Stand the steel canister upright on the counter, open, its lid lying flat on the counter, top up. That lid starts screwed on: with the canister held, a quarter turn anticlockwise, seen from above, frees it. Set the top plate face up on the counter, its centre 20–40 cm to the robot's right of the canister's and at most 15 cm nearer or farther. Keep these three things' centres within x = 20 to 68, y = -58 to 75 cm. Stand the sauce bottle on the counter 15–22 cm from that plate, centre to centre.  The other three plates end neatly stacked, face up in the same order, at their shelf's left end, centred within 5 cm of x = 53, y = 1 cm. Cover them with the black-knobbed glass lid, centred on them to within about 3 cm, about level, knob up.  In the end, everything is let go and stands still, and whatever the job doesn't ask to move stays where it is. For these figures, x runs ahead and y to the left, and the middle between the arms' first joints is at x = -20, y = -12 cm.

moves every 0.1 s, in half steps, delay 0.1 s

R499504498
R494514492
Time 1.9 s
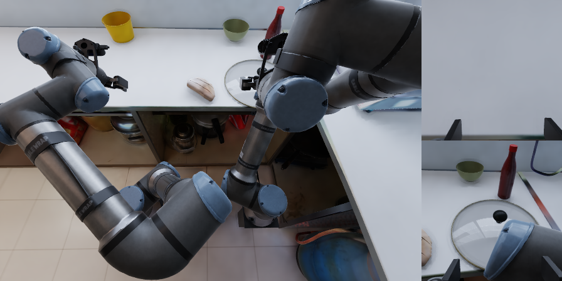C560 R541592357517557581599489487087 L409631384502588547600498501087

R486530486498502501500
R473546483500502503500
R463558487501504504500
R453564497504504505500
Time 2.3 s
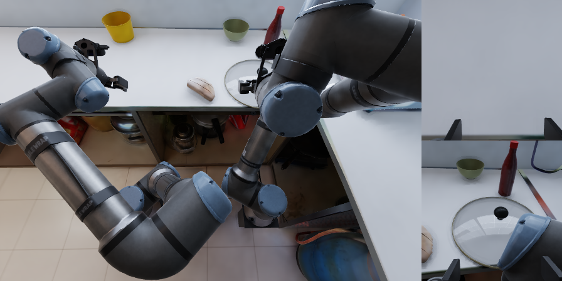C560 R539595355517557580599490486087 L409631384502588547600498501087

R452564511508506504500
R455556521510506502500
R464544525508504501500
R475528520506502501500
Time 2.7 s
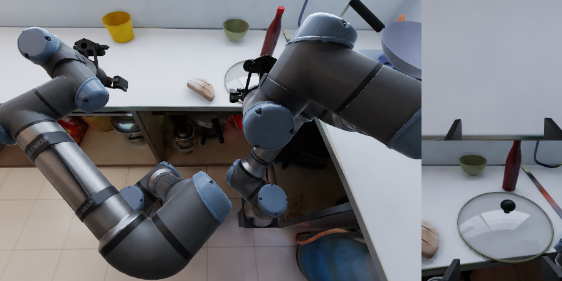C560 R534602356518556581598492484087 L409631384502588547600498501087

R486516514
R492508509
R495504504
hold
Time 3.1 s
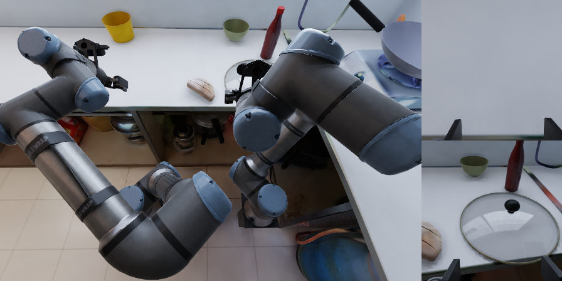C560 R532605358518554582598492483087 L409631384502588547600498501087

hold
hold
R497502500
R492508499498504501500
R486516501496506501500
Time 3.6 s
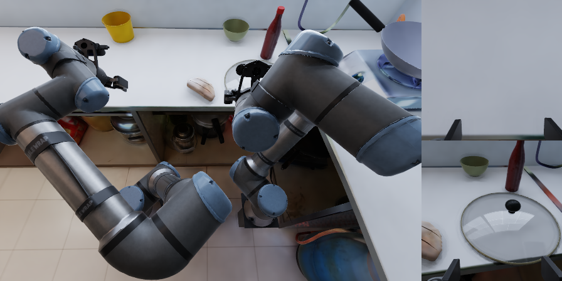C560 R532605358518554582598492483087 L409631384502588547600498501087

R475524508494510502500
R464532519493514504500
R457534538494518505500
R456536563495520507500
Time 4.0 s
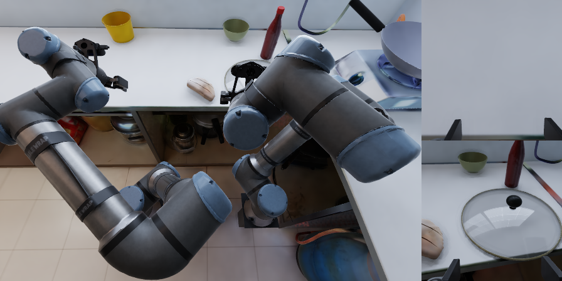C560 R529608358521556580598492480087 L409631384502588547600498501087

R460532590498524507500
R475528617502526506500
R494520640507528505500
R515512653511530504500
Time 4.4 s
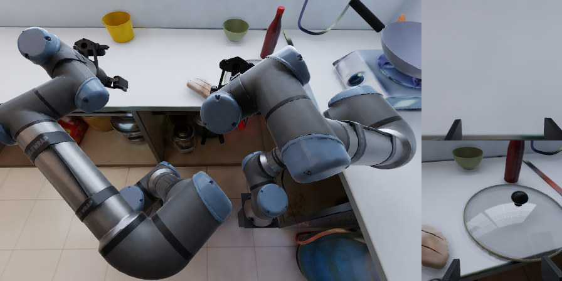C560 R524612367526558577596495471087 L409631384502588547600498501087

R536506657514530501500
R551500647514528499500
R558498626513524497500
R552496594510518497500
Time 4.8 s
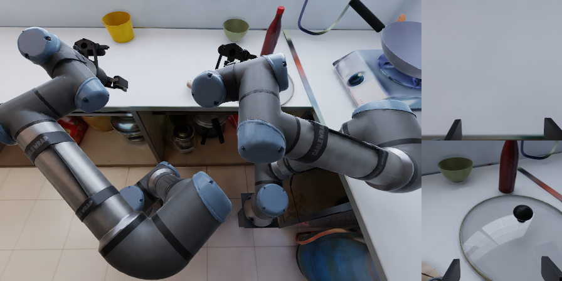C560 R526613386535555576591497460087 L409631384502588547600498501087

R538496562509512498500
R524498535504508499500
R512498518
R506500508
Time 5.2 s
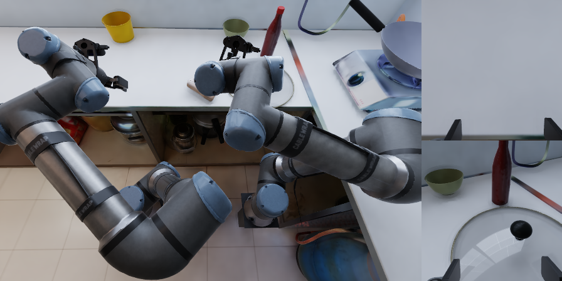C560 R531613395540551576589498454087 L409631384502588547600498501087

hold
hold
hold
hold
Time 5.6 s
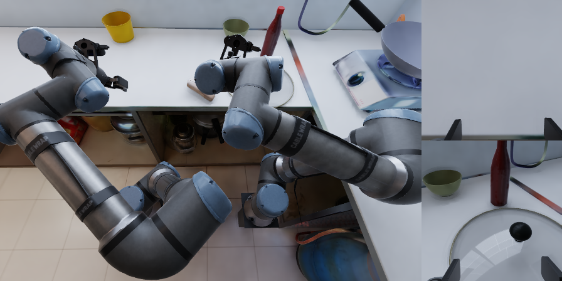C560 R532613396541551575588498453087 L409631384502588547600498501087

hold
R500500503
R499500514498502501500
R498500535498504501500
R501500561497508503500
R509500589497512503500
R519498617495516504500
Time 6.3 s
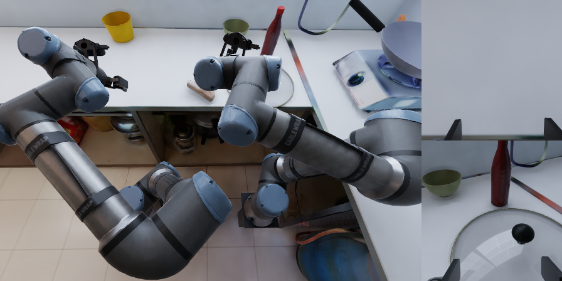C560 R532613399542552574588498452087 L409631384502588547600498501087

R536498641498518504500
R557498663500520503500
R581500674503522503500
R604500679504522502500
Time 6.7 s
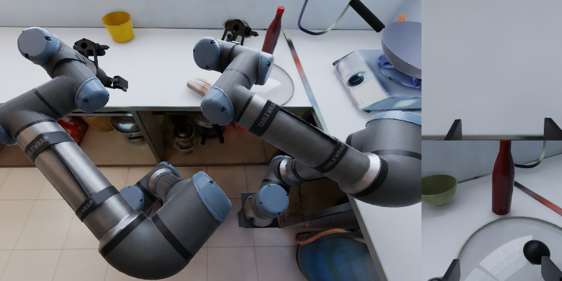C560 R535613415547554570584499446087 L409631384502588547600498501087

R624500675504522499500
R635498661506520498500
R637500641506518498500
R624500616505516496500
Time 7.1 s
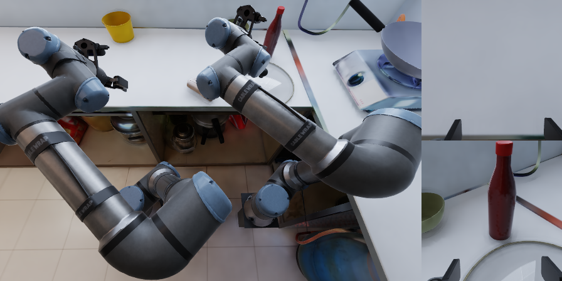C560 R548613435553553567579500438087 L409631384502588547600498501087

R597500583505512496500
R567500553503508497500
R540498529
R521498516
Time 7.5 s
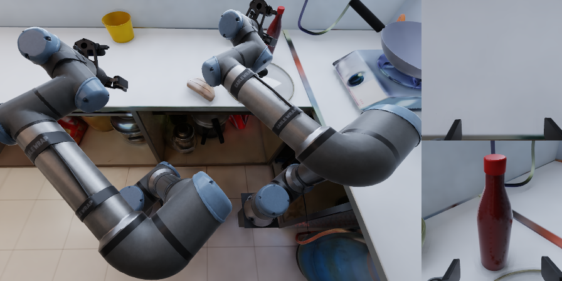C560 R561614447557551565575500434087 L409631384502588547600498501087

R509498508
R504498505
hold
hold
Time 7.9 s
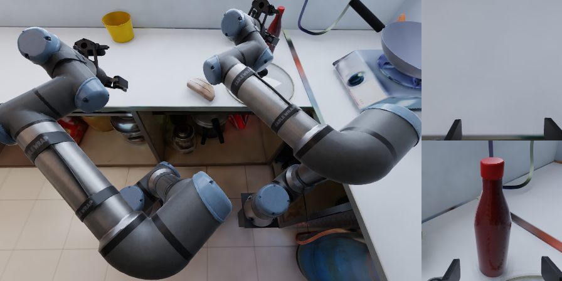C560 R563613448558550565575500434087 L409631384502588547600498501087

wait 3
R506506508
R511510517
R518516524
R523520531
R521520529
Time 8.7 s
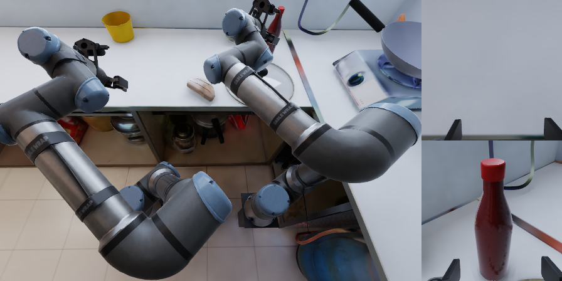C560 R564614450558550565575500434087 L409631384502588547600498501087

R523522531
R523522531
R524524532
R525524534
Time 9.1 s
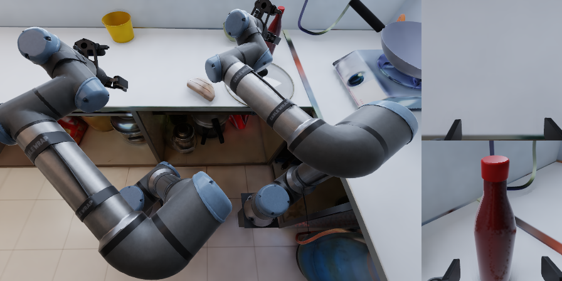C560 R566616454558550565575500434087 L409631384502588547600498501087

R526526535
R523522531
R524522529
R524522529
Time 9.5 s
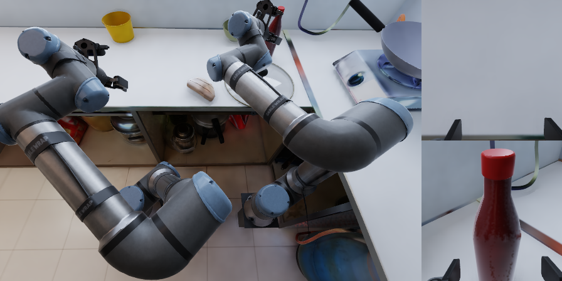C560 R569619458558550565575500434087 L409631384502588547600498501087

R525524531
R527524532
R522520526
R522520526
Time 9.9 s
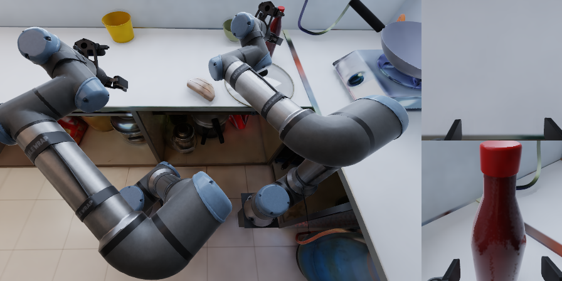C560 R572622461558550565575500434087 L409631384502588547600498501087

R524520526
R526522528
R526524528
R519518523
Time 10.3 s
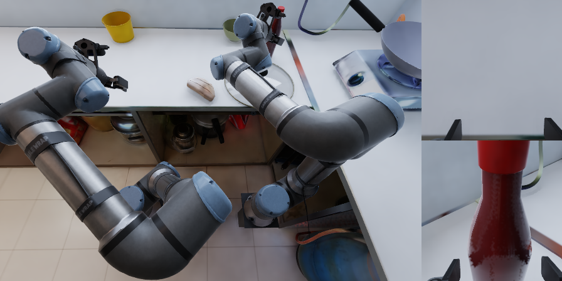C560 R575624464558550565575500434087 L409631384502588547600498501087

R513514515500500500460
R508508509500500500460
R504504505500500500460
hold
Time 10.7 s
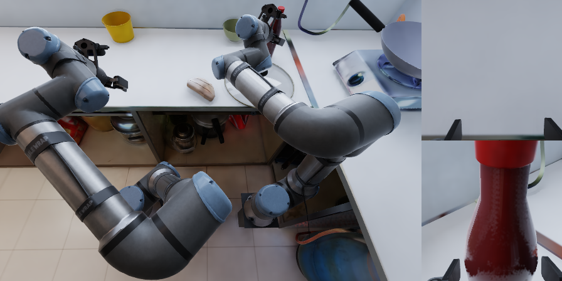C560 R577626467558550565575500434083 L409631384502588547600498501087

R500502500500500500460
R500502500500500500460
R500502500500500500460
R500502500500500500460
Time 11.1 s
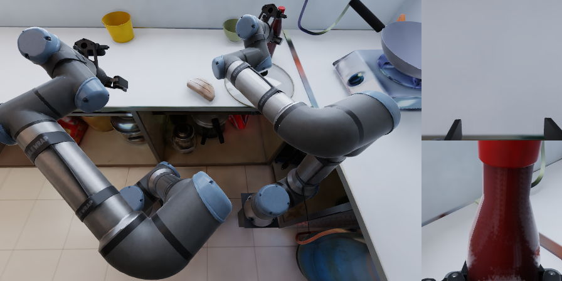C560 R577626467558550565575500434062 L409631384502588547600498501087

R500502500500500500460
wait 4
R499490498
R499478498
R499466498
R500456500
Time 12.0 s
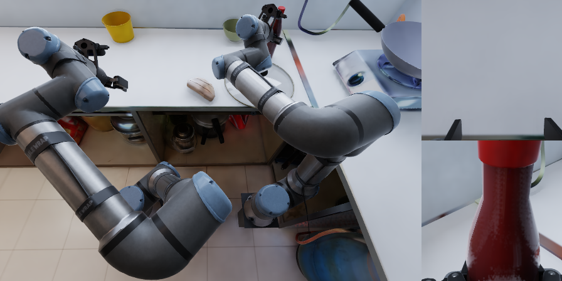C560 R577626467558550564575500434062 L409631384502588547600498501087

R500446500
R502442499
R502442499
R500444497
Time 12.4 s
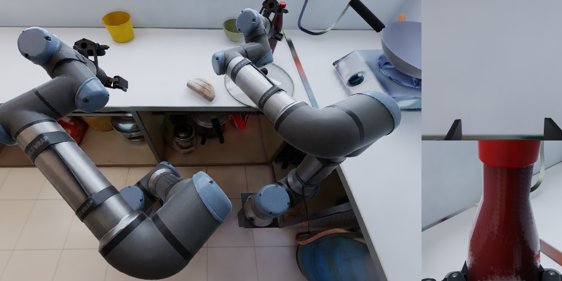C560 R577621467558550564575499434062 L409631384502588547600498501087

R500454497
R500466497
R500476497
R502482499
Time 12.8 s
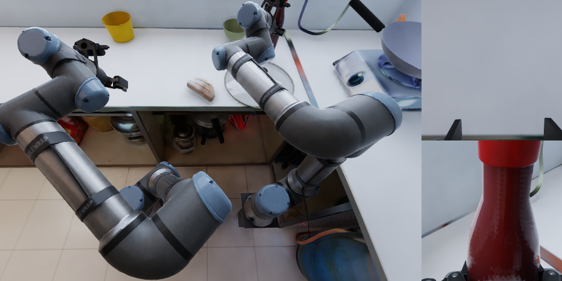C560 R577617467558550564575499434062 L409631384502588547600498501087

R502486499
R502488499
R502492499
R502496499
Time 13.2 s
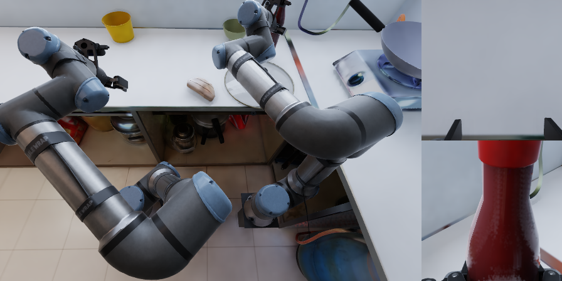C560 R577615467558550565575500434062 L409631384502588547600498501087

hold
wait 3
R447488502500486500490
R331458497498458501490
R218426482500430500490
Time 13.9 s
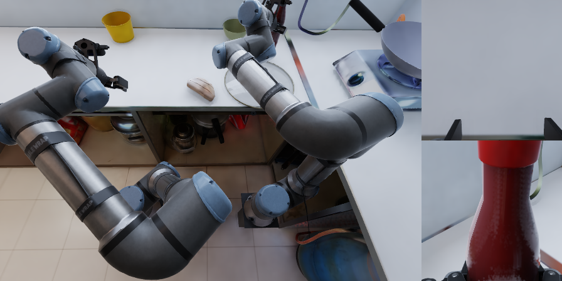C560 R576614467557550566576500435062 L409631384502588547600498501087

R238430481500434500490
R297444481500450500490
R326450475500456500490
R385466481500470500490
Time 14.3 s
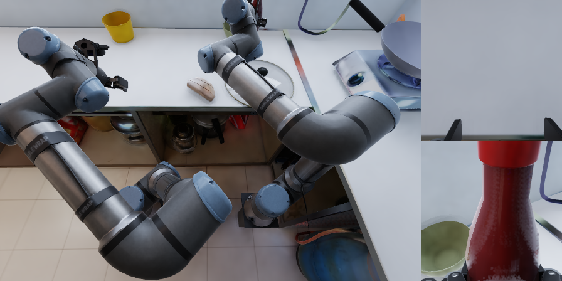C560 R548607465539550577589500455062 L409631384502588547600498501087

R419476487500480500490
R451486491500488500490
R473492496500494500490
R486496499
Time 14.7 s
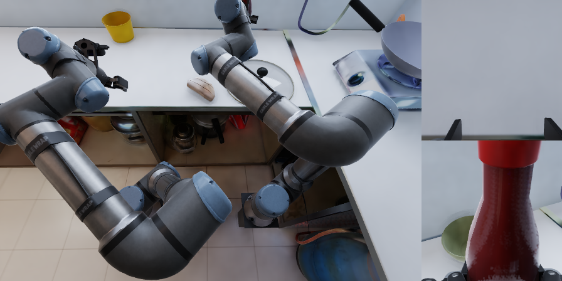C560 R537603463532550581593499464062 L409631384502588547600498501087

R492498499
R494498499
hold
hold
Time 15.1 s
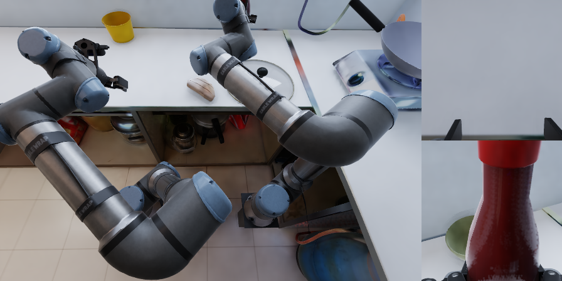C560 R535603463531550581594500465062 L409631384502588547600498501087

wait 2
R478506521498494501490
R415522570497480503490
R333548630497460503490
R345548623497462503490
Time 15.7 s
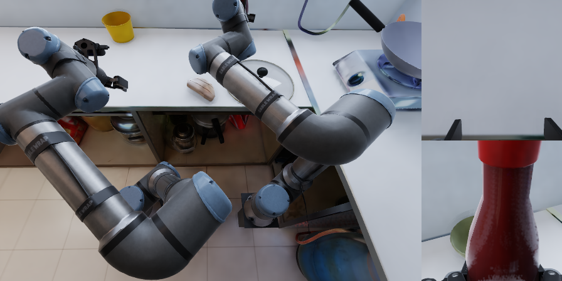C560 R531603466528551582595500468062 L409631384502588547600498501087

R295566657500450500490
R344554619500460500490
R324564630503454497490
R345560610503460497490
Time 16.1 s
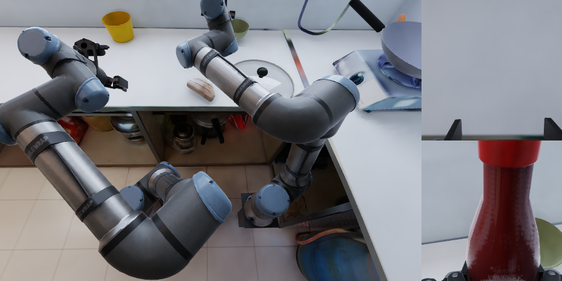C560 R510610482512551585599500486062 L409631384502588547600498501087

R383548584503470497490
R424534555502480499490
R459520532502490499490
R480512517
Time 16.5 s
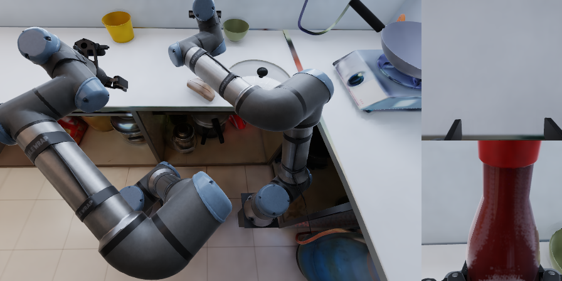C560 R495615493501551586600500499062 L409631384502588547600498501087

R492508509
R497506505
R498504504
hold
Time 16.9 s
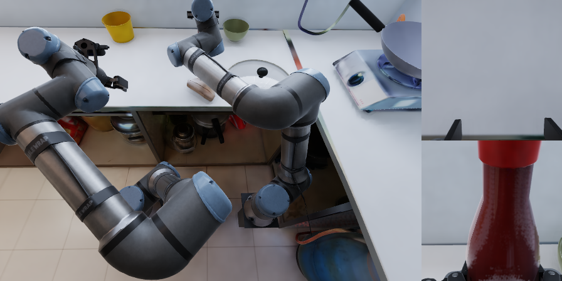C560 R493616494500550586600499501062 L409631384502588547600498501087

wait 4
R502506499
R502512499
R502518499
R502522499
R502522499
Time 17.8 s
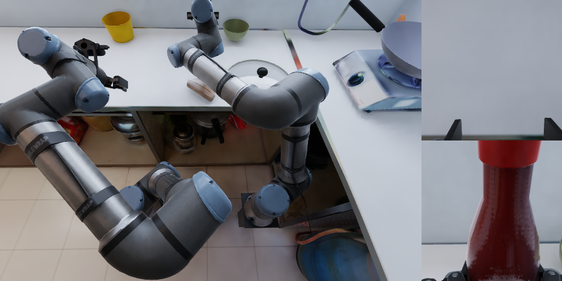C560 R493617495500550586600499501062 L409631384502588547600498501087

R502522499
R502520499
R500518500
R500518500
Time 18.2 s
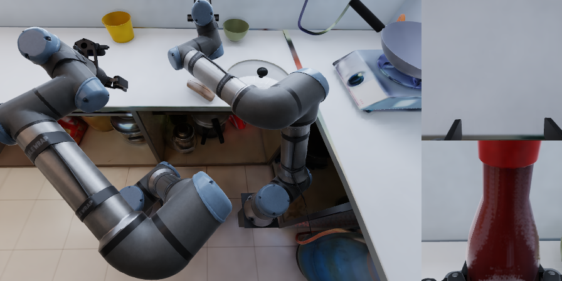C560 R493620494500550587600500501062 L409631384502588547600498501087

R500516500
R500516500
R500514500
R500512500
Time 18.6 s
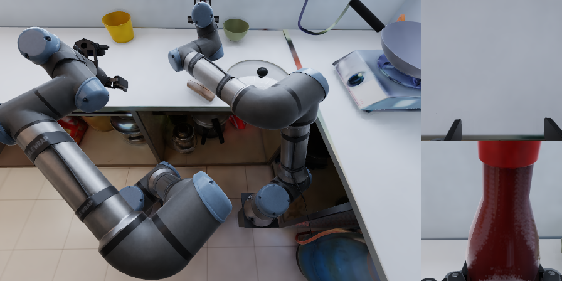C560 R493621494500550587600500501062 L409631384502588547600498501087

R500512500
R500512500
R500512500
R500512500
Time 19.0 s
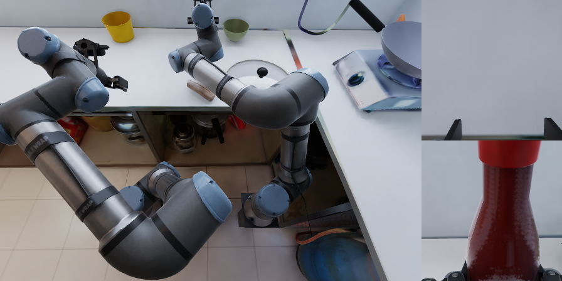C560 R493622494500550587600500501062 L409631384502588547600498501087

R500512500
R500512500
R500512500
R500512500
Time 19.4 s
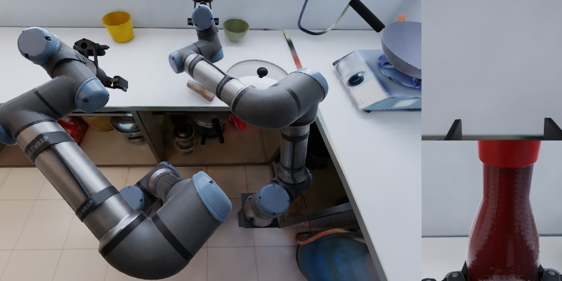C560 R493623494500550587600500501062 L409631384502588547600498501087

R500512500
R500510500
R500508500500500500526
R500506500500500500526
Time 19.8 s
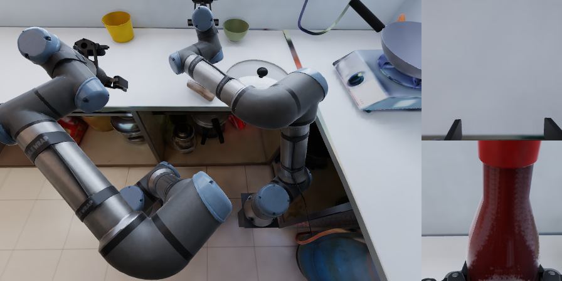C560 R493624494500550587600500501062 L409631384502588547600498501087

R500504500500500500526
R500504500500500500526
R500502500500500500526
R500504500500500500512
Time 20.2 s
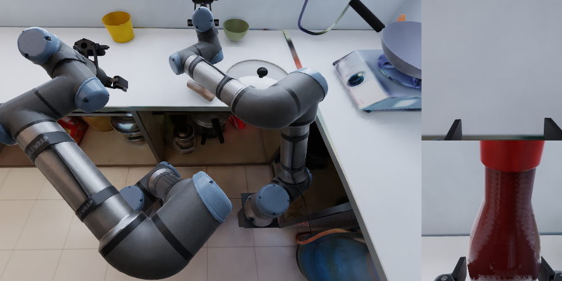C560 R493624494500550587600500501082 L409631384502588547600498501087

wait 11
R500492490
R500484482
R500476472
R500472466
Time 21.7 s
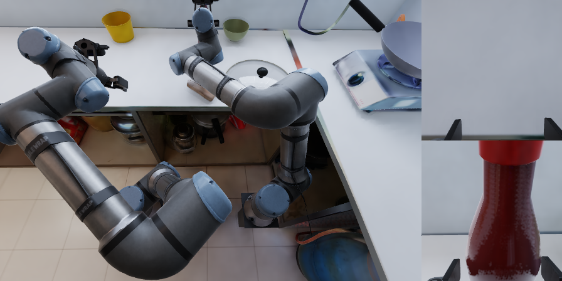C560 R493625494500550587600500500087 L409631384502588547600498501087

R501468463
R499468462
R500466459
R500466459
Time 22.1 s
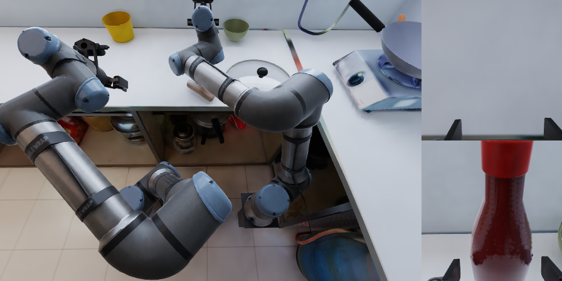C560 R493622490500550587600500500087 L409631384502588547600498501087

R500466459
R498466460
R499466462500498500460
R499464462500498500460
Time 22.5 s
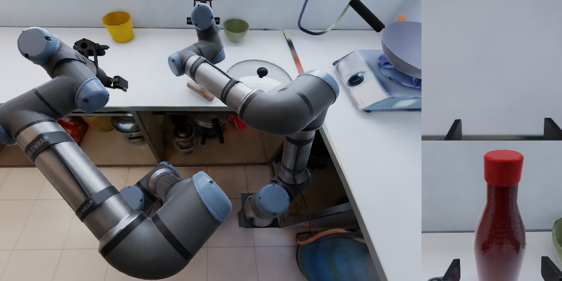C560 R493618485500550587600500501087 L409631384502588547600498501087

R499464462500500500460
R501466463
R500474472500500500460
R499482480500500500460
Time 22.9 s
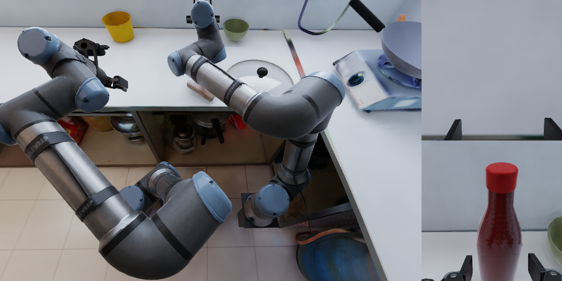C560 R493614481500550587600500501056 L409631384502588547600498501087

R500488487500500500467
R499492493500500500469
R501494494500500500472
R499496496500500500484
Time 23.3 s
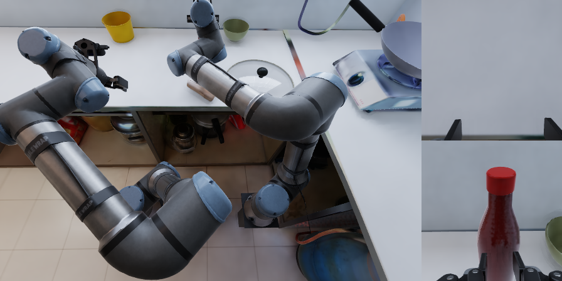C560 R493613480500550587600500501026 L409631384502588547600498501087

R500496497
hold
hold
hold
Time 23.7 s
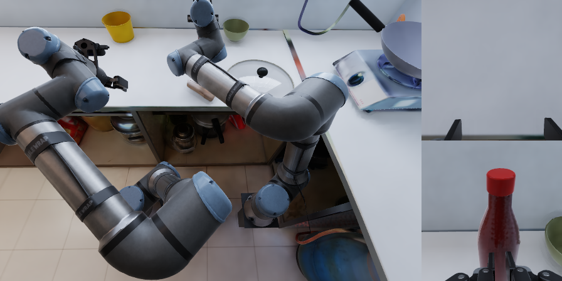C560 R493612479500550587600500501015 L409631384502588547600498501087

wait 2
R492502491500496500500
R468502461499488498500
R436506416499476496500
R400510360499462493500
R371520303500448490500
R355532249500434487500
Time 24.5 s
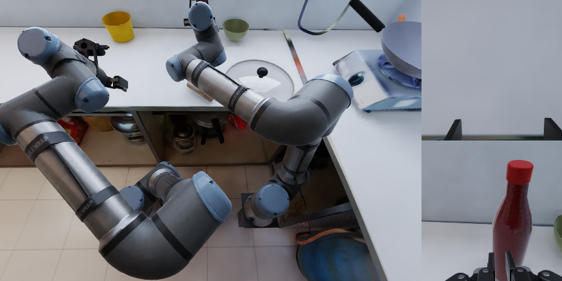C560 R487613471493550586600498509015 L409631384502588547600498501087

R385528292500444490500
R389542259500436487500
R401558232501430486500
R426550281501444489500
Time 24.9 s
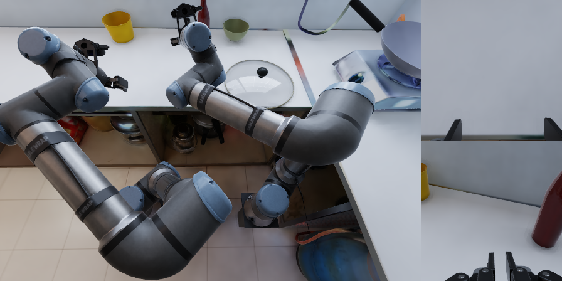C560 R471616443475551582594493533015 L409631384502588547600498501087

R434568251503434487500
R450584232505428488500
R465572285505442491500
R477588268507436489500
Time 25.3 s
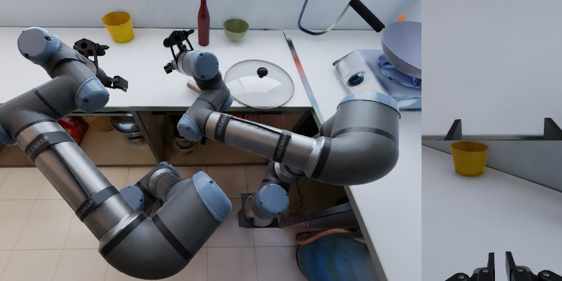C560 R462624413456553573581488557015 L409631384502588547600498501087

R491598269507434489500
R501610266508432488500
R511612278508434491500
R516604313508442491500
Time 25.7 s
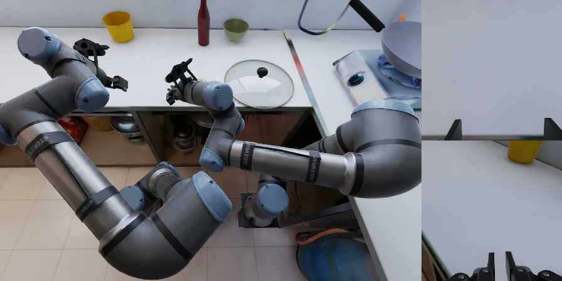C560 R461635386441553560562483576015 L409631384502588547600498501087

R518582361506456495500
R513556409505470496500
R508532447502482499500
R504516473502492499500
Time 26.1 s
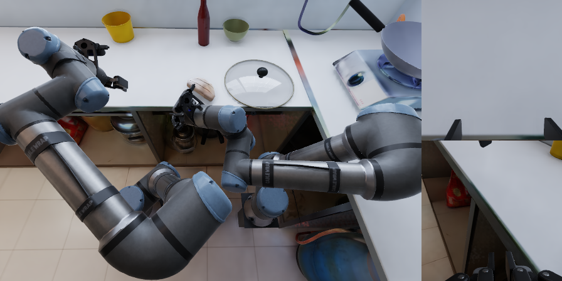C560 R463645367431553549545479587015 L409631384502588547600498501087

R500508487
R501504494
hold
hold
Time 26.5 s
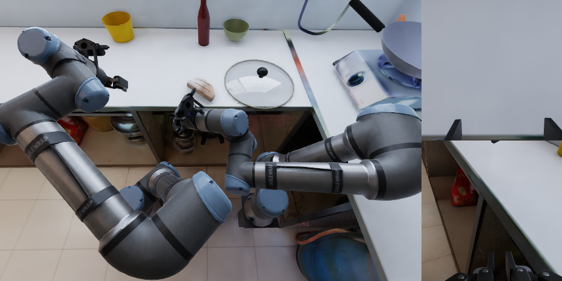C560 R463647365430553547543479588015 L409631384502588547600498501087

hold
R495512504502500499500
R486544514506502492500
R476592528515502480500
R469648541524504467500
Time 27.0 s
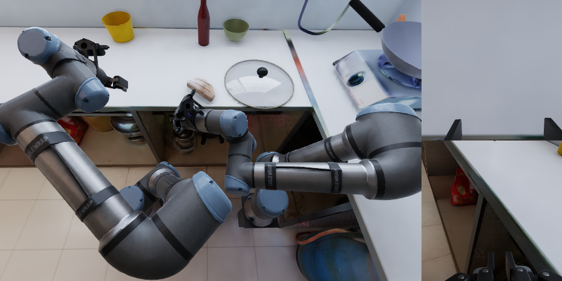C560 R462649365431554548543477587015 L409631384502588547600498501087

R472696551533506455500
R487732557542506444500
R512750558547506438500
R537748555550504435500
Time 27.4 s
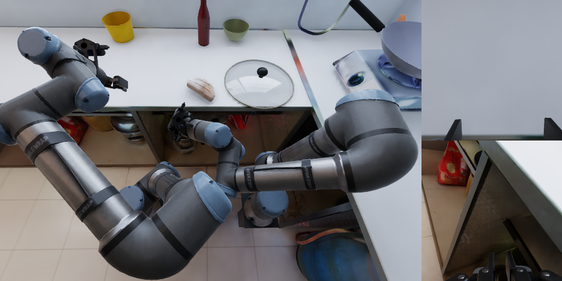C560 R459670371441558557540460582015 L409631384502588547600498501087

R562728550550502435500
R576696541547502438500
R578654534541500446500
R567610525531500459500
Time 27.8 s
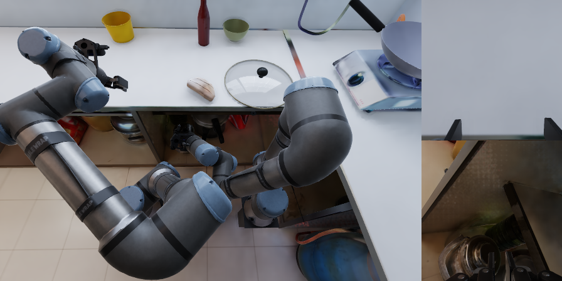C560 R464698377458558569527435571015 L409631384502588547600498501087

R547568516521500472500
R529538510513500484500
R514520504506500492500
R507510502
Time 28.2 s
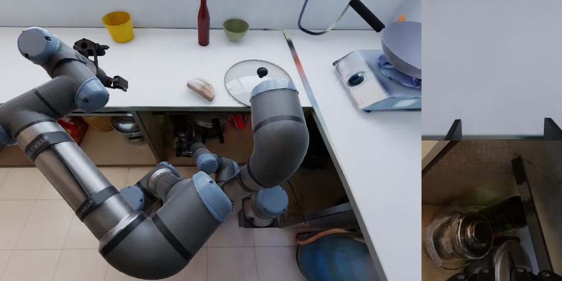C560 R471708379466556575517425564015 L409631384502588547600498501087

R501504502
hold
hold
hold
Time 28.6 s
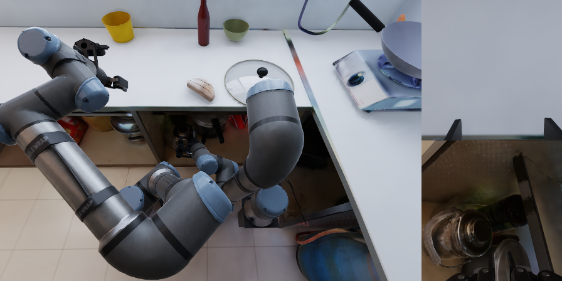C560 R472709379467556576516424563015 L409631384502588547600498501087

hold
R505498509
R518492532505502496500
R541482562512506493500
R570472598518508488500
R603462631526514481500
R636454655529518476500
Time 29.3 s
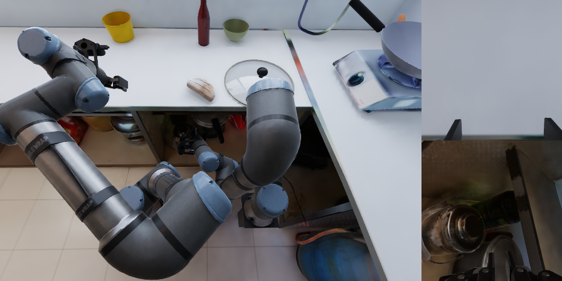C560 R476707386469554579515421560015 L409631384502588547600498501087

R666450666533522470500
R687448667533524465500
R700450654532526463500
R696454634528526464500
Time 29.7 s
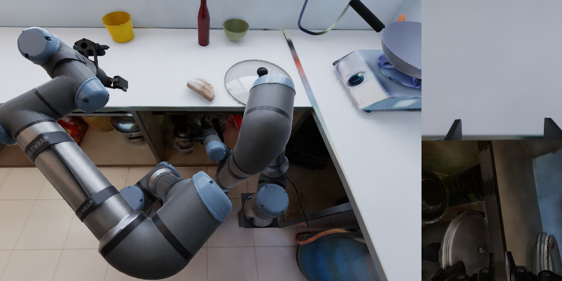C560 R493701405482546587510413548015 L409631384502588547600498501087

R676460606523522468500
R639470577518518475500
R594480547512512483500
R556488527507508489500
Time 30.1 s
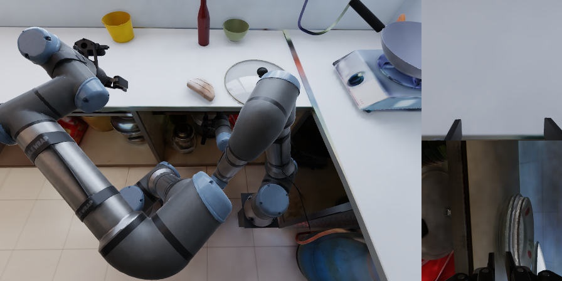C560 R514697419496538592502407538015 L409631384502588547600498501087

R530494514503504495500
R515498506
R507498502
hold
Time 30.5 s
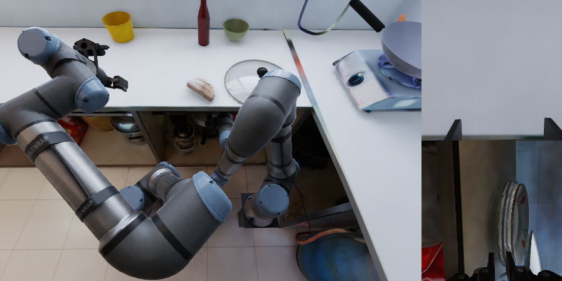C560 R519696421499536593500407536015 L409631384502588547600498501087

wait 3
R498504525
R497510581
R502514641
R509514659
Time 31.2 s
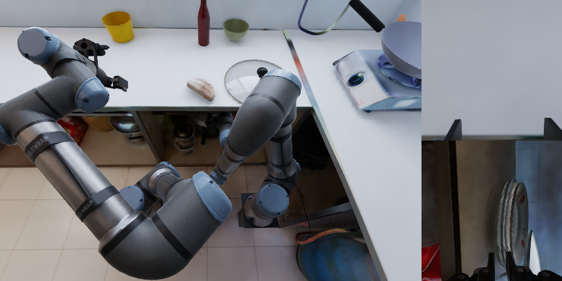C560 R520696425499536593499407536015 L409631384502588547600498501087

R512510630
R511506589
R508504550
R502504524
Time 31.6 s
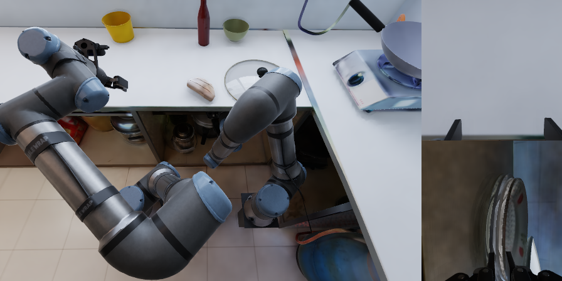C560 R521697440499536593500407536015 L409631384502588547600498501087

R500502510
hold
R496502493
R497500490
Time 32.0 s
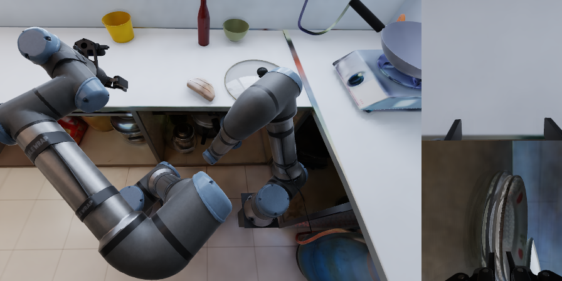C560 R521697444499536593499407536015 L409631384502588547600498501087

R497500490
R498500491
R498498494
R500496497
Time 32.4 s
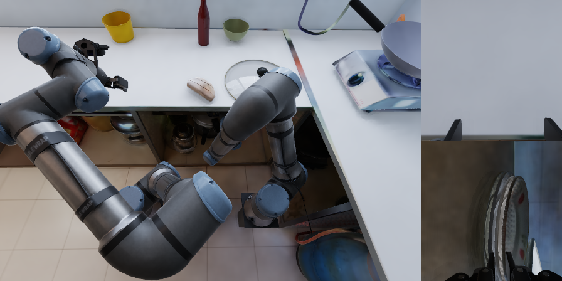C560 R521698443499536593499407536015 L409631384502588547600498501087

hold
hold
hold
hold
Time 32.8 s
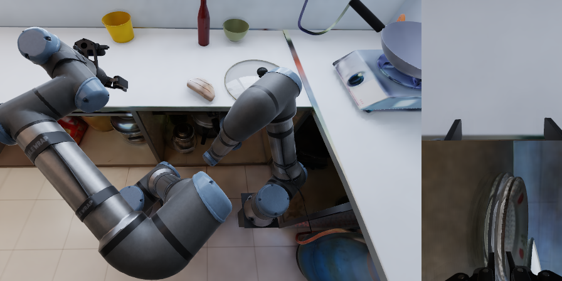C560 R521697442499536593499407536015 L409631384502588547600498501087

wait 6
R498504510
R497506521
R496506524
R496506527
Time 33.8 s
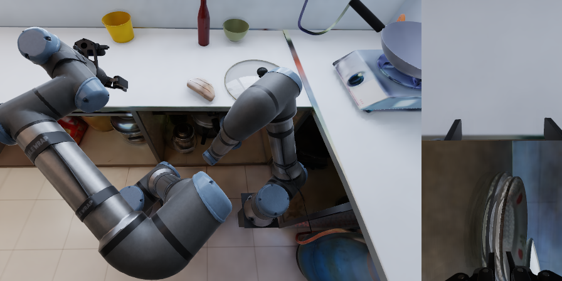C560 R521697444499536593500407536015 L409631384502588547600498501087

R497504528
R498504523
R499502521
R499502521
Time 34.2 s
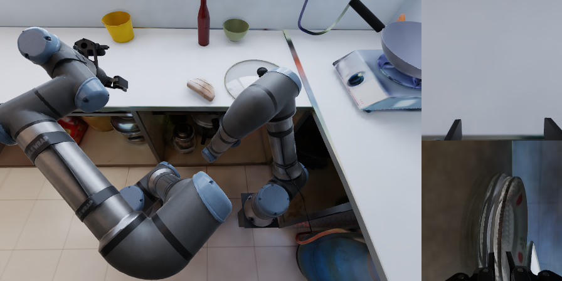C560 R520698447499536593500407536015 L409631384502588547600498501087

R500502518
R500502513
R501502507
R499498506
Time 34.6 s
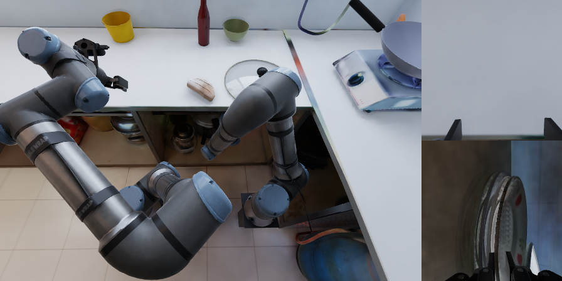C560 R520698449499536593500407536015 L409631384502588547600498501087

R501492507
R501488507
R499484508
R501484507
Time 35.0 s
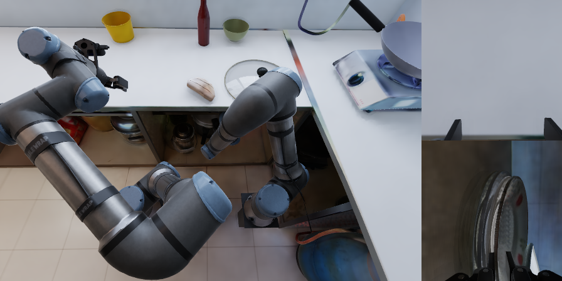C560 R520697450499536593499407536015 L409631384502588547600498501087

R499488506
R499492506
R501496507
R499498508
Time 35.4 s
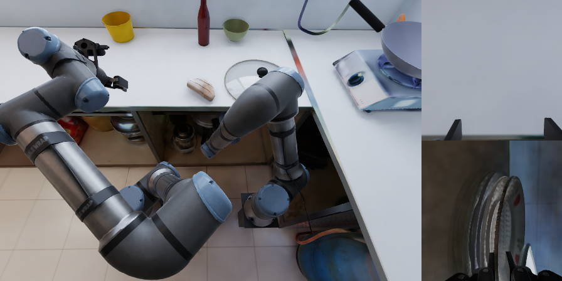C560 R520696451499536593499407536015 L409631384502588547600498501087

R500500510
R500502510
R500504510
R501504507
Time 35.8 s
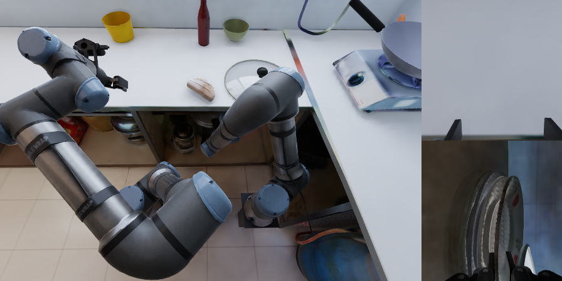C560 R520696452499536593500407536015 L409631384502588547600498501087

R501504507
R501504507
R501504507
R499504508
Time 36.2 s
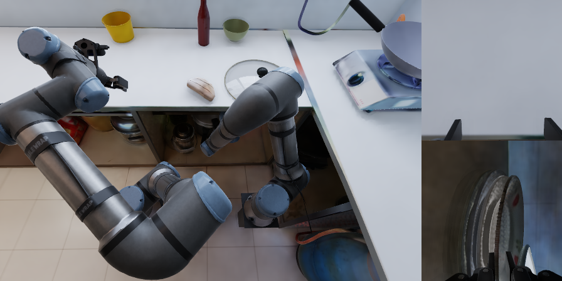C560 R520696453499536593500407536015 L409631384502588547600498501087

R499504508
R499504508
R499504508
R501504507
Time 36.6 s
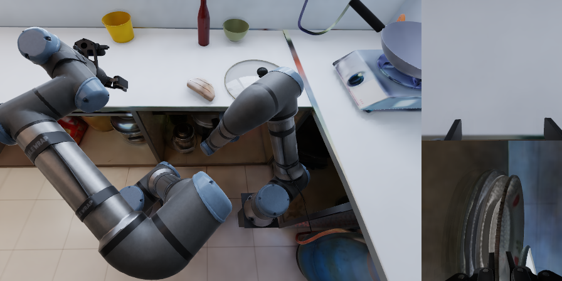C560 R520696454499536593500407536015 L409631384502588547600498501087

R499504506
R501504504500500500484
R500502503500500500484
R500502500500500500484
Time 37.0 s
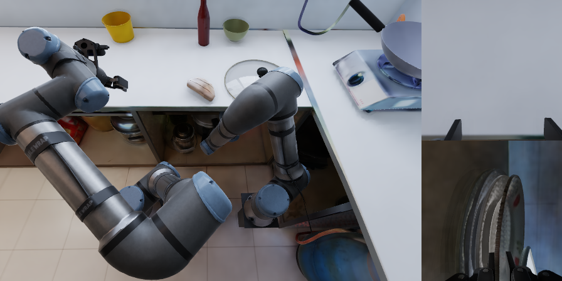C560 R520697454499536593500407536015 L409631384502588547600498501087

hold
R500500500500500500492
R500500500500500500493
R500500500500500500493
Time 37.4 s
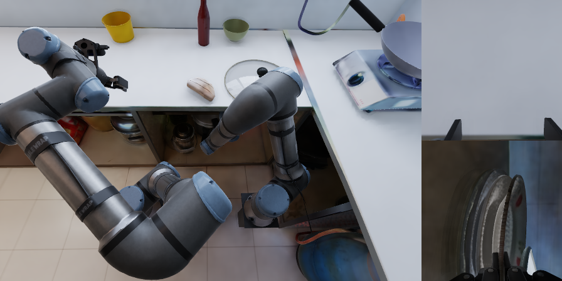C560 R520697455499536593500407536007 L409631384502588547600498501087

R500500500500500500493
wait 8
R489496496501502504493
R480494491502504509493
R469490487502504512493
R462488482502504512493
R460486476503502510493
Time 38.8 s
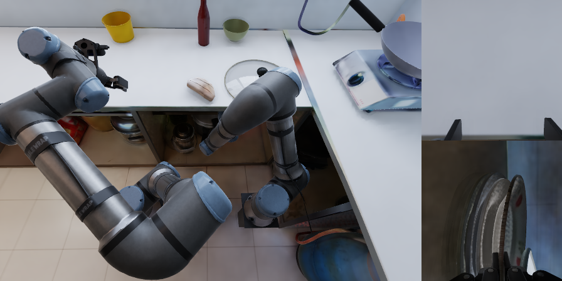C560 R518697454499535594502407535007 L409631384502588547600498501087

R458484475504502507493
R464486475504502507493
R467486476503500503493
R468488474504498502493
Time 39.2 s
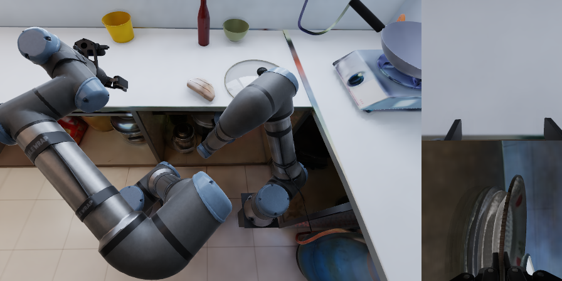C560 R514695451499534594506406534007 L409631384502588547600498501087

R471488475
R473488473503498497493
R475488476503498497493
R479488478
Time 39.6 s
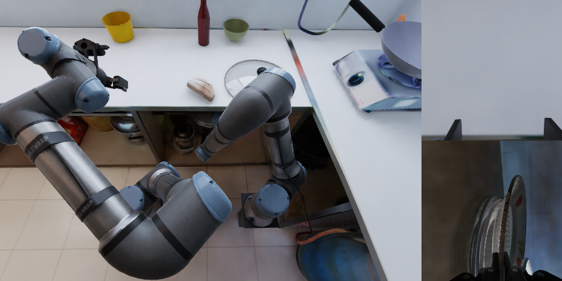C560 R510694448498533594506406533007 L409631384502588547600498501087

R481490480503498497493
R483492480502496496493
R485492481
R488492482502496496493
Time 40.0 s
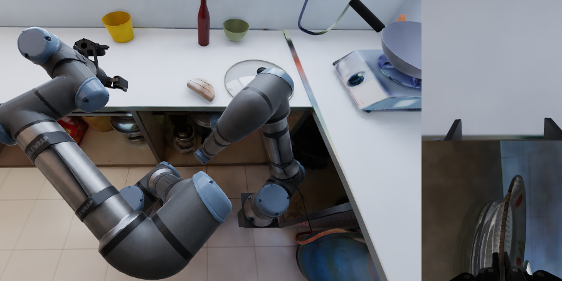C560 R508694446498533595504406533007 L409631384502588547600498501087

R489492483
R490492485
R491494486502498496493
R491494486
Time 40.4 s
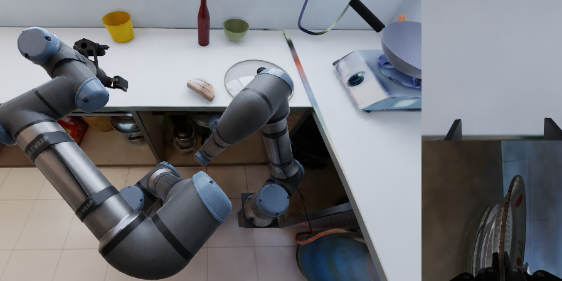C560 R506693444497532595502405532007 L409631384502588547600498501087

R491494489
R492494491
R492494491
R495494491502498499493
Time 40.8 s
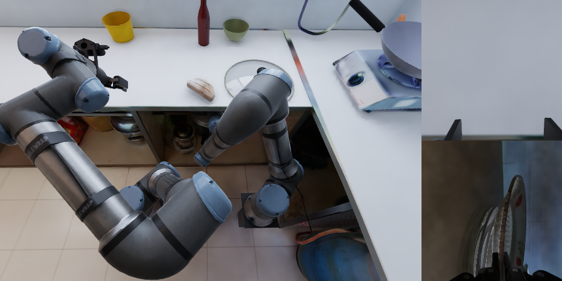C560 R506693443497532595501405532007 L409631384502588547600498501087

R495494491
R495494491
R494494492
R494494492502498499493
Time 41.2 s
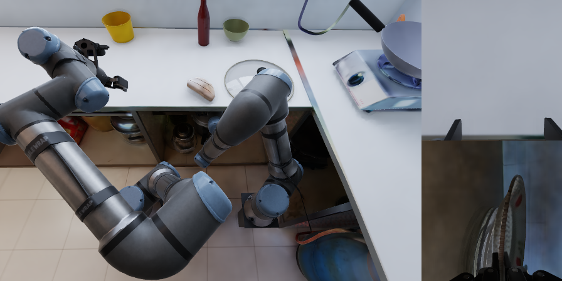C560 R505693442496532595500405532007 L409631384502588547600498501087

R494494492
R495494494
R496494493
R496494493502498499492
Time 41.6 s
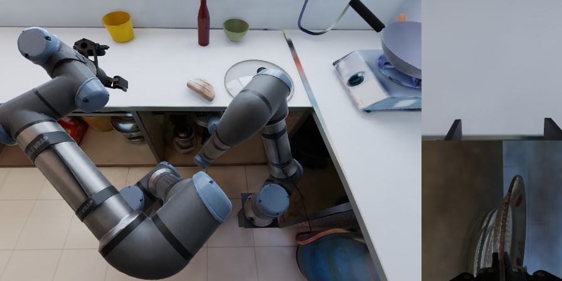C560 R504692441496532595500405532007 L409631384502588547600498501087

R496496493
R496496495
R497496497
R499496498
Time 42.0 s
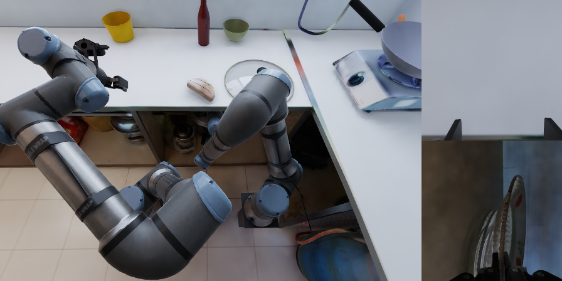C560 R504692440495531595499405531007 L409631384502588547600498501087

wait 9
R488500489497498497492
R460498461495492494492
R421498417489482486492
R384500365483470480492
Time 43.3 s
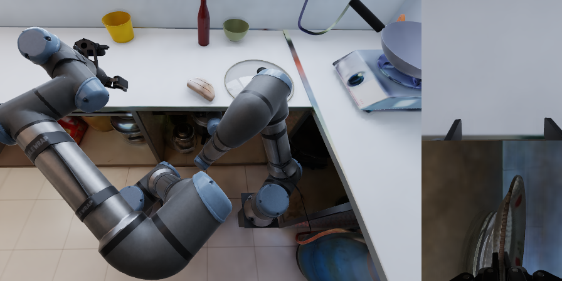C560 R502691438494532595498405532007 L409631384502588547600498501087

R360502315479460471492
R354508270478450464492
R390510311483460470492
R407516294485456466492
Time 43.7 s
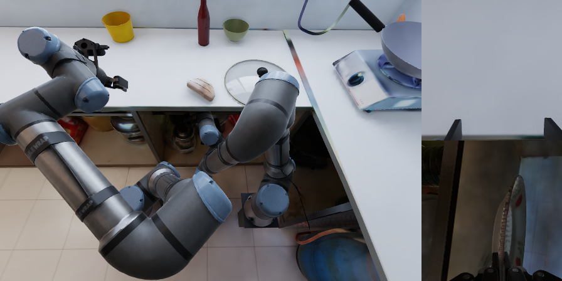C560 R486691419484540590483409537007 L409631384502588547600498501087

R431524290488454463492
R447532285491450458493
R466536292494450458493
R483538322498456463493
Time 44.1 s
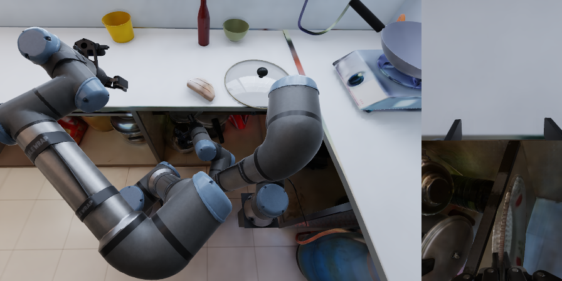C560 R476693394474548584463415537007 L409631384502588547600498501087

R494532367500466472493
R500524415500478482493
R502516452501486489493
R504510476501492494493
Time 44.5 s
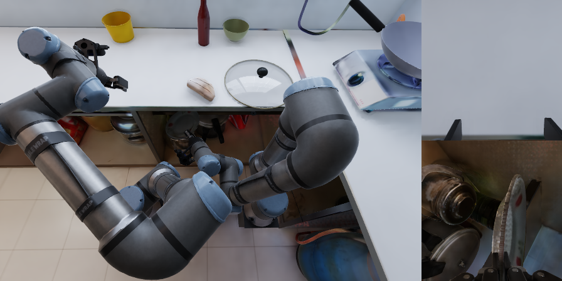C560 R474697376468552579447421531007 L409631384502588547600498501087

R504506489
R502504496
hold
hold
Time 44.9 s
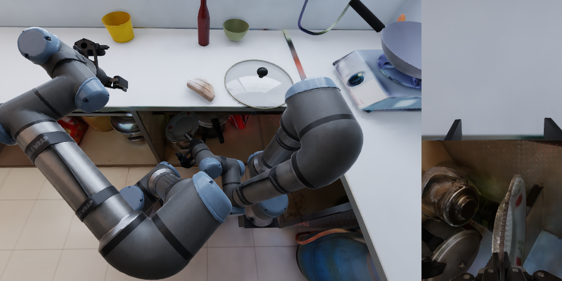C560 R475697374467552578445422529007 L409631384502588547600498501087

hold
R497502497
R492502491493498504493
R485502481485492507493
R473498468475486513493
R459488453465480521493
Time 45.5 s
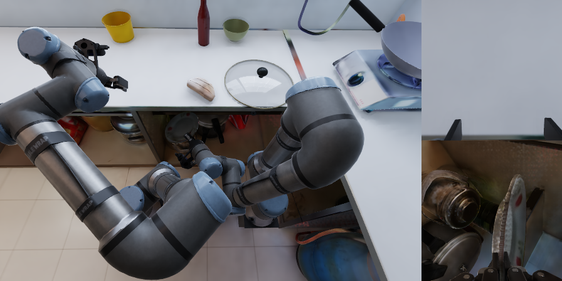C560 R474698373465554576445422530007 L409631384502588547600498501087

R448474437458472527493
R437456420453464534493
R430432402452456539493
R427404389452448545493
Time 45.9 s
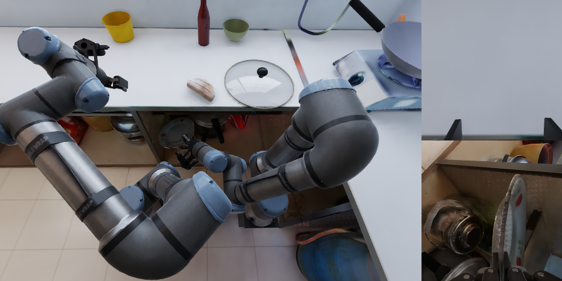C560 R468696366452562562449422537007 L409631384502588547600498501087

R429376377455442550493
R439348366461436553493
R452326360469432557493
R471310358476432559493
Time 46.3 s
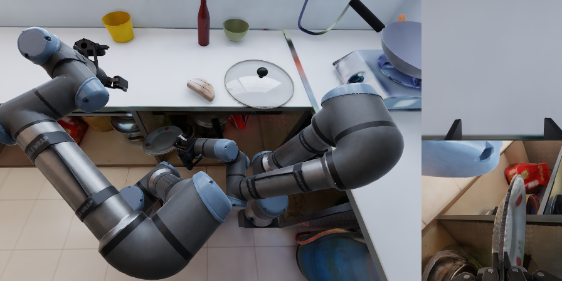C560 R460684352429560536455421542007 L409631384502588547600498501087

R489302361483432558493
R509304366489436556493
R523316377494440552493
R532336391499448545493
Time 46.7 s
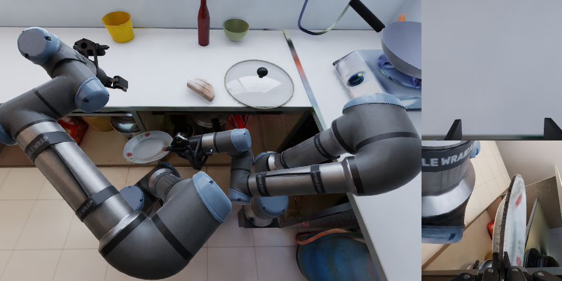C560 R457662335410543509463415537007 L409631384502588547600498501087

R535364411501458538493
R529400435503470529493
R522434458502480519493
R514460476502490512493
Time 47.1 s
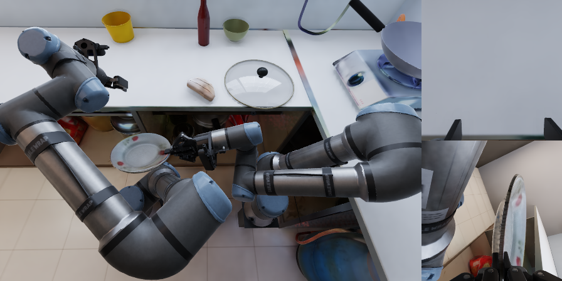C560 R461645323404527491471410532007 L409631384502588547600498501087

R507478489501494507493
R503486495
R502492499
R500494500
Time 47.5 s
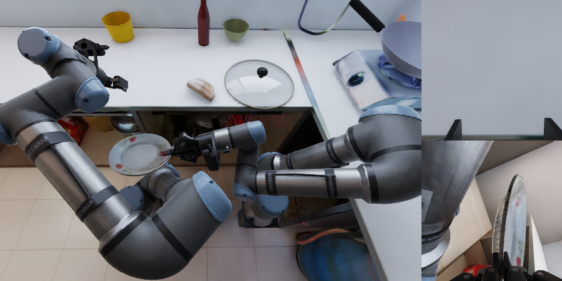C560 R462642321404524487473408530007 L409631384502588547600498501087

R500496503
hold
hold
hold
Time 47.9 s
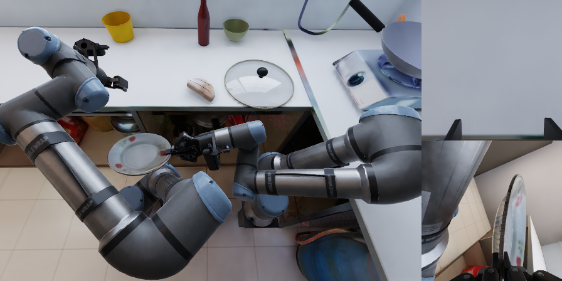C560 R462641321404523487474408530007 L409631384502588547600498501087

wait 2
R497500505502502499493
R488498523505508493493
R475494549508516488493
R463490580515524480493
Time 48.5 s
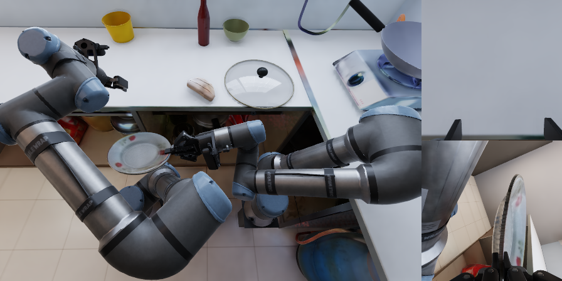C560 R462641322404524489473408530007 L409631384502588547600498501087

R457482611520534473493
R457476639526540466493
R468470662531546459493
R482464676534548454493
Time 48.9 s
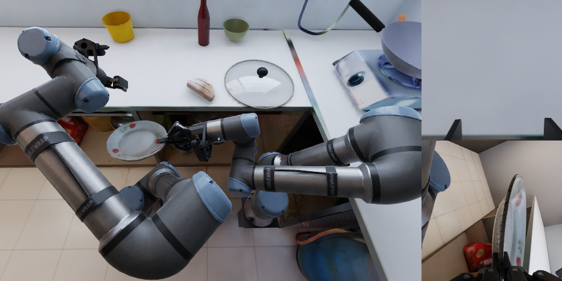C560 R457639334406534503468409527007 L409631384502588547600498501087

R501456681538548448493
R523450678538548445493
R541444669538544445493
R555442652536540447493
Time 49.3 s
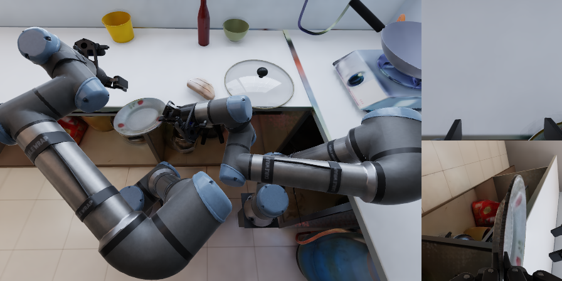C560 R455635355418550527455413521007 L409631384502588547600498501087

R561442631533534452493
R559448607528528459493
R549458579520520468493
R535472549513512479493
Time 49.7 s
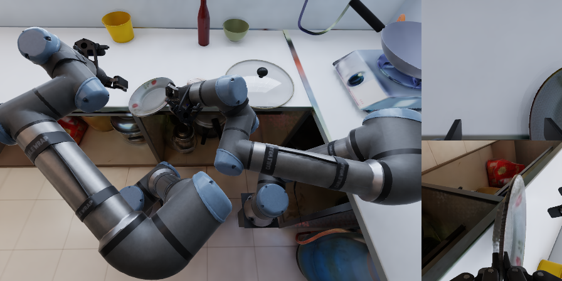C560 R462628372434560545441421518007 L409631384502588547600498501087

R521484529507506486493
R511492514505504493493
R506496508
R503498503
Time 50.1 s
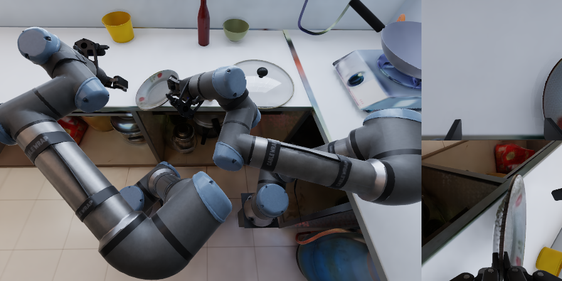C560 R465625376440562550436425517007 L409631384502588547600498501087

hold
hold
hold
hold
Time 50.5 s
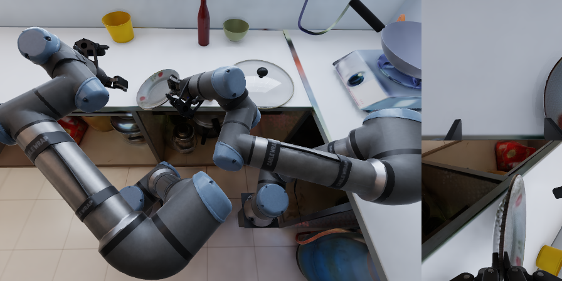C560 R465625377441562551436425517007 L409631384502588547600498501087

R499500506498504501493
R498504525496514501493
R495508553494528502493
R493514589494548505493
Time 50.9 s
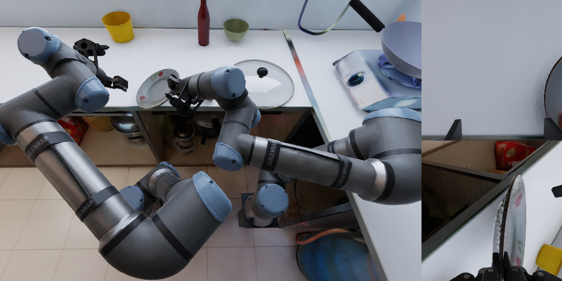C560 R465625378442562552436425518007 L409631384502588547600498501087

R493518620494566508493
R494522647496582511493
R498524667498594517493
R501526678504600520493
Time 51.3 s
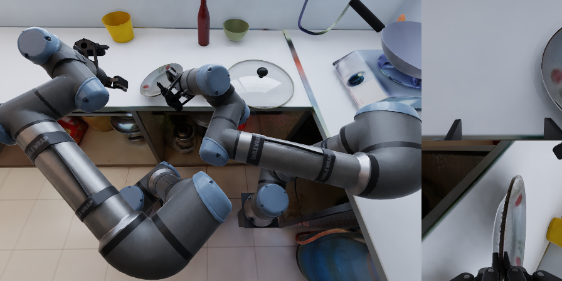C560 R464627390454562563445424535007 L409631384502588547600498501087

R505526682509604524493
R510524679516602526493
R513522666523596528493
R514520649526588528493
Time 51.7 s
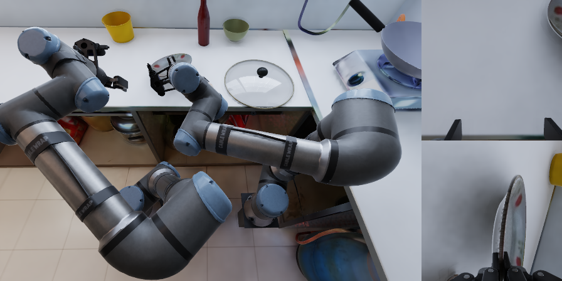C560 R464629411479557579471419551007 L409631384502588547600498501087

R513518629527576527493
R513516604526562522493
R511512576521544516493
R507510549513528510493
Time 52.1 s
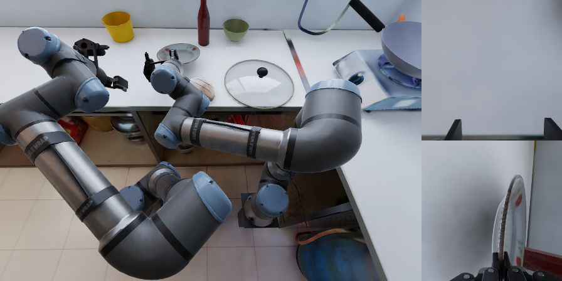C560 R465631427501547588496412547007 L409631384502588547600498501087

R506506529508516506493
R503504516503508503493
R502504509
R502504506
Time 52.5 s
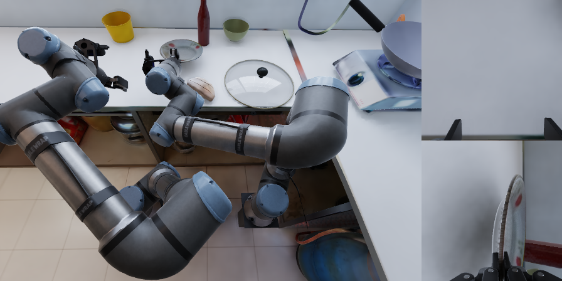C560 R466632432508543590504410543007 L409631384502588547600498501087

R502504506
R503504503
R501504502
hold
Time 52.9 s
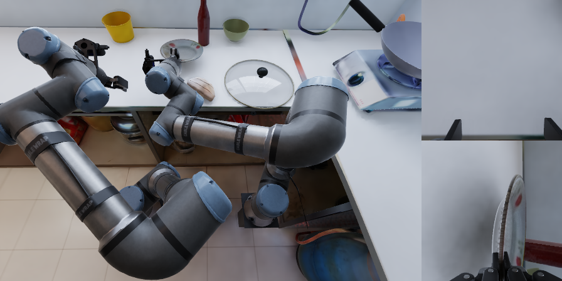C560 R466632432508543590504410543007 L409631384502588547600498501087

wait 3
R500506500
R500512500
R500516500
R500518500
R500520500
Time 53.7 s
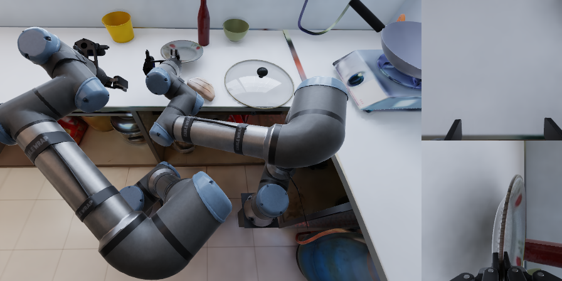C560 R466634432508544590504410543007 L409631384502588547600498501087

R500518500
R500518500
R500516500
R500514500
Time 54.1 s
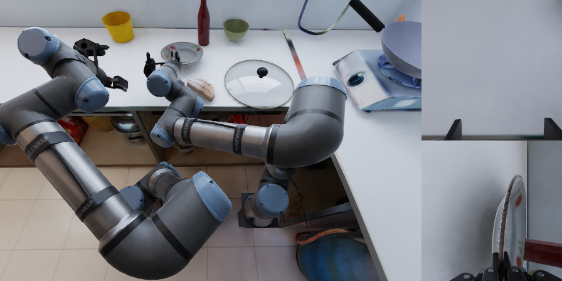C560 R466636432508544590504410543007 L409631384502588547600498501087

R500512500
R500510500
R500510500
R500510500
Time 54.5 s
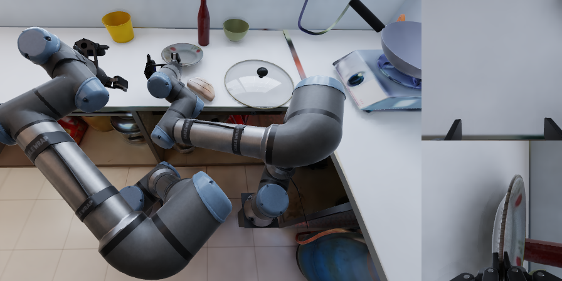C560 R466637432508544590504410543007 L409631384502588547600498501087

R500508500
R500508500
R500508500
R500510500
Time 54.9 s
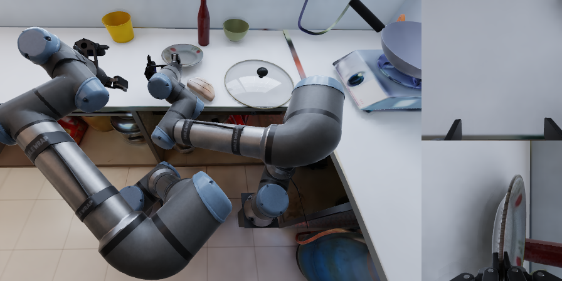C560 R466638432508544590504410543007 L409631384502588547600498501087

R500510500
R500510500
R500510500
R500510500
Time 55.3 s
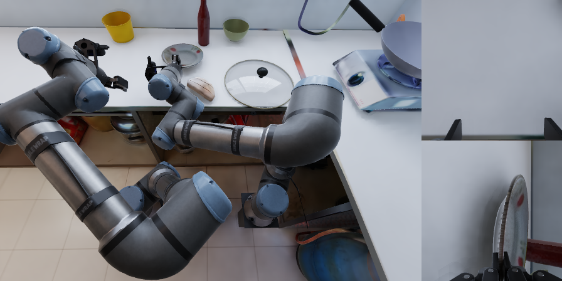C560 R466639432508544590504410543007 L409631384502588547600498501087

R500508500
R500506500502500499514
R500504500502500499513
R500502500502500499513
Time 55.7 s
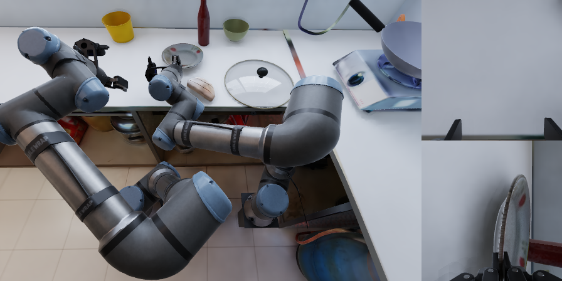C560 R466640432508543590504410543007 L409631384502588547600498501087

R500502500500500500513
R499500498500500500510
hold
hold
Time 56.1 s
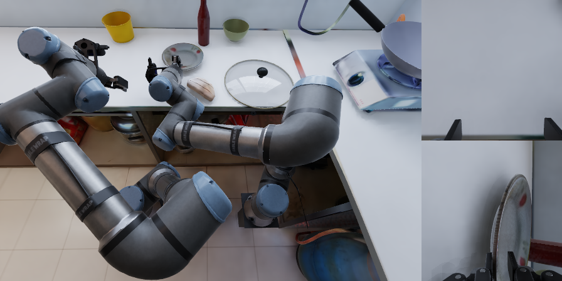C560 R466641432508543590504410543020 L409631384502588547600498501087

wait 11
R500498490
R498494478
R496492467
R496492464
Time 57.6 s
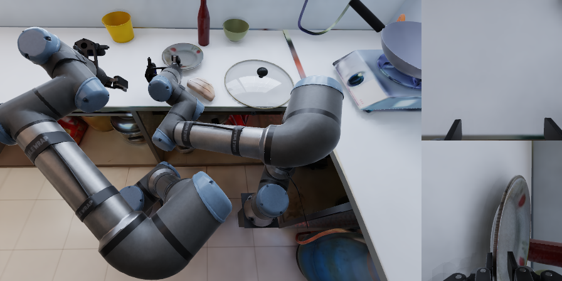C560 R466640431508543590504410543019 L409631384502588547600498501087

R496486464
R498478466
R499472467
R499468467
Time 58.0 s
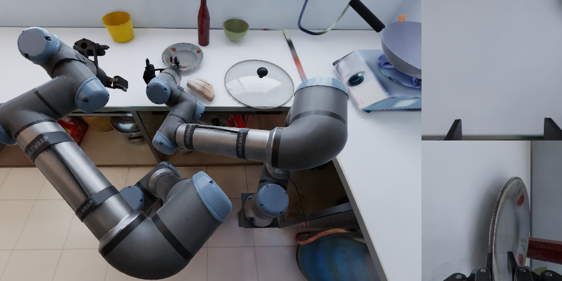C560 R466638427508543590504410543019 L409631384502588547600498501087

R497464468
R497466471
R498462476500500500540
R498460478500500500540
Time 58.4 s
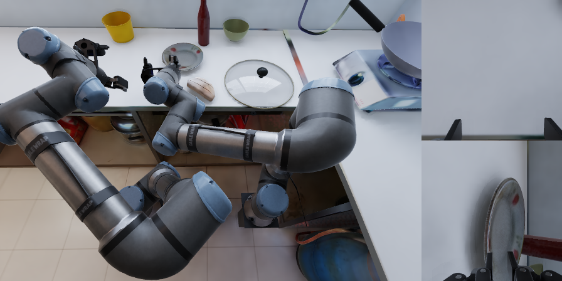C560 R465634423508543590504410543019 L409631384502588547600498501087

R498456481500500500540
R497454484500500500540
R499454486500500500540
R498464488500500500540
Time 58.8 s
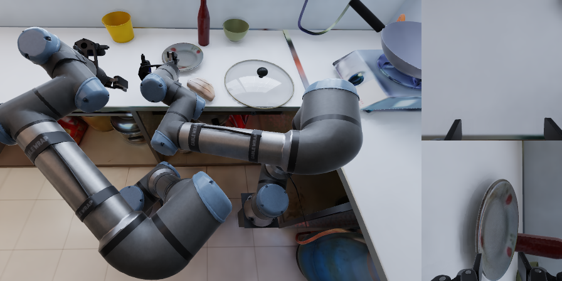C560 R465629421508543590504410543050 L409631384502588547600498501087

R499474493502500499530
R499486496502500499528
R500492497502500499524
R499496498500500500512
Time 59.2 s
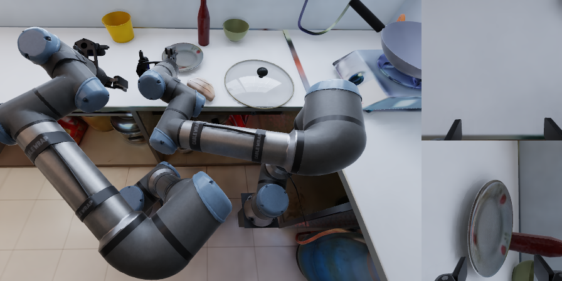C560 R465625420508543590504410543080 L409631384502588547600498501087

hold
hold
hold
hold
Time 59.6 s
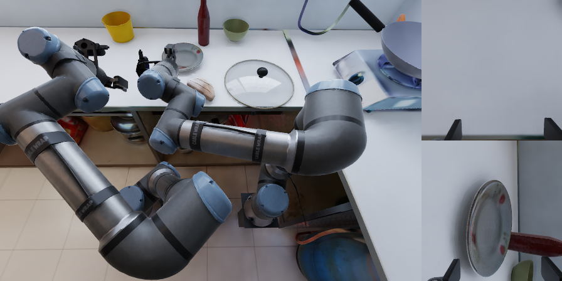C560 R465625420508543590504410543087 L409631384502588547600498501087

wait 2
R501502502498502504500
R503498503493502514500
R505492509486506530500
R507482512477508550500
R507468515469510570500
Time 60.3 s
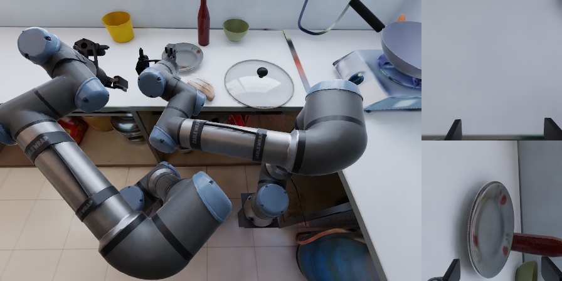C560 R465625420507546589509411545087 L409631384502588547600498501087

R503448513463510587500
R499424508459510601500
R497398503455508609500
R495370494455506615500
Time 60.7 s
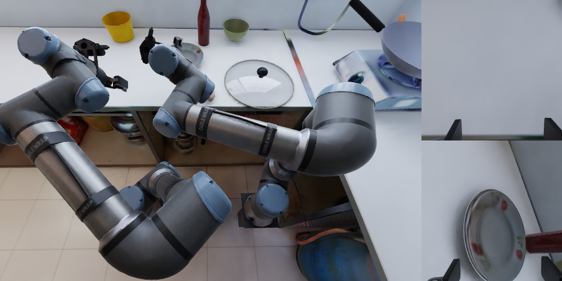C560 R465620422493558581539427556087 L409631384502588547600498501087

R494348484456504614500
R497330474458500610500
R502324467463498600500
R506330464469494588500
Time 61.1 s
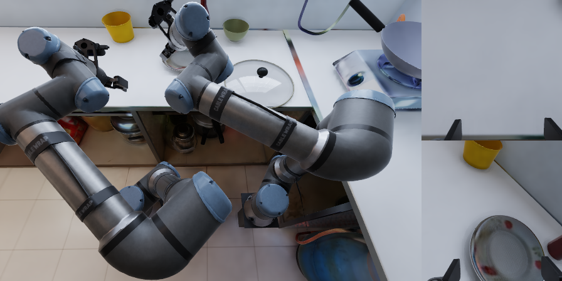C560 R464604420465563570566464566087 L409631384502588547600498501087

R509350464476494572500
R510384471484494552500
R508422481490496535500
R507454489495498519500
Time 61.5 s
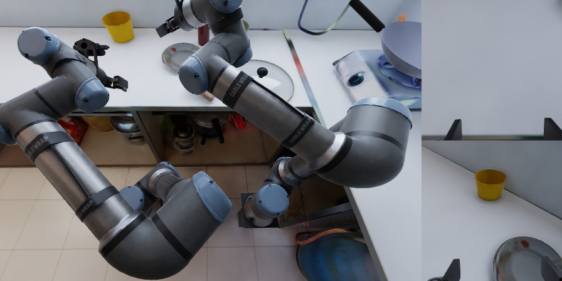C560 R465586416444556562572494570087 L409631384502588547600498501087

R503476495498498510500
R503488497
R503494500
R503496500
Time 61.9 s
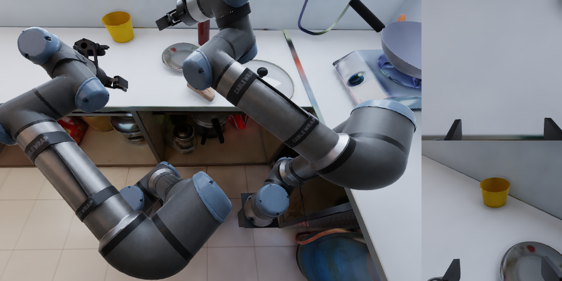C560 R465582415441553560571500570087 L409631384502588547600498501087

hold
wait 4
L511510494498502504500
L538538477496510514500
L573576453492522528500
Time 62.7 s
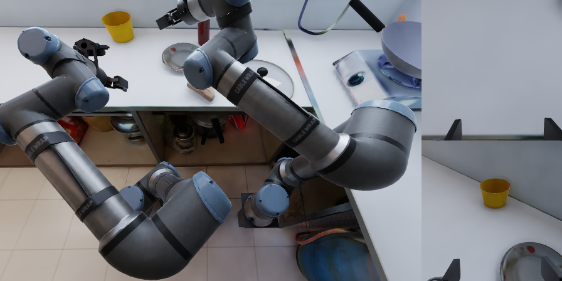C560 R466581415440553560571500570087 L409631383501588547600498501087

L604618425490532542500
L622648399491542555500
L621666382494546562500
L605666379500544562500
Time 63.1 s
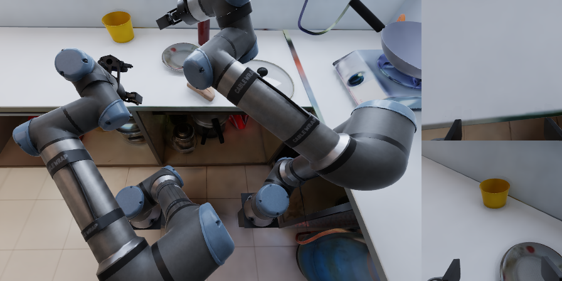C560 R466581415440553560571500570087 L420643376493590544599513489087

L582648388503540557500
L557616412506530545500
L534576441506520529500
L519546466504512517500
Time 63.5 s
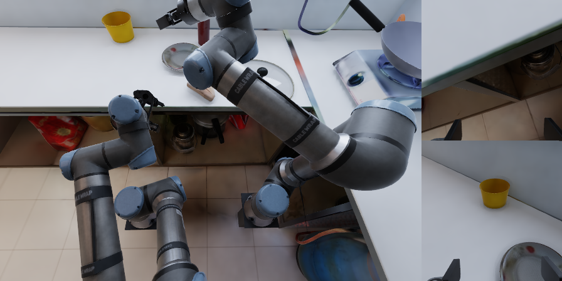C560 R466581415440553560571500570087 L431661362480586546590535473087

L509524482503506510500
L504512492501504504500
L502506496
hold
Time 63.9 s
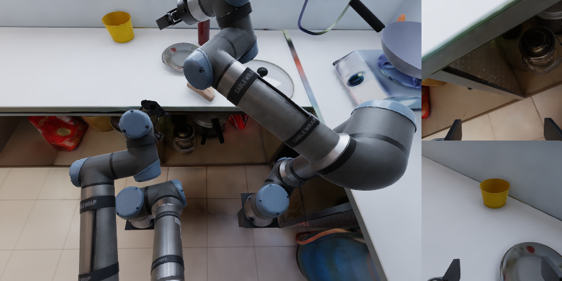C560 R466581415440553560571500570087 L432665359477584548586541470087

hold
hold
L502508506498502501500
L505532519494508508500
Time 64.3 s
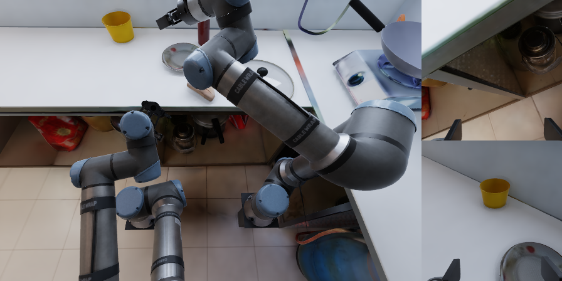C560 R466581415440553560571500570087 L433665359477584548586541469087

L516566536488516517500
L535608549483526527500
L558644551481536537500
L579670539481544547500
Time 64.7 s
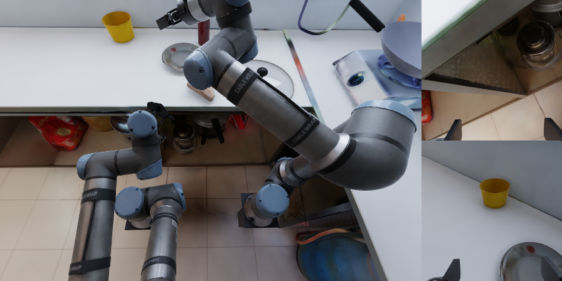C560 R466581415440553560571500570087 L434672363475585546581544463087

L593680519484548552500
L597672495489548553500
L587648477494544549500
L568610472498534538500
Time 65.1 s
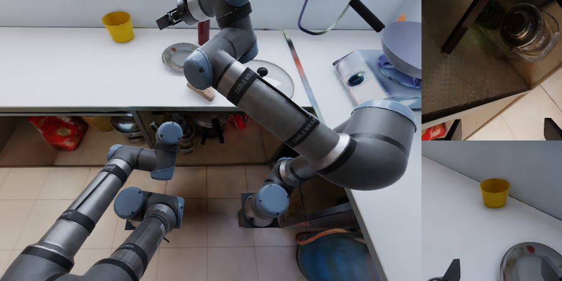C560 R466581415440553560571500570087 L444693366467583546563556445087

L543570477500524526500
L526540484500514516500
L512520493501508507500
L506510495
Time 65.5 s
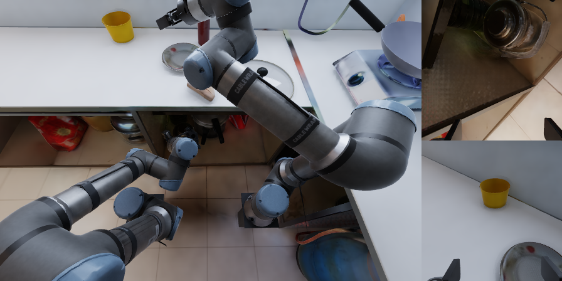C560 R466581415440553560571500570087 L451703364462578549548562438087

L502504499
hold
hold
hold
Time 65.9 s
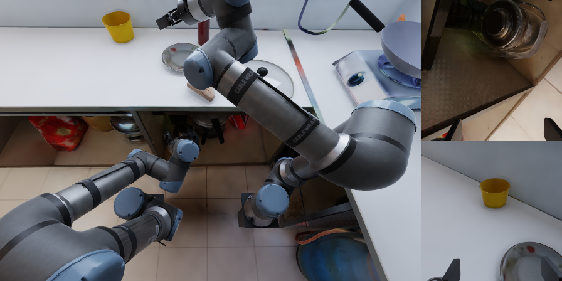C560 R466581415440553560571500570087 L451704363462578550547563438087

hold
L503500503
L505506509498502504500
L512512518498504507500
L521522532499508511500
L530534543498510517500
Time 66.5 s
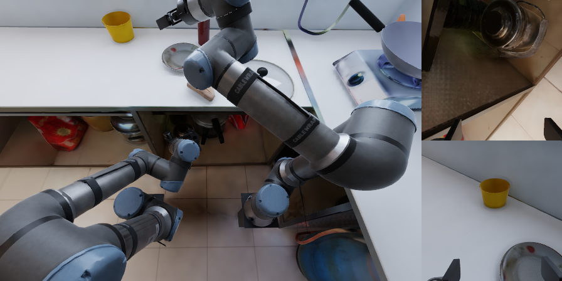C560 R466581415440553560571500570087 L452705364461578550545563437087

L539548551499514521500
L547564557498516525500
L554580556499520530500
L559596553498522533500
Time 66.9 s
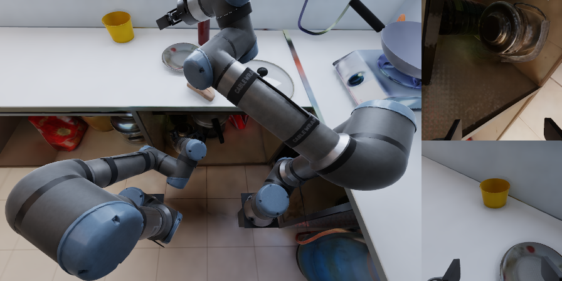C560 R466581415440553560571500570087 L456710369458575551537566434087

L561612546500524534500
L561624536500524534500
L557634525500524534500
L551638512501524533500
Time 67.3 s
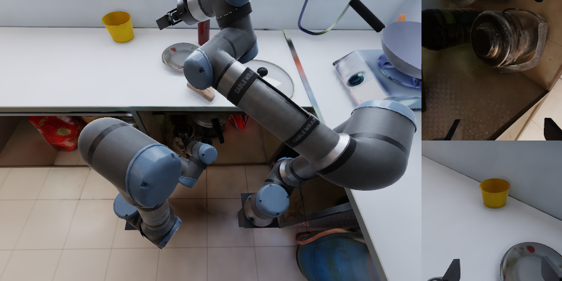C560 R466581415440553560571500570087 L463723375453569555521569431087

L544640500501524533500
L535634489501522530500
L526624481503520529500
L518608478502518524500
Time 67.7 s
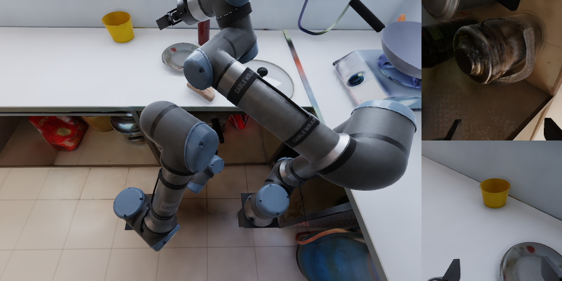C560 R466581415440553560571500570087 L468739376450562560504571430087

L512588477501514520500
L508566481501510514500
L505542488502506509500
L502524493501504504500
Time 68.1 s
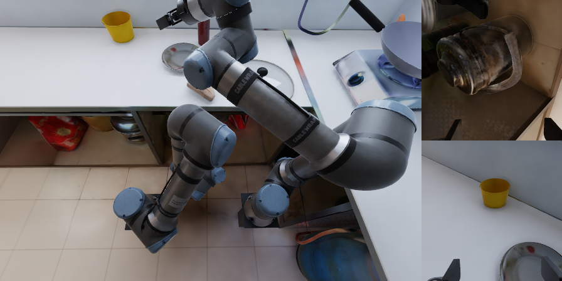C560 R466581415440553560571500570087 L470750373448557564493572430087

L502512499
L502506499
hold
hold
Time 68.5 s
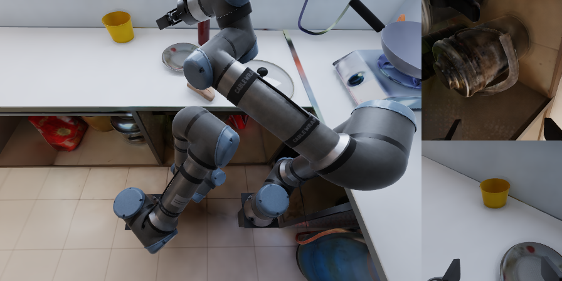C560 R466581415440553560571500570087 L470753372448556564492572431087

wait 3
L508510506502500499500
L524540514506502492500
L545582523514506483500
L562622524521508475500
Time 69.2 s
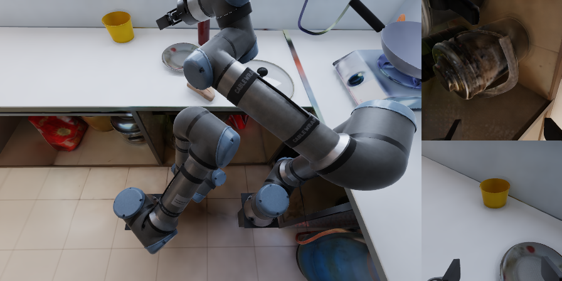C560 R466581415440553560571500570087 L471754373449556565492572432087

L565652519524512470500
L556656508524512470500
L541634500520510473500
L525594495513508481500
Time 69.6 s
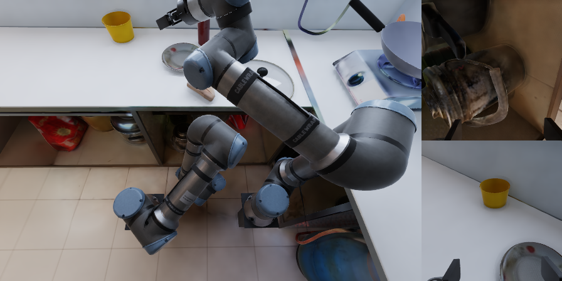C560 R466581415440553560571500570087 L479770376458555572498579439087

L513558494508504488500
L506530495505502493500
L503514497
L502506499
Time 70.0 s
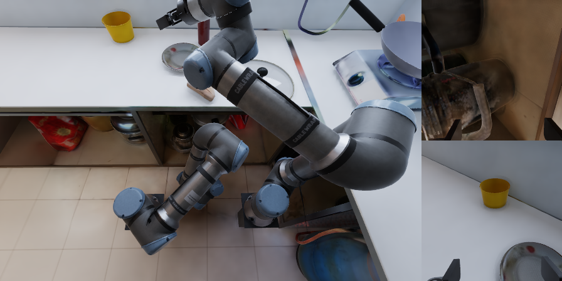C560 R466581415440553560571500570087 L481779375463554576502582442087

hold
hold
hold
L498502504
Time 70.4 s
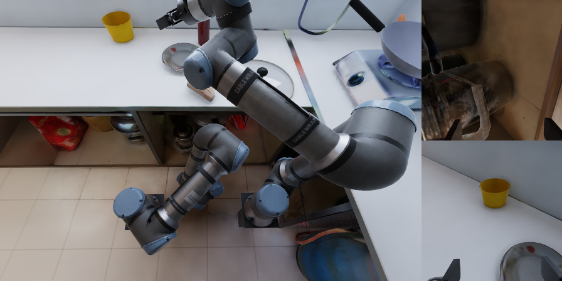C560 R466581415440553560571500570087 L481780375464554576502582443087

L496508514502500496500
L492516528504502489500
L486524546509502482500
L477528560513504479500
L469528570519506476500
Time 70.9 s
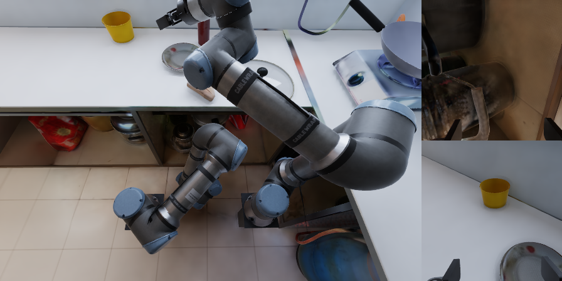C560 R466581415440553560571500570087 L481781378466554577505583444087

L459522573524506475500
L452516571531508477500
L446506563533508480500
L444500551534508485500
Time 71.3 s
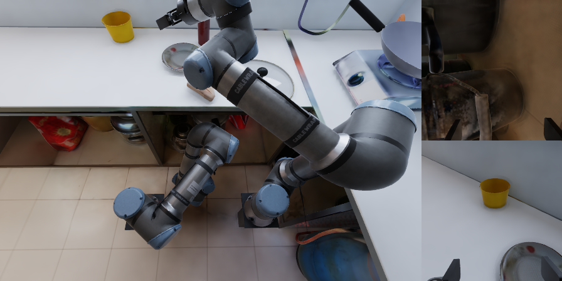C560 R466581415440553560571500570087 L476785387473550583513587452087

L448494538530506489500
L458492524523504494500
L472494516516502497500
L482496510509502498500
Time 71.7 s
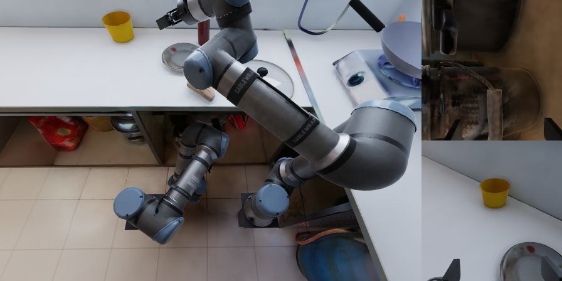C560 R466581415440553560571500570087 L471784392478540589516591463087

L491498505
L494498502
hold
hold
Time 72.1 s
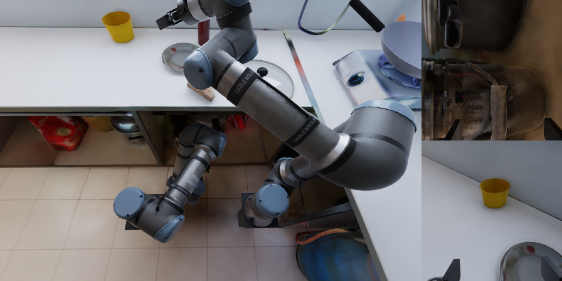C560 R466581415440553560571500570087 L469784392479538590517592465087

hold
hold
hold
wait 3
L500500503500500500460
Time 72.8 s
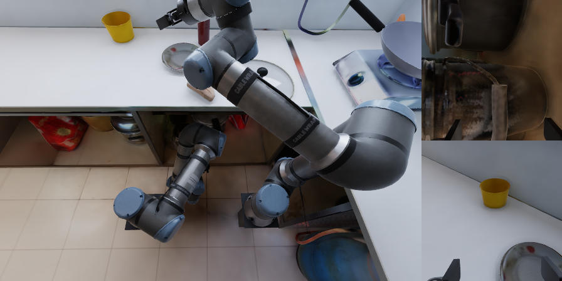C560 R466581415440553560571500570087 L469784392479538590517592465087

L497500505500502500460
L495500507500504500460
L494500508
L492500512500504500468
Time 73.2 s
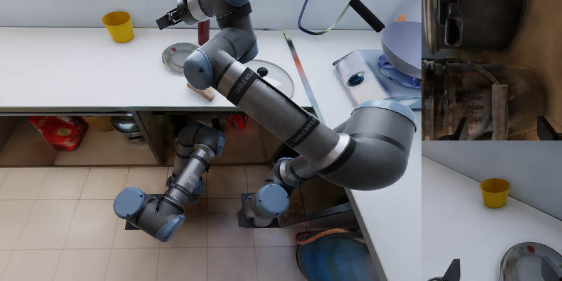C560 R466581415440553560571500570087 L468784393480538590516592465069

L490502513500504500482
L491506523
L491512530
L493512529
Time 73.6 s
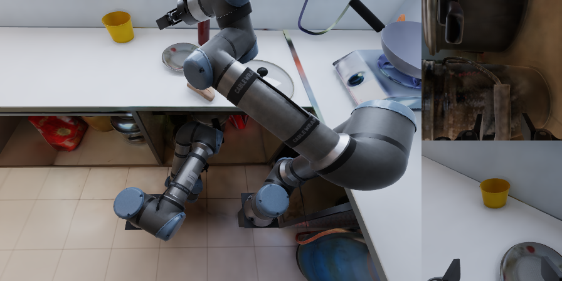C560 R466581415440553560571500570087 L467784395481538591516592465044

L492514535
L492516538
L493514532
L495512525500500500460
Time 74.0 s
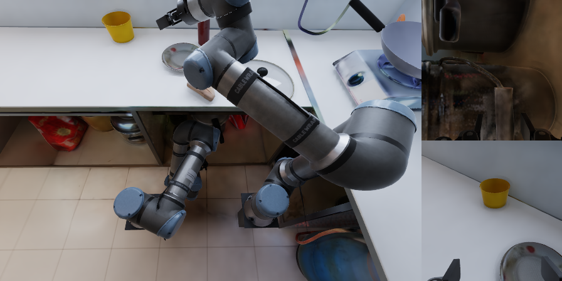C560 R466581415440553560571500570087 L466785399482538591516592465044

L497508515500500500460
L499506508500500500460
L498504504
L500502503501500502468
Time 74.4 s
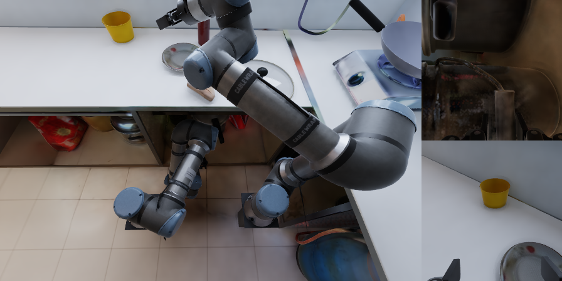C560 R466581415440553560571500570087 L466786401481538591516592464027

L498502501503500500479
L500502500500500500479
L500500500500500500479
hold
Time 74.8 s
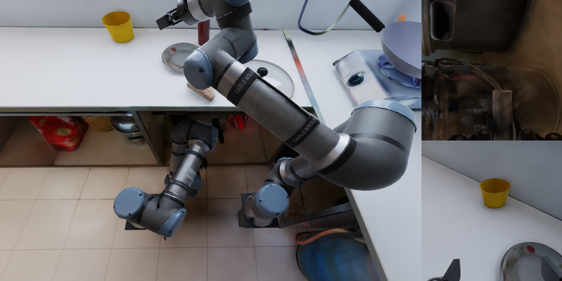C560 R466581415440553560571500570087 L466787401482537591515592465021

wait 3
L503494495500496500490
L507490489500490500490
L512490477500482500490
L519490469502474499490
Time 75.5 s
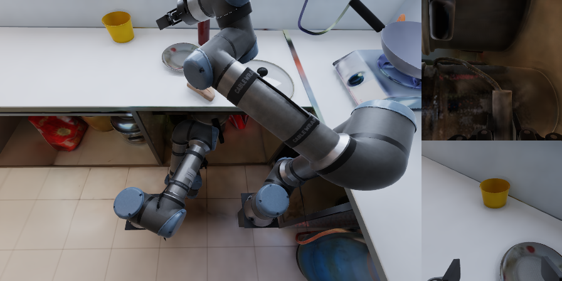C560 R466581415440553560571500570087 L466787401480538590516592465021

L522492464502468499490
L520494468503472500490
L522494467503468500490
L522494467503466500490
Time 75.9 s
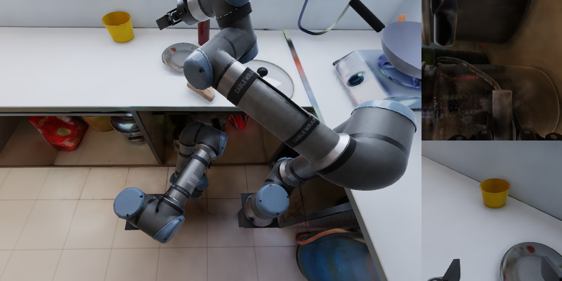C560 R466581415440553560571500570087 L468786397470538587520592466021

L523494462503462500490
L525494461503456500490
L527494460503452500490
L523494468503464500490
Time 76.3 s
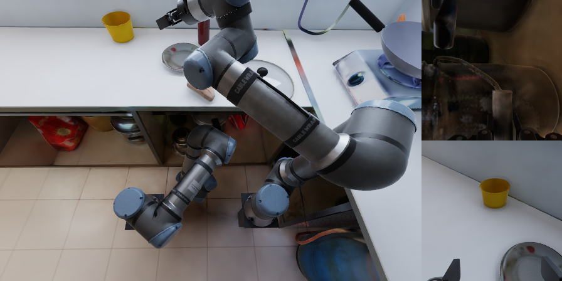C560 R466581415440553560571500570087 L470786392456539581525592470021

L520494471503464500490
L520494473501466502490
L519494476501464502490
L518494478501462502490
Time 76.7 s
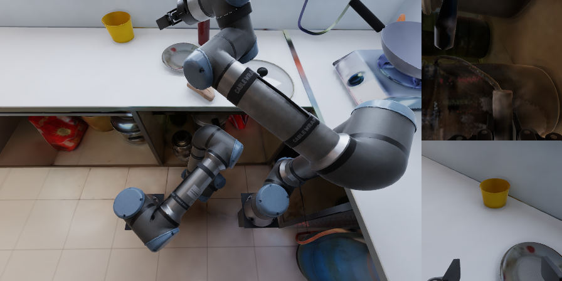C560 R466581415440553560571500570087 L473786389443538573530592475021

L518494480503462500490
L516494484503462500490
L515498493503460500490
L516502500503460500490
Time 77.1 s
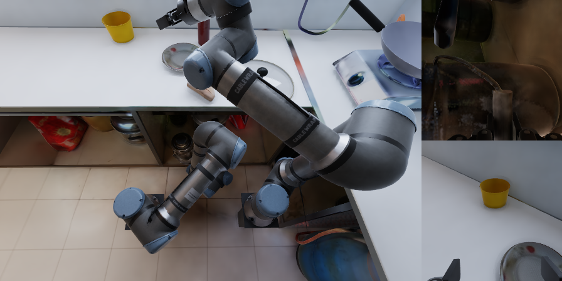C560 R466581415440553560571500570087 L474786386432538563533592480021

L514502504503468500490
L509500505502478499525
L507498502500488500525
L505498503500494500525
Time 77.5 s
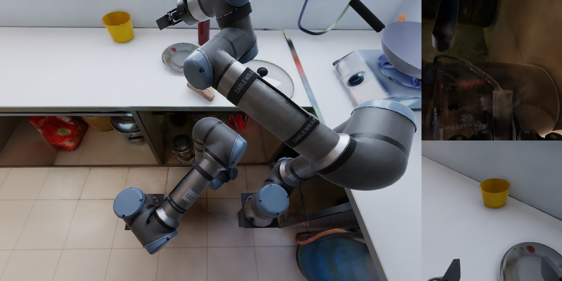C560 R466581415440553560571500570087 L476786386424537553535592485021

L504498505500498500525
L504498505502498499520
L503500503502500499505
hold
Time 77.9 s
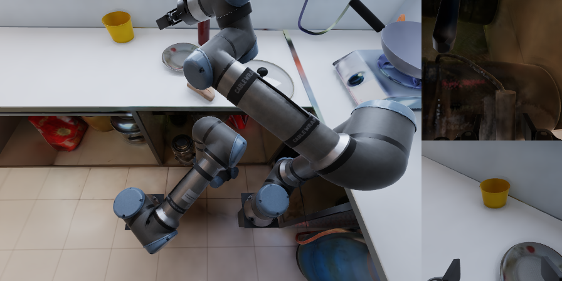C560 R466581415440553560571500570087 L476786386423537552535592485046

hold
hold
hold
hold
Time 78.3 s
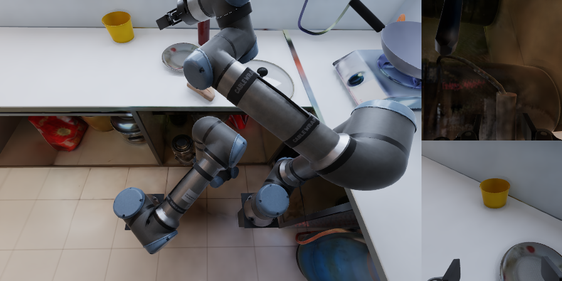C560 R466581415440553560571500570087 L476786387423538552536592486046

hold
hold
L503498495
L508496494
L512494490
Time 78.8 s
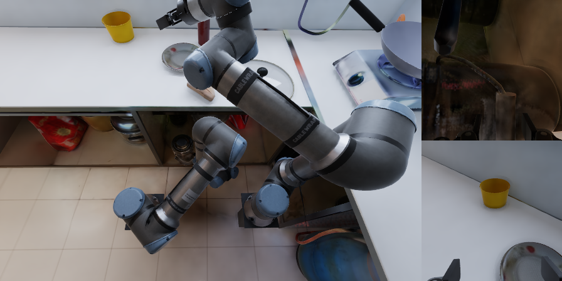C560 R466581415440553560571500570087 L476786387423537552536592486046

L515492490
L516490492
L518490493
L516492494
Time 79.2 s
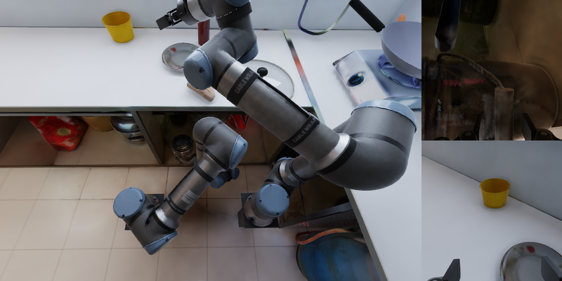C560 R466581415440553560571500570087 L477786385423537552535593485046

L515492496
L513492497
L513492497
L513492497
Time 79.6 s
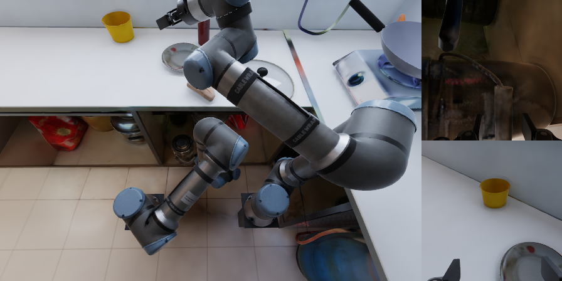C560 R466581415440553560571500570087 L479785384423537552535593485046

L513494497
L512494498
L512494498
L512494498
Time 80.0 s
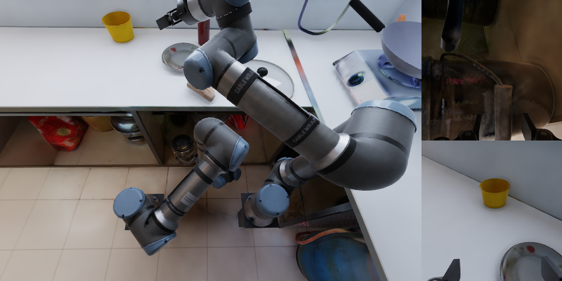C560 R466581415440553560571500570087 L480785384423537552535593485046

L512494498
L512494498
L512494498
L512494498
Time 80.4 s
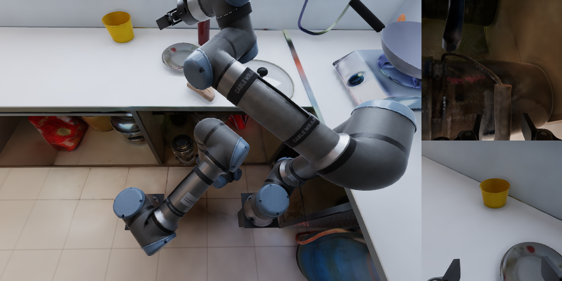C560 R466581415440553560571500570087 L480784383423537552535593485046

L512494498
L510494500
L508494501
L507494502
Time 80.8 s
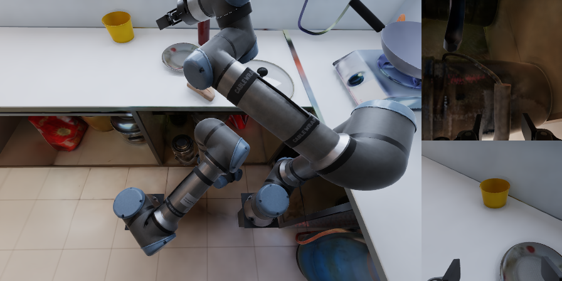C560 R466581415440553560571500570087 L481784383423537552535593485046

L507496502
L504496502
L504498502
hold
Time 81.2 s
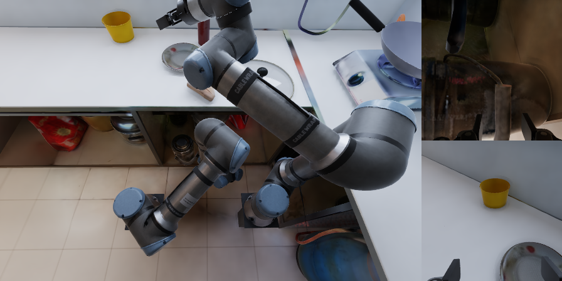C560 R466581415440553560571500570087 L482784383423537552535592486046

hold
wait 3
L492504491495508504500
L483508483490516510500
L482508481490518510500
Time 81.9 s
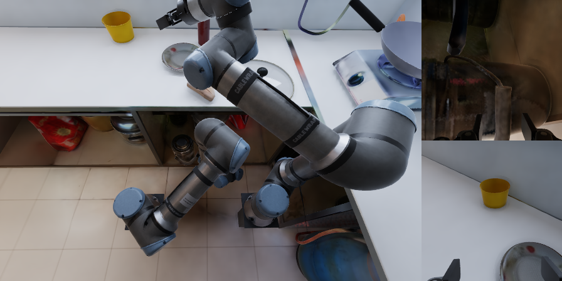C560 R466581415440553560571500570087 L482783383424538553535592485046

L476510474486524514500
L473510470484528516500
L470510467483532517500
L476508474486526514500
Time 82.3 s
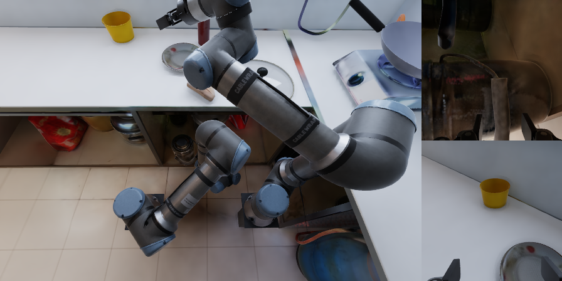C560 R466581415440553560571500570087 L480784380427537558529593478046

L476504474486526514500
L477502475487524513500
L477502475487524513500
L477500475487524513500
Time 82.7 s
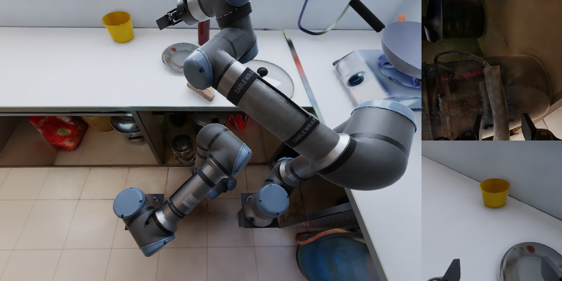C560 R466581415440553560571500570087 L477785377432536563521593469046

L481500480490520510500
L481500480490518510500
L482498481490518510500
L482498481490516510500
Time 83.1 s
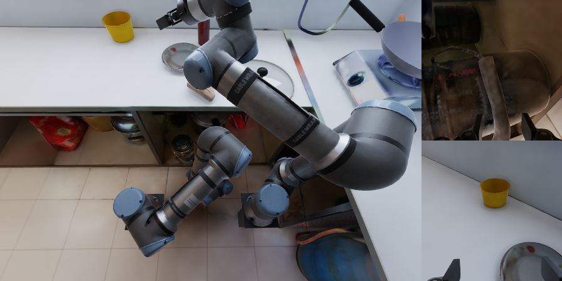C560 R466581415440553560571500570087 L475785375436536568514592464046

L483498483492516509500
L484498484492514509500
L486498486494514508500
L486498486494512508500
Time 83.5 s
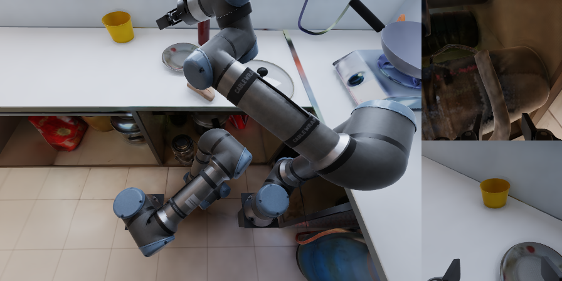C560 R466581415440553560571500570087 L474785373439537571508591460046

L487498487495512507500
L488498489495510507500
L490498488494508505500
L491498489494508505500
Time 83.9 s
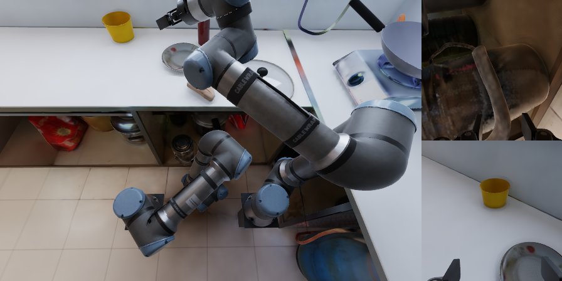C560 R466581415440553560571500570087 L472784372442536573504591458046

L491498489495508504500
L492498491495506504500
L491498492495506504500
L491498492495506504500
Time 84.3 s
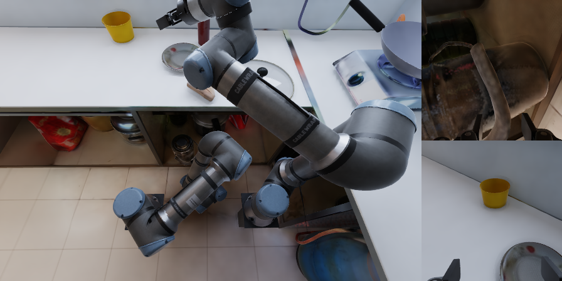C560 R466581415440553560571500570087 L472784371444537574501590456046

L491498492497506505500
L491500492497506505500
L491500492497506505500
L491500492495506504500
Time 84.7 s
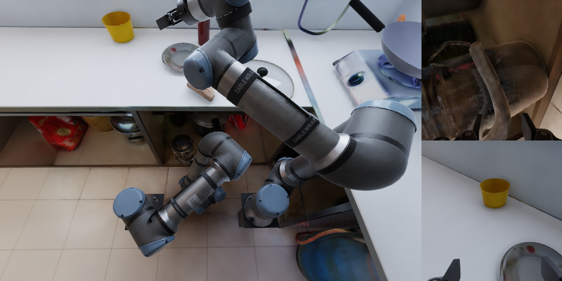C560 R466581415440553560571500570087 L471784370445537575499589455046

L492498491495506504500
L494498492497506503500
L495500494
L493500495
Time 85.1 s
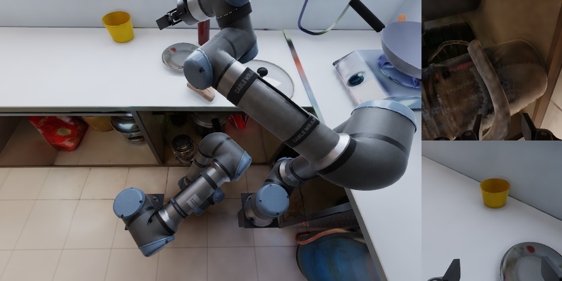C560 R466581415440553560571500570087 L471783370446537576496589454046

L495500497
L495502497
L496502498
hold
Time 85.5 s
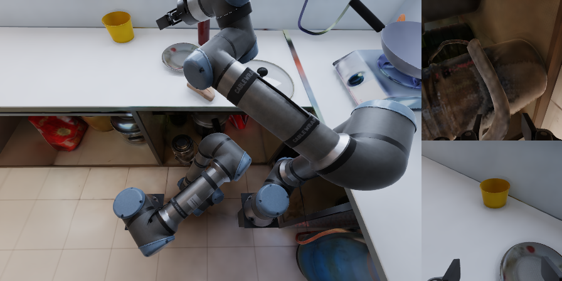C560 R466581415440553560571500570087 L470783369447537576496588453046

hold
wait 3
L492502506500504500500
L483504514500508500500
L483502514500508500500
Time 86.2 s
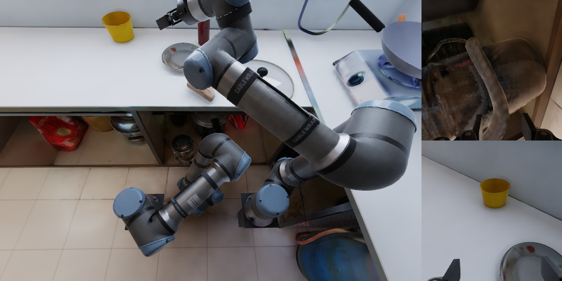C560 R466581415440553560571500570087 L469784369447538576495588453046

L481506521500506500500
L480510527
L485510523
L483512527
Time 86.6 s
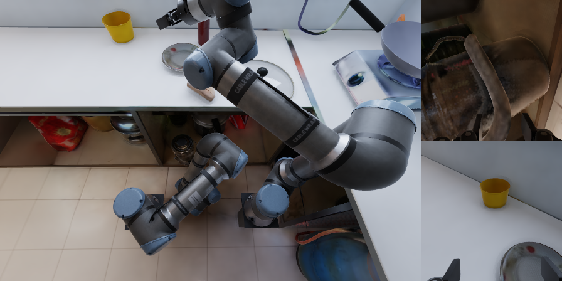C560 R466581415440553560571500570087 L467784371449538577494588453046

L483514530
L485512526
L490508519500502500460
L495504512500502500460
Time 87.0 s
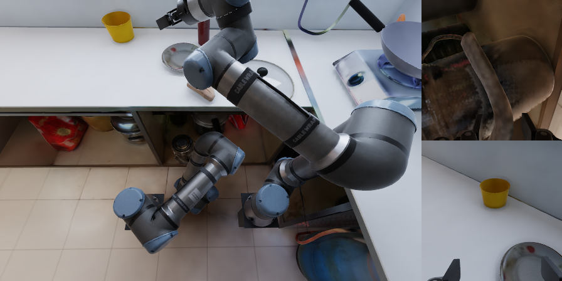C560 R466581415440553560571500570087 L465786375449538577494588453046

L498502507500500500460
L500500503
L500500503500500500465
L501500502500500500475
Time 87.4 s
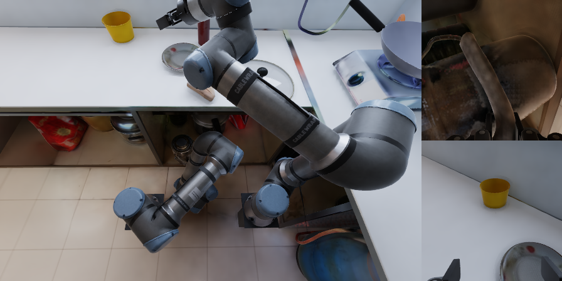C560 R466581415440553560571500570087 L464786376449538578493588453024

L501500502500500500475
L501500502500500500476
hold
hold
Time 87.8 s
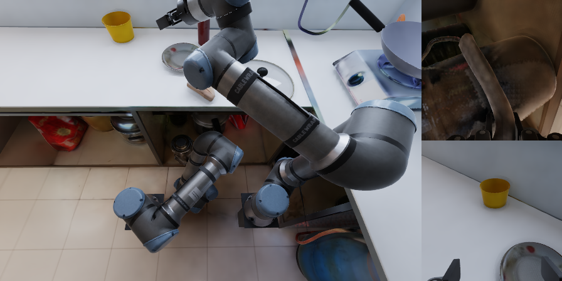C560 R466581415440553560571500570087 L464786376449538578493588453024

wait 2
L506496501500496500490
L510492502500492500490
L518492503500484500490
L527490504502478499490
L532492505502474499490
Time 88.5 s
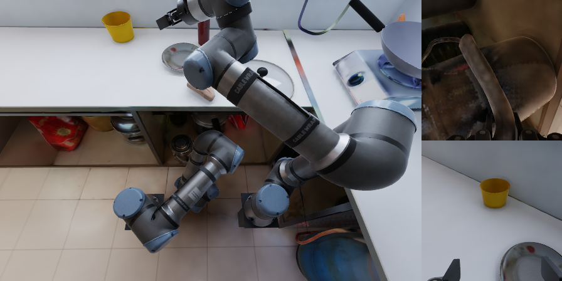C560 R466581415440553560571500570087 L465786376447538576495588452024

L534492506502470499490
L535492508501468502490
L533492509501468502490
L533492509501466502490
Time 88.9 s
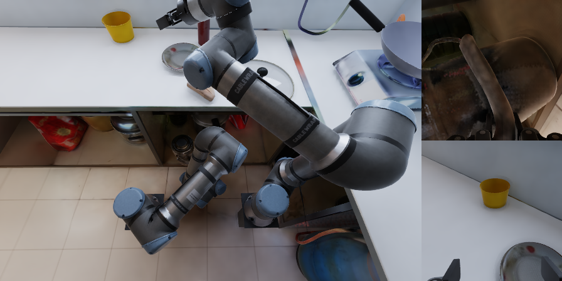C560 R466581415440553560571500570087 L469786377438538569501588452024

L532492510503466500490
L530492511503464500490
L531494513502462499490
L530494517502458499490
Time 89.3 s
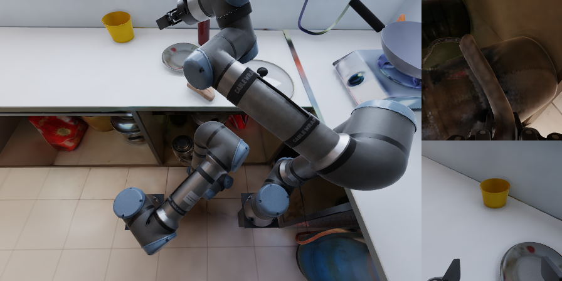C560 R466581415440553560571500570087 L472786378429538559508588453024

L527494520500454500490
L518492516500464500490
L508494516501464502490
L498498517501466502490
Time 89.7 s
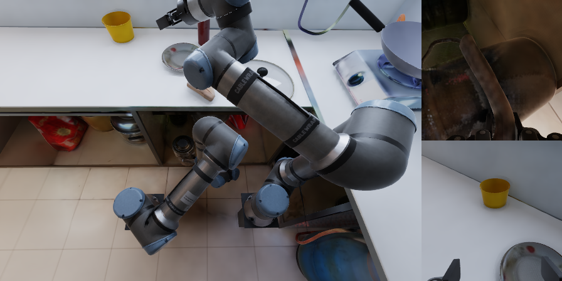C560 R466581415440553560571500570087 L475786380420538546516588455024

L496498517503470500490
L495500512503478500522
L496498508502486499522
L498498504502492499522
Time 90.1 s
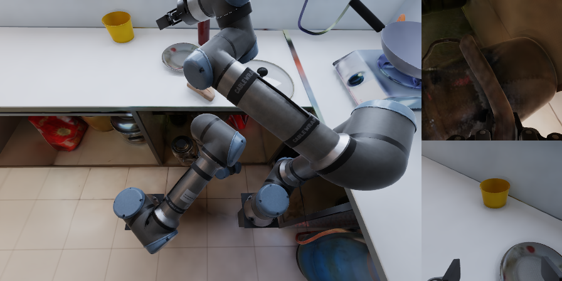C560 R466581415440553560571500570087 L475786382414537536520588457024

L500498503500496500522
L501498502500498500518
L503498503
L501498502
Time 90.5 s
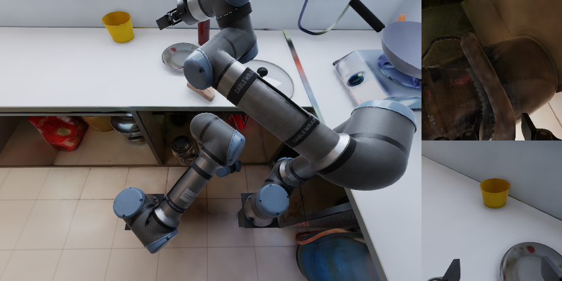C560 R466581415440553560571500570087 L474786382414537534522588458046

hold
hold
hold
hold
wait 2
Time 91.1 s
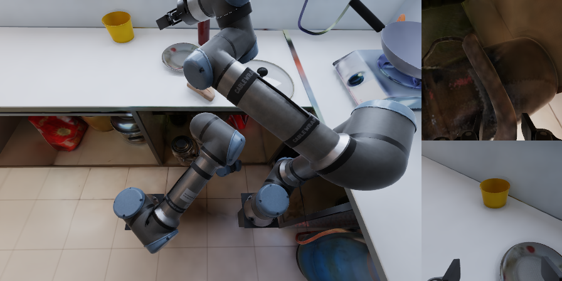C560 R466581415440553560571500570087 L475786383414538534522588458046

L505498496
L511496494
L515494493
L518494493
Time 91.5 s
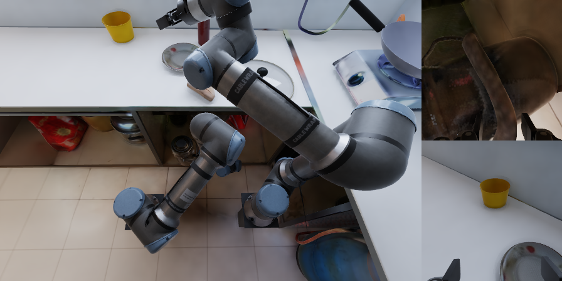C560 R466581415440553560571500570087 L475786382414537534522588458046

L519492495
L517494496
L515494496
L515494496
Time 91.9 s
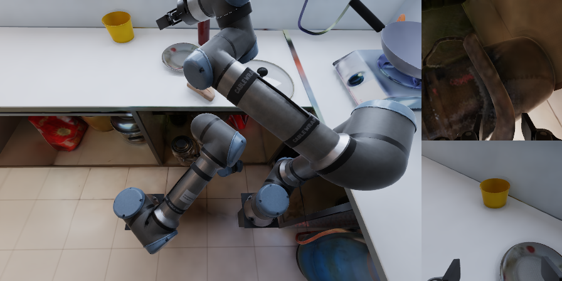C560 R466581415440553560571500570087 L477785382414537534522588458046

L513496497
L513496497
L512496498
L510496497
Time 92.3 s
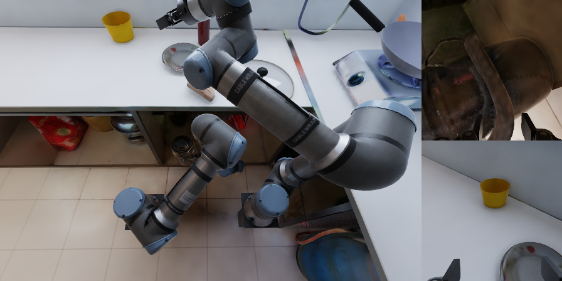C560 R466581415440553560571500570087 L478784381414537534522588458046

L510496497
L510496497
L510496497
L510496497
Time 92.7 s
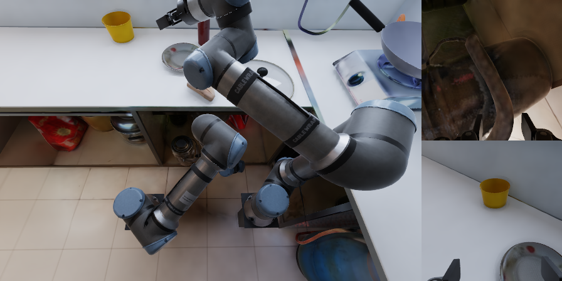C560 R466581415440553560571500570087 L479784381414537534521588458046

L509498498
L509498498
L509498498
L510496500
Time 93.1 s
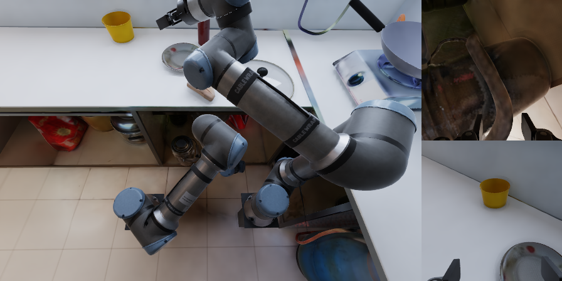C560 R466581415440553560571500570087 L480783380414537534521588458046

L510496500
L509498498
L507498499
L504500499
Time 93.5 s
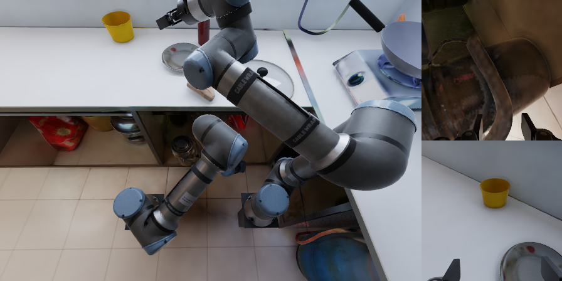C560 R466581415440553560571500570087 L481783380414537534521588458046

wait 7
L500496497
L500490487497504497500
L501478473495508491500
L500464453490512485500
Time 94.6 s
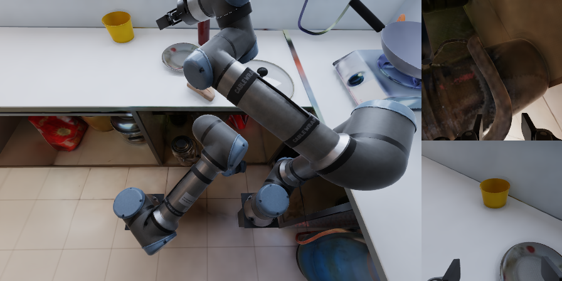C560 R466581415440553560571500570087 L481783380414538534522588458046

L501450435486518480500
L499436418482524476500
L498424403479532471500
L495414393477538469500
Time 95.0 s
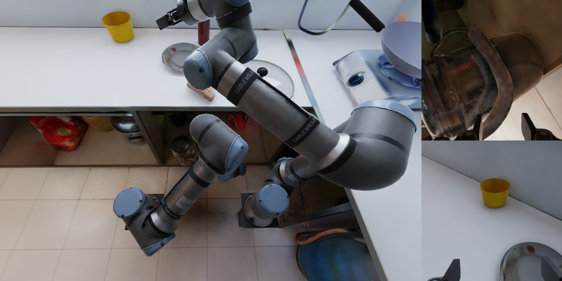C560 R466581415440553560571500570087 L482777373419546537526584452046

L490406384478544467500
L486402382478548467500
L482400380479552468500
L477400384482554468500
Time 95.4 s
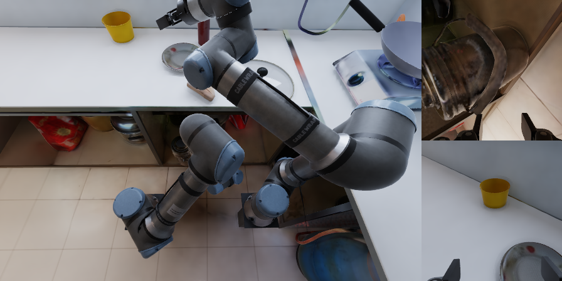C560 R466581415440553560571500570087 L481767360434560545527575440046

L476406393486552473500
L475414404488548476500
L476428421492542481500
L482446440494532487500
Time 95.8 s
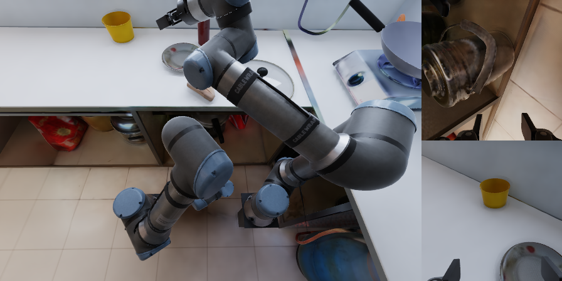C560 R466581415440553560571500570087 L479755347452570553522568430046

L487466462496520493500
L491480476499512496500
L495490488499506498500
L495496494
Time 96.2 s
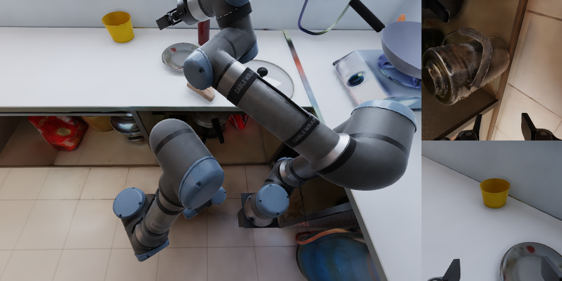C560 R466581415440553560571500570087 L477750341461573556518566427046

L497498497
hold
hold
L501502507
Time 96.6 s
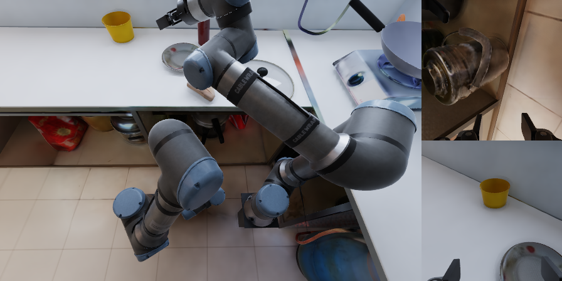C560 R466581415440553560571500570087 L477750341461573556517565426046

L509508526505504506500
L520520556509508514500
L530536590516512523500
L536554616522514533500
L531574632526516541500
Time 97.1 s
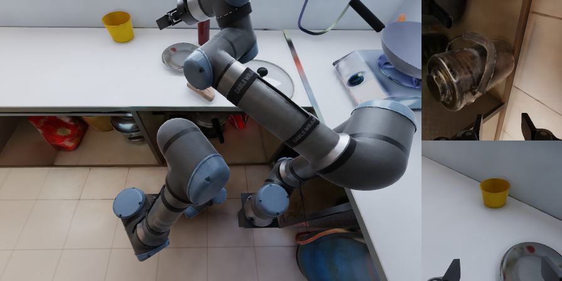C560 R466581415440553560571500570087 L479752346460570560512568428046

L522592637528516550500
L508606629529516554500
L488616611529512557500
L472618588526510556500
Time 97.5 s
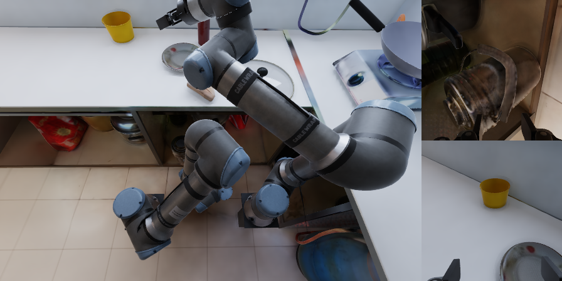C560 R466581415440553560571500570087 L482761362453554570493577436046

L458612563522506552500
L453596541518504544500
L458574524514502533500
L469550513508500522500
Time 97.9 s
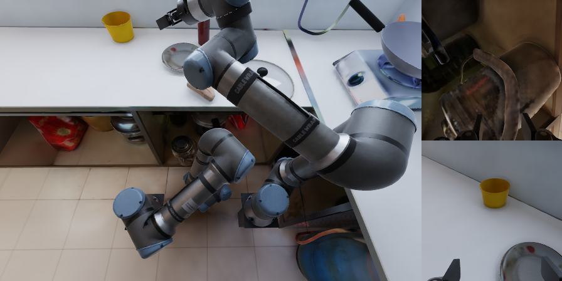C560 R466581415440553560571500570087 L478774371446536576474579444046

L481530505506500513500
L490516503504500507500
L494508502
L497506503
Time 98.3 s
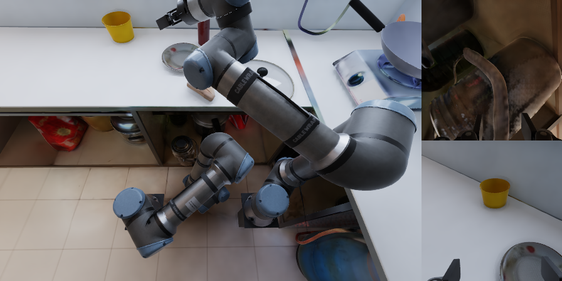C560 R466581415440553560571500570087 L476779372444530577468578447046

L498504501
hold
hold
hold
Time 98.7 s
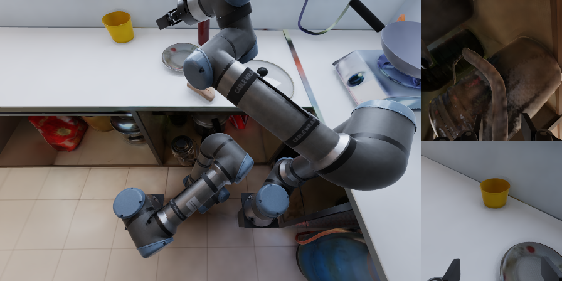C560 R466581415440553560571500570087 L475779372443529577468578447046

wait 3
L496500511500496500500
L494502521500492500500
L487506529499492498500
L482508535499492498500
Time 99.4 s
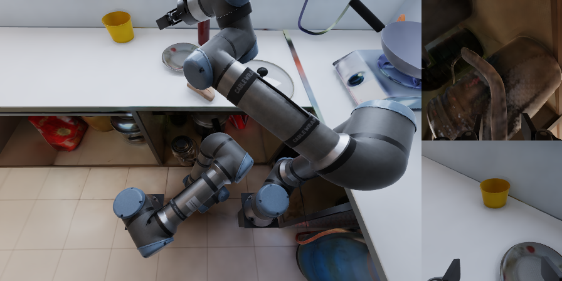C560 R466581415440553560571500570087 L475780373442529576468578446046

L478510536
L474512537
L479510528500500500460
L484508518500500500460
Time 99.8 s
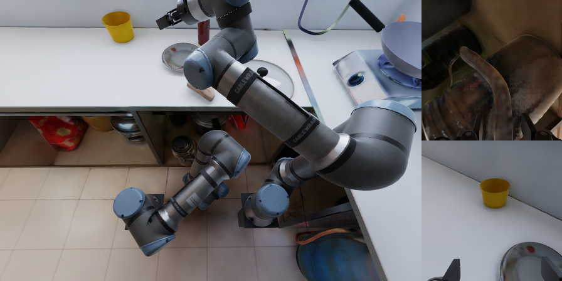C560 R466581415440553560571500570087 L473781378440530575470578445046

L490504510500500500460
L495502504
L498502501500500500466
L498500501500500500480
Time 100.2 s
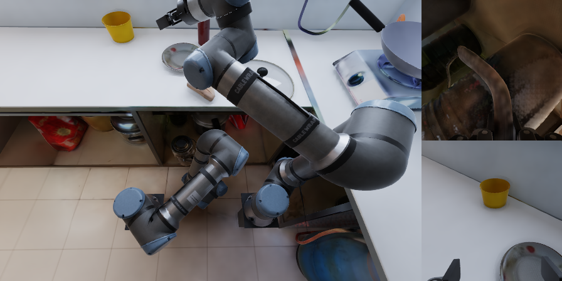C560 R466581415440553560571500570087 L471781379440529575470578445020

L500500500500500500479
L500500500500500500479
hold
hold
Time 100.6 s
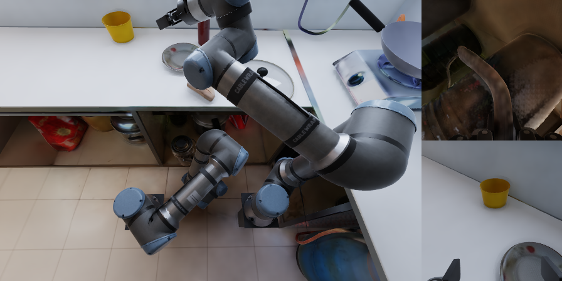C560 R466581415440553560571500570087 L471781379440529575470578445021

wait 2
L504496502500498500490
L508492504500494500490
L515490509500488500490
L520490509500482500490
L523490512500478500490
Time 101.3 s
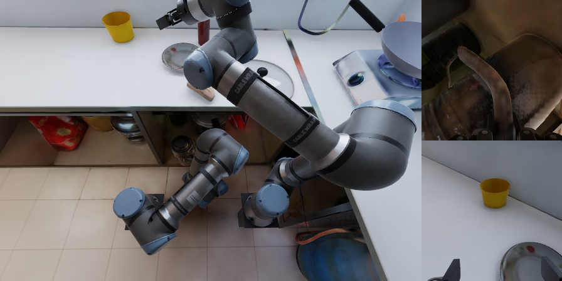C560 R466581415440553560571500570087 L472781380439530573472578444021

L526492512501476502490
L526492515501474502490
L527494517503472500490
L527494517503470500490
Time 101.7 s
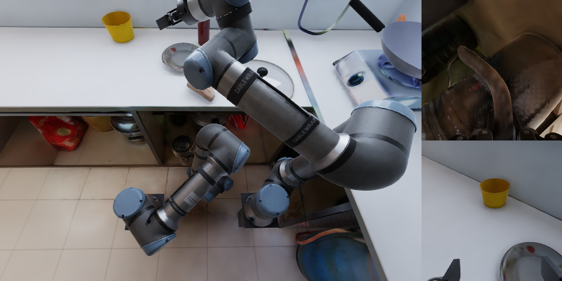C560 R466581415440553560571500570087 L474781381432530567477578442021

L525494518502468499490
L523494522502464499490
L520494525500460500490
L508496525500460500490
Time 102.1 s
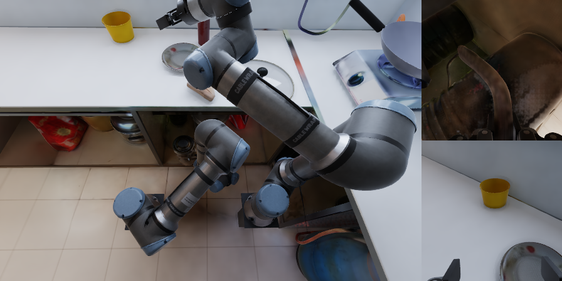C560 R466581415440553560571500570087 L477781383423529557485578440021

L496498524500462500490
L489498522500466500490
L488498517500474500490
L492498512502482499525
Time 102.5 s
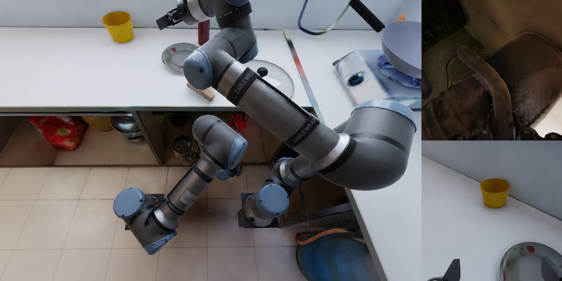C560 R466581415440553560571500570087 L478781386415529544494578438021

L496498508502490499525
L499498506502494499525
L501498504502498499525
L501498504500498500520
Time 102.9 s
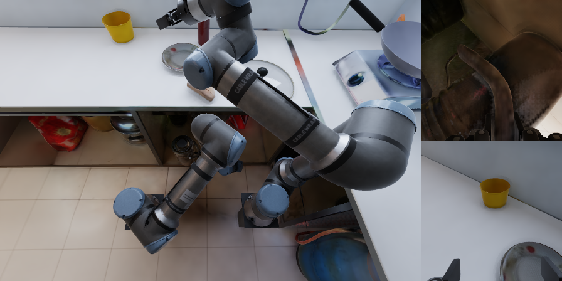C560 R466581415440553560571500570087 L477781387413529540498578438033

L503498503500500500506
hold
hold
hold
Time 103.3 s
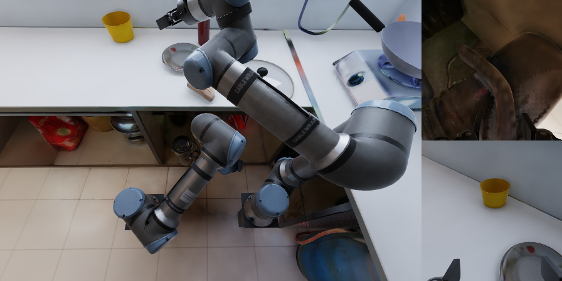C560 R466581415440553560571500570087 L477781387413529539498578438046

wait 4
L505500496
L508498494
L512496493
L514496491
L515494493
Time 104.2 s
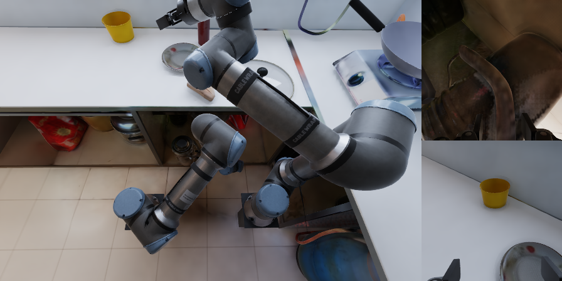C560 R466581415440553560571500570087 L478781387413529540498578438046

L515494493
L513496494
L513496494
L512496495
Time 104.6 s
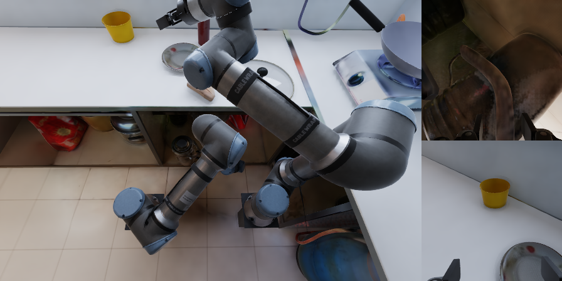C560 R466581415440553560571500570087 L479780386413529540498578438046

L512496495
L510496497
L510498497
L507498496
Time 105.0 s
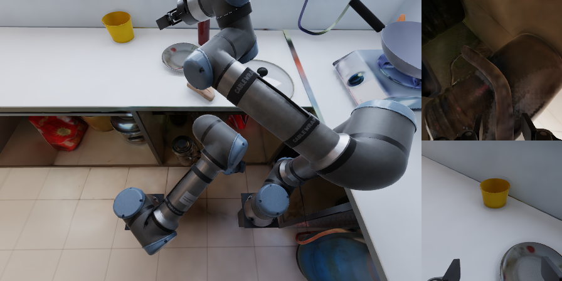C560 R466581415440553560571500570087 L481779385413529540498578438046

L507498496
L507498496
L507498496
L509498498
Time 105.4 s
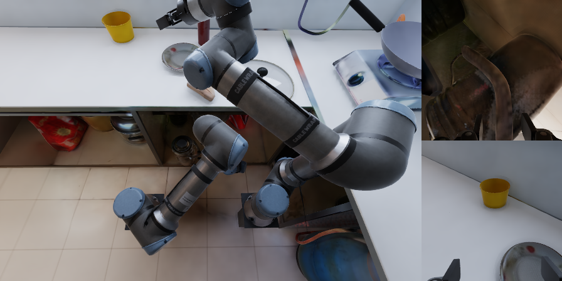C560 R466581415440553560571500570087 L482779385413529540498578438046

L509498498
L509498498
L507498496
L507498496
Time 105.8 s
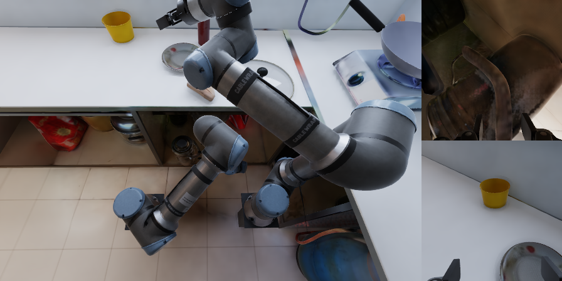C560 R466581415440553560571500570087 L482779385413529540498578437046

L506498498
L504498499
hold
hold
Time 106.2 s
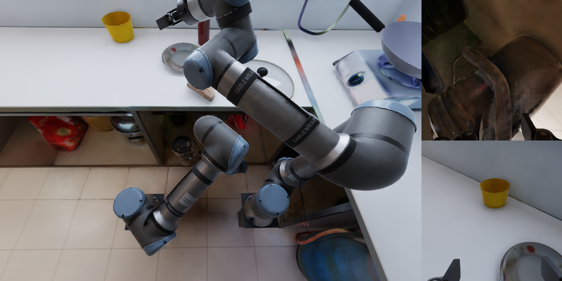C560 R466581415440553560571500570087 L483779384413529540498578438046

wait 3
L499500498503500503500
L497502497506502511500
L498502494512506518500
L499504493516512526500
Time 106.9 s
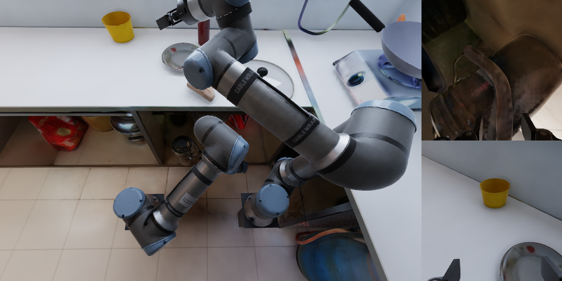C560 R466581415440553560571500570087 L483778384413528540497579439046

L504506492519516529500
L508508494517520527500
L509508495513518523500
L507508496508514516500
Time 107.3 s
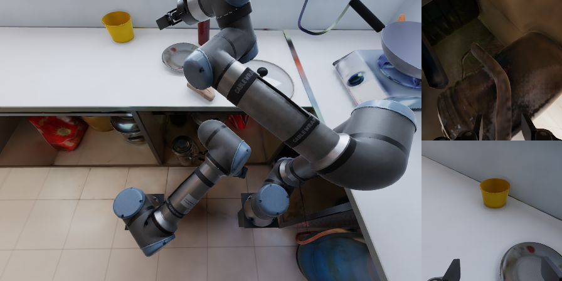C560 R466581415440553560571500570087 L484779384413515546485582445046

L503506497505508509500
L502504499502504506500
hold
hold
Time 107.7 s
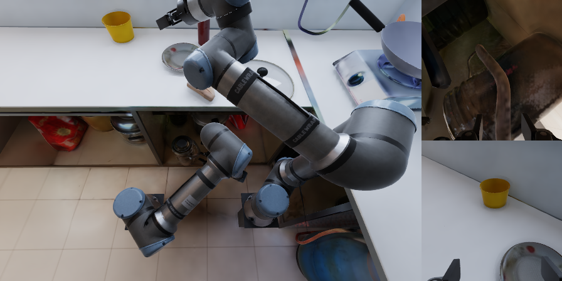C560 R466581415440553560571500570087 L485779383414509550479583448046

hold
hold
hold
hold
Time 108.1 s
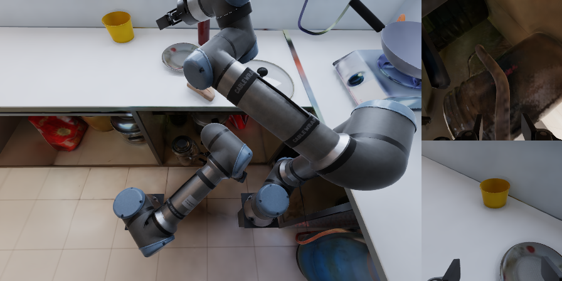C560 R466581415440553560571500570087 L485779383414508551478583448046

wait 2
L488502505500500500490
L478502511500498500490
L476502512500498500490
L470502517
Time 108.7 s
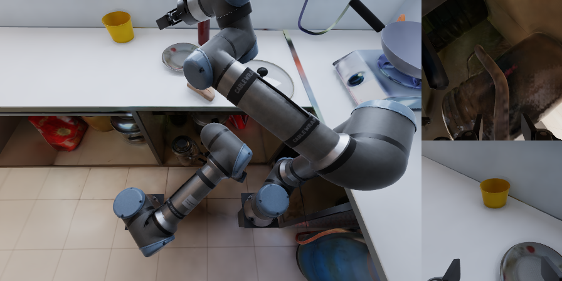C560 R466581415440553560571500570087 L484780384414509550478583448042

L467502520
L472502516
L468502518
L467502520
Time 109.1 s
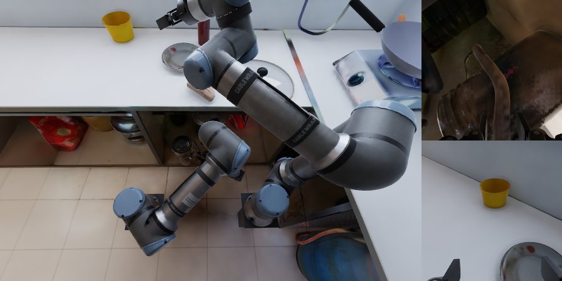C560 R466581415440553560571500570087 L480780386414509550478583448035

L470500517
L468500518
L465500521
L471500519
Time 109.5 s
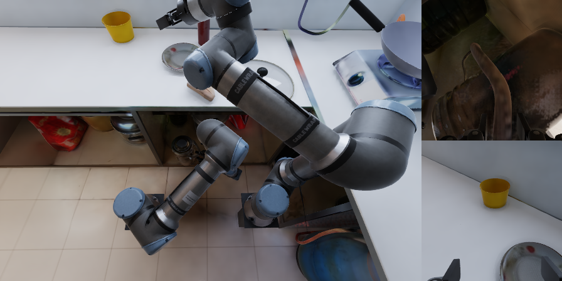C560 R466581415440553560571500570087 L476781388414509550478583448035

L479500515500498500464
L486500509500498500464
L494498505500498500464
L497498503
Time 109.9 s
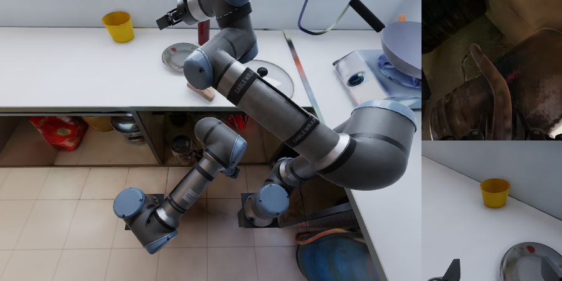C560 R466581415440553560571500570087 L474781389414509550478583448030

L498498501500500500475
L498498501500500500480
L498498501500500500480
L500498500500500500480
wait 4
L496492493
L491484486
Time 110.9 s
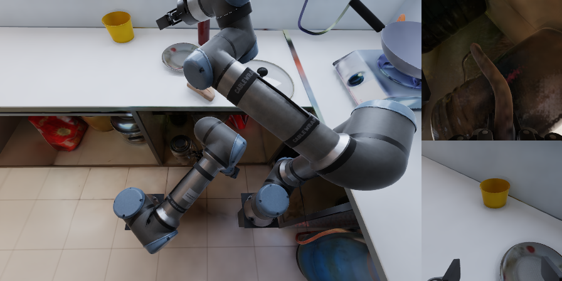C560 R466581415440553560571500570087 L473780390413509549479582448020

L486476480
L484472477
L481468474
L480466473
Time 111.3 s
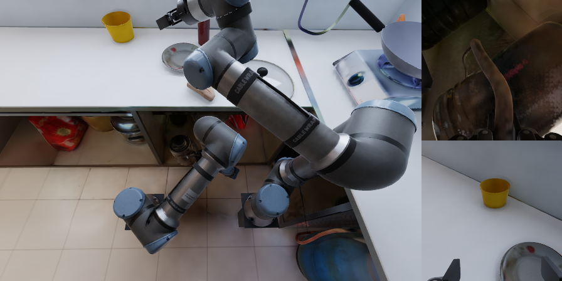C560 R466581415440553560571500570087 L472778388413509549478582448020

L479466471
L479466471
L482470476
L482470476
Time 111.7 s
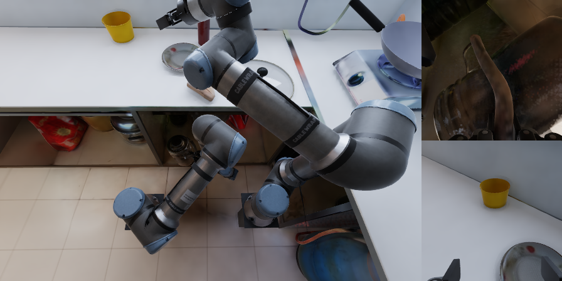C560 R466581415440553560571500570087 L469774384413509549478582448020

L481470474
L483468473
L482472476
L488480482
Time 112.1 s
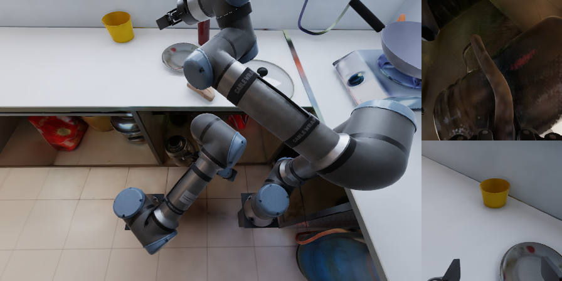C560 R466581415440553560571500570087 L467770381413509549478582448020

L493486488
L496494493
L499496496
hold
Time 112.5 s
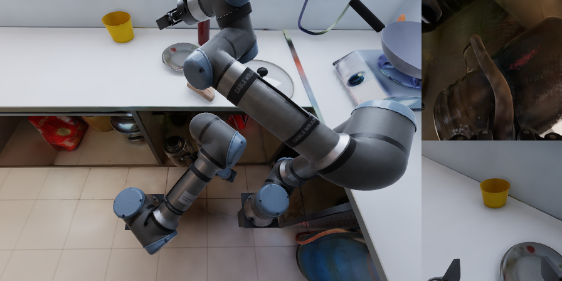C560 R466581415440553560571500570087 L466768380413509549479582448020

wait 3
L502494499
L506472498500502500490
L512440495499504498490
L518400490497506497490
L520362481496510495490
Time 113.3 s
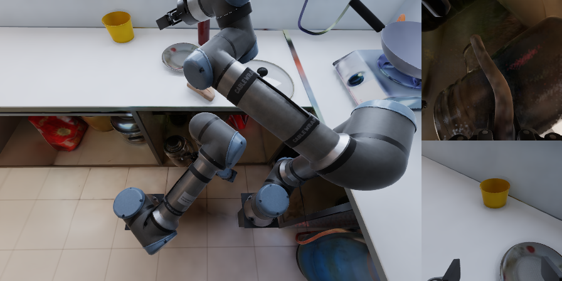C560 R466581415440553560571500570087 L467765379414509550478583448020

L521328469495512494490
L514304454496514493490
L504288439495516491490
L492284424495518491490
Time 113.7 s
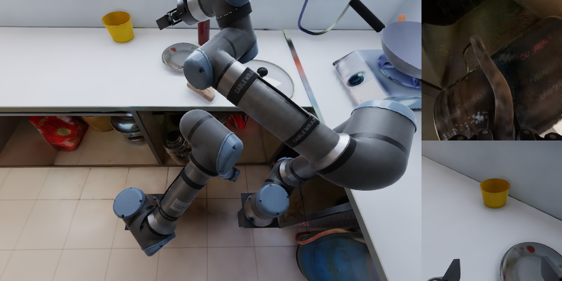C560 R466581415440553560571500570087 L469746376416512553478582447020

L475288409494518492490
L458300399494520492490
L445320392494520492490
L434344391494520492490
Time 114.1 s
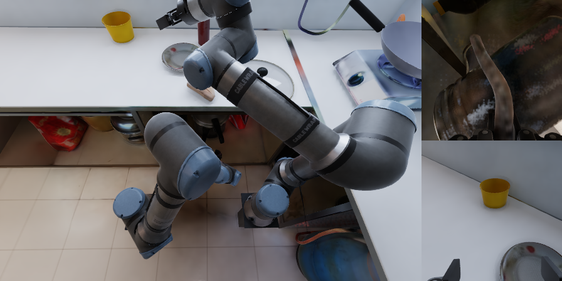C560 R466581415440553560571500570087 L467720366421516559477582447020

L427370396494518492490
L427398405494518492490
L431422417493516495490
L441444432495514497490
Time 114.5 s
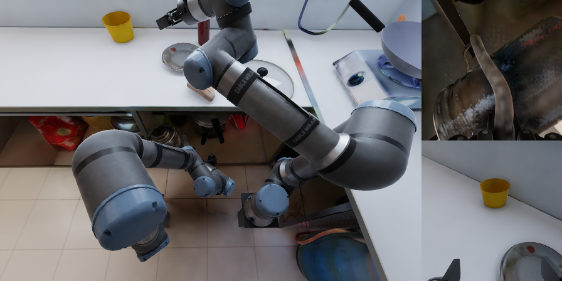C560 R466581415440553560571500570087 L459703354426520565476581447020

L455464452497510497490
L470478467499506498490
L482488481
L491494492
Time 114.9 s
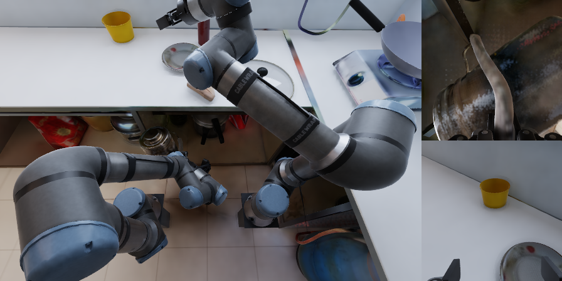C560 R466581415440553560571500570087 L453697347430522568475581447020

L496498495
hold
hold
hold
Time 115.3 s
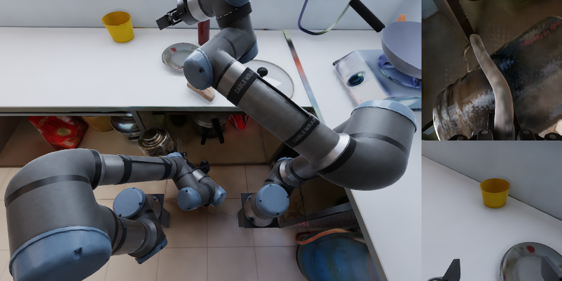C560 R466581415440553560571500570087 L452697346430522568474581447020

L500496500
L502484499499504498490
L503466497496506495490
L502444493495512494490
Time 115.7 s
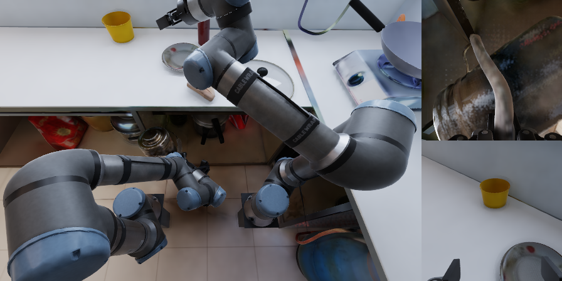C560 R466581415440553560571500570087 L452696346430523568474581447020

L501422489495516491490
L496404483494522489490
L491390476494526489490
L483380470495530488490
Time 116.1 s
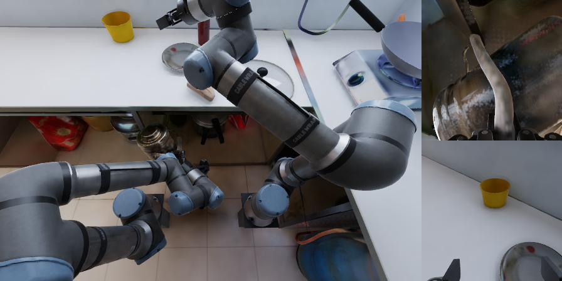C560 R466581415440553560571500570087 L453688345436526572474581447020

L472376463495534488490
L463376458498536488490
L453382453498538488490
L446392451502538490490
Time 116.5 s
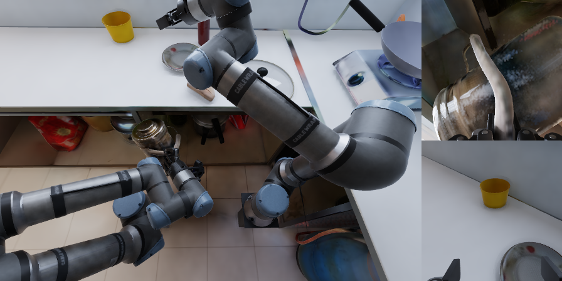C560 R466581415440553560571500570087 L450673340447531579471581449020

L441402450504536492490
L439416454505534493490
L440428459506530495490
L444442463506526495490
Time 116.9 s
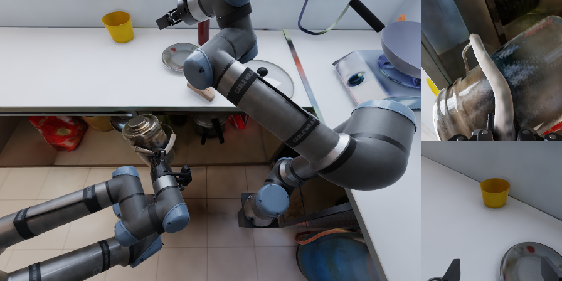C560 R466581415440553560571500570087 L443661335461532586466582454020

L452456470505522496490
L464468478505516496490
L477480485503510497490
L488490492502506499490
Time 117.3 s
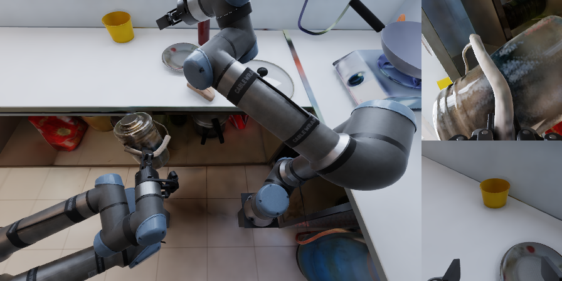C560 R466581415440553560571500570087 L437655331470531590464584459020

L493494495
L496498498
L499498498
hold
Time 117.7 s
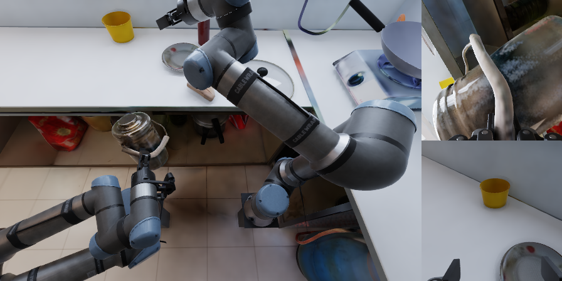C560 R466581415440553560571500570087 L436655330472530591463584460020

hold
hold
L501492502
L504478507
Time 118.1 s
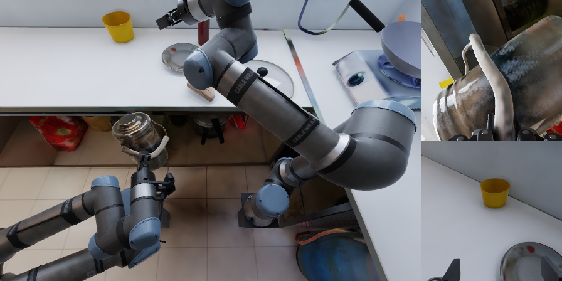C560 R466581415440553560571500570087 L436655330472531591463584460020

L504456515502496499490
L506430523502494499490
L507402533502492499490
L506376542504490499490
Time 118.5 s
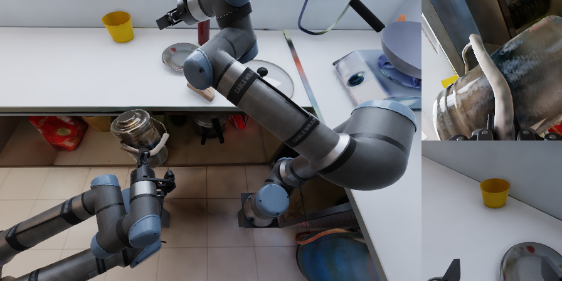C560 R466581415440553560571500570087 L437650331471530591464584460020

L505354550508488501490
L500338557511488504490
L493328560515486506490
L487324563516486507490
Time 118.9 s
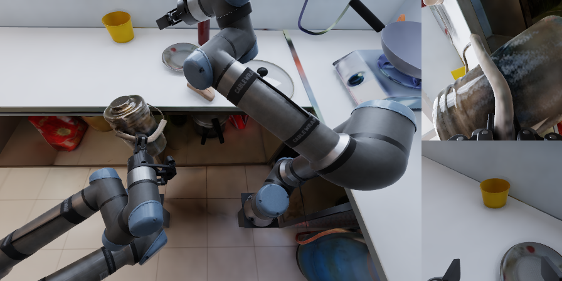C560 R466581415440553560571500570087 L437634337467528590465585461020

L480326561519486510490
L475336554520486512490
L473354549519486513490
L474378537517488512490
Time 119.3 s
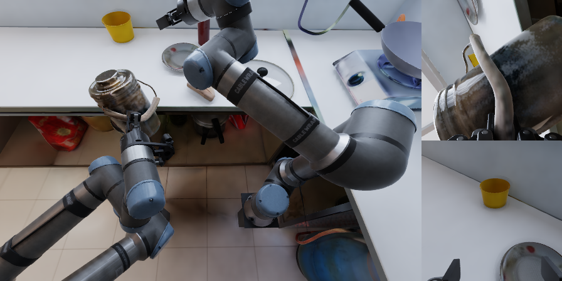C560 R466581415440553560571500570087 L435613344461520590465587465020

L479410528513490510490
L486442517508494506490
L492466512505496503490
L495482507
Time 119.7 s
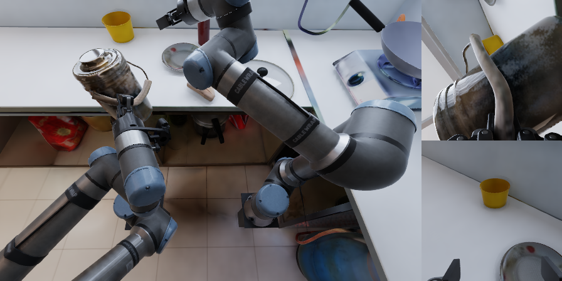C560 R466581415440553560571500570087 L433601347456513589462587469020

L498490504
L500496503
hold
hold
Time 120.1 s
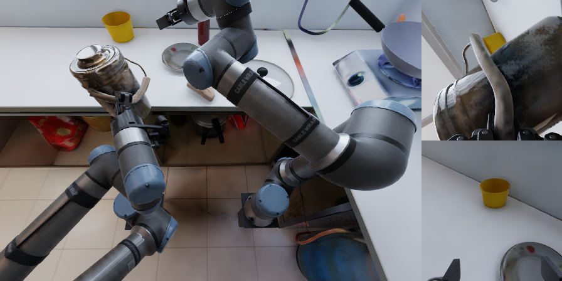C560 R466581415440553560571500570087 L432600348456512589462587469020

hold
hold
L504502507
L511504532
L522508570
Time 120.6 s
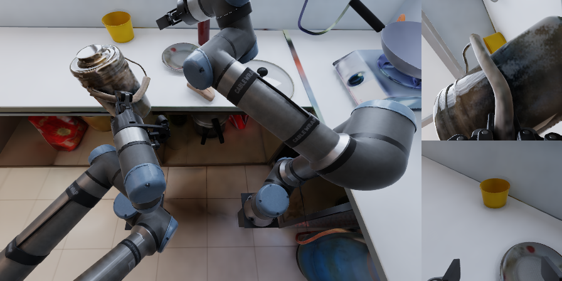C560 R466581415440553560571500570087 L432600348456512589462587469020

L529512616500502500490
L527514662501504502490
L513516702504504505490
L491516731508504509490
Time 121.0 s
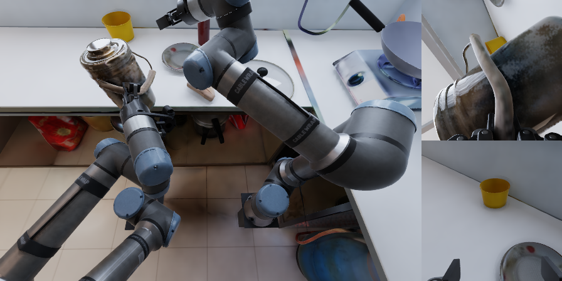C560 R466581415440553560571500570087 L436601360456512589462587470020

L458516745511504514490
L427514742514504520490
L401514722515504524490
L385514691514504527490
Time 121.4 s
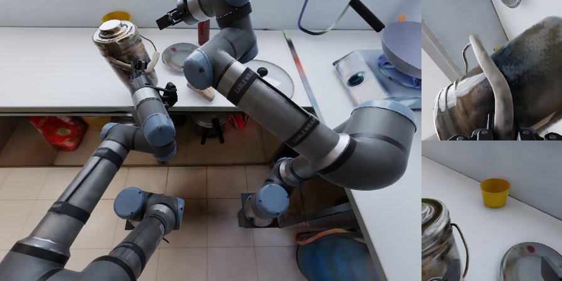C560 R466581415440553560571500570087 L433603389457507590457587473020

L386514651513502525490
L406512606509502521490
L435508566507500515490
L462504536505500509490
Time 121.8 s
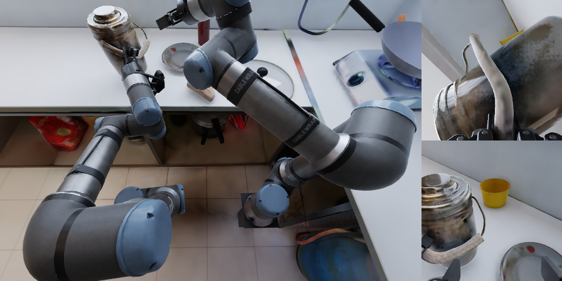C560 R466581415440553560571500570087 L420605409458498591449583478020

L481502518
L491500508
L497500503
hold
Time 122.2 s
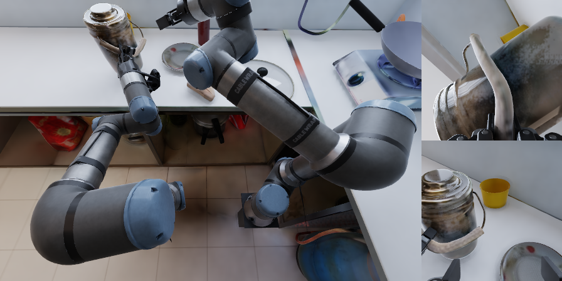C560 R466581415440553560571500570087 L417605412458495591446582480020

hold
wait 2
L500508500
L499514498
L499520498
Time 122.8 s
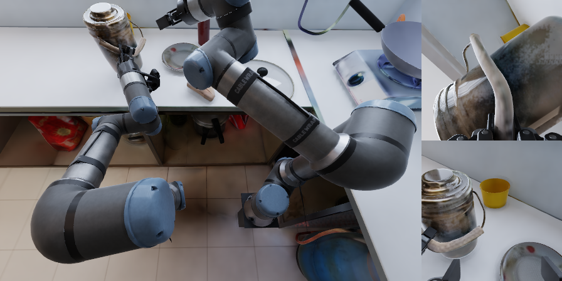C560 R466581415440553560571500570087 L417605412458495591446582480020

L499526498
L499526498
L499526498
L499524498
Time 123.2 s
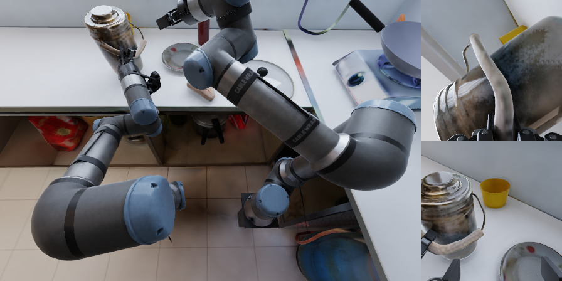C560 R466581415440553560571500570087 L416607412458494591446582480020

L499522498
L500520500
L500520500
L500518500
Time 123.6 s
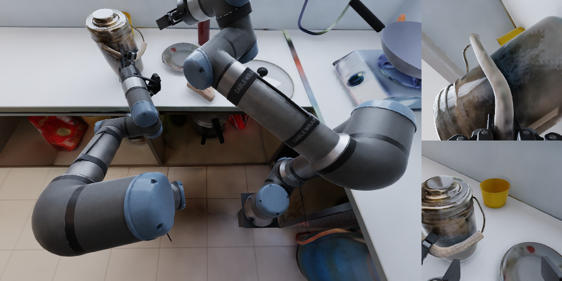C560 R466581415440553560571500570087 L416610412458494591446582480020

L500516500
L502514499
L502514499
L502512499498500501490
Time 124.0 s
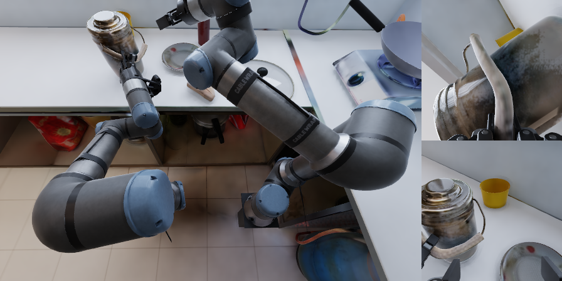C560 R466581415440553560571500570087 L416611412458494591446582480020

L502512499
L503512500
L503512500
L503512500
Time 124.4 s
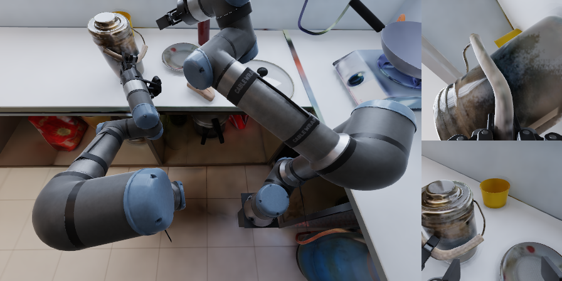C560 R466581415440553560571500570087 L416613412458495591446581480020

L502510499
L500510500
L500510500500500503490
L500510500
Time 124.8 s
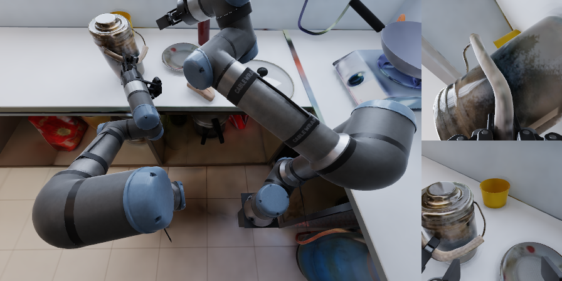C560 R466581415440553560571500570087 L417613412458495591445581480020

L500510500
L500508500
L500506500
L500504500
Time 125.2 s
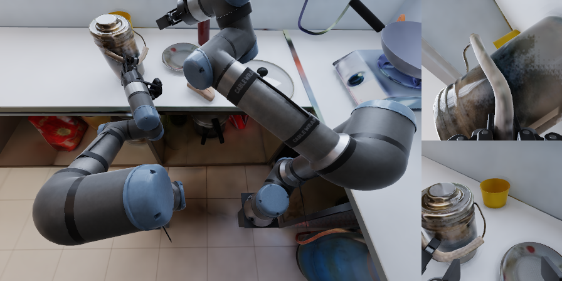C560 R466581415440553560571500570087 L417614412458494591445581480020

L500504500
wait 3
R493502504497504500500
R471510509490510498500
R439520514482520497500
R402532519474530493500
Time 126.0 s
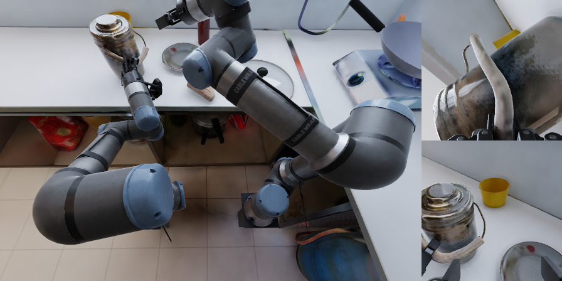C560 R464582415441554560572501569087 L417614412458494591444581480020

R366542517468540490500
R336550508469550487500
R316554497473558486500
R302552480480560485500
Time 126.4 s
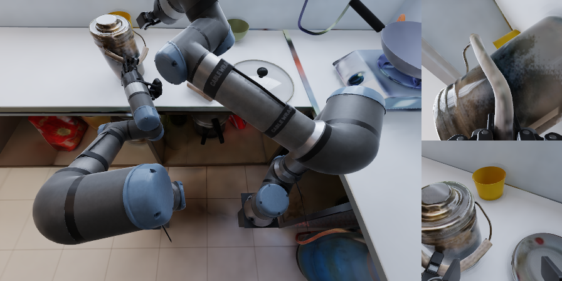C560 R450586418453563561582506557087 L417614412458494591444581480020

R300548462489560486500
R307540449498556488500
R324532441507550489500
R351524442512540493500
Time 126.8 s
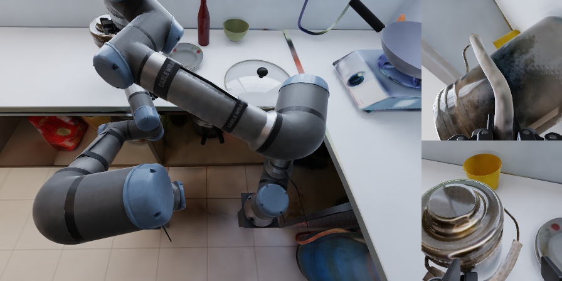C560 R427592414473570566594504535087 L417614412458494591444581480020

R387516451512528495500
R427510465509518498500
R457506479504510499500
R477502488503506500500
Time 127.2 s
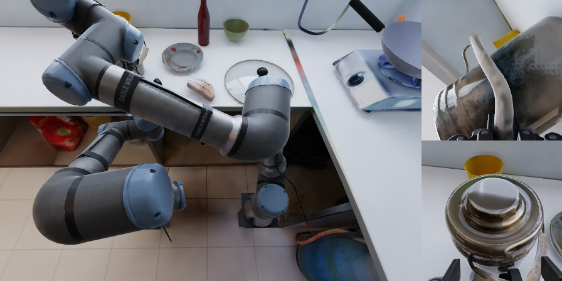C560 R412594409484568572598500522087 L417614412458494591444581480020

R488502495
R495500497
R496500498
hold
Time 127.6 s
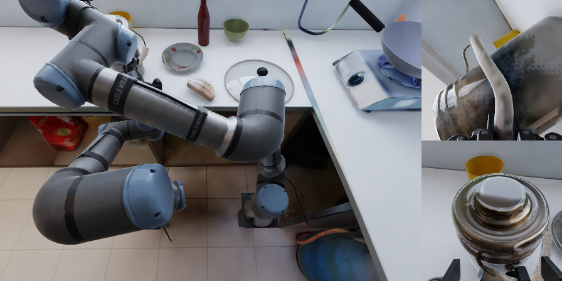C560 R410595407485567573598500520087 L417614412458494591444581480020

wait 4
R502506512
R502512522500502500500
R501518533500504500500
R501522536
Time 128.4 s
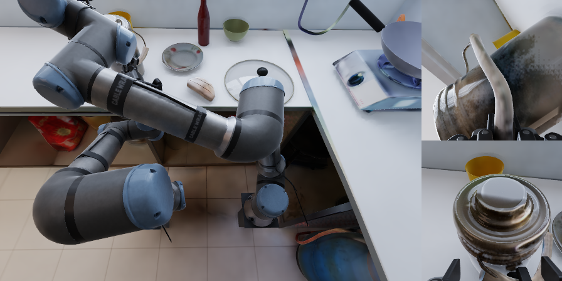C560 R410595408485567573598500520087 L417614412458494591444581480020

R499522537499506498500
R499518537
R498516535
R497514534
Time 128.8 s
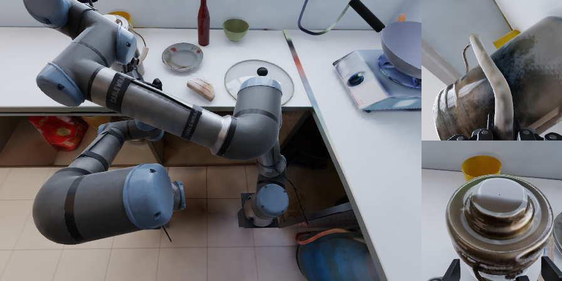C560 R410597412487567573598500518087 L417614412458494591444581480020

R498510525
R497506518
R503504513501496502500
R506504511503490500500
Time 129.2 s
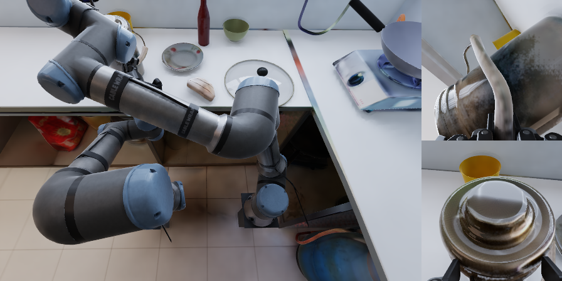C560 R409598415487567573598500517088 L417614412458494591444581480020

R509504511503486500500
R512504508503482500500
R514502507503480500500 L503504497
R514502507503478500500 L503504497
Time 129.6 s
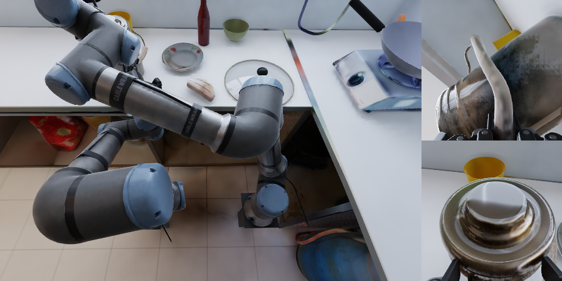C560 R410599416483566573597500522088 L416614412458494591444581480020

R515502509504478502500 L503504497
R515502509504478502500 L503502497
R516502510504478502500
R516500510504476502500
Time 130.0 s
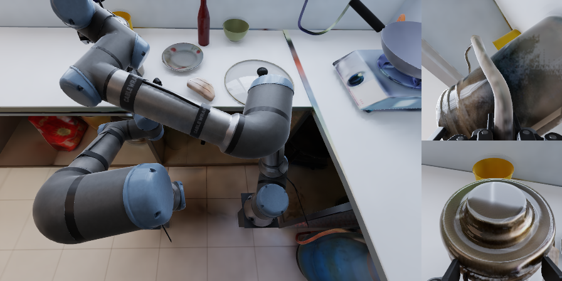C560 R411599416476565572595500532088 L416614412458494591444581480020

R520500512504468502500 L502504499
R521500513507460502500 L502504499
R524500516507454502500 L502504499
R524500516508450504500
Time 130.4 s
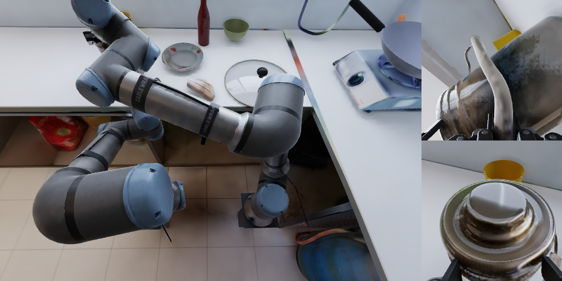C560 R412599417466564569590500544088 L416614412458494591444581480020

R524500519507448505500
R524500519508448506500
R523500522508448506500 L502504499
R523500522508448506500 L503504497
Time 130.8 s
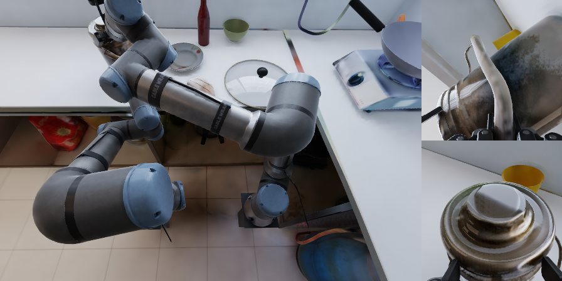C560 R414599418451561562579500562088 L416614412458494591444581480020

R522500523508448506500 L503504497
R522498523508448506500 L503504497
R520498525506448508500 L502502499
R519500526506448508500 L502502499
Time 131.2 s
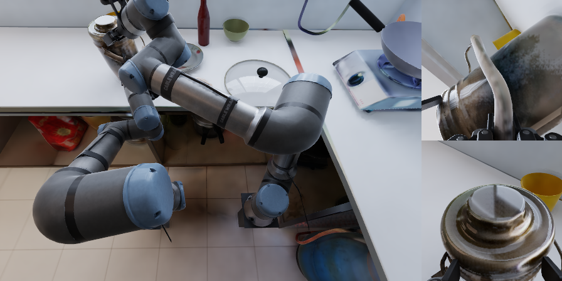C560 R416599421437558551563500578088 L416614412458494591444581480020

R514500527505446509500 L502504499
R513500525505446509500 L502504499
R512500527505446509500
R510500528505448509500
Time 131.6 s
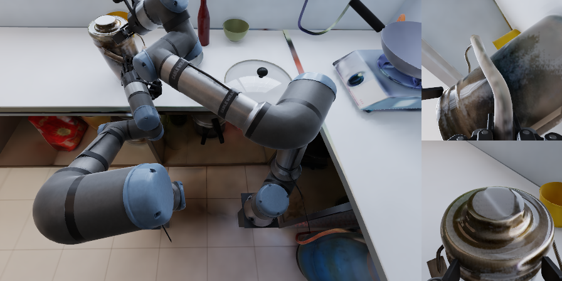C560 R418599423425555536544500590088 L416614412458494591444581480020

R509498526503448510500
R507500528503448510500
R506500526502448512500
R504500527502448512500 L503504500
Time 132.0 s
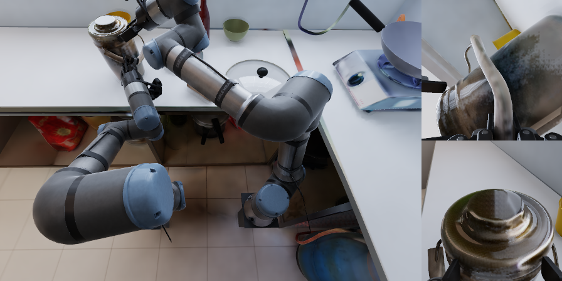C560 R418599426417552519523500597088 L416614412458494591444581480020

R503500526502446512500 L503504500
R502500524502446512500 L503504500
R500500526499446511500 L503504500
R499500524499446511500 L503502500
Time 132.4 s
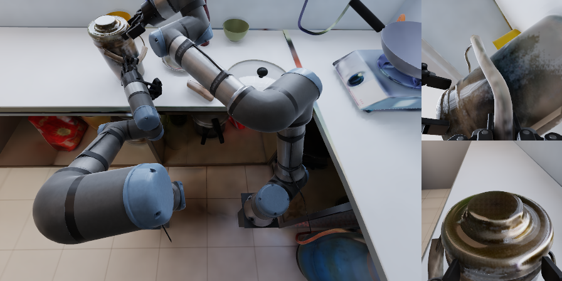C560 R418599429412548500500500600088 L416614412458494591444581480020

R499500524499448511500
R498500523497448513500
R496500524496448511500
R495498522496448511500
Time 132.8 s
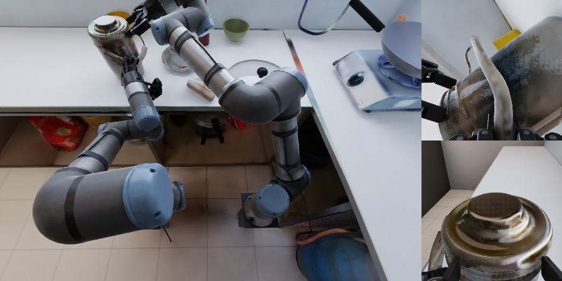C560 R418599431412544480478500598087 L417614412458494591444581480020

R504498520498460507500
R511496517498472504500
R517496512498484501500
R522496511500490500500
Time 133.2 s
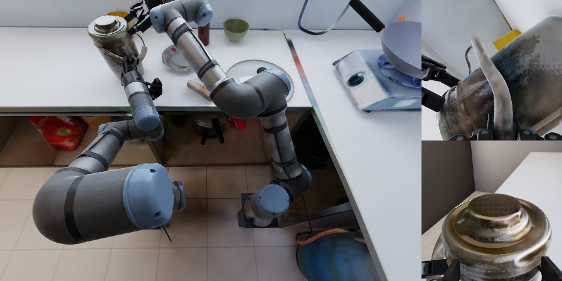C560 R418598434416541464461500592087 L417614412458494591444581480020

R520496509
R519496508500498497500
R518496509
R516496507502500496500
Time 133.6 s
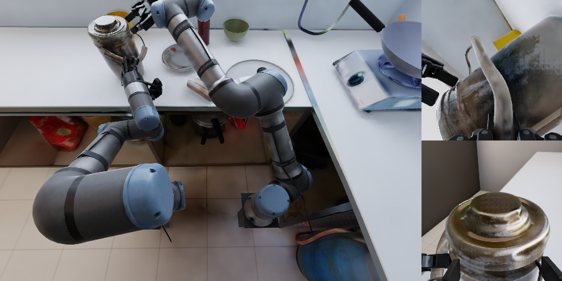C560 R420598435417541462458500591087 L417614412458494591444581480020

R516498507
R515498506
R512500505503502497500
R512500505
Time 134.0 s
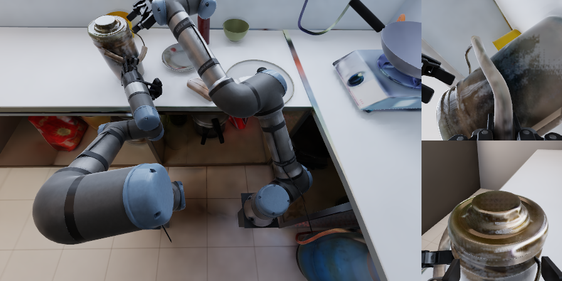C560 R422598435418543462458500591087 L417614412458494591444581480020

R511498504
R513494503
R513492503502502499500
R513494503
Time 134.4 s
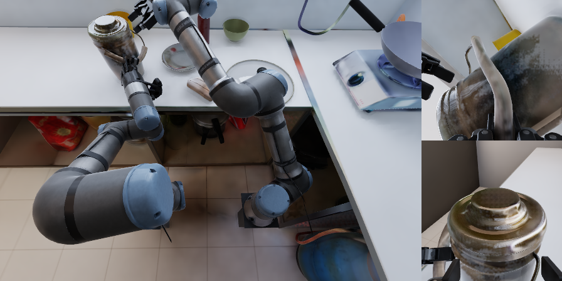C560 R422598436418544463459500591087 L417614412458494591444581480020

R513494503
R513494503500502497500
R511492501
R511492501
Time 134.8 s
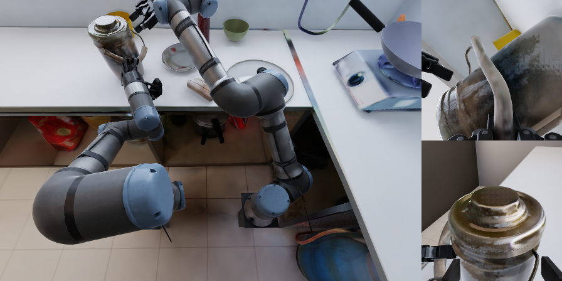C560 R423598436418544463459501591087 L417614412458494591444581480020

R511492501
R510494502
R508494501
R507494502
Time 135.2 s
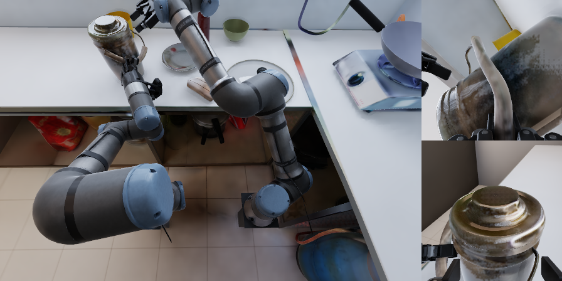C560 R424598436418545464460501591087 L417614412458494591444581480020

R506496501
R504494502
R503496500
R503496500
hold
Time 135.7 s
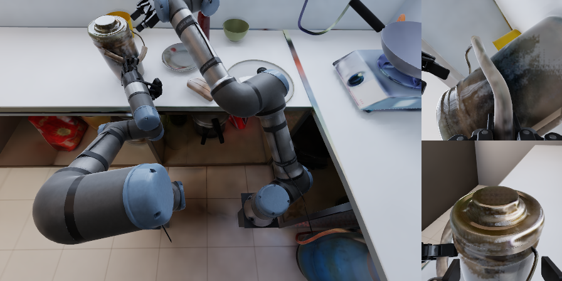C560 R425597436418545464460501592087 L417614412458494591444581480020

hold
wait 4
L500502500500500500528
L500502500500500500528
L500502500500500500528
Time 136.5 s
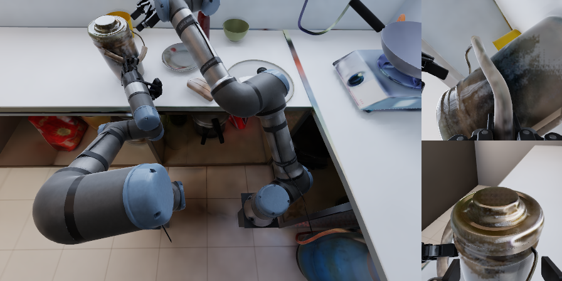C560 R425597436418545464460501592087 L417614412458494591444581480020

L500502500499500498528
L502500499500500500522
L502498499500500500508
hold
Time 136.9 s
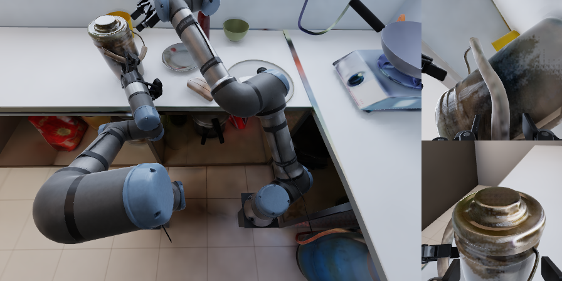C560 R425597436418545464460501592087 L417615412458494591445581479048

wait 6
L504496492
L509494480
L513492471
L514492467
L516492466
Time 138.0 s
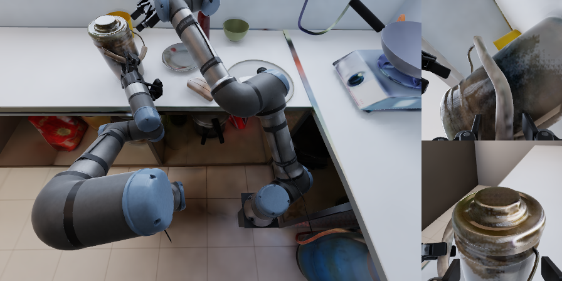C560 R425597437418545464460501592087 L418614410458494591444581480048

L514492467
L514494470
L513494471
L512496474
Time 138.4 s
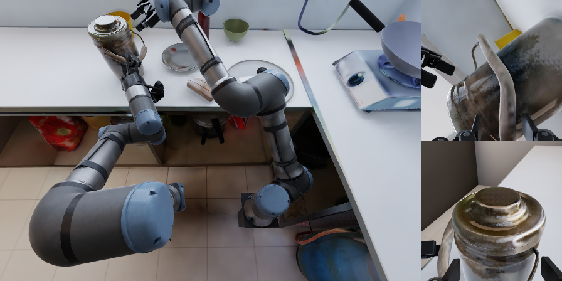C560 R425597436418545464460501592087 L419613406458494591444581480048

L511496475
L511496478
L508496481500500500540
L507496484500500500540
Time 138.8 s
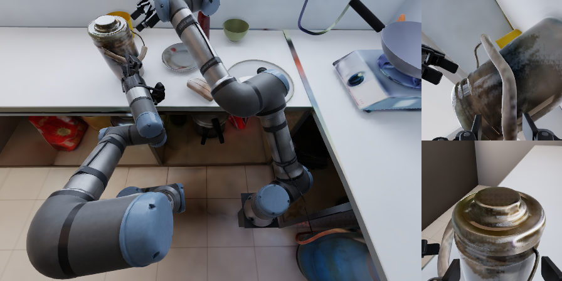C560 R425597436418545464460501592087 L421612403458494591444581480048

L506496485500500500540
L507496486500500500540
L505496488499500498528
L504498489499500498514
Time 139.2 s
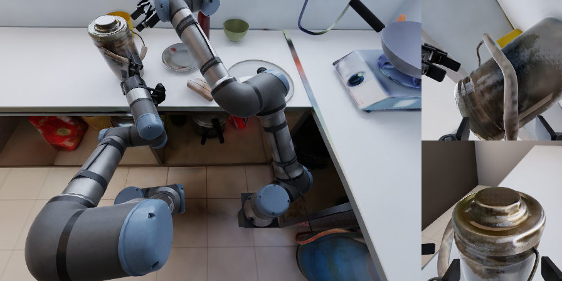C560 R425597436418545464460501592087 L422611401458494591444581480080

L504498489
L504498492
L504498492
L504498492
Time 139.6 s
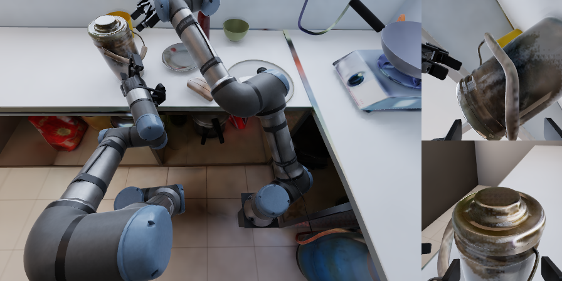C560 R425597436418545464460501592087 L422610400458494591445581480087

L504498492
L502498493
L502500493
L502500493
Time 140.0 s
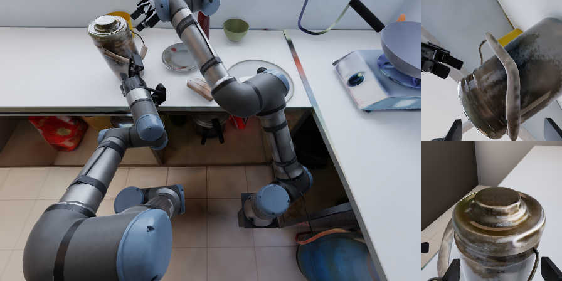C560 R425597436418545464460501592087 L422610399458494591445581480087

L503500495
L503500495
L505498493
L503500495
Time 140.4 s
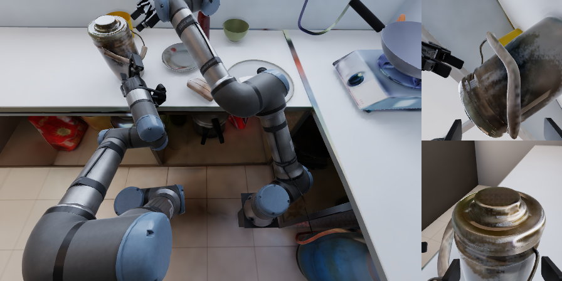C560 R425597436418545464460501592087 L423609398458494591445581480087

L502500496
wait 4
L497498500501500502500
L493490504505500503500
L481474508509500508500
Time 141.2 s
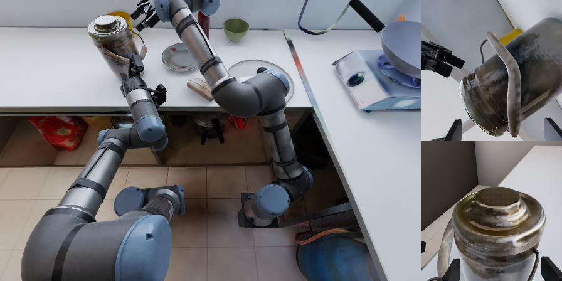C560 R425597436418545464460501592087 L423609398458494591445581480087

L469456513517500514500
L456436516523498522500
L443416516530498530500
L435402512535496539500
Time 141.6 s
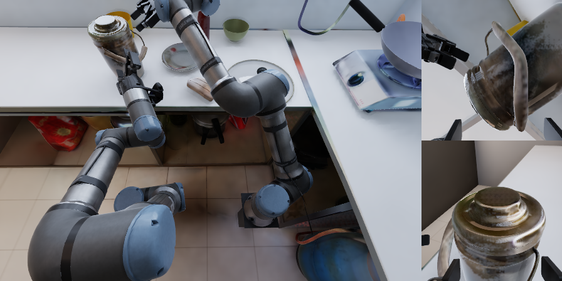C560 R425597436418545464460501592087 L420605399459487590441579485087

L426392504538492549500
L422388494538490562500
L424390483537486573500
L427398472536480584500
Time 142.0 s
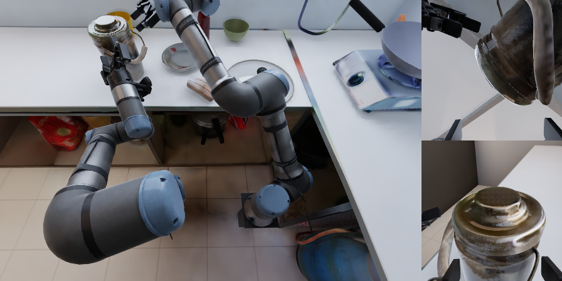C560 R425597436418545464460501592087 L412592400461466586427568494087

L435414463531476594500
L442436457527470602500
L450462455519466608500
L457490458512460612500
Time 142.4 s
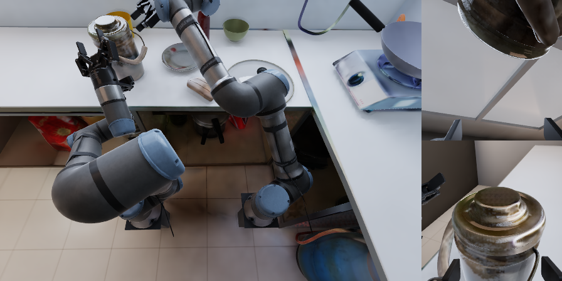C560 R425597436418545464460501592087 L403581396471442576408538494087

L459520463503456614500
L459546469496454612500
L457570476490452607500
L453588484485452601500
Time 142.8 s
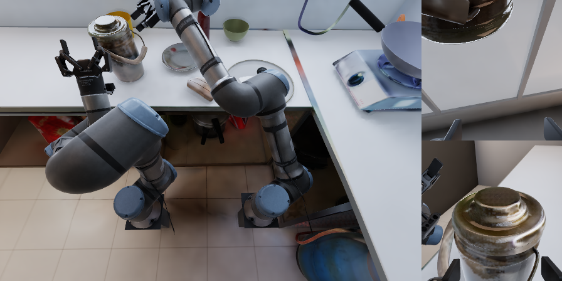C560 R425597436418545464460501592087 L398581391489430570402494479087

L450600490481452593500
L448604494481456583500
L448598496480460571500
L452586498482466557500
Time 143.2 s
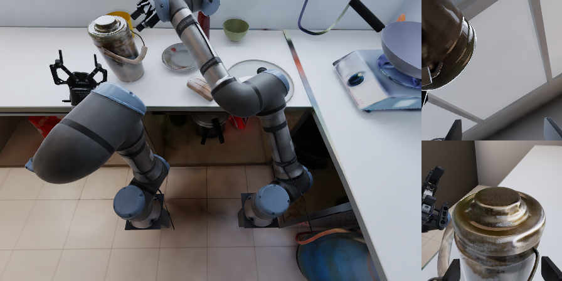C560 R425597436418545464460501592087 L393592390503433574418456463087

L462566498486476540500
L473542499490484526500
L483524498494490515500
L490512500496496508500
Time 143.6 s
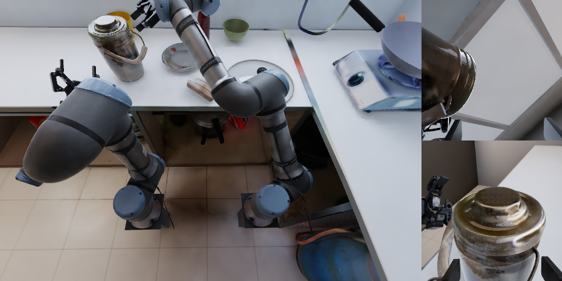C560 R425597436418545464460501592087 L389601389506438578433439458087

L494506499
L497504500
hold
hold
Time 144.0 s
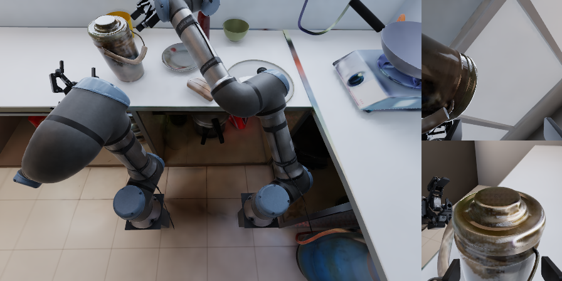C560 R425597436418545464460501592087 L388602389507439579435437458087

L500498500503500503500
L508492501505502512500
L521484501508506522500
L537476501513510538500
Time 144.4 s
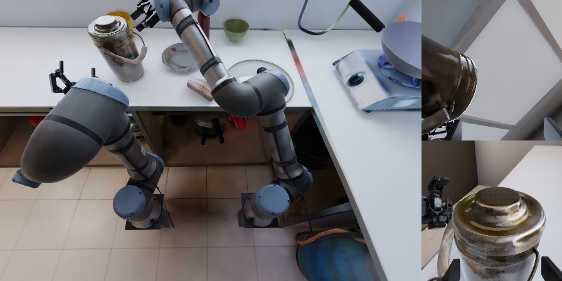C560 R425597436418545464460501592087 L388602389508439579436436457087

L554470499518514553500
L567470499523518569500
L577474499528522581500
L580484499532526595500
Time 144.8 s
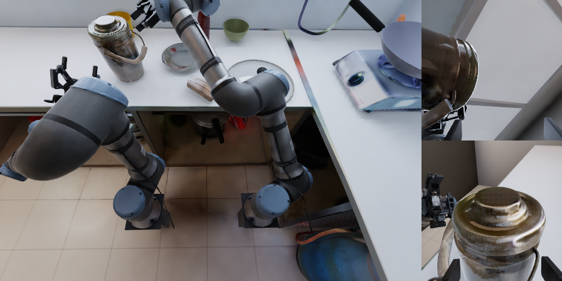C560 R425597436418545464460501592087 L393598389524437574448427456087

L579498502535528606500
L572512505539530616500
L559528511539532623500
L539540519542532629500
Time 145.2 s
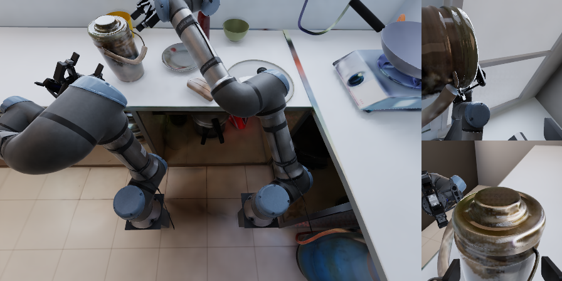C560 R425597436418545464460501592087 L403597389558446561476417449087

L515546531544530632500
L492546543545528634500
L467538558547526632500
L448526572547524630500
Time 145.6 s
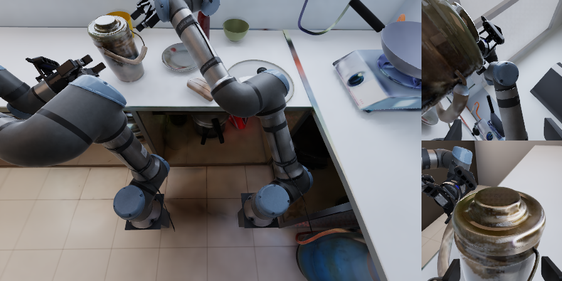C560 R425597436418545464460501592087 L406603392586477544513425435087

L432510584549520625500
L423490592548518618500
L421472596546514610500
L423454595544512601500
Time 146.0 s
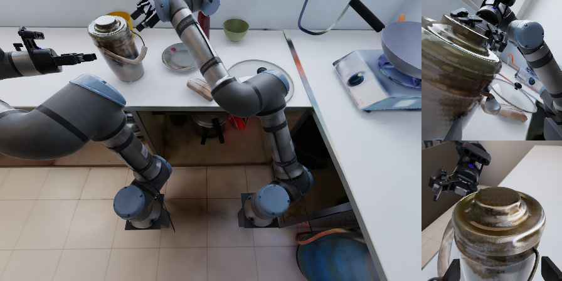C560 R425597436418545464460501592087 L398605402592517536540454421087

L430444589541510588500
L440440578536508574500
L454444564530506558500
L469454547522504542500
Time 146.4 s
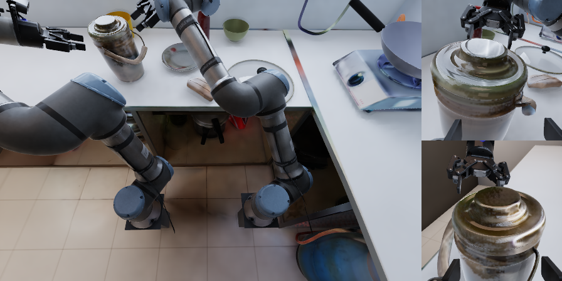C560 R425597436418545464460501592087 L389599412581544538548486413087

L481470531514502527500
L491482518507502515500
L498490510504500507500
L501496504
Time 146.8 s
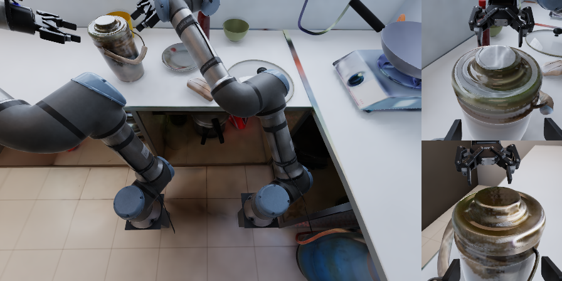C560 R425597436418545464460501592087 L386595417575552540548499412087

hold
L504500499
L504500499
L506500498
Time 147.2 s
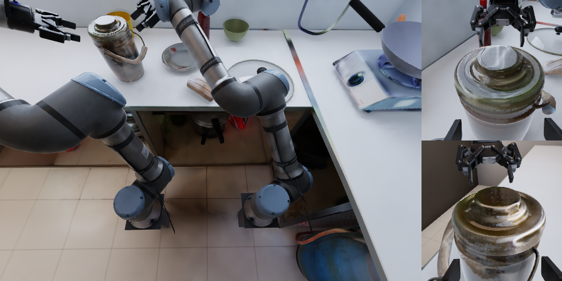C560 R425597436418545464460501592087 L386595417574553541548500412087

L504500499
hold
hold
hold
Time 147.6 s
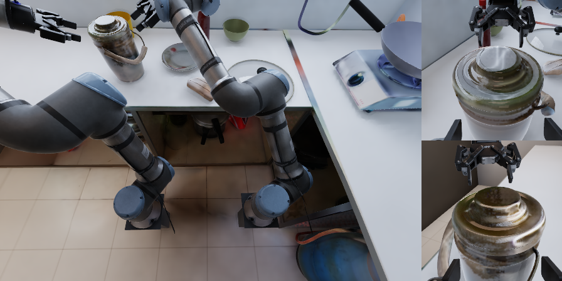C560 R425597436418545464460501592087 L386595417574553541548500412087

hold
R495500494502508496500
R491502489502516493500
R488502482504524492500 L507506505
R488498476505528491500 L516510510
R487498475504530489500 L526516515
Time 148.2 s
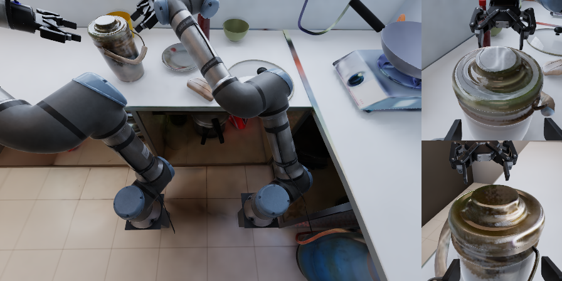C560 R424598436418547468465501594087 L387595417574553541548499412087

R489498478504524492500 L526514515
R489498480504522492500 L530516517
R488498482502520493500 L531516519
R487498485503518495500 L528516518
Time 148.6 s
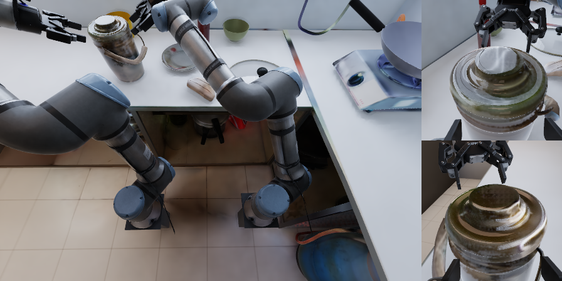C560 R422598433417551478475501597087 L390597419574553541548499412087

R486498486502512496500 L527514517
R483500488500508497500 L526510515
R487498490502504499477 L519508510500500500477
R489498493500502500477 L514504507500500500477
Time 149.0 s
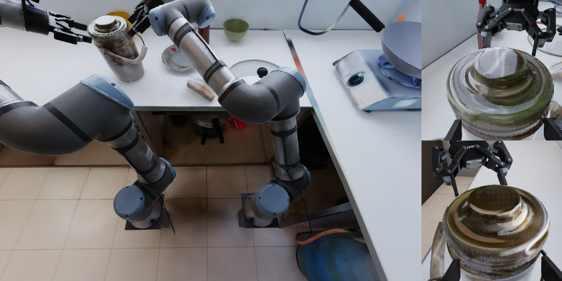C560 R421599432417553483481500598087 L393598421574553541548499412087

R495496497500502500477 L508502504500500500477
R497496497 L504500502
R500496497500500500485 L504502499500502500488
R502498493500500500487 L501500502500502500489
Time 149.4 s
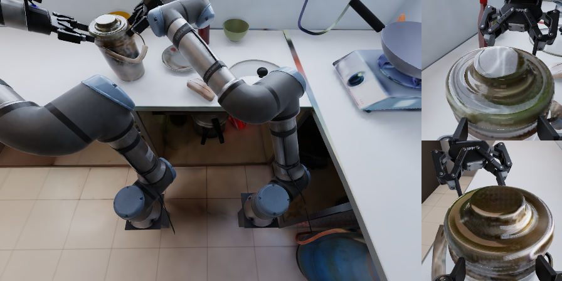C560 R420599432417553484482501598077 L393599422574553541549500413076

R502496493501500502488 L501500502500502500489
R502496493500500500489 L501500502500502500489
R499496493 L497498500500502500491
R499496493 L497498500500500500492
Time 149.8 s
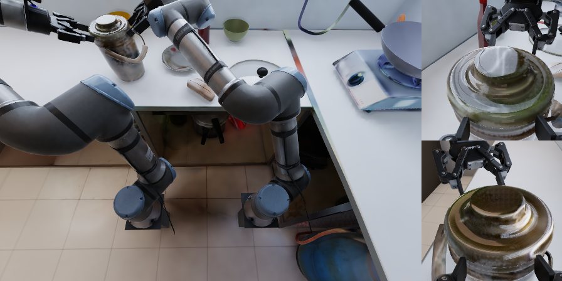C560 R420599432417553485482500598075 L393599422574553541548500412072

R499496493 L497498500500500500493
R499496493 L498498501500500500494
R498498494
R498498494
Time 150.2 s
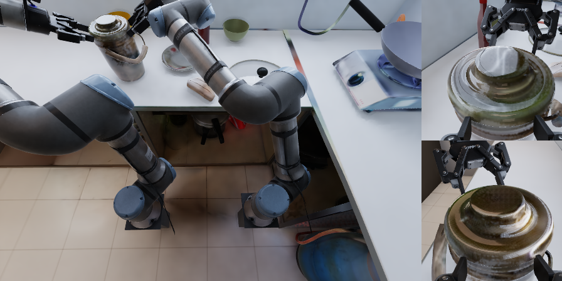C560 R421599432417554485482500598075 L393599422574553541548500412069

R498496494
R498496494
R498496494
R498496494
R498496494
R498496494
R498494494 L500498500
R498490494 L500494500
R498484494 L500488500
R498478494 L501480502
R498470494 L501470502
R498462494 L501462502
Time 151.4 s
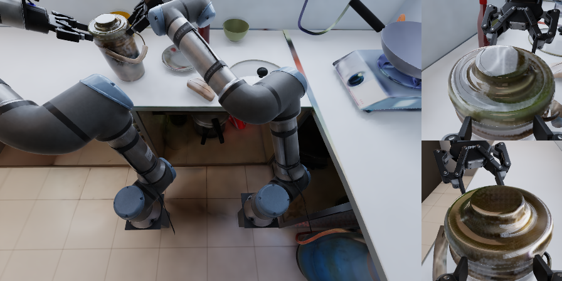C560 R421597432417554485482500598073 L392597422574553541548500412068

R496468495 L501468502
R495464494 L501464502
R495460494 L501462502
R495464494 L501464502
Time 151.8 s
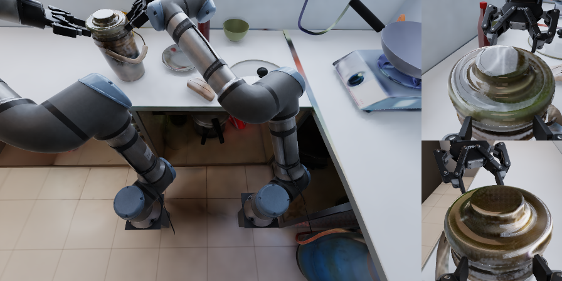C560 R421593432417554485482500598072 L392593422574553541548500412068

R495462494 L501462502
R495462494 L503462500
R495470494 L503470500
R495478494 L503480500
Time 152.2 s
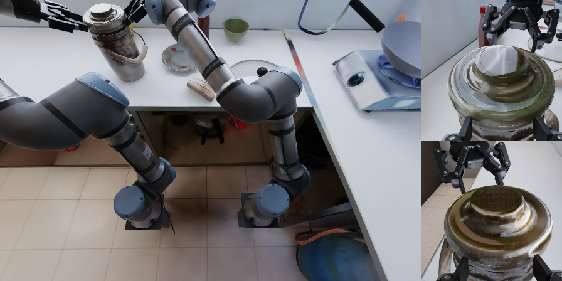C560 R421589432417554485482500598072 L392589422574553541548500412068

R496488493 L503488500
R495494494 L501494502
R495496494 L501496502
R495498494 L501496502
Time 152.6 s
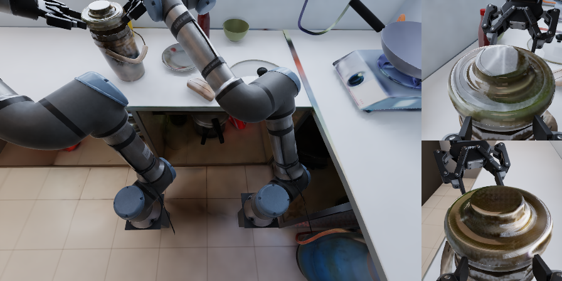C560 R421587432417554485482500598072 L392587422574553541548500412068

R495498494
R495498494
R495500494
R495500494
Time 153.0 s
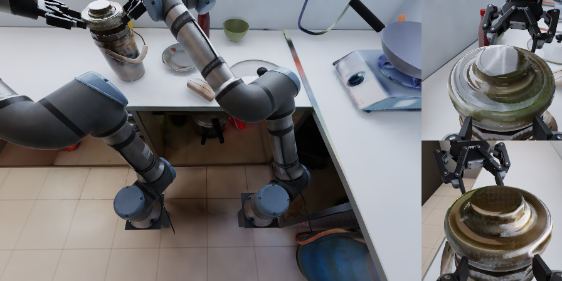C560 R421587432417554485482500598072 L392587422574553541548500412068

R495500494
R495500494
R495500494
R495500494
R505500488 L512500493
R515500480 L521500488
R524498472502498499490 L530500480
R531494469 L538498474
R527494470 L535498476
R530494470502496499490 L536498475
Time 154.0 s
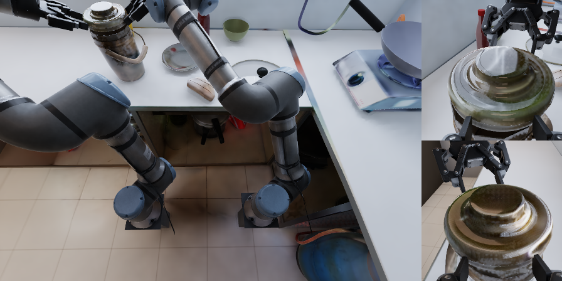C560 R423588430417554485482500598072 L395587420574553541548500412067

R531496469 L538498474500498500500
R533496468500496497490 L540498473
R535496464 L543498470
R536496462 L543498470
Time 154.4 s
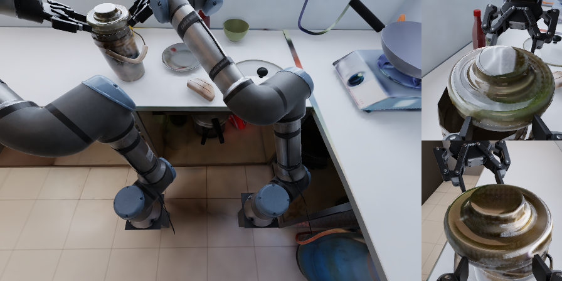C560 R427588427418555485481500598072 L399587417574553541548500413067

R535496464500498497490 L544500472498498501500
R538498464 L544500472
R536498465500498497490 L544500472
R538500464500496497490 L545502470
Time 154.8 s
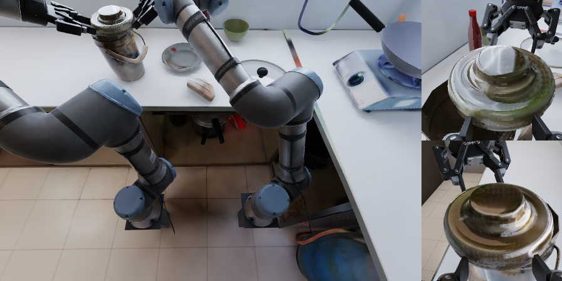C560 R432588424419556484481500598072 L403587413574554541549500413067

R538500464502496496490 L545502470
R538500464 L545502470501498502500
R538500464502496496490 L545504470
R533498465 L542502473
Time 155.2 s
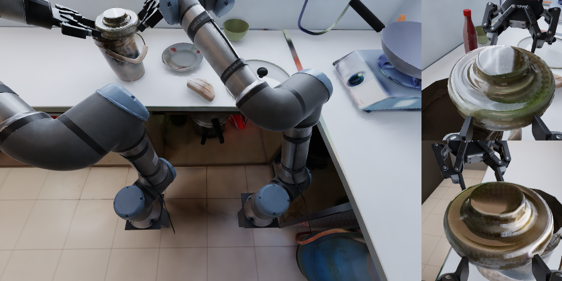C560 R437588420420558484480500598071 L408588410573554542550500413066

R533500465500496497490 L542504473
R533502465 L541506471
R533504465499496496490 L542508473498498501500
R533506465 L544508472
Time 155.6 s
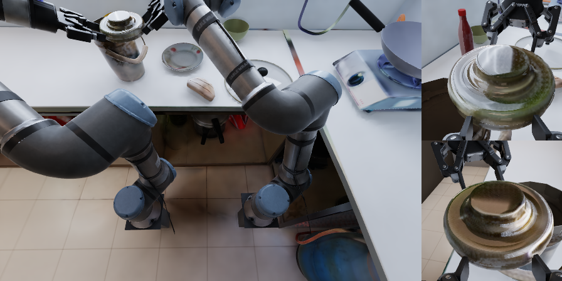C560 R441589417421559484479500598071 L412589406573554542550500414066

R536506465499498496490 L544510472
R536506465502498496490 L544510472
R533506468 L541508474
R531508469502496496490 L539512475500498500500
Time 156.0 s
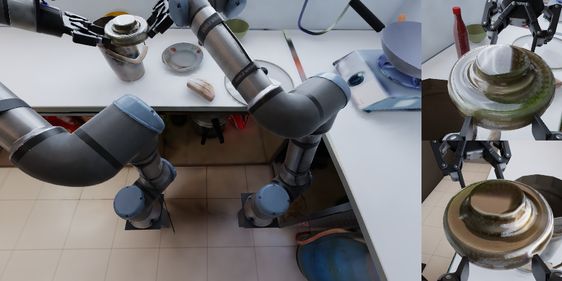C560 R446590414422561483479500598071 L417590403572555542551500414066

R531512469 L539514475
R531516469502496496490 L539518475
R530518467 L541520474500498500500
R530520467499496496490 L541524474
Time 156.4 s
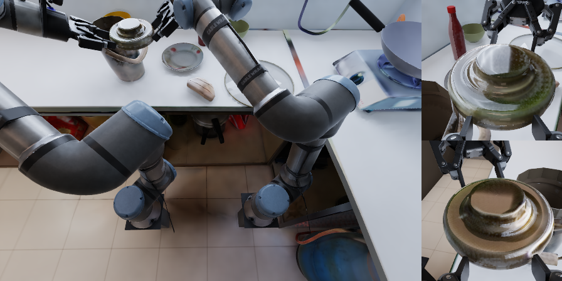C560 R450592411424562483478499598070 L421591400571555543552500414066

R530522467499496496490 L541526474498498501500
R525516474 L534524482
R524520475499496496490 L533528483
R527524480 L533532483498498501500
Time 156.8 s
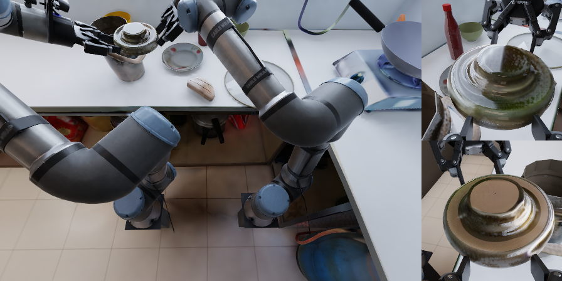C560 R453594409425564483477500597068 L424593397571556544553500415065

R528530474501496494500 L537534479
R531530475501496494500 L539536481
R528530474501496494504 L537538479498498501500
R525530474502496496500 L536536481
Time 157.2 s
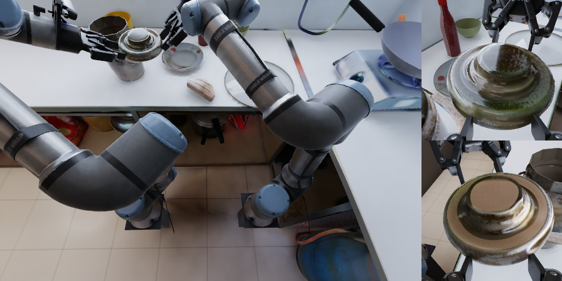C560 R457598407427566482476500597064 L427597394570557544553500415065

R522534477502496496500 L532538482
R518536478 L528540484498498501500
R515538480502496496500 L525542487
R514540483 L523544487
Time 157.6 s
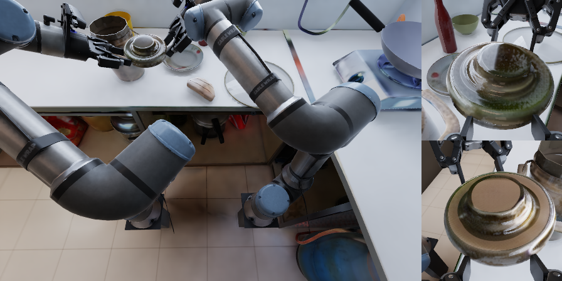C560 R460602405429568482475500597068 L430602392569557544554500416065

R513540484502496496500 L521546488500498500500
R513540484 L521546488
R510534484 L518538490
R507534486500496497500 L515540490500498500500
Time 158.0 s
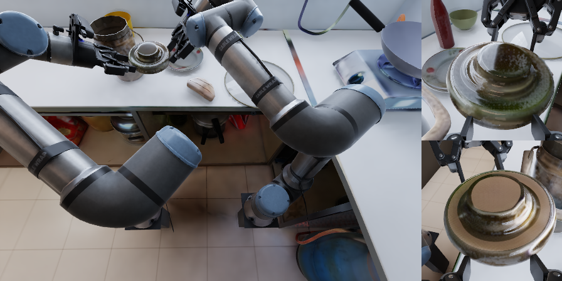C560 R462608403430569481475500597068 L433607391569558544554500416065

R505536488 L514540491
R505538488502496496500 L512542493
R504542489 L511546494500498503500
R504542489 L511546494
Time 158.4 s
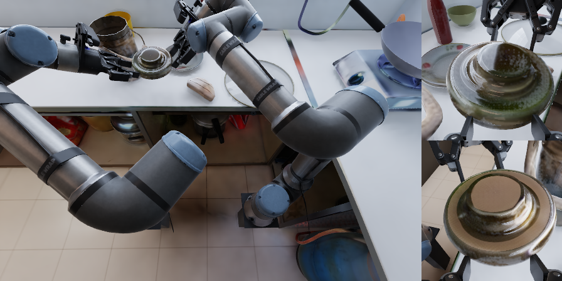C560 R463613403432570481474501596068 L434612390568558545555500417065

R504544489502496496500 L511548494
R504540489 L511544494
R502540490 L509546495500498500500
R501540492 L507546496
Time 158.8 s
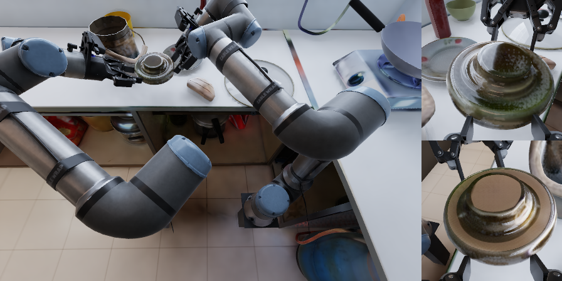C560 R464618402433572481473500596068 L435618389567558545556500417065

R500542490502498499500 L507548496
R498544491 L506548498
R498544491 L506548498
R498546491502498499500 L506548498
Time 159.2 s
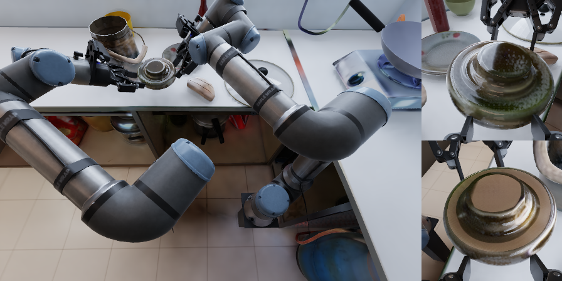C560 R465624402434573481473500596068 L436623388567559546556500417065

R498538491 L504542499
R498538491 L504542499
R496538493 L504542499
R496540493 L503544500
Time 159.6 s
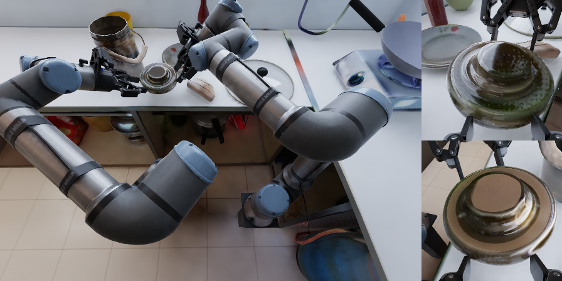C560 R465629402435573481473500596068 L436629388567559546556500417065

R496542493 L503548500
R496544493 L503548500
R496538493 L503542500
R496538493 L503542500
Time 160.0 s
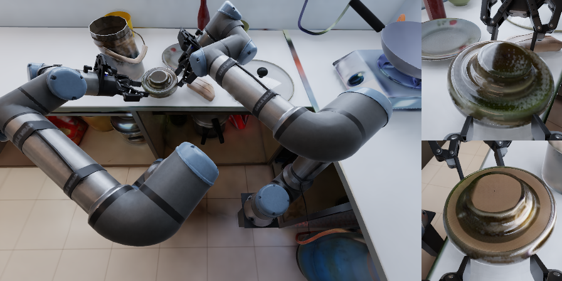C560 R465635402435574481473500596068 L436634388567558546556500417065

R496540493 L503542500
R495542494 L503544500
R495540494 L501542502
R495534494 L501536502
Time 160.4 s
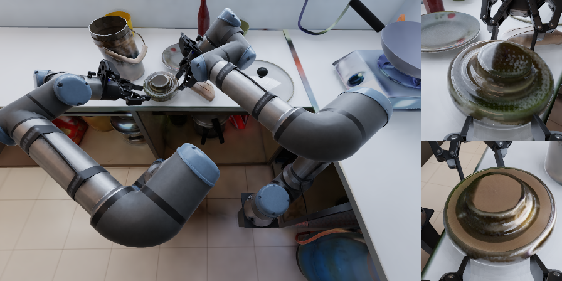C560 R465640401435574482473500596068 L436640388567558546556500417065

R495528494 L501530502
R495520494 L501522502
R495516494 L501516502
R495510494498498501520 L501510502500498500522
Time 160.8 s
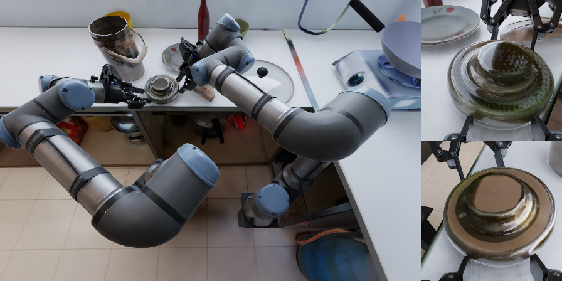C560 R465643402435574482473500596068 L436643388567558546556500417065

R495506494498498501520 L503506500500498500522
R495502494498498501520 L503502500500498500522
R496500493498498501520 L503502500500500500522
R499502496499500498512 L500502500498500501511
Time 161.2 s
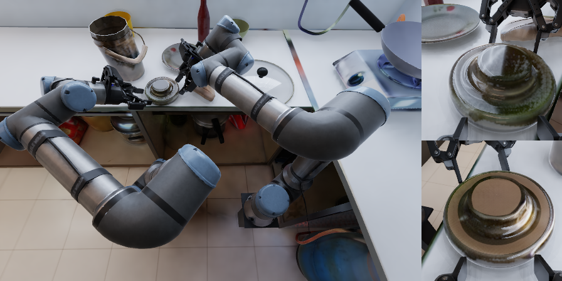C560 R465644401434573481472500596081 L436644388567558546557500418082

hold
hold
hold
hold
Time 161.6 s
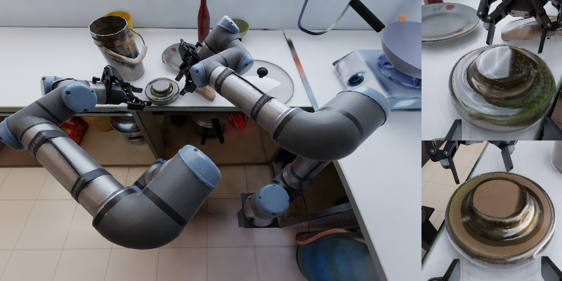C560 R465644401435573480472500596087 L436645388567559546557500418087

hold
hold
hold
R508494504 L493494495
R515492506 L488492492
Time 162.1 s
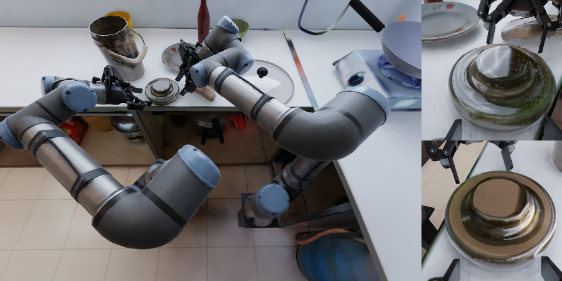C560 R465645400435574480472501596087 L436645388567559546557499418087

R522482508 L481484487
R527474511 L477476485
R529468510 L476470484
R526462510 L477464485
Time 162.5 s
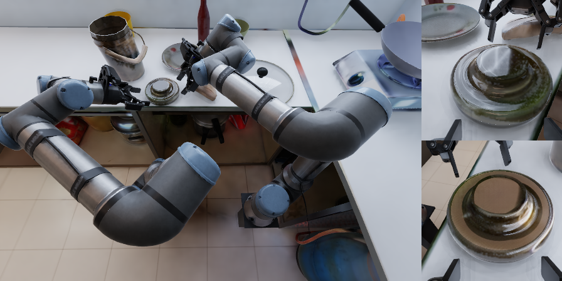C560 R467643401435574481472501596087 L435643387567559546557500418087

R522458508 L479460487
R521454506 L483458488
R518452506 L484456490
R515452506501500502460 L487454490
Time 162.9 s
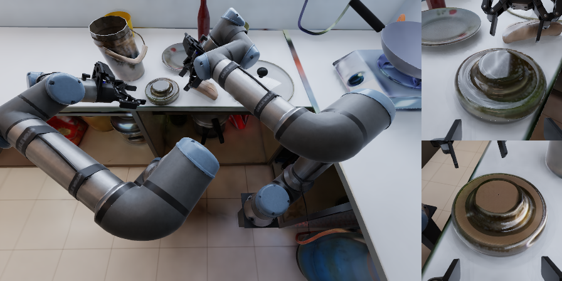C560 R470639402435574481472501596087 L432639385567559546557500418087

R514450504501500502460 L488454492
R511450504501500502460 L489452493
R510452502 L492454494
R507464502498500501460 L495466497
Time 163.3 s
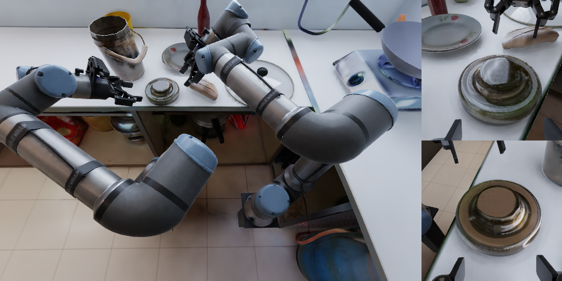C560 R471633402435574481472500596071 L431633384567559546557500418087

R504474502498500501474 L496478498
R503484503498500501489 L497488500
R501492502500500500491 L499494498
R500496503500500500494
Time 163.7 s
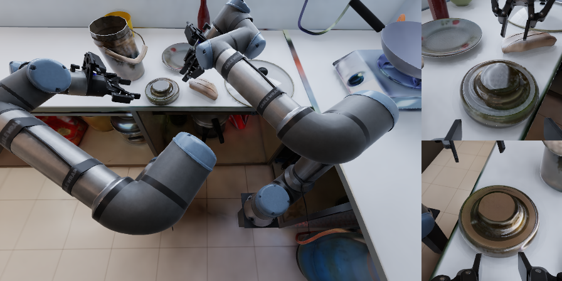C560 R472630402435573481472501596041 L430630384567559546557500418087

hold
hold
hold
hold
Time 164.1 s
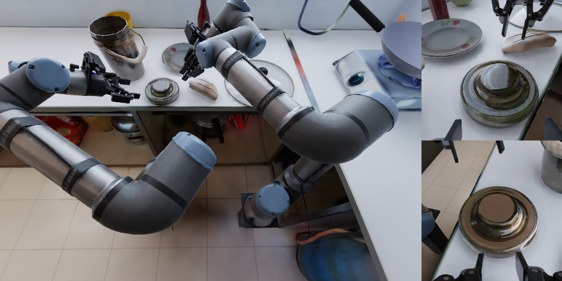C560 R472629403435573481472501596038 L430629384567559546557500418087

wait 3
L481496508502498499500
L430482522502494499500
L353466541502486496500
L260454555502476493500
L287460546501478494500
L223464542502474493500
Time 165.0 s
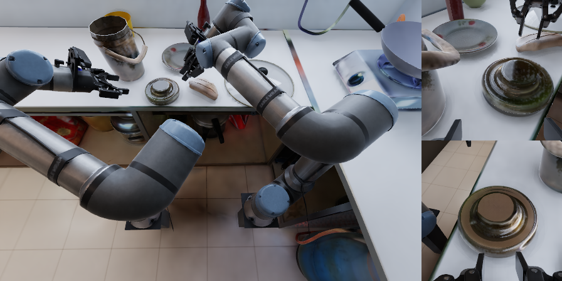C560 R472629403435573481472501596038 L416626388565558549561499421087

L287476525502480496500
L229482514503476495500
L291490504502480496500
L237498489503476495500
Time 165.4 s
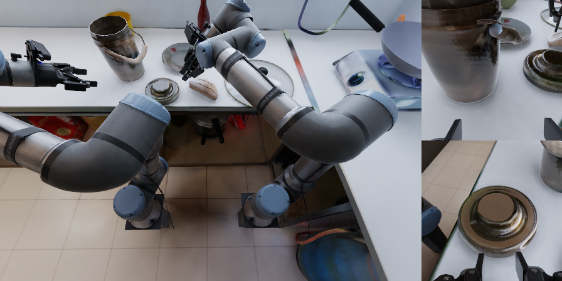C560 R472629403435573481472501596038 L387622392561556556568499427087

L300502487502482496500
L264510472503478495500
L264518459503478495500
L291520457503482495500
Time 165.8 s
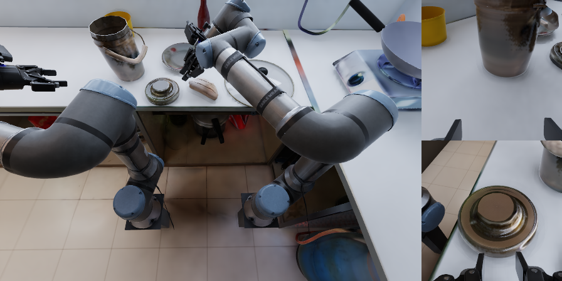C560 R472629403435573481472501596038 L359622391557554562574498433087

L347516465503486497500
L403512477502492499500
L447506486
L474504493
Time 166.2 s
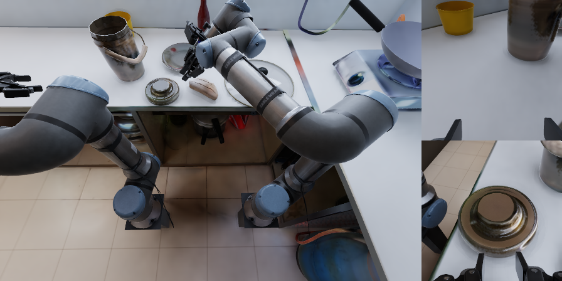C560 R472629403435573481472501596038 L339624386554553566578498438087

L487502497
L494500499
hold
hold
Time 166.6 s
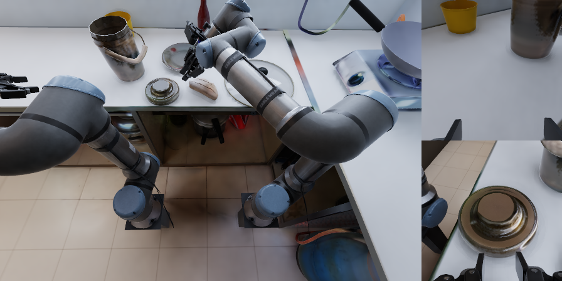C560 R472629403435573481472501596038 L337625386553553566579498438087

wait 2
R491498479506496501500
R469494425521486501500
R444492354543476501500
R431490290561468504500
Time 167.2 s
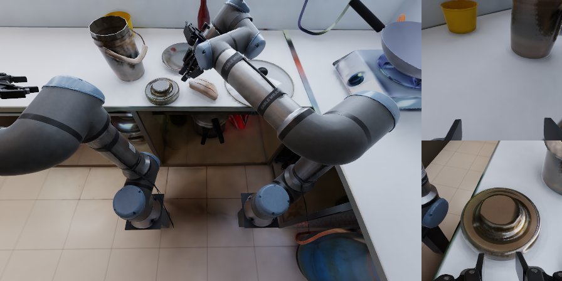C560 R470629400435574481470498595038 L336625386553553566579498438087

R433488252571466511500
R452492301559472511500
R468492317554476515500
R483496361541482515500
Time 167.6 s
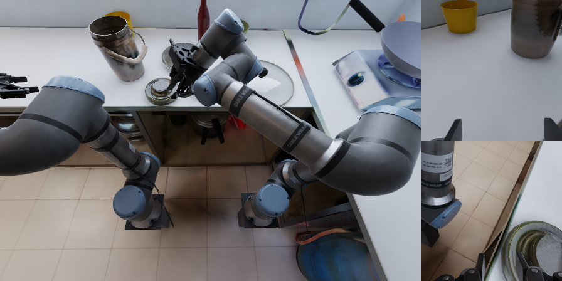C560 R462627374435576492458473587038 L336625386553553566579498438087

R491498404529488513500
R497500440518492509500
R500500469509496505500
R501502486
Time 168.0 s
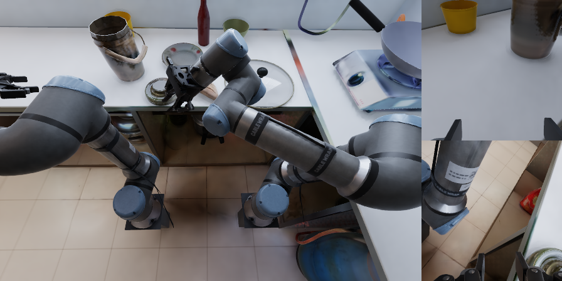C560 R461627361431573498455459579038 L337625386553553566579498438087

R501502494
hold
hold
hold
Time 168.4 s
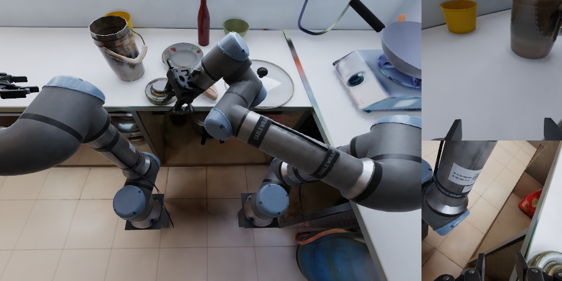C560 R461627359431572499455458578038 L337625386553553566579498438087

hold
R497516503500502497500
R488556507505504493500
R479618515510506487500
R473688520519510479500
R474750522527512473500
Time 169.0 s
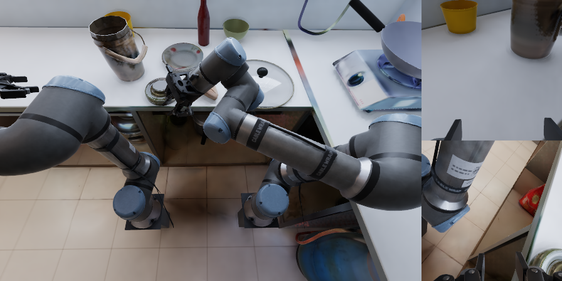C560 R460633360432574501455457578038 L337625386553553566579498438087

R481710515522510477500
R496738511528512474500
R518752506534514472500
R521704503528512477500
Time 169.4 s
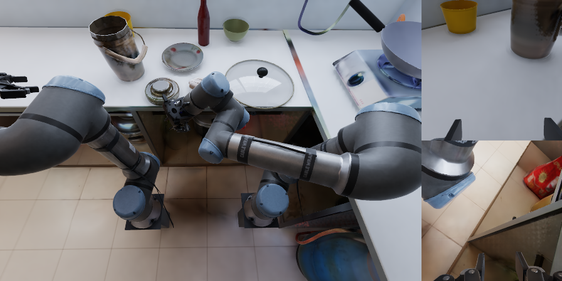C560 R457660362441580512454454576038 L337625386553553566579498438087

R543716501535512476500
R564710499539512478500
R585704500543512477500
R599684501543512480500
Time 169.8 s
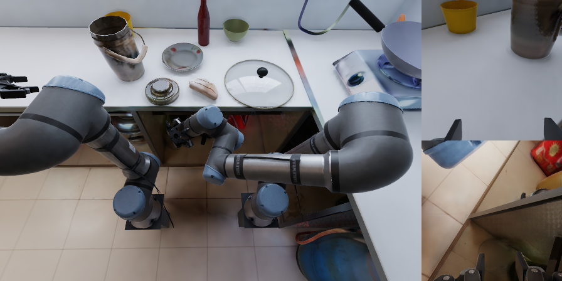C560 R461687362450582527453448571038 L337625386553553566579498438087

R599646504540510483500
R583604504531508487500
R558564504522504492500
R537536503513502497500
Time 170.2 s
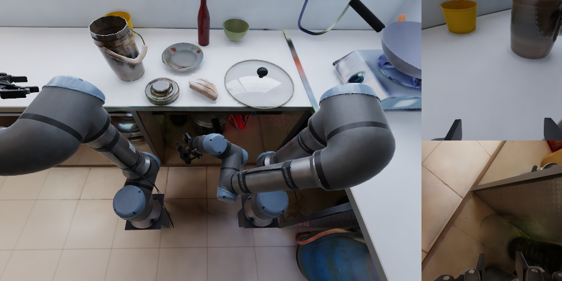C560 R472706363458580542452441564038 L337625386553553566579498438087

R518518503506502498500
R508508501
R503504500
hold
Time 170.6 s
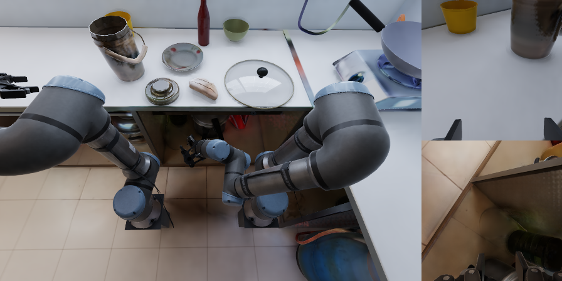C560 R476709363459579546452438562038 L337625386553553566579498438087

hold
hold
R501500507501500502500
R500494526504504505500
R503484557509508508500
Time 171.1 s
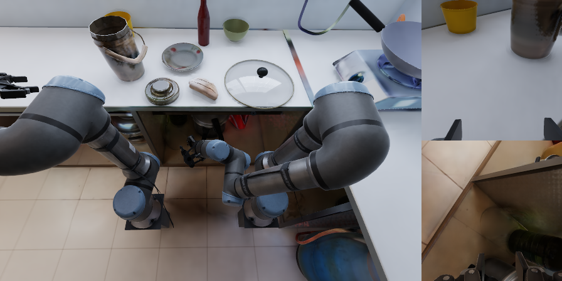C560 R476709363459579546451439562038 L337625386553553566579498438087

R509476596514516514500
R520466634520522518500
R538460668525530521500
R561458696532536523500
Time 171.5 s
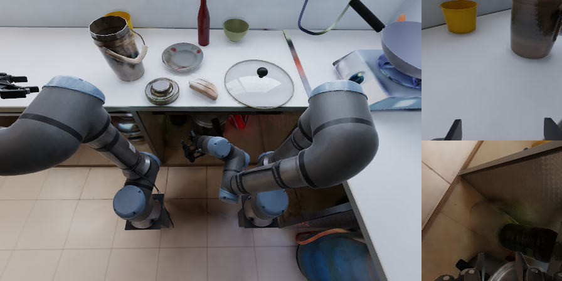C560 R477707373458575552458433562038 L337625386553553566579498438087

R590456716536540522500
R621458725542544520500
R604468673533536514500
R629472669536538512500
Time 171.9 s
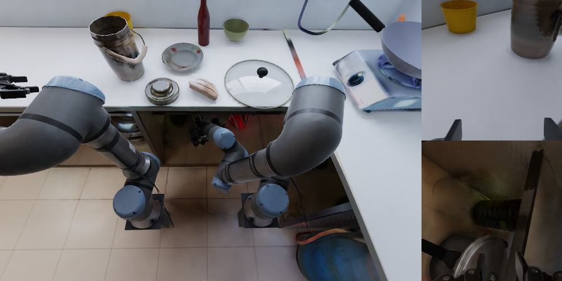C560 R485702397462563568474422557038 L337625386553553566579498438087

R650476659536538509500
R673478656538542508500
R688480646539542507500
R686484624535540505500
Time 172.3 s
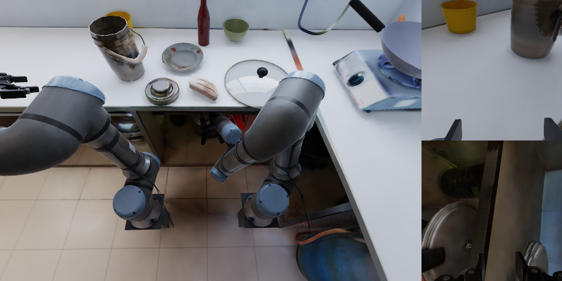C560 R502699417471550582486414548038 L337625386553553566579498438087

R665488597531534503500
R628492568523526502500
R587494542516518500500
R552496525508510501500
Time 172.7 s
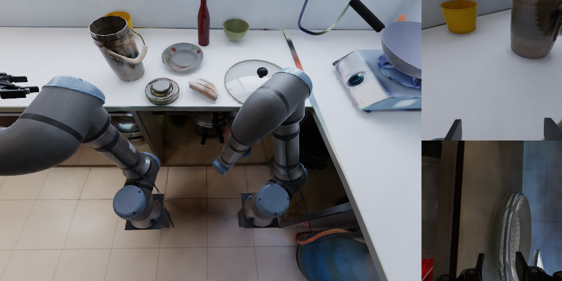C560 R522698429483539591493408538038 L337625386553553566579498438087

R527496514506506501500
R514496507
R505498503
R504498502
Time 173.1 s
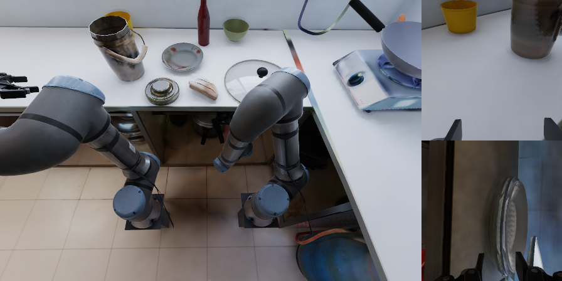C560 R526698431486536592494407536038 L337625386553553566579498438087

hold
hold
hold
hold
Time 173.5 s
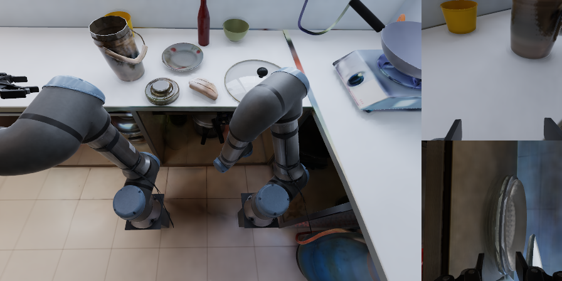C560 R527698432486536592495407535038 L337625386553553566579498438087

hold
R496504511497500500500
R495508522
R493514532494500499500
R494514534
R495516538
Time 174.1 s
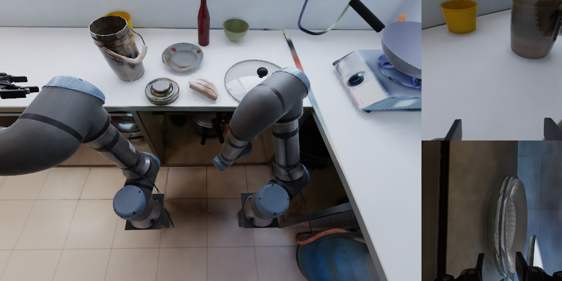C560 R526698434487536592495407536038 L337625386553553566579498438087

R493516539494498499500
R493516539
R493516539
R494514531496500498500
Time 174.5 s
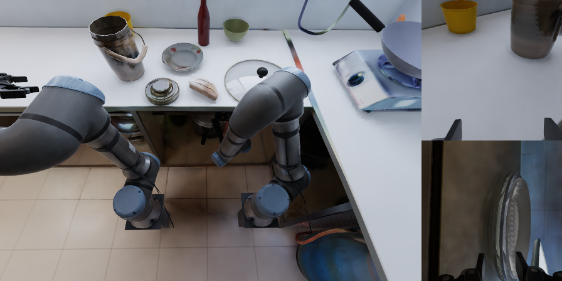C560 R526700438486538591495408538038 L337625386553553566579498438087

R496512529
R496512527
R496510527
R495510525497500500500
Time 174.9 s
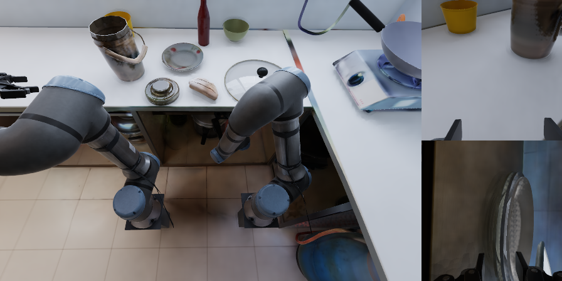C560 R525701442487539591494408539038 L337625386553553566579498438087

R496508524
R495508519
R497506518
R496504517
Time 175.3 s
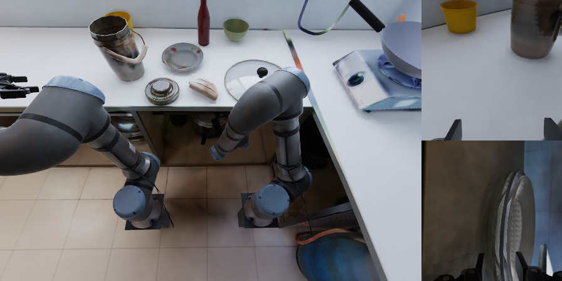C560 R525702445487540591494408539038 L337625386553553566579498438087

R497504515
R497504515
R497504513
R497502513
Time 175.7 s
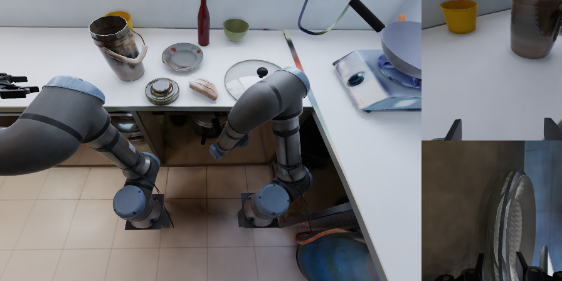C560 R524702447487540591494408540038 L337625386553553566579498438087

R498502510
R498502510
R498502510
R496502508
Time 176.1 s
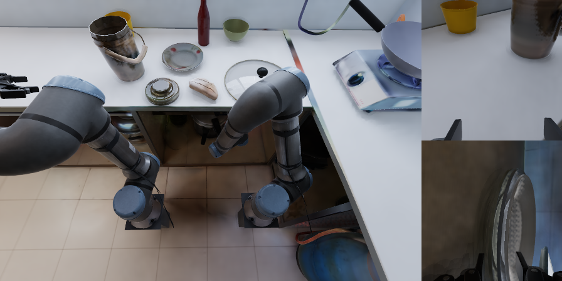C560 R524703448487540591494408540038 L337625386553553566579498438087

R496502508
R498502507
R498502507
R499502508
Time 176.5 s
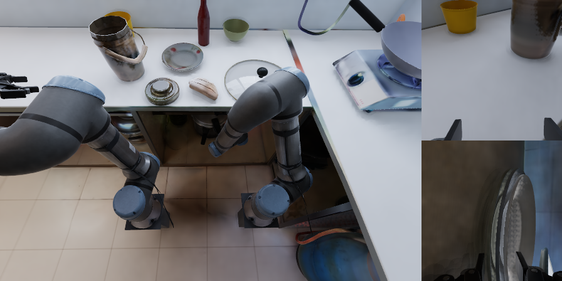C560 R524703449487540591494408540038 L337625386553553566579498438087

R499502508
R499502508
R498502507
R498502507
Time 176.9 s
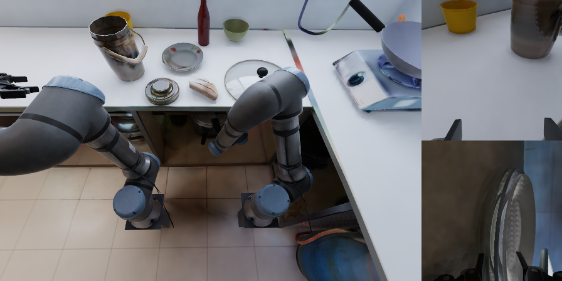C560 R524703450487540591494408540038 L337625386553553566579498438087

R497502505497500500462
R498502504497500500462
R497502503497500500462
hold
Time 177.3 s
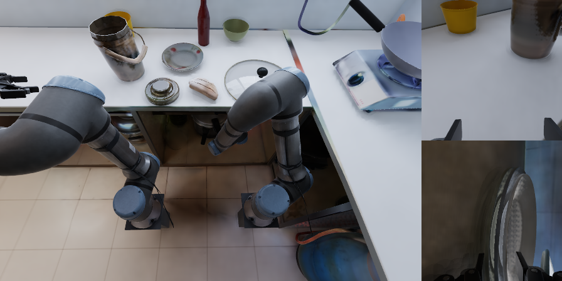C560 R524703451487541590494409540033 L337625386553553566579498438087

R498496501500500500471
R500498500500498500479
R500498500500498500479
R500498500501498502479
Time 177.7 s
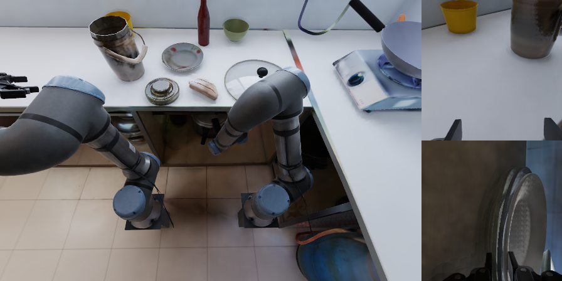C560 R524703451487541590494409541021 L337625386553553566579498438087

hold
hold
hold
hold
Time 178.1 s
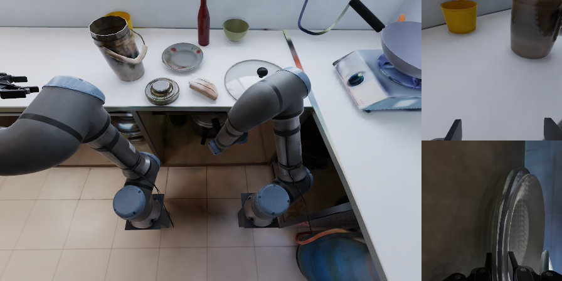C560 R524703451486541590494409540020 L337625386553553566579498438087

hold
hold
hold
hold
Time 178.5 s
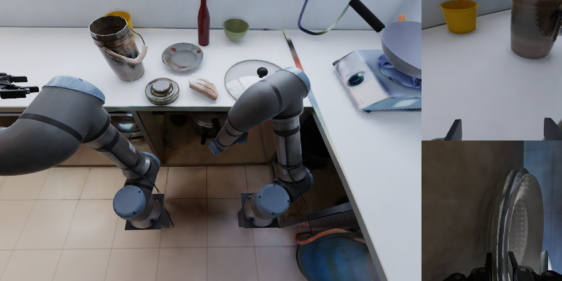C560 R524703451486540590494409540020 L337625386553553566579498438087

hold
R489500499
R476498499
R465496498
R455492499
R449490498
R448490499
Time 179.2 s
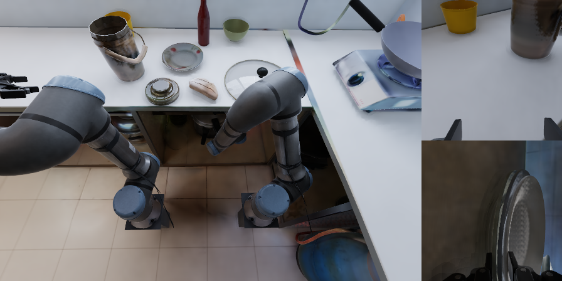C560 R521703451486541590494409541020 L337625386553553566579498438087

R445492499
R445492499
R445492499
R453494500
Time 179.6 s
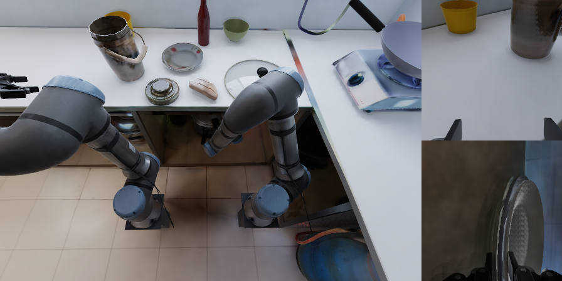C560 R515703451486541590494409541020 L337625386553553566579498438087

R455496499
R455496499
R452498498
R448498499
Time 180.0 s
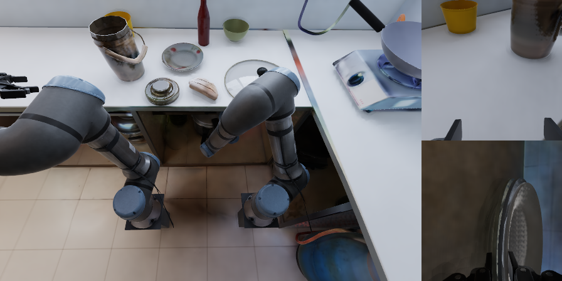C560 R510702451486541590494409540020 L337625386553553566579498438087

R448498499
R455498499
R455498499
R453498500
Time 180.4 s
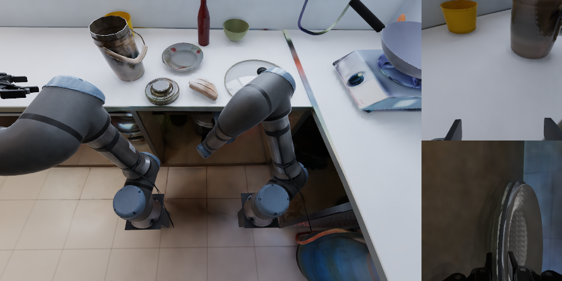C560 R504702451486541590494409540020 L337625386553553566579498438087

R450498500
R448498499
R446498498
R455498499
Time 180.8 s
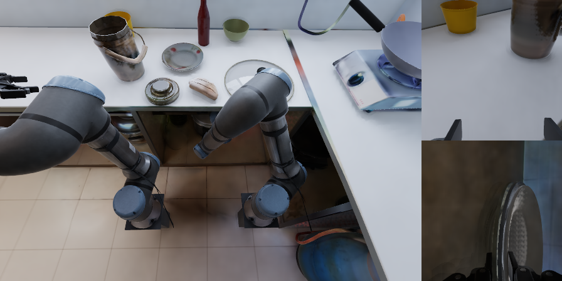C560 R499702451486541590494409540020 L337625386553553566579498438087

R455498499
R453498497
R452498498
R449498498
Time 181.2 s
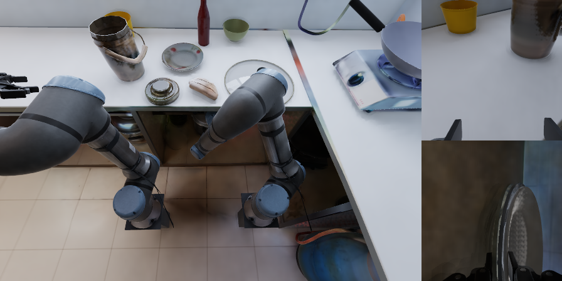C560 R494702450486541590494409540020 L337625386553553566579498438087

R446498498
R455498499
R452498498
R452498498
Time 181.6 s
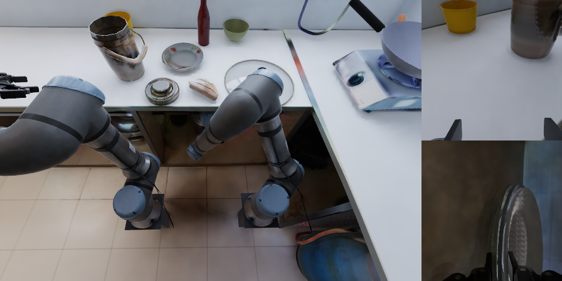C560 R488702450486541590494409540020 L337625386553553566579498438087

R449498498
R449498498
R446500498
R455500499
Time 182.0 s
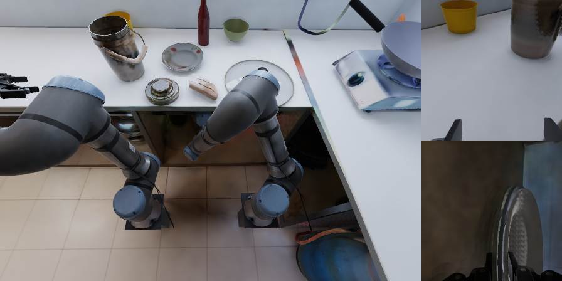C560 R483702450486541590494409540020 L337625386553553566579498438087

R455500499
R455498499
R452498498
R449498498
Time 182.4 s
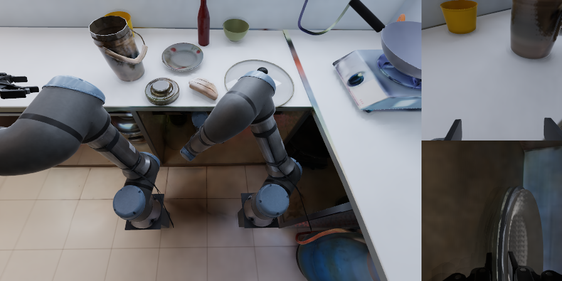C560 R478702450486541590494409540020 L337625386553553566579498438087

R448498496
R453498497
R456498497
R459498498
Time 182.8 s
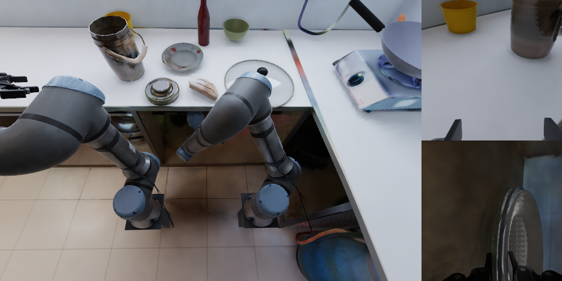C560 R472702450486541590494409540020 L337625386553553566579498438087

R460500499
R462500498
R465500498
R467500498
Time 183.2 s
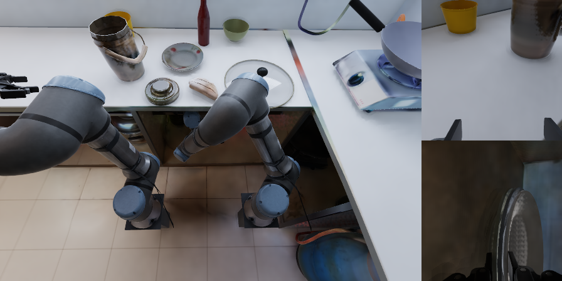C560 R468702450486541590494409540020 L337625386553553566579498438087

R470498499
R473498499
R475498498
R477498498
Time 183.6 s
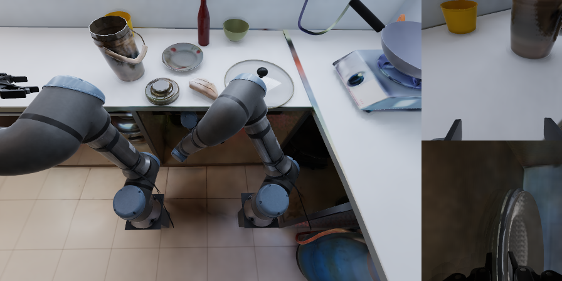C560 R465702450486541590494409540020 L337625386553553566579498438087

R480498498
R480500498
R483500498
R483502498
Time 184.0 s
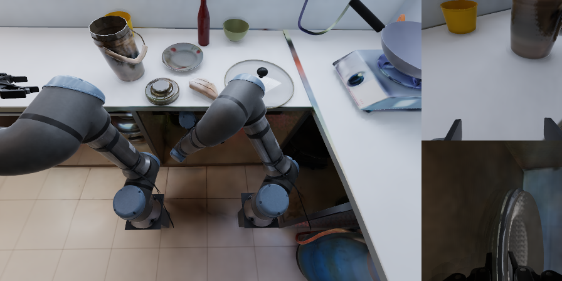C560 R463702449486541590494409540020 L337625386553553566579498438087

R484502500
R486502499
R486502499
R487502497
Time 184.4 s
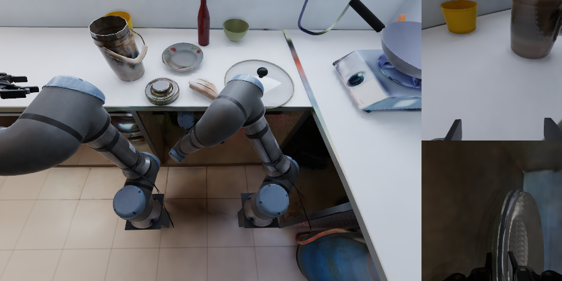C560 R462702449486541590494409540020 L337625386553553566579498438087

R487502497
R487502497
R486502499
R486502499
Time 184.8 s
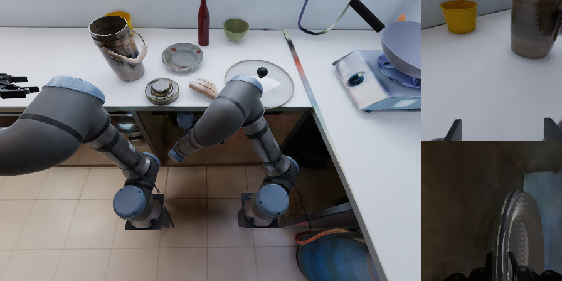C560 R461703449486541590494409540020 L337625386553553566579498438087

R486502499
R487502497
R489502499
R490502498
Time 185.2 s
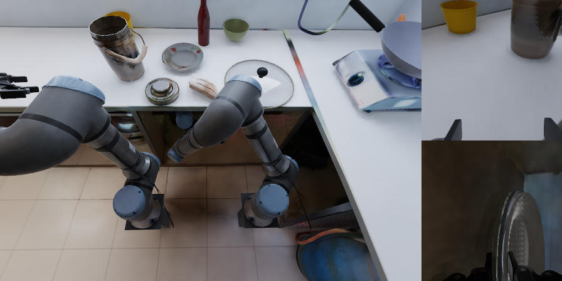C560 R460703449486541590494409540020 L337625386553553566579498438087

R492502499
R493502498
R494502499
R496502498
R496502498
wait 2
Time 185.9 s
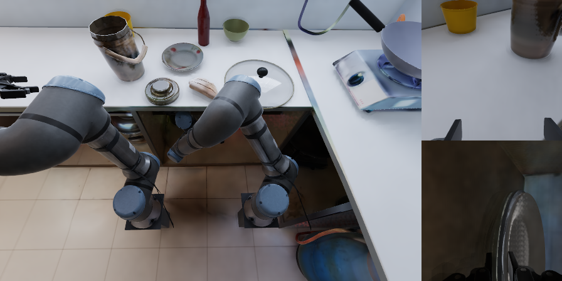C560 R459703449486541590494409540021 L337625386553553566579498438087

hold
hold
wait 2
R501500502500502500515
R501500502500502500515
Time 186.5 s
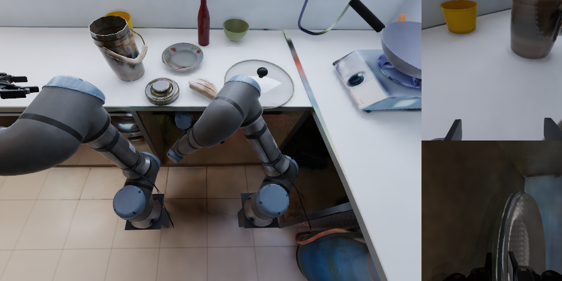C560 R458703449486541590494409540021 L337625386553553566579498438087

R501498502500502500515
R501498502500500500515
R503498500500500500515
R501496502
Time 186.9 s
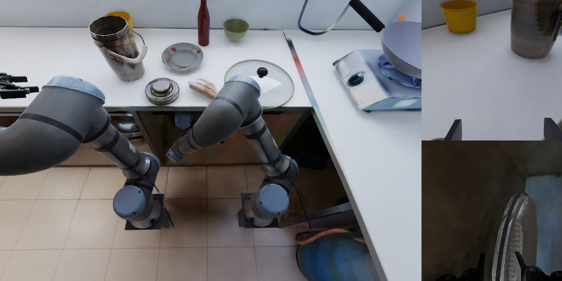C560 R458703449486541590494409541035 L337625386553553566579498438087

hold
hold
hold
hold
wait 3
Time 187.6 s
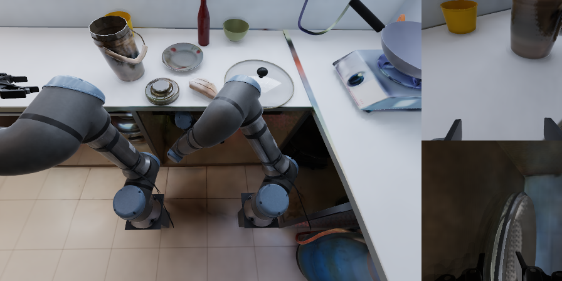C560 R459703449486541590494409540036 L337625386553553566579498438087

R501498489
R503498479
R506496472
R505496468
R505494468
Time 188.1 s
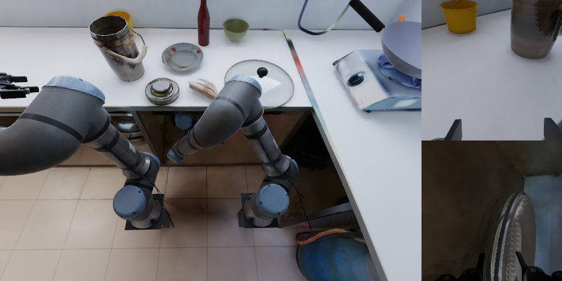C560 R459702448486541590494409540036 L337625386553553566579498438087

R504496473
R506488472502500499536
R509482470504498499536
R510476468507498499536
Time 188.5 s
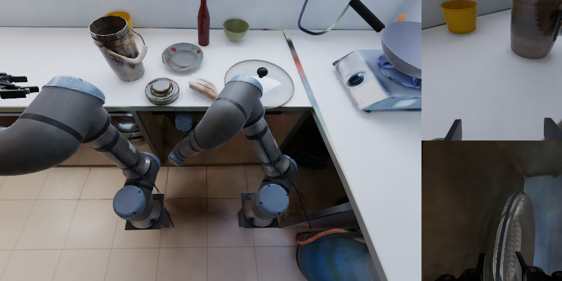C560 R460702444486541590494409540036 L337625386553553566579498438087

R512472467507498499536
R512470467508498501528
R510476474506498501513
R506484482
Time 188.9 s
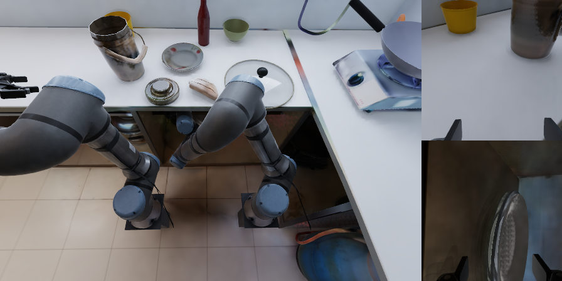C560 R461698441485538591494408538072 L337625386553553566579498438087

R504492489
R502496493
R502500496
hold
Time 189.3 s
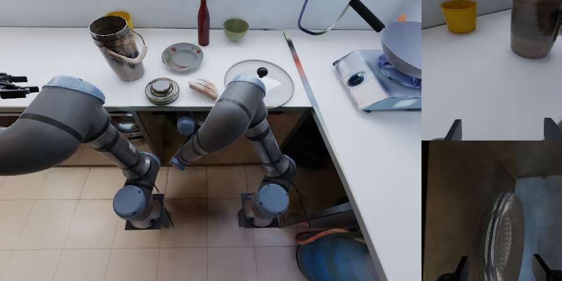C560 R462697439485537592494407536072 L337625386553553566579498438087

hold
hold
R517502483
R559502446500494500500
R602500410503490500500
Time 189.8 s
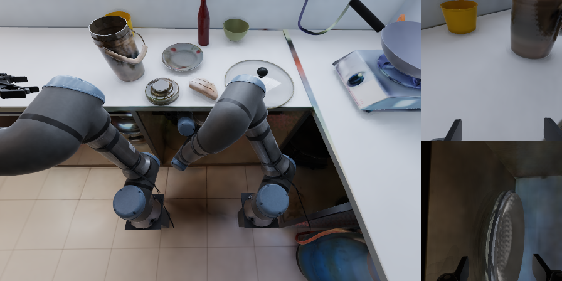C560 R462697438485537592494407536072 L337625386553553566579498438087

R615496400503488500500
R594496420503490500500
R562496446500494500500
R535498471
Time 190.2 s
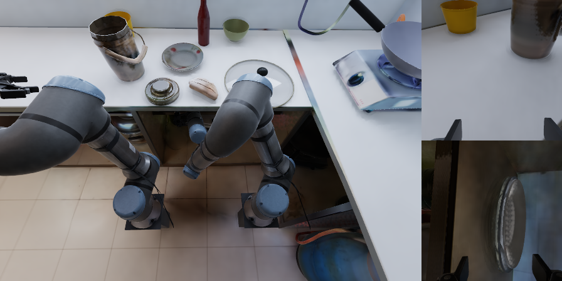C560 R474697428481536591492407535072 L337625386553553566579498438087

R517500486
R508500494
hold
hold
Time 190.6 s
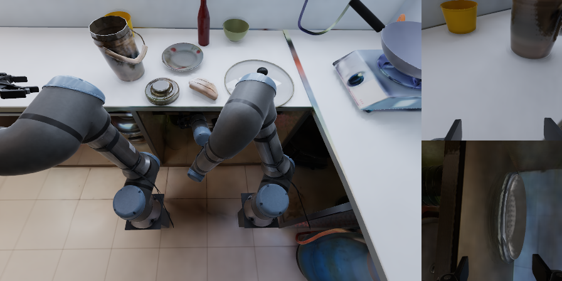C560 R477696425480536591492407535072 L337625386553553566579498438087

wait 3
R496502498
R489502486498500501500
R479504468494502502500
R470504447491504505500
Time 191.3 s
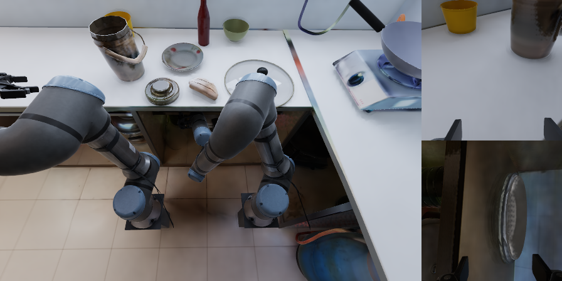C560 R477696425480537591492407536072 L337625386553553566579498438087

R462504422487506506500
R458504402487508506500
R457502385487510506500
R460500373489510506500
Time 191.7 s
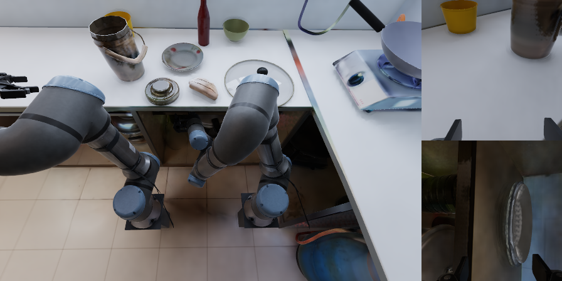C560 R472697416481541589495409540072 L337625386553553566579498438087

R465494363492510506500
R472490360496508508500
R478484360501508507500
R484480365505506509500
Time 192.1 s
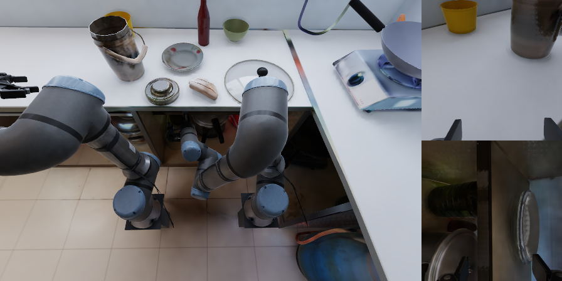C560 R468697401483544588500410544072 L337625386553553566579498438087

R491478373510502510500
R495476384513500510500
R497476399515498511500
R500476415515496511500
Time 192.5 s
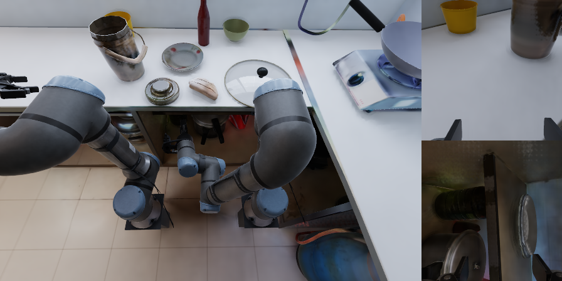C560 R466694385483541590504409542072 L337625386553553566579498438087

R499480433513496510500
R499484452509496508500
R500490469507496505500
R500494482
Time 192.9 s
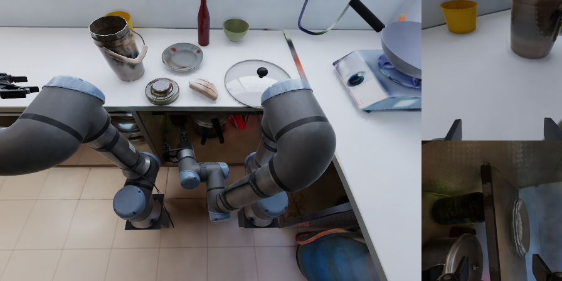C560 R466692376480535591507407537072 L337625386553553566579498438087

R501496492
R500498497
hold
hold
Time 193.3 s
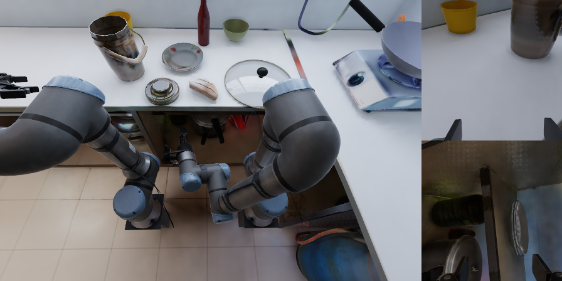C560 R466691375479534592508407536072 L337625386553553566579498438087

R499496498501502502500
R495486497499502506500
R491470492497506515500
R484448490495508525500
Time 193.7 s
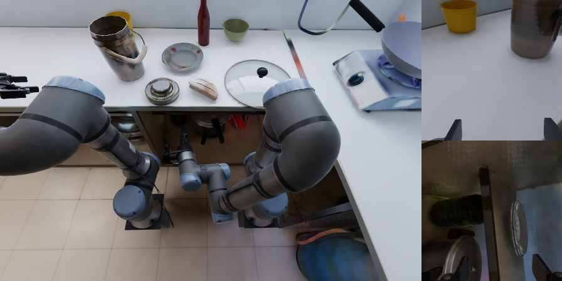C560 R466691374479534592508407536072 L337625386553553566579498438087

R480424485494510536500
R480402482491512546500
R483380480491514555500
R491362479490516563500
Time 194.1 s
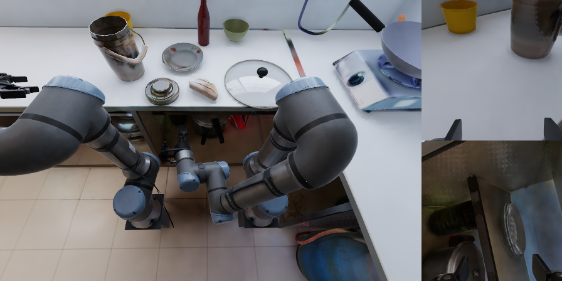C560 R464683373478533592522410538072 L337625386553553566579498438087

R501348479488518567500
R513336481487518573500
R528330484486518574500
R542330488484518575500
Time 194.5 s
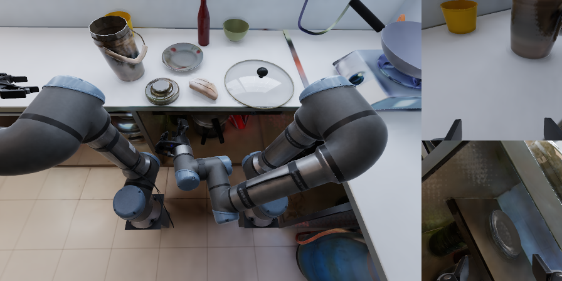C560 R463666370476531592548421539072 L337625386553553566579498438087

R555334494483518574500
R566342498483516571500
R572354503485516567500
R575370506487514560500
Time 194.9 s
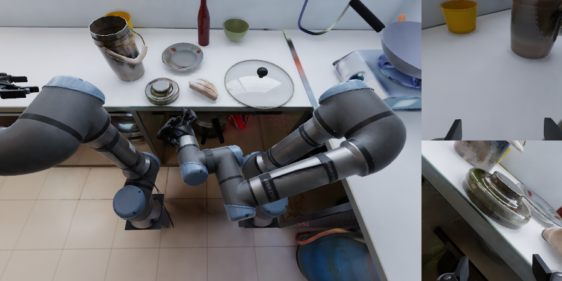C560 R469646369473529592572442539072 L337625386553553566579498438087

R573390507488512551500
R564412509490508542500
R550438508493506532500
R534460506495504519500
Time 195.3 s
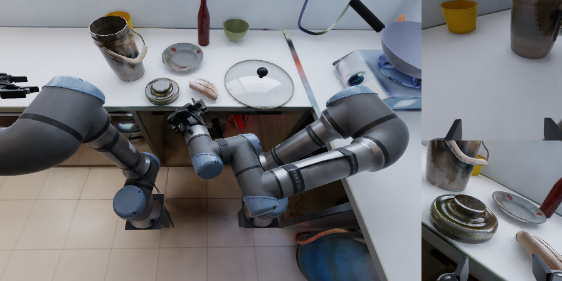C560 R477632370472528592584462538072 L337625386553553566579498438087

R521476503497502513500
R510488502498502507500
R506494501
R503496500
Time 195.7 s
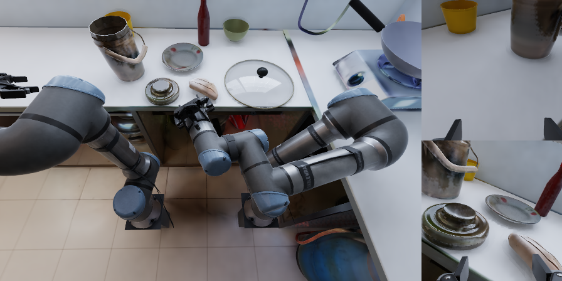C560 R480629370471527592587468537072 L337625386553553566579498438087

hold
hold
hold
R503500503
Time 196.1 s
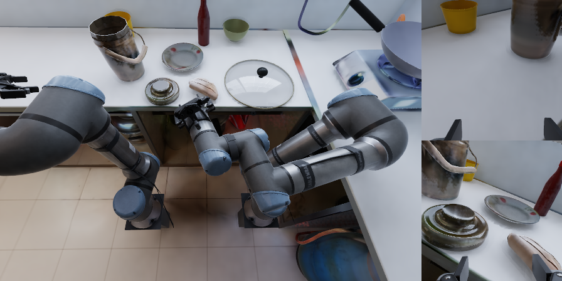C560 R480628370471527592588469537072 L337625386553553566579498438087

R509502511498506501500
R518502522497512503500
R531504537495522504500
R545506551495532507500
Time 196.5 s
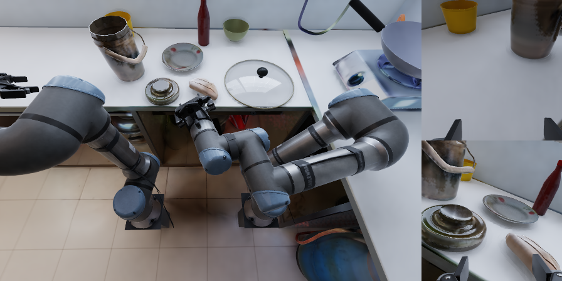C560 R481628371473527592589470535072 L337625386553553566579498438087

R559508565494542508500
R576508577493552511500
R591508585493560514500
R608508593494568515500
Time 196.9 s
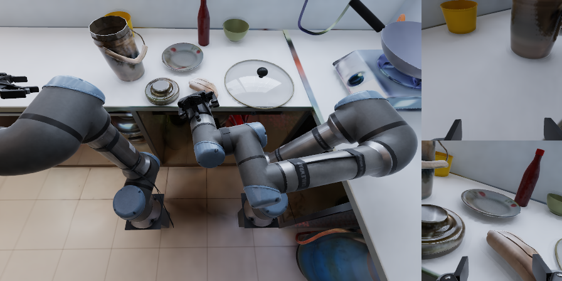C560 R488629378486529595594474522072 L337625386553553566579498438087

R622508594497574518500
R637506594500578518500
R648504591502582519500
R658502585507582518500
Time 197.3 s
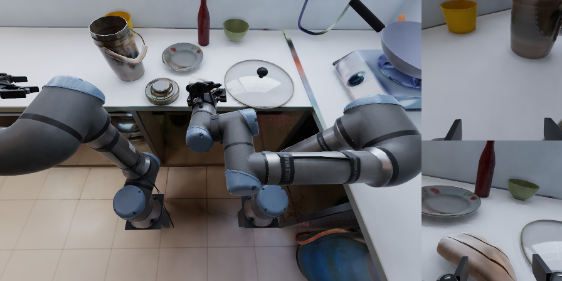C560 R502629390512531594598481493072 L337625386553553566579498438087

R665500577510582515500
R665496568511582514500
R665494558515578511500
R657490549516574510500
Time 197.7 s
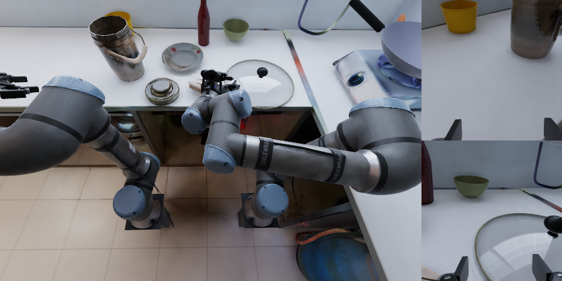C560 R521629399541530586591489460072 L337625386553553566579498438087

R648490538518568509500
R634488530518560506500
R614490522517552504500
R594490516514542501500
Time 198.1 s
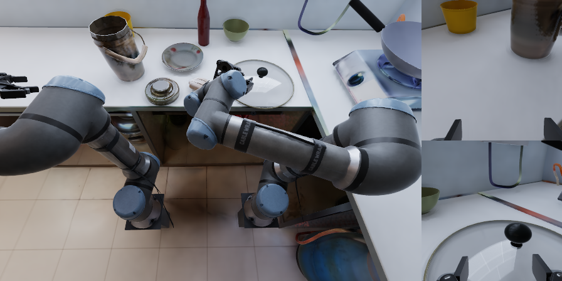C560 R539628404563526573576496435072 L337625386553553566579498438087

R569494511510530500500
R544496506506518501500
R524500504503510500500
R513502503
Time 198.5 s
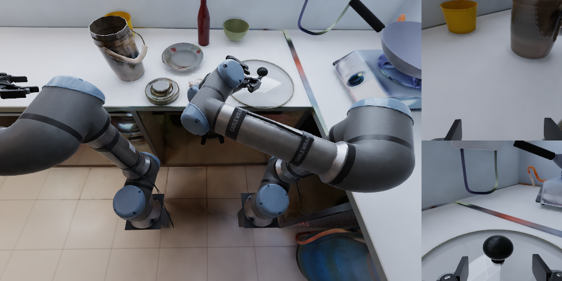C560 R548627406573524564566500425072 L337625386553553566579498438087

R507502502
R504502502
hold
hold
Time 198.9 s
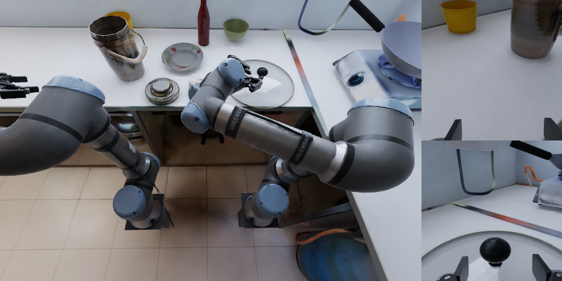C560 R549626406574523563565500424072 L337625386553553566579498438087

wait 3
R505506506
R513512515
R519518523
R523520528
R527520530
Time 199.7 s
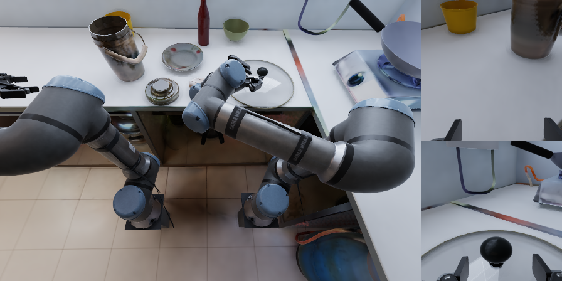C560 R550628408574524563565500424072 L337625386553553566579498438087

R530520530
R529518528
R531516529
R534514529
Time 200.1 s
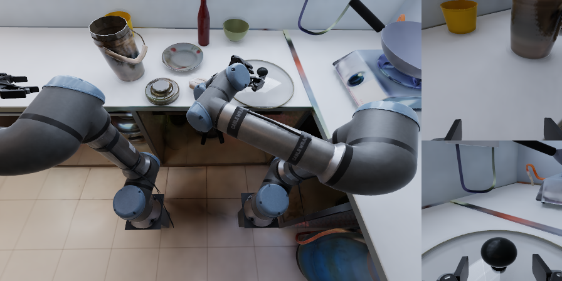C560 R553631411574524563565500424072 L337625386553553566579498438087

R532512526
R532512526
R533512527
R530512524
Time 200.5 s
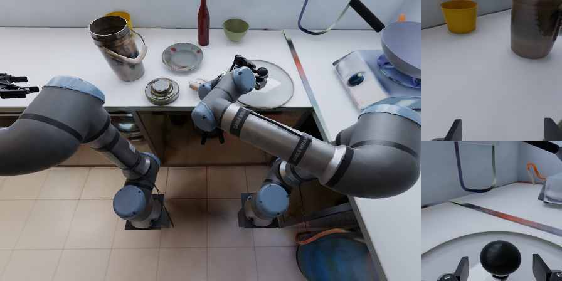C560 R557632415574524563565500424072 L337625386553553566579498438087

R522508518500500500460
R515504511500500500460
R509502505500500500460
R505500503
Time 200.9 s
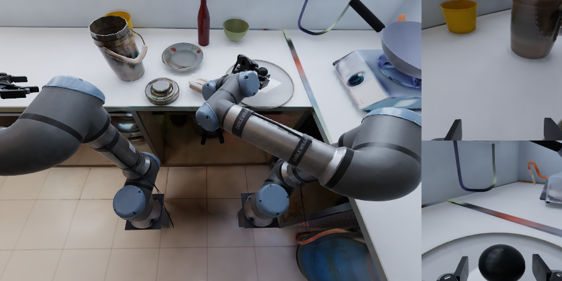C560 R560634417574524563565500424068 L337625386553553566579498438087

R503498500502500499460
R503498500502500499460
R502498499500500500460
R500498500500500500460
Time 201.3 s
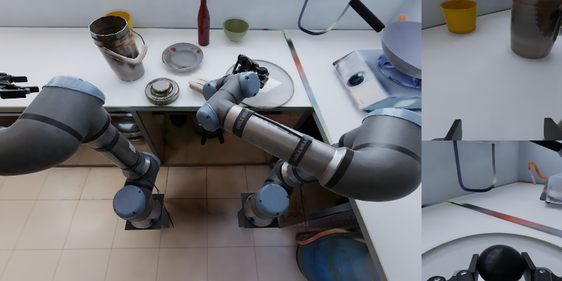C560 R560634417574523563565500424050 L337625386553553566579498438087

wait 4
R499488498
R499476498
R500464497
R499458496
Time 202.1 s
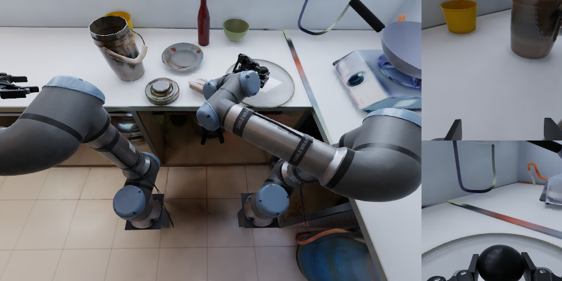C560 R560632417574523563565499424050 L337625386553553566579498438087

R499456496
R499454496
R499452496
R499452496
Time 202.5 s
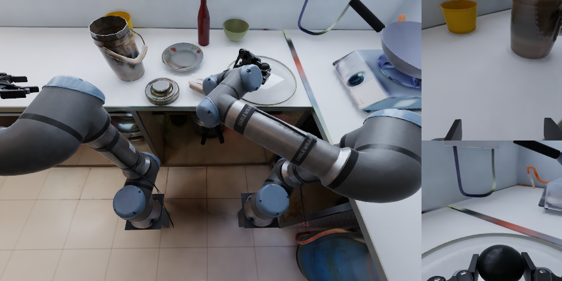C560 R560627417574524563565499424050 L337625386553553566579498438087

R499452496
R500452497
R499464498
R499476498
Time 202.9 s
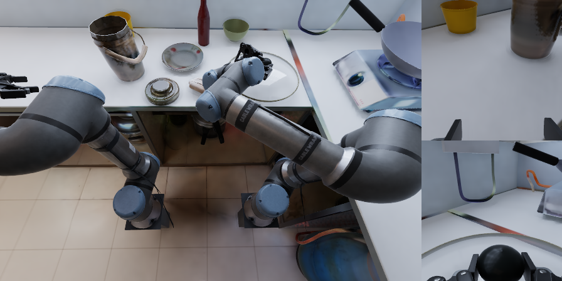C560 R560621416574524563565499424050 L337625386553553566579498438087

R499488498
R499494498
hold
hold
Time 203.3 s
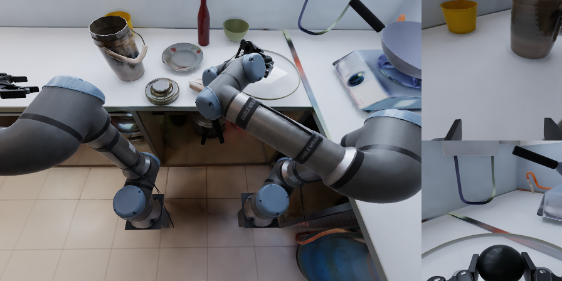C560 R560619416574524563565499424050 L337625386553553566579498438087

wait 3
R498502501
R493502504500498503490
R482502507497496505490
R469502510494494508490
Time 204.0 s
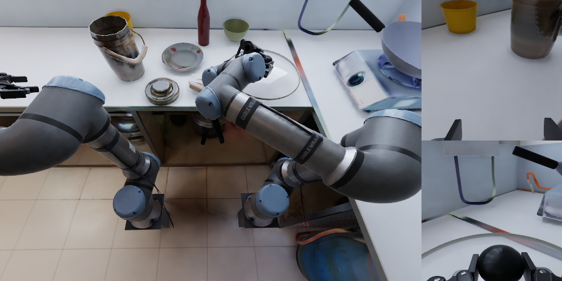C560 R560619416574524563565500424050 L337625386553553566579498438087

R458502512492490512490
R445500515489484515490
R432496518487480519490
R421492521485474520490
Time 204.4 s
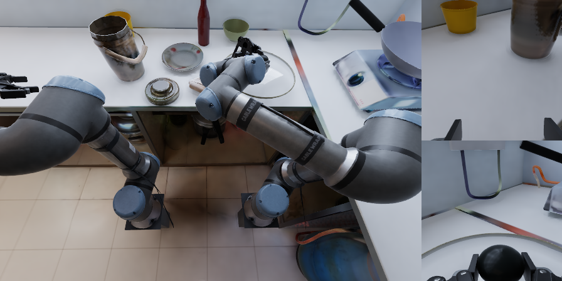C560 R555619418570529565568500427050 L337625386553553566579498438087

R411484521487468521490
R404476522487464521490
R400468523488460520490
R398458522492456519490
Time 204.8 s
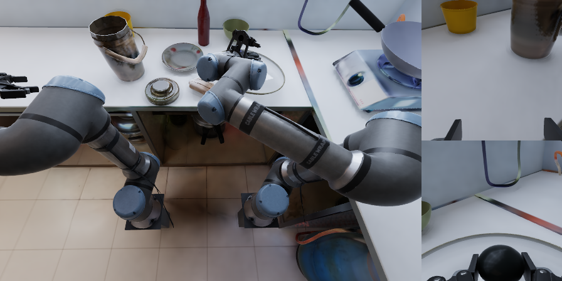C560 R545618420559539571576503435050 L337625386553553566579498438087

R399450519496454517490
R405442516500452516490
R411438511501454514490
R421438508503458510490
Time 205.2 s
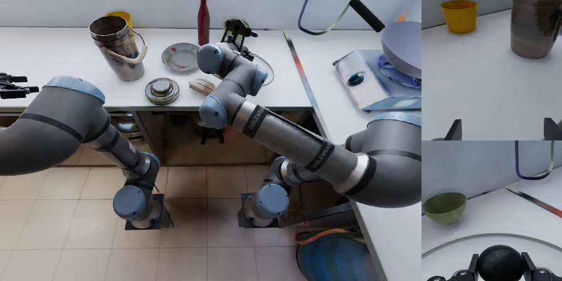C560 R533612423542545579586507450050 L337625386553553566579498438087

R433442506505462509490
R446450503507468505490
R461462503505476503490
R476474502504484502490
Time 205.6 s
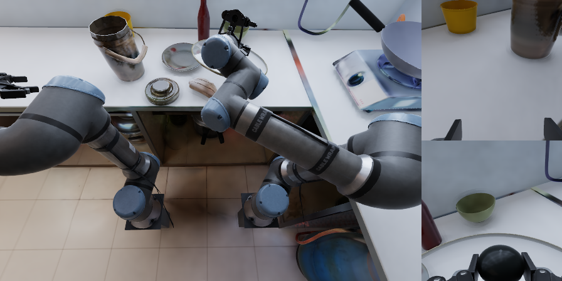C560 R524605423527545585593512465050 L337625386553553566579498438087

R487486500504492502490
R494492499
R497496500
hold
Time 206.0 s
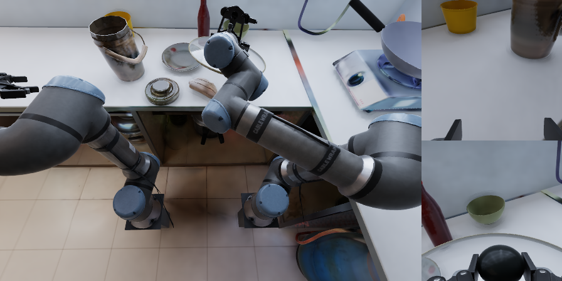C560 R522603423522544587594513470050 L337625386553553566579498438087

hold
R498502501498498501490
R490508503496494501490
R477514503494484502490
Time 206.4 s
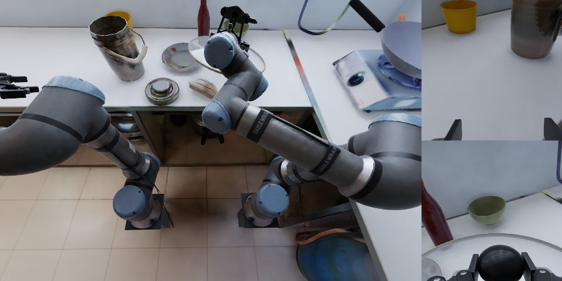C560 R522602423521543588595513470050 L337625386553553566579498438087

R460522507490474503490
R444524510491462505490
R425522513491450505490
R411512511498440504490
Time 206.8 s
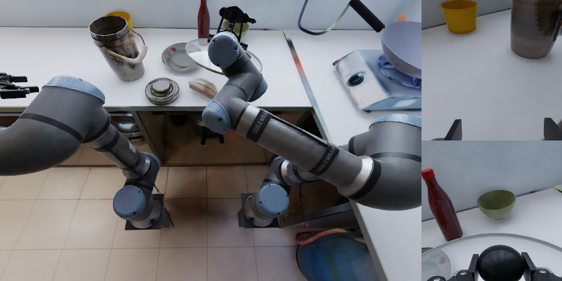C560 R518604424512546588597514479050 L337625386553553566579498438087

R400496507505430503490
R394478504517424502490
R394460497527420498490
R400444489537422498490
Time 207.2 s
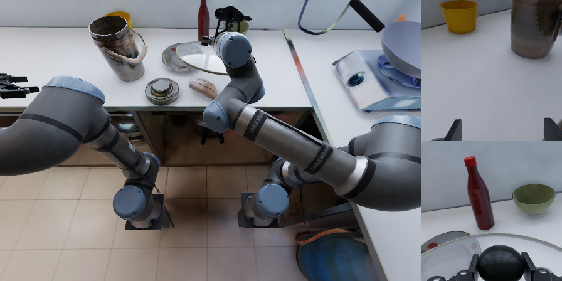C560 R506605425487546588599516506050 L337625386553553566579498438087

R411432480545426494490
R423424473549432493490
R438426468549442493490
R453434469545452494490
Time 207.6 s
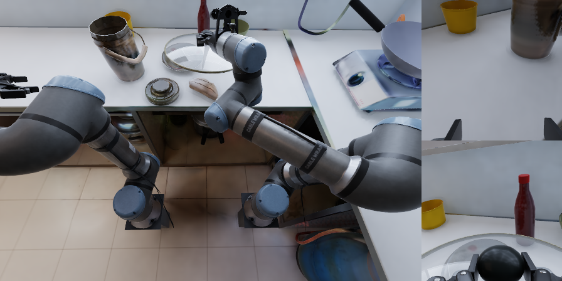C560 R495597423460531586592510538050 L337625386553553566579498438087

R468450474535466495490
R480468482523478497490
R490482490514488499490
R493492495507494499490
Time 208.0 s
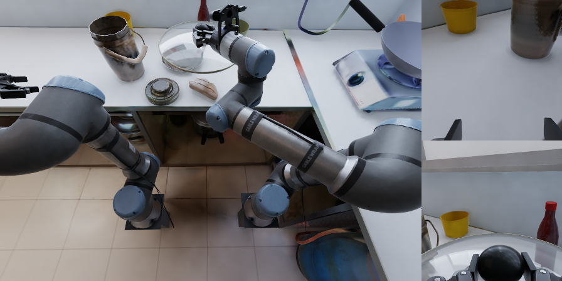C560 R491590420447519583584501553050 L337625386553553566579498438087

R496498498
hold
hold
hold
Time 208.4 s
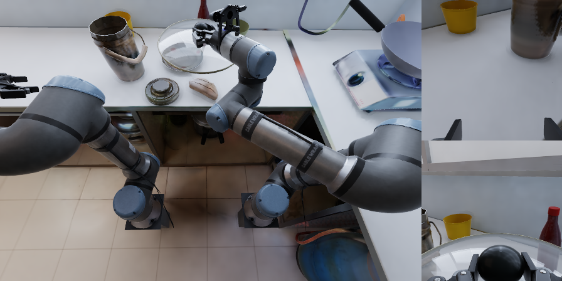C560 R491589420446517582584500555050 L337625386553553566579498438087

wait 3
R493504495500496500490
R478514477501488504490
R453528446502474509490
R426544408504458515490
R405558363507442518490
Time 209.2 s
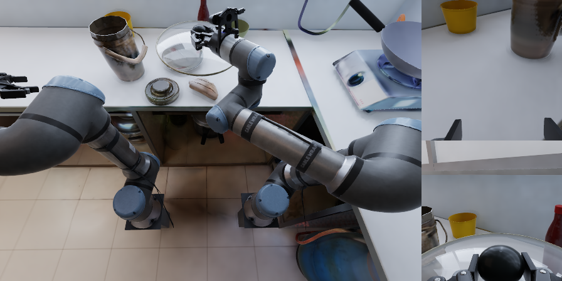C560 R488591417442516580581501559050 L337625386553553566579498438087

R398568317509428524490
R401578273513416525490
R428562313509432521490
R444566284512426521490
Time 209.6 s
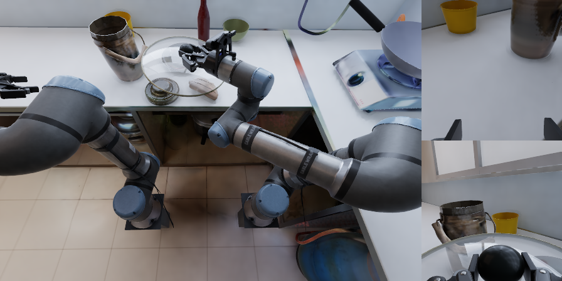C560 R476600398421508561562505579050 L337625386553553566579498438087

R466568261514422520490
R486576229516414523490
R497560280514432517490
R519562272514430517490
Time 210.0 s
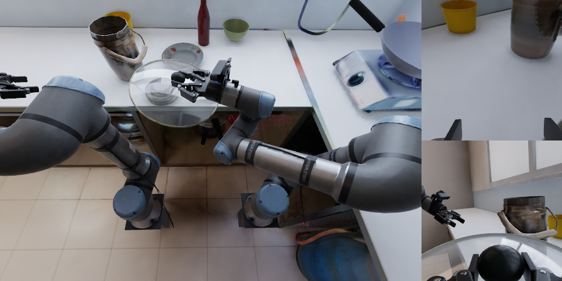C560 R470608371406498534533504594050 L337625386553553566579498438087

R538562276516434516490
R552562278516434516490
R559556298514442514490
R552544343512454511490
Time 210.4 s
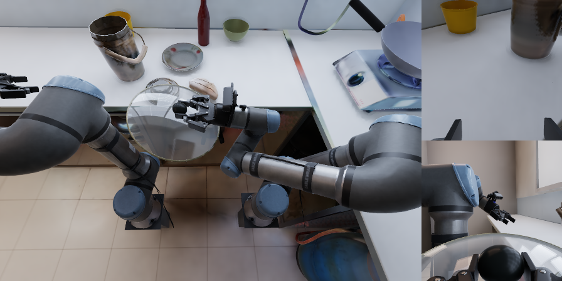C560 R473615345401490506506500600050 L337625386553553566579498438087

R538530396508470506490
R524518438505482503490
R513508466503490503490
R507504484
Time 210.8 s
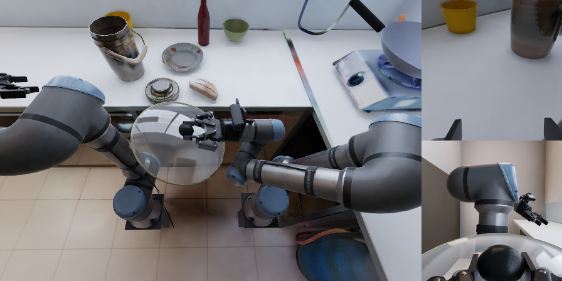C560 R478620330401487490491496600050 L337625386553553566579498438087

R504500492
R502500496
hold
hold
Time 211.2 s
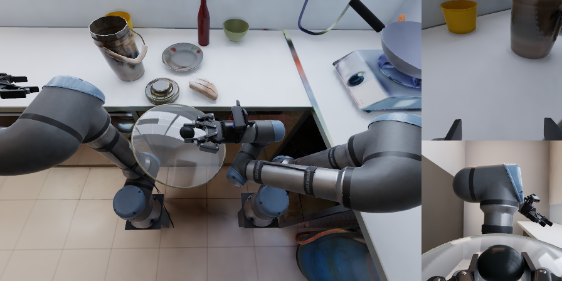C560 R479620328402486488489496599050 L337625386553553566579498438087

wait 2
R496546527483506486490
R500632570451518463490
R506678589434524451490
R508658579440522456490
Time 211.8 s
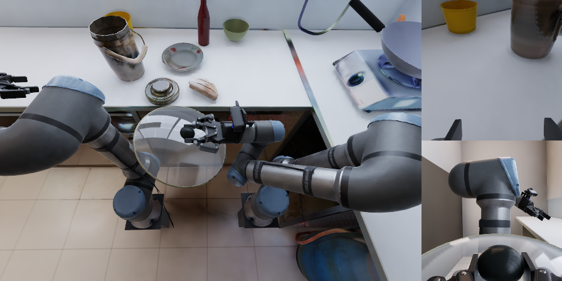C560 R479625331401491491491503600050 L337625386553553566579498438087

R509614555458516468490
R509566529475510482490
R504534515488506492490
R502516506495504497490
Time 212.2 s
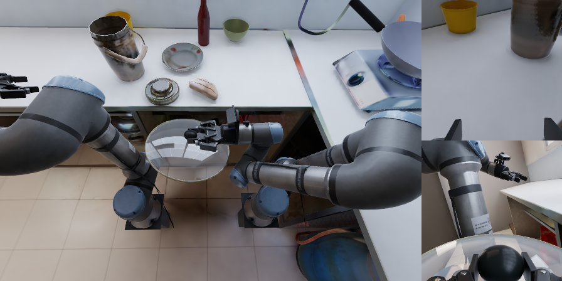C560 R480641339400505499501524597050 L337625386553553566579498438087

R501508504
hold
hold
hold
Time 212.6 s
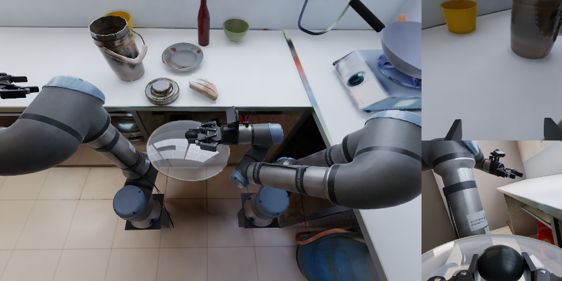C560 R480643339400507501503526597050 L337625386553553566579498438087

R499496498
R499496498
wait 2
R498500504
R491508515506502501490
R482524535511508501490
R472542557518514500490
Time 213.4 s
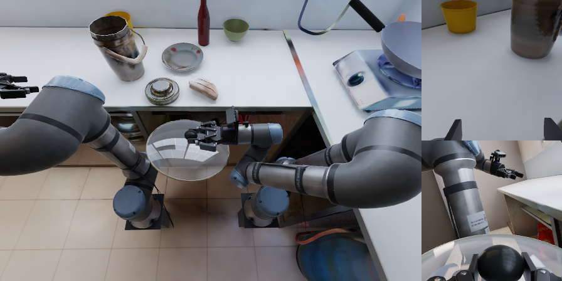C560 R479643340400506501502525597050 L337625386553553566579498438087

R464560582526520500490
R459580598533524499490
R460598608537528498490
R465614615540532495490
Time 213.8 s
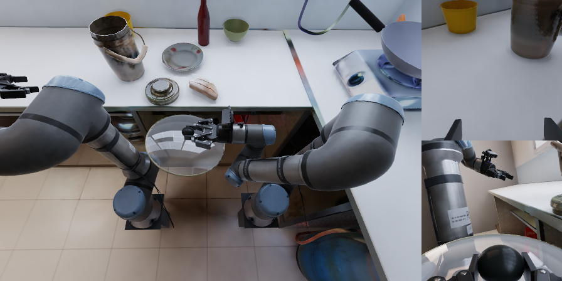C560 R475649348401506508509515598050 L337625386553553566579498438087

R475626617543534496490
R486636612543534493490
R497640603543534493490
R511638592542534491490
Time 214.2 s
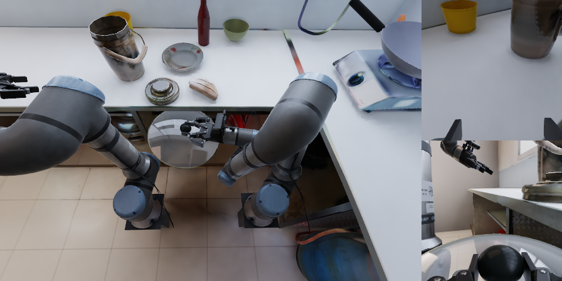C560 R471663362403504523522497597050 L337625386553553566579498438087

R521630579539532491490
R529616564534528490490
R529598548526522491490
R527572532519516495490
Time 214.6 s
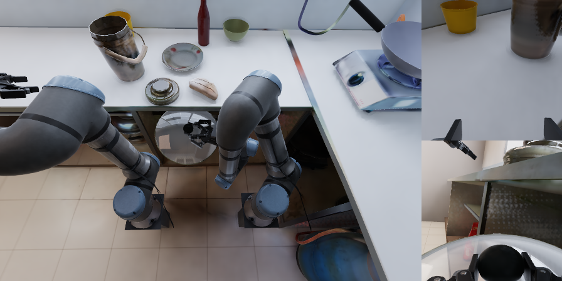C560 R473678372407503536535481592050 L337625386553553566579498438087

R519548520512512495490
R513528513506508498490
R508516506
R504508502
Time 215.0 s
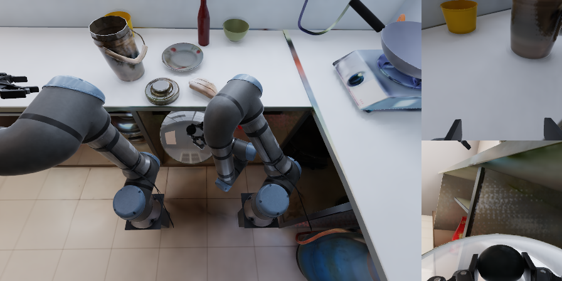C560 R475685375409502541539474588050 L337625386553553566579498438087

R503506500
R503504500
hold
hold
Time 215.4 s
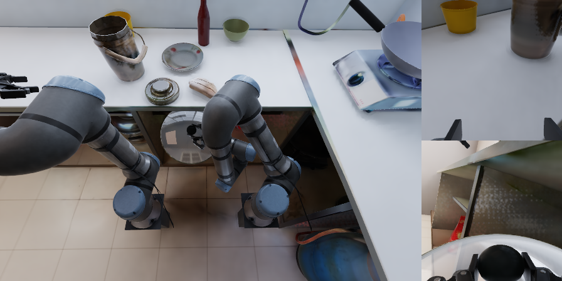C560 R476686375409502542540474588050 L337625386553553566579498438087

hold
R498500507
R493500526498508501490
R489502556498518504490
R483502589497530505490
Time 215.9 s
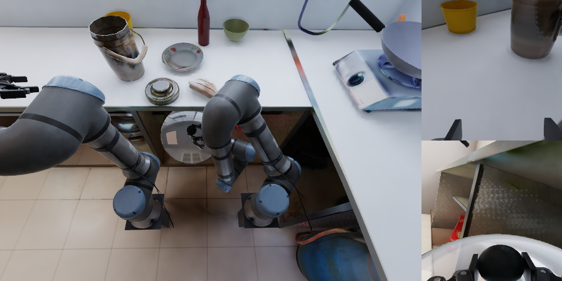C560 R476686376410503543541474588050 L337625386553553566579498438087

R478502622495542509490
R477502648493554511490
R480502664493562514490
R485498673491570518490
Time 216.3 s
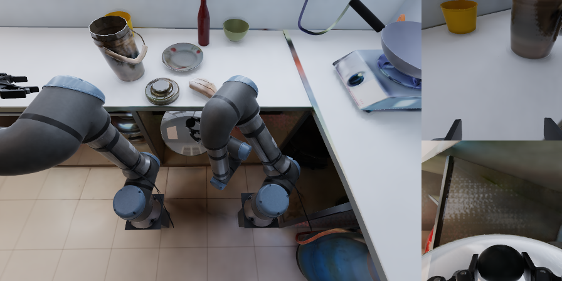C560 R474687389417501556555477580050 L337625386553553566579498438087

R492494673491574520490
R499490662491576520490
R507488647492574522490
R512486628492572522490
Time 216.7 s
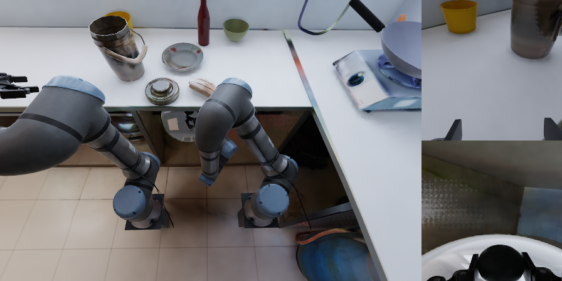C560 R472686410438498578578485561050 L337625386553553566579498438087

R516484604492566522490
R516486583494558521490
R516486560496548517490
R512490539497536513490
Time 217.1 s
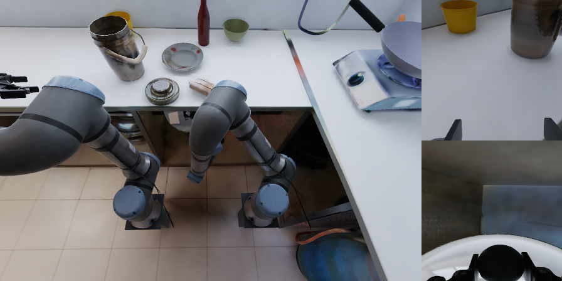C560 R474685424463496593593494537050 L337625386553553566579498438087

R508492525499524508490
R503496513499514506490
R501496507500506503490
R498498504
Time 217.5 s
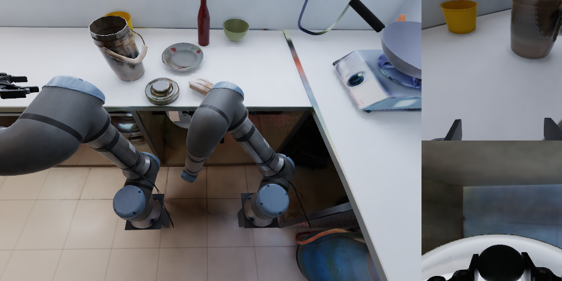C560 R476684428474495597597498526050 L337625386553553566579498438087

R497498503
R496498501
hold
hold
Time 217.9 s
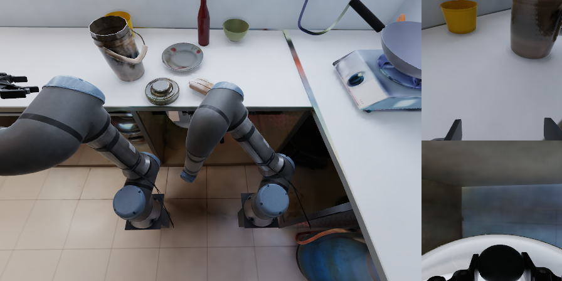C560 R476684428475495597597498525050 L337625386553553566579498438087

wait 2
R491500518500502500490
R470504564497504500490
R449508627493508498490
R439508687490512498490
R444506718489512496490
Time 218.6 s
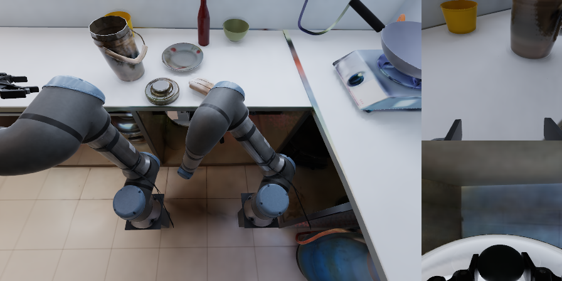C560 R472684434476496597597499524050 L337625386553553566579498438087

R458502698490512498490
R478500646493508498490
R490500591494506499490
R497502549
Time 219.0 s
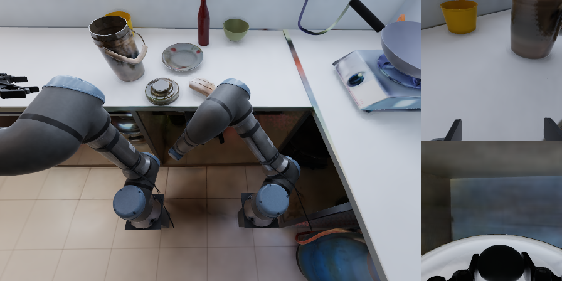C560 R466684457481500598598498519050 L337625386553553566579498438087

R500504526
R502504512
R502504506
R503504503
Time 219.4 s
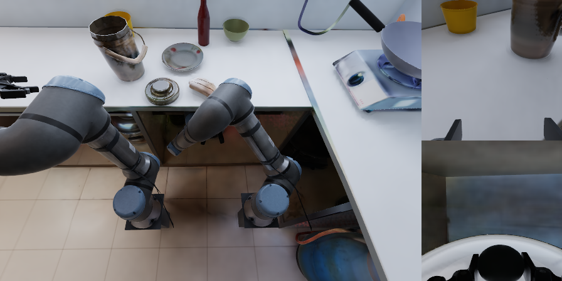C560 R466684461482501598598499518050 L337625386553553566579498438087

R501504502
hold
hold
hold
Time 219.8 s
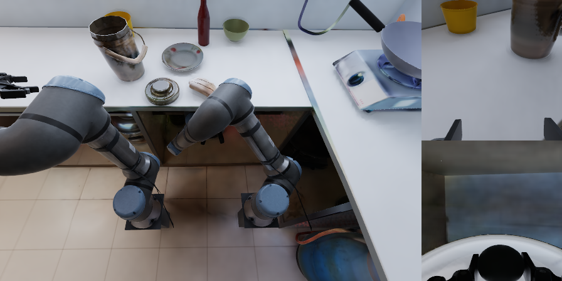C560 R466684462482502598598499518050 L337625386553553566579498438087

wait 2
R498500510499500498490
R495502522496500498490
R494502534493500498490
R493504542493500498490
R493504542492500499490
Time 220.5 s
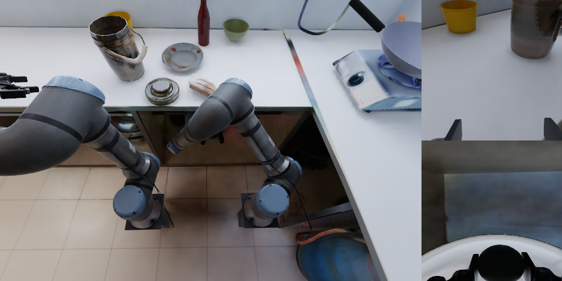C560 R465685464482503598598498518050 L337625386553553566579498438087

R493504539492500499490
R494506536492500499490
R494506534493500498490
R495506532493500498490
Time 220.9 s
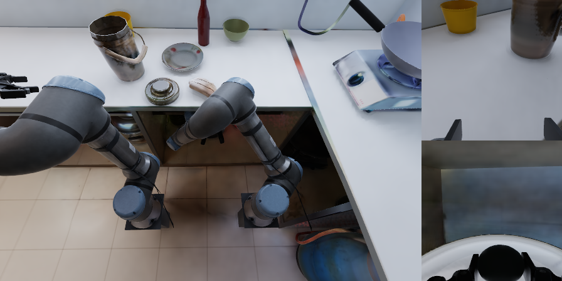C560 R465685468482506598598498518050 L337625386553553566579498438087

R496504527
R496504524494500499490
R497504521494500499490
R495506519493500498490
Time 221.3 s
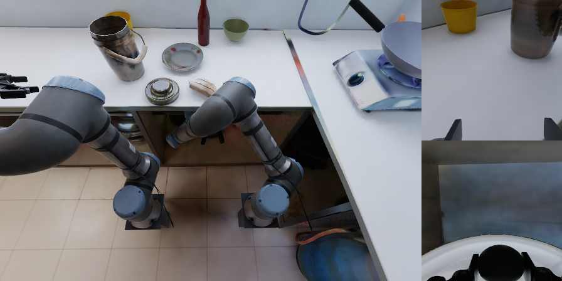C560 R464686472482509598598498518050 L337625386553553566579498438087

R497506518493500498490
R497506518493500498490
R498502517494500499490
R499500514
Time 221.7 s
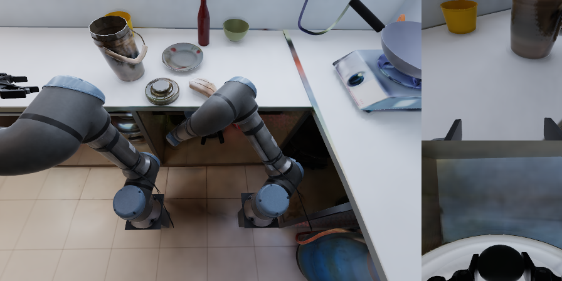C560 R464687474482512598598498519050 L337625386553553566579498438087

R499498514496500501490
R499496511
R499498508496500501490
R499500506
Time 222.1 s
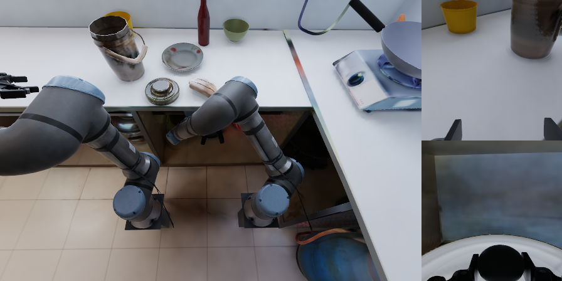C560 R463688475482514597598498519050 L337625386553553566579498438087

R500500503494500499490
R500500503
R501502502494500499490
hold
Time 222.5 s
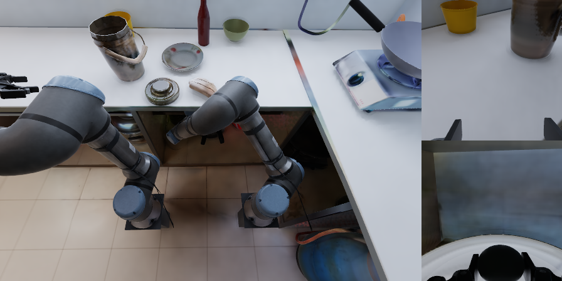C560 R463688476482516597598498519050 L337625386553553566579498438087

R501502502494500499490
R501502502
R501502502494500499490
R501502502494500499490
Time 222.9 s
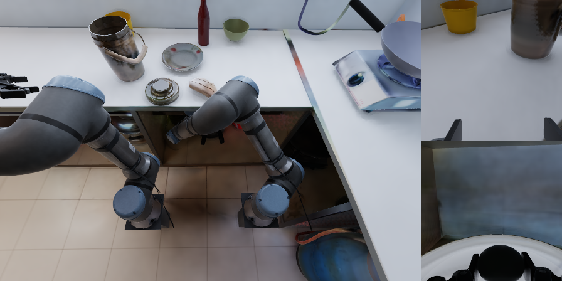C560 R463689476482518597598498519050 L337625386553553566579498438087

R500502500493500498490
R500502500493500498490
R502502499494500499522
R502500499497500500522
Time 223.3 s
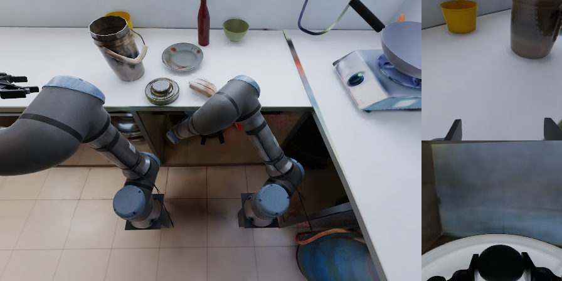C560 R463690476482520596598498519050 L337625386553553566579498438087

R503498500498500501522
R501498502500500500522
R501498502500500500522
R501500502500500500508
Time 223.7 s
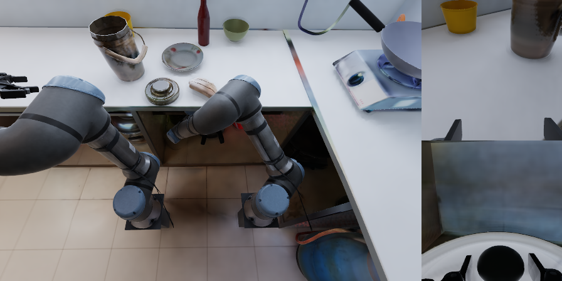C560 R463690476482521596598499519068 L337625386553553566579498438087

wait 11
R497502484
R497504446503500500500
R498508388506500501500
R505506324511498501500
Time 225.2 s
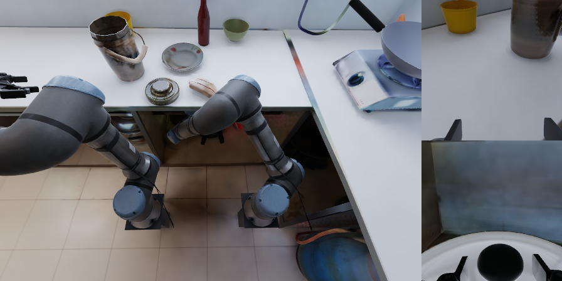C560 R463690474482521596598498519071 L337625386553553566579498438087

R523502273513496503500
R548496240517496504500
R547492293513496503500
R566484295512496505500
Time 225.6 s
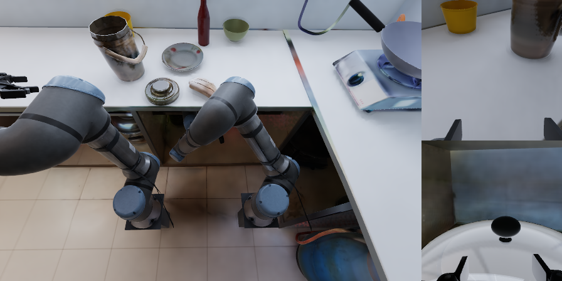C560 R465691450480516597598498520071 L337625386553553566579498438087

R582478310512498505500
R590474327509498505500
R580476361507498505500
R560482406505498503500
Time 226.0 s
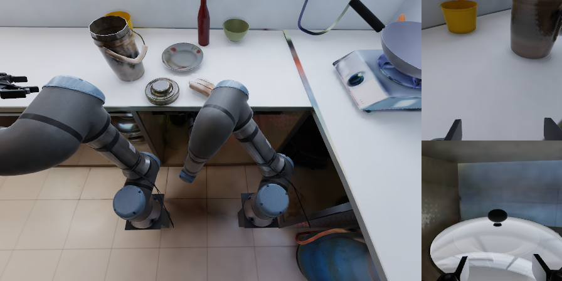C560 R473689427479511597598499521071 L337625386553553566579498438087

R538488445
R520492471
R511496485
R505498493
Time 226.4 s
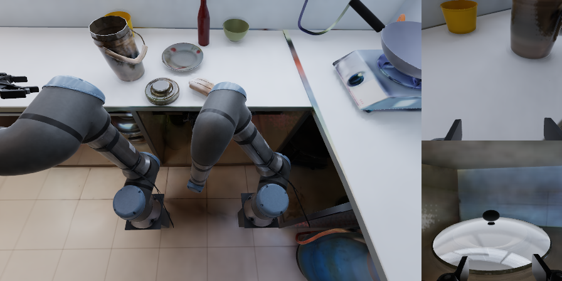C560 R479687418478509597598500522071 L337625386553553566579498438087

R502498496
hold
hold
hold
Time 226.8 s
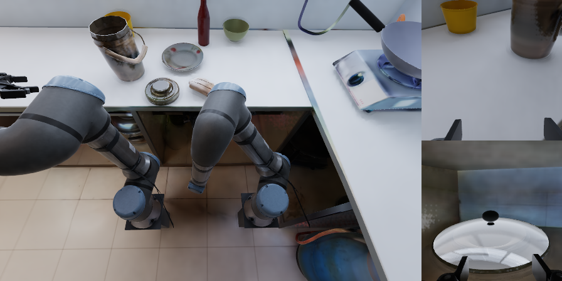C560 R479687417478509597598500522071 L337625386553553566579498438087

hold
hold
hold
hold
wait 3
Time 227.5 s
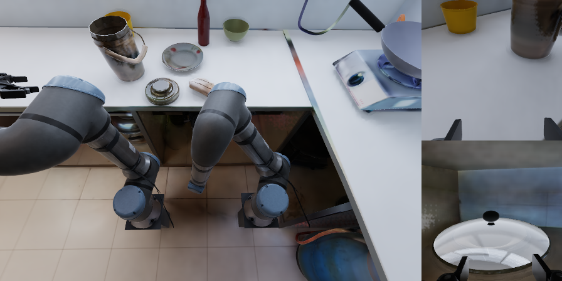C560 R479687417478509597598500522071 L337625386553553566579498438087

hold
hold
hold
hold
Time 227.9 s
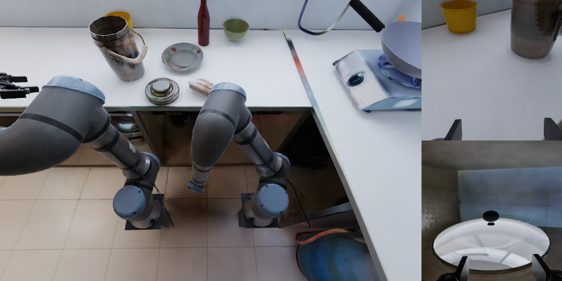C560 R479687417478509597598500522071 L337625386553553566579498438087

done
